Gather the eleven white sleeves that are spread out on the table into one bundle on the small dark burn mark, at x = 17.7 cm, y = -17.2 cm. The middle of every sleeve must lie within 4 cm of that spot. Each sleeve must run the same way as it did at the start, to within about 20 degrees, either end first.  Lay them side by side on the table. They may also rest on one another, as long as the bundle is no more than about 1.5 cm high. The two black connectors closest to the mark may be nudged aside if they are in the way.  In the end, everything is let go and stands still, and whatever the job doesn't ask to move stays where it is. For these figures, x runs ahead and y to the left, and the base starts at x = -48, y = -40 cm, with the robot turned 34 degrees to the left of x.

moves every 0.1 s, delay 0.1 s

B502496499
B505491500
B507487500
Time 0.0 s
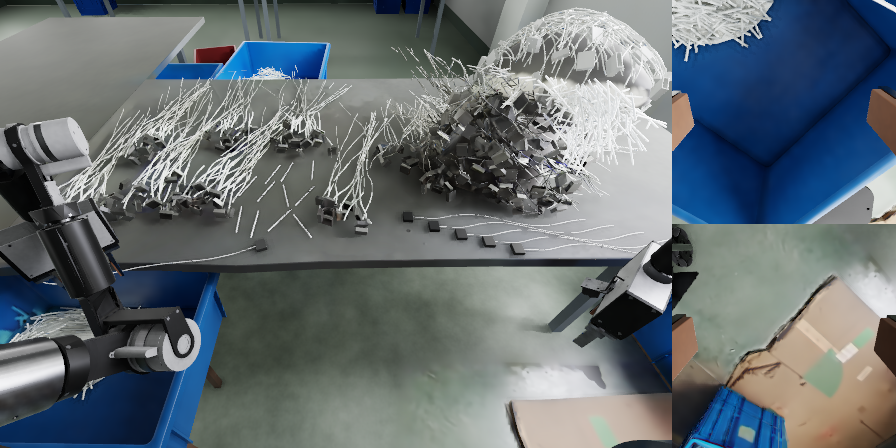C547 R620641317498600499574502568074e661635293 L386639340498600496575504566074e420633307 E500547

B509484500
B510483500
B511483500
B511483500
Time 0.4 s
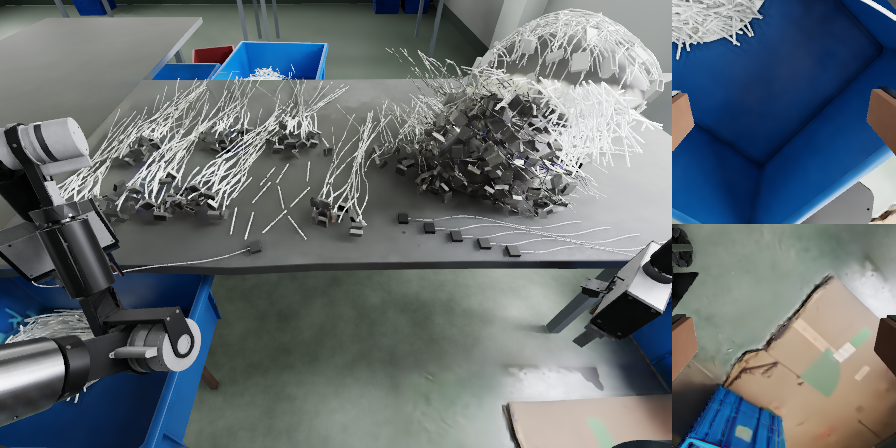C547 R614640316498600499573502568074e654634291 L380639338498600496575504566074e413632304 E500547

B511483500
B511482500
B511482500
B511482500
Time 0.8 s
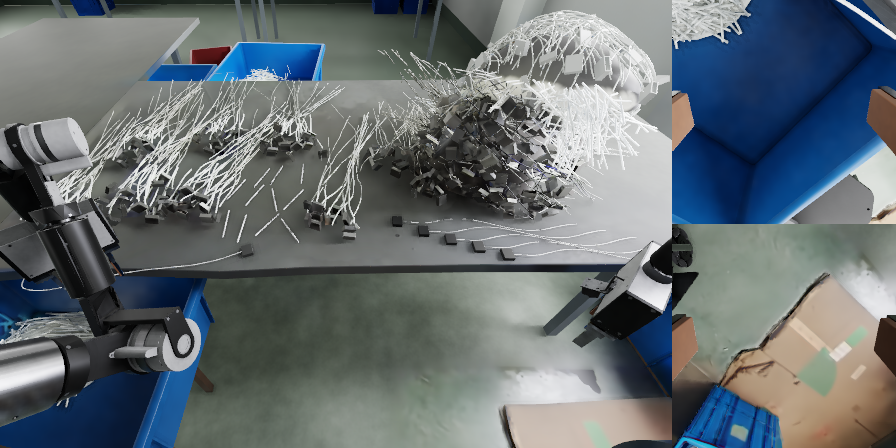C546 R616638319498600499573502568074e656632295 L381637340498600496575504567074e414630306 E500547

B511483500
B510483500
B510483500
B510483500
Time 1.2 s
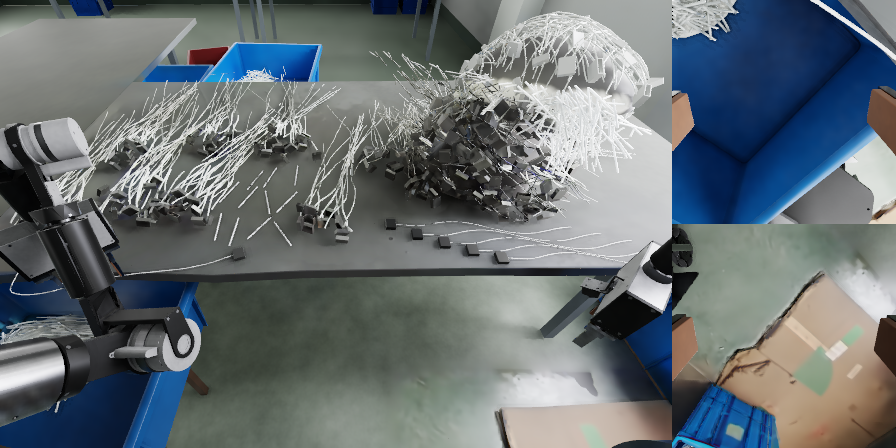C547 R618640317498600499573502568074e658634293 L383639338498600496575504566074e416632305 E500547

B511483500
B511482500
B511482500
B511482500
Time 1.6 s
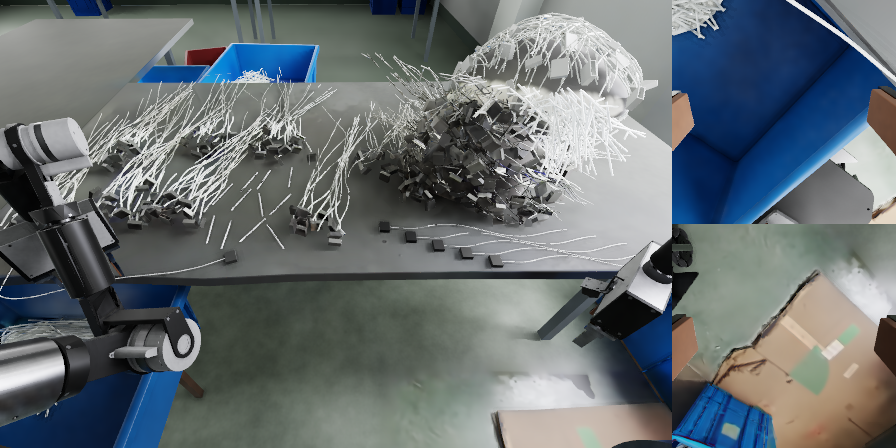C546 R614640315498600499574502567074e654634290 L380639339498600496575504565074e412632305 E500547

B511482500
B511483500
B511483500
B511483500
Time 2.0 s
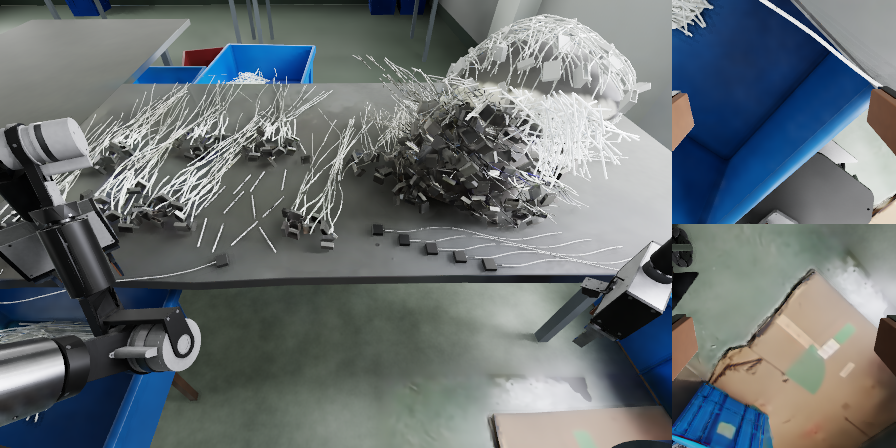C547 R617641313498600499573502569074e658635288 L383640333498600496574504567074e416633299 E500547

B511483500
B510483500
B510483500
B510483500
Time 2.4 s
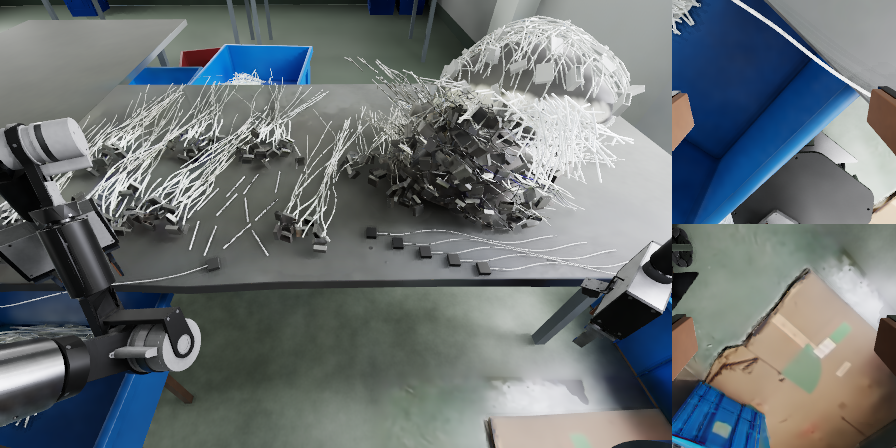C546 R614640319498600499573502568074e654634295 L380639341498600496575504566074e413632307 E500547

B511482500
B511482500
B511482500
B511482500
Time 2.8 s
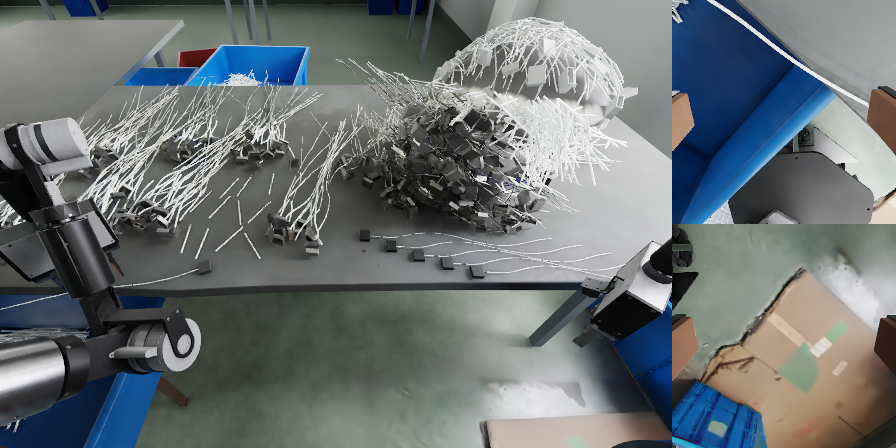C547 R622641316498600499574502567075e662635291 L388640339498600496575504566074e421633306 E500547

B511483500
B511483500
B511483500
B511483500
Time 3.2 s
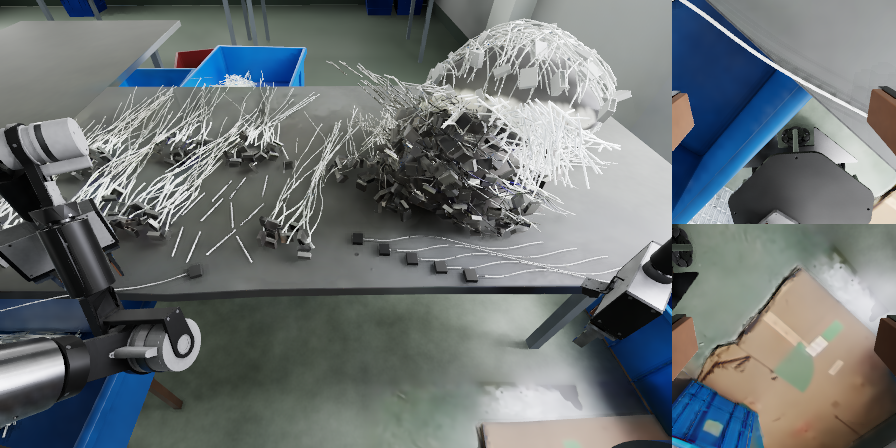C547 R616639314498600499574502567075e656633289 L382638339498600496576504565074e414631305 E500547

B511483500
B511483500
B510482500
B510482500
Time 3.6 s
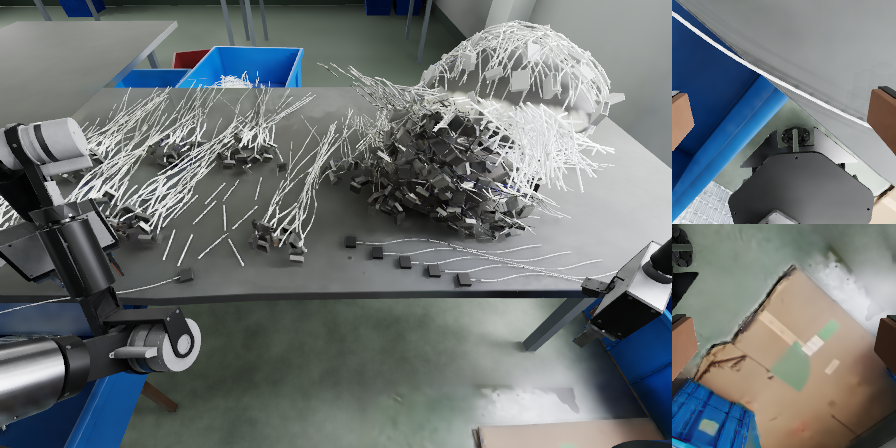C546 R619639318498600499574502567075e659633293 L385638342498600496575504565074e417631308 E500547

B510482500
B511483500
B511483500
B511483500
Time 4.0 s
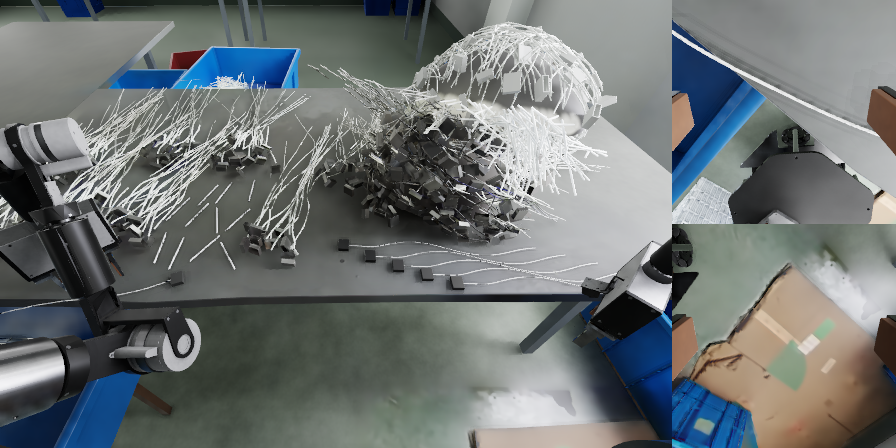C547 R617640318498600499574502568075e657634294 L383639341498600496575504566074e415632307 E500547

B511483500
B511482500
B511482500
B511482500
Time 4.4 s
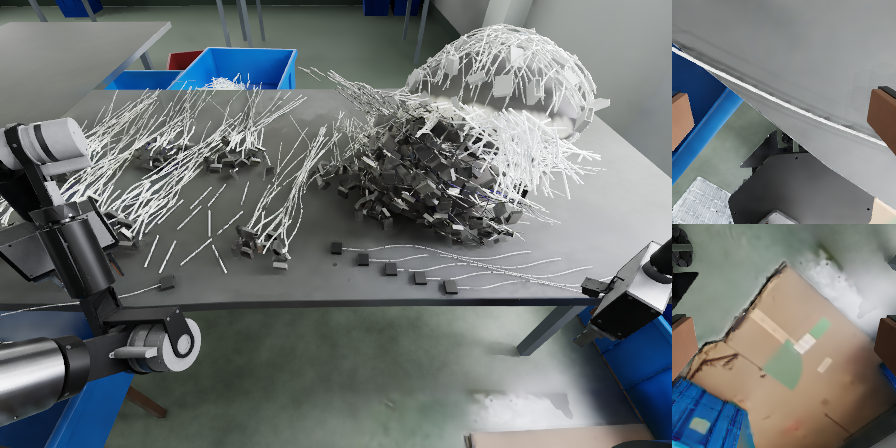C547 R615641315498600499574502567075e655635290 L381640338498600496575504565074e414633305 E500547

B511483500
B511483500
B510483500
B510483500
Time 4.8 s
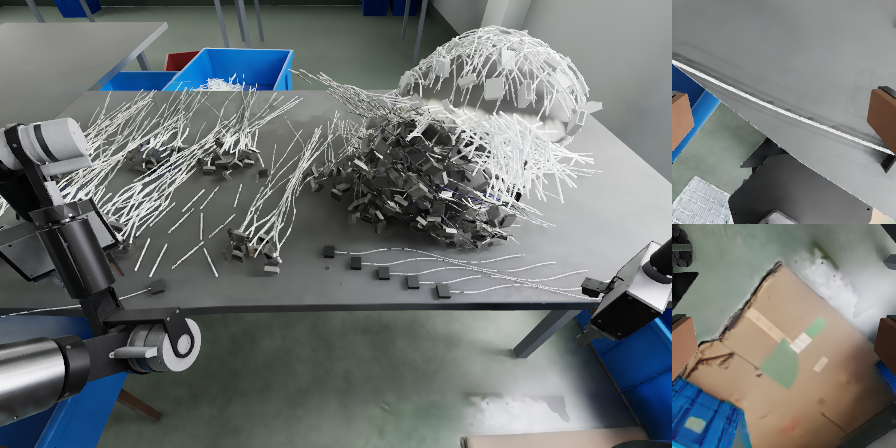C547 R617639317498600499574502567075e657633293 L383638341498600496575504566074e416631307 E500547

B510482500
B511482500
B511482500
B511483500
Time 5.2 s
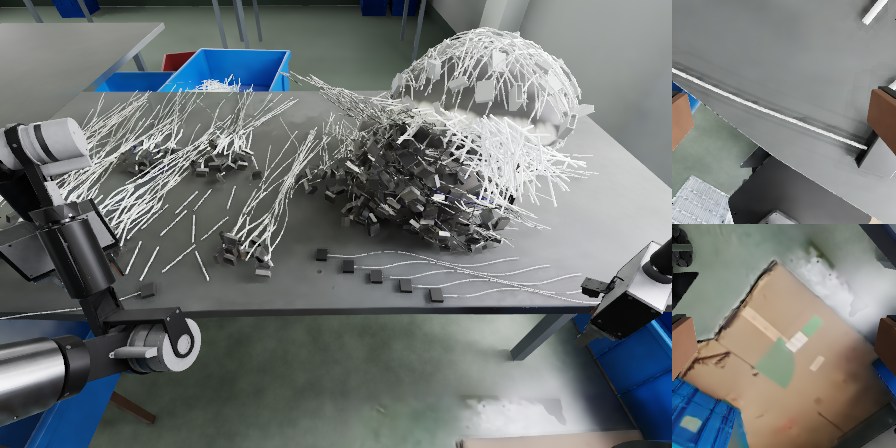C546 R615636318498600499573502568075e655630293 L381634340498600496575504566074e413627306 E500547

B511483500
B511483500
B511483500
B508487500
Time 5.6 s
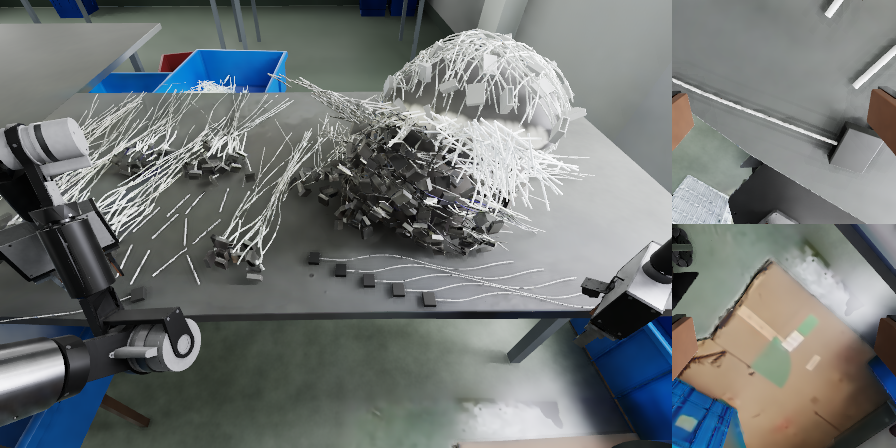C546 R618643316498600499574502567075e658637290 L384642339498600496576504565074e417635305 E500547

B506491500
B504495500
hold
hold
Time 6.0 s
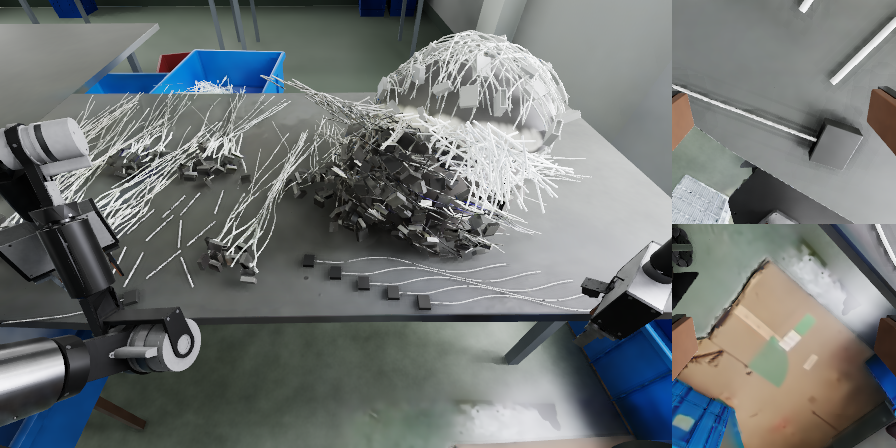C547 R617644314498600499573502568075e657638290 L383643336498600496575504566074e415636303 E500547

hold
hold
L500494501500502500460
L500488502500504500460
L497482511501512499471
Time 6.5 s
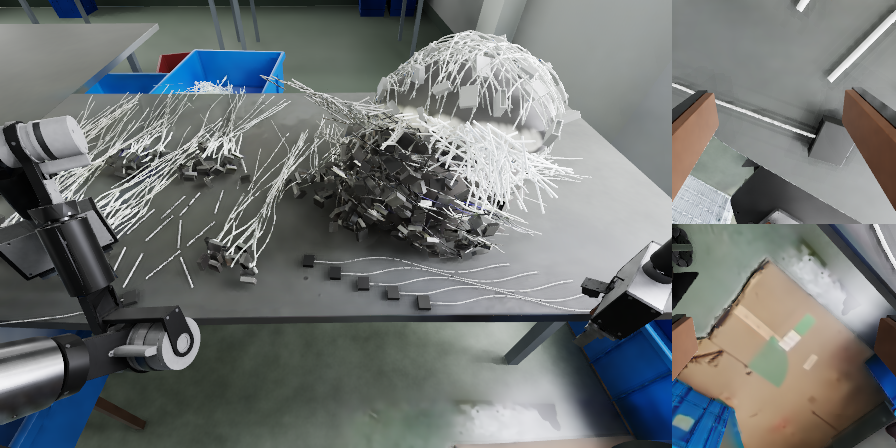C547 R617644314498600499573502568075e657638290 L383641336498600496577504564039e413634305 E500547

L495478519501519499485
L491482534502525499494
L487487547502531498500
L488494540501526499500
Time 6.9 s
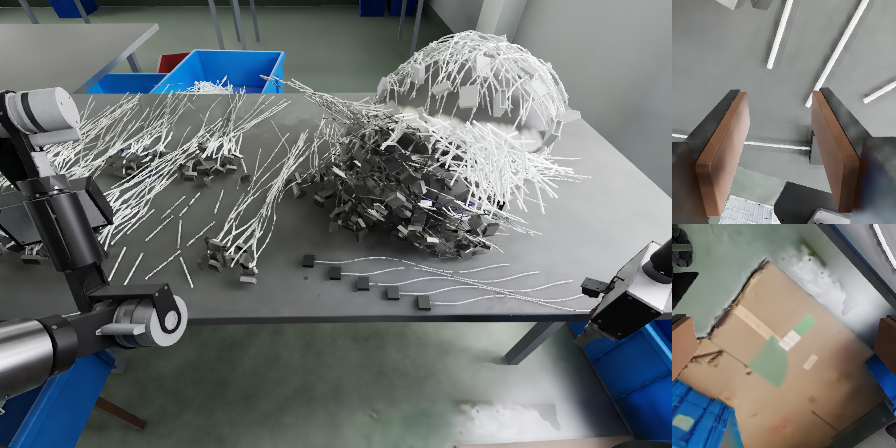C547 R617644314498600499573502568075e657638290 L379634351499600498596501529026e407628311 E500547

L489499532501521499500e486488510
L492502523501513499500e491492506
L494503516501505500500
L497504508
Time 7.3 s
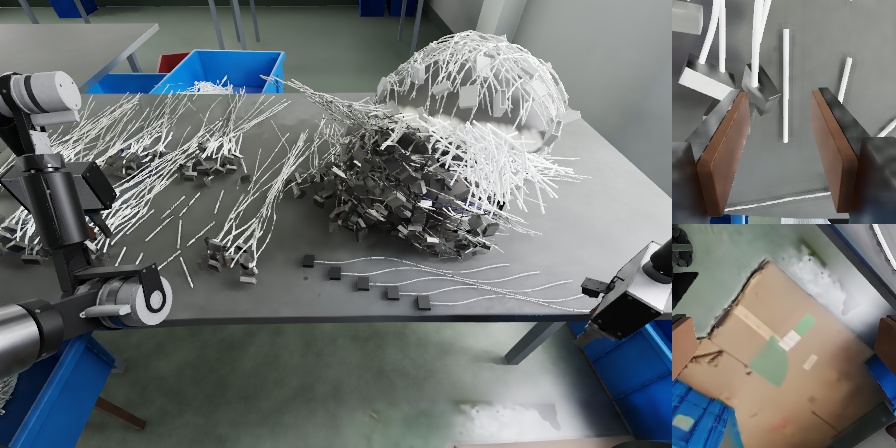C547 R617644314498600499573502568075e657638290 L375635362500600500600500508026e401625315 E500547

L499504503
L499502501
hold
hold
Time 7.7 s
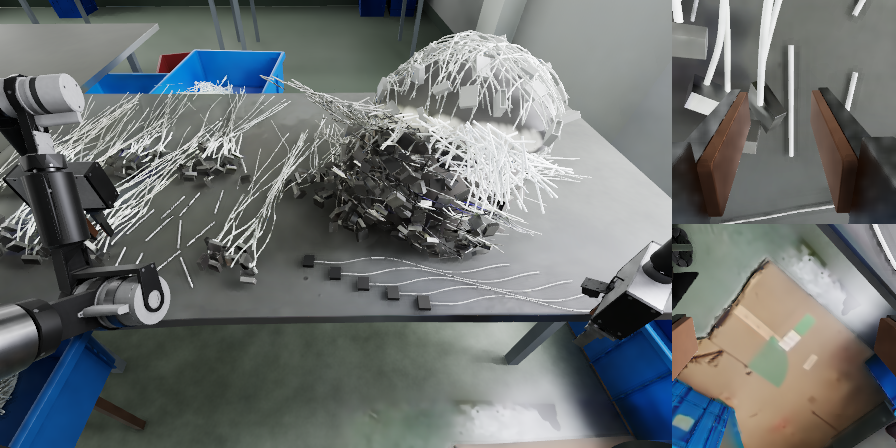C547 R617644314498600499573502568075e657638290 L375636363500600500600500508026e401625315 E500547

hold
L501501496500500500486
L502502492500500500486
L503505486499501500495
L504507481
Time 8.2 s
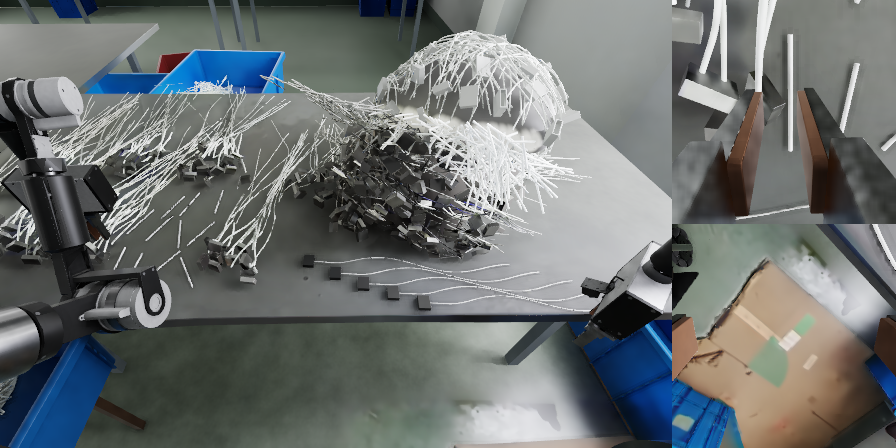C547 R617644314498600499573502568075e657638290 L376637359500600500600500507014e401627313 E500547

L505512479
L505516477
L504520483
L502522490
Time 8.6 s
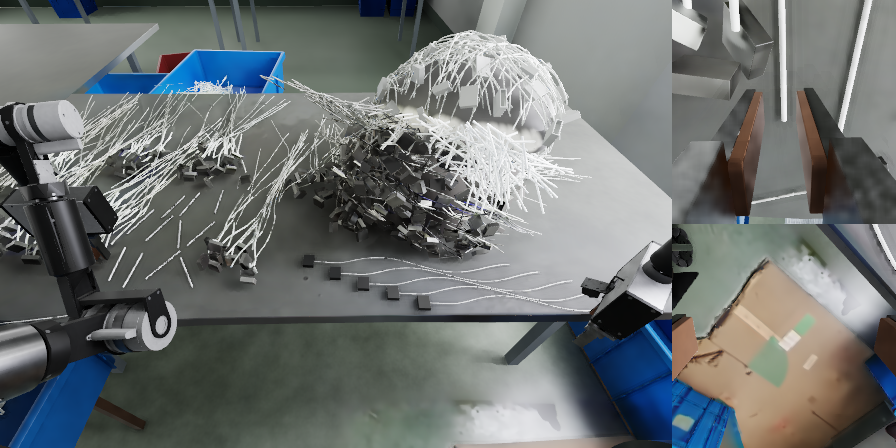C547 R617644314498600499573502568075e657638290 L377644350500600500600500507013e403634307 E500547

L501519495
L501515499
L500510499
L500506499
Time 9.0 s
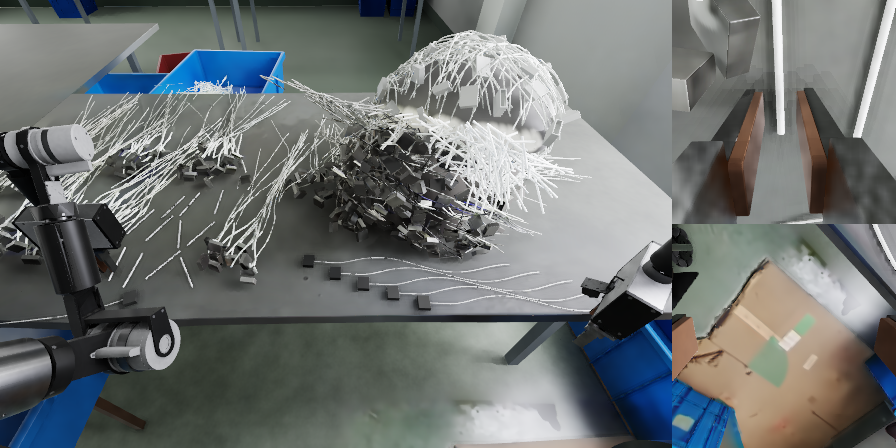C547 R617644314498600499573502568075e657638290 L378650349500600500600500507013e404639303 E500547

L500502500
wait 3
L500500500
L500501500
L500502500
hold
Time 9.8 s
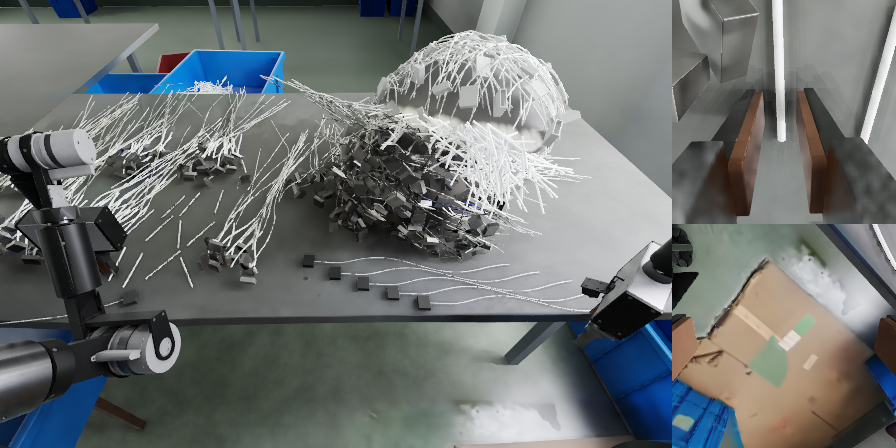C547 R617644314498600499573502568075e657638290 L378652349500600500600500507013e404640302 E500547

L500501500
L500501500
L500501499
L500501500
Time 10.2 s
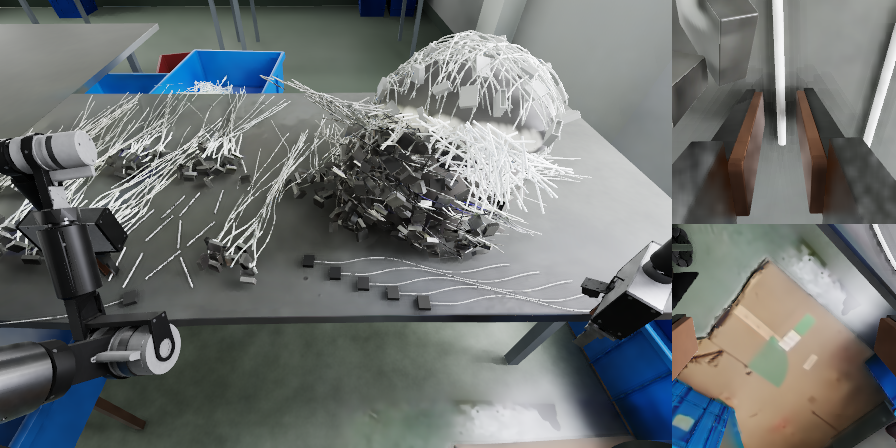C547 R617644314498600499573502568075e657638290 L378652349500600499600500507013e404640301 E500547

L500502500
hold
L500501500
L500501500e495503498
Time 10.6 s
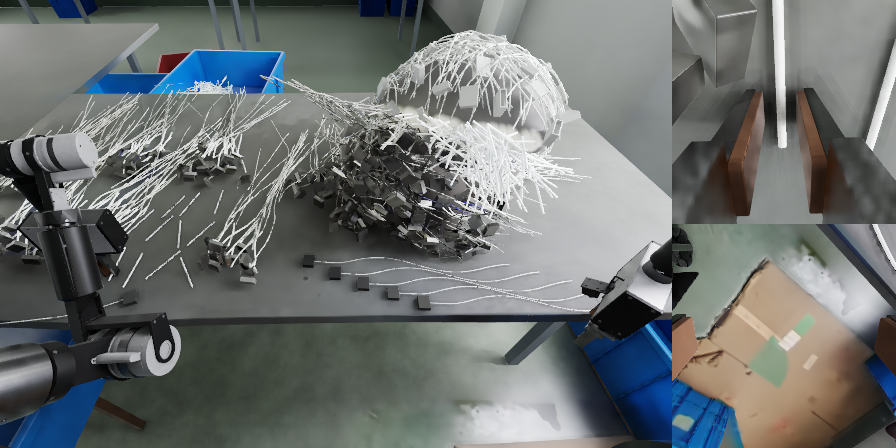C547 R617644314498600499573502568075e657638290 L378653349500600500600500507013e404641301 E500547

L501501500e494503497
L500500500
hold
L500499500
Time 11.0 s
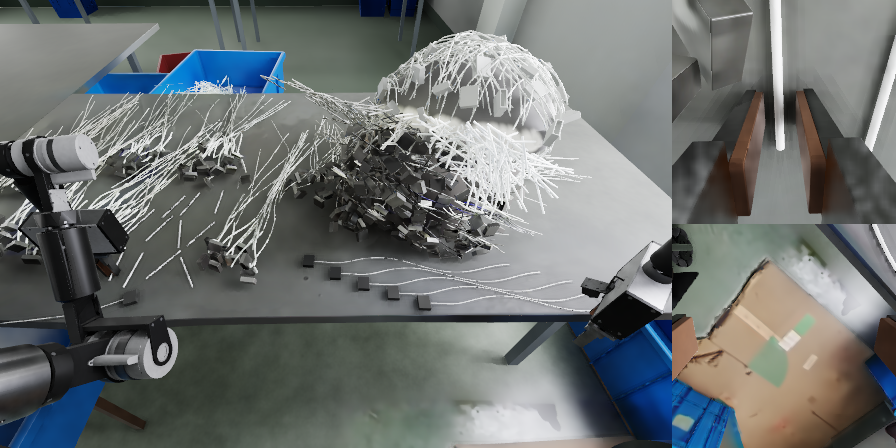C547 R617644314498600499573502568075e657638290 L378653349500600500600500507013e403641301 E500547

L501498500
L501498500
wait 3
L499500500
L498501500
L499501500501500500487
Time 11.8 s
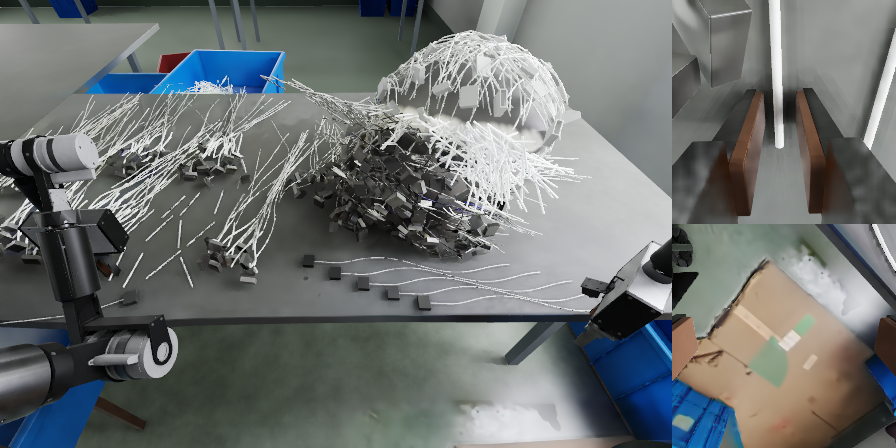C547 R617644314498600499573502568075e657638290 L378653349500600500600500507013e403641301 E500547

L500500500501500500487
hold
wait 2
L500497500
L501495500
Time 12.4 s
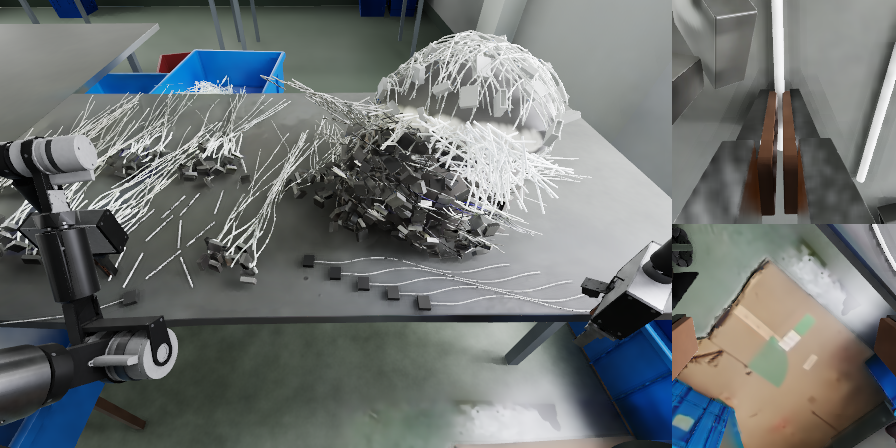C547 R617644314498600499573502568075e657638290 L378653349500600500600500507002e403641301 E500547

L504491500
L506487501
L504481501
L502476501
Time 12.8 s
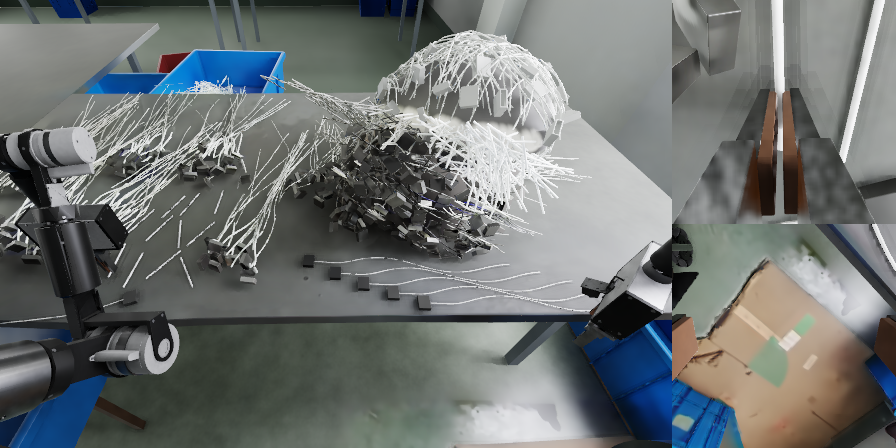C547 R617644314498600499573502568075e657638290 L380647349500600500600500507002e403638304 E500547

L500475502
L499475501
L500481501
L500487501
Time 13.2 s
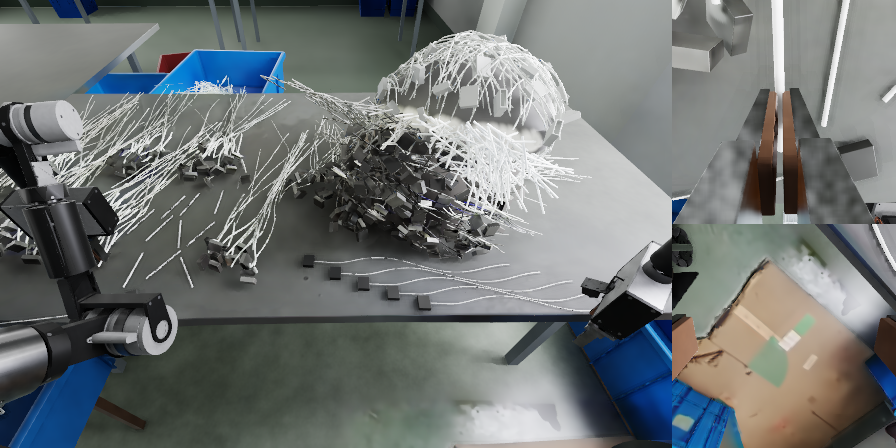C547 R617644314498600499573502568075e657638290 L380638349500600500600500507002e403633308 E500547

L500493500
L500498501
hold
hold
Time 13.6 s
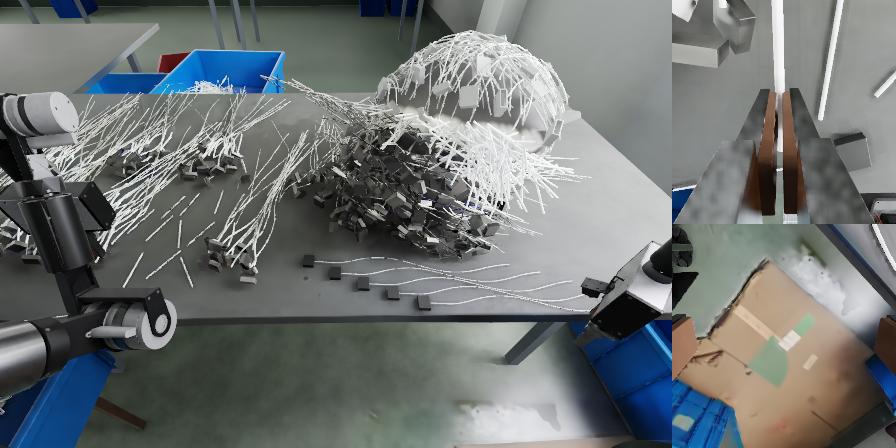C547 R617644314498600499573502568075e657638290 L380636349500600500600500507002e403631310 E500547

hold
hold
hold
hold
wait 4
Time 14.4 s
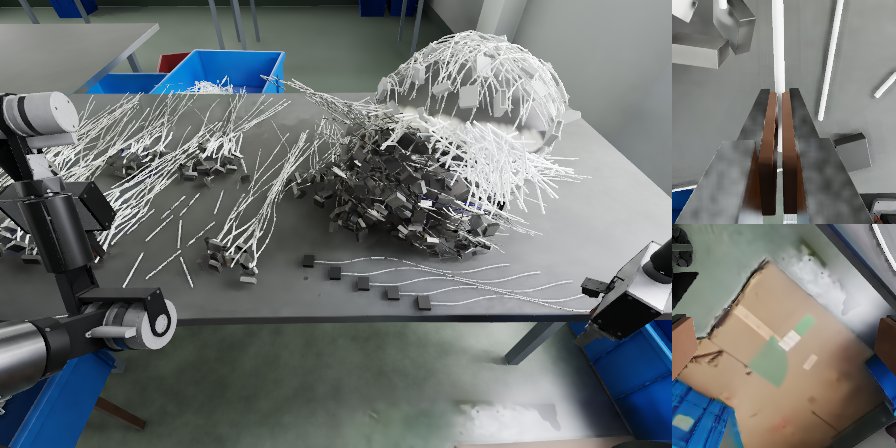C547 R617644314498600499573502568075e657638290 L380636349500600500600500507002e403631310 E500547

L503494500
L506489501
L520488504500501500499
L533489507500502500499
L547493509500503500499
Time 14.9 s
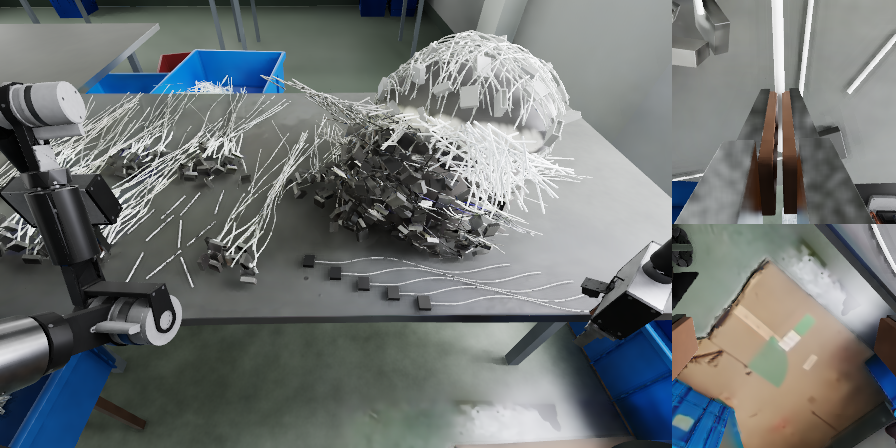C547 R617644314498600499573502568075e657638290 L388632351500600500600500505002e410628311 E500547

L558497510500504500499
L562499508500504500499
L562499505500504500499
L562499502499504500499
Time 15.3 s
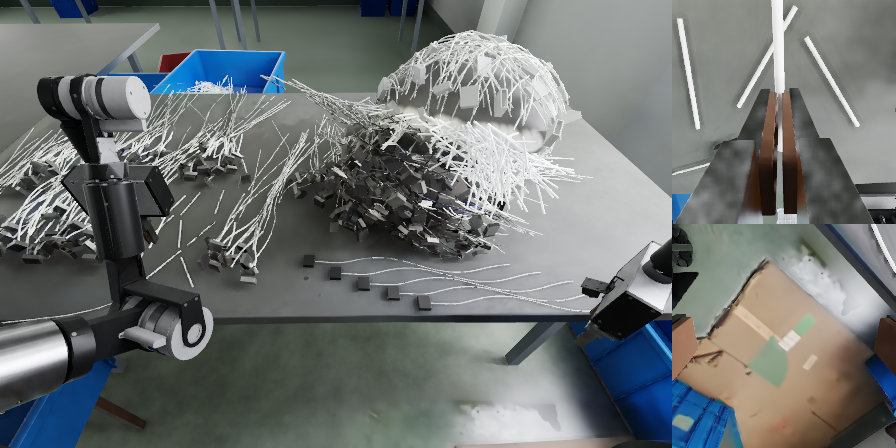C547 R617644314498600499573502568075e657638289 L414631355500600501600500499002e424625309 E500547

L562500500499504500499
L560501496500504500499
L560500492500504500499
L559500488500504500499
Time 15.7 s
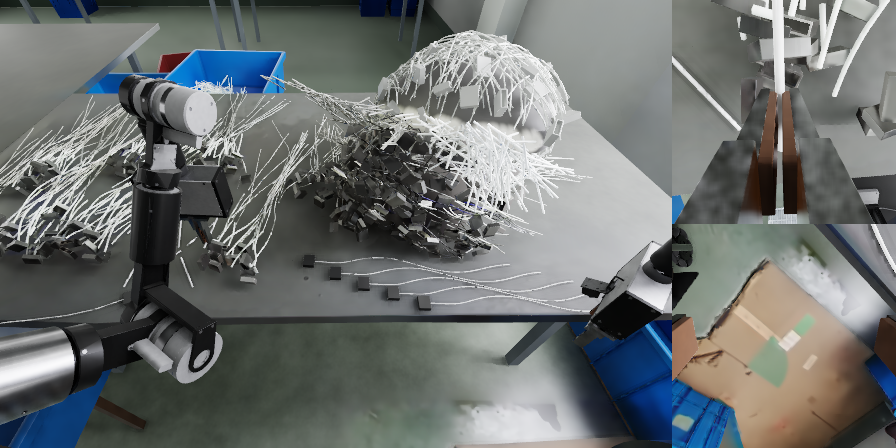C547 R617644314498600499573502568075e657638289 L442631354500600500600500493002e429624308 E500547

L558500485500503500499
L557501482500503500499
L557502479500504501499
L544510482500503501499
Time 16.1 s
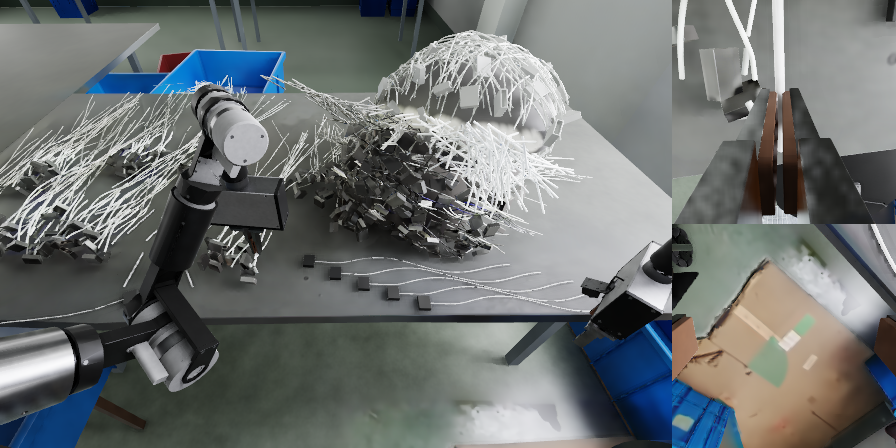C547 R617644314498600499573502568075e657638289 L469632346500600500599500488002e430623309 E500547

L531517487
L518519492e492504501
L507519496e485505504
L501513498
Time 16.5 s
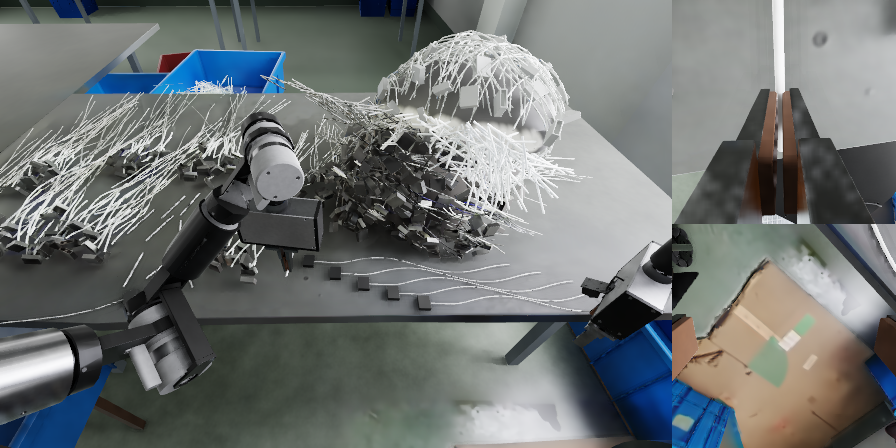C547 R617644314498600499573502568075e657638289 L478639342500600500599500486002e429623310 E500547

L500507499
L500503500e490497506
Le491496506
hold
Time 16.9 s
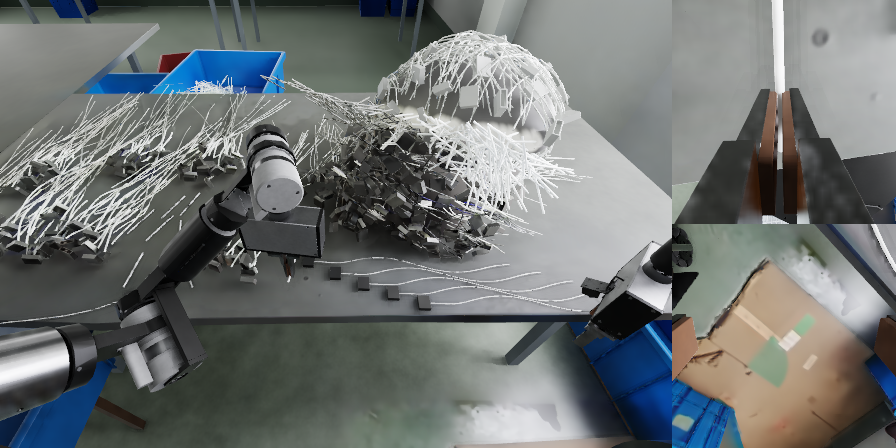C547 R617644314498600499573502568075e657638289 L478642342500600500599500487002e425624311 E500547

hold
hold
L500502497
L499504494
L499510491e486503503
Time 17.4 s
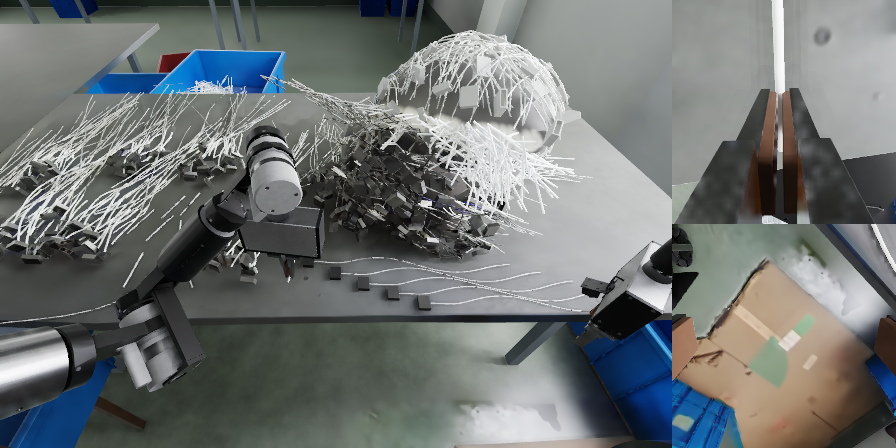C547 R617644314498600499573502568075e657638289 L478642341500600500599500487002e424624311 E500547

L499514490e482504504
L497513495
L499514497
L499511499
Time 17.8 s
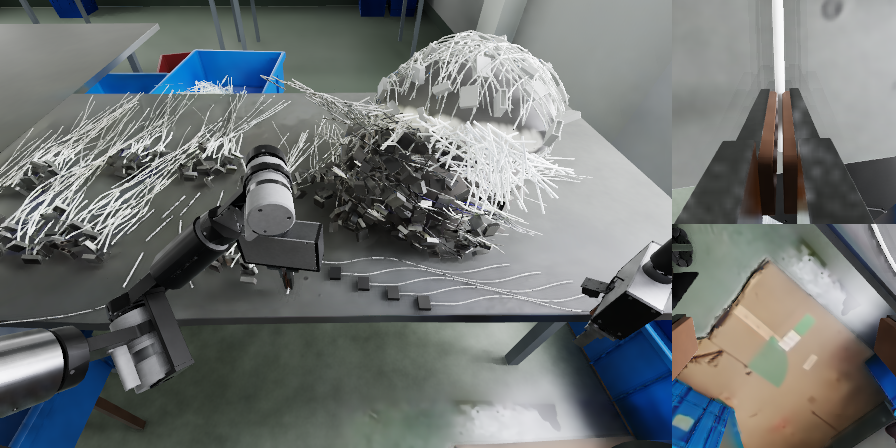C547 R617644314498600499573502568075e657638289 L478648338500600500599500487002e419626312 E500547

L499508500e490499504
L500505500e490497505
L499502500
L500501500500500500514
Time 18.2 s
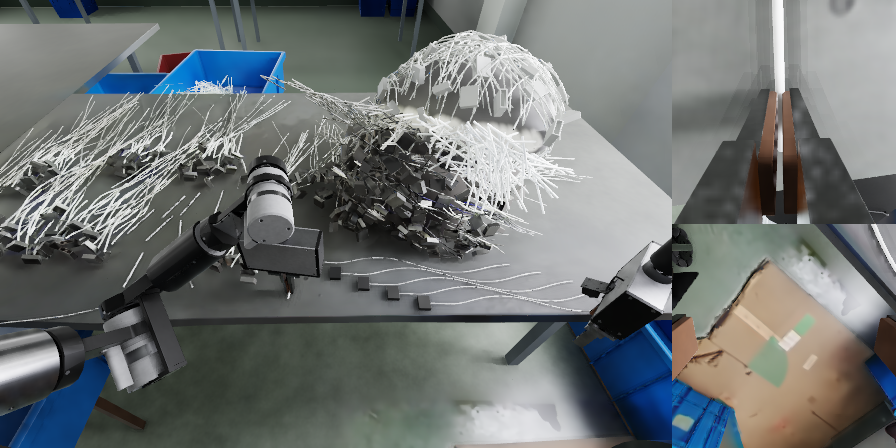C547 R617644314498600499573502568075e657638289 L478651338500600500599500487002e417627312 E500547

L500500500500500500508
hold
hold
hold
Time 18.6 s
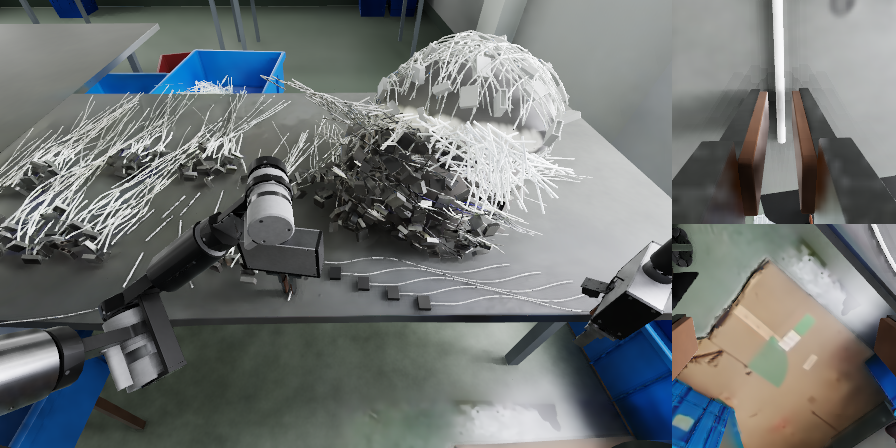C547 R617644314498600499573502568075e657638289 L478651338500600500599500487010e416627312 E500547

hold
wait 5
L500493500500500500506
L500486500500500500506
L500473502
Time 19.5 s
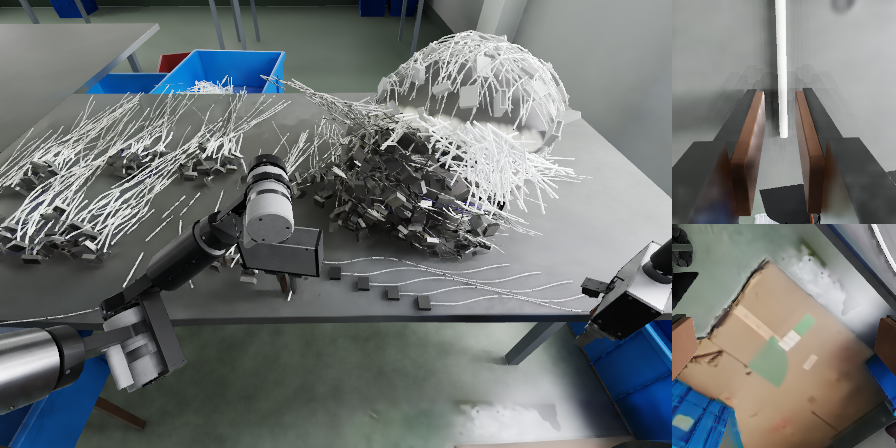C547 R617644314498600499573502568075e657638289 L477649338500600500599500486015e417625313 E500547

L499462503500499500500
L487461519500498499500
L474463535500497499500e477464527
L466478545501497500500e464468526
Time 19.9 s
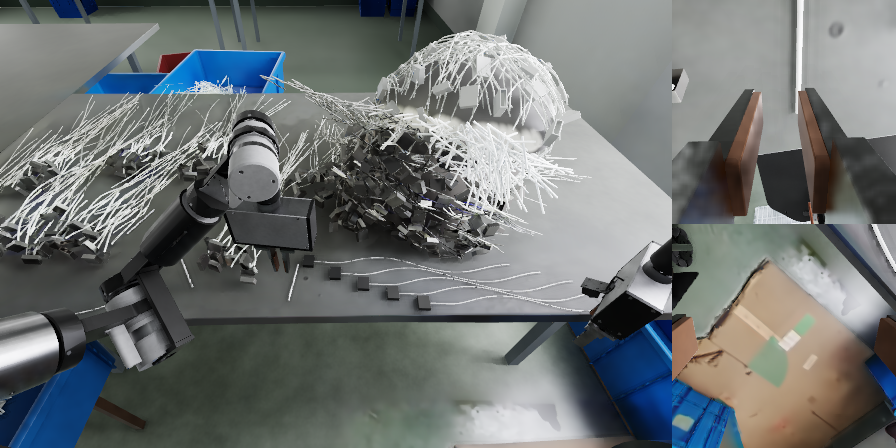C547 R617644314498600499573502568075e657638289 L472633345501600499599499489015e415616319 E500547

L461492552501497501500
L459498551500497501500
L459498551501497500500
L459499552500497500500
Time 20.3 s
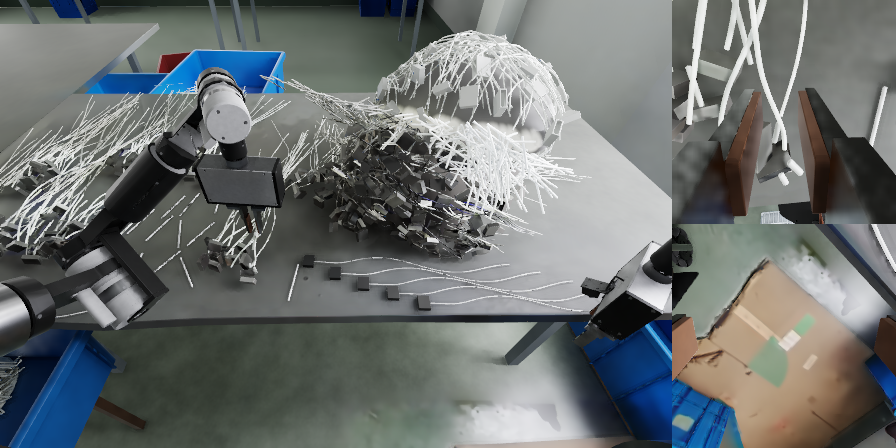C547 R617644314498600499573502568075e657638289 L454631368500600500600500493015e401605327 E500547

L460498551500497500500
L460498551500497500500
L459498551500497501500e493476507
L459500550500497501500e499475506
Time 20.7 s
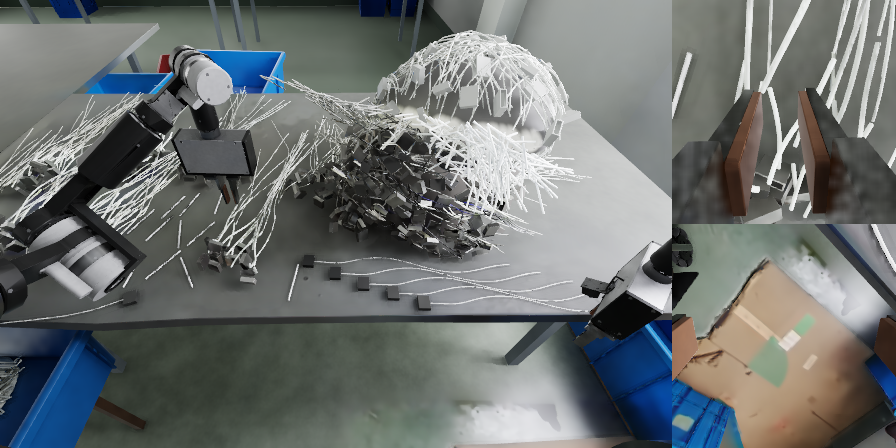C547 R617644314498600499573502568075e657638289 L436631391500600500600500497015e393594331 E500547

L462503549500497500500
L471512538
L480521526
L488522513
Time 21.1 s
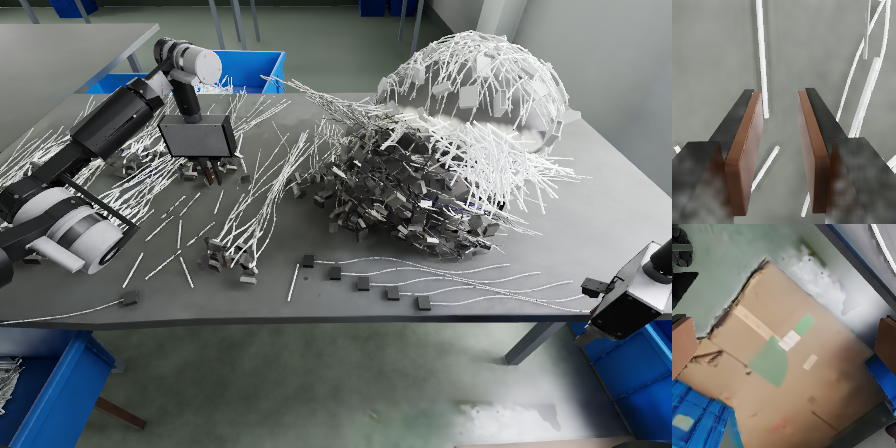C547 R617644314498600499573502568075e657638289 L423638408500600500600500500015e393586333 E500547

L495519505
L498514502e506509498
L499508500e506508498
L502504499
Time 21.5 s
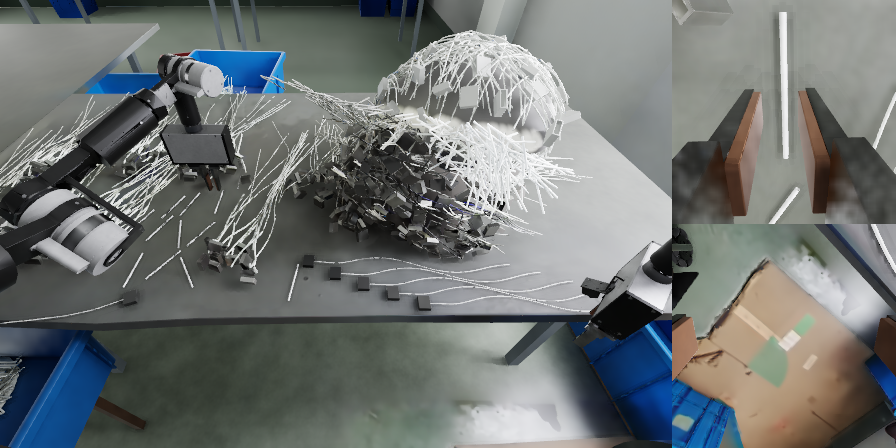C547 R617644314498600499573502568075e657638289 L422644410500600500600500500015e394587332 E500547

hold
hold
hold
L500503498
L500508496
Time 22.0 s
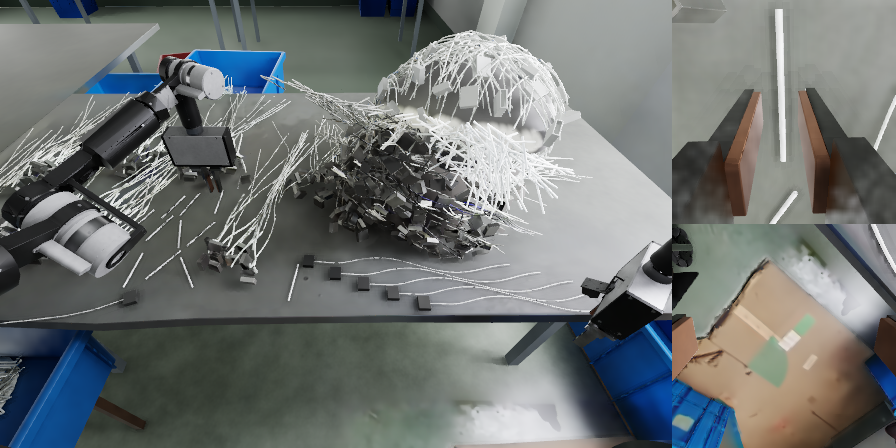C547 R617644314498600499573502568075e657638289 L422645409500600500600500500015e394589332 E500547

L500514496
L500517496
L500514498
L500511499
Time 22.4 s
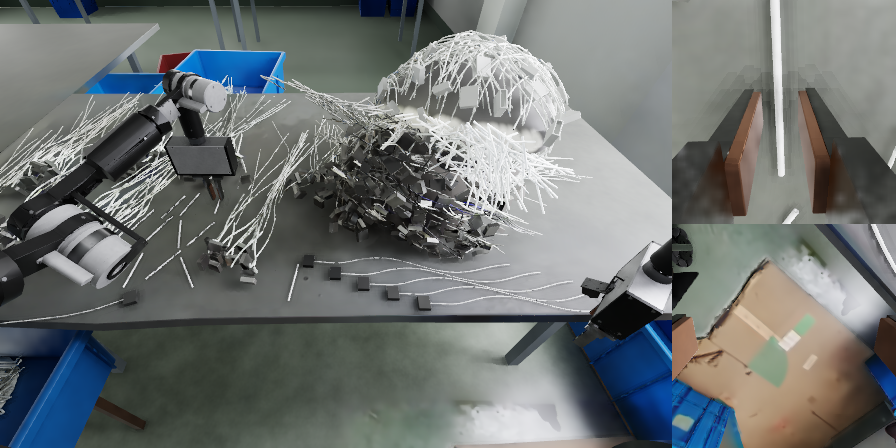C547 R617644314498600499573502568075e657638289 L422651408500600500600500500015e393594331 E500547

L500507499
L500504500
L500501500500500500485
L500500500500500500485
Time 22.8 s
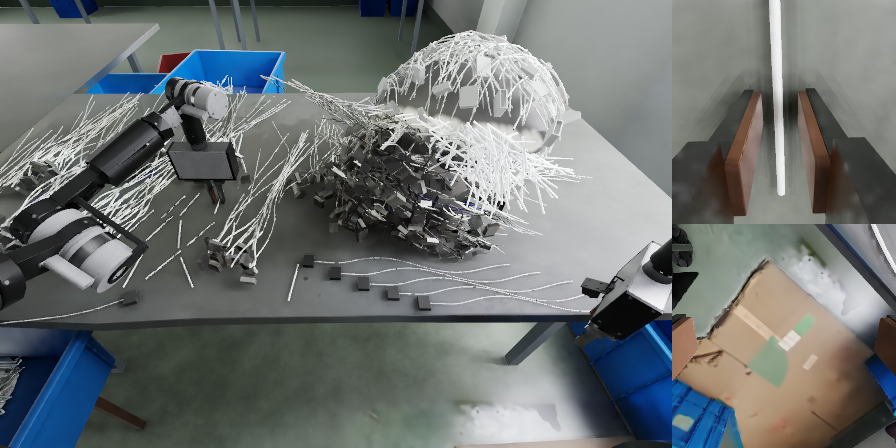C547 R617644314498600499573502568075e657638289 L422653408500600500600500500002e393595331 E500547

hold
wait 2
L500494500
L500489500
L500480500
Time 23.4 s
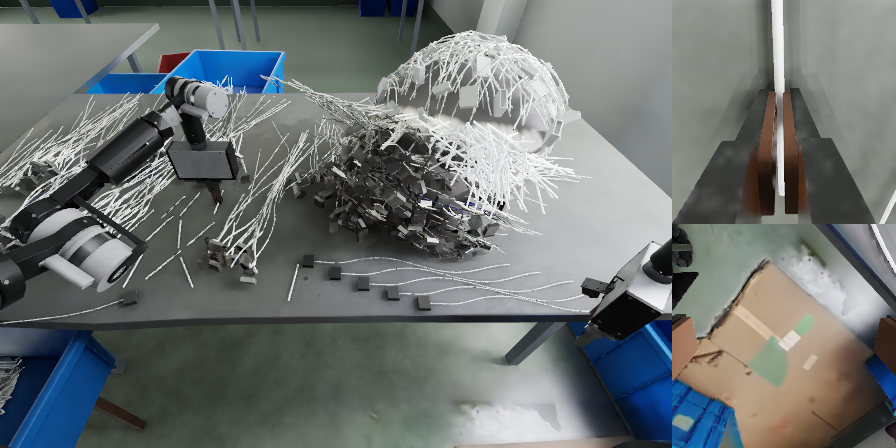C547 R617644314498600499573502568075e657638289 L422651407500600500600500500002e393594331 E500547

L500473500e506489502
L500476501e507490502
L502481501
L501489501
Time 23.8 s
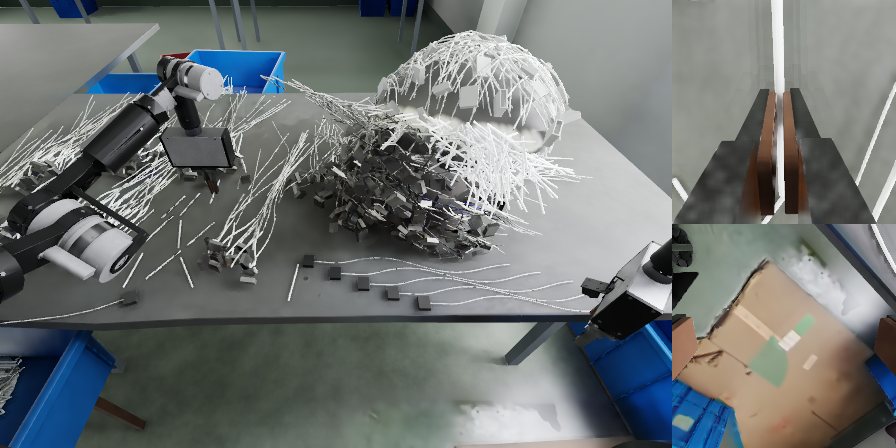C547 R617644314498600499573502568075e657638289 L422641407500600500600500500002e395591332 E500547

L500497501
hold
hold
L501493499
L501487498
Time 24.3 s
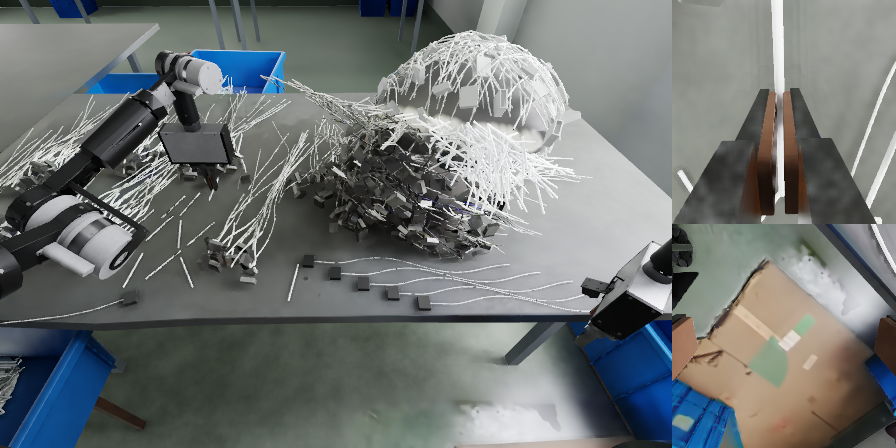C547 R617644314498600499573502568075e657638289 L422640407500600500600500500002e395590332 E500547

L508481491500501500498
L516476483
L528484470500502499498
L537492460500503499498
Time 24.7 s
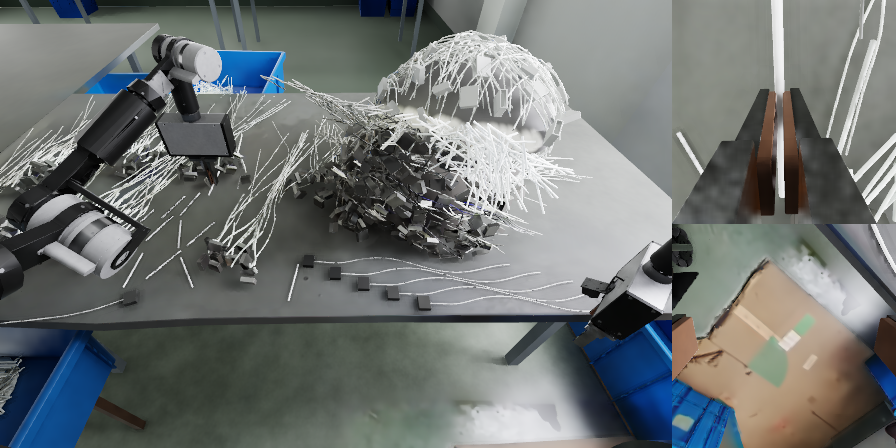C547 R617644314498600499573502568075e657638289 L429631399500600500600500498002e398593331 E500547

L539498456500503500498
L541500456500503500498e526531487
L541501456500504499498e529528486
L542501455500504499498
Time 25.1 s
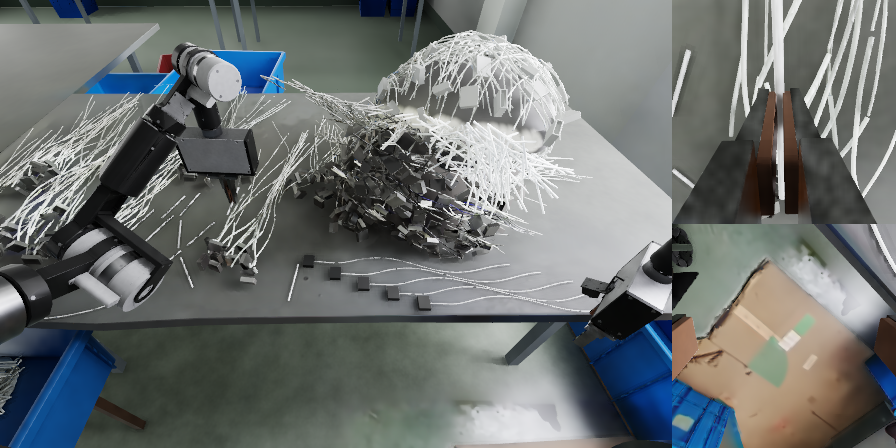C547 R617644314498600499573502568075e657638289 L447631379500600500600500493002e407605326 E500547

L541500455500503500498
L541500455500503500498
L542500455500503499498e522512488
L541501455500503499498e519508490
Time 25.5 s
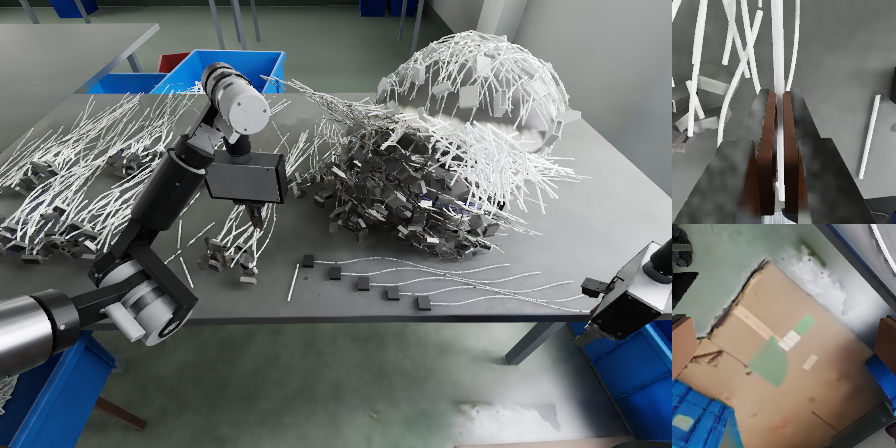C547 R617644314498600499573502568075e657638289 L465631359500600500599500489002e419614319 E500547

L537510458500503500498
L536520460500503500498
L522530474
L509537488500502500498e483515497
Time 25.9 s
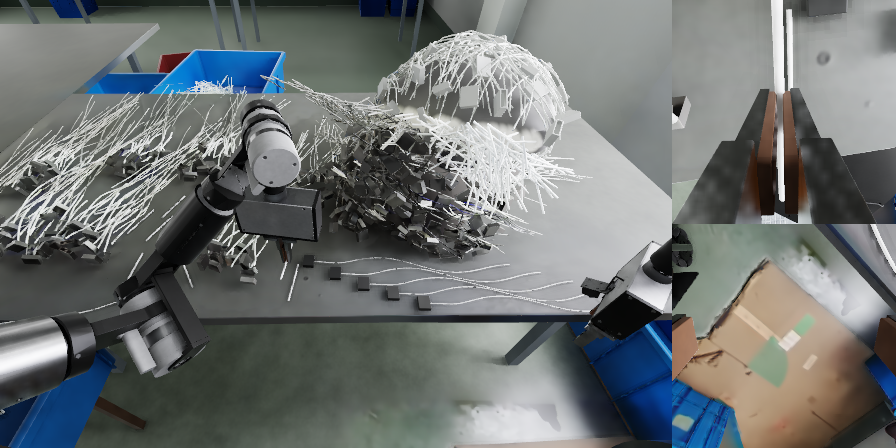C547 R617644314498600499573502568075e657638289 L479639344501600500599499485002e425620314 E500547

L503531495e477508503
L499522500
L499515500
L499510500
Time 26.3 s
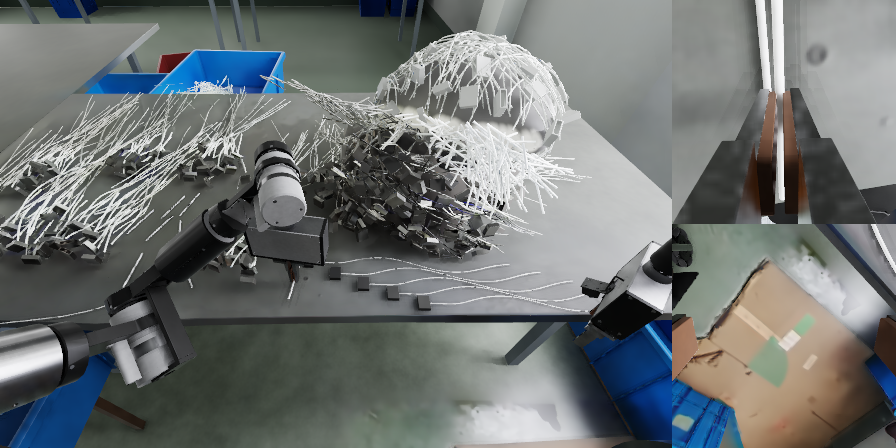C547 R617644314498600499573502568075e657638289 L480650343500600500599500484002e419624313 E500547

L499505500e491497505
L499502500e491495507
L499500501500500500514
L500500500500500500507
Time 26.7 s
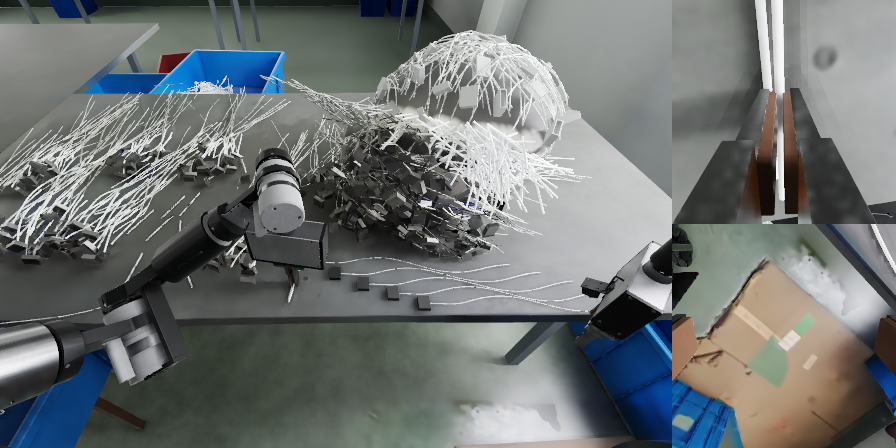C547 R617644314498600499573502568075e657638289 L480651343500600500599499483009e417624314 E500547

hold
hold
hold
hold
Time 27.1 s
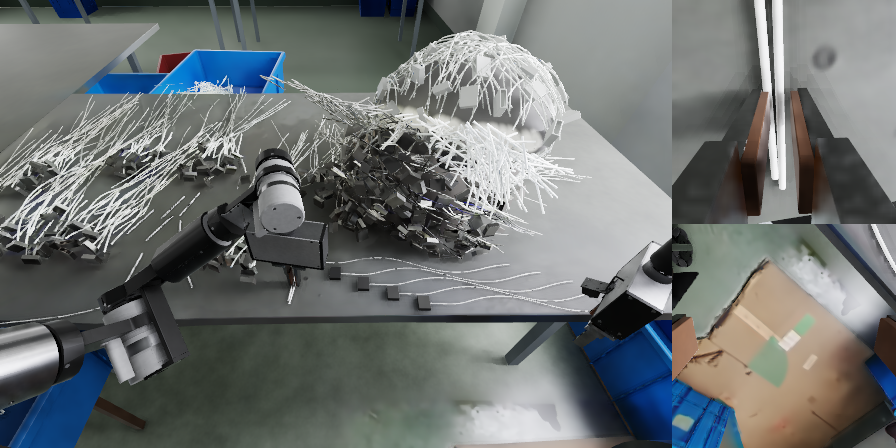C547 R617644314498600499573502568075e657638289 L480651343500600500599500483008e417624314 E500547

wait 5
L500493500500500500507
L500487500500500500507
L500476500
L500466501500498500500
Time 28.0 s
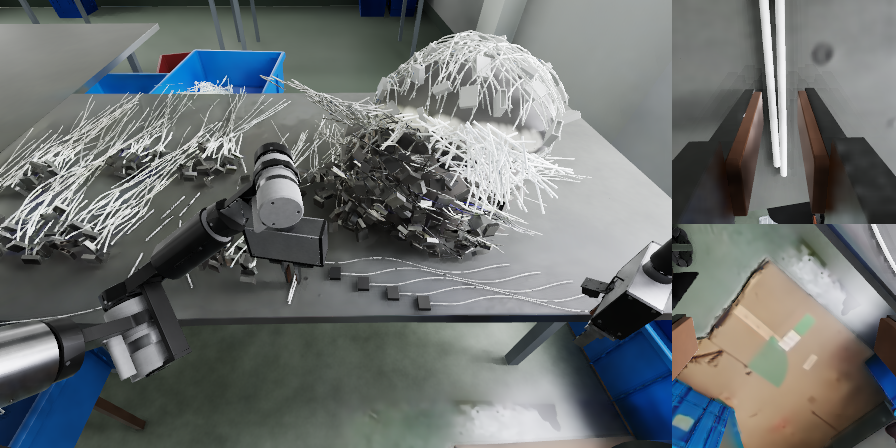C547 R617644314498600499573502568075e657638289 L479646343500600500599500484014e417621316 E500547

L485461509e493475517
L470460515500498500500e478473521
L456475521501497500500
L448491523501497500500
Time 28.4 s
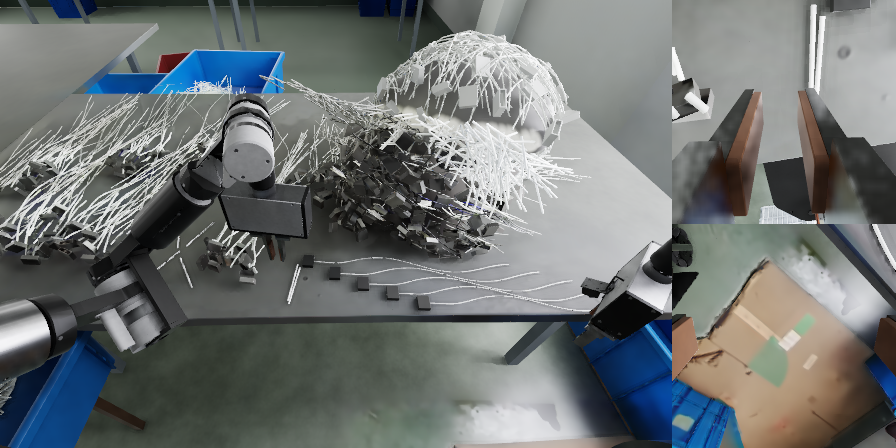C547 R617644314498600499573502568075e657638289 L467632348500600500599500487014e411613321 E500547

L445498521
L443499519500498500500
L442499514500497500500
L441500510
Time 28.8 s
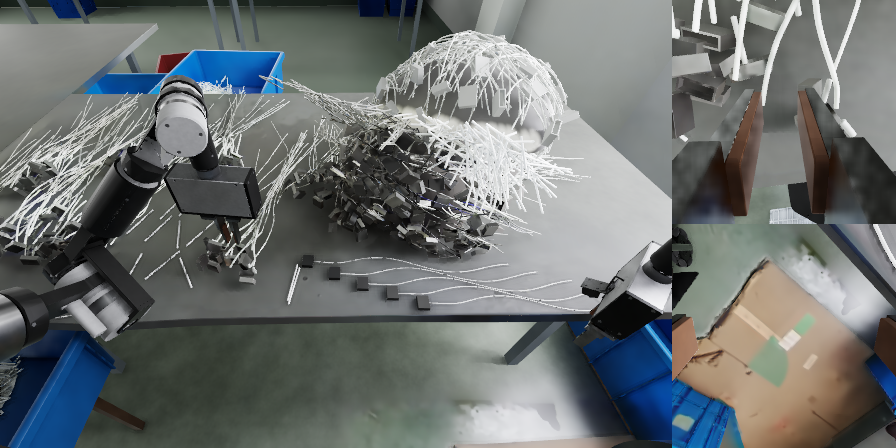C547 R617644314498600499573502568075e657638289 L442631356500600500600500491014e392614323 E500547

L441500506500498500500
L441500503500497500500
L440500500500497500500e462509488
L441500496500497500500e463509486
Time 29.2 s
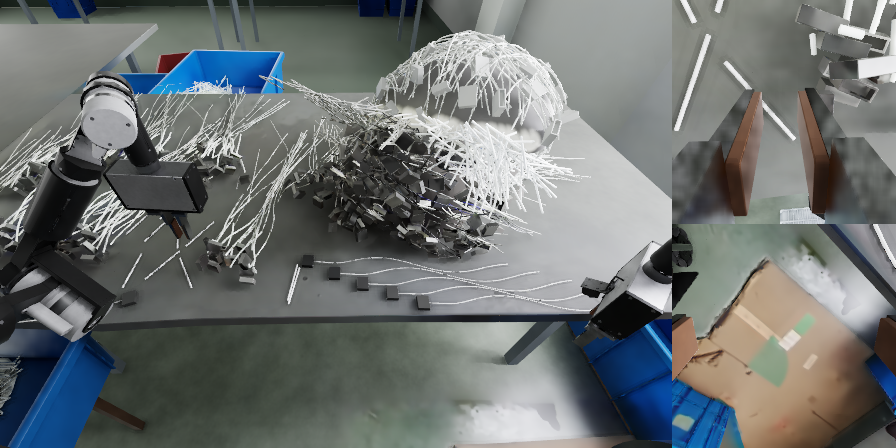C547 R617644314498600499573502568075e657638289 L416631357500600500600500494014e373617319 E500547

L442504494
L442508493500498500500
L457517494
L471524496
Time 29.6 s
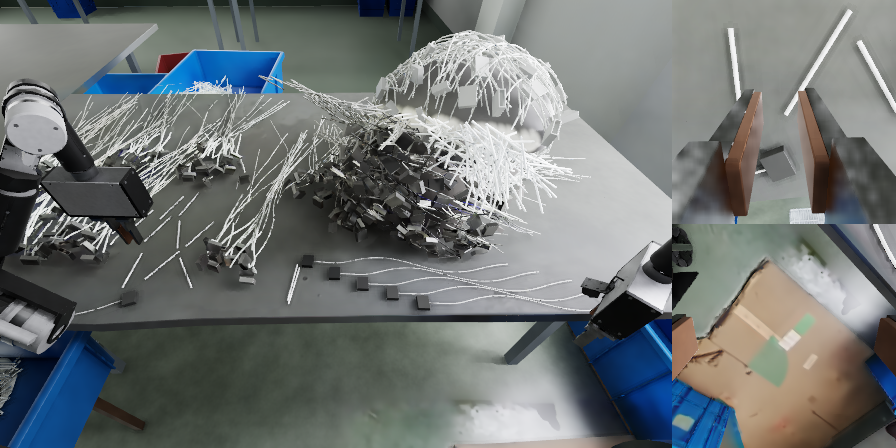C547 R617644314498600499573502568075e657638290 L393635355500600500600500498014e358621312 E500547

L483522497
L492519498
L497513499
L499507499e504507496
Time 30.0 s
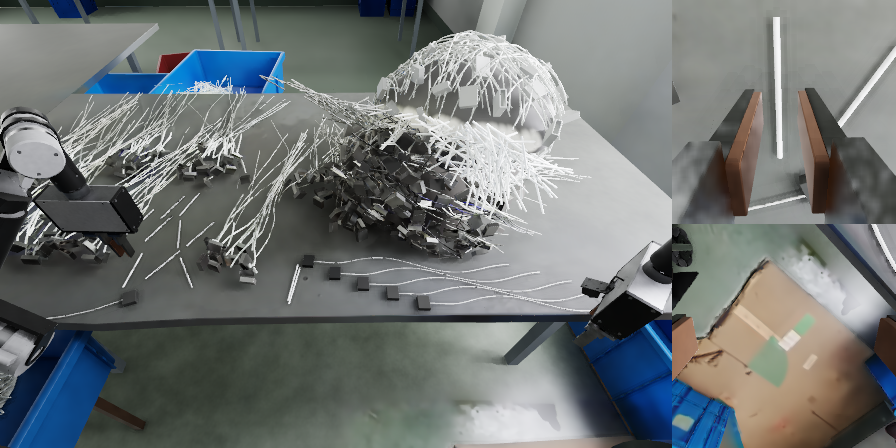C547 R617644314498600499573502568075e657638290 L388643354500600500600500498014e352625306 E500547

L500503499e505505499
hold
hold
hold
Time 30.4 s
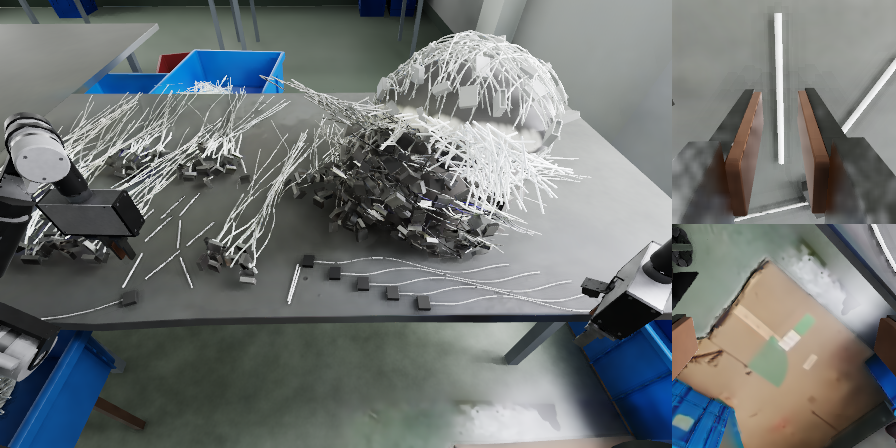C547 R617644314498600499573502568075e657638290 L388644354500600500600500498014e352627304 E500547

L500503497
L500508494
L500513495
L499516496
L499514497
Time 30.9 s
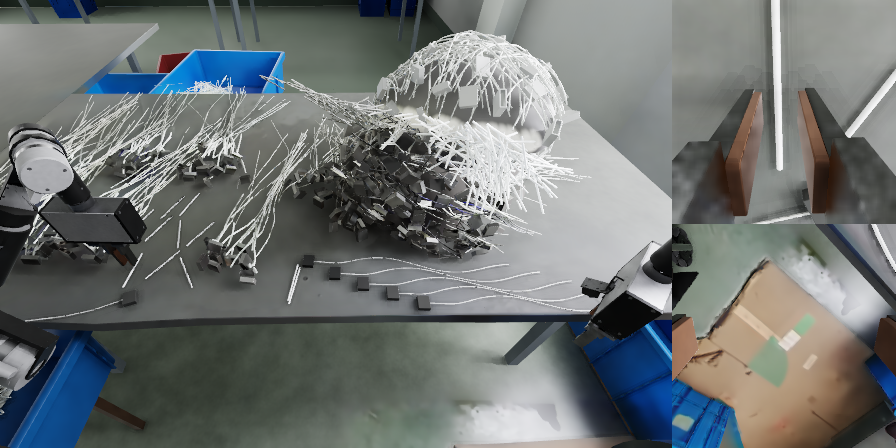C547 R617644314498600499573502568075e657638290 L388649352500600500600500498014e352630302 E500547

L500511499
L500507499
L500504499
L500502500500501500485e505503499
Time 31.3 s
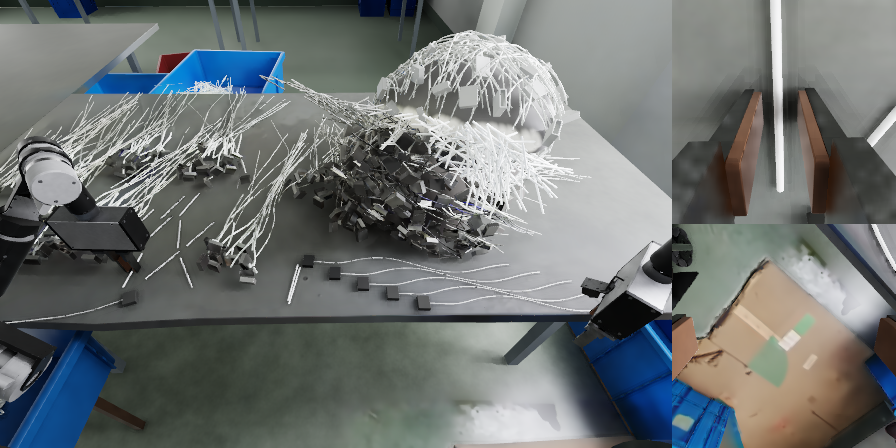C547 R617644314498600499573502568075e657638290 L388653352500600500600500498014e351632300 E500547

L500500500500501500485e505502500
hold
hold
hold
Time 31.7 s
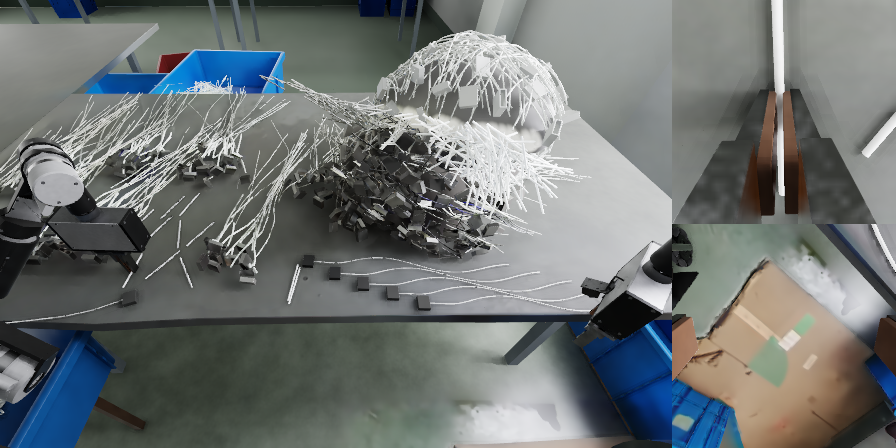C547 R617644314498600499573502568075e657638290 L388653352500600500600500497002e352632300 E500547

L500495500
L500490500
L500480501
L500472501
L500475501
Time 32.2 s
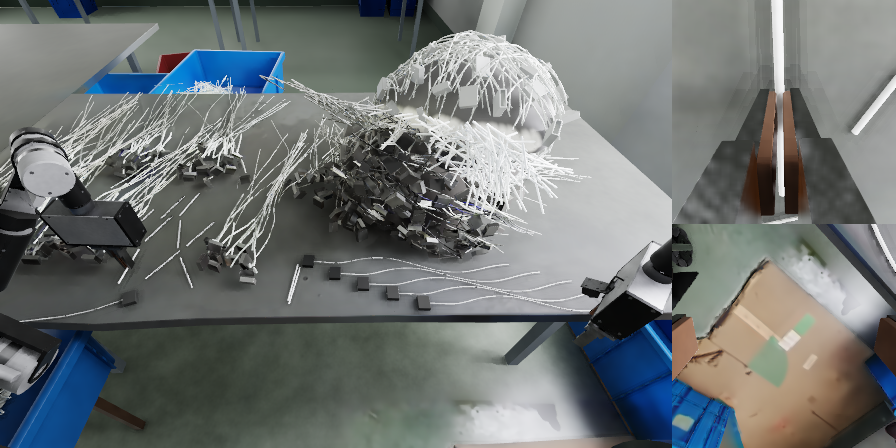C547 R617644314498600499573502568075e657638289 L388645351500600500600500497002e353630303 E500547

L501481501e509493510
L501490501e507497506
L501497501
hold
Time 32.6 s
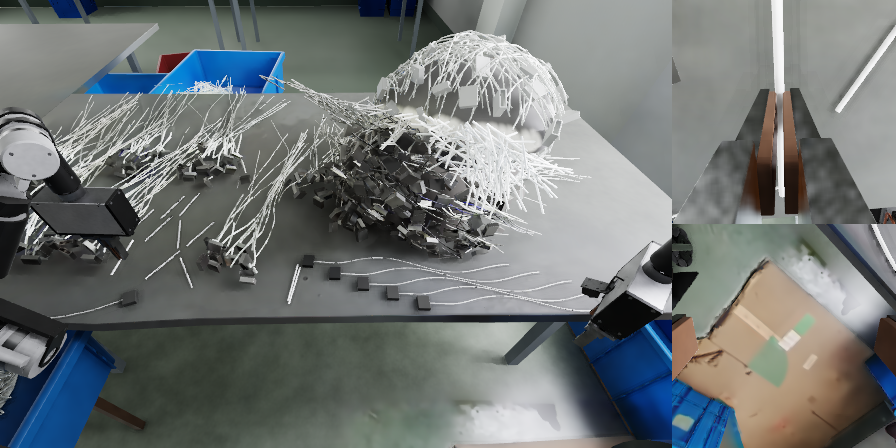C547 R617644314498600499573502568075e657638290 L388641352500600500600500497002e356627306 E500547

hold
L501493500
L502486500
L515481503
L527477505500501500498
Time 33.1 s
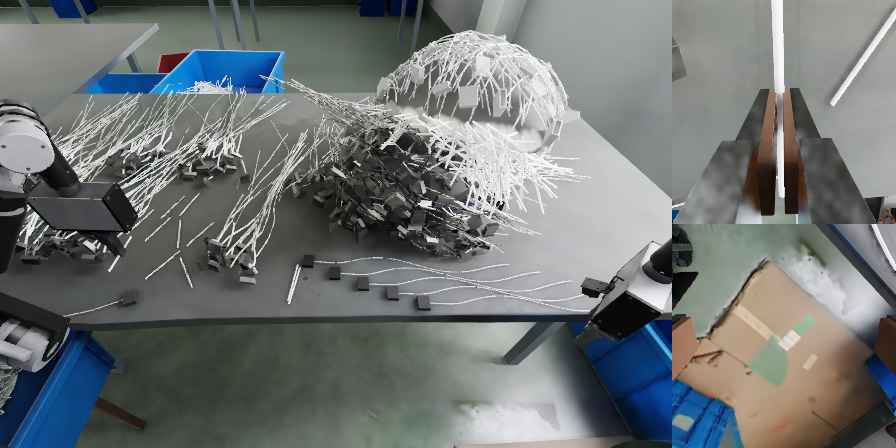C547 R617644314498600499573502568075e657638290 L391636352500600500600500497002e360625310 E500547

L546483507500503500498
L561491509500503500498
L565495507500503500498e542489517
L566498504501503500498e542490513
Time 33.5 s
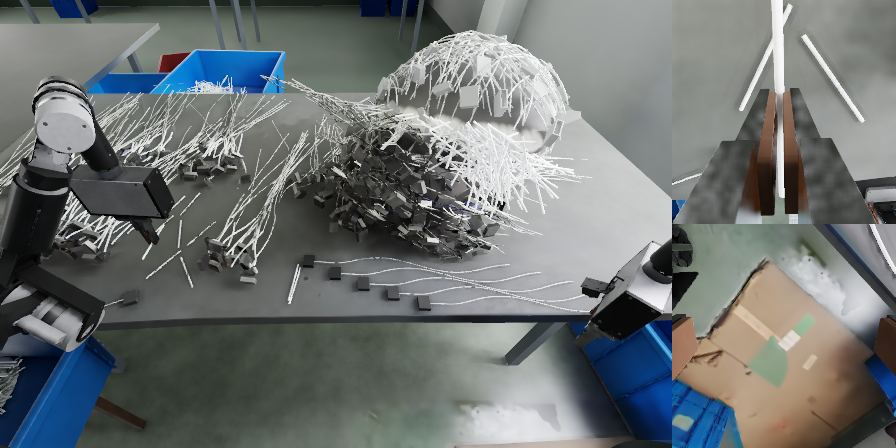C547 R617644314498600499573502568075e657638289 L415631355500600500600500493002e377620318 E500547

L564499500500503500498
L565499497500503499498
L565498492500503499498
L563499488500503500498
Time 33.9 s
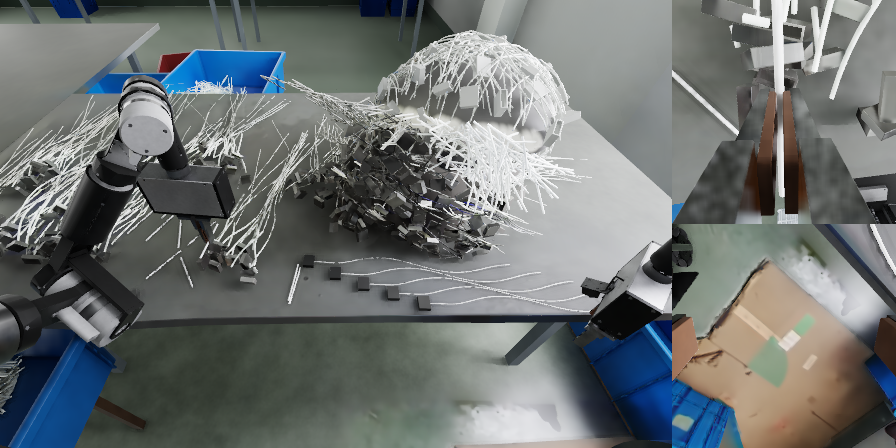C547 R617644314498600499573502568075e657638289 L443631354500600500599500488002e396617321 E500547

L564499484500504500498
L562498479500504500498
L558507477
L556516476500503500498
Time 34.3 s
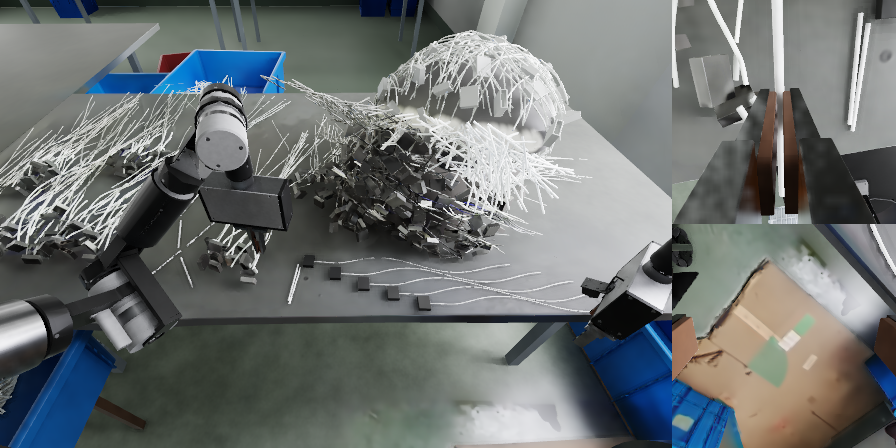C547 R617644314498600499573502568075e657638289 L470632346500600500599500484002e413616320 E500547

L536528483500503500498e511506494
L516537491e492512495
L504532497
L499525499
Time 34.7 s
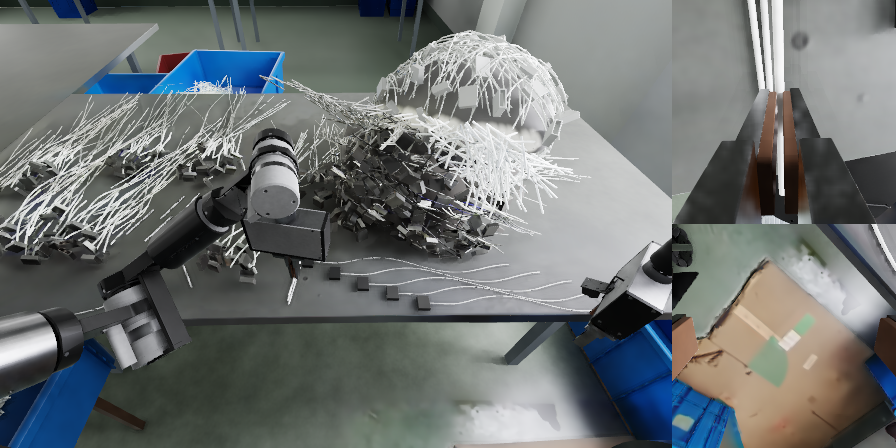C547 R617644314498600499573502568075e657638289 L481646341501600500598500482002e418619317 E500547

L499516499
L500510499
L500506500
L499503500
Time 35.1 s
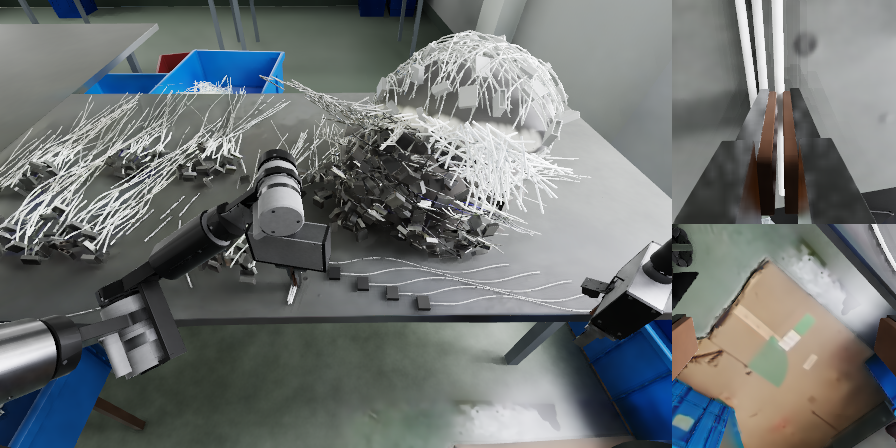C547 R617644314498600499573502568075e657638289 L481651341500600500598500482002e416622315 E500547

L499501500500501500514
L500500500500501500507
hold
hold
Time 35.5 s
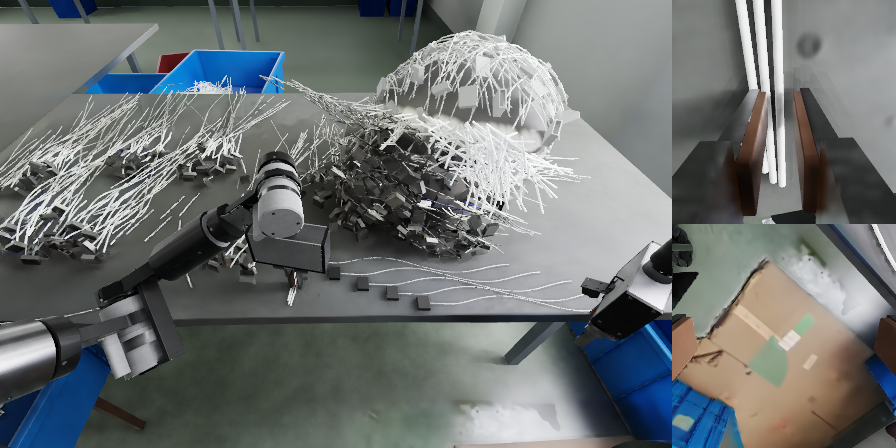C547 R617644314498600499573502568075e657638289 L481651341500600500598500481009e416623315 E500547

hold
hold
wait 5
L500494500500500500516
L500488500500500500516
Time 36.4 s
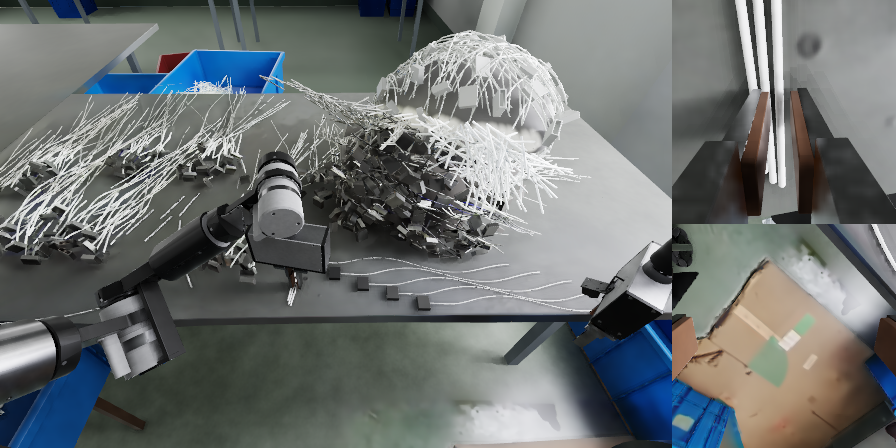C547 R617644314498600499573502568075e657638289 L481651341500600500598500481019e416621316 E500547

L500475501500500500505
L500465501
L487461512
L474460524500501500500
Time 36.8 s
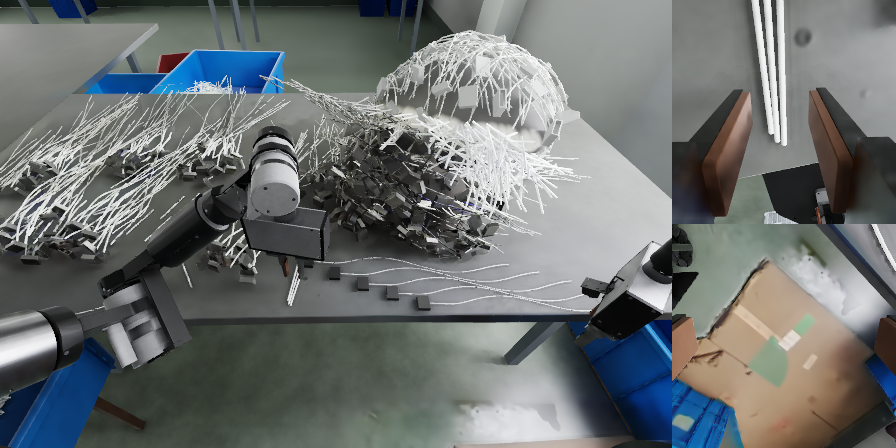C547 R617644314498600499573502568075e657638289 L478638343500600500598500480024e416615319 E500547

L464475533e468475520
L457491538501501500500e457482517
L452497540
L454499539500501500500
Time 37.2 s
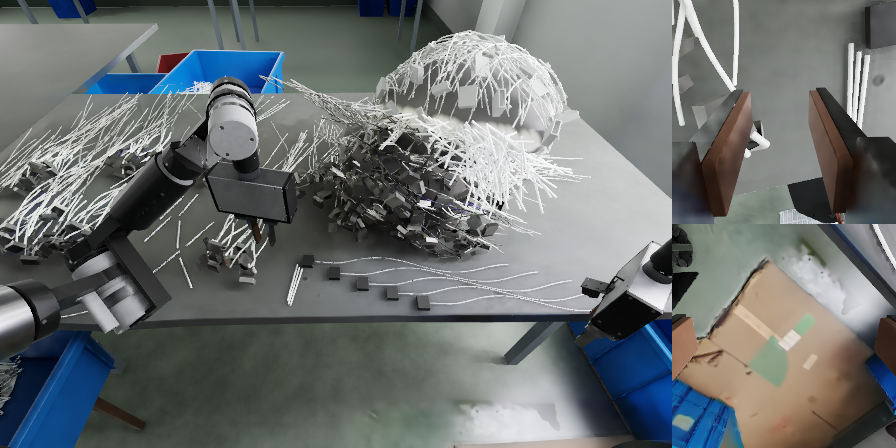C547 R617644314498600499573502568075e657638289 L460631359500600500598500478024e403607326 E500547

L454499539
L454498539500501500500
L454499538e477491503
L453499538500501500500e482492502
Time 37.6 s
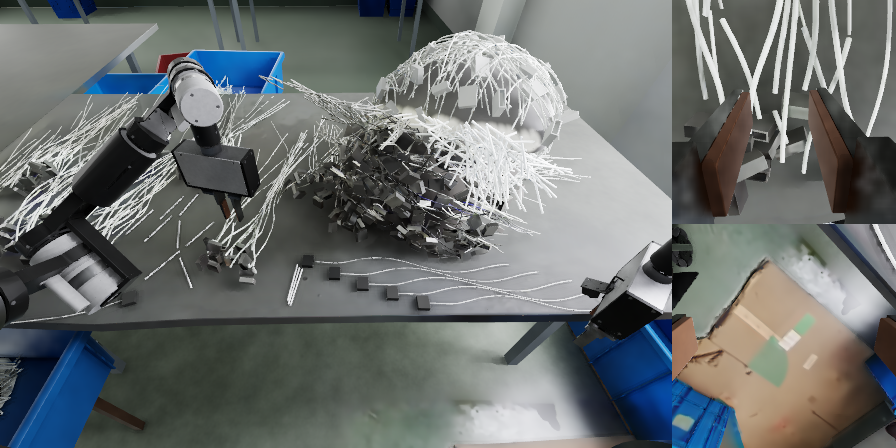C547 R617644314498600499573502568075e657638289 L440631376500600500597500476024e389601328 E500547

L455499538
L454499539
L454498538500501501500
L454499538e493480504
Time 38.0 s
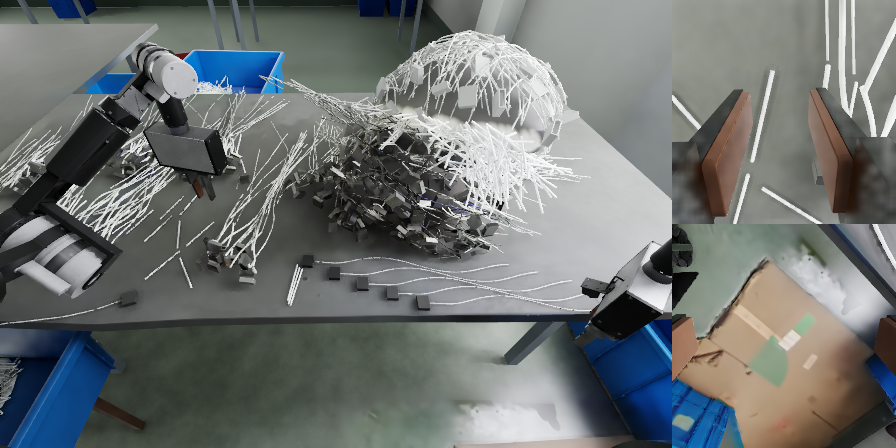C547 R617644314498600499573502568075e657638289 L420632393500600500596500474024e381595330 E500547

L461500532e499484503
L470501524
L478501518
L484502513
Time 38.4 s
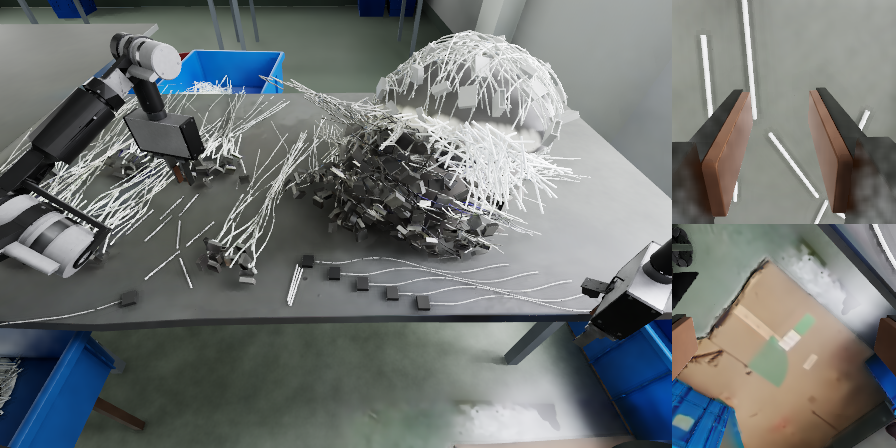C547 R617644314498600499573502568075e657638289 L406632405500600500596500474024e379588331 E500547

L491503507
L496503503e505503500
L498502502e506504500
hold
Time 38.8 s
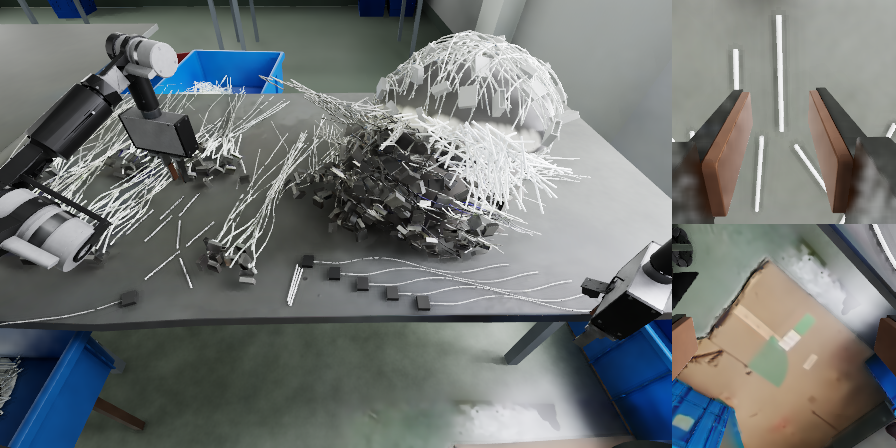C547 R617644314498600499573502568075e657638289 L403633407500600500597500474024e380587332 E500547

hold
hold
L499504498500501500491
L499509496500501500491
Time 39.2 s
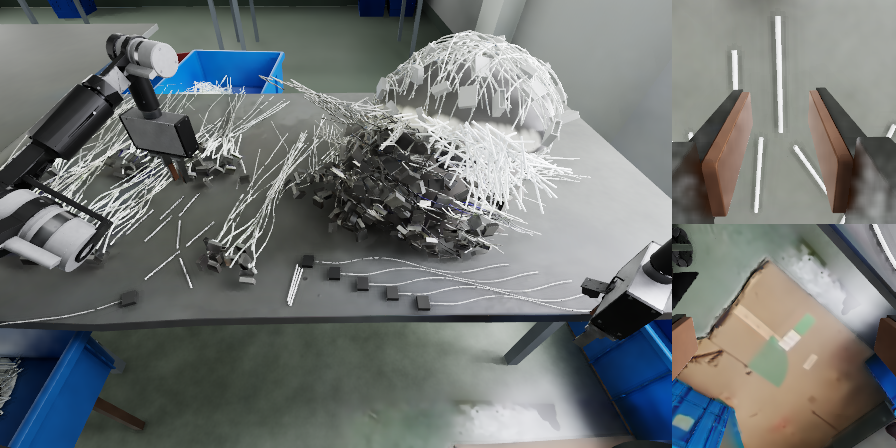C547 R617644314498600499573502568075e657638289 L403634407500600500596500473019e380588331 E500547

L498516495
L497522495
L498524497
L499524498e504519495
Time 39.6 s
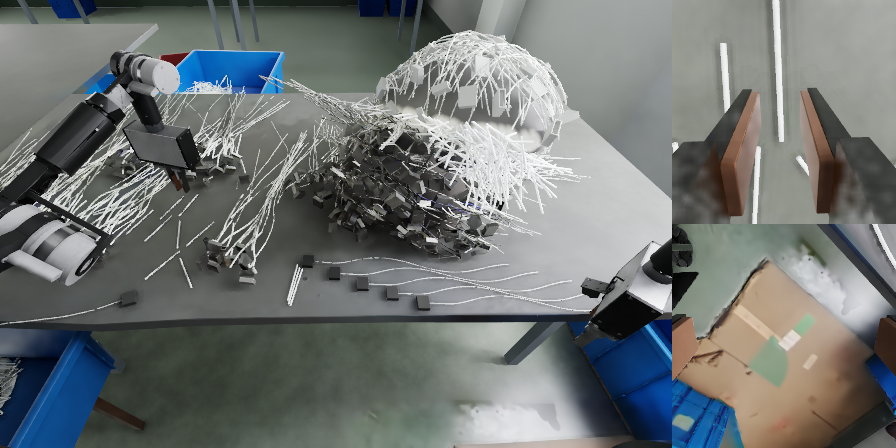C547 R617644314498600499573502568075e657638289 L403643405500600500596500473016e379595330 E500547

L499521498e506517495
L501519499
L500514500
L500510499
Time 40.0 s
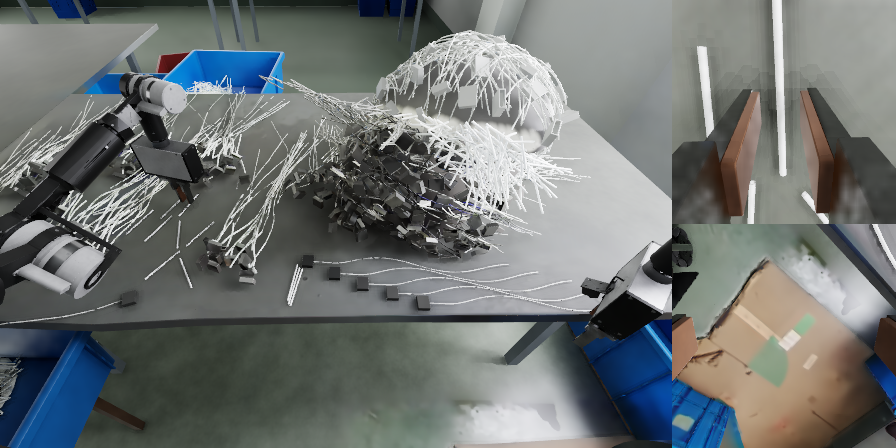C547 R617644314498600499573502568075e657638289 L402651405500600500596500473016e379600328 E500547

L500507499
L500504500
L500501500500500500484
L500500500500500500484
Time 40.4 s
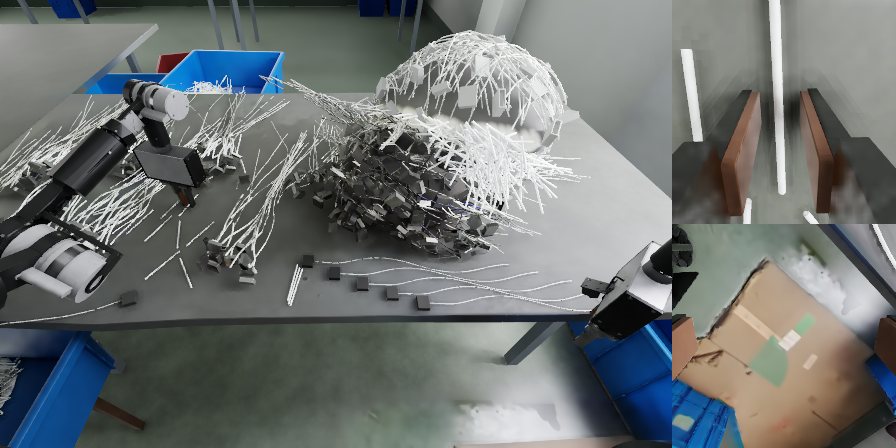C547 R617644314498600499573502568075e657638289 L403653405500600500596500473002e379602328 E500547

hold
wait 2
L499493500
L499486500
L500473501
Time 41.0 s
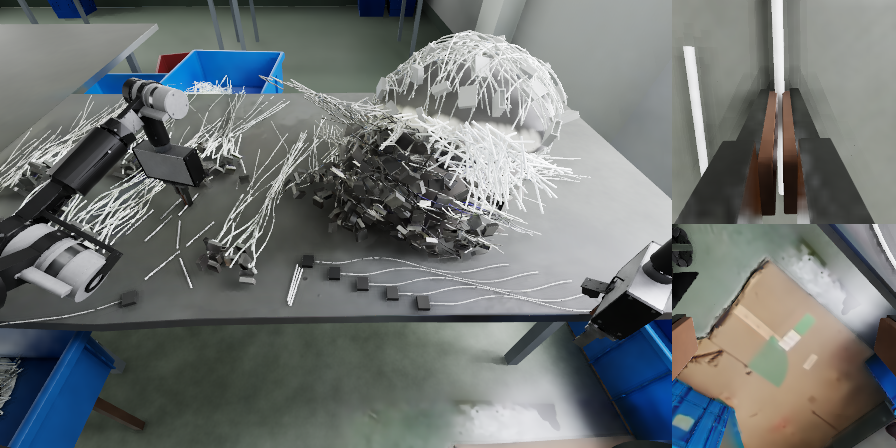C547 R617644314498600499573502568075e657638289 L402651405500600500596500473002e380600328 E500547

L500463501
L501467501e508486505
L501474501e509489504
L501486501
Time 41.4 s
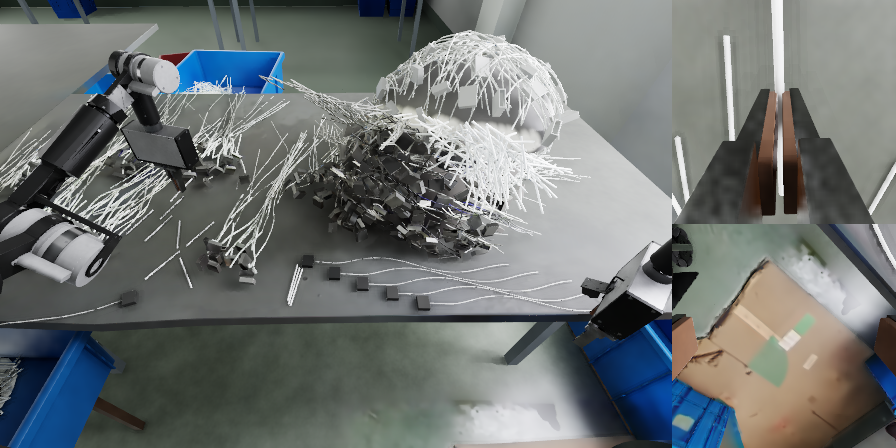C547 R617644314498600499573502568075e657638289 L402637405500600500596500473002e381595330 E500547

L500496501
hold
hold
L502494498
L504489497
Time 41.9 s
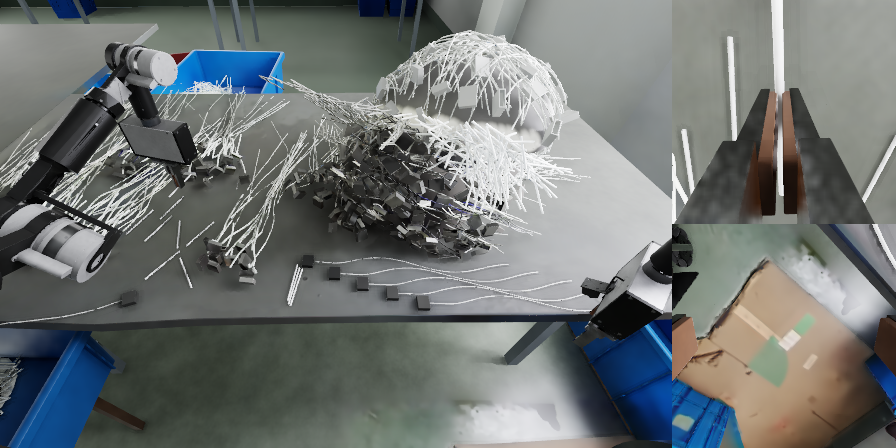C547 R617644314498600499573502568075e657638289 L403635404500600500596500473002e382594330 E500547

L515488489
L525488481
L536494472500499499499
L544498465e531530491
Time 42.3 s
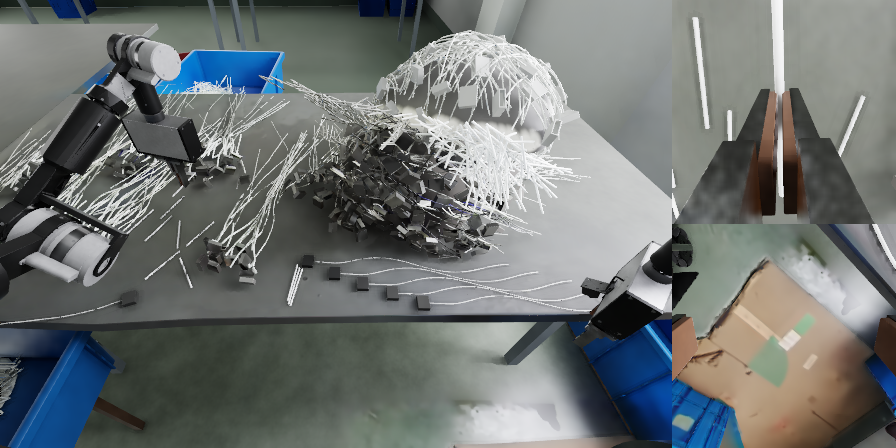C547 R617644314498600499573502568075e657638289 L413631396500600500597500474002e388598329 E500547

L548500464501499500499e536530489
L549501463
L547501463
L547501463500499500499
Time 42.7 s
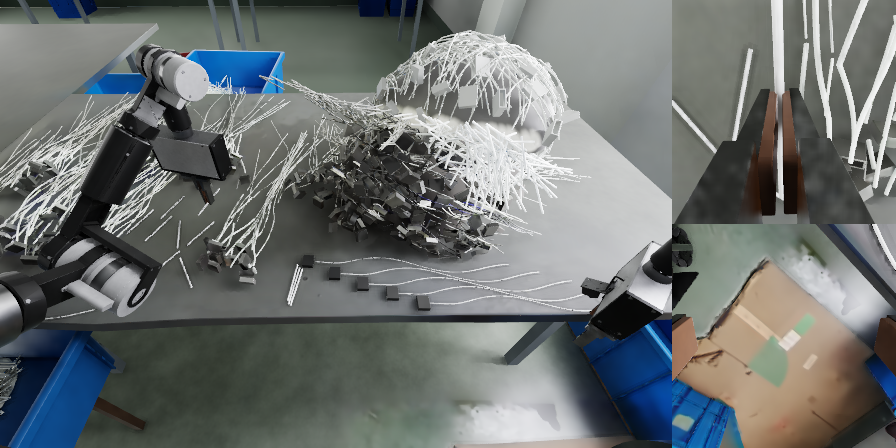C547 R617644314498600499573502568075e657638289 L434631380500600500597500475002e402609324 E500547

L547500463
L548500463
L548501463499499499499
L548501462e526506489
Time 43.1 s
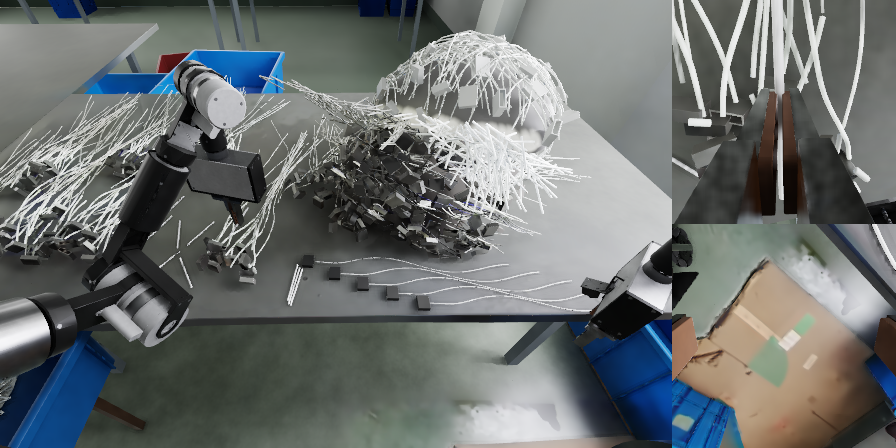C547 R617644314498600499573502568075e657638289 L454631363500600500597500477002e417615319 E500547

L548500462e522503491
L545500463500499500499
L544510464
L542520466
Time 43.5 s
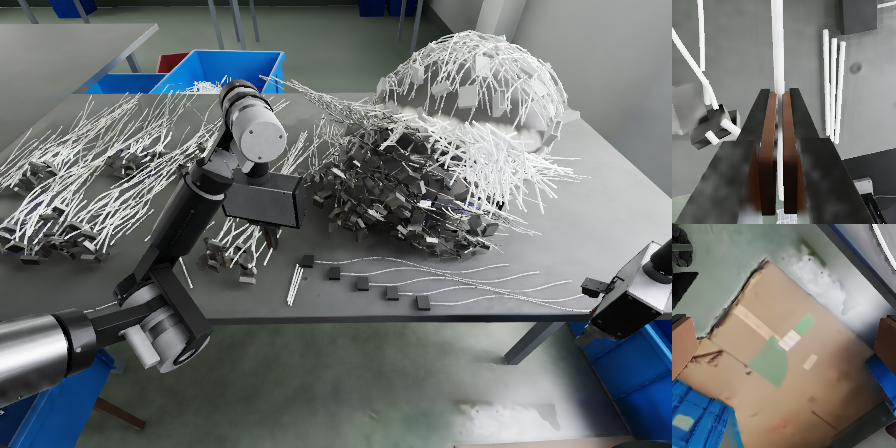C547 R617644314498600499573502568075e657638289 L475633347500600500598500478002e427619313 E500547

L526530478e494512495
L510536491500499501499e483515498
L502530497
L499523499
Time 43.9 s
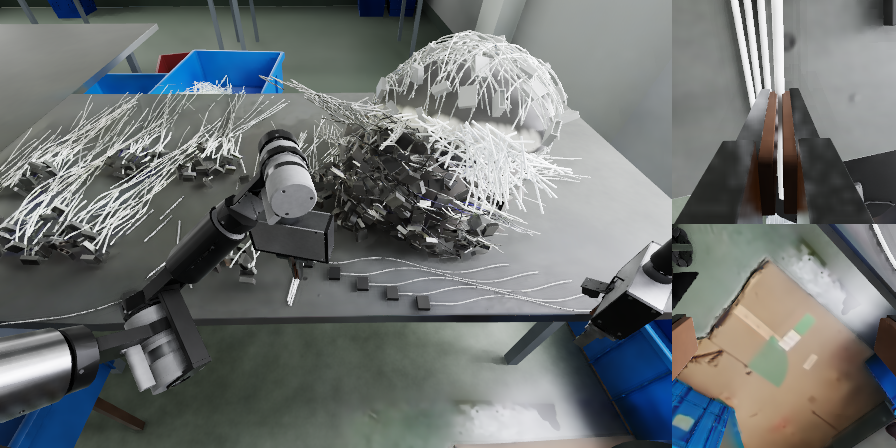C547 R617644314498600499573502568075e657638289 L482646341500600500598500479002e426624310 E500547

L499516499e485503504
L499510499e484498508
L498504501
L499502501
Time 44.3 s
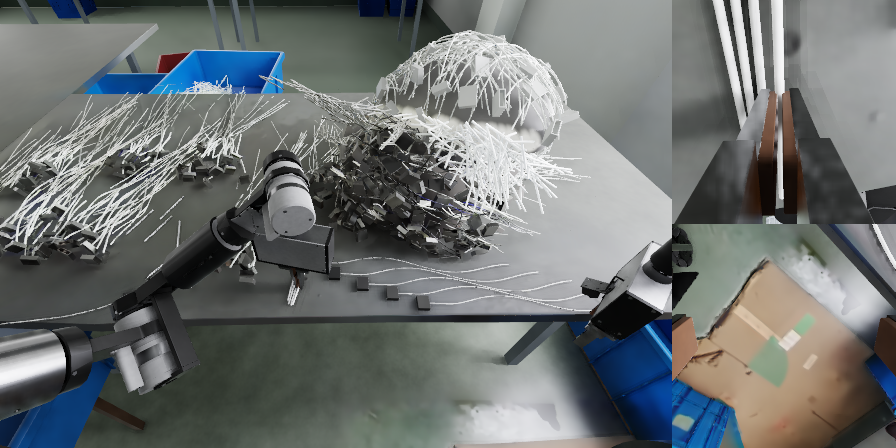C547 R617644314498600499573502568075e657638289 L482651341500600500598500479002e422626311 E500547

L500501500500500500514
L500500500500500500508e496497503
Le496497503
hold
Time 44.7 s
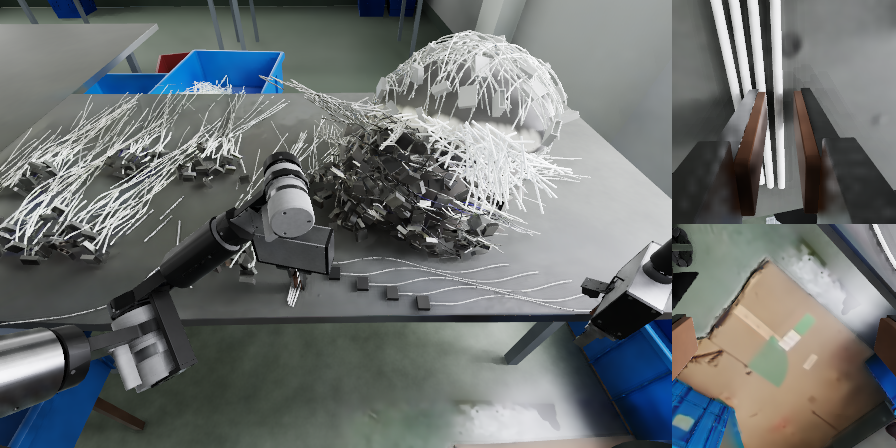C547 R617644314498600499573502568075e657638289 L482652341500600500598500478010e421625312 E500547

hold
hold
hold
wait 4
L500493500500500500506
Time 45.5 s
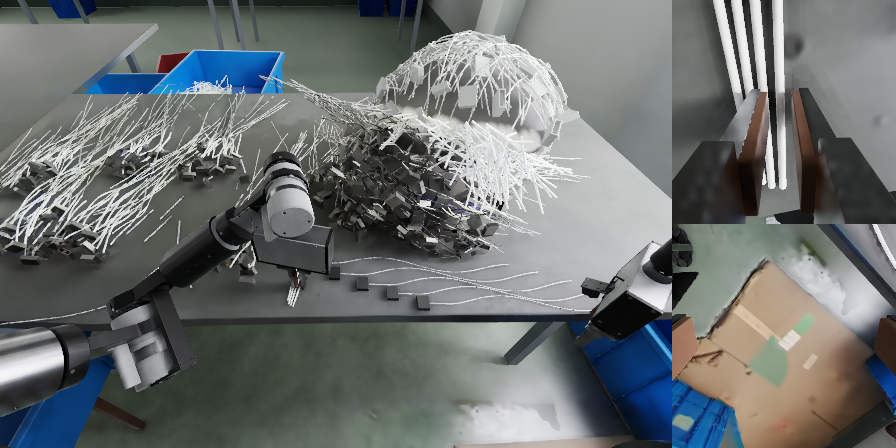C547 R617644314498600499573502568075e657638289 L482652341500600500598500479009e421624312 E500547

L500487500500500500506
L500475500
L500465501500501499500e502476514
L486461512501502499500e489471521
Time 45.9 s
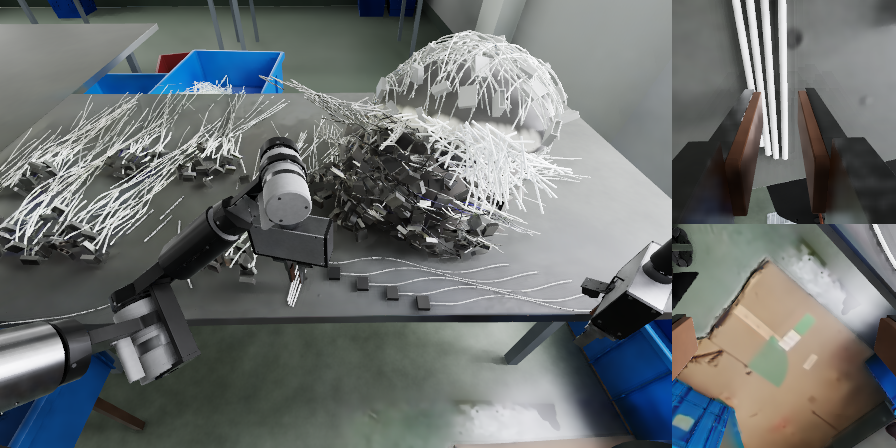C547 R617644314498600499573502568075e657638289 L482642341500600499598499478015e420620315 E500547

L470459523501502500500
L460476530
L454492534500502500500
L451497535500503501500e454487514
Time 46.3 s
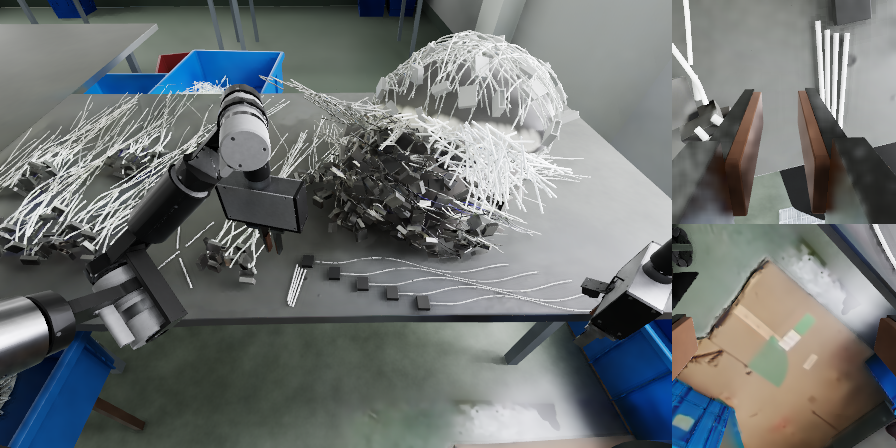C547 R617644314498600499573502568075e657638289 L465631353500600499597500475015e410611323 E500547

L450498536e454487512
L449499536500501500500
L450500535500502500500
L450499535
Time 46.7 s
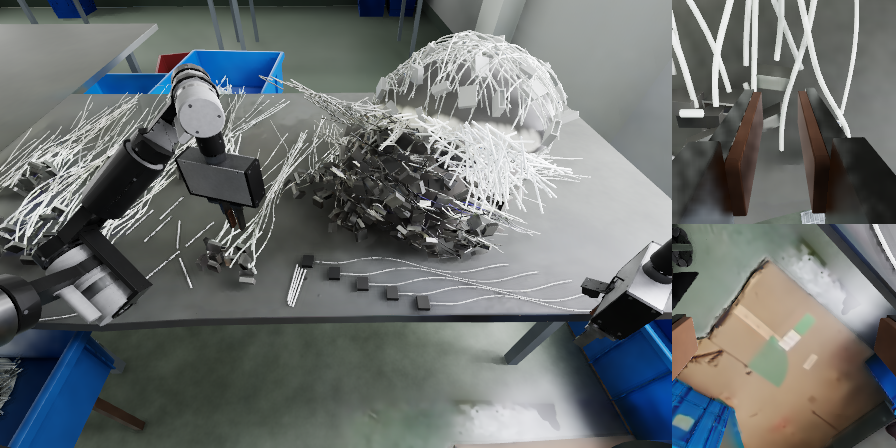C547 R617644314498600499573502568075e657638289 L444631368500600500596500471015e392606327 E500547

L450499535500502500500
L450499535e477491501
L450499535500502500500e482491501
L452499534
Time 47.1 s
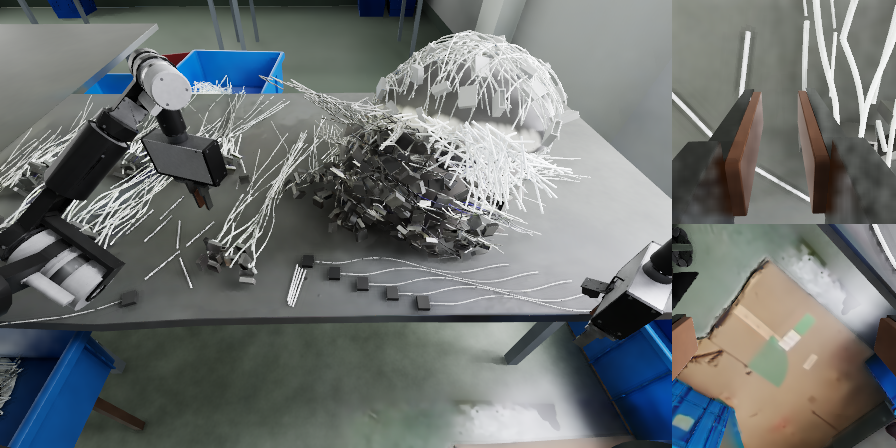C547 R617644314498600499573502568075e657638289 L422631384501600500595499468015e380601328 E500547

L450499534500502501500
L451502534
L451505534500501500500e491483503
L462514525e498494501
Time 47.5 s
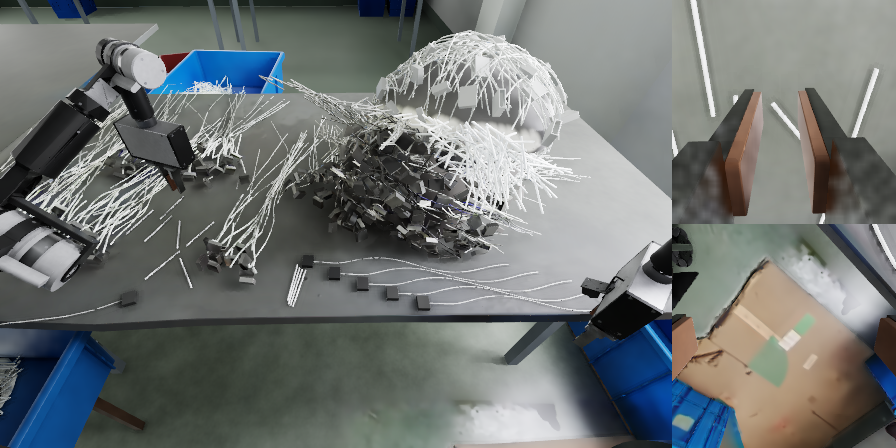C547 R617644314498600499573502568075e657638289 L400633400500600500594500465015e372594329 E500547

L477523516
L487522508
L494519502
L498513501
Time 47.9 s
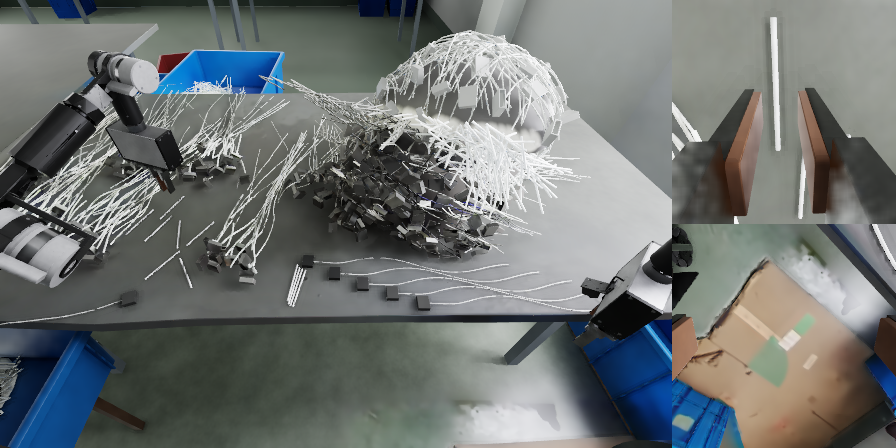C547 R617644314498600499573502568075e657638289 L394642404500600500594500466015e371594328 E500547

L499508500
L500504499
Le505503500
Le505502500
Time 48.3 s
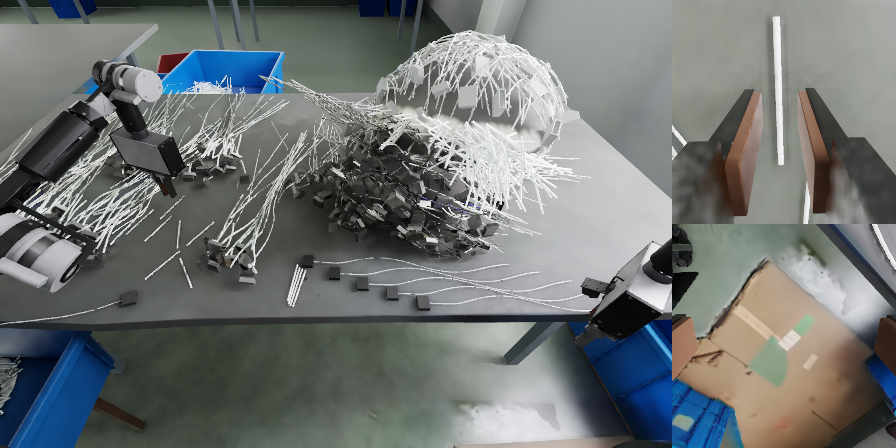C547 R617644314498600499573502568075e657638289 L393644404500600500594500466015e371596328 E500547

hold
hold
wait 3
L499502498
L498504496
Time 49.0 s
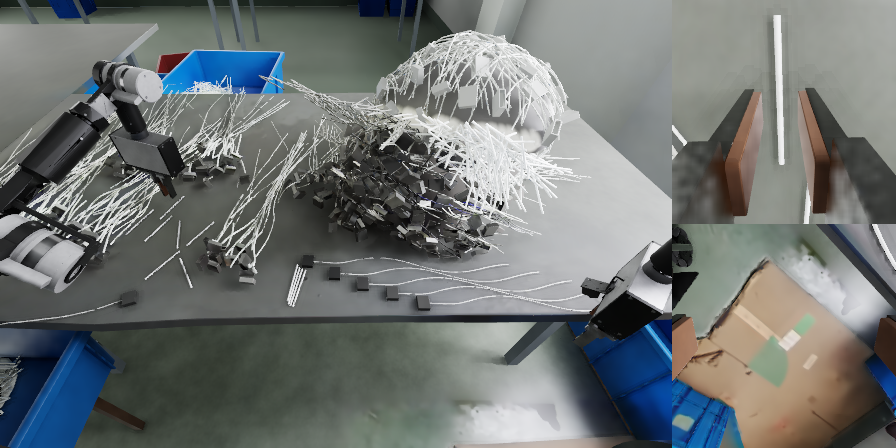C547 R617644314498600499573502568075e657638289 L393644404500600500594500465015e372598328 E500547

L498509495
L498514495
L498514496
L499512498
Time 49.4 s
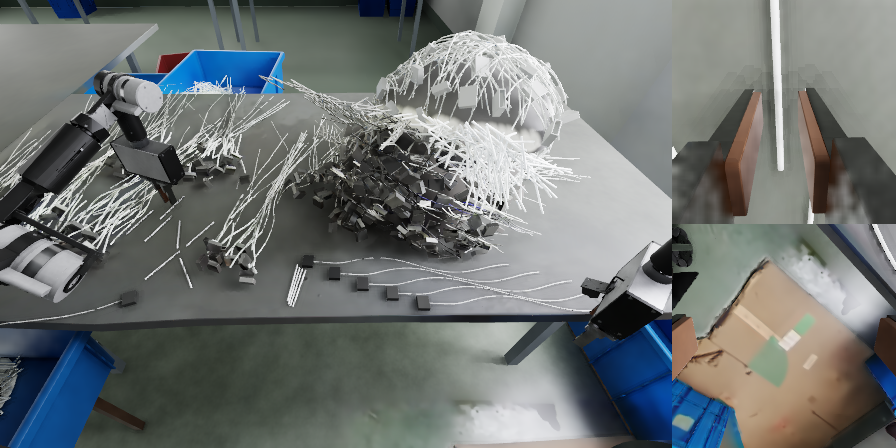C547 R617644314498600499573502568075e657638289 L392649402500600500594500465015e370601326 E500547

L500509500
L500507500
L500504500e505505499
L500502500e505504499
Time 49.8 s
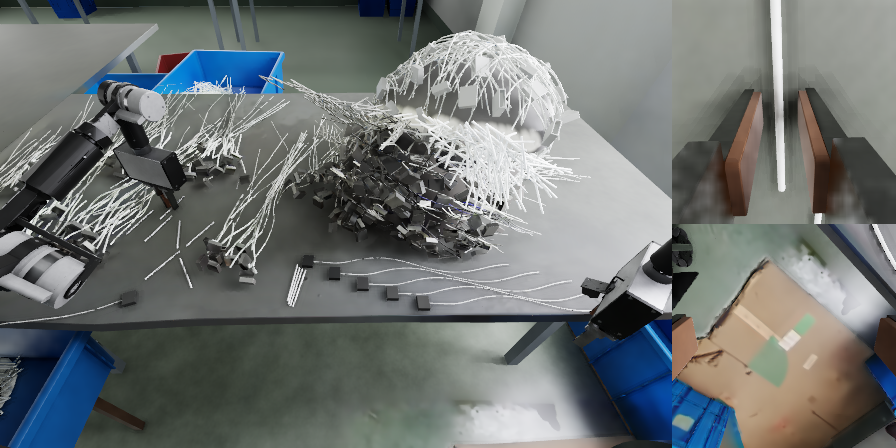C547 R617644314498600499573502568075e657638289 L392653402500600500594500466015e370603325 E500547

L501501500500501500485
L500500500500501500485
hold
hold
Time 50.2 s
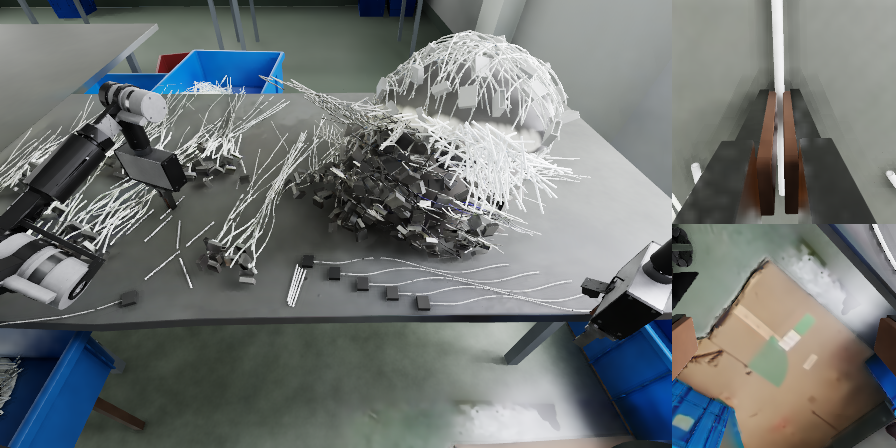C547 R617644314498600499573502568075e657638289 L392653402500600500594500465002e371604325 E500547

hold
L500495500
L500490500
L500480500
L500472500
L500475501
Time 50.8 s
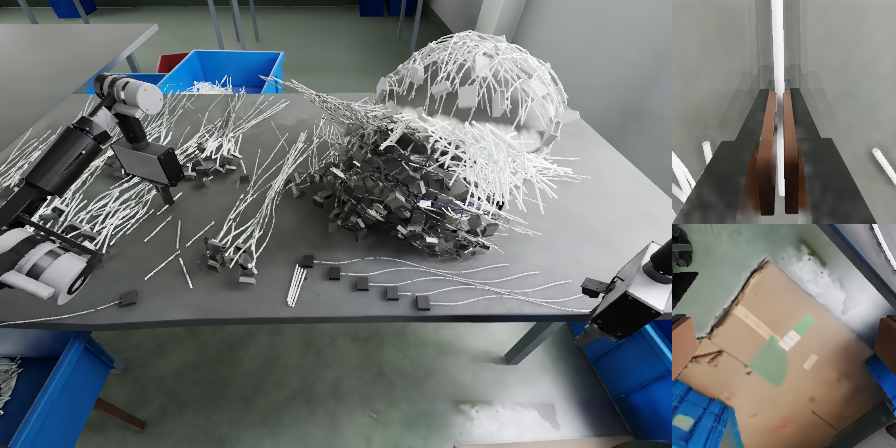C547 R617644314498600499573502568075e657638289 L392646402500600500593500465002e371601326 E500547

L500480501
L500489501e506496502
L500497501e506501501
hold
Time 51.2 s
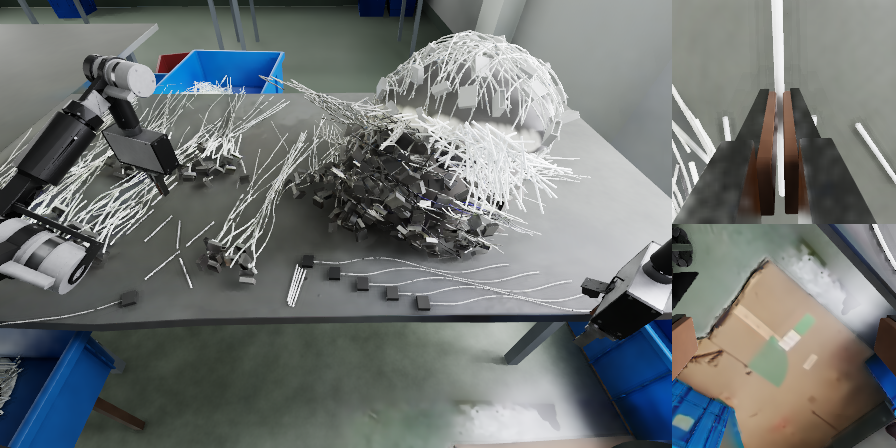C547 R617644314498600499573502568075e657638289 L392641402500600500594500465002e372598327 E500547

hold
hold
L501493499
L502486499
L513480493
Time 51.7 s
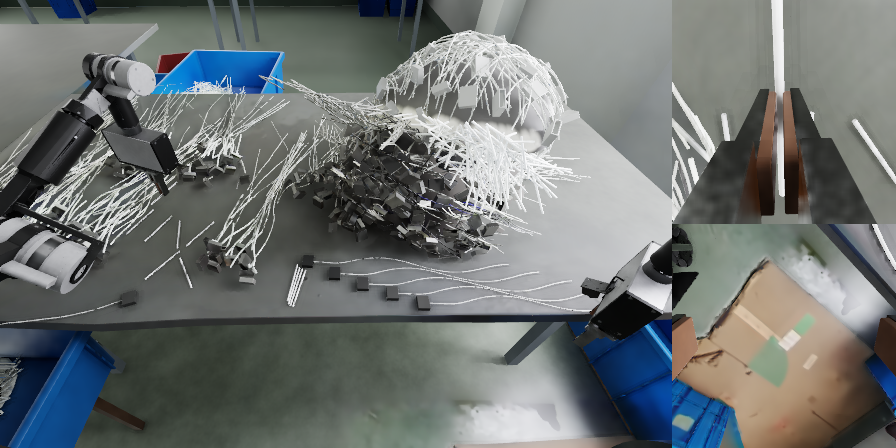C547 R617644314498600499573502568075e657638289 L392638402500600500593500465002e374599328 E500547

L523476485500498500498
L538484476
L551492468501498500498
L555497465e542529492
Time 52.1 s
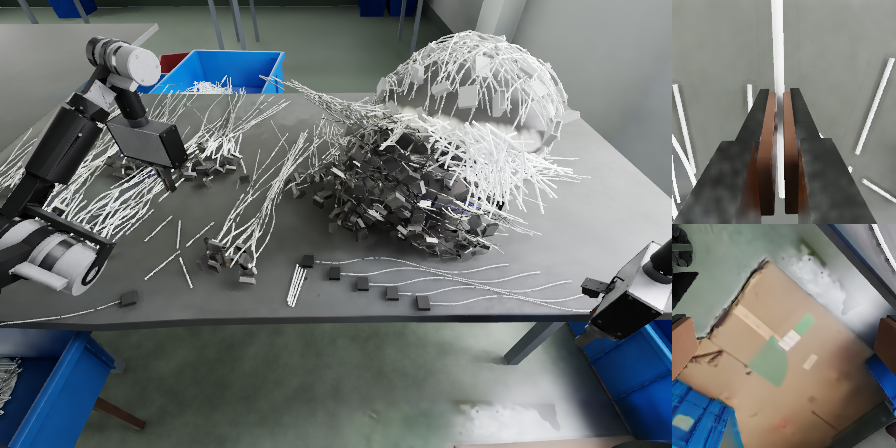C547 R617644314498600499573502568075e657638289 L408631391500600500595500468002e382602327 E500547

L556500464500499499498e547528491
L556501464
L555500464500498500498
L555500464
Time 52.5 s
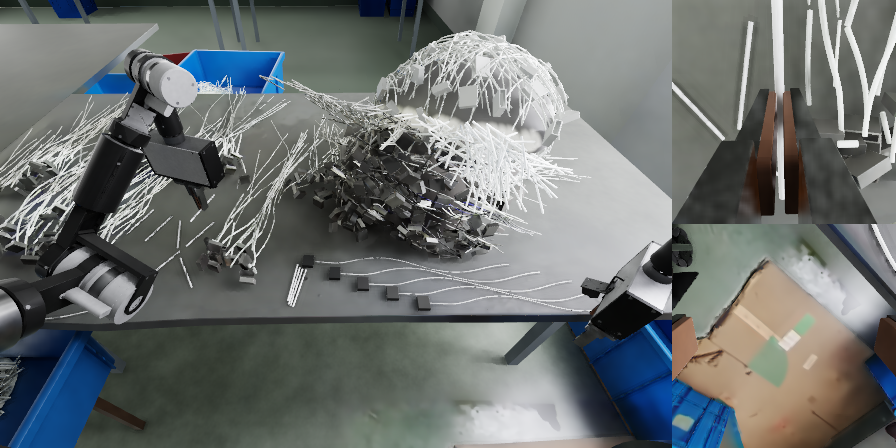C547 R617644314498600499573502568075e657638289 L432631375500600500596500470002e400613323 E500547

L555500464500499499498
L555500464500498499498
L556500463
L555499463500499500498e531502489
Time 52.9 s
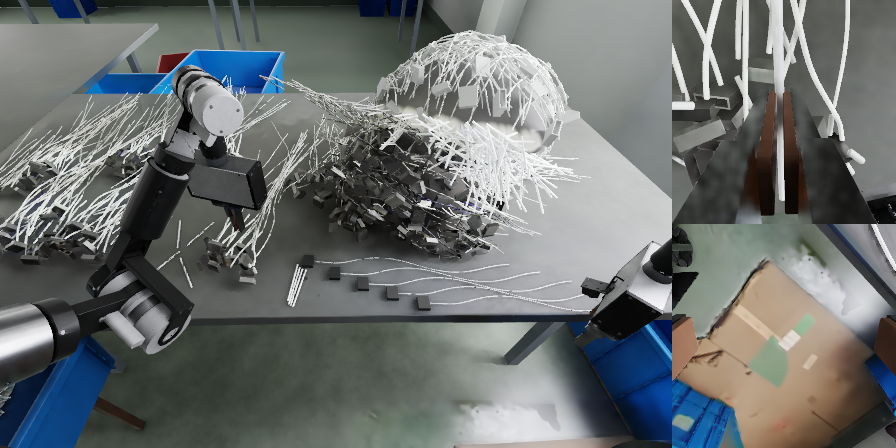C547 R617644314498600499573502568075e657638289 L456631359500600500596500472002e418618317 E500547

L555499463500498500498e528499491
L551508465
L551516466500498500498
L533528477
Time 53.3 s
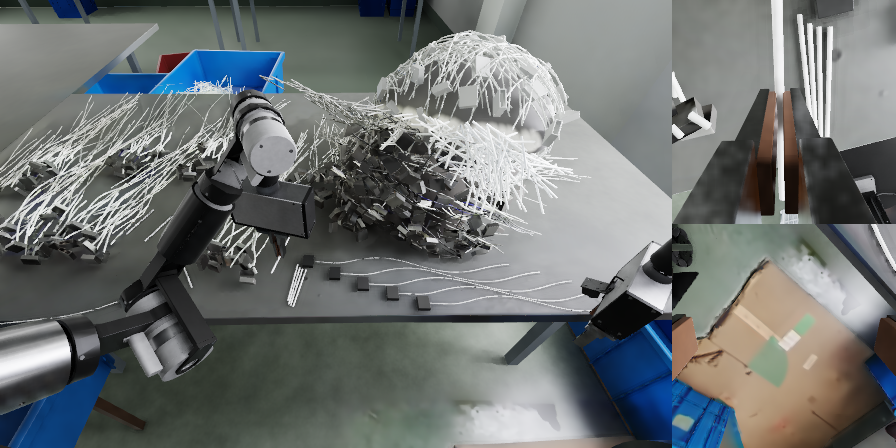C547 R617644314498600499573502568075e657638289 L480635343500600500597500476002e428620312 E500547

L514537489e485514497
L505532495e479510503
L499524500
L499516500
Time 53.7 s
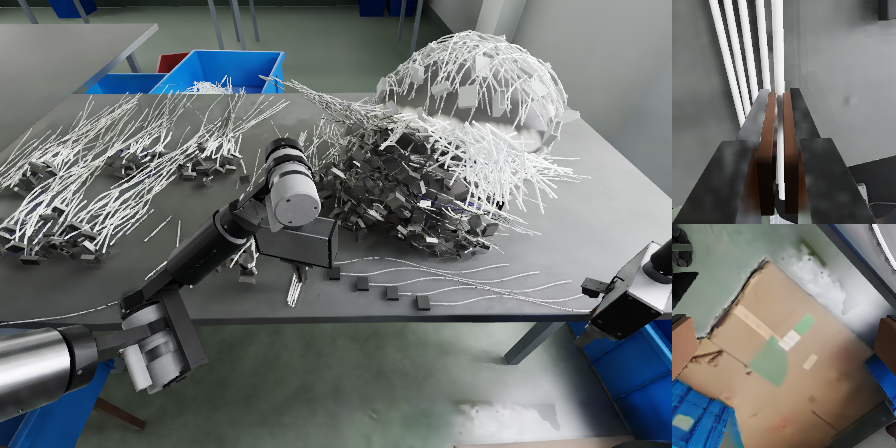C547 R617644314498600499573502568075e657638289 L484648341500600500597500476002e425624311 E500547

L499511500
L500506500e488497507
L500502500e487493509
L498500501500500500514
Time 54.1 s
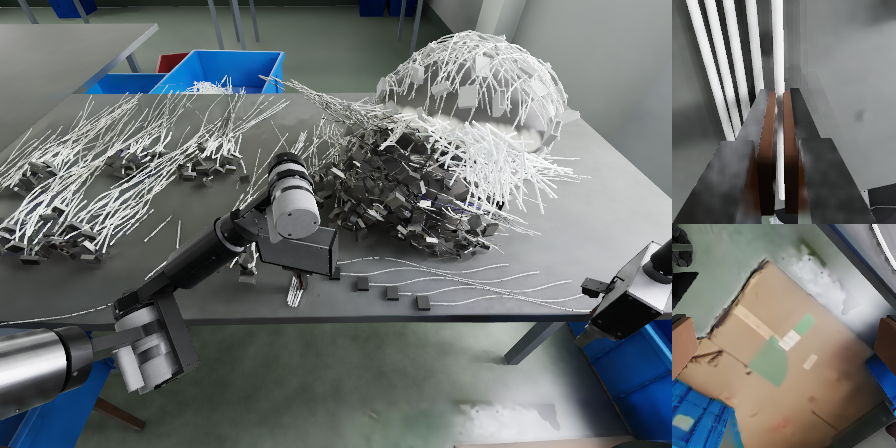C547 R617644314498600499573502568075e657638289 L484652340500600500597500476002e422625311 E500547

L499500500500500500507
hold
hold
hold
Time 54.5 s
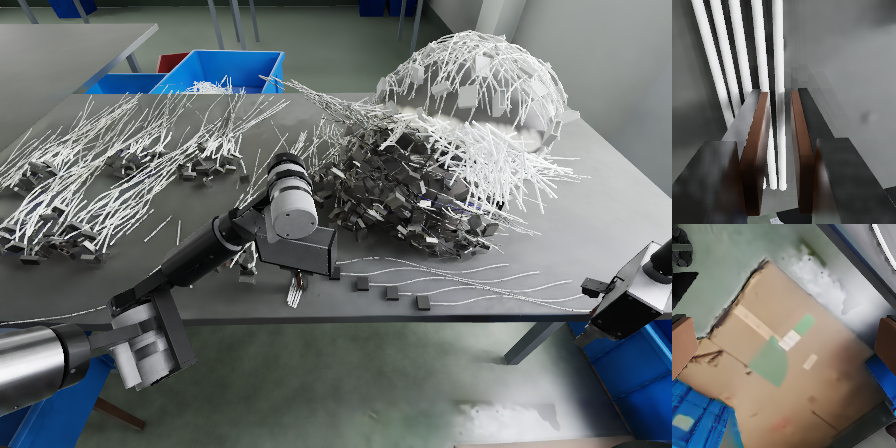C547 R617644314498600499573502568075e657638289 L484652340500600500597500476009e421624312 E500547

hold
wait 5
L500493500500500500516
L500487500500500500516
L500474501500500500505
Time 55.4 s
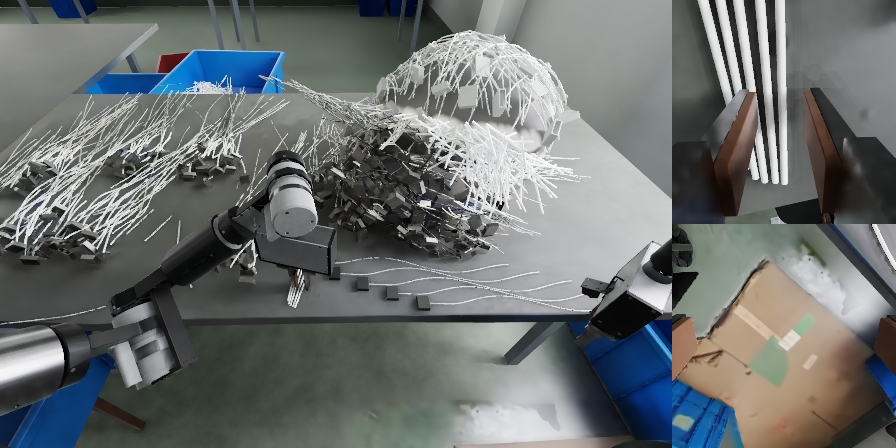C547 R617644314498600499573502568075e657638289 L483649340500600500597500476024e422622314 E500547

L500464501
L484461509500501499500e489474520
L468460517500502499500e473472525
L455475525
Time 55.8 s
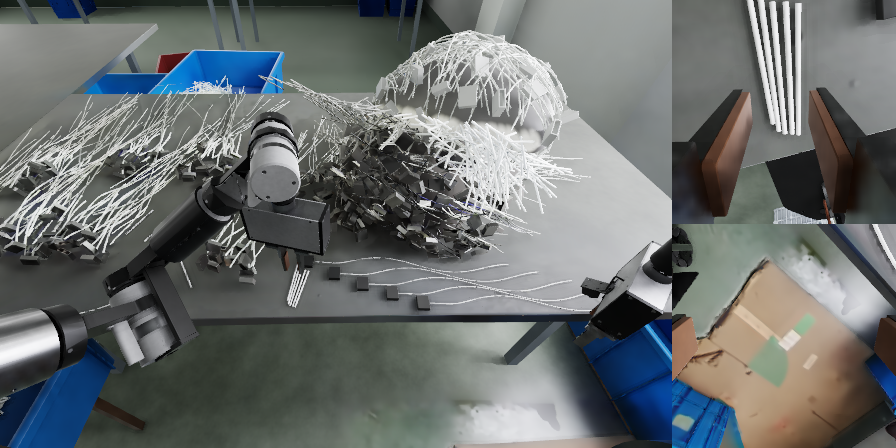C547 R617644314498600499573502568075e657638289 L476633344500600499597500474024e417615319 E500547

L448492527501502500500
L445498527
L444499527500501500500
L445499527500502500500
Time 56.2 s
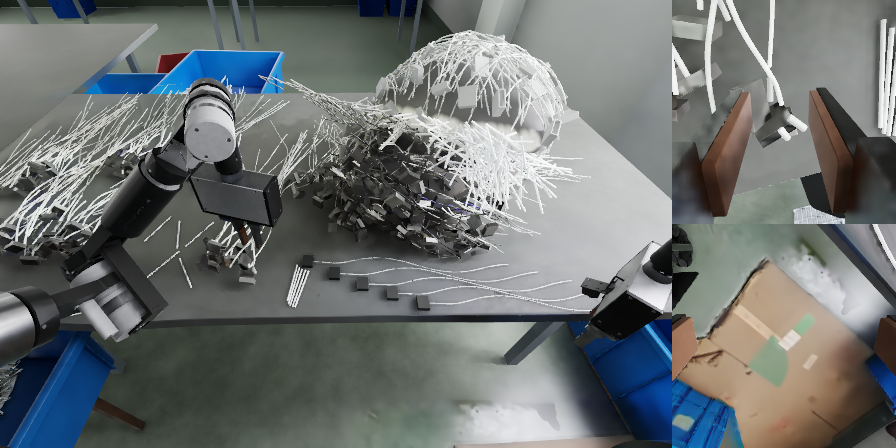C547 R617644314498600499573502568075e657638289 L453631356500600500596500472024e400612324 E500547

L444499527
L445499526500501500500
L444500526500502500500
L444499526
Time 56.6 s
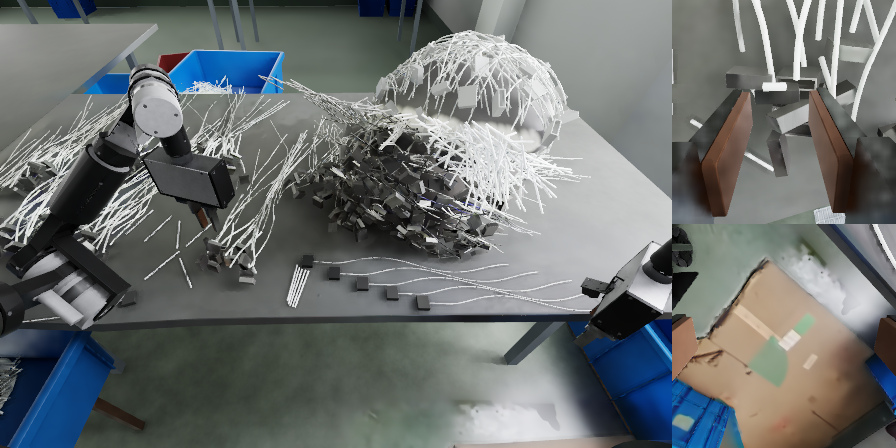C547 R617644314498600499573502568075e657638289 L429631367501600500595499469024e381610324 E500547

L444499526500501501500e469494497
L444499525500502501500e473494496
L445499524
L444499525500501500500
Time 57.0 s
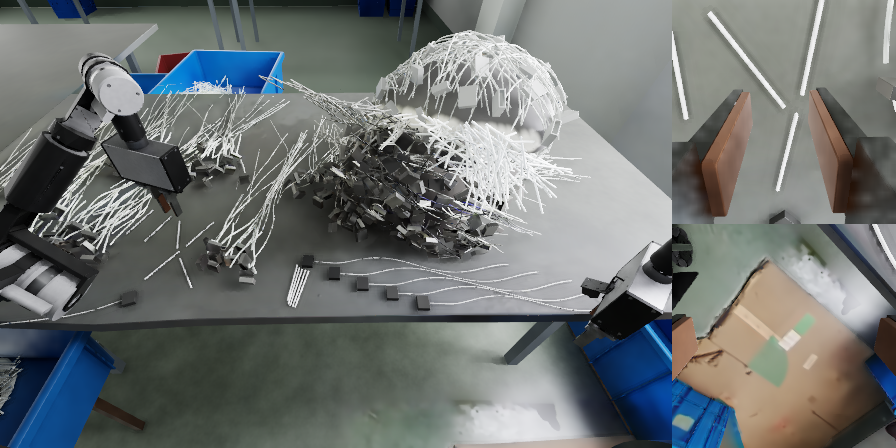C547 R617644314498600499573502568075e657638289 L404631378500600500594500467024e366606323 E500547

L444499525500502500500
L453499520
L462500516e490494498
L473502511e497498499
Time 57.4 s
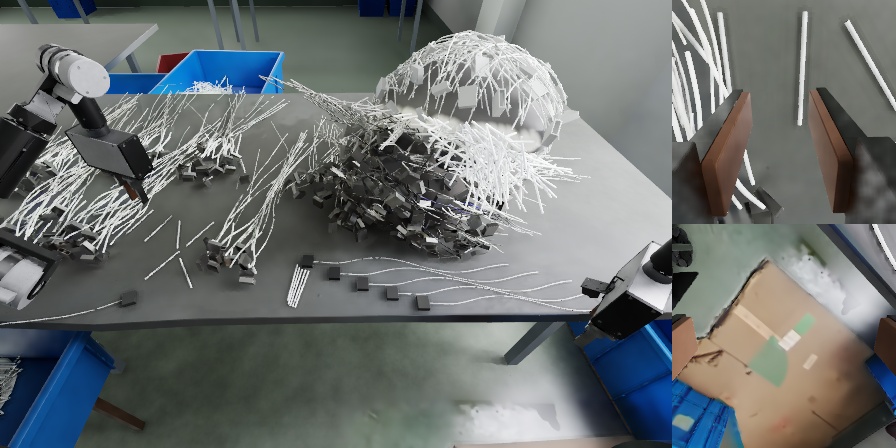C547 R617644314498600499573502568075e657638290 L382632388500600500594500465024e356600322 E500547

L483503508
L489503505
L495504502
L498502501
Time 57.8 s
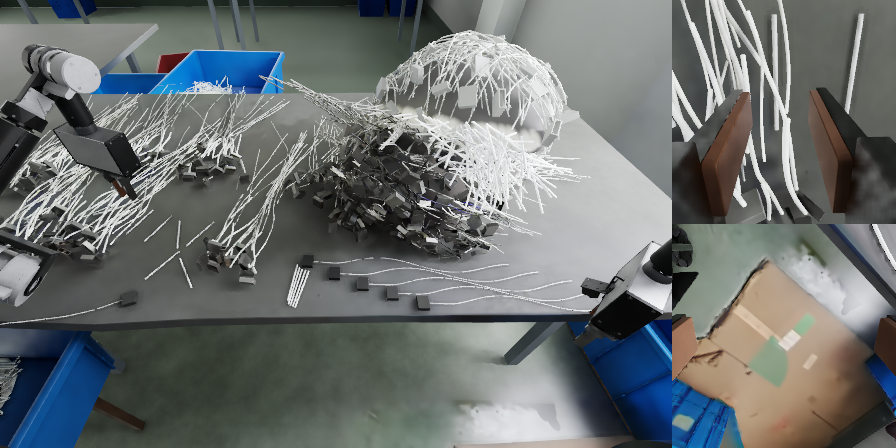C547 R617644314498600499573502568075e657638289 L378633390500600500594500465024e355600322 E500547

hold
hold
hold
L501502503500500500487
L502505505500500500487
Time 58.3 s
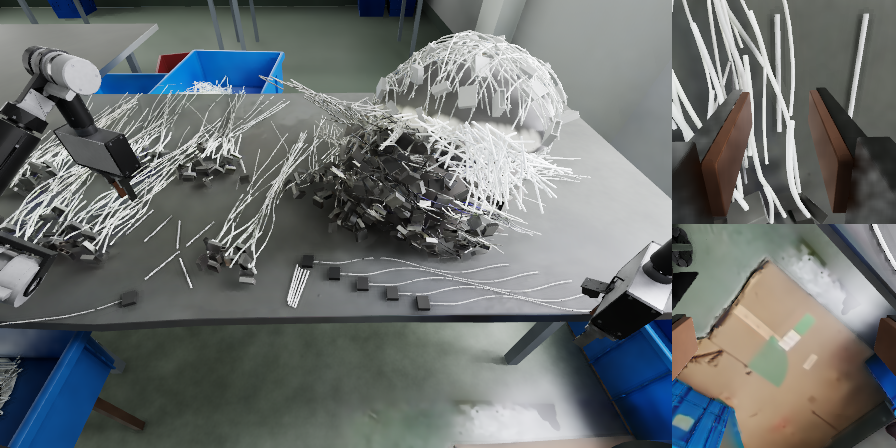C547 R617644314498600499573502568075e657638290 L377634391500600500594500465016e355600322 E500547

L503509508500501500495
L503513511
L503518509
L503522508
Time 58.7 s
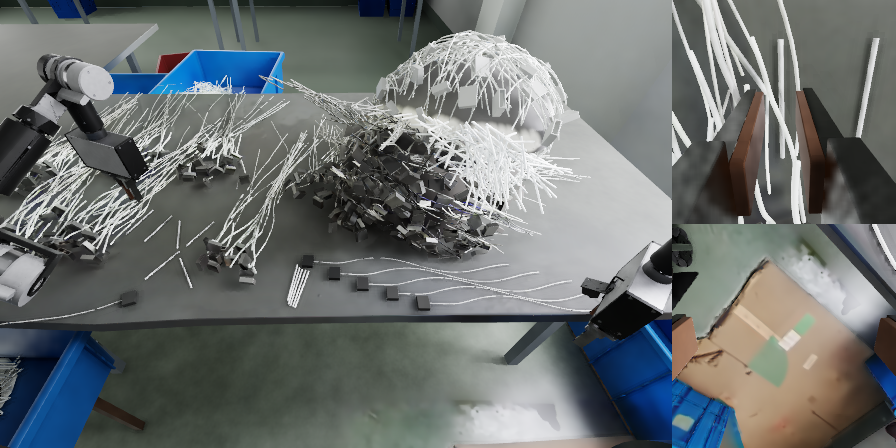C547 R617644314498600499573502568075e657638289 L379640395500600500594500465013e357601322 E500547

L502522504
L501519501500501500500e506513497
L500517500e506512497
L501515500
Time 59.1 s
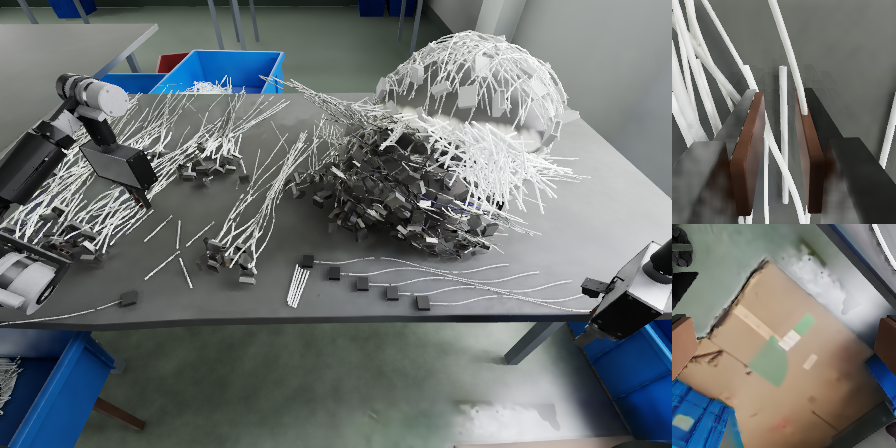C547 R617644314498600499573502568075e657638289 L379649396500600500593500464013e359605321 E500547

L500511500
L500509499
L500506499
L500503500
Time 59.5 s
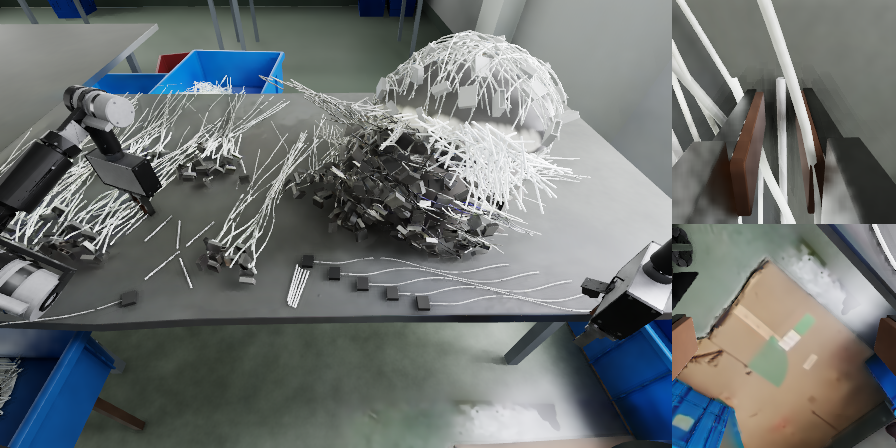C547 R617644314498600499573502568075e657638289 L379653396500600500593500464013e359607320 E500547

L500501500500500500487
L501500500500500500487
hold
hold
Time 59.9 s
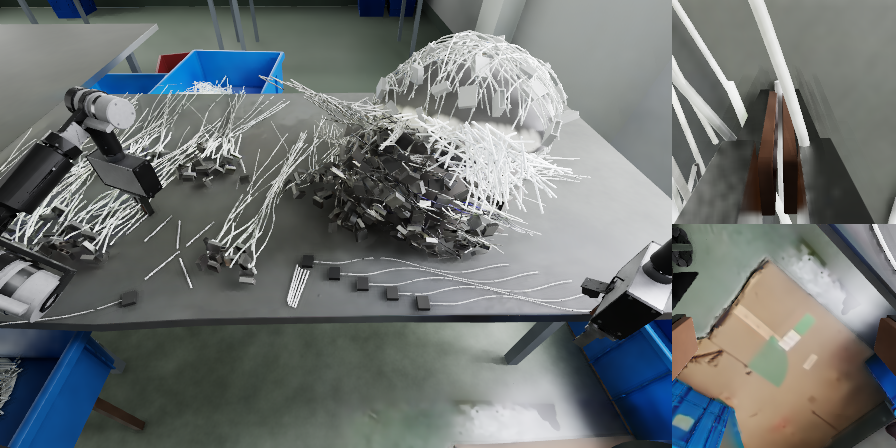C547 R617644314498600499573502568075e657638290 L379653396500600500593500464002e360607320 E500547

hold
L501498499
L502496499
L508494500
L514492500
L511483500
L506475500
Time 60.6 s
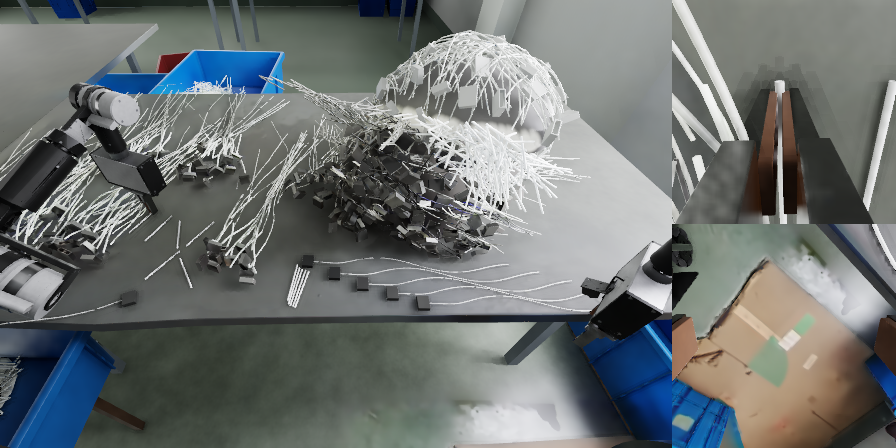C547 R617644314498600499573502568075e657638289 L383649396500600500593500464002e361605322 E500547

L503472500
L501472501
L501479501e508491505
L501485501e508496504
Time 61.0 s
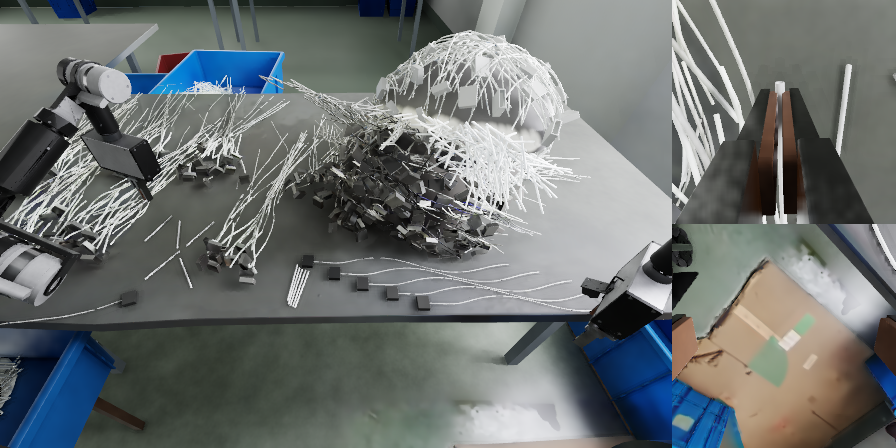C547 R617644314498600499573502568075e657638289 L384638396500600500593500464002e362601324 E500547

L501493500
L500498500
hold
hold
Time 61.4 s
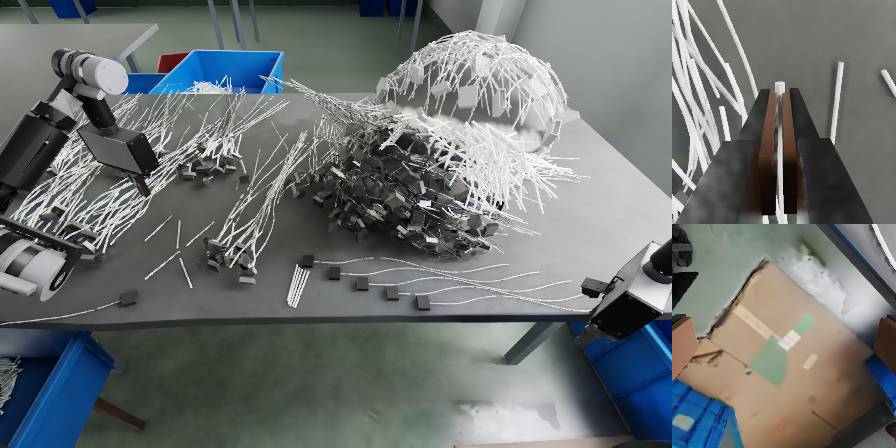C547 R617644314498600499573502568075e657638290 L384636396500600500593500464002e364600325 E500547

L503494499
L506488497
L519487492
L532489486
L546494479500499500499
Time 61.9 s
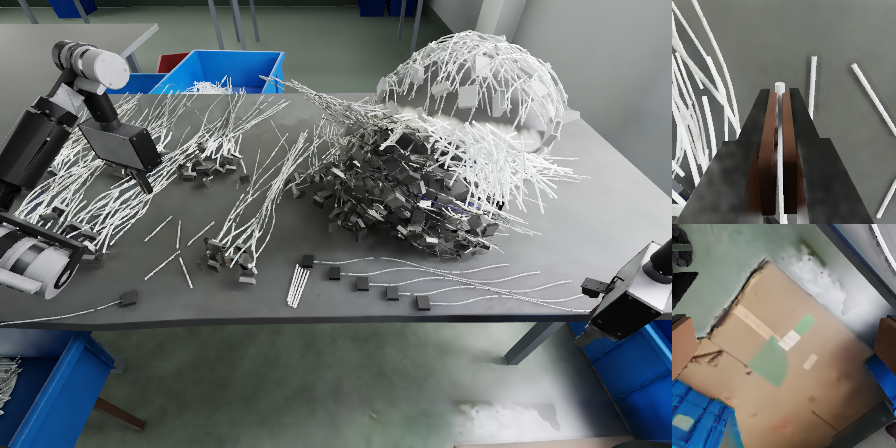C547 R617644314498600499573502568075e657638290 L392631392500600500593500464002e370602325 E500547

L557497475
L560499474500499499499e547522498
L561500473500498499499e552522496
L563501472
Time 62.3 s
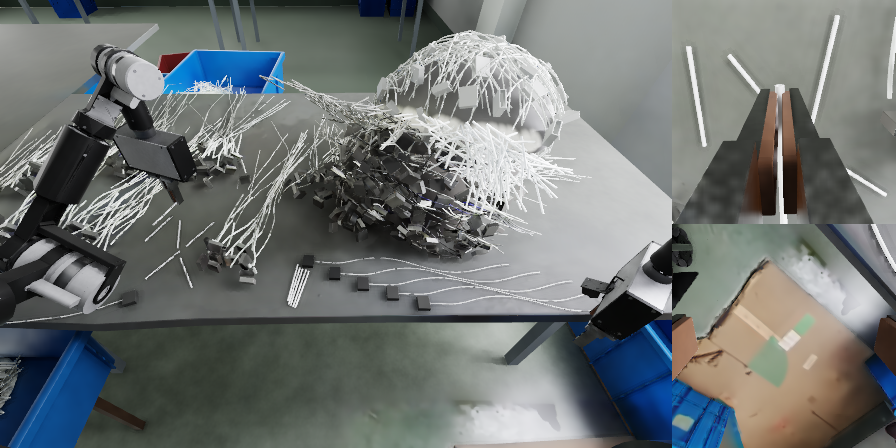C547 R617644314498600499573502568075e657638289 L417631381500600500595500467002e386609325 E500547

L561500472500499500499
L561500473
L560500473500499499499
L559500472500498499499
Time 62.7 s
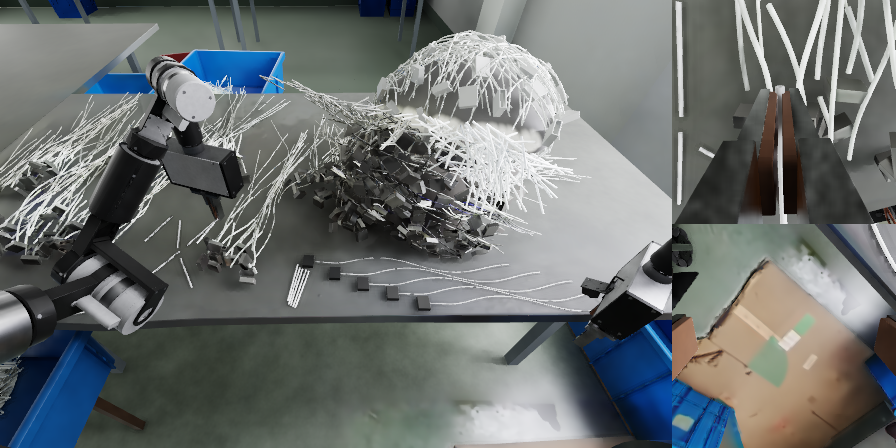C547 R617644314498600499573502568075e657638289 L444631369500600500595500469002e406614322 E500547

L559500472
L561499472500499500499
L560499472e533493493
L558507472500499500499e526495493
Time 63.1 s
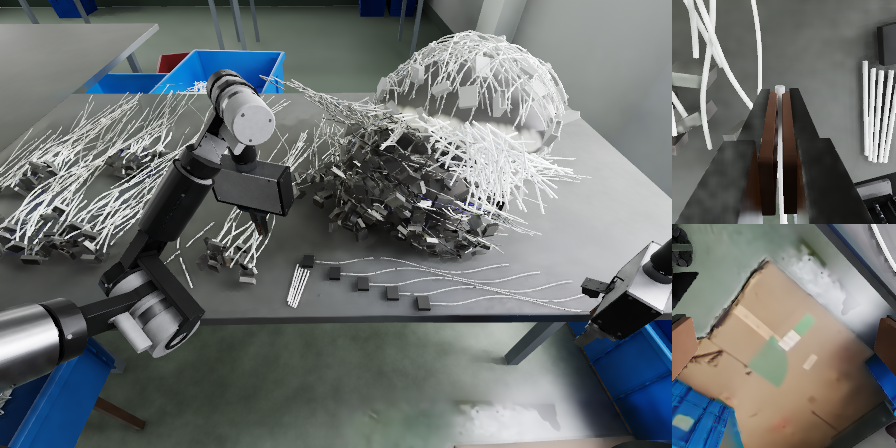C547 R617644314498600499573502568075e657638289 L470631356500600500596500472002e423615317 E500547

L554514474500498500499
L536526482
L518536491e492511497
L507532495e483507504
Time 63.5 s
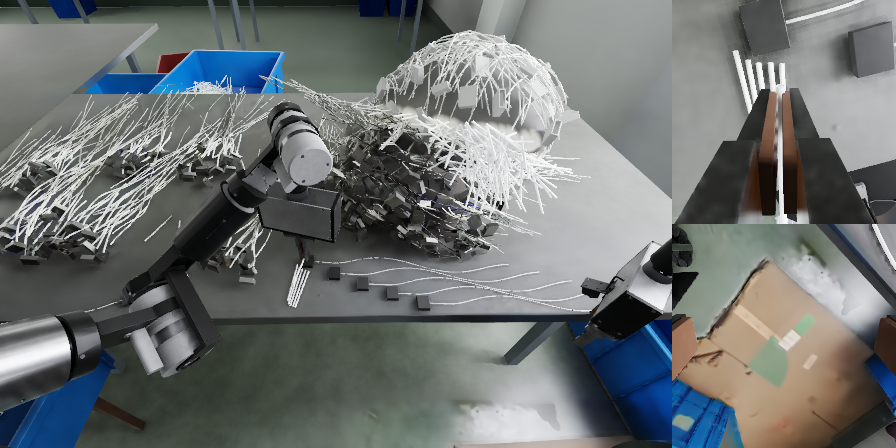C547 R617644314498600499573502568075e657638289 L488642348501600500596499473002e430617314 E500547

L500524499
L499516500
L499511500
L500506500e489495507
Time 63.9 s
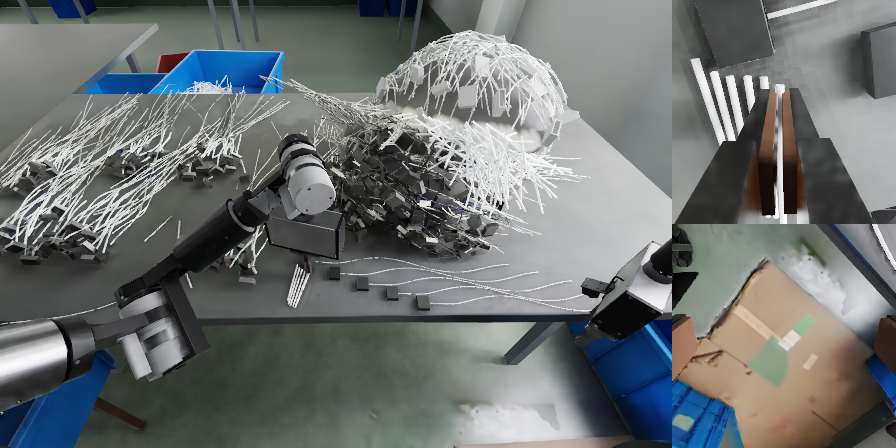C547 R617644314498600499573502568075e657638289 L487650348501600500596499473002e425619314 E500547

L500502500e488491510
L498500501500499501514
L499500500500499501508
hold
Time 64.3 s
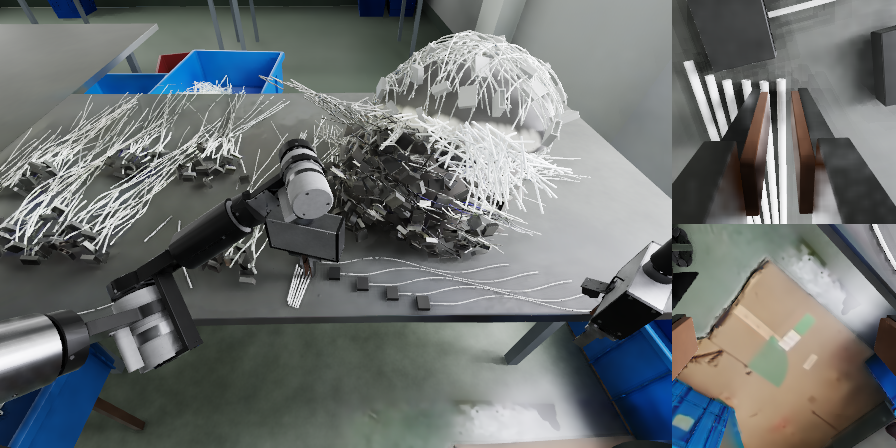C547 R617644314498600499573502568075e657638289 L487651348500600500596500474011e423618316 E500547

hold
hold
hold
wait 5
L500493500500500500506
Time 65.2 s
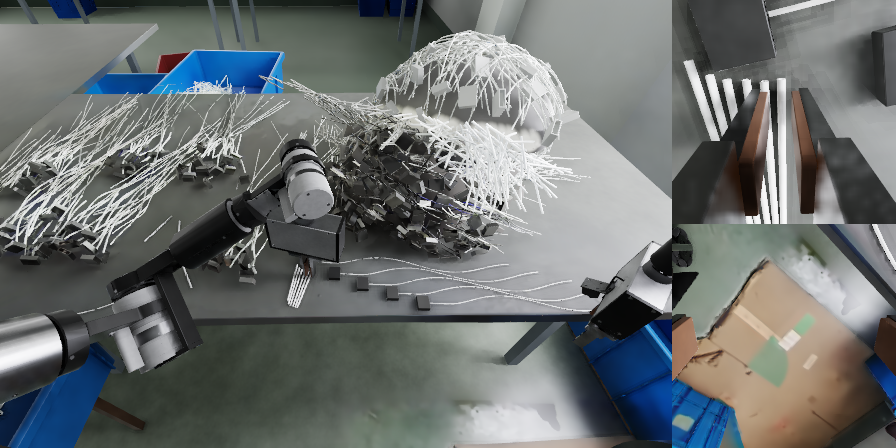C547 R617644314498600499573502568075e657638289 L487651348500600500597500474009e423617316 E500547

L500486500500500500506
L500474501
L499463501500501499500e500475513
L480461509500502499500e483475518
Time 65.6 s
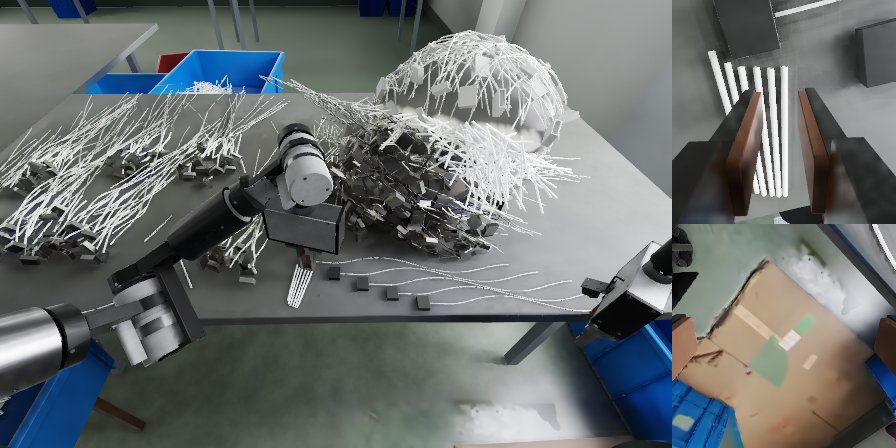C547 R617644314498600499573502568075e657638289 L487641348500600499596499473014e421613319 E500547

L459463517501502500500
L449479521501502500500
L443494524500502500500
L441499524500502500500
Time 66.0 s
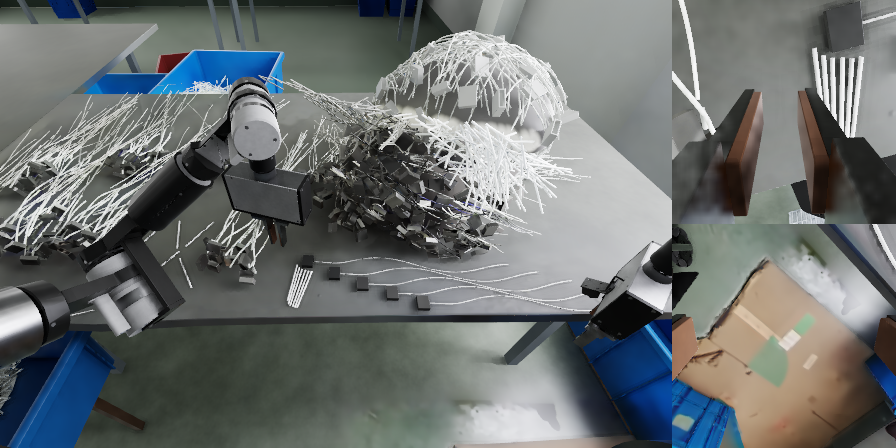C547 R617644314498600499573502568075e657638289 L466631357500600500595500470014e408608325 E500547

L441499523500502500500
L440499523500502500500
L440499523500502500500
L441500523500502500500
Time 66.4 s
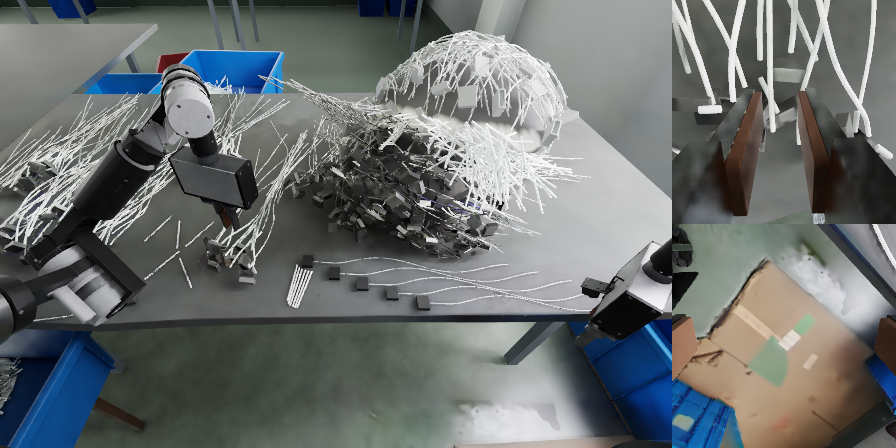C547 R617644314498600499573502568075e657638289 L439631367500600499594500466014e388607326 E500547

L441500523
L439499523500502501500e466497495
L440499523e470497495
L442503523500501500500
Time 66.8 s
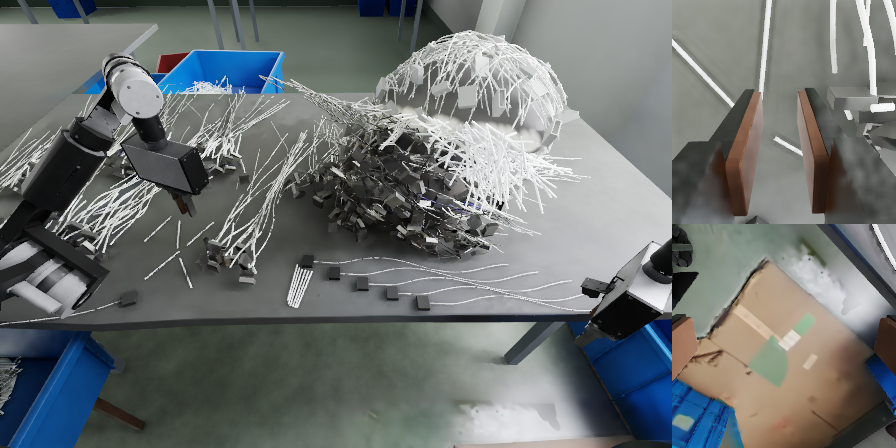C547 R617644314498600499573502568075e657638290 L413631377500600500593500463014e371605324 E500547

L440505523500502500500
L453514516
L469522511e486510491
L483523506e496513492
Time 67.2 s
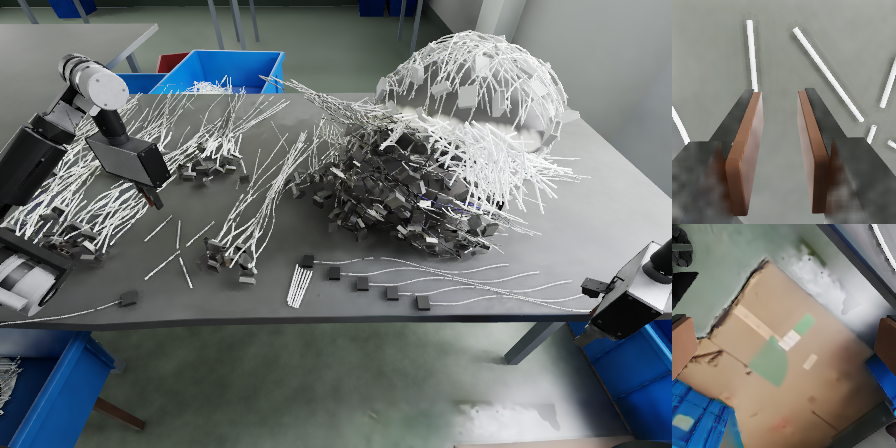C547 R617644314498600499573502568075e657638290 L393637385500600500592500462014e360605322 E500547

L494521501
L497514500
L499508499
L500503499
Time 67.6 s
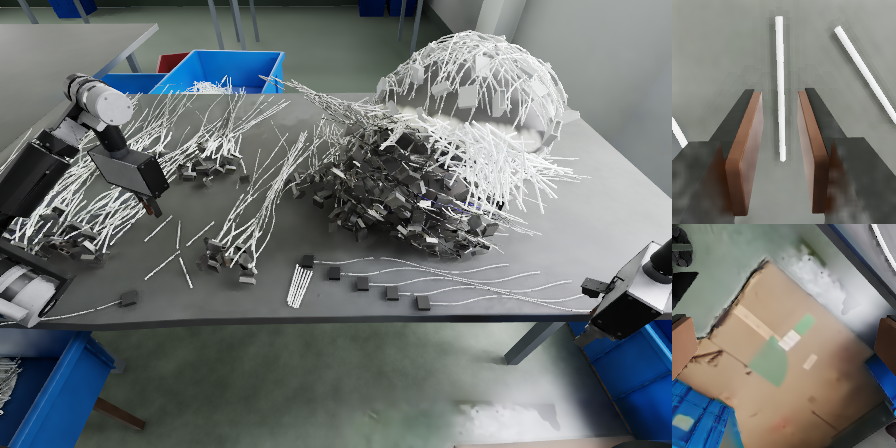C547 R617644314498600499573502568075e657638289 L391644385500600500593500462014e359608320 E500547

hold
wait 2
L499502498
L498505496
L498510495
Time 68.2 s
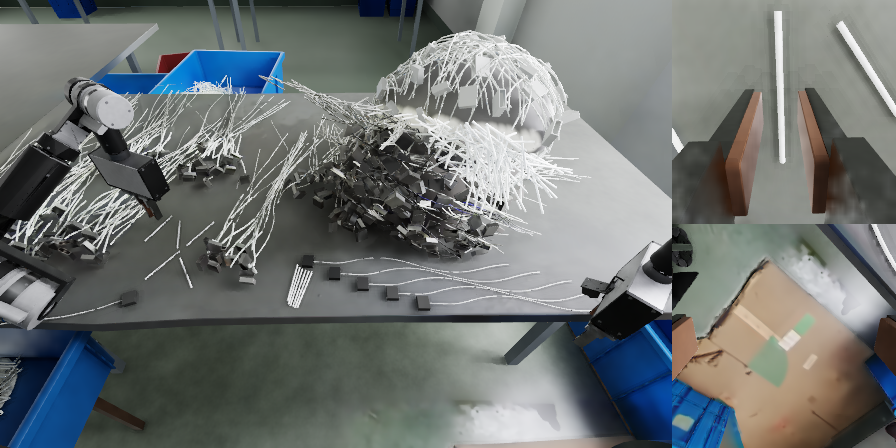C547 R617644314498600499573502568075e657638289 L391645384500600500592500462014e358610319 E500547

L498514495
L498514496
L499512498
L500509499
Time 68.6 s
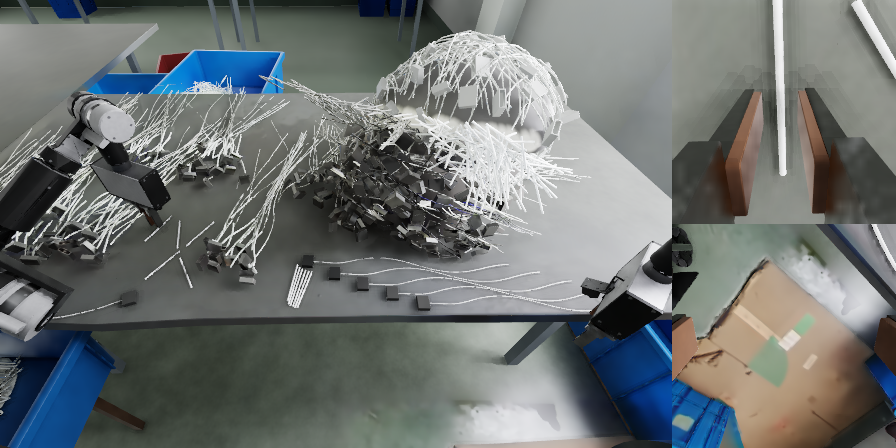C547 R617644314498600499573502568075e657638289 L390651383500600500592500462014e357613316 E500547

L500507500
L500505500
L500503499
L500501500500500500485
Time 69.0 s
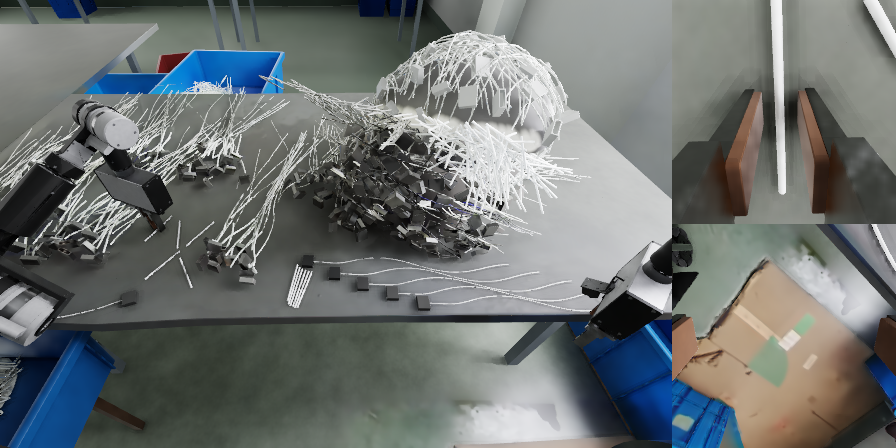C547 R617644314498600499573502568075e657638289 L390653383500600500593500462014e357615316 E500547

L500500500500500500485
hold
L500499500
hold
L500494500
L500489500
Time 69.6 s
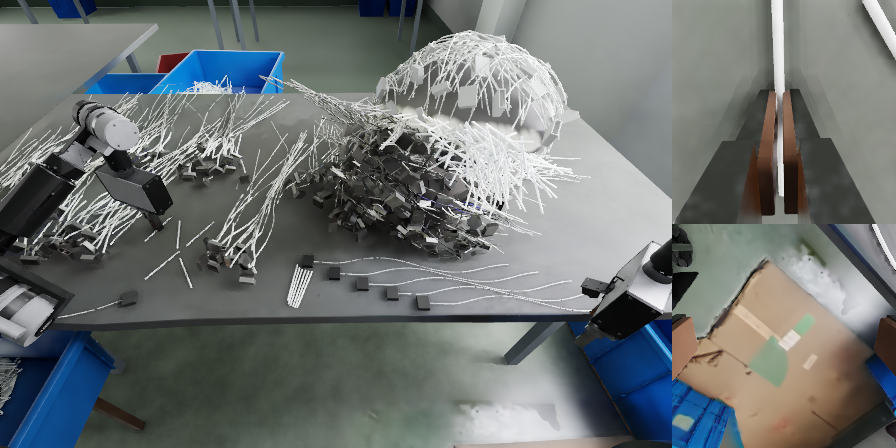C547 R617644314498600499573502568075e657638289 L390652383500600499592500462002e357614316 E500547

L500480500
L500473500
L500476501
L501480501e506494505
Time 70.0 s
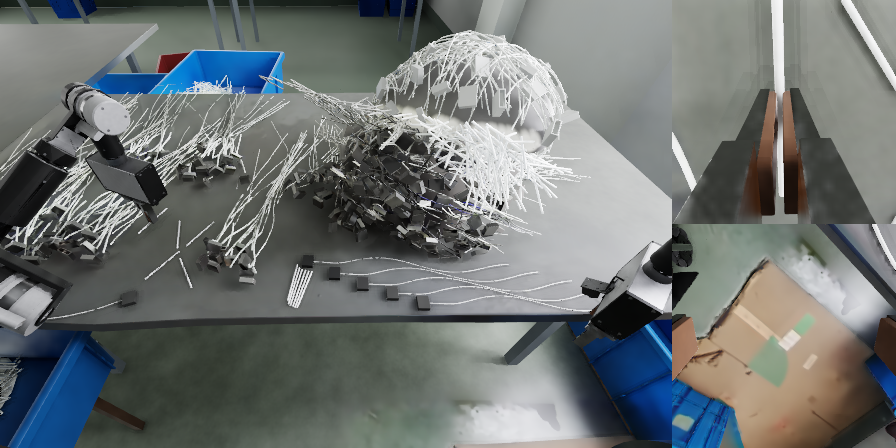C547 R617644314498600499573502568075e657638289 L390643383500600499592500462002e358611318 E500547

L501489501e506498503
L501497501
hold
hold
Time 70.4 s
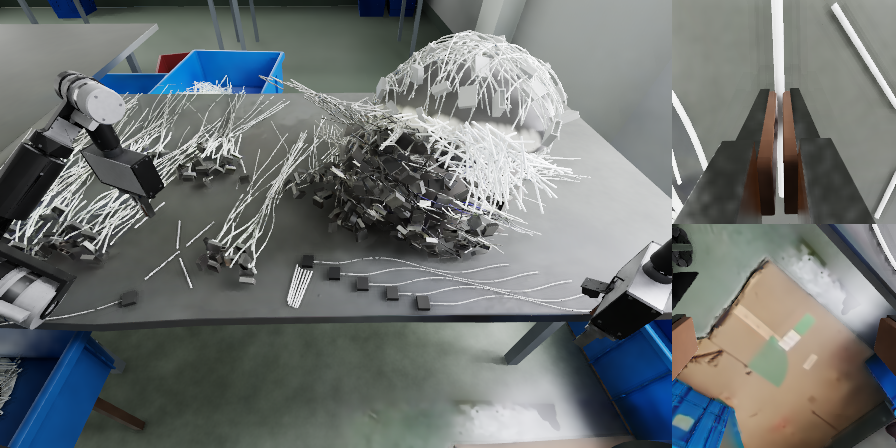C547 R617644314498600499573502568075e657638290 L390641383500600500593500462002e360609319 E500547

L501493500
L502487499
L513481495
L524476491
L541484485501499500499
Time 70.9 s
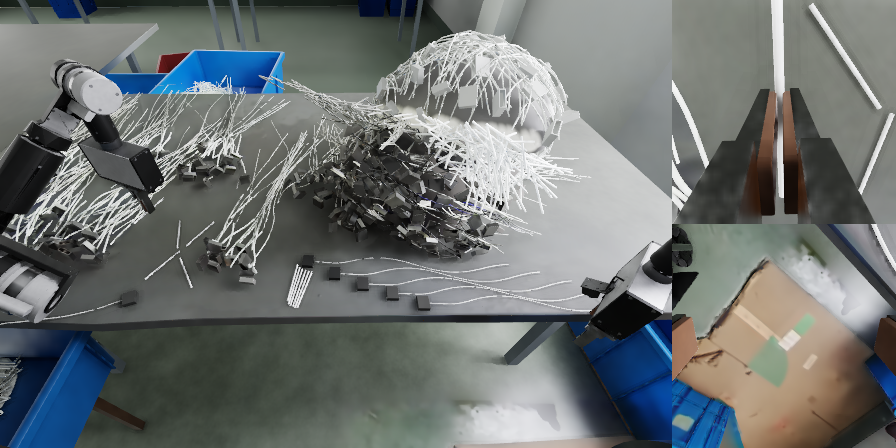C547 R617644314498600499573502568075e657638290 L396633380500600499593500462002e365609321 E500547

L555492479
L559497477500499499499e549516503
L558499477500498499499e552517500
L561500475
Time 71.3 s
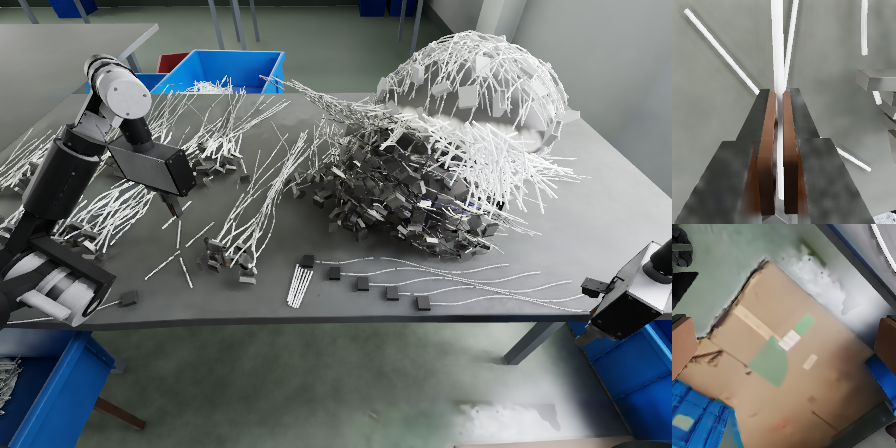C547 R617644314498600499573502568075e657638289 L420631371500600500594500465002e382612323 E500547

L560500474500499500499
L559500474
L558500474500499499499
L557499473500498499499
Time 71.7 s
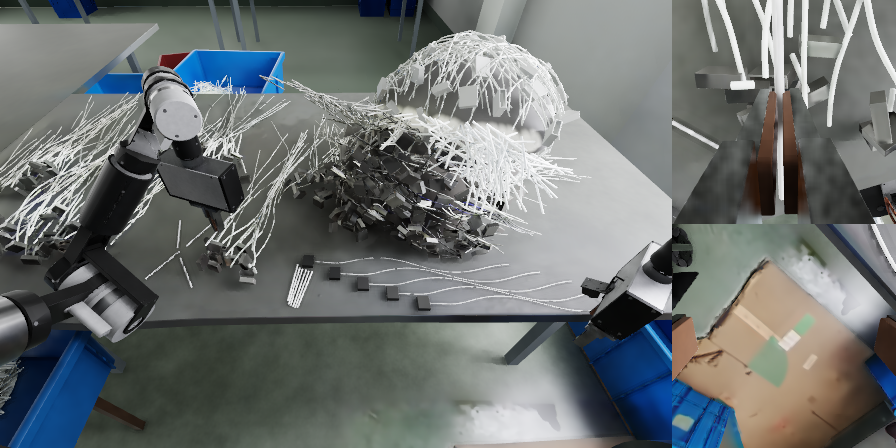C547 R617644314498600499573502568075e657638289 L446631359500600500594500467002e402616321 E500547

L557499473
L557500473499499500499
L556500472499498500499
L555508472e526495494
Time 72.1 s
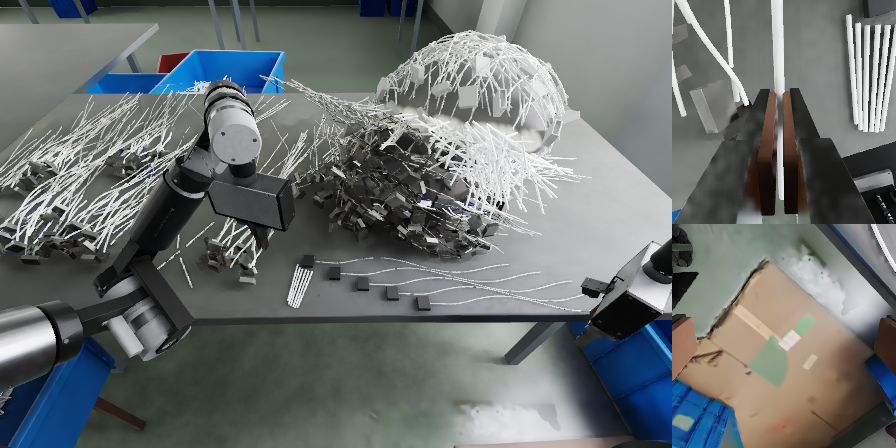C547 R617644314498600499573502568075e657638289 L471631348500600500595500470002e420617317 E500547

L552518473500499500499e517497495
L530528483
L513536492
L505532496
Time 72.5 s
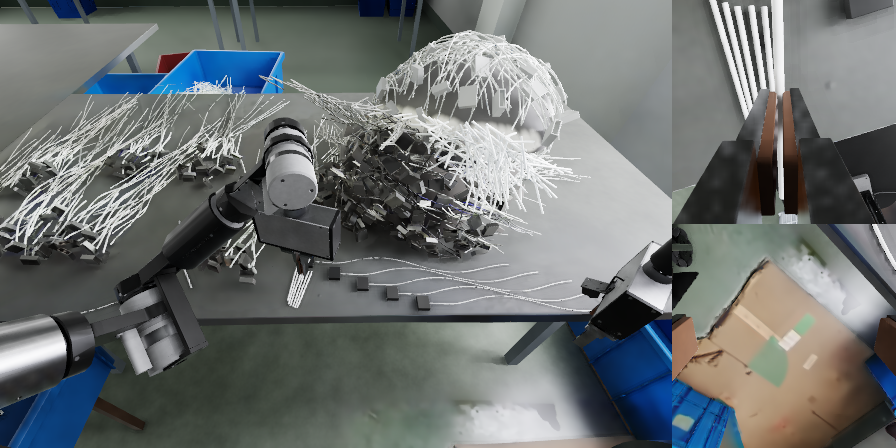C547 R617644314498600499573502568075e657638289 L486643340501600500596499470002e425619314 E500547

L500524498e487507500
L499516500e487502504
L498510501
L499505500
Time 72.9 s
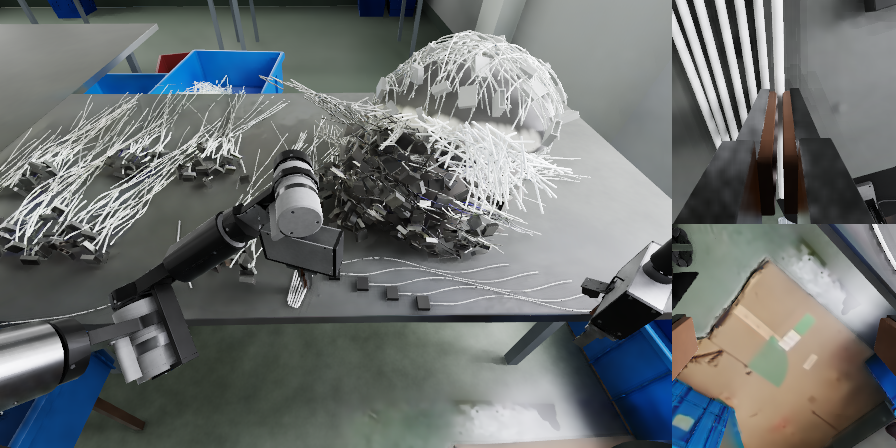C547 R617644314498600499573502568075e657638289 L487651340500600500595500470002e422622314 E500547

L500502500
L500501500500499500514
L500500500500499500508
hold
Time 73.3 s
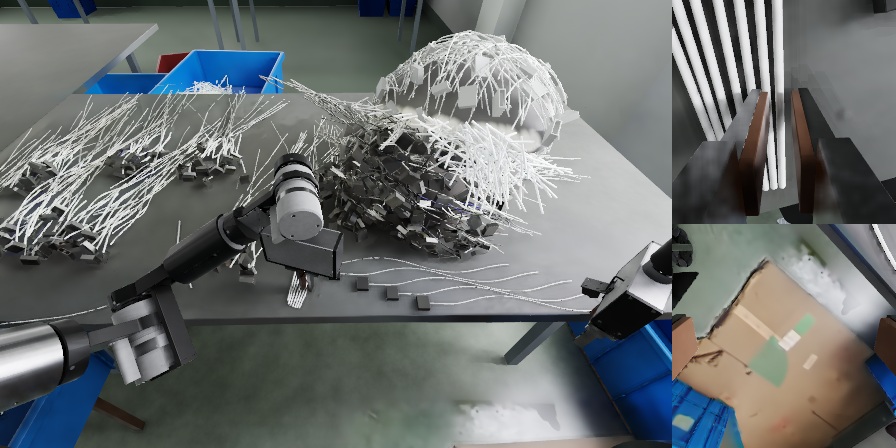C547 R617644314498600499573502568075e657638289 L486651340500600500596500471011e422623313 E500547

hold
hold
hold
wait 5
L500493500500500500514
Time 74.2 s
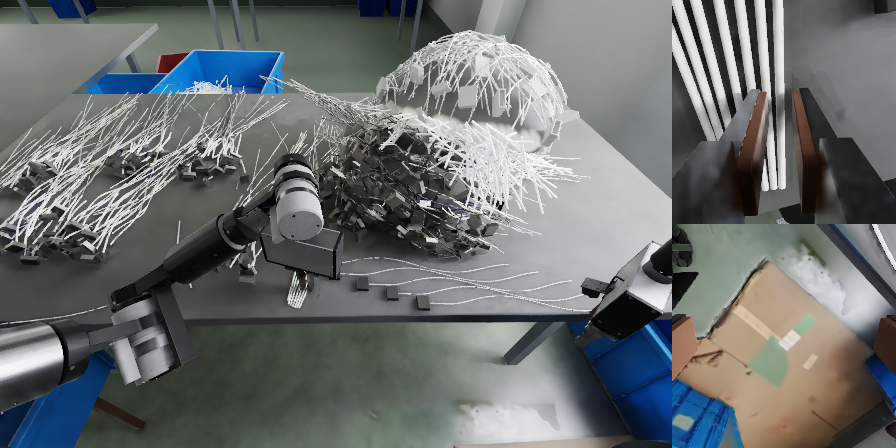C547 R617644314498600499573502568075e657638289 L486652340500600500596500471010e422622314 E500547

L500487500500500500514
L500475500500502500505
L499464501500503500500
L483461511501504500500
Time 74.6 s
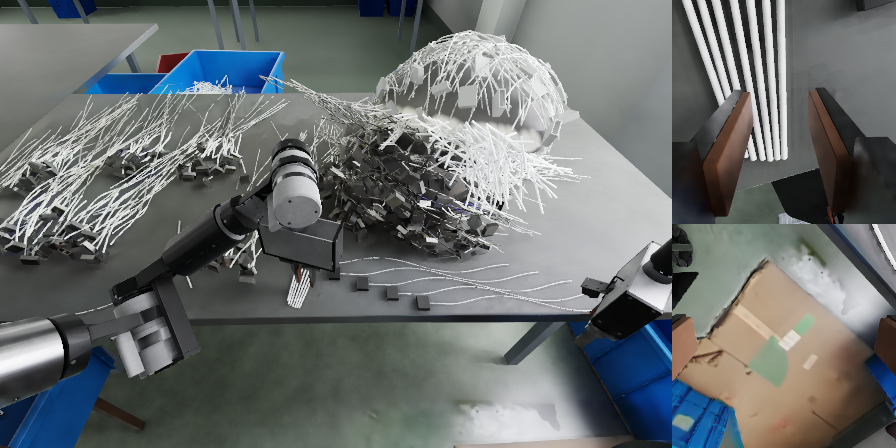C547 R617644314498600499573502568075e657638289 L486642340500600499595500469023e421617317 E500547

L467461521501505500500e474471523
L457476528500505499500e459478523
L449491533500505500500
L446498533500504501500
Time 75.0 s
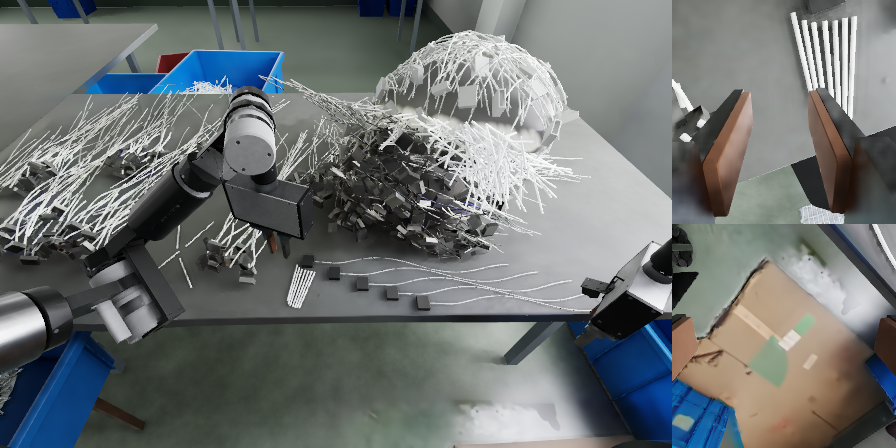C547 R617644314498600499573502568075e657638289 L468631351500600499592500461023e409609324 E500547

L447499532501504500500
L445500533501504500500
L446499532500505500500
L446499532500505500500
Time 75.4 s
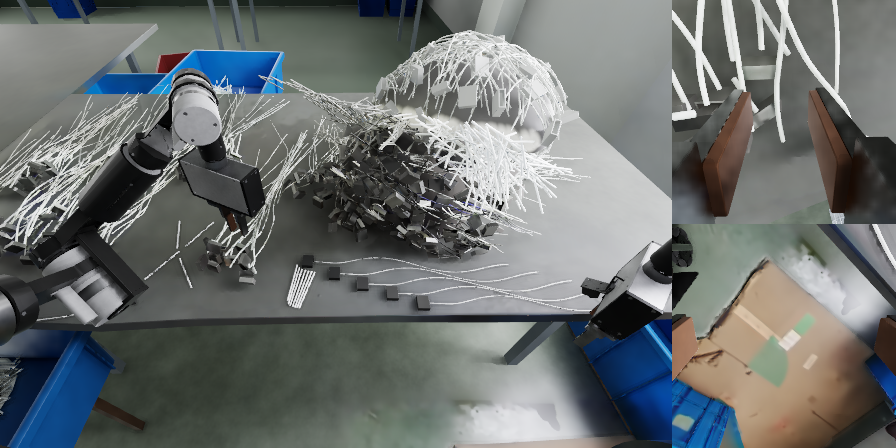C547 R617644314498600499573502568075e657638289 L444631365500600500589500454023e391607326 E500547

L445499533500504500500e468494500
L455500527e479497499
L465501521500502500500
L474502515
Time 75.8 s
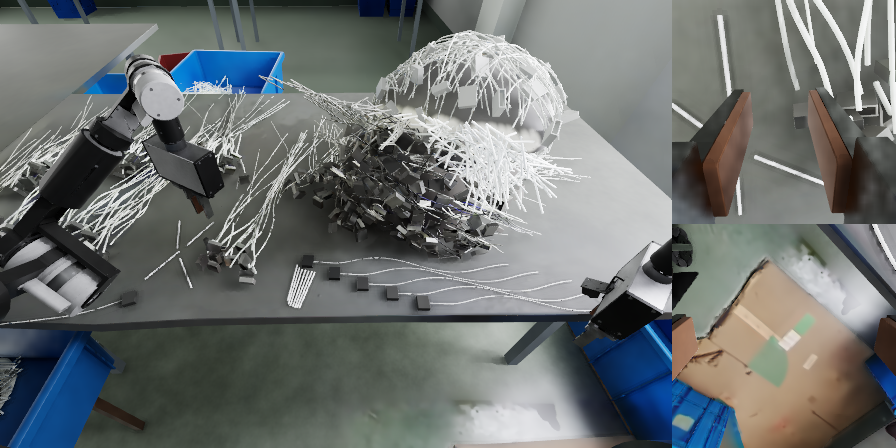C547 R617644314498600499573502568075e657638289 L424632377500600500587500450023e379605326 E500547

L481503510
L489504506
L495504503e502504499
L498502501e504504499
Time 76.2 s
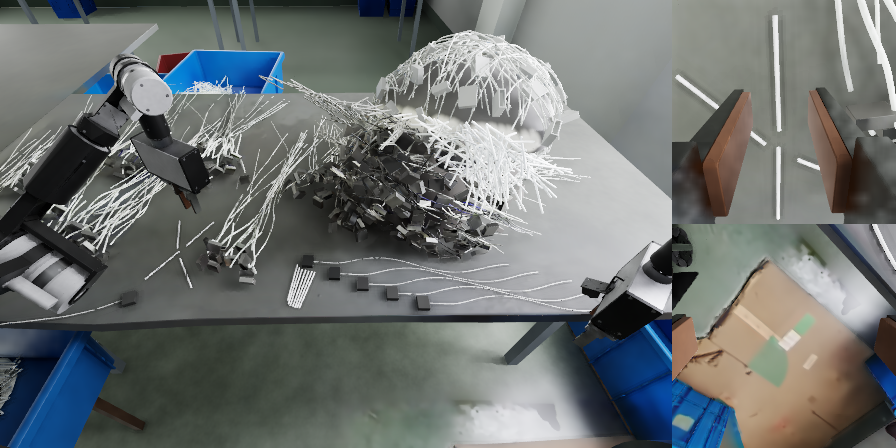C547 R617644314498600499573502568075e657638289 L419633380500600500587500450023e374604326 E500547

hold
hold
hold
L499504499500500500491
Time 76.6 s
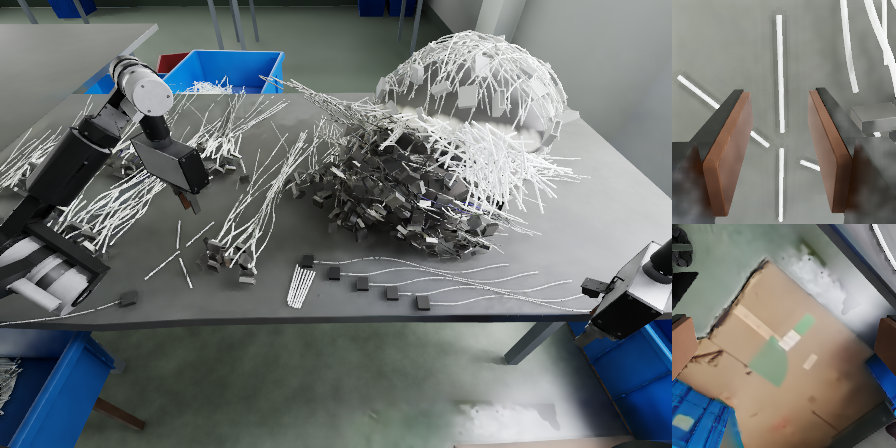C547 R617644314498600499573502568075e657638289 L419634380500600500587500450023e375606325 E500547

L499508497500500500491
L498516496
L497522496
L498524497
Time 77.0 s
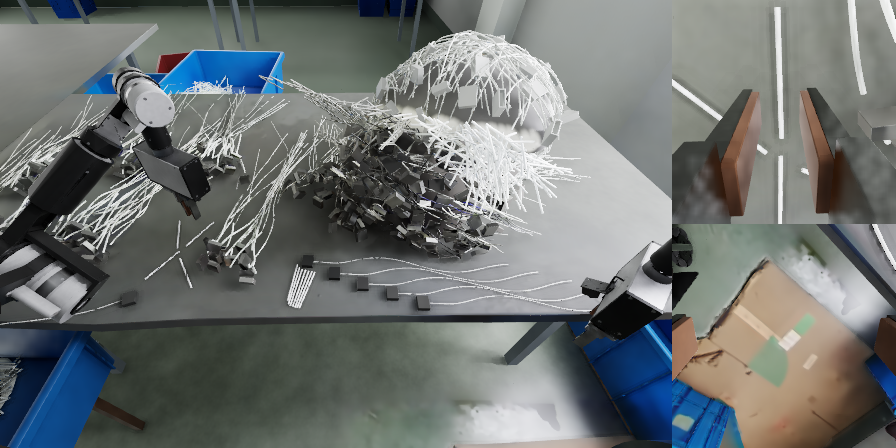C547 R617644314498600499573502568075e657638289 L418640379501600500587500450016e374609324 E500547

L499524498
L499520498
L499518499
L500514500e504510495
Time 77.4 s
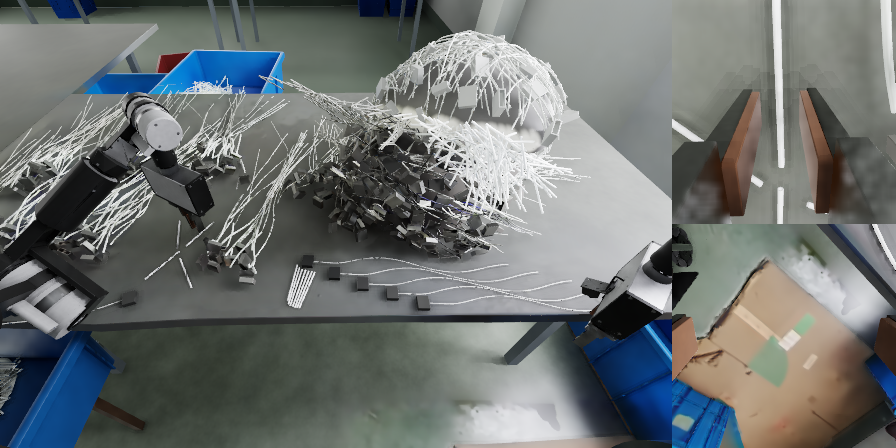C547 R617644314498600499573502568075e657638289 L418650379501600500587500450016e372615321 E500547

L500510499e505508496
L501507499
L500504500
L499501500500500500484
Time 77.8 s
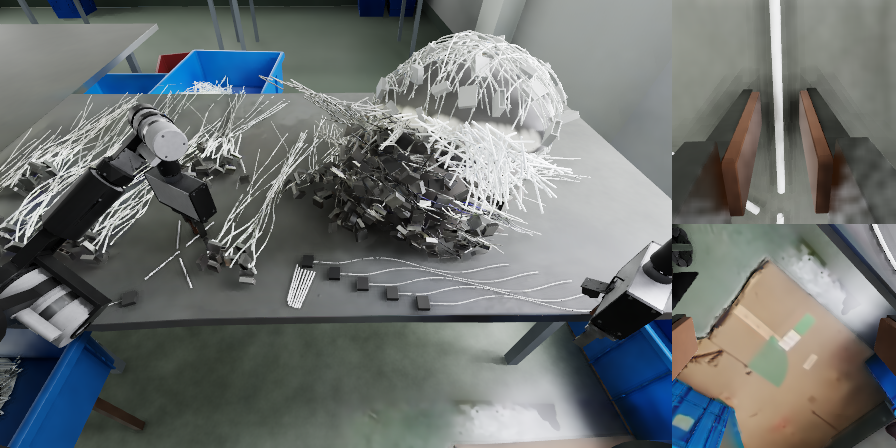C547 R617644314498600499573502568075e657638289 L418653378500600500587500450016e373617319 E500547

L500500500500500500484
hold
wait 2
L500493500
L500486500
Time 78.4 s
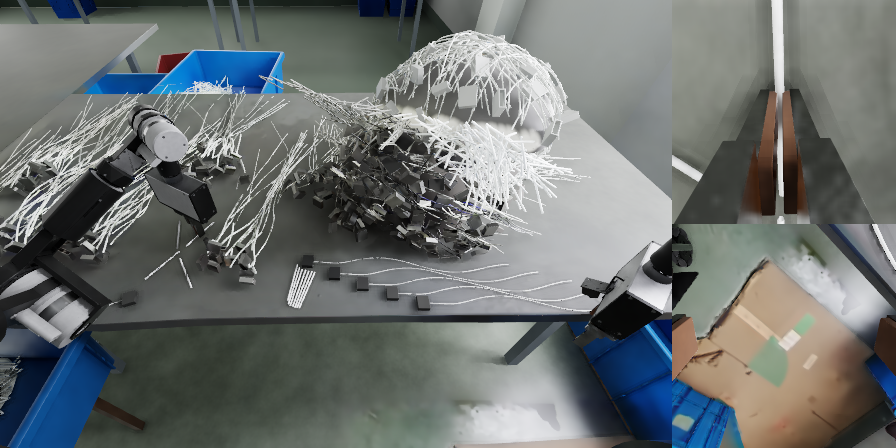C547 R617644314498600499573502568075e657638289 L418652378500600500587500450002e373616320 E500547

L500473501
L500463501
L501467501
L501474501
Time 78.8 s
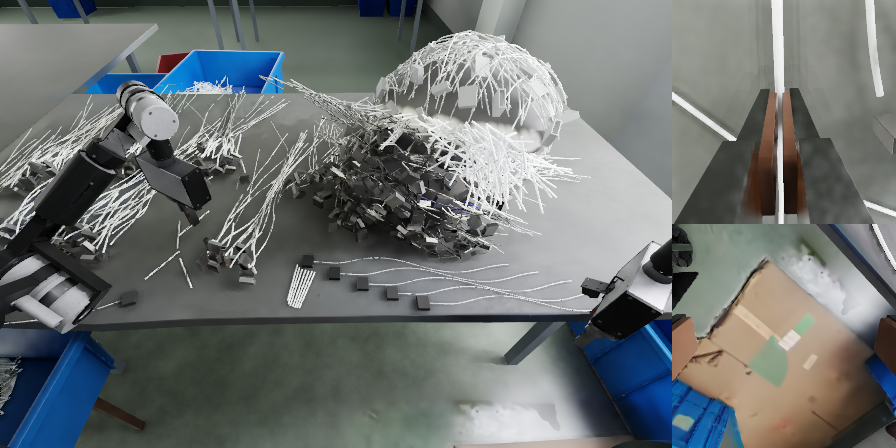C547 R617644314498600499573502568075e657638289 L418640378500600500587500450002e375611323 E500547

L500486501
L500496501e505500501
Le505502500
hold
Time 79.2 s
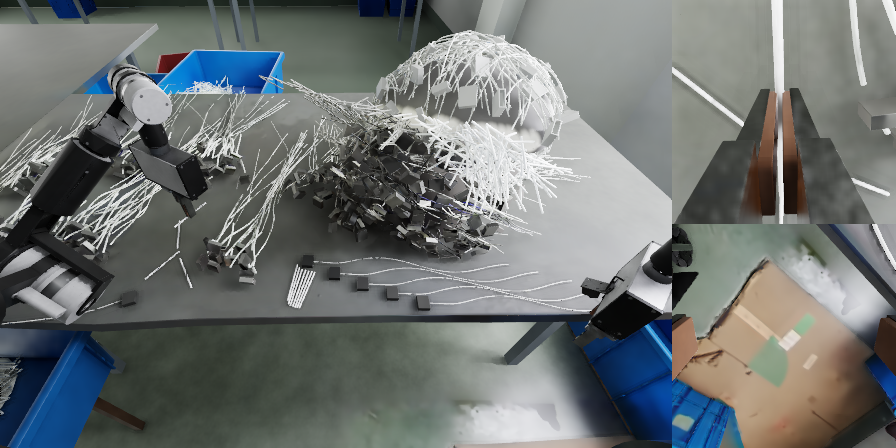C547 R617644314498600499573502568075e657638289 L418636379500600500587500450002e376609324 E500547

hold
hold
L503494498
L505488497
L518487491
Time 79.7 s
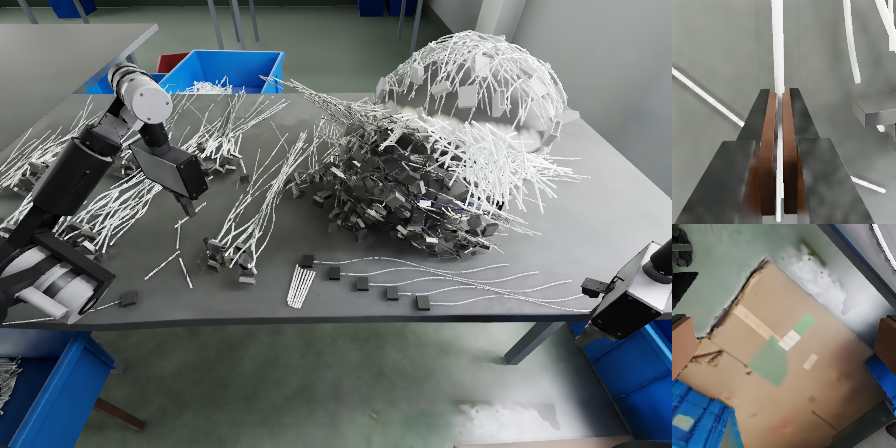C547 R617644314498600499573502568075e657638290 L419634378500600500587500450002e379609324 E500547

L530489484500498500499
L543494477500496500499
L552497472500496500499
L555499470500496500499e551513493
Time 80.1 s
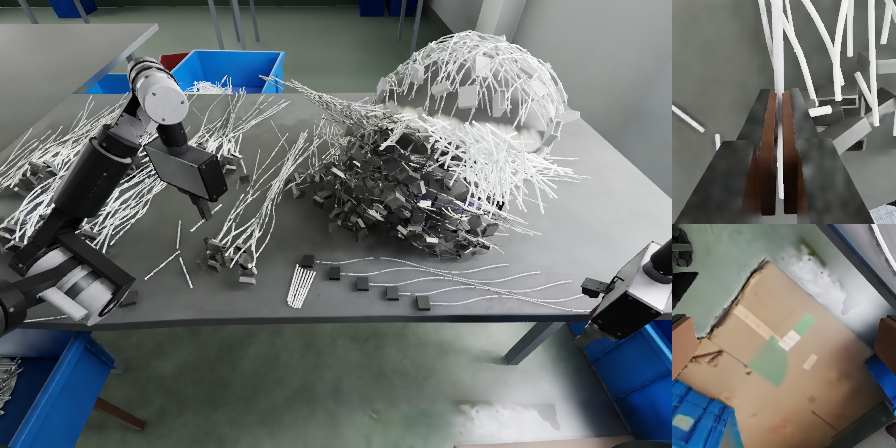C547 R617644314498600499573502568075e657638289 L436631368500600500589500455002e391611324 E500547

L556500470500496500499e551512491
L558500469500497499499
L555499469500496499499
L556499469500496499499
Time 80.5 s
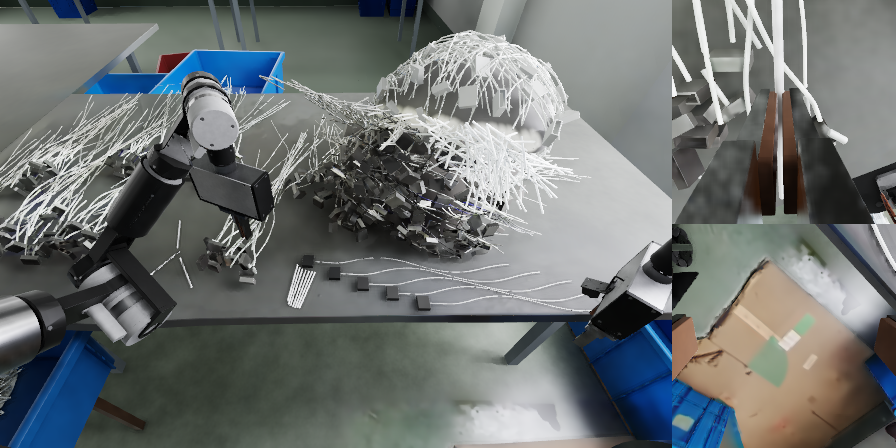C547 R617644314498600499573502568075e657638289 L461631355500600500592500461002e411614321 E500547

L555499469500496500499
L553509470500496500499e529496492
L551518472500496500499e520499493
L530528483500497500499
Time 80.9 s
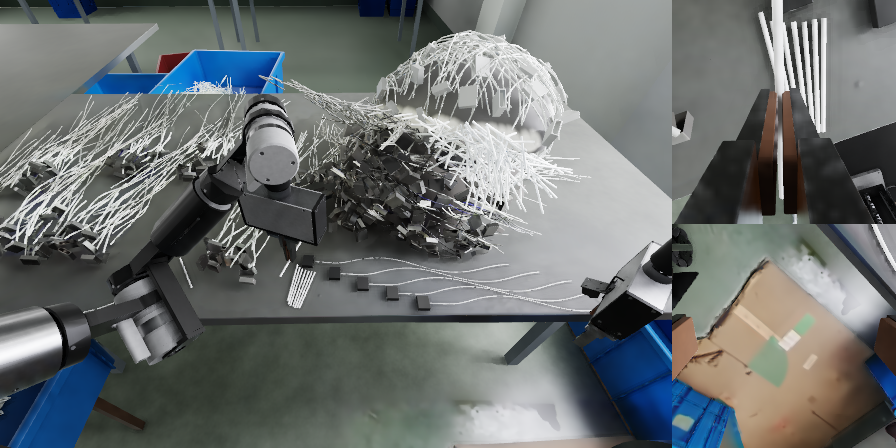C547 R617644314498600499573502568075e657638289 L484635342500600500594500467002e425616316 E500547

L514536491500498500499
L504531496
L500524499e487506501
L500516500e488501504
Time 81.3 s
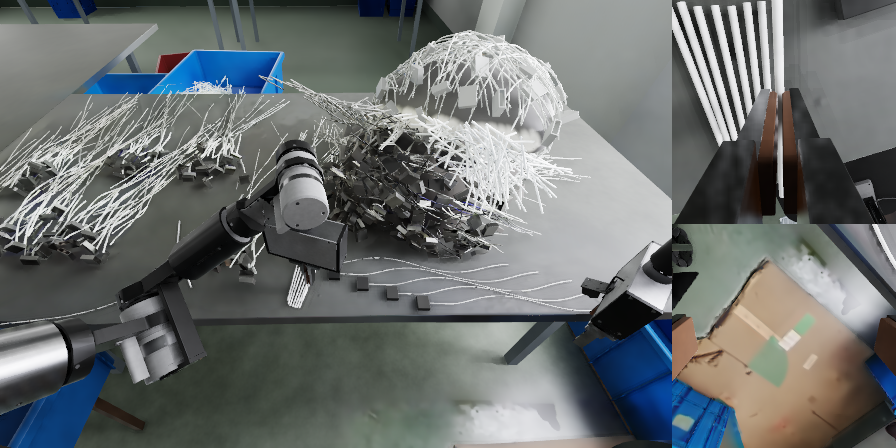C547 R617644314498600499573502568075e657638289 L489649340501600500595499468002e425621313 E500547

L498509500
L499505500
L500502500
L500500500500500500514
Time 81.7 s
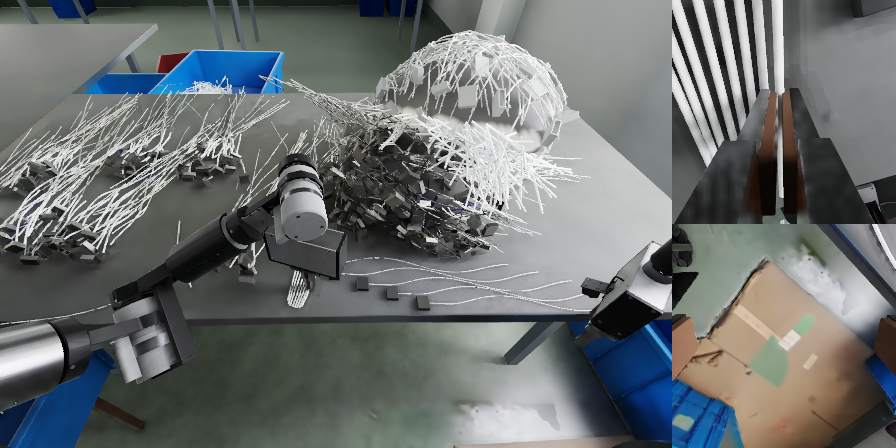C547 R617644314498600499573502568075e657638289 L488651340500600500595500469002e422622314 E500547

L500500500500500500508
hold
hold
hold
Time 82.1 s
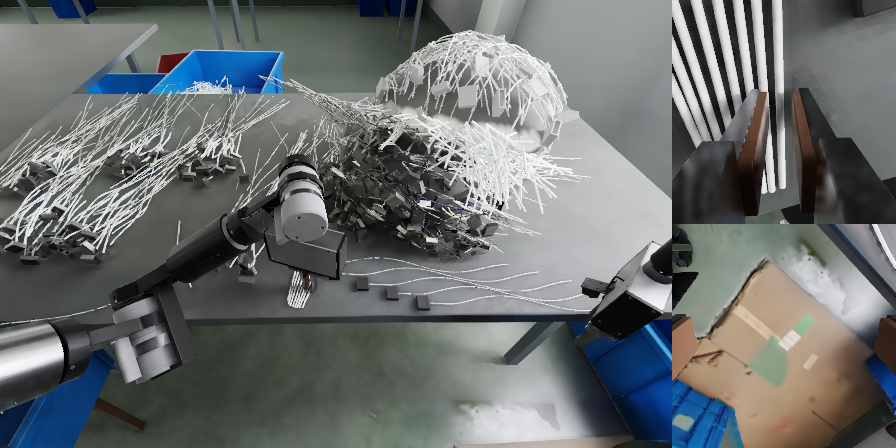C547 R617644314498600499573502568075e657638289 L488652340500600500595500469010e422622314 E500547

hold
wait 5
L500493500500500500506
L500486500500500500506
L500474501500501500500
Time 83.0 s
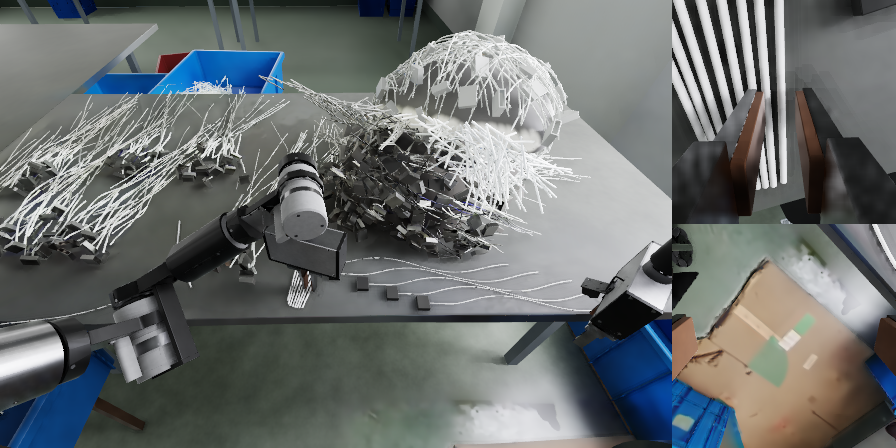C547 R617644314498600499573502568075e657638289 L488649340500600500595500468015e423620315 E500547

L499464501500502500500
L483460509500504500500
L466460518500504500500e474473523
L454476523500504499500e458483521
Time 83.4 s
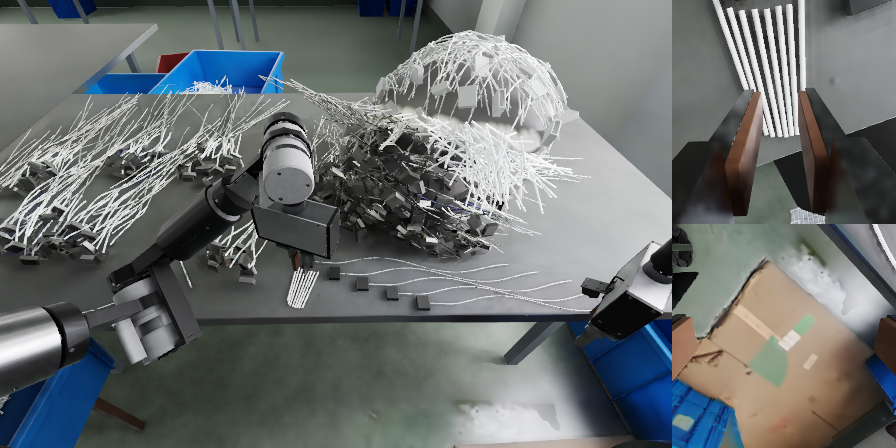C547 R617644314498600499573502568075e657638289 L481633343500600499593500463015e419613319 E500547

L444492526501504500500
L440499523501504500500
L440499520500504500500
L439500517500503501500
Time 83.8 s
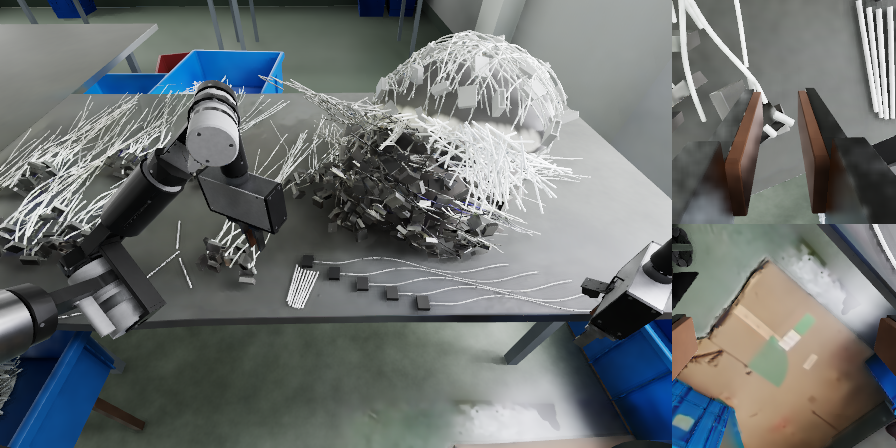C547 R617644314498600499573502568075e657638289 L455631353500600500590500456015e399611324 E500547

L439499513500504500500
L438499509500504500500
L436500507500503500500
L437503504500504500500e457510487
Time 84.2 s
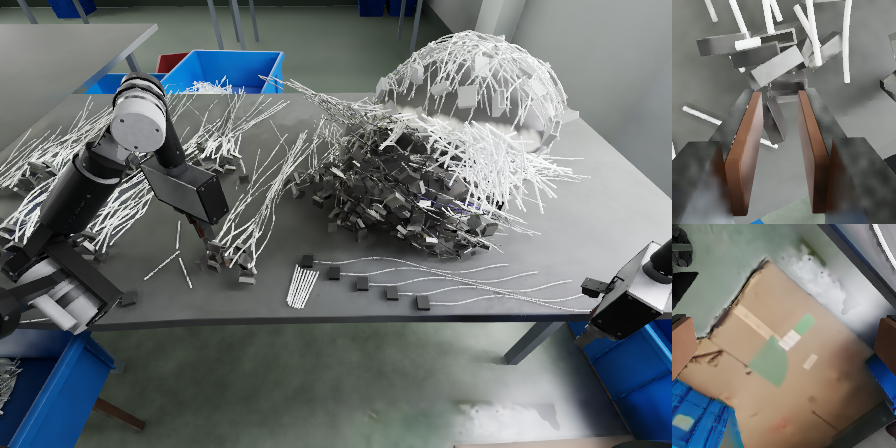C547 R617644314498600499573502568075e657638290 L428631357500600500587499451015e378613322 E500547

L437506502500504501500e458511484
L454516500
L467524500500501500500
L482523499
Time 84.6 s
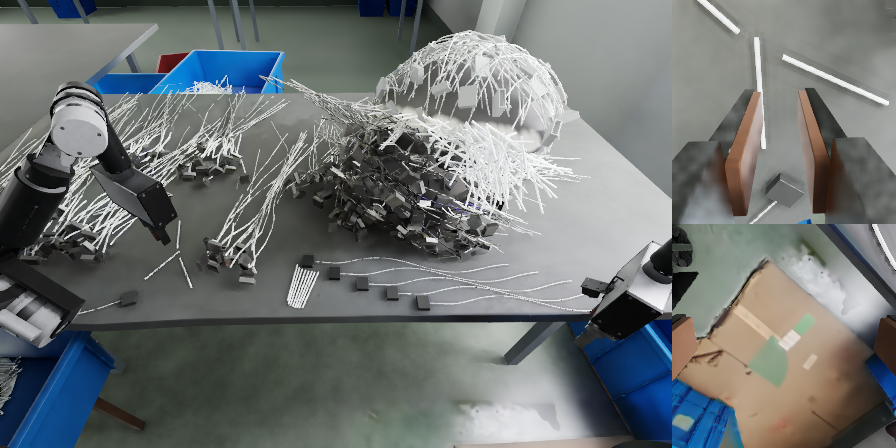C547 R617644314498600499573502568075e657638290 L407637358500600500584500446015e363617316 E500547

L492520499
L497513500
L499507499
L500503499
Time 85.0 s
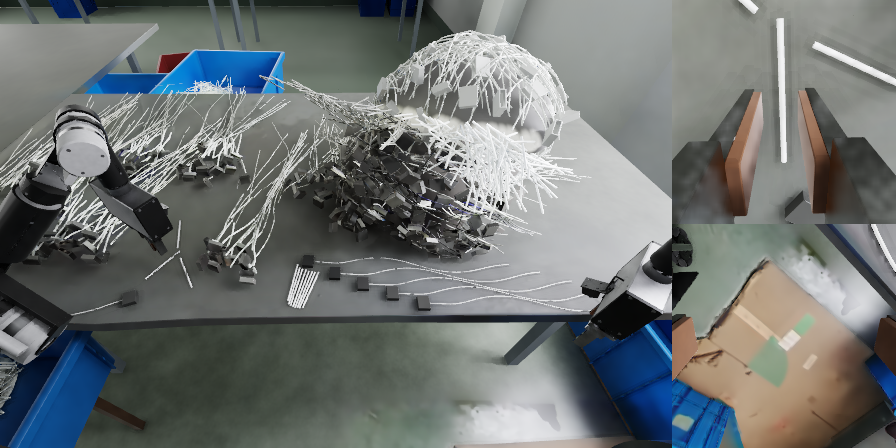C547 R617644314498600499573502568075e657638289 L405644358500600500585500447015e358621312 E500547

hold
hold
hold
L498502498
L497504496
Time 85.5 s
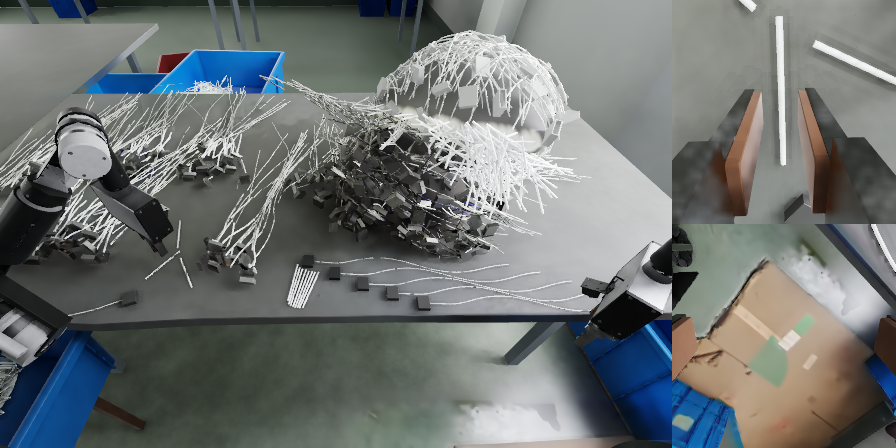C547 R617644314498600499573502568075e657638289 L405644357500600500585500447015e358622311 E500547

L497509495
L497514495
L498514496
L499512498
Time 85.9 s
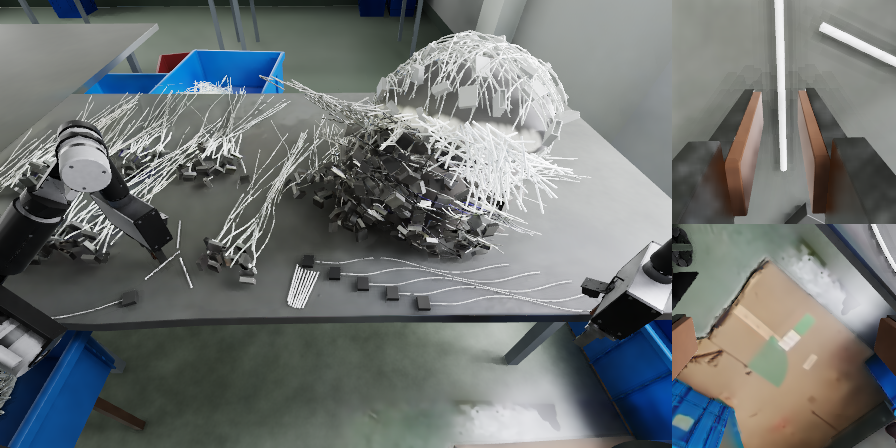C547 R617644314498600499573502568075e657638289 L404649355500600500585500447015e356625309 E500547

L500509500
L500507500
L500504499
L500502499
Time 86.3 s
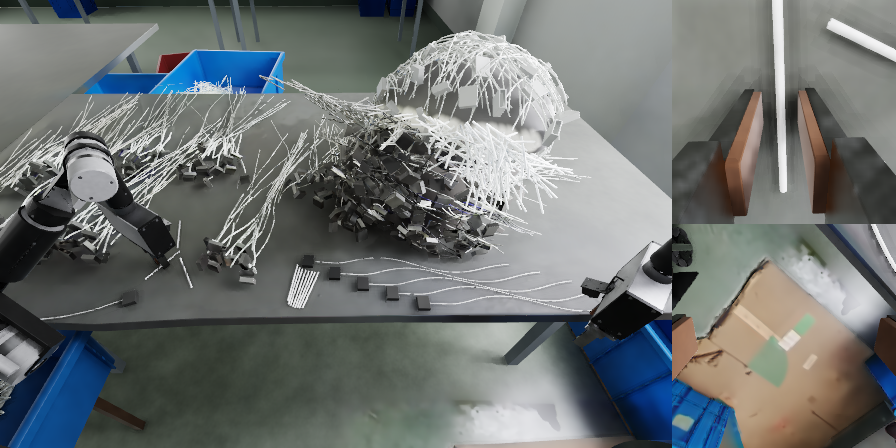C547 R617644314498600499573502568075e657638289 L404653355500600500585500447015e355626307 E500547

L500501500500500500485
L500500500500500500485
L500499500
hold
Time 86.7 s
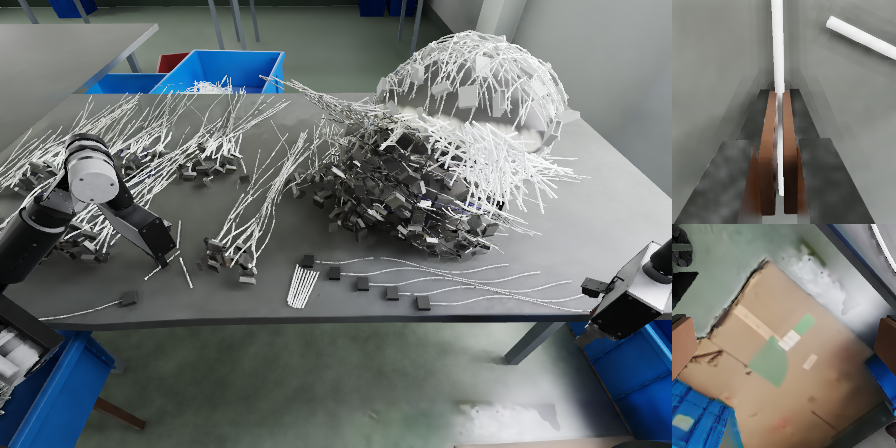C547 R617644314498600499573502568075e657638289 L404653355500600500584500446002e355626307 E500547

hold
L500494500
L500489500
L500480501
L500473501
L501476501e510492510
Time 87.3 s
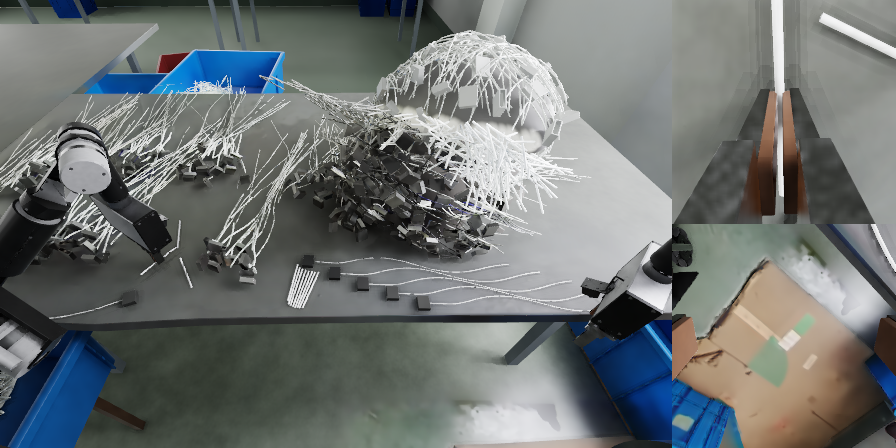C547 R617644314498600499573502568075e657638289 L403645355500600499584500446002e357624310 E500547

L501480501e510495508
L501489501
L501497501
hold
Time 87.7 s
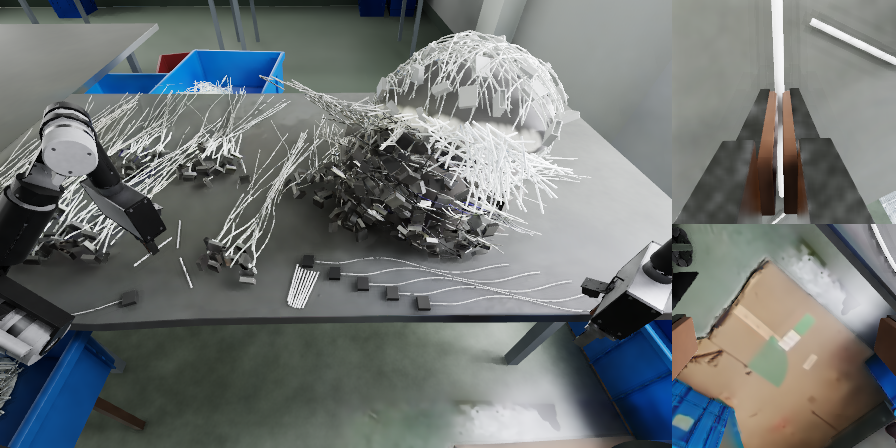C547 R617644314498600499573502568075e657638289 L404641355500600500584500446002e359621312 E500547

hold
L501493500
L502487500
L514481501
L525477501500498500499
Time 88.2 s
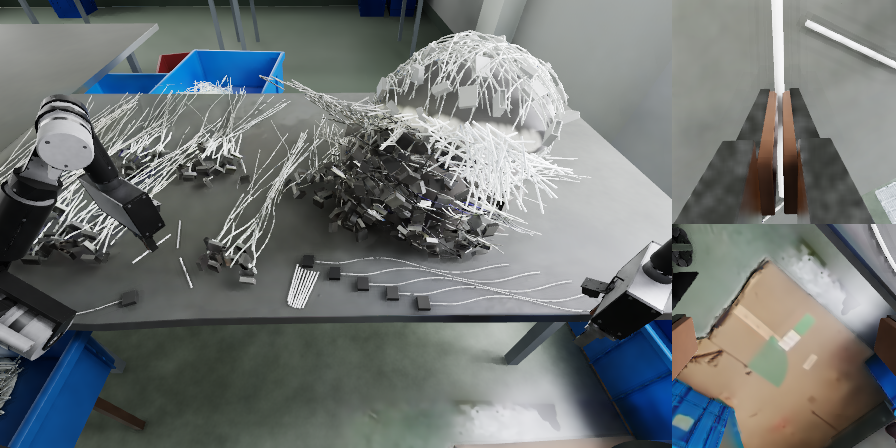C547 R617644314498600499573502568075e657638290 L406636355500600500585500447002e364619315 E500547

L543484502500496500499
L558491502501496500499
L562495499500497500499
L562498498500497499499
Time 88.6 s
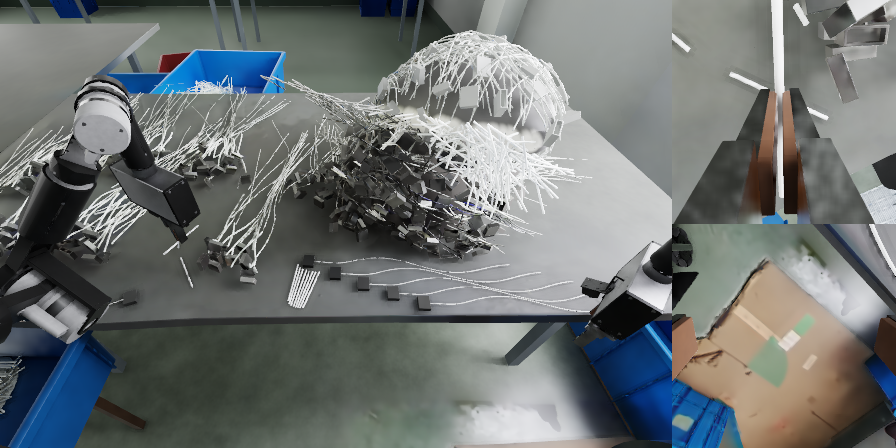C547 R617644314498600499573502568075e657638289 L428631355500600499588500452002e382616321 E500547

L562499495500497499499e556499502
L561499493500497500499e555498500
L562499489500496500499
L561498486500496500499
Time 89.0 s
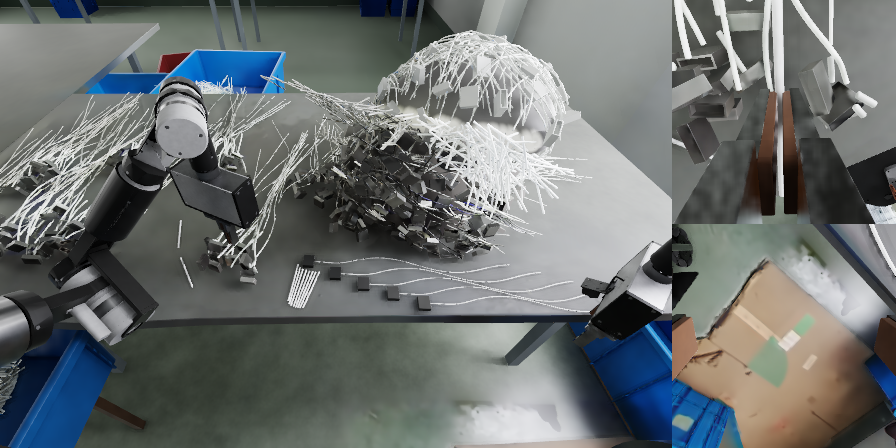C547 R617644314498600499573502568075e657638289 L455631353500600500591500458002e404615322 E500547

L560499483500497500499
L559499480500497500499
L555509479500497500499e530492495
L551518479500496500499e523496494
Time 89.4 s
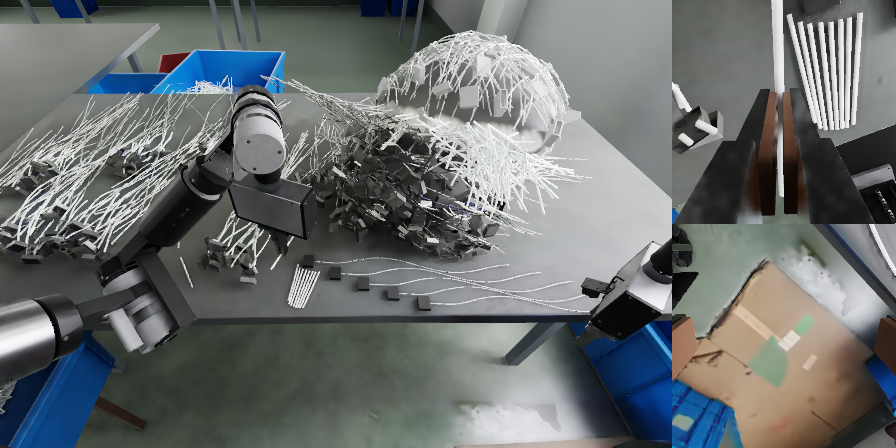C547 R617644314498600499573502568075e657638289 L481633345500600500593500463002e421613319 E500547

L530528487
L513536493
L504531497
L500524499
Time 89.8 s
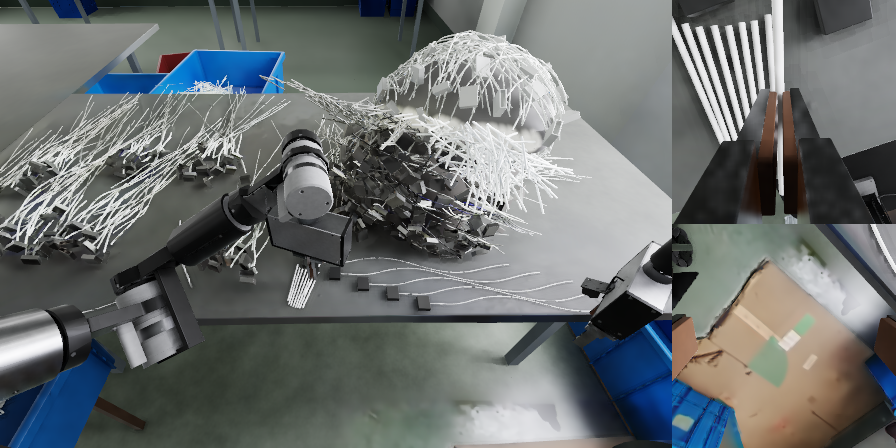C547 R617644314498600499573502568075e657638289 L490646341500600500594500466002e425616316 E500547

L499516499
L499510499
L500505500
L500502500
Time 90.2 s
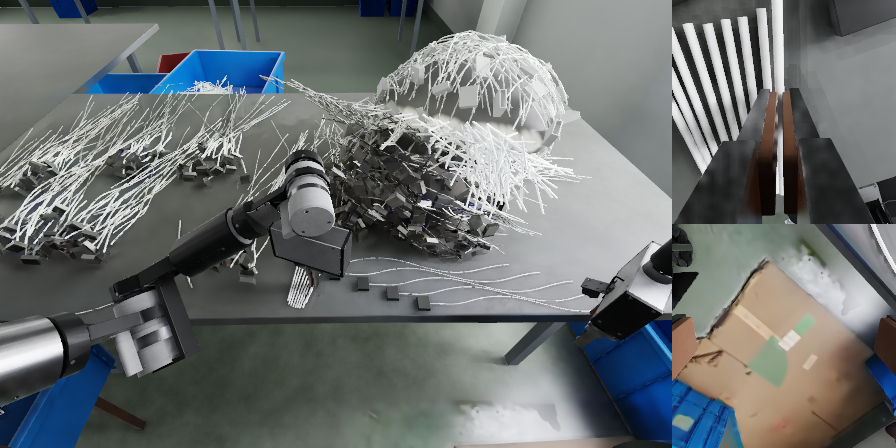C547 R617644314498600499573502568075e657638289 L490651341500600500594500466002e423619315 E500547

L500501500500499500514e496497503
L500500500500499500508e496497503
hold
hold
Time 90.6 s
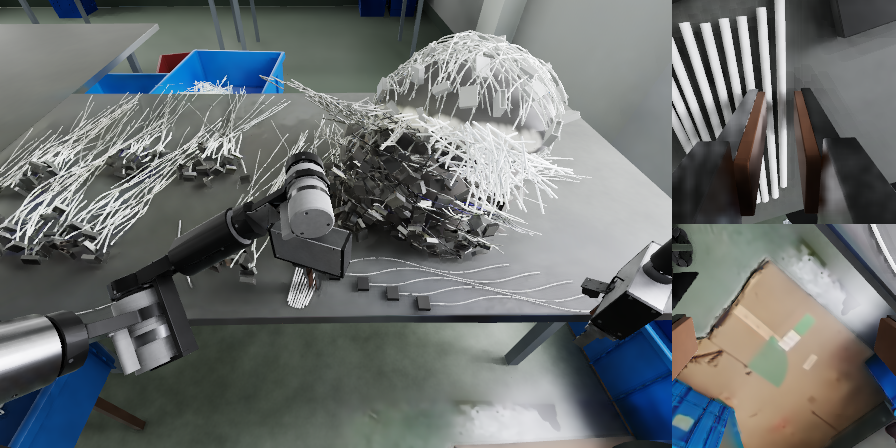C547 R617644314498600499573502568075e657638289 L490651341500600500594500466010e422618316 E500547

hold
hold
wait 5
L500494500500500500514
L500488500500500500514
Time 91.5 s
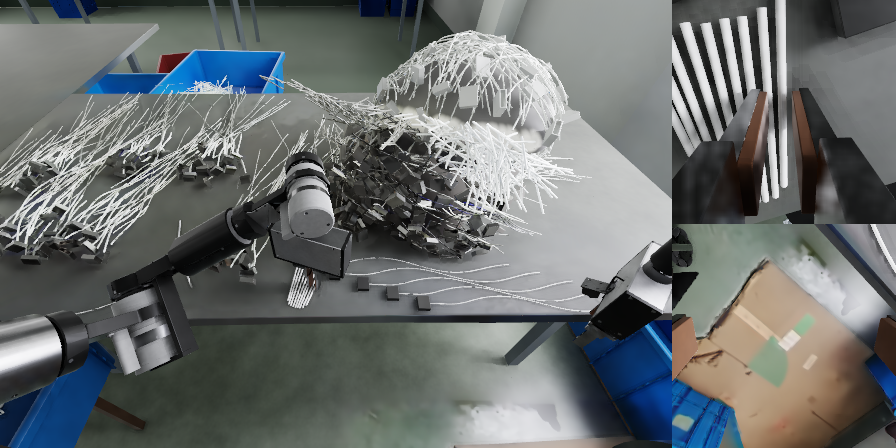C547 R617644314498600499573502568075e657638289 L490651341500600500594500466019e423617316 E500547

L500476500500496500505
L499466500500491500500
L486462510500486499500
L473460520500483499500
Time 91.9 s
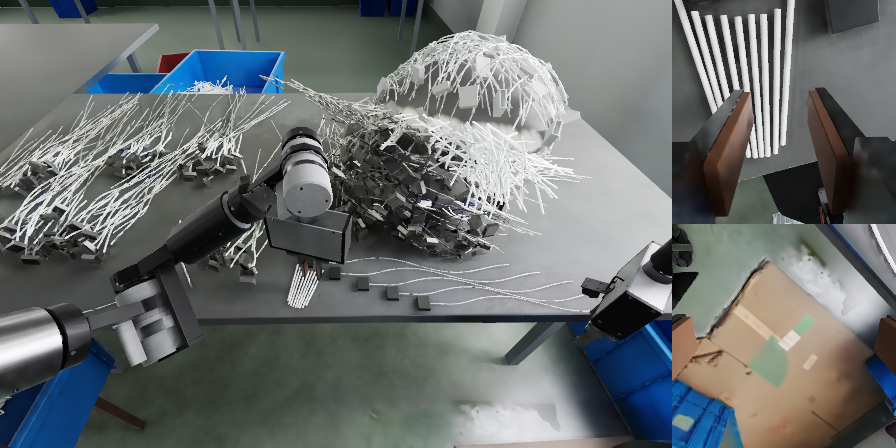C547 R617644314498600499573502568075e657638289 L487638343500600499598500479023e423613319 E500547

L462475526501483500500e473484517
L455491530501483500500e460491516
L448497530500482500500
L448499526500483500500
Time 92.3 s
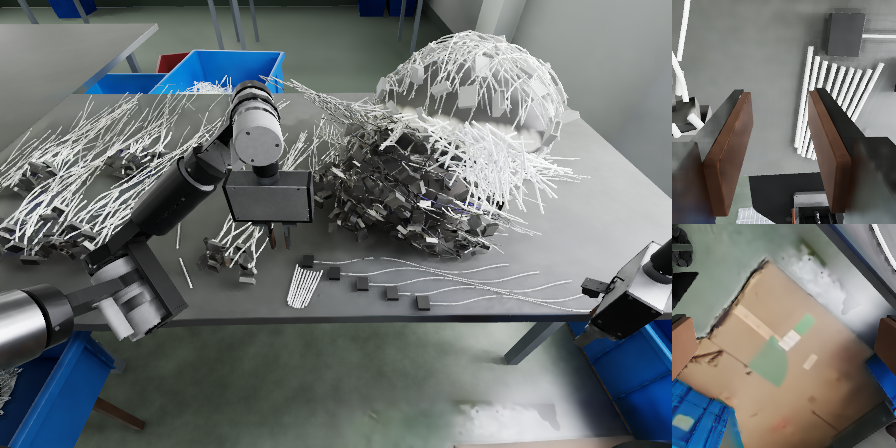C547 R617644314498600499573502568075e657638289 L468631354500600500600500506023e411609323 E500547

L446500523500483500500
L445500520500482500500
L445500516500483500500
L444500514500483500500
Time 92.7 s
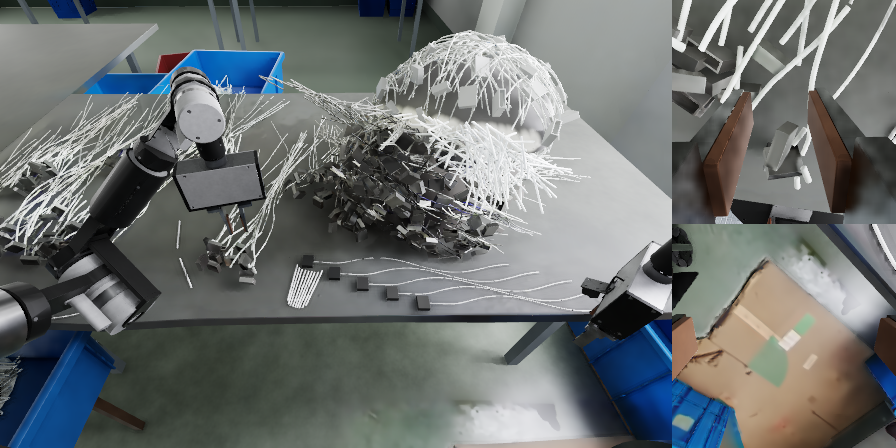C547 R617644314498600499573502568075e657638289 L444631363500600500595500532023e396612324 E500547

L443501504500482500500
L443502494500482500500
L460504482500489500500
Re500499501 L485503486500496500500e492511492
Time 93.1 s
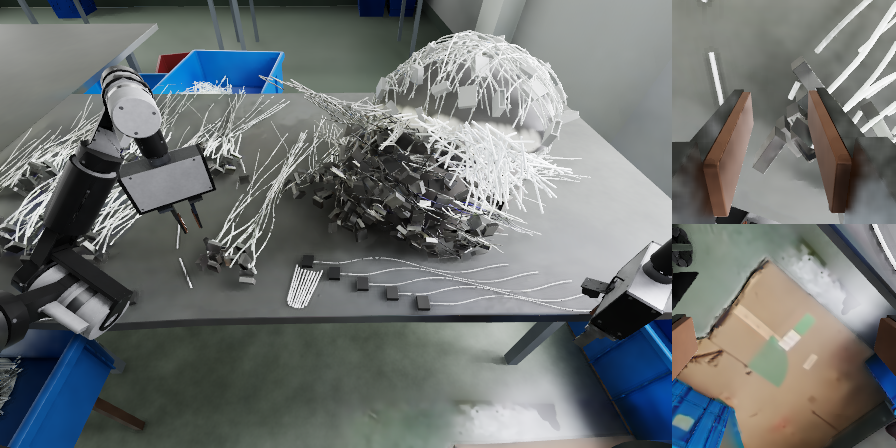C547 R617644314498600499573502568075e657638290 L421632361500600500585500553023e383617321 E500547

L489503485500497500500e493511492
Re500499501 L490502487e488505495
Re500499501 L498501497e486496500
L498501492
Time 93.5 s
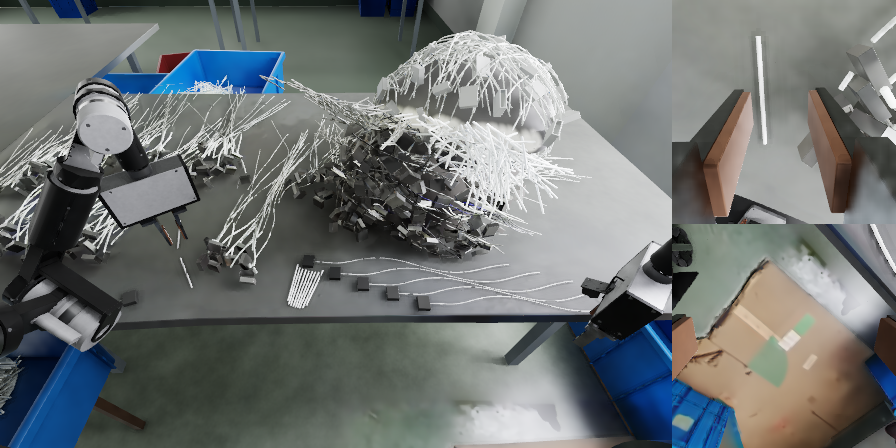C547 R617644314498600499573502568075e657638289 L419633357500600500583500555023e379621318 E500547

Re500499501 L497500492e491499499
L498501491
L497501490
L498501493
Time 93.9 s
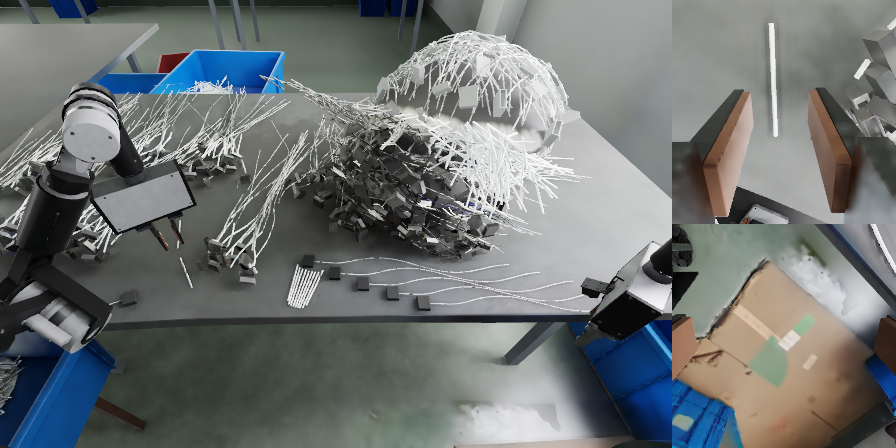C547 R617644314498600499573502568075e657638289 L418633353500600500583500555023e376621318 E500547

L499500497
hold
Le495498500
Le495497500
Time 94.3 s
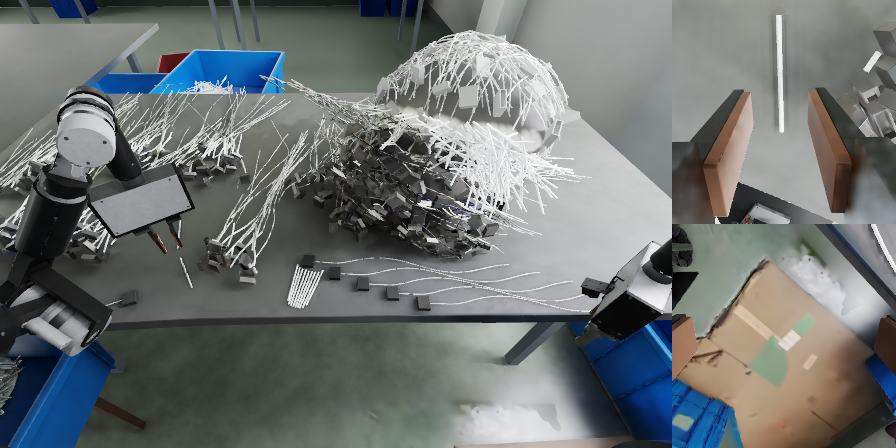C547 R617644314498600499573502568075e657638289 L417634352500600500583500555023e376622317 E500547

hold
hold
hold
L500504499500500500491
L500509499500500500491
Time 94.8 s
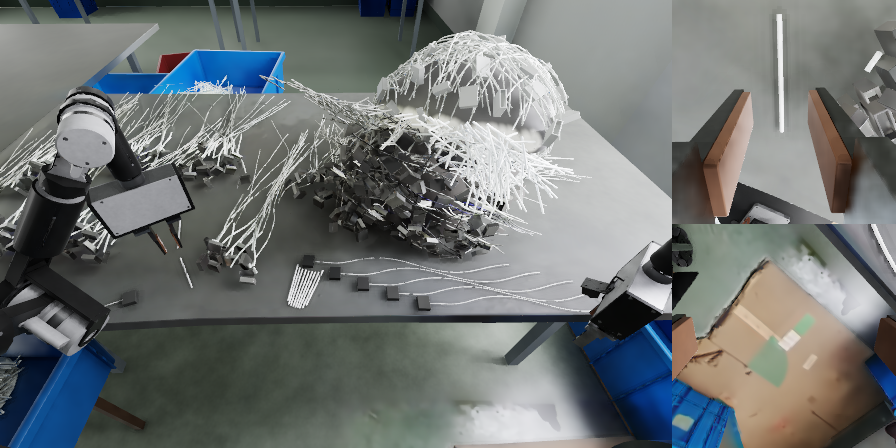C547 R617644314498600499573502568075e657638289 L417634352500600500583500555019e374622316 E500547

L500517500
L500522500
L499524499
L499524499
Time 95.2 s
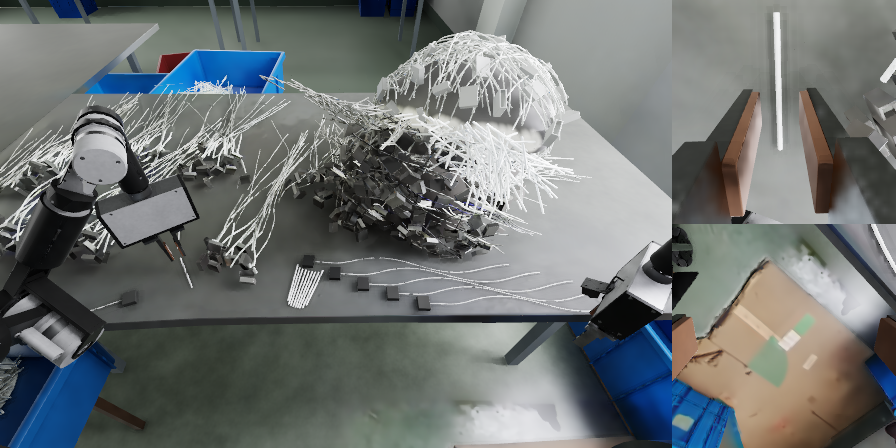C547 R617644314498600499573502568075e657638289 L417643352500600500583500555016e372626313 E500547

L499521498
L500518499
L500513499
L499510499
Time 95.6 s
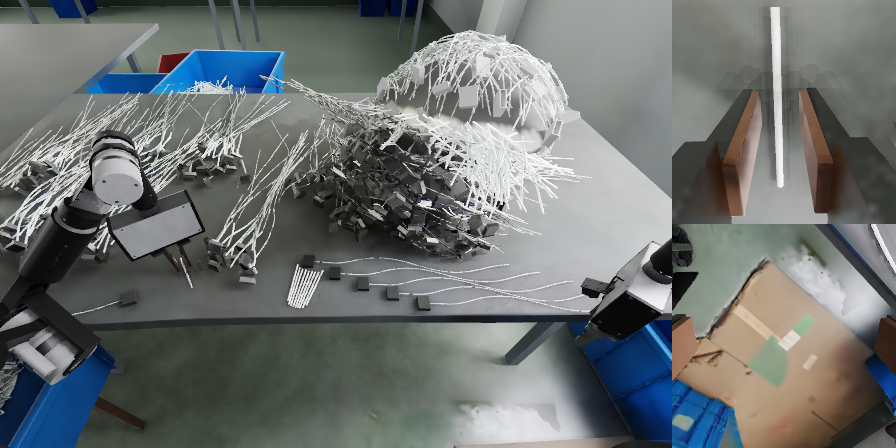C547 R617644314498600499573502568075e657638289 L417651352500600500583500555016e370630310 E500547

L500507500e502506495
L500504500e504505497
L500502499500501500484
L500500499500501500484
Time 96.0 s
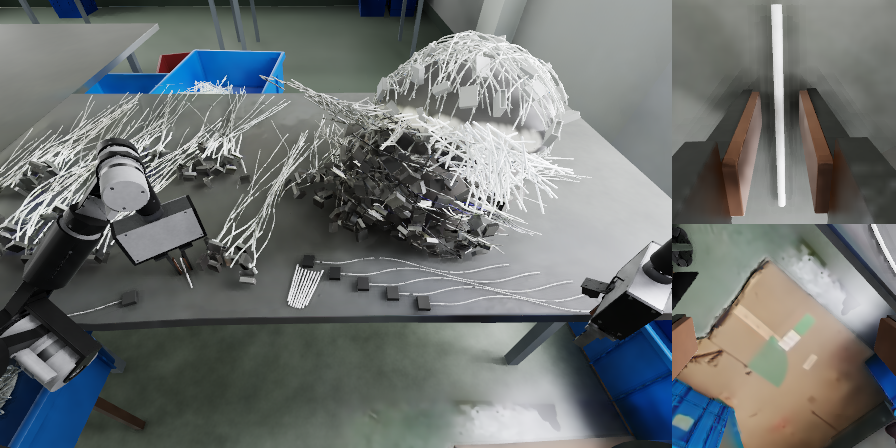C547 R617644314498600499573502568075e657638289 L417653352500600500584500555002e370632308 E500547

hold
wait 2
L500493500
L500486501
L501473505
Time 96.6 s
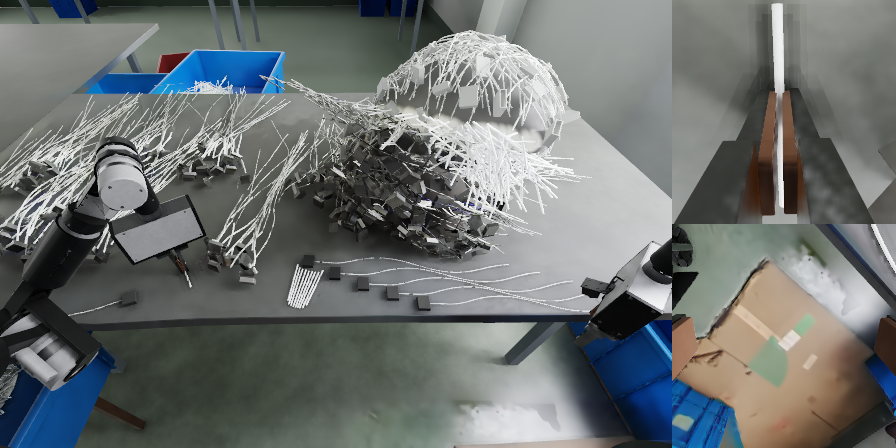C547 R617644314498600499573502568075e657638289 L417650352500600500584500554002e371630310 E500547

L502463507
L503467509
L503474509e513485513
L502486505e509493506
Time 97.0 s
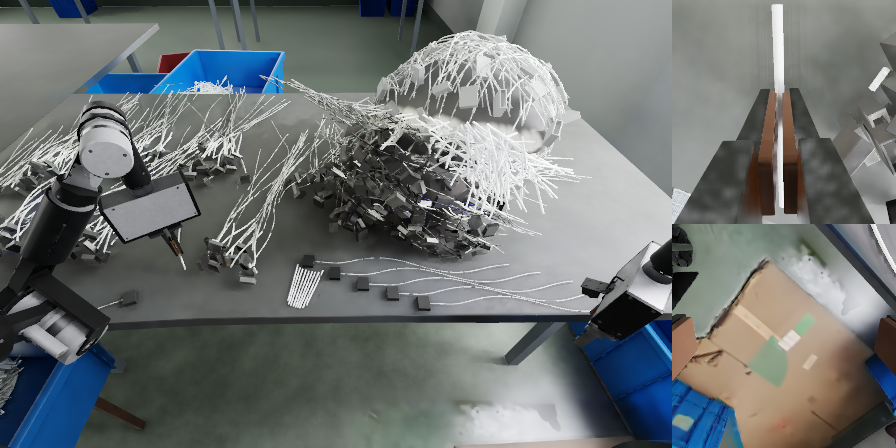C547 R617644314498600499573502568075e657638289 L418637355500600500584500555002e375624316 E500547

L502496502
hold
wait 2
L503494500
L506489500
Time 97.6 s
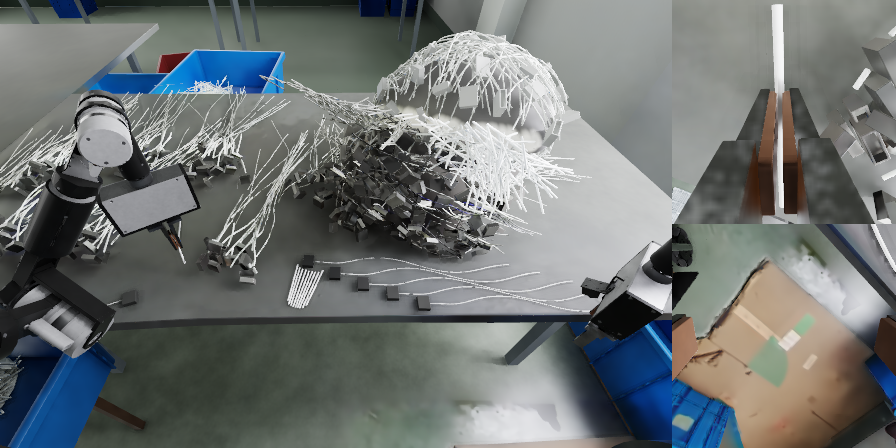C547 R617644314498600499573502568075e657638289 L419635355500600500584500554002e378622317 E500547

L520489501500501500499
L533490501500503500499
L548493499500504499499
L560496498500505499499
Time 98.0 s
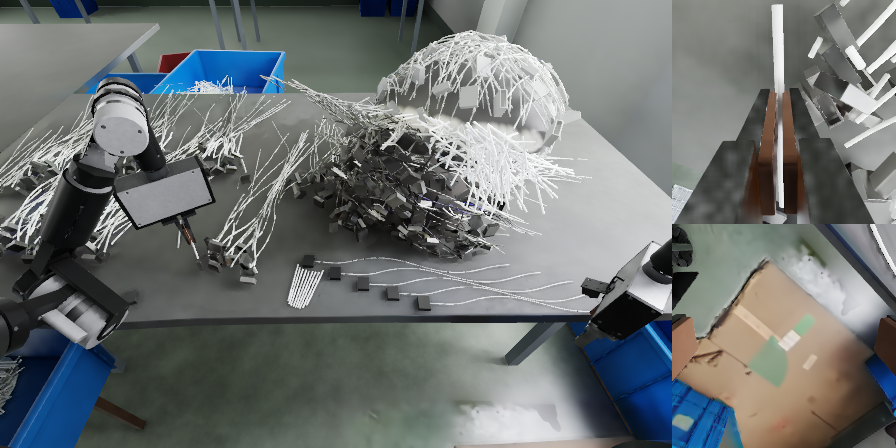C547 R617644314498600499573502568075e657638289 L433632355500600500586500551002e389618320 E500547

L562497494500505500499
L561498491500505500499
L560499486500505500499
L559499482500505500499
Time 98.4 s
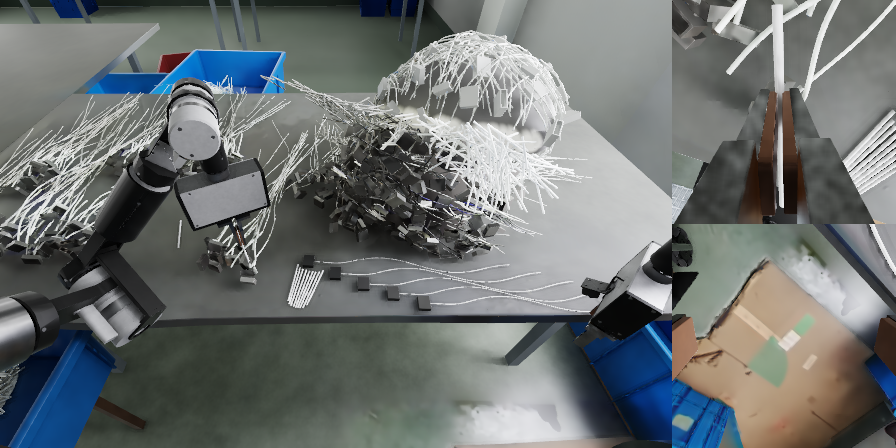C547 R617644314498600499573502568075e657638289 L460631351500600500590500544002e407615321 E500547

L556507479500505500499
L553514476500505500499
L534526483500504500499e511505494
L516535491500503501499e495511496
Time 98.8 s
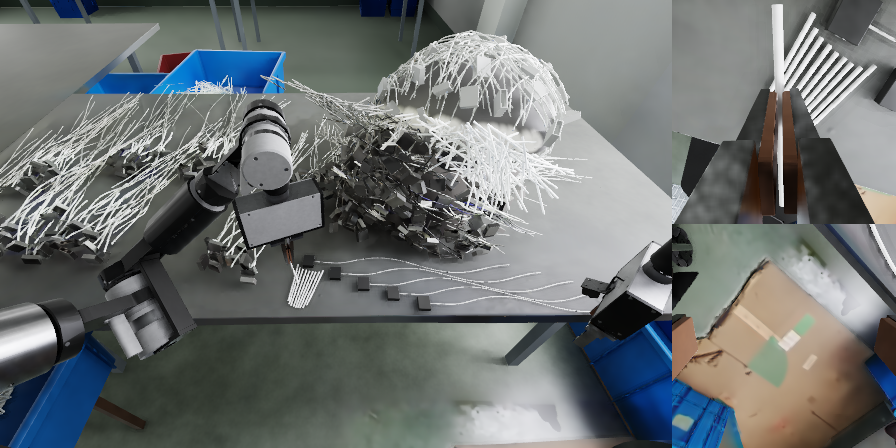C547 R617644314498600499573502568075e657638289 L482638343501600500593499537002e420615318 E500547

L505530497
L500523499
L500516499
L500510499
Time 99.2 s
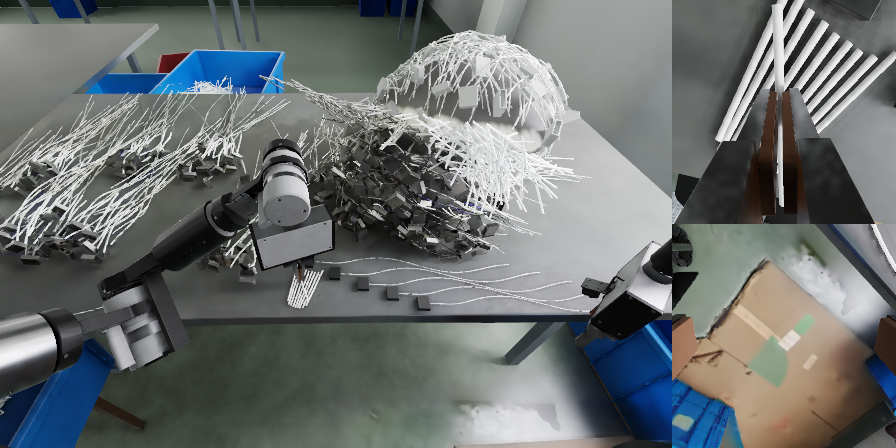C547 R617644314498600499573502568075e657638289 L483649342500600500593500536002e418619317 E500547

L499506500
L499503500
L500501500500500500514
L500500500500500500508
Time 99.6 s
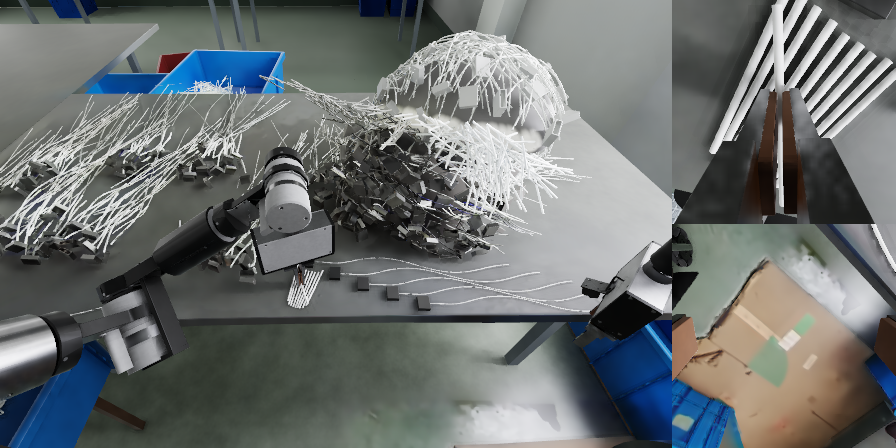C547 R617644314498600499573502568075e657638289 L483650342500600500593500536009e417620316 E500547

hold
hold
hold
hold
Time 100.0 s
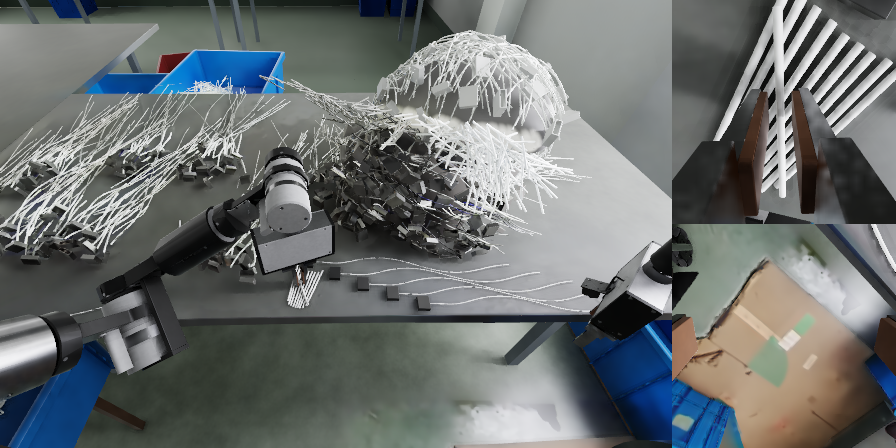C547 R617644314498600499573502568075e657638289 L483650342500600500593500536010e417620316 E500547

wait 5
L500493500500500500506
L500486500500500500506
L500474501
L498464502500501499500
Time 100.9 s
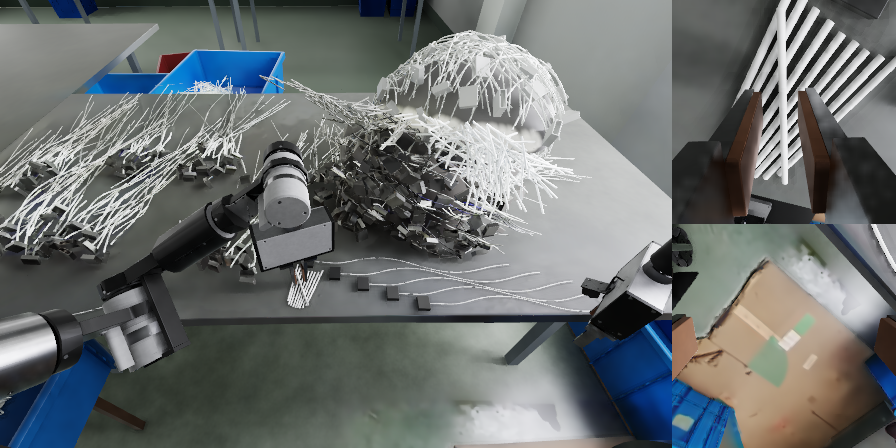C547 R617644314498600499573502568075e657638289 L482645342499600500593501536015e417617318 E500547

L480462511
L463464520500502500500
L453479526
L446493529501501500500e452493512
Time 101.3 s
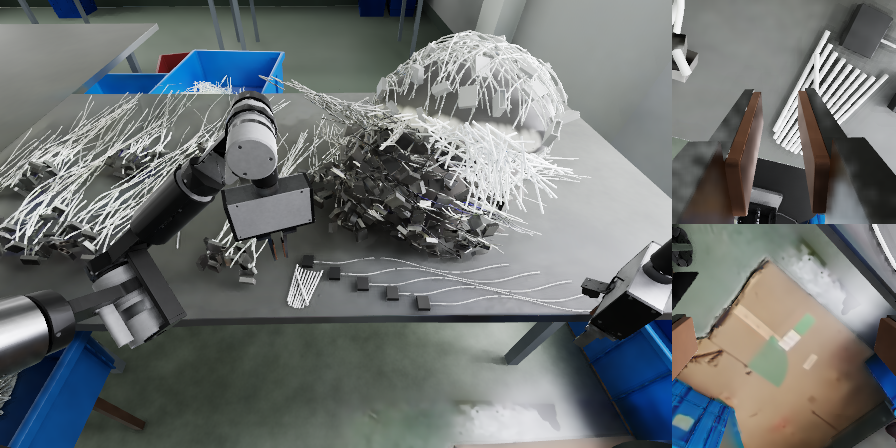C547 R617644314498600499573502568075e657638289 L468631349500600499594500533015e410611323 E500547

L444498529501502500500e450495509
L443499528
L443499528500501500500
L444499528500502500500
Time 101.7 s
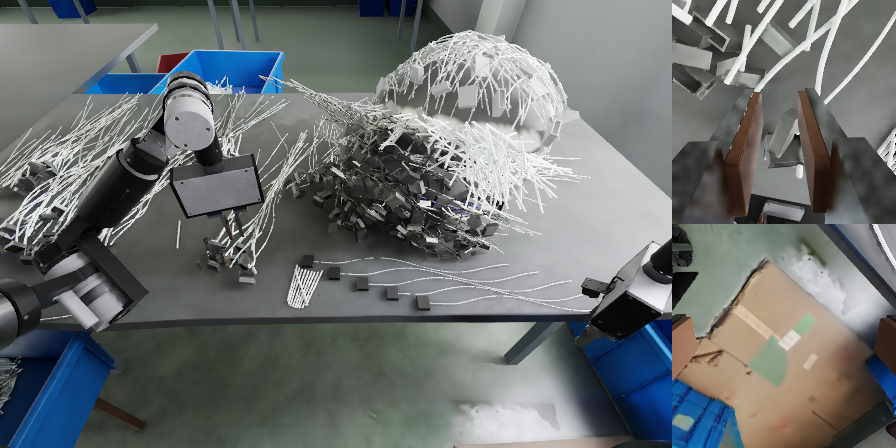C547 R617644314498600499573502568075e657638289 L443631362500600500595500530015e390609325 E500547

L444499527e465497498
L442499528500501500500e468497497
L444502527500502500500
L444505526
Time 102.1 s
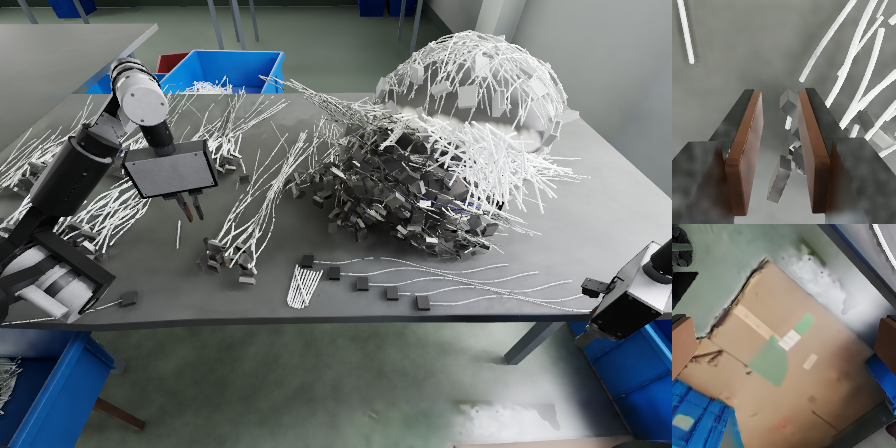C547 R617644314498600499573502568075e657638289 L418632374500600500596500527015e375608324 E500547

L457514520500501500500
L471522513e486509492
L484523506e496513493
L494520502
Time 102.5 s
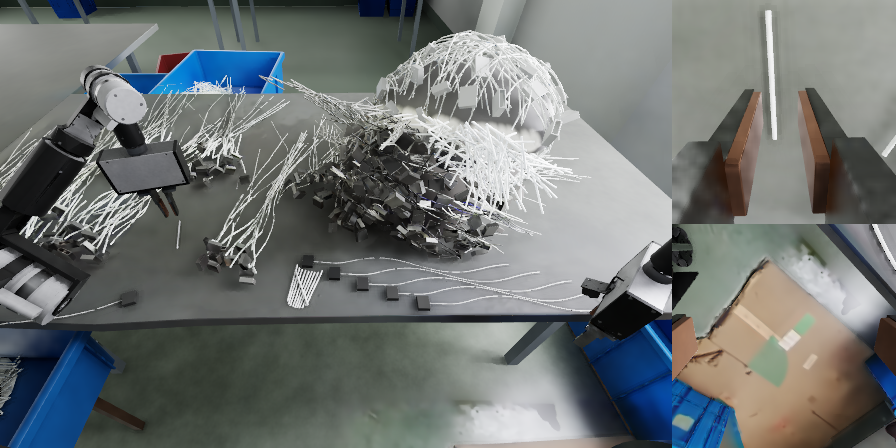C547 R617644314498600499573502568075e657638289 L405640381501600500596499526015e365609322 E500547

L497513501
L499508500
L500503500
hold
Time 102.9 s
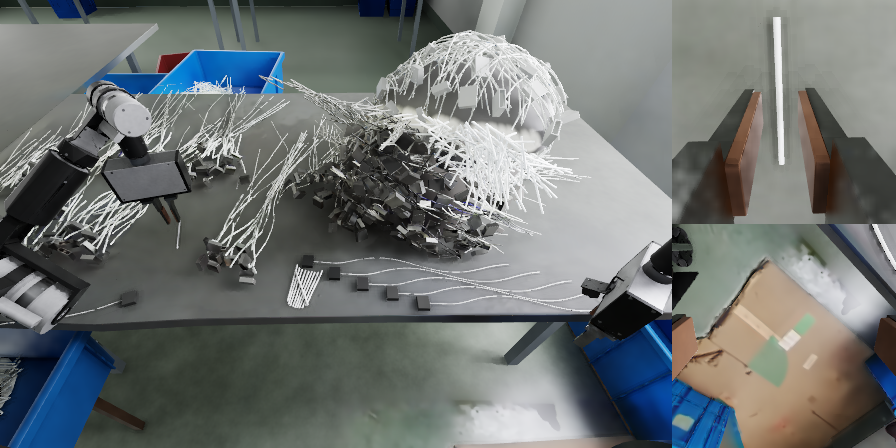C547 R617644314498600499573502568075e657638289 L404644381501600500596499527015e365612320 E500547

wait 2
L501502497
L501504495
L501510495
L501514494
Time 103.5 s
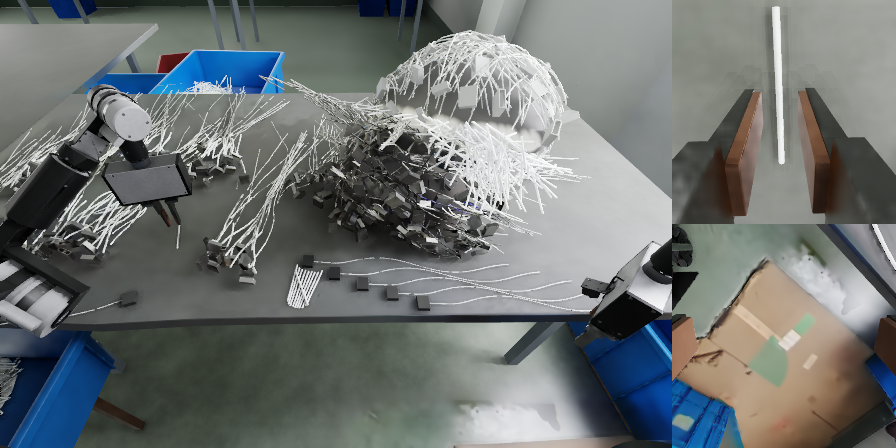C547 R617644314498600499573502568075e657638289 L404646379501600500596499526015e364614319 E500547

L501513495
L500512498
L500510500
L500507500
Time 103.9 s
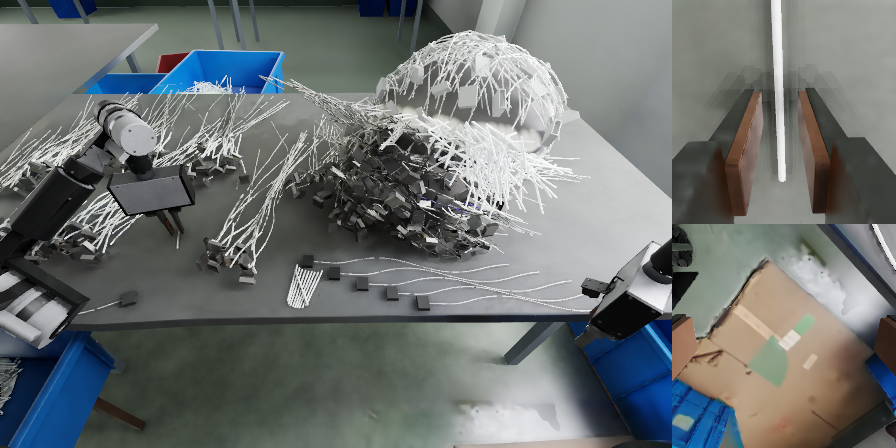C547 R617644314498600499573502568075e657638289 L405652378501600500596499527015e364617317 E500547

L500504499
L500502499
L500501500500500500485
L500500500500500500485
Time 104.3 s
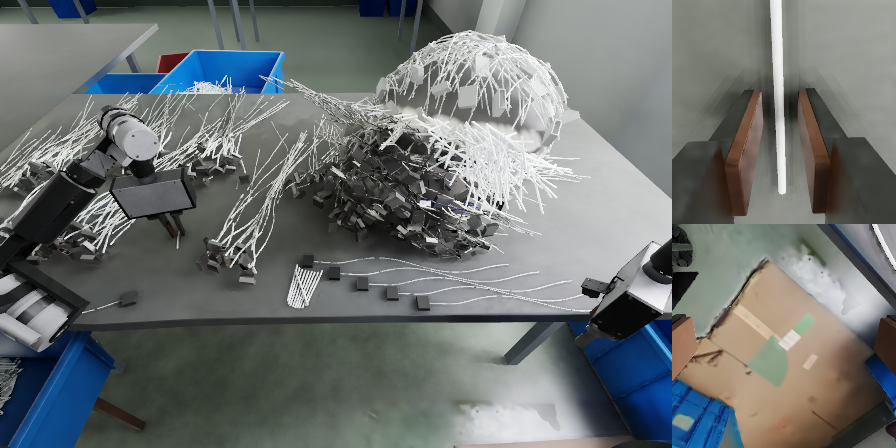C547 R617644314498600499573502568075e657638289 L405653378501600500596499526002e364618316 E500547

hold
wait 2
L500495500
L500490500
L500480501
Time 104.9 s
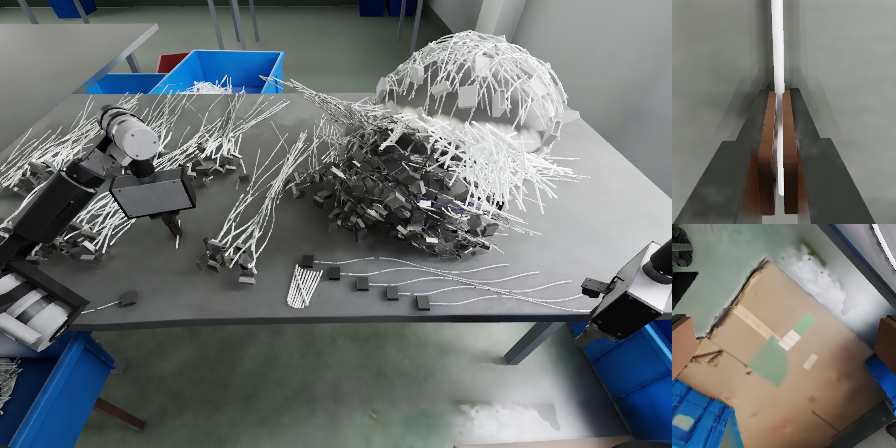C547 R617644314498600499573502568075e657638289 L404651378500600500596500526002e364617317 E500547

L500472501
L501475501e509491507
L501480501e509493506
L501490501
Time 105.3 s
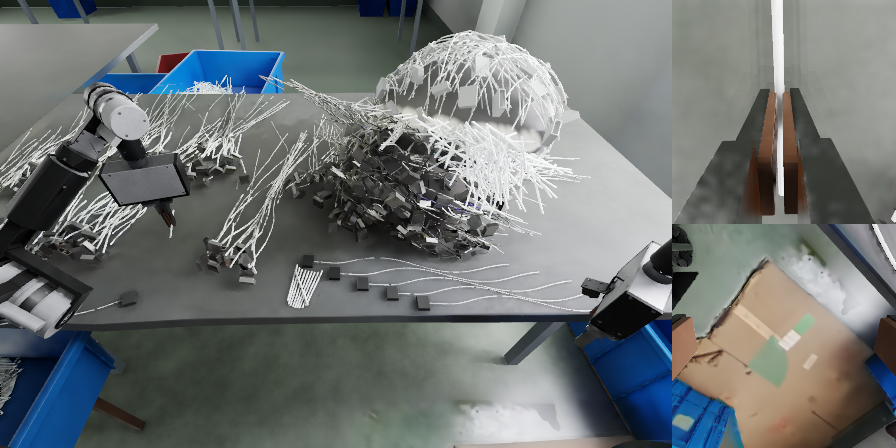C547 R617644314498600499573502568075e657638289 L404641378500600500596500526002e366613319 E500547

L501497501
hold
hold
L501493500
L502487499
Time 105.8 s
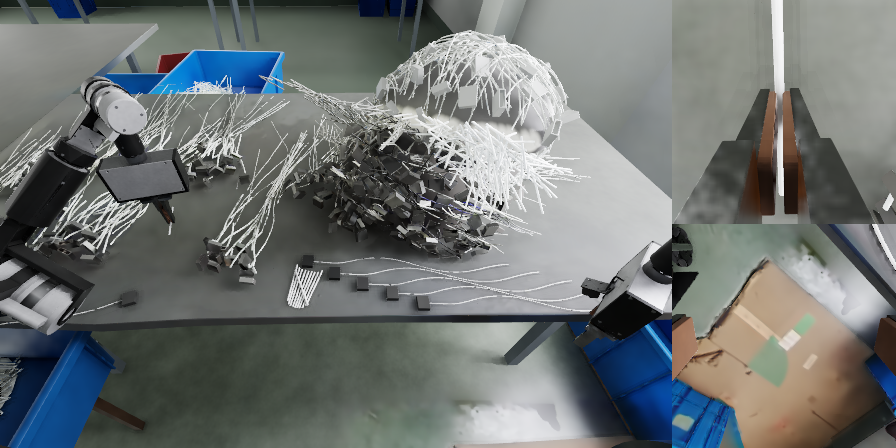C547 R617644314498600499573502568075e657638289 L405640378500600500596500526002e367612321 E500547

L512481495
L522476491500499500499
L539482485500498500499
L553490479
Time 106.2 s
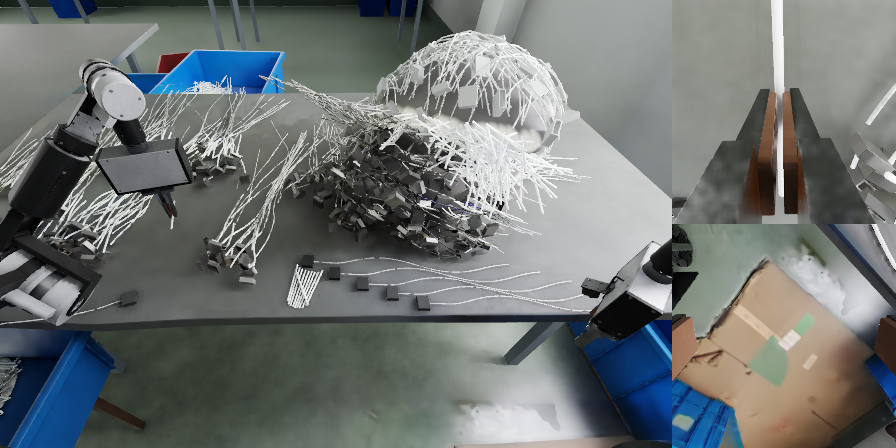C547 R617644314498600499573502568075e657638289 L414632374500600500596500528002e375611323 E500547

L556496477500499500499e551513500
L557499476500498500499e554514496
L559500474
L556500474500498499499
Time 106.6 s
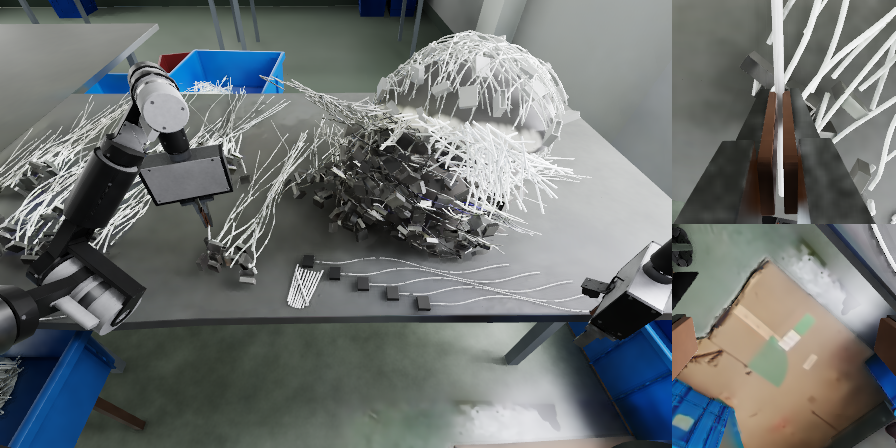C547 R617644314498600499573502568075e657638289 L439631363500600500595500531002e396614323 E500547

L556499474
L556499474500499500499
L556499473500498500499
L555499472
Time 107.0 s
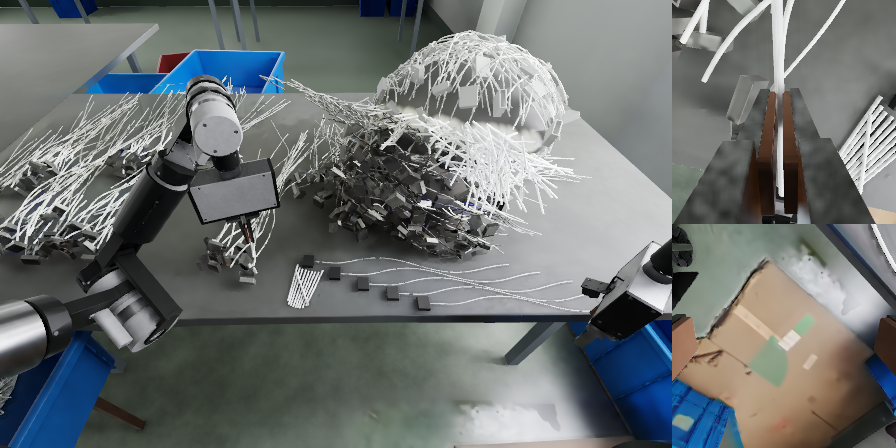C547 R617644314498600499573502568075e657638289 L463631352500600500594500534002e414616319 E500547

L552508473500499500499e527497493
L550517474500498500499e520499493
L531527483
L515534491
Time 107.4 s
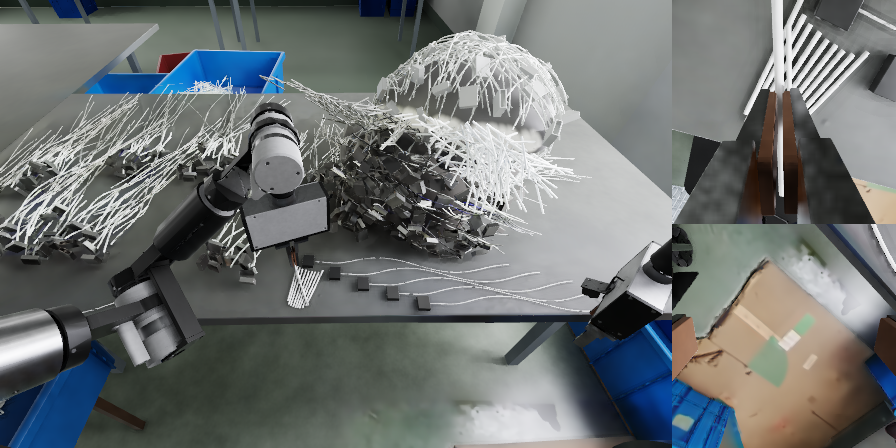C547 R617644314498600499573502568075e657638289 L483638342500600500593500536002e424617316 E500547

L505530496
L500523499e486507501
L499515499e487501504
L498509500
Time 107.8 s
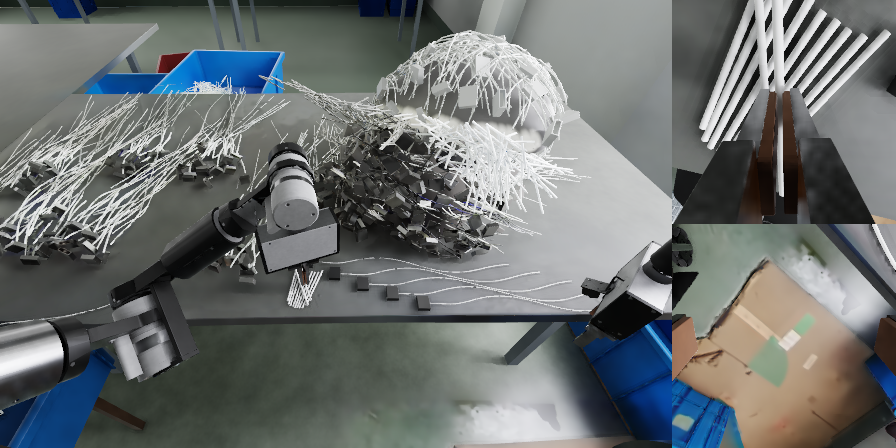C547 R617644314498600499573502568075e657638289 L485649341500600500593500536002e422621314 E500547

L500505500
L500502500
L500500500500499500514
L500500500500499500508
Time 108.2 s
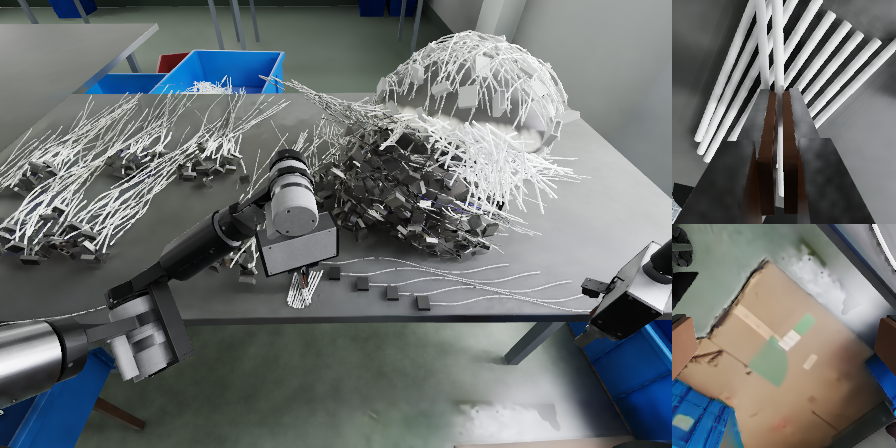C547 R617644314498600499573502568075e657638289 L485650341500600500593500536009e420622314 E500547

hold
hold
hold
hold
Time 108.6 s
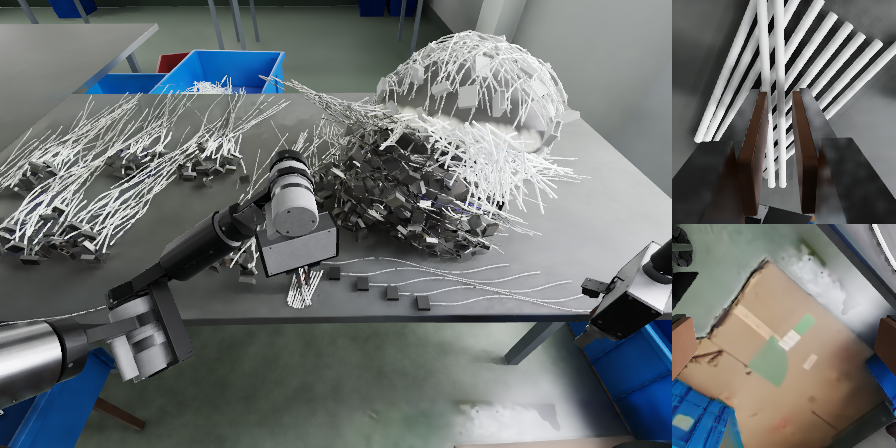C547 R617644314498600499573502568075e657638289 L485651341500600500593500537010e421621315 E500547

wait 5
L500493500
L500486501
L501474504500500500540
L501464506500500500540
L502466508500500499540e502472515
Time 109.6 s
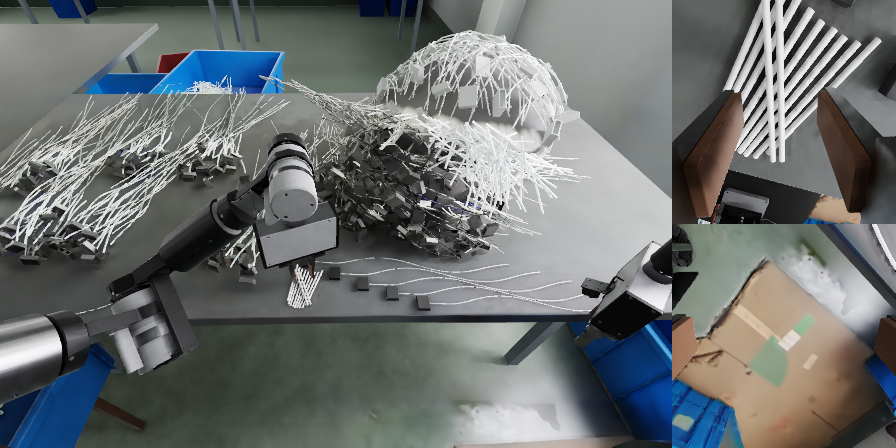C547 R617644314498600499573502568075e657638289 L484641342500600500593501537049e422616317 E500547

L502472509500500499524e498472515
L500481508501500500509
L501489505
L500494502
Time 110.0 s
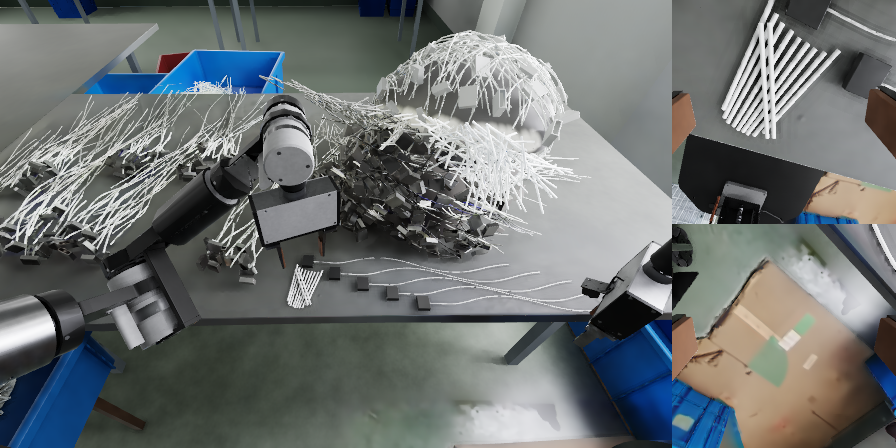C547 R617644314498600499573502568075e657638289 L485632345500600500593500537073e423608321 E500547

L500498500e496493504
Le496494504
hold
hold
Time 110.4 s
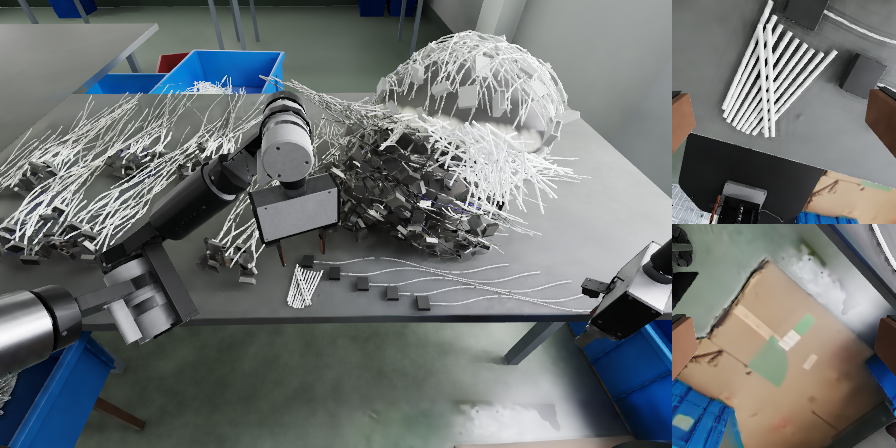C547 R617644314498600499573502568075e657638289 L485632345500600500593500537073e422607322 E500547

hold
hold
hold
hold
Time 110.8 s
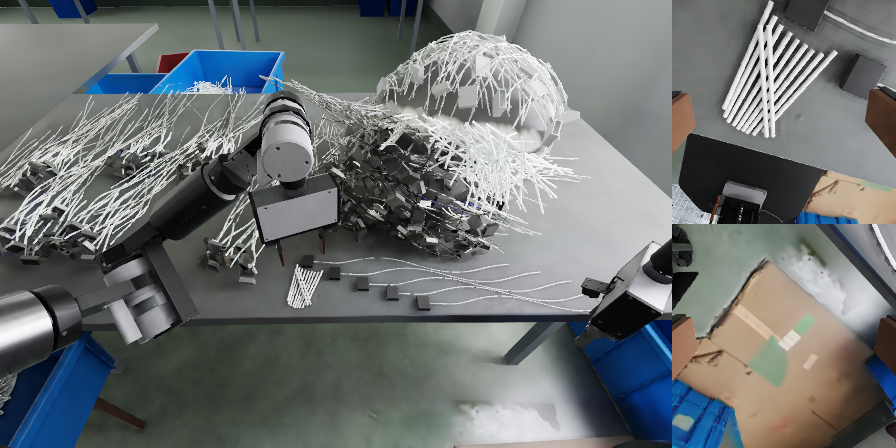C547 R617644314498600499573502568075e657638289 L485632345500600500593500537073e422607322 E500547

hold
hold
hold
hold
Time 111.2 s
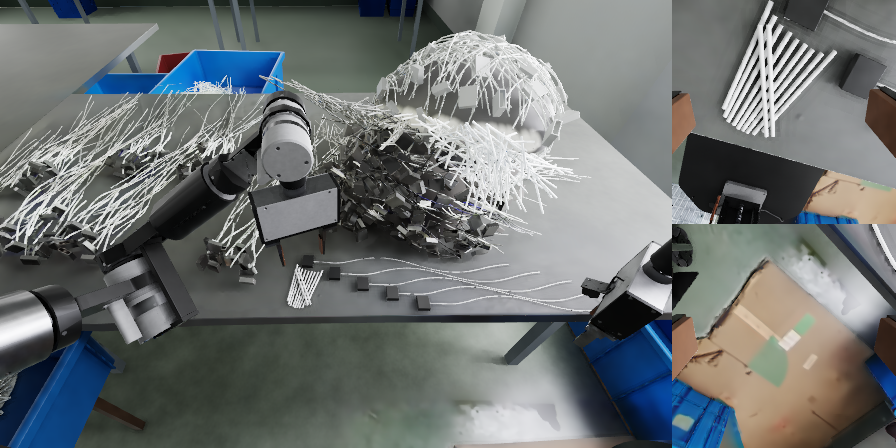C547 R617644314498600499573502568075e657638289 L485632345500600500593500537073e422607322 E500547

hold
hold
hold
hold
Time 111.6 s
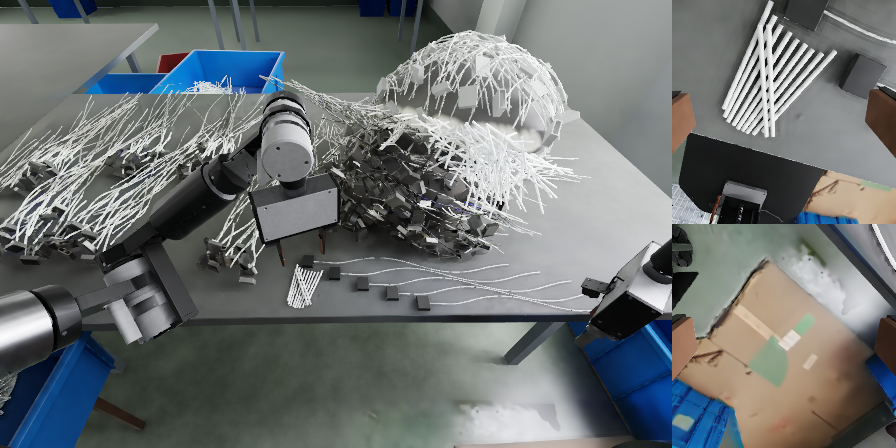C547 R617644314498600499573502568075e657638289 L485632345500600500593500537073e422607322 E500547

done
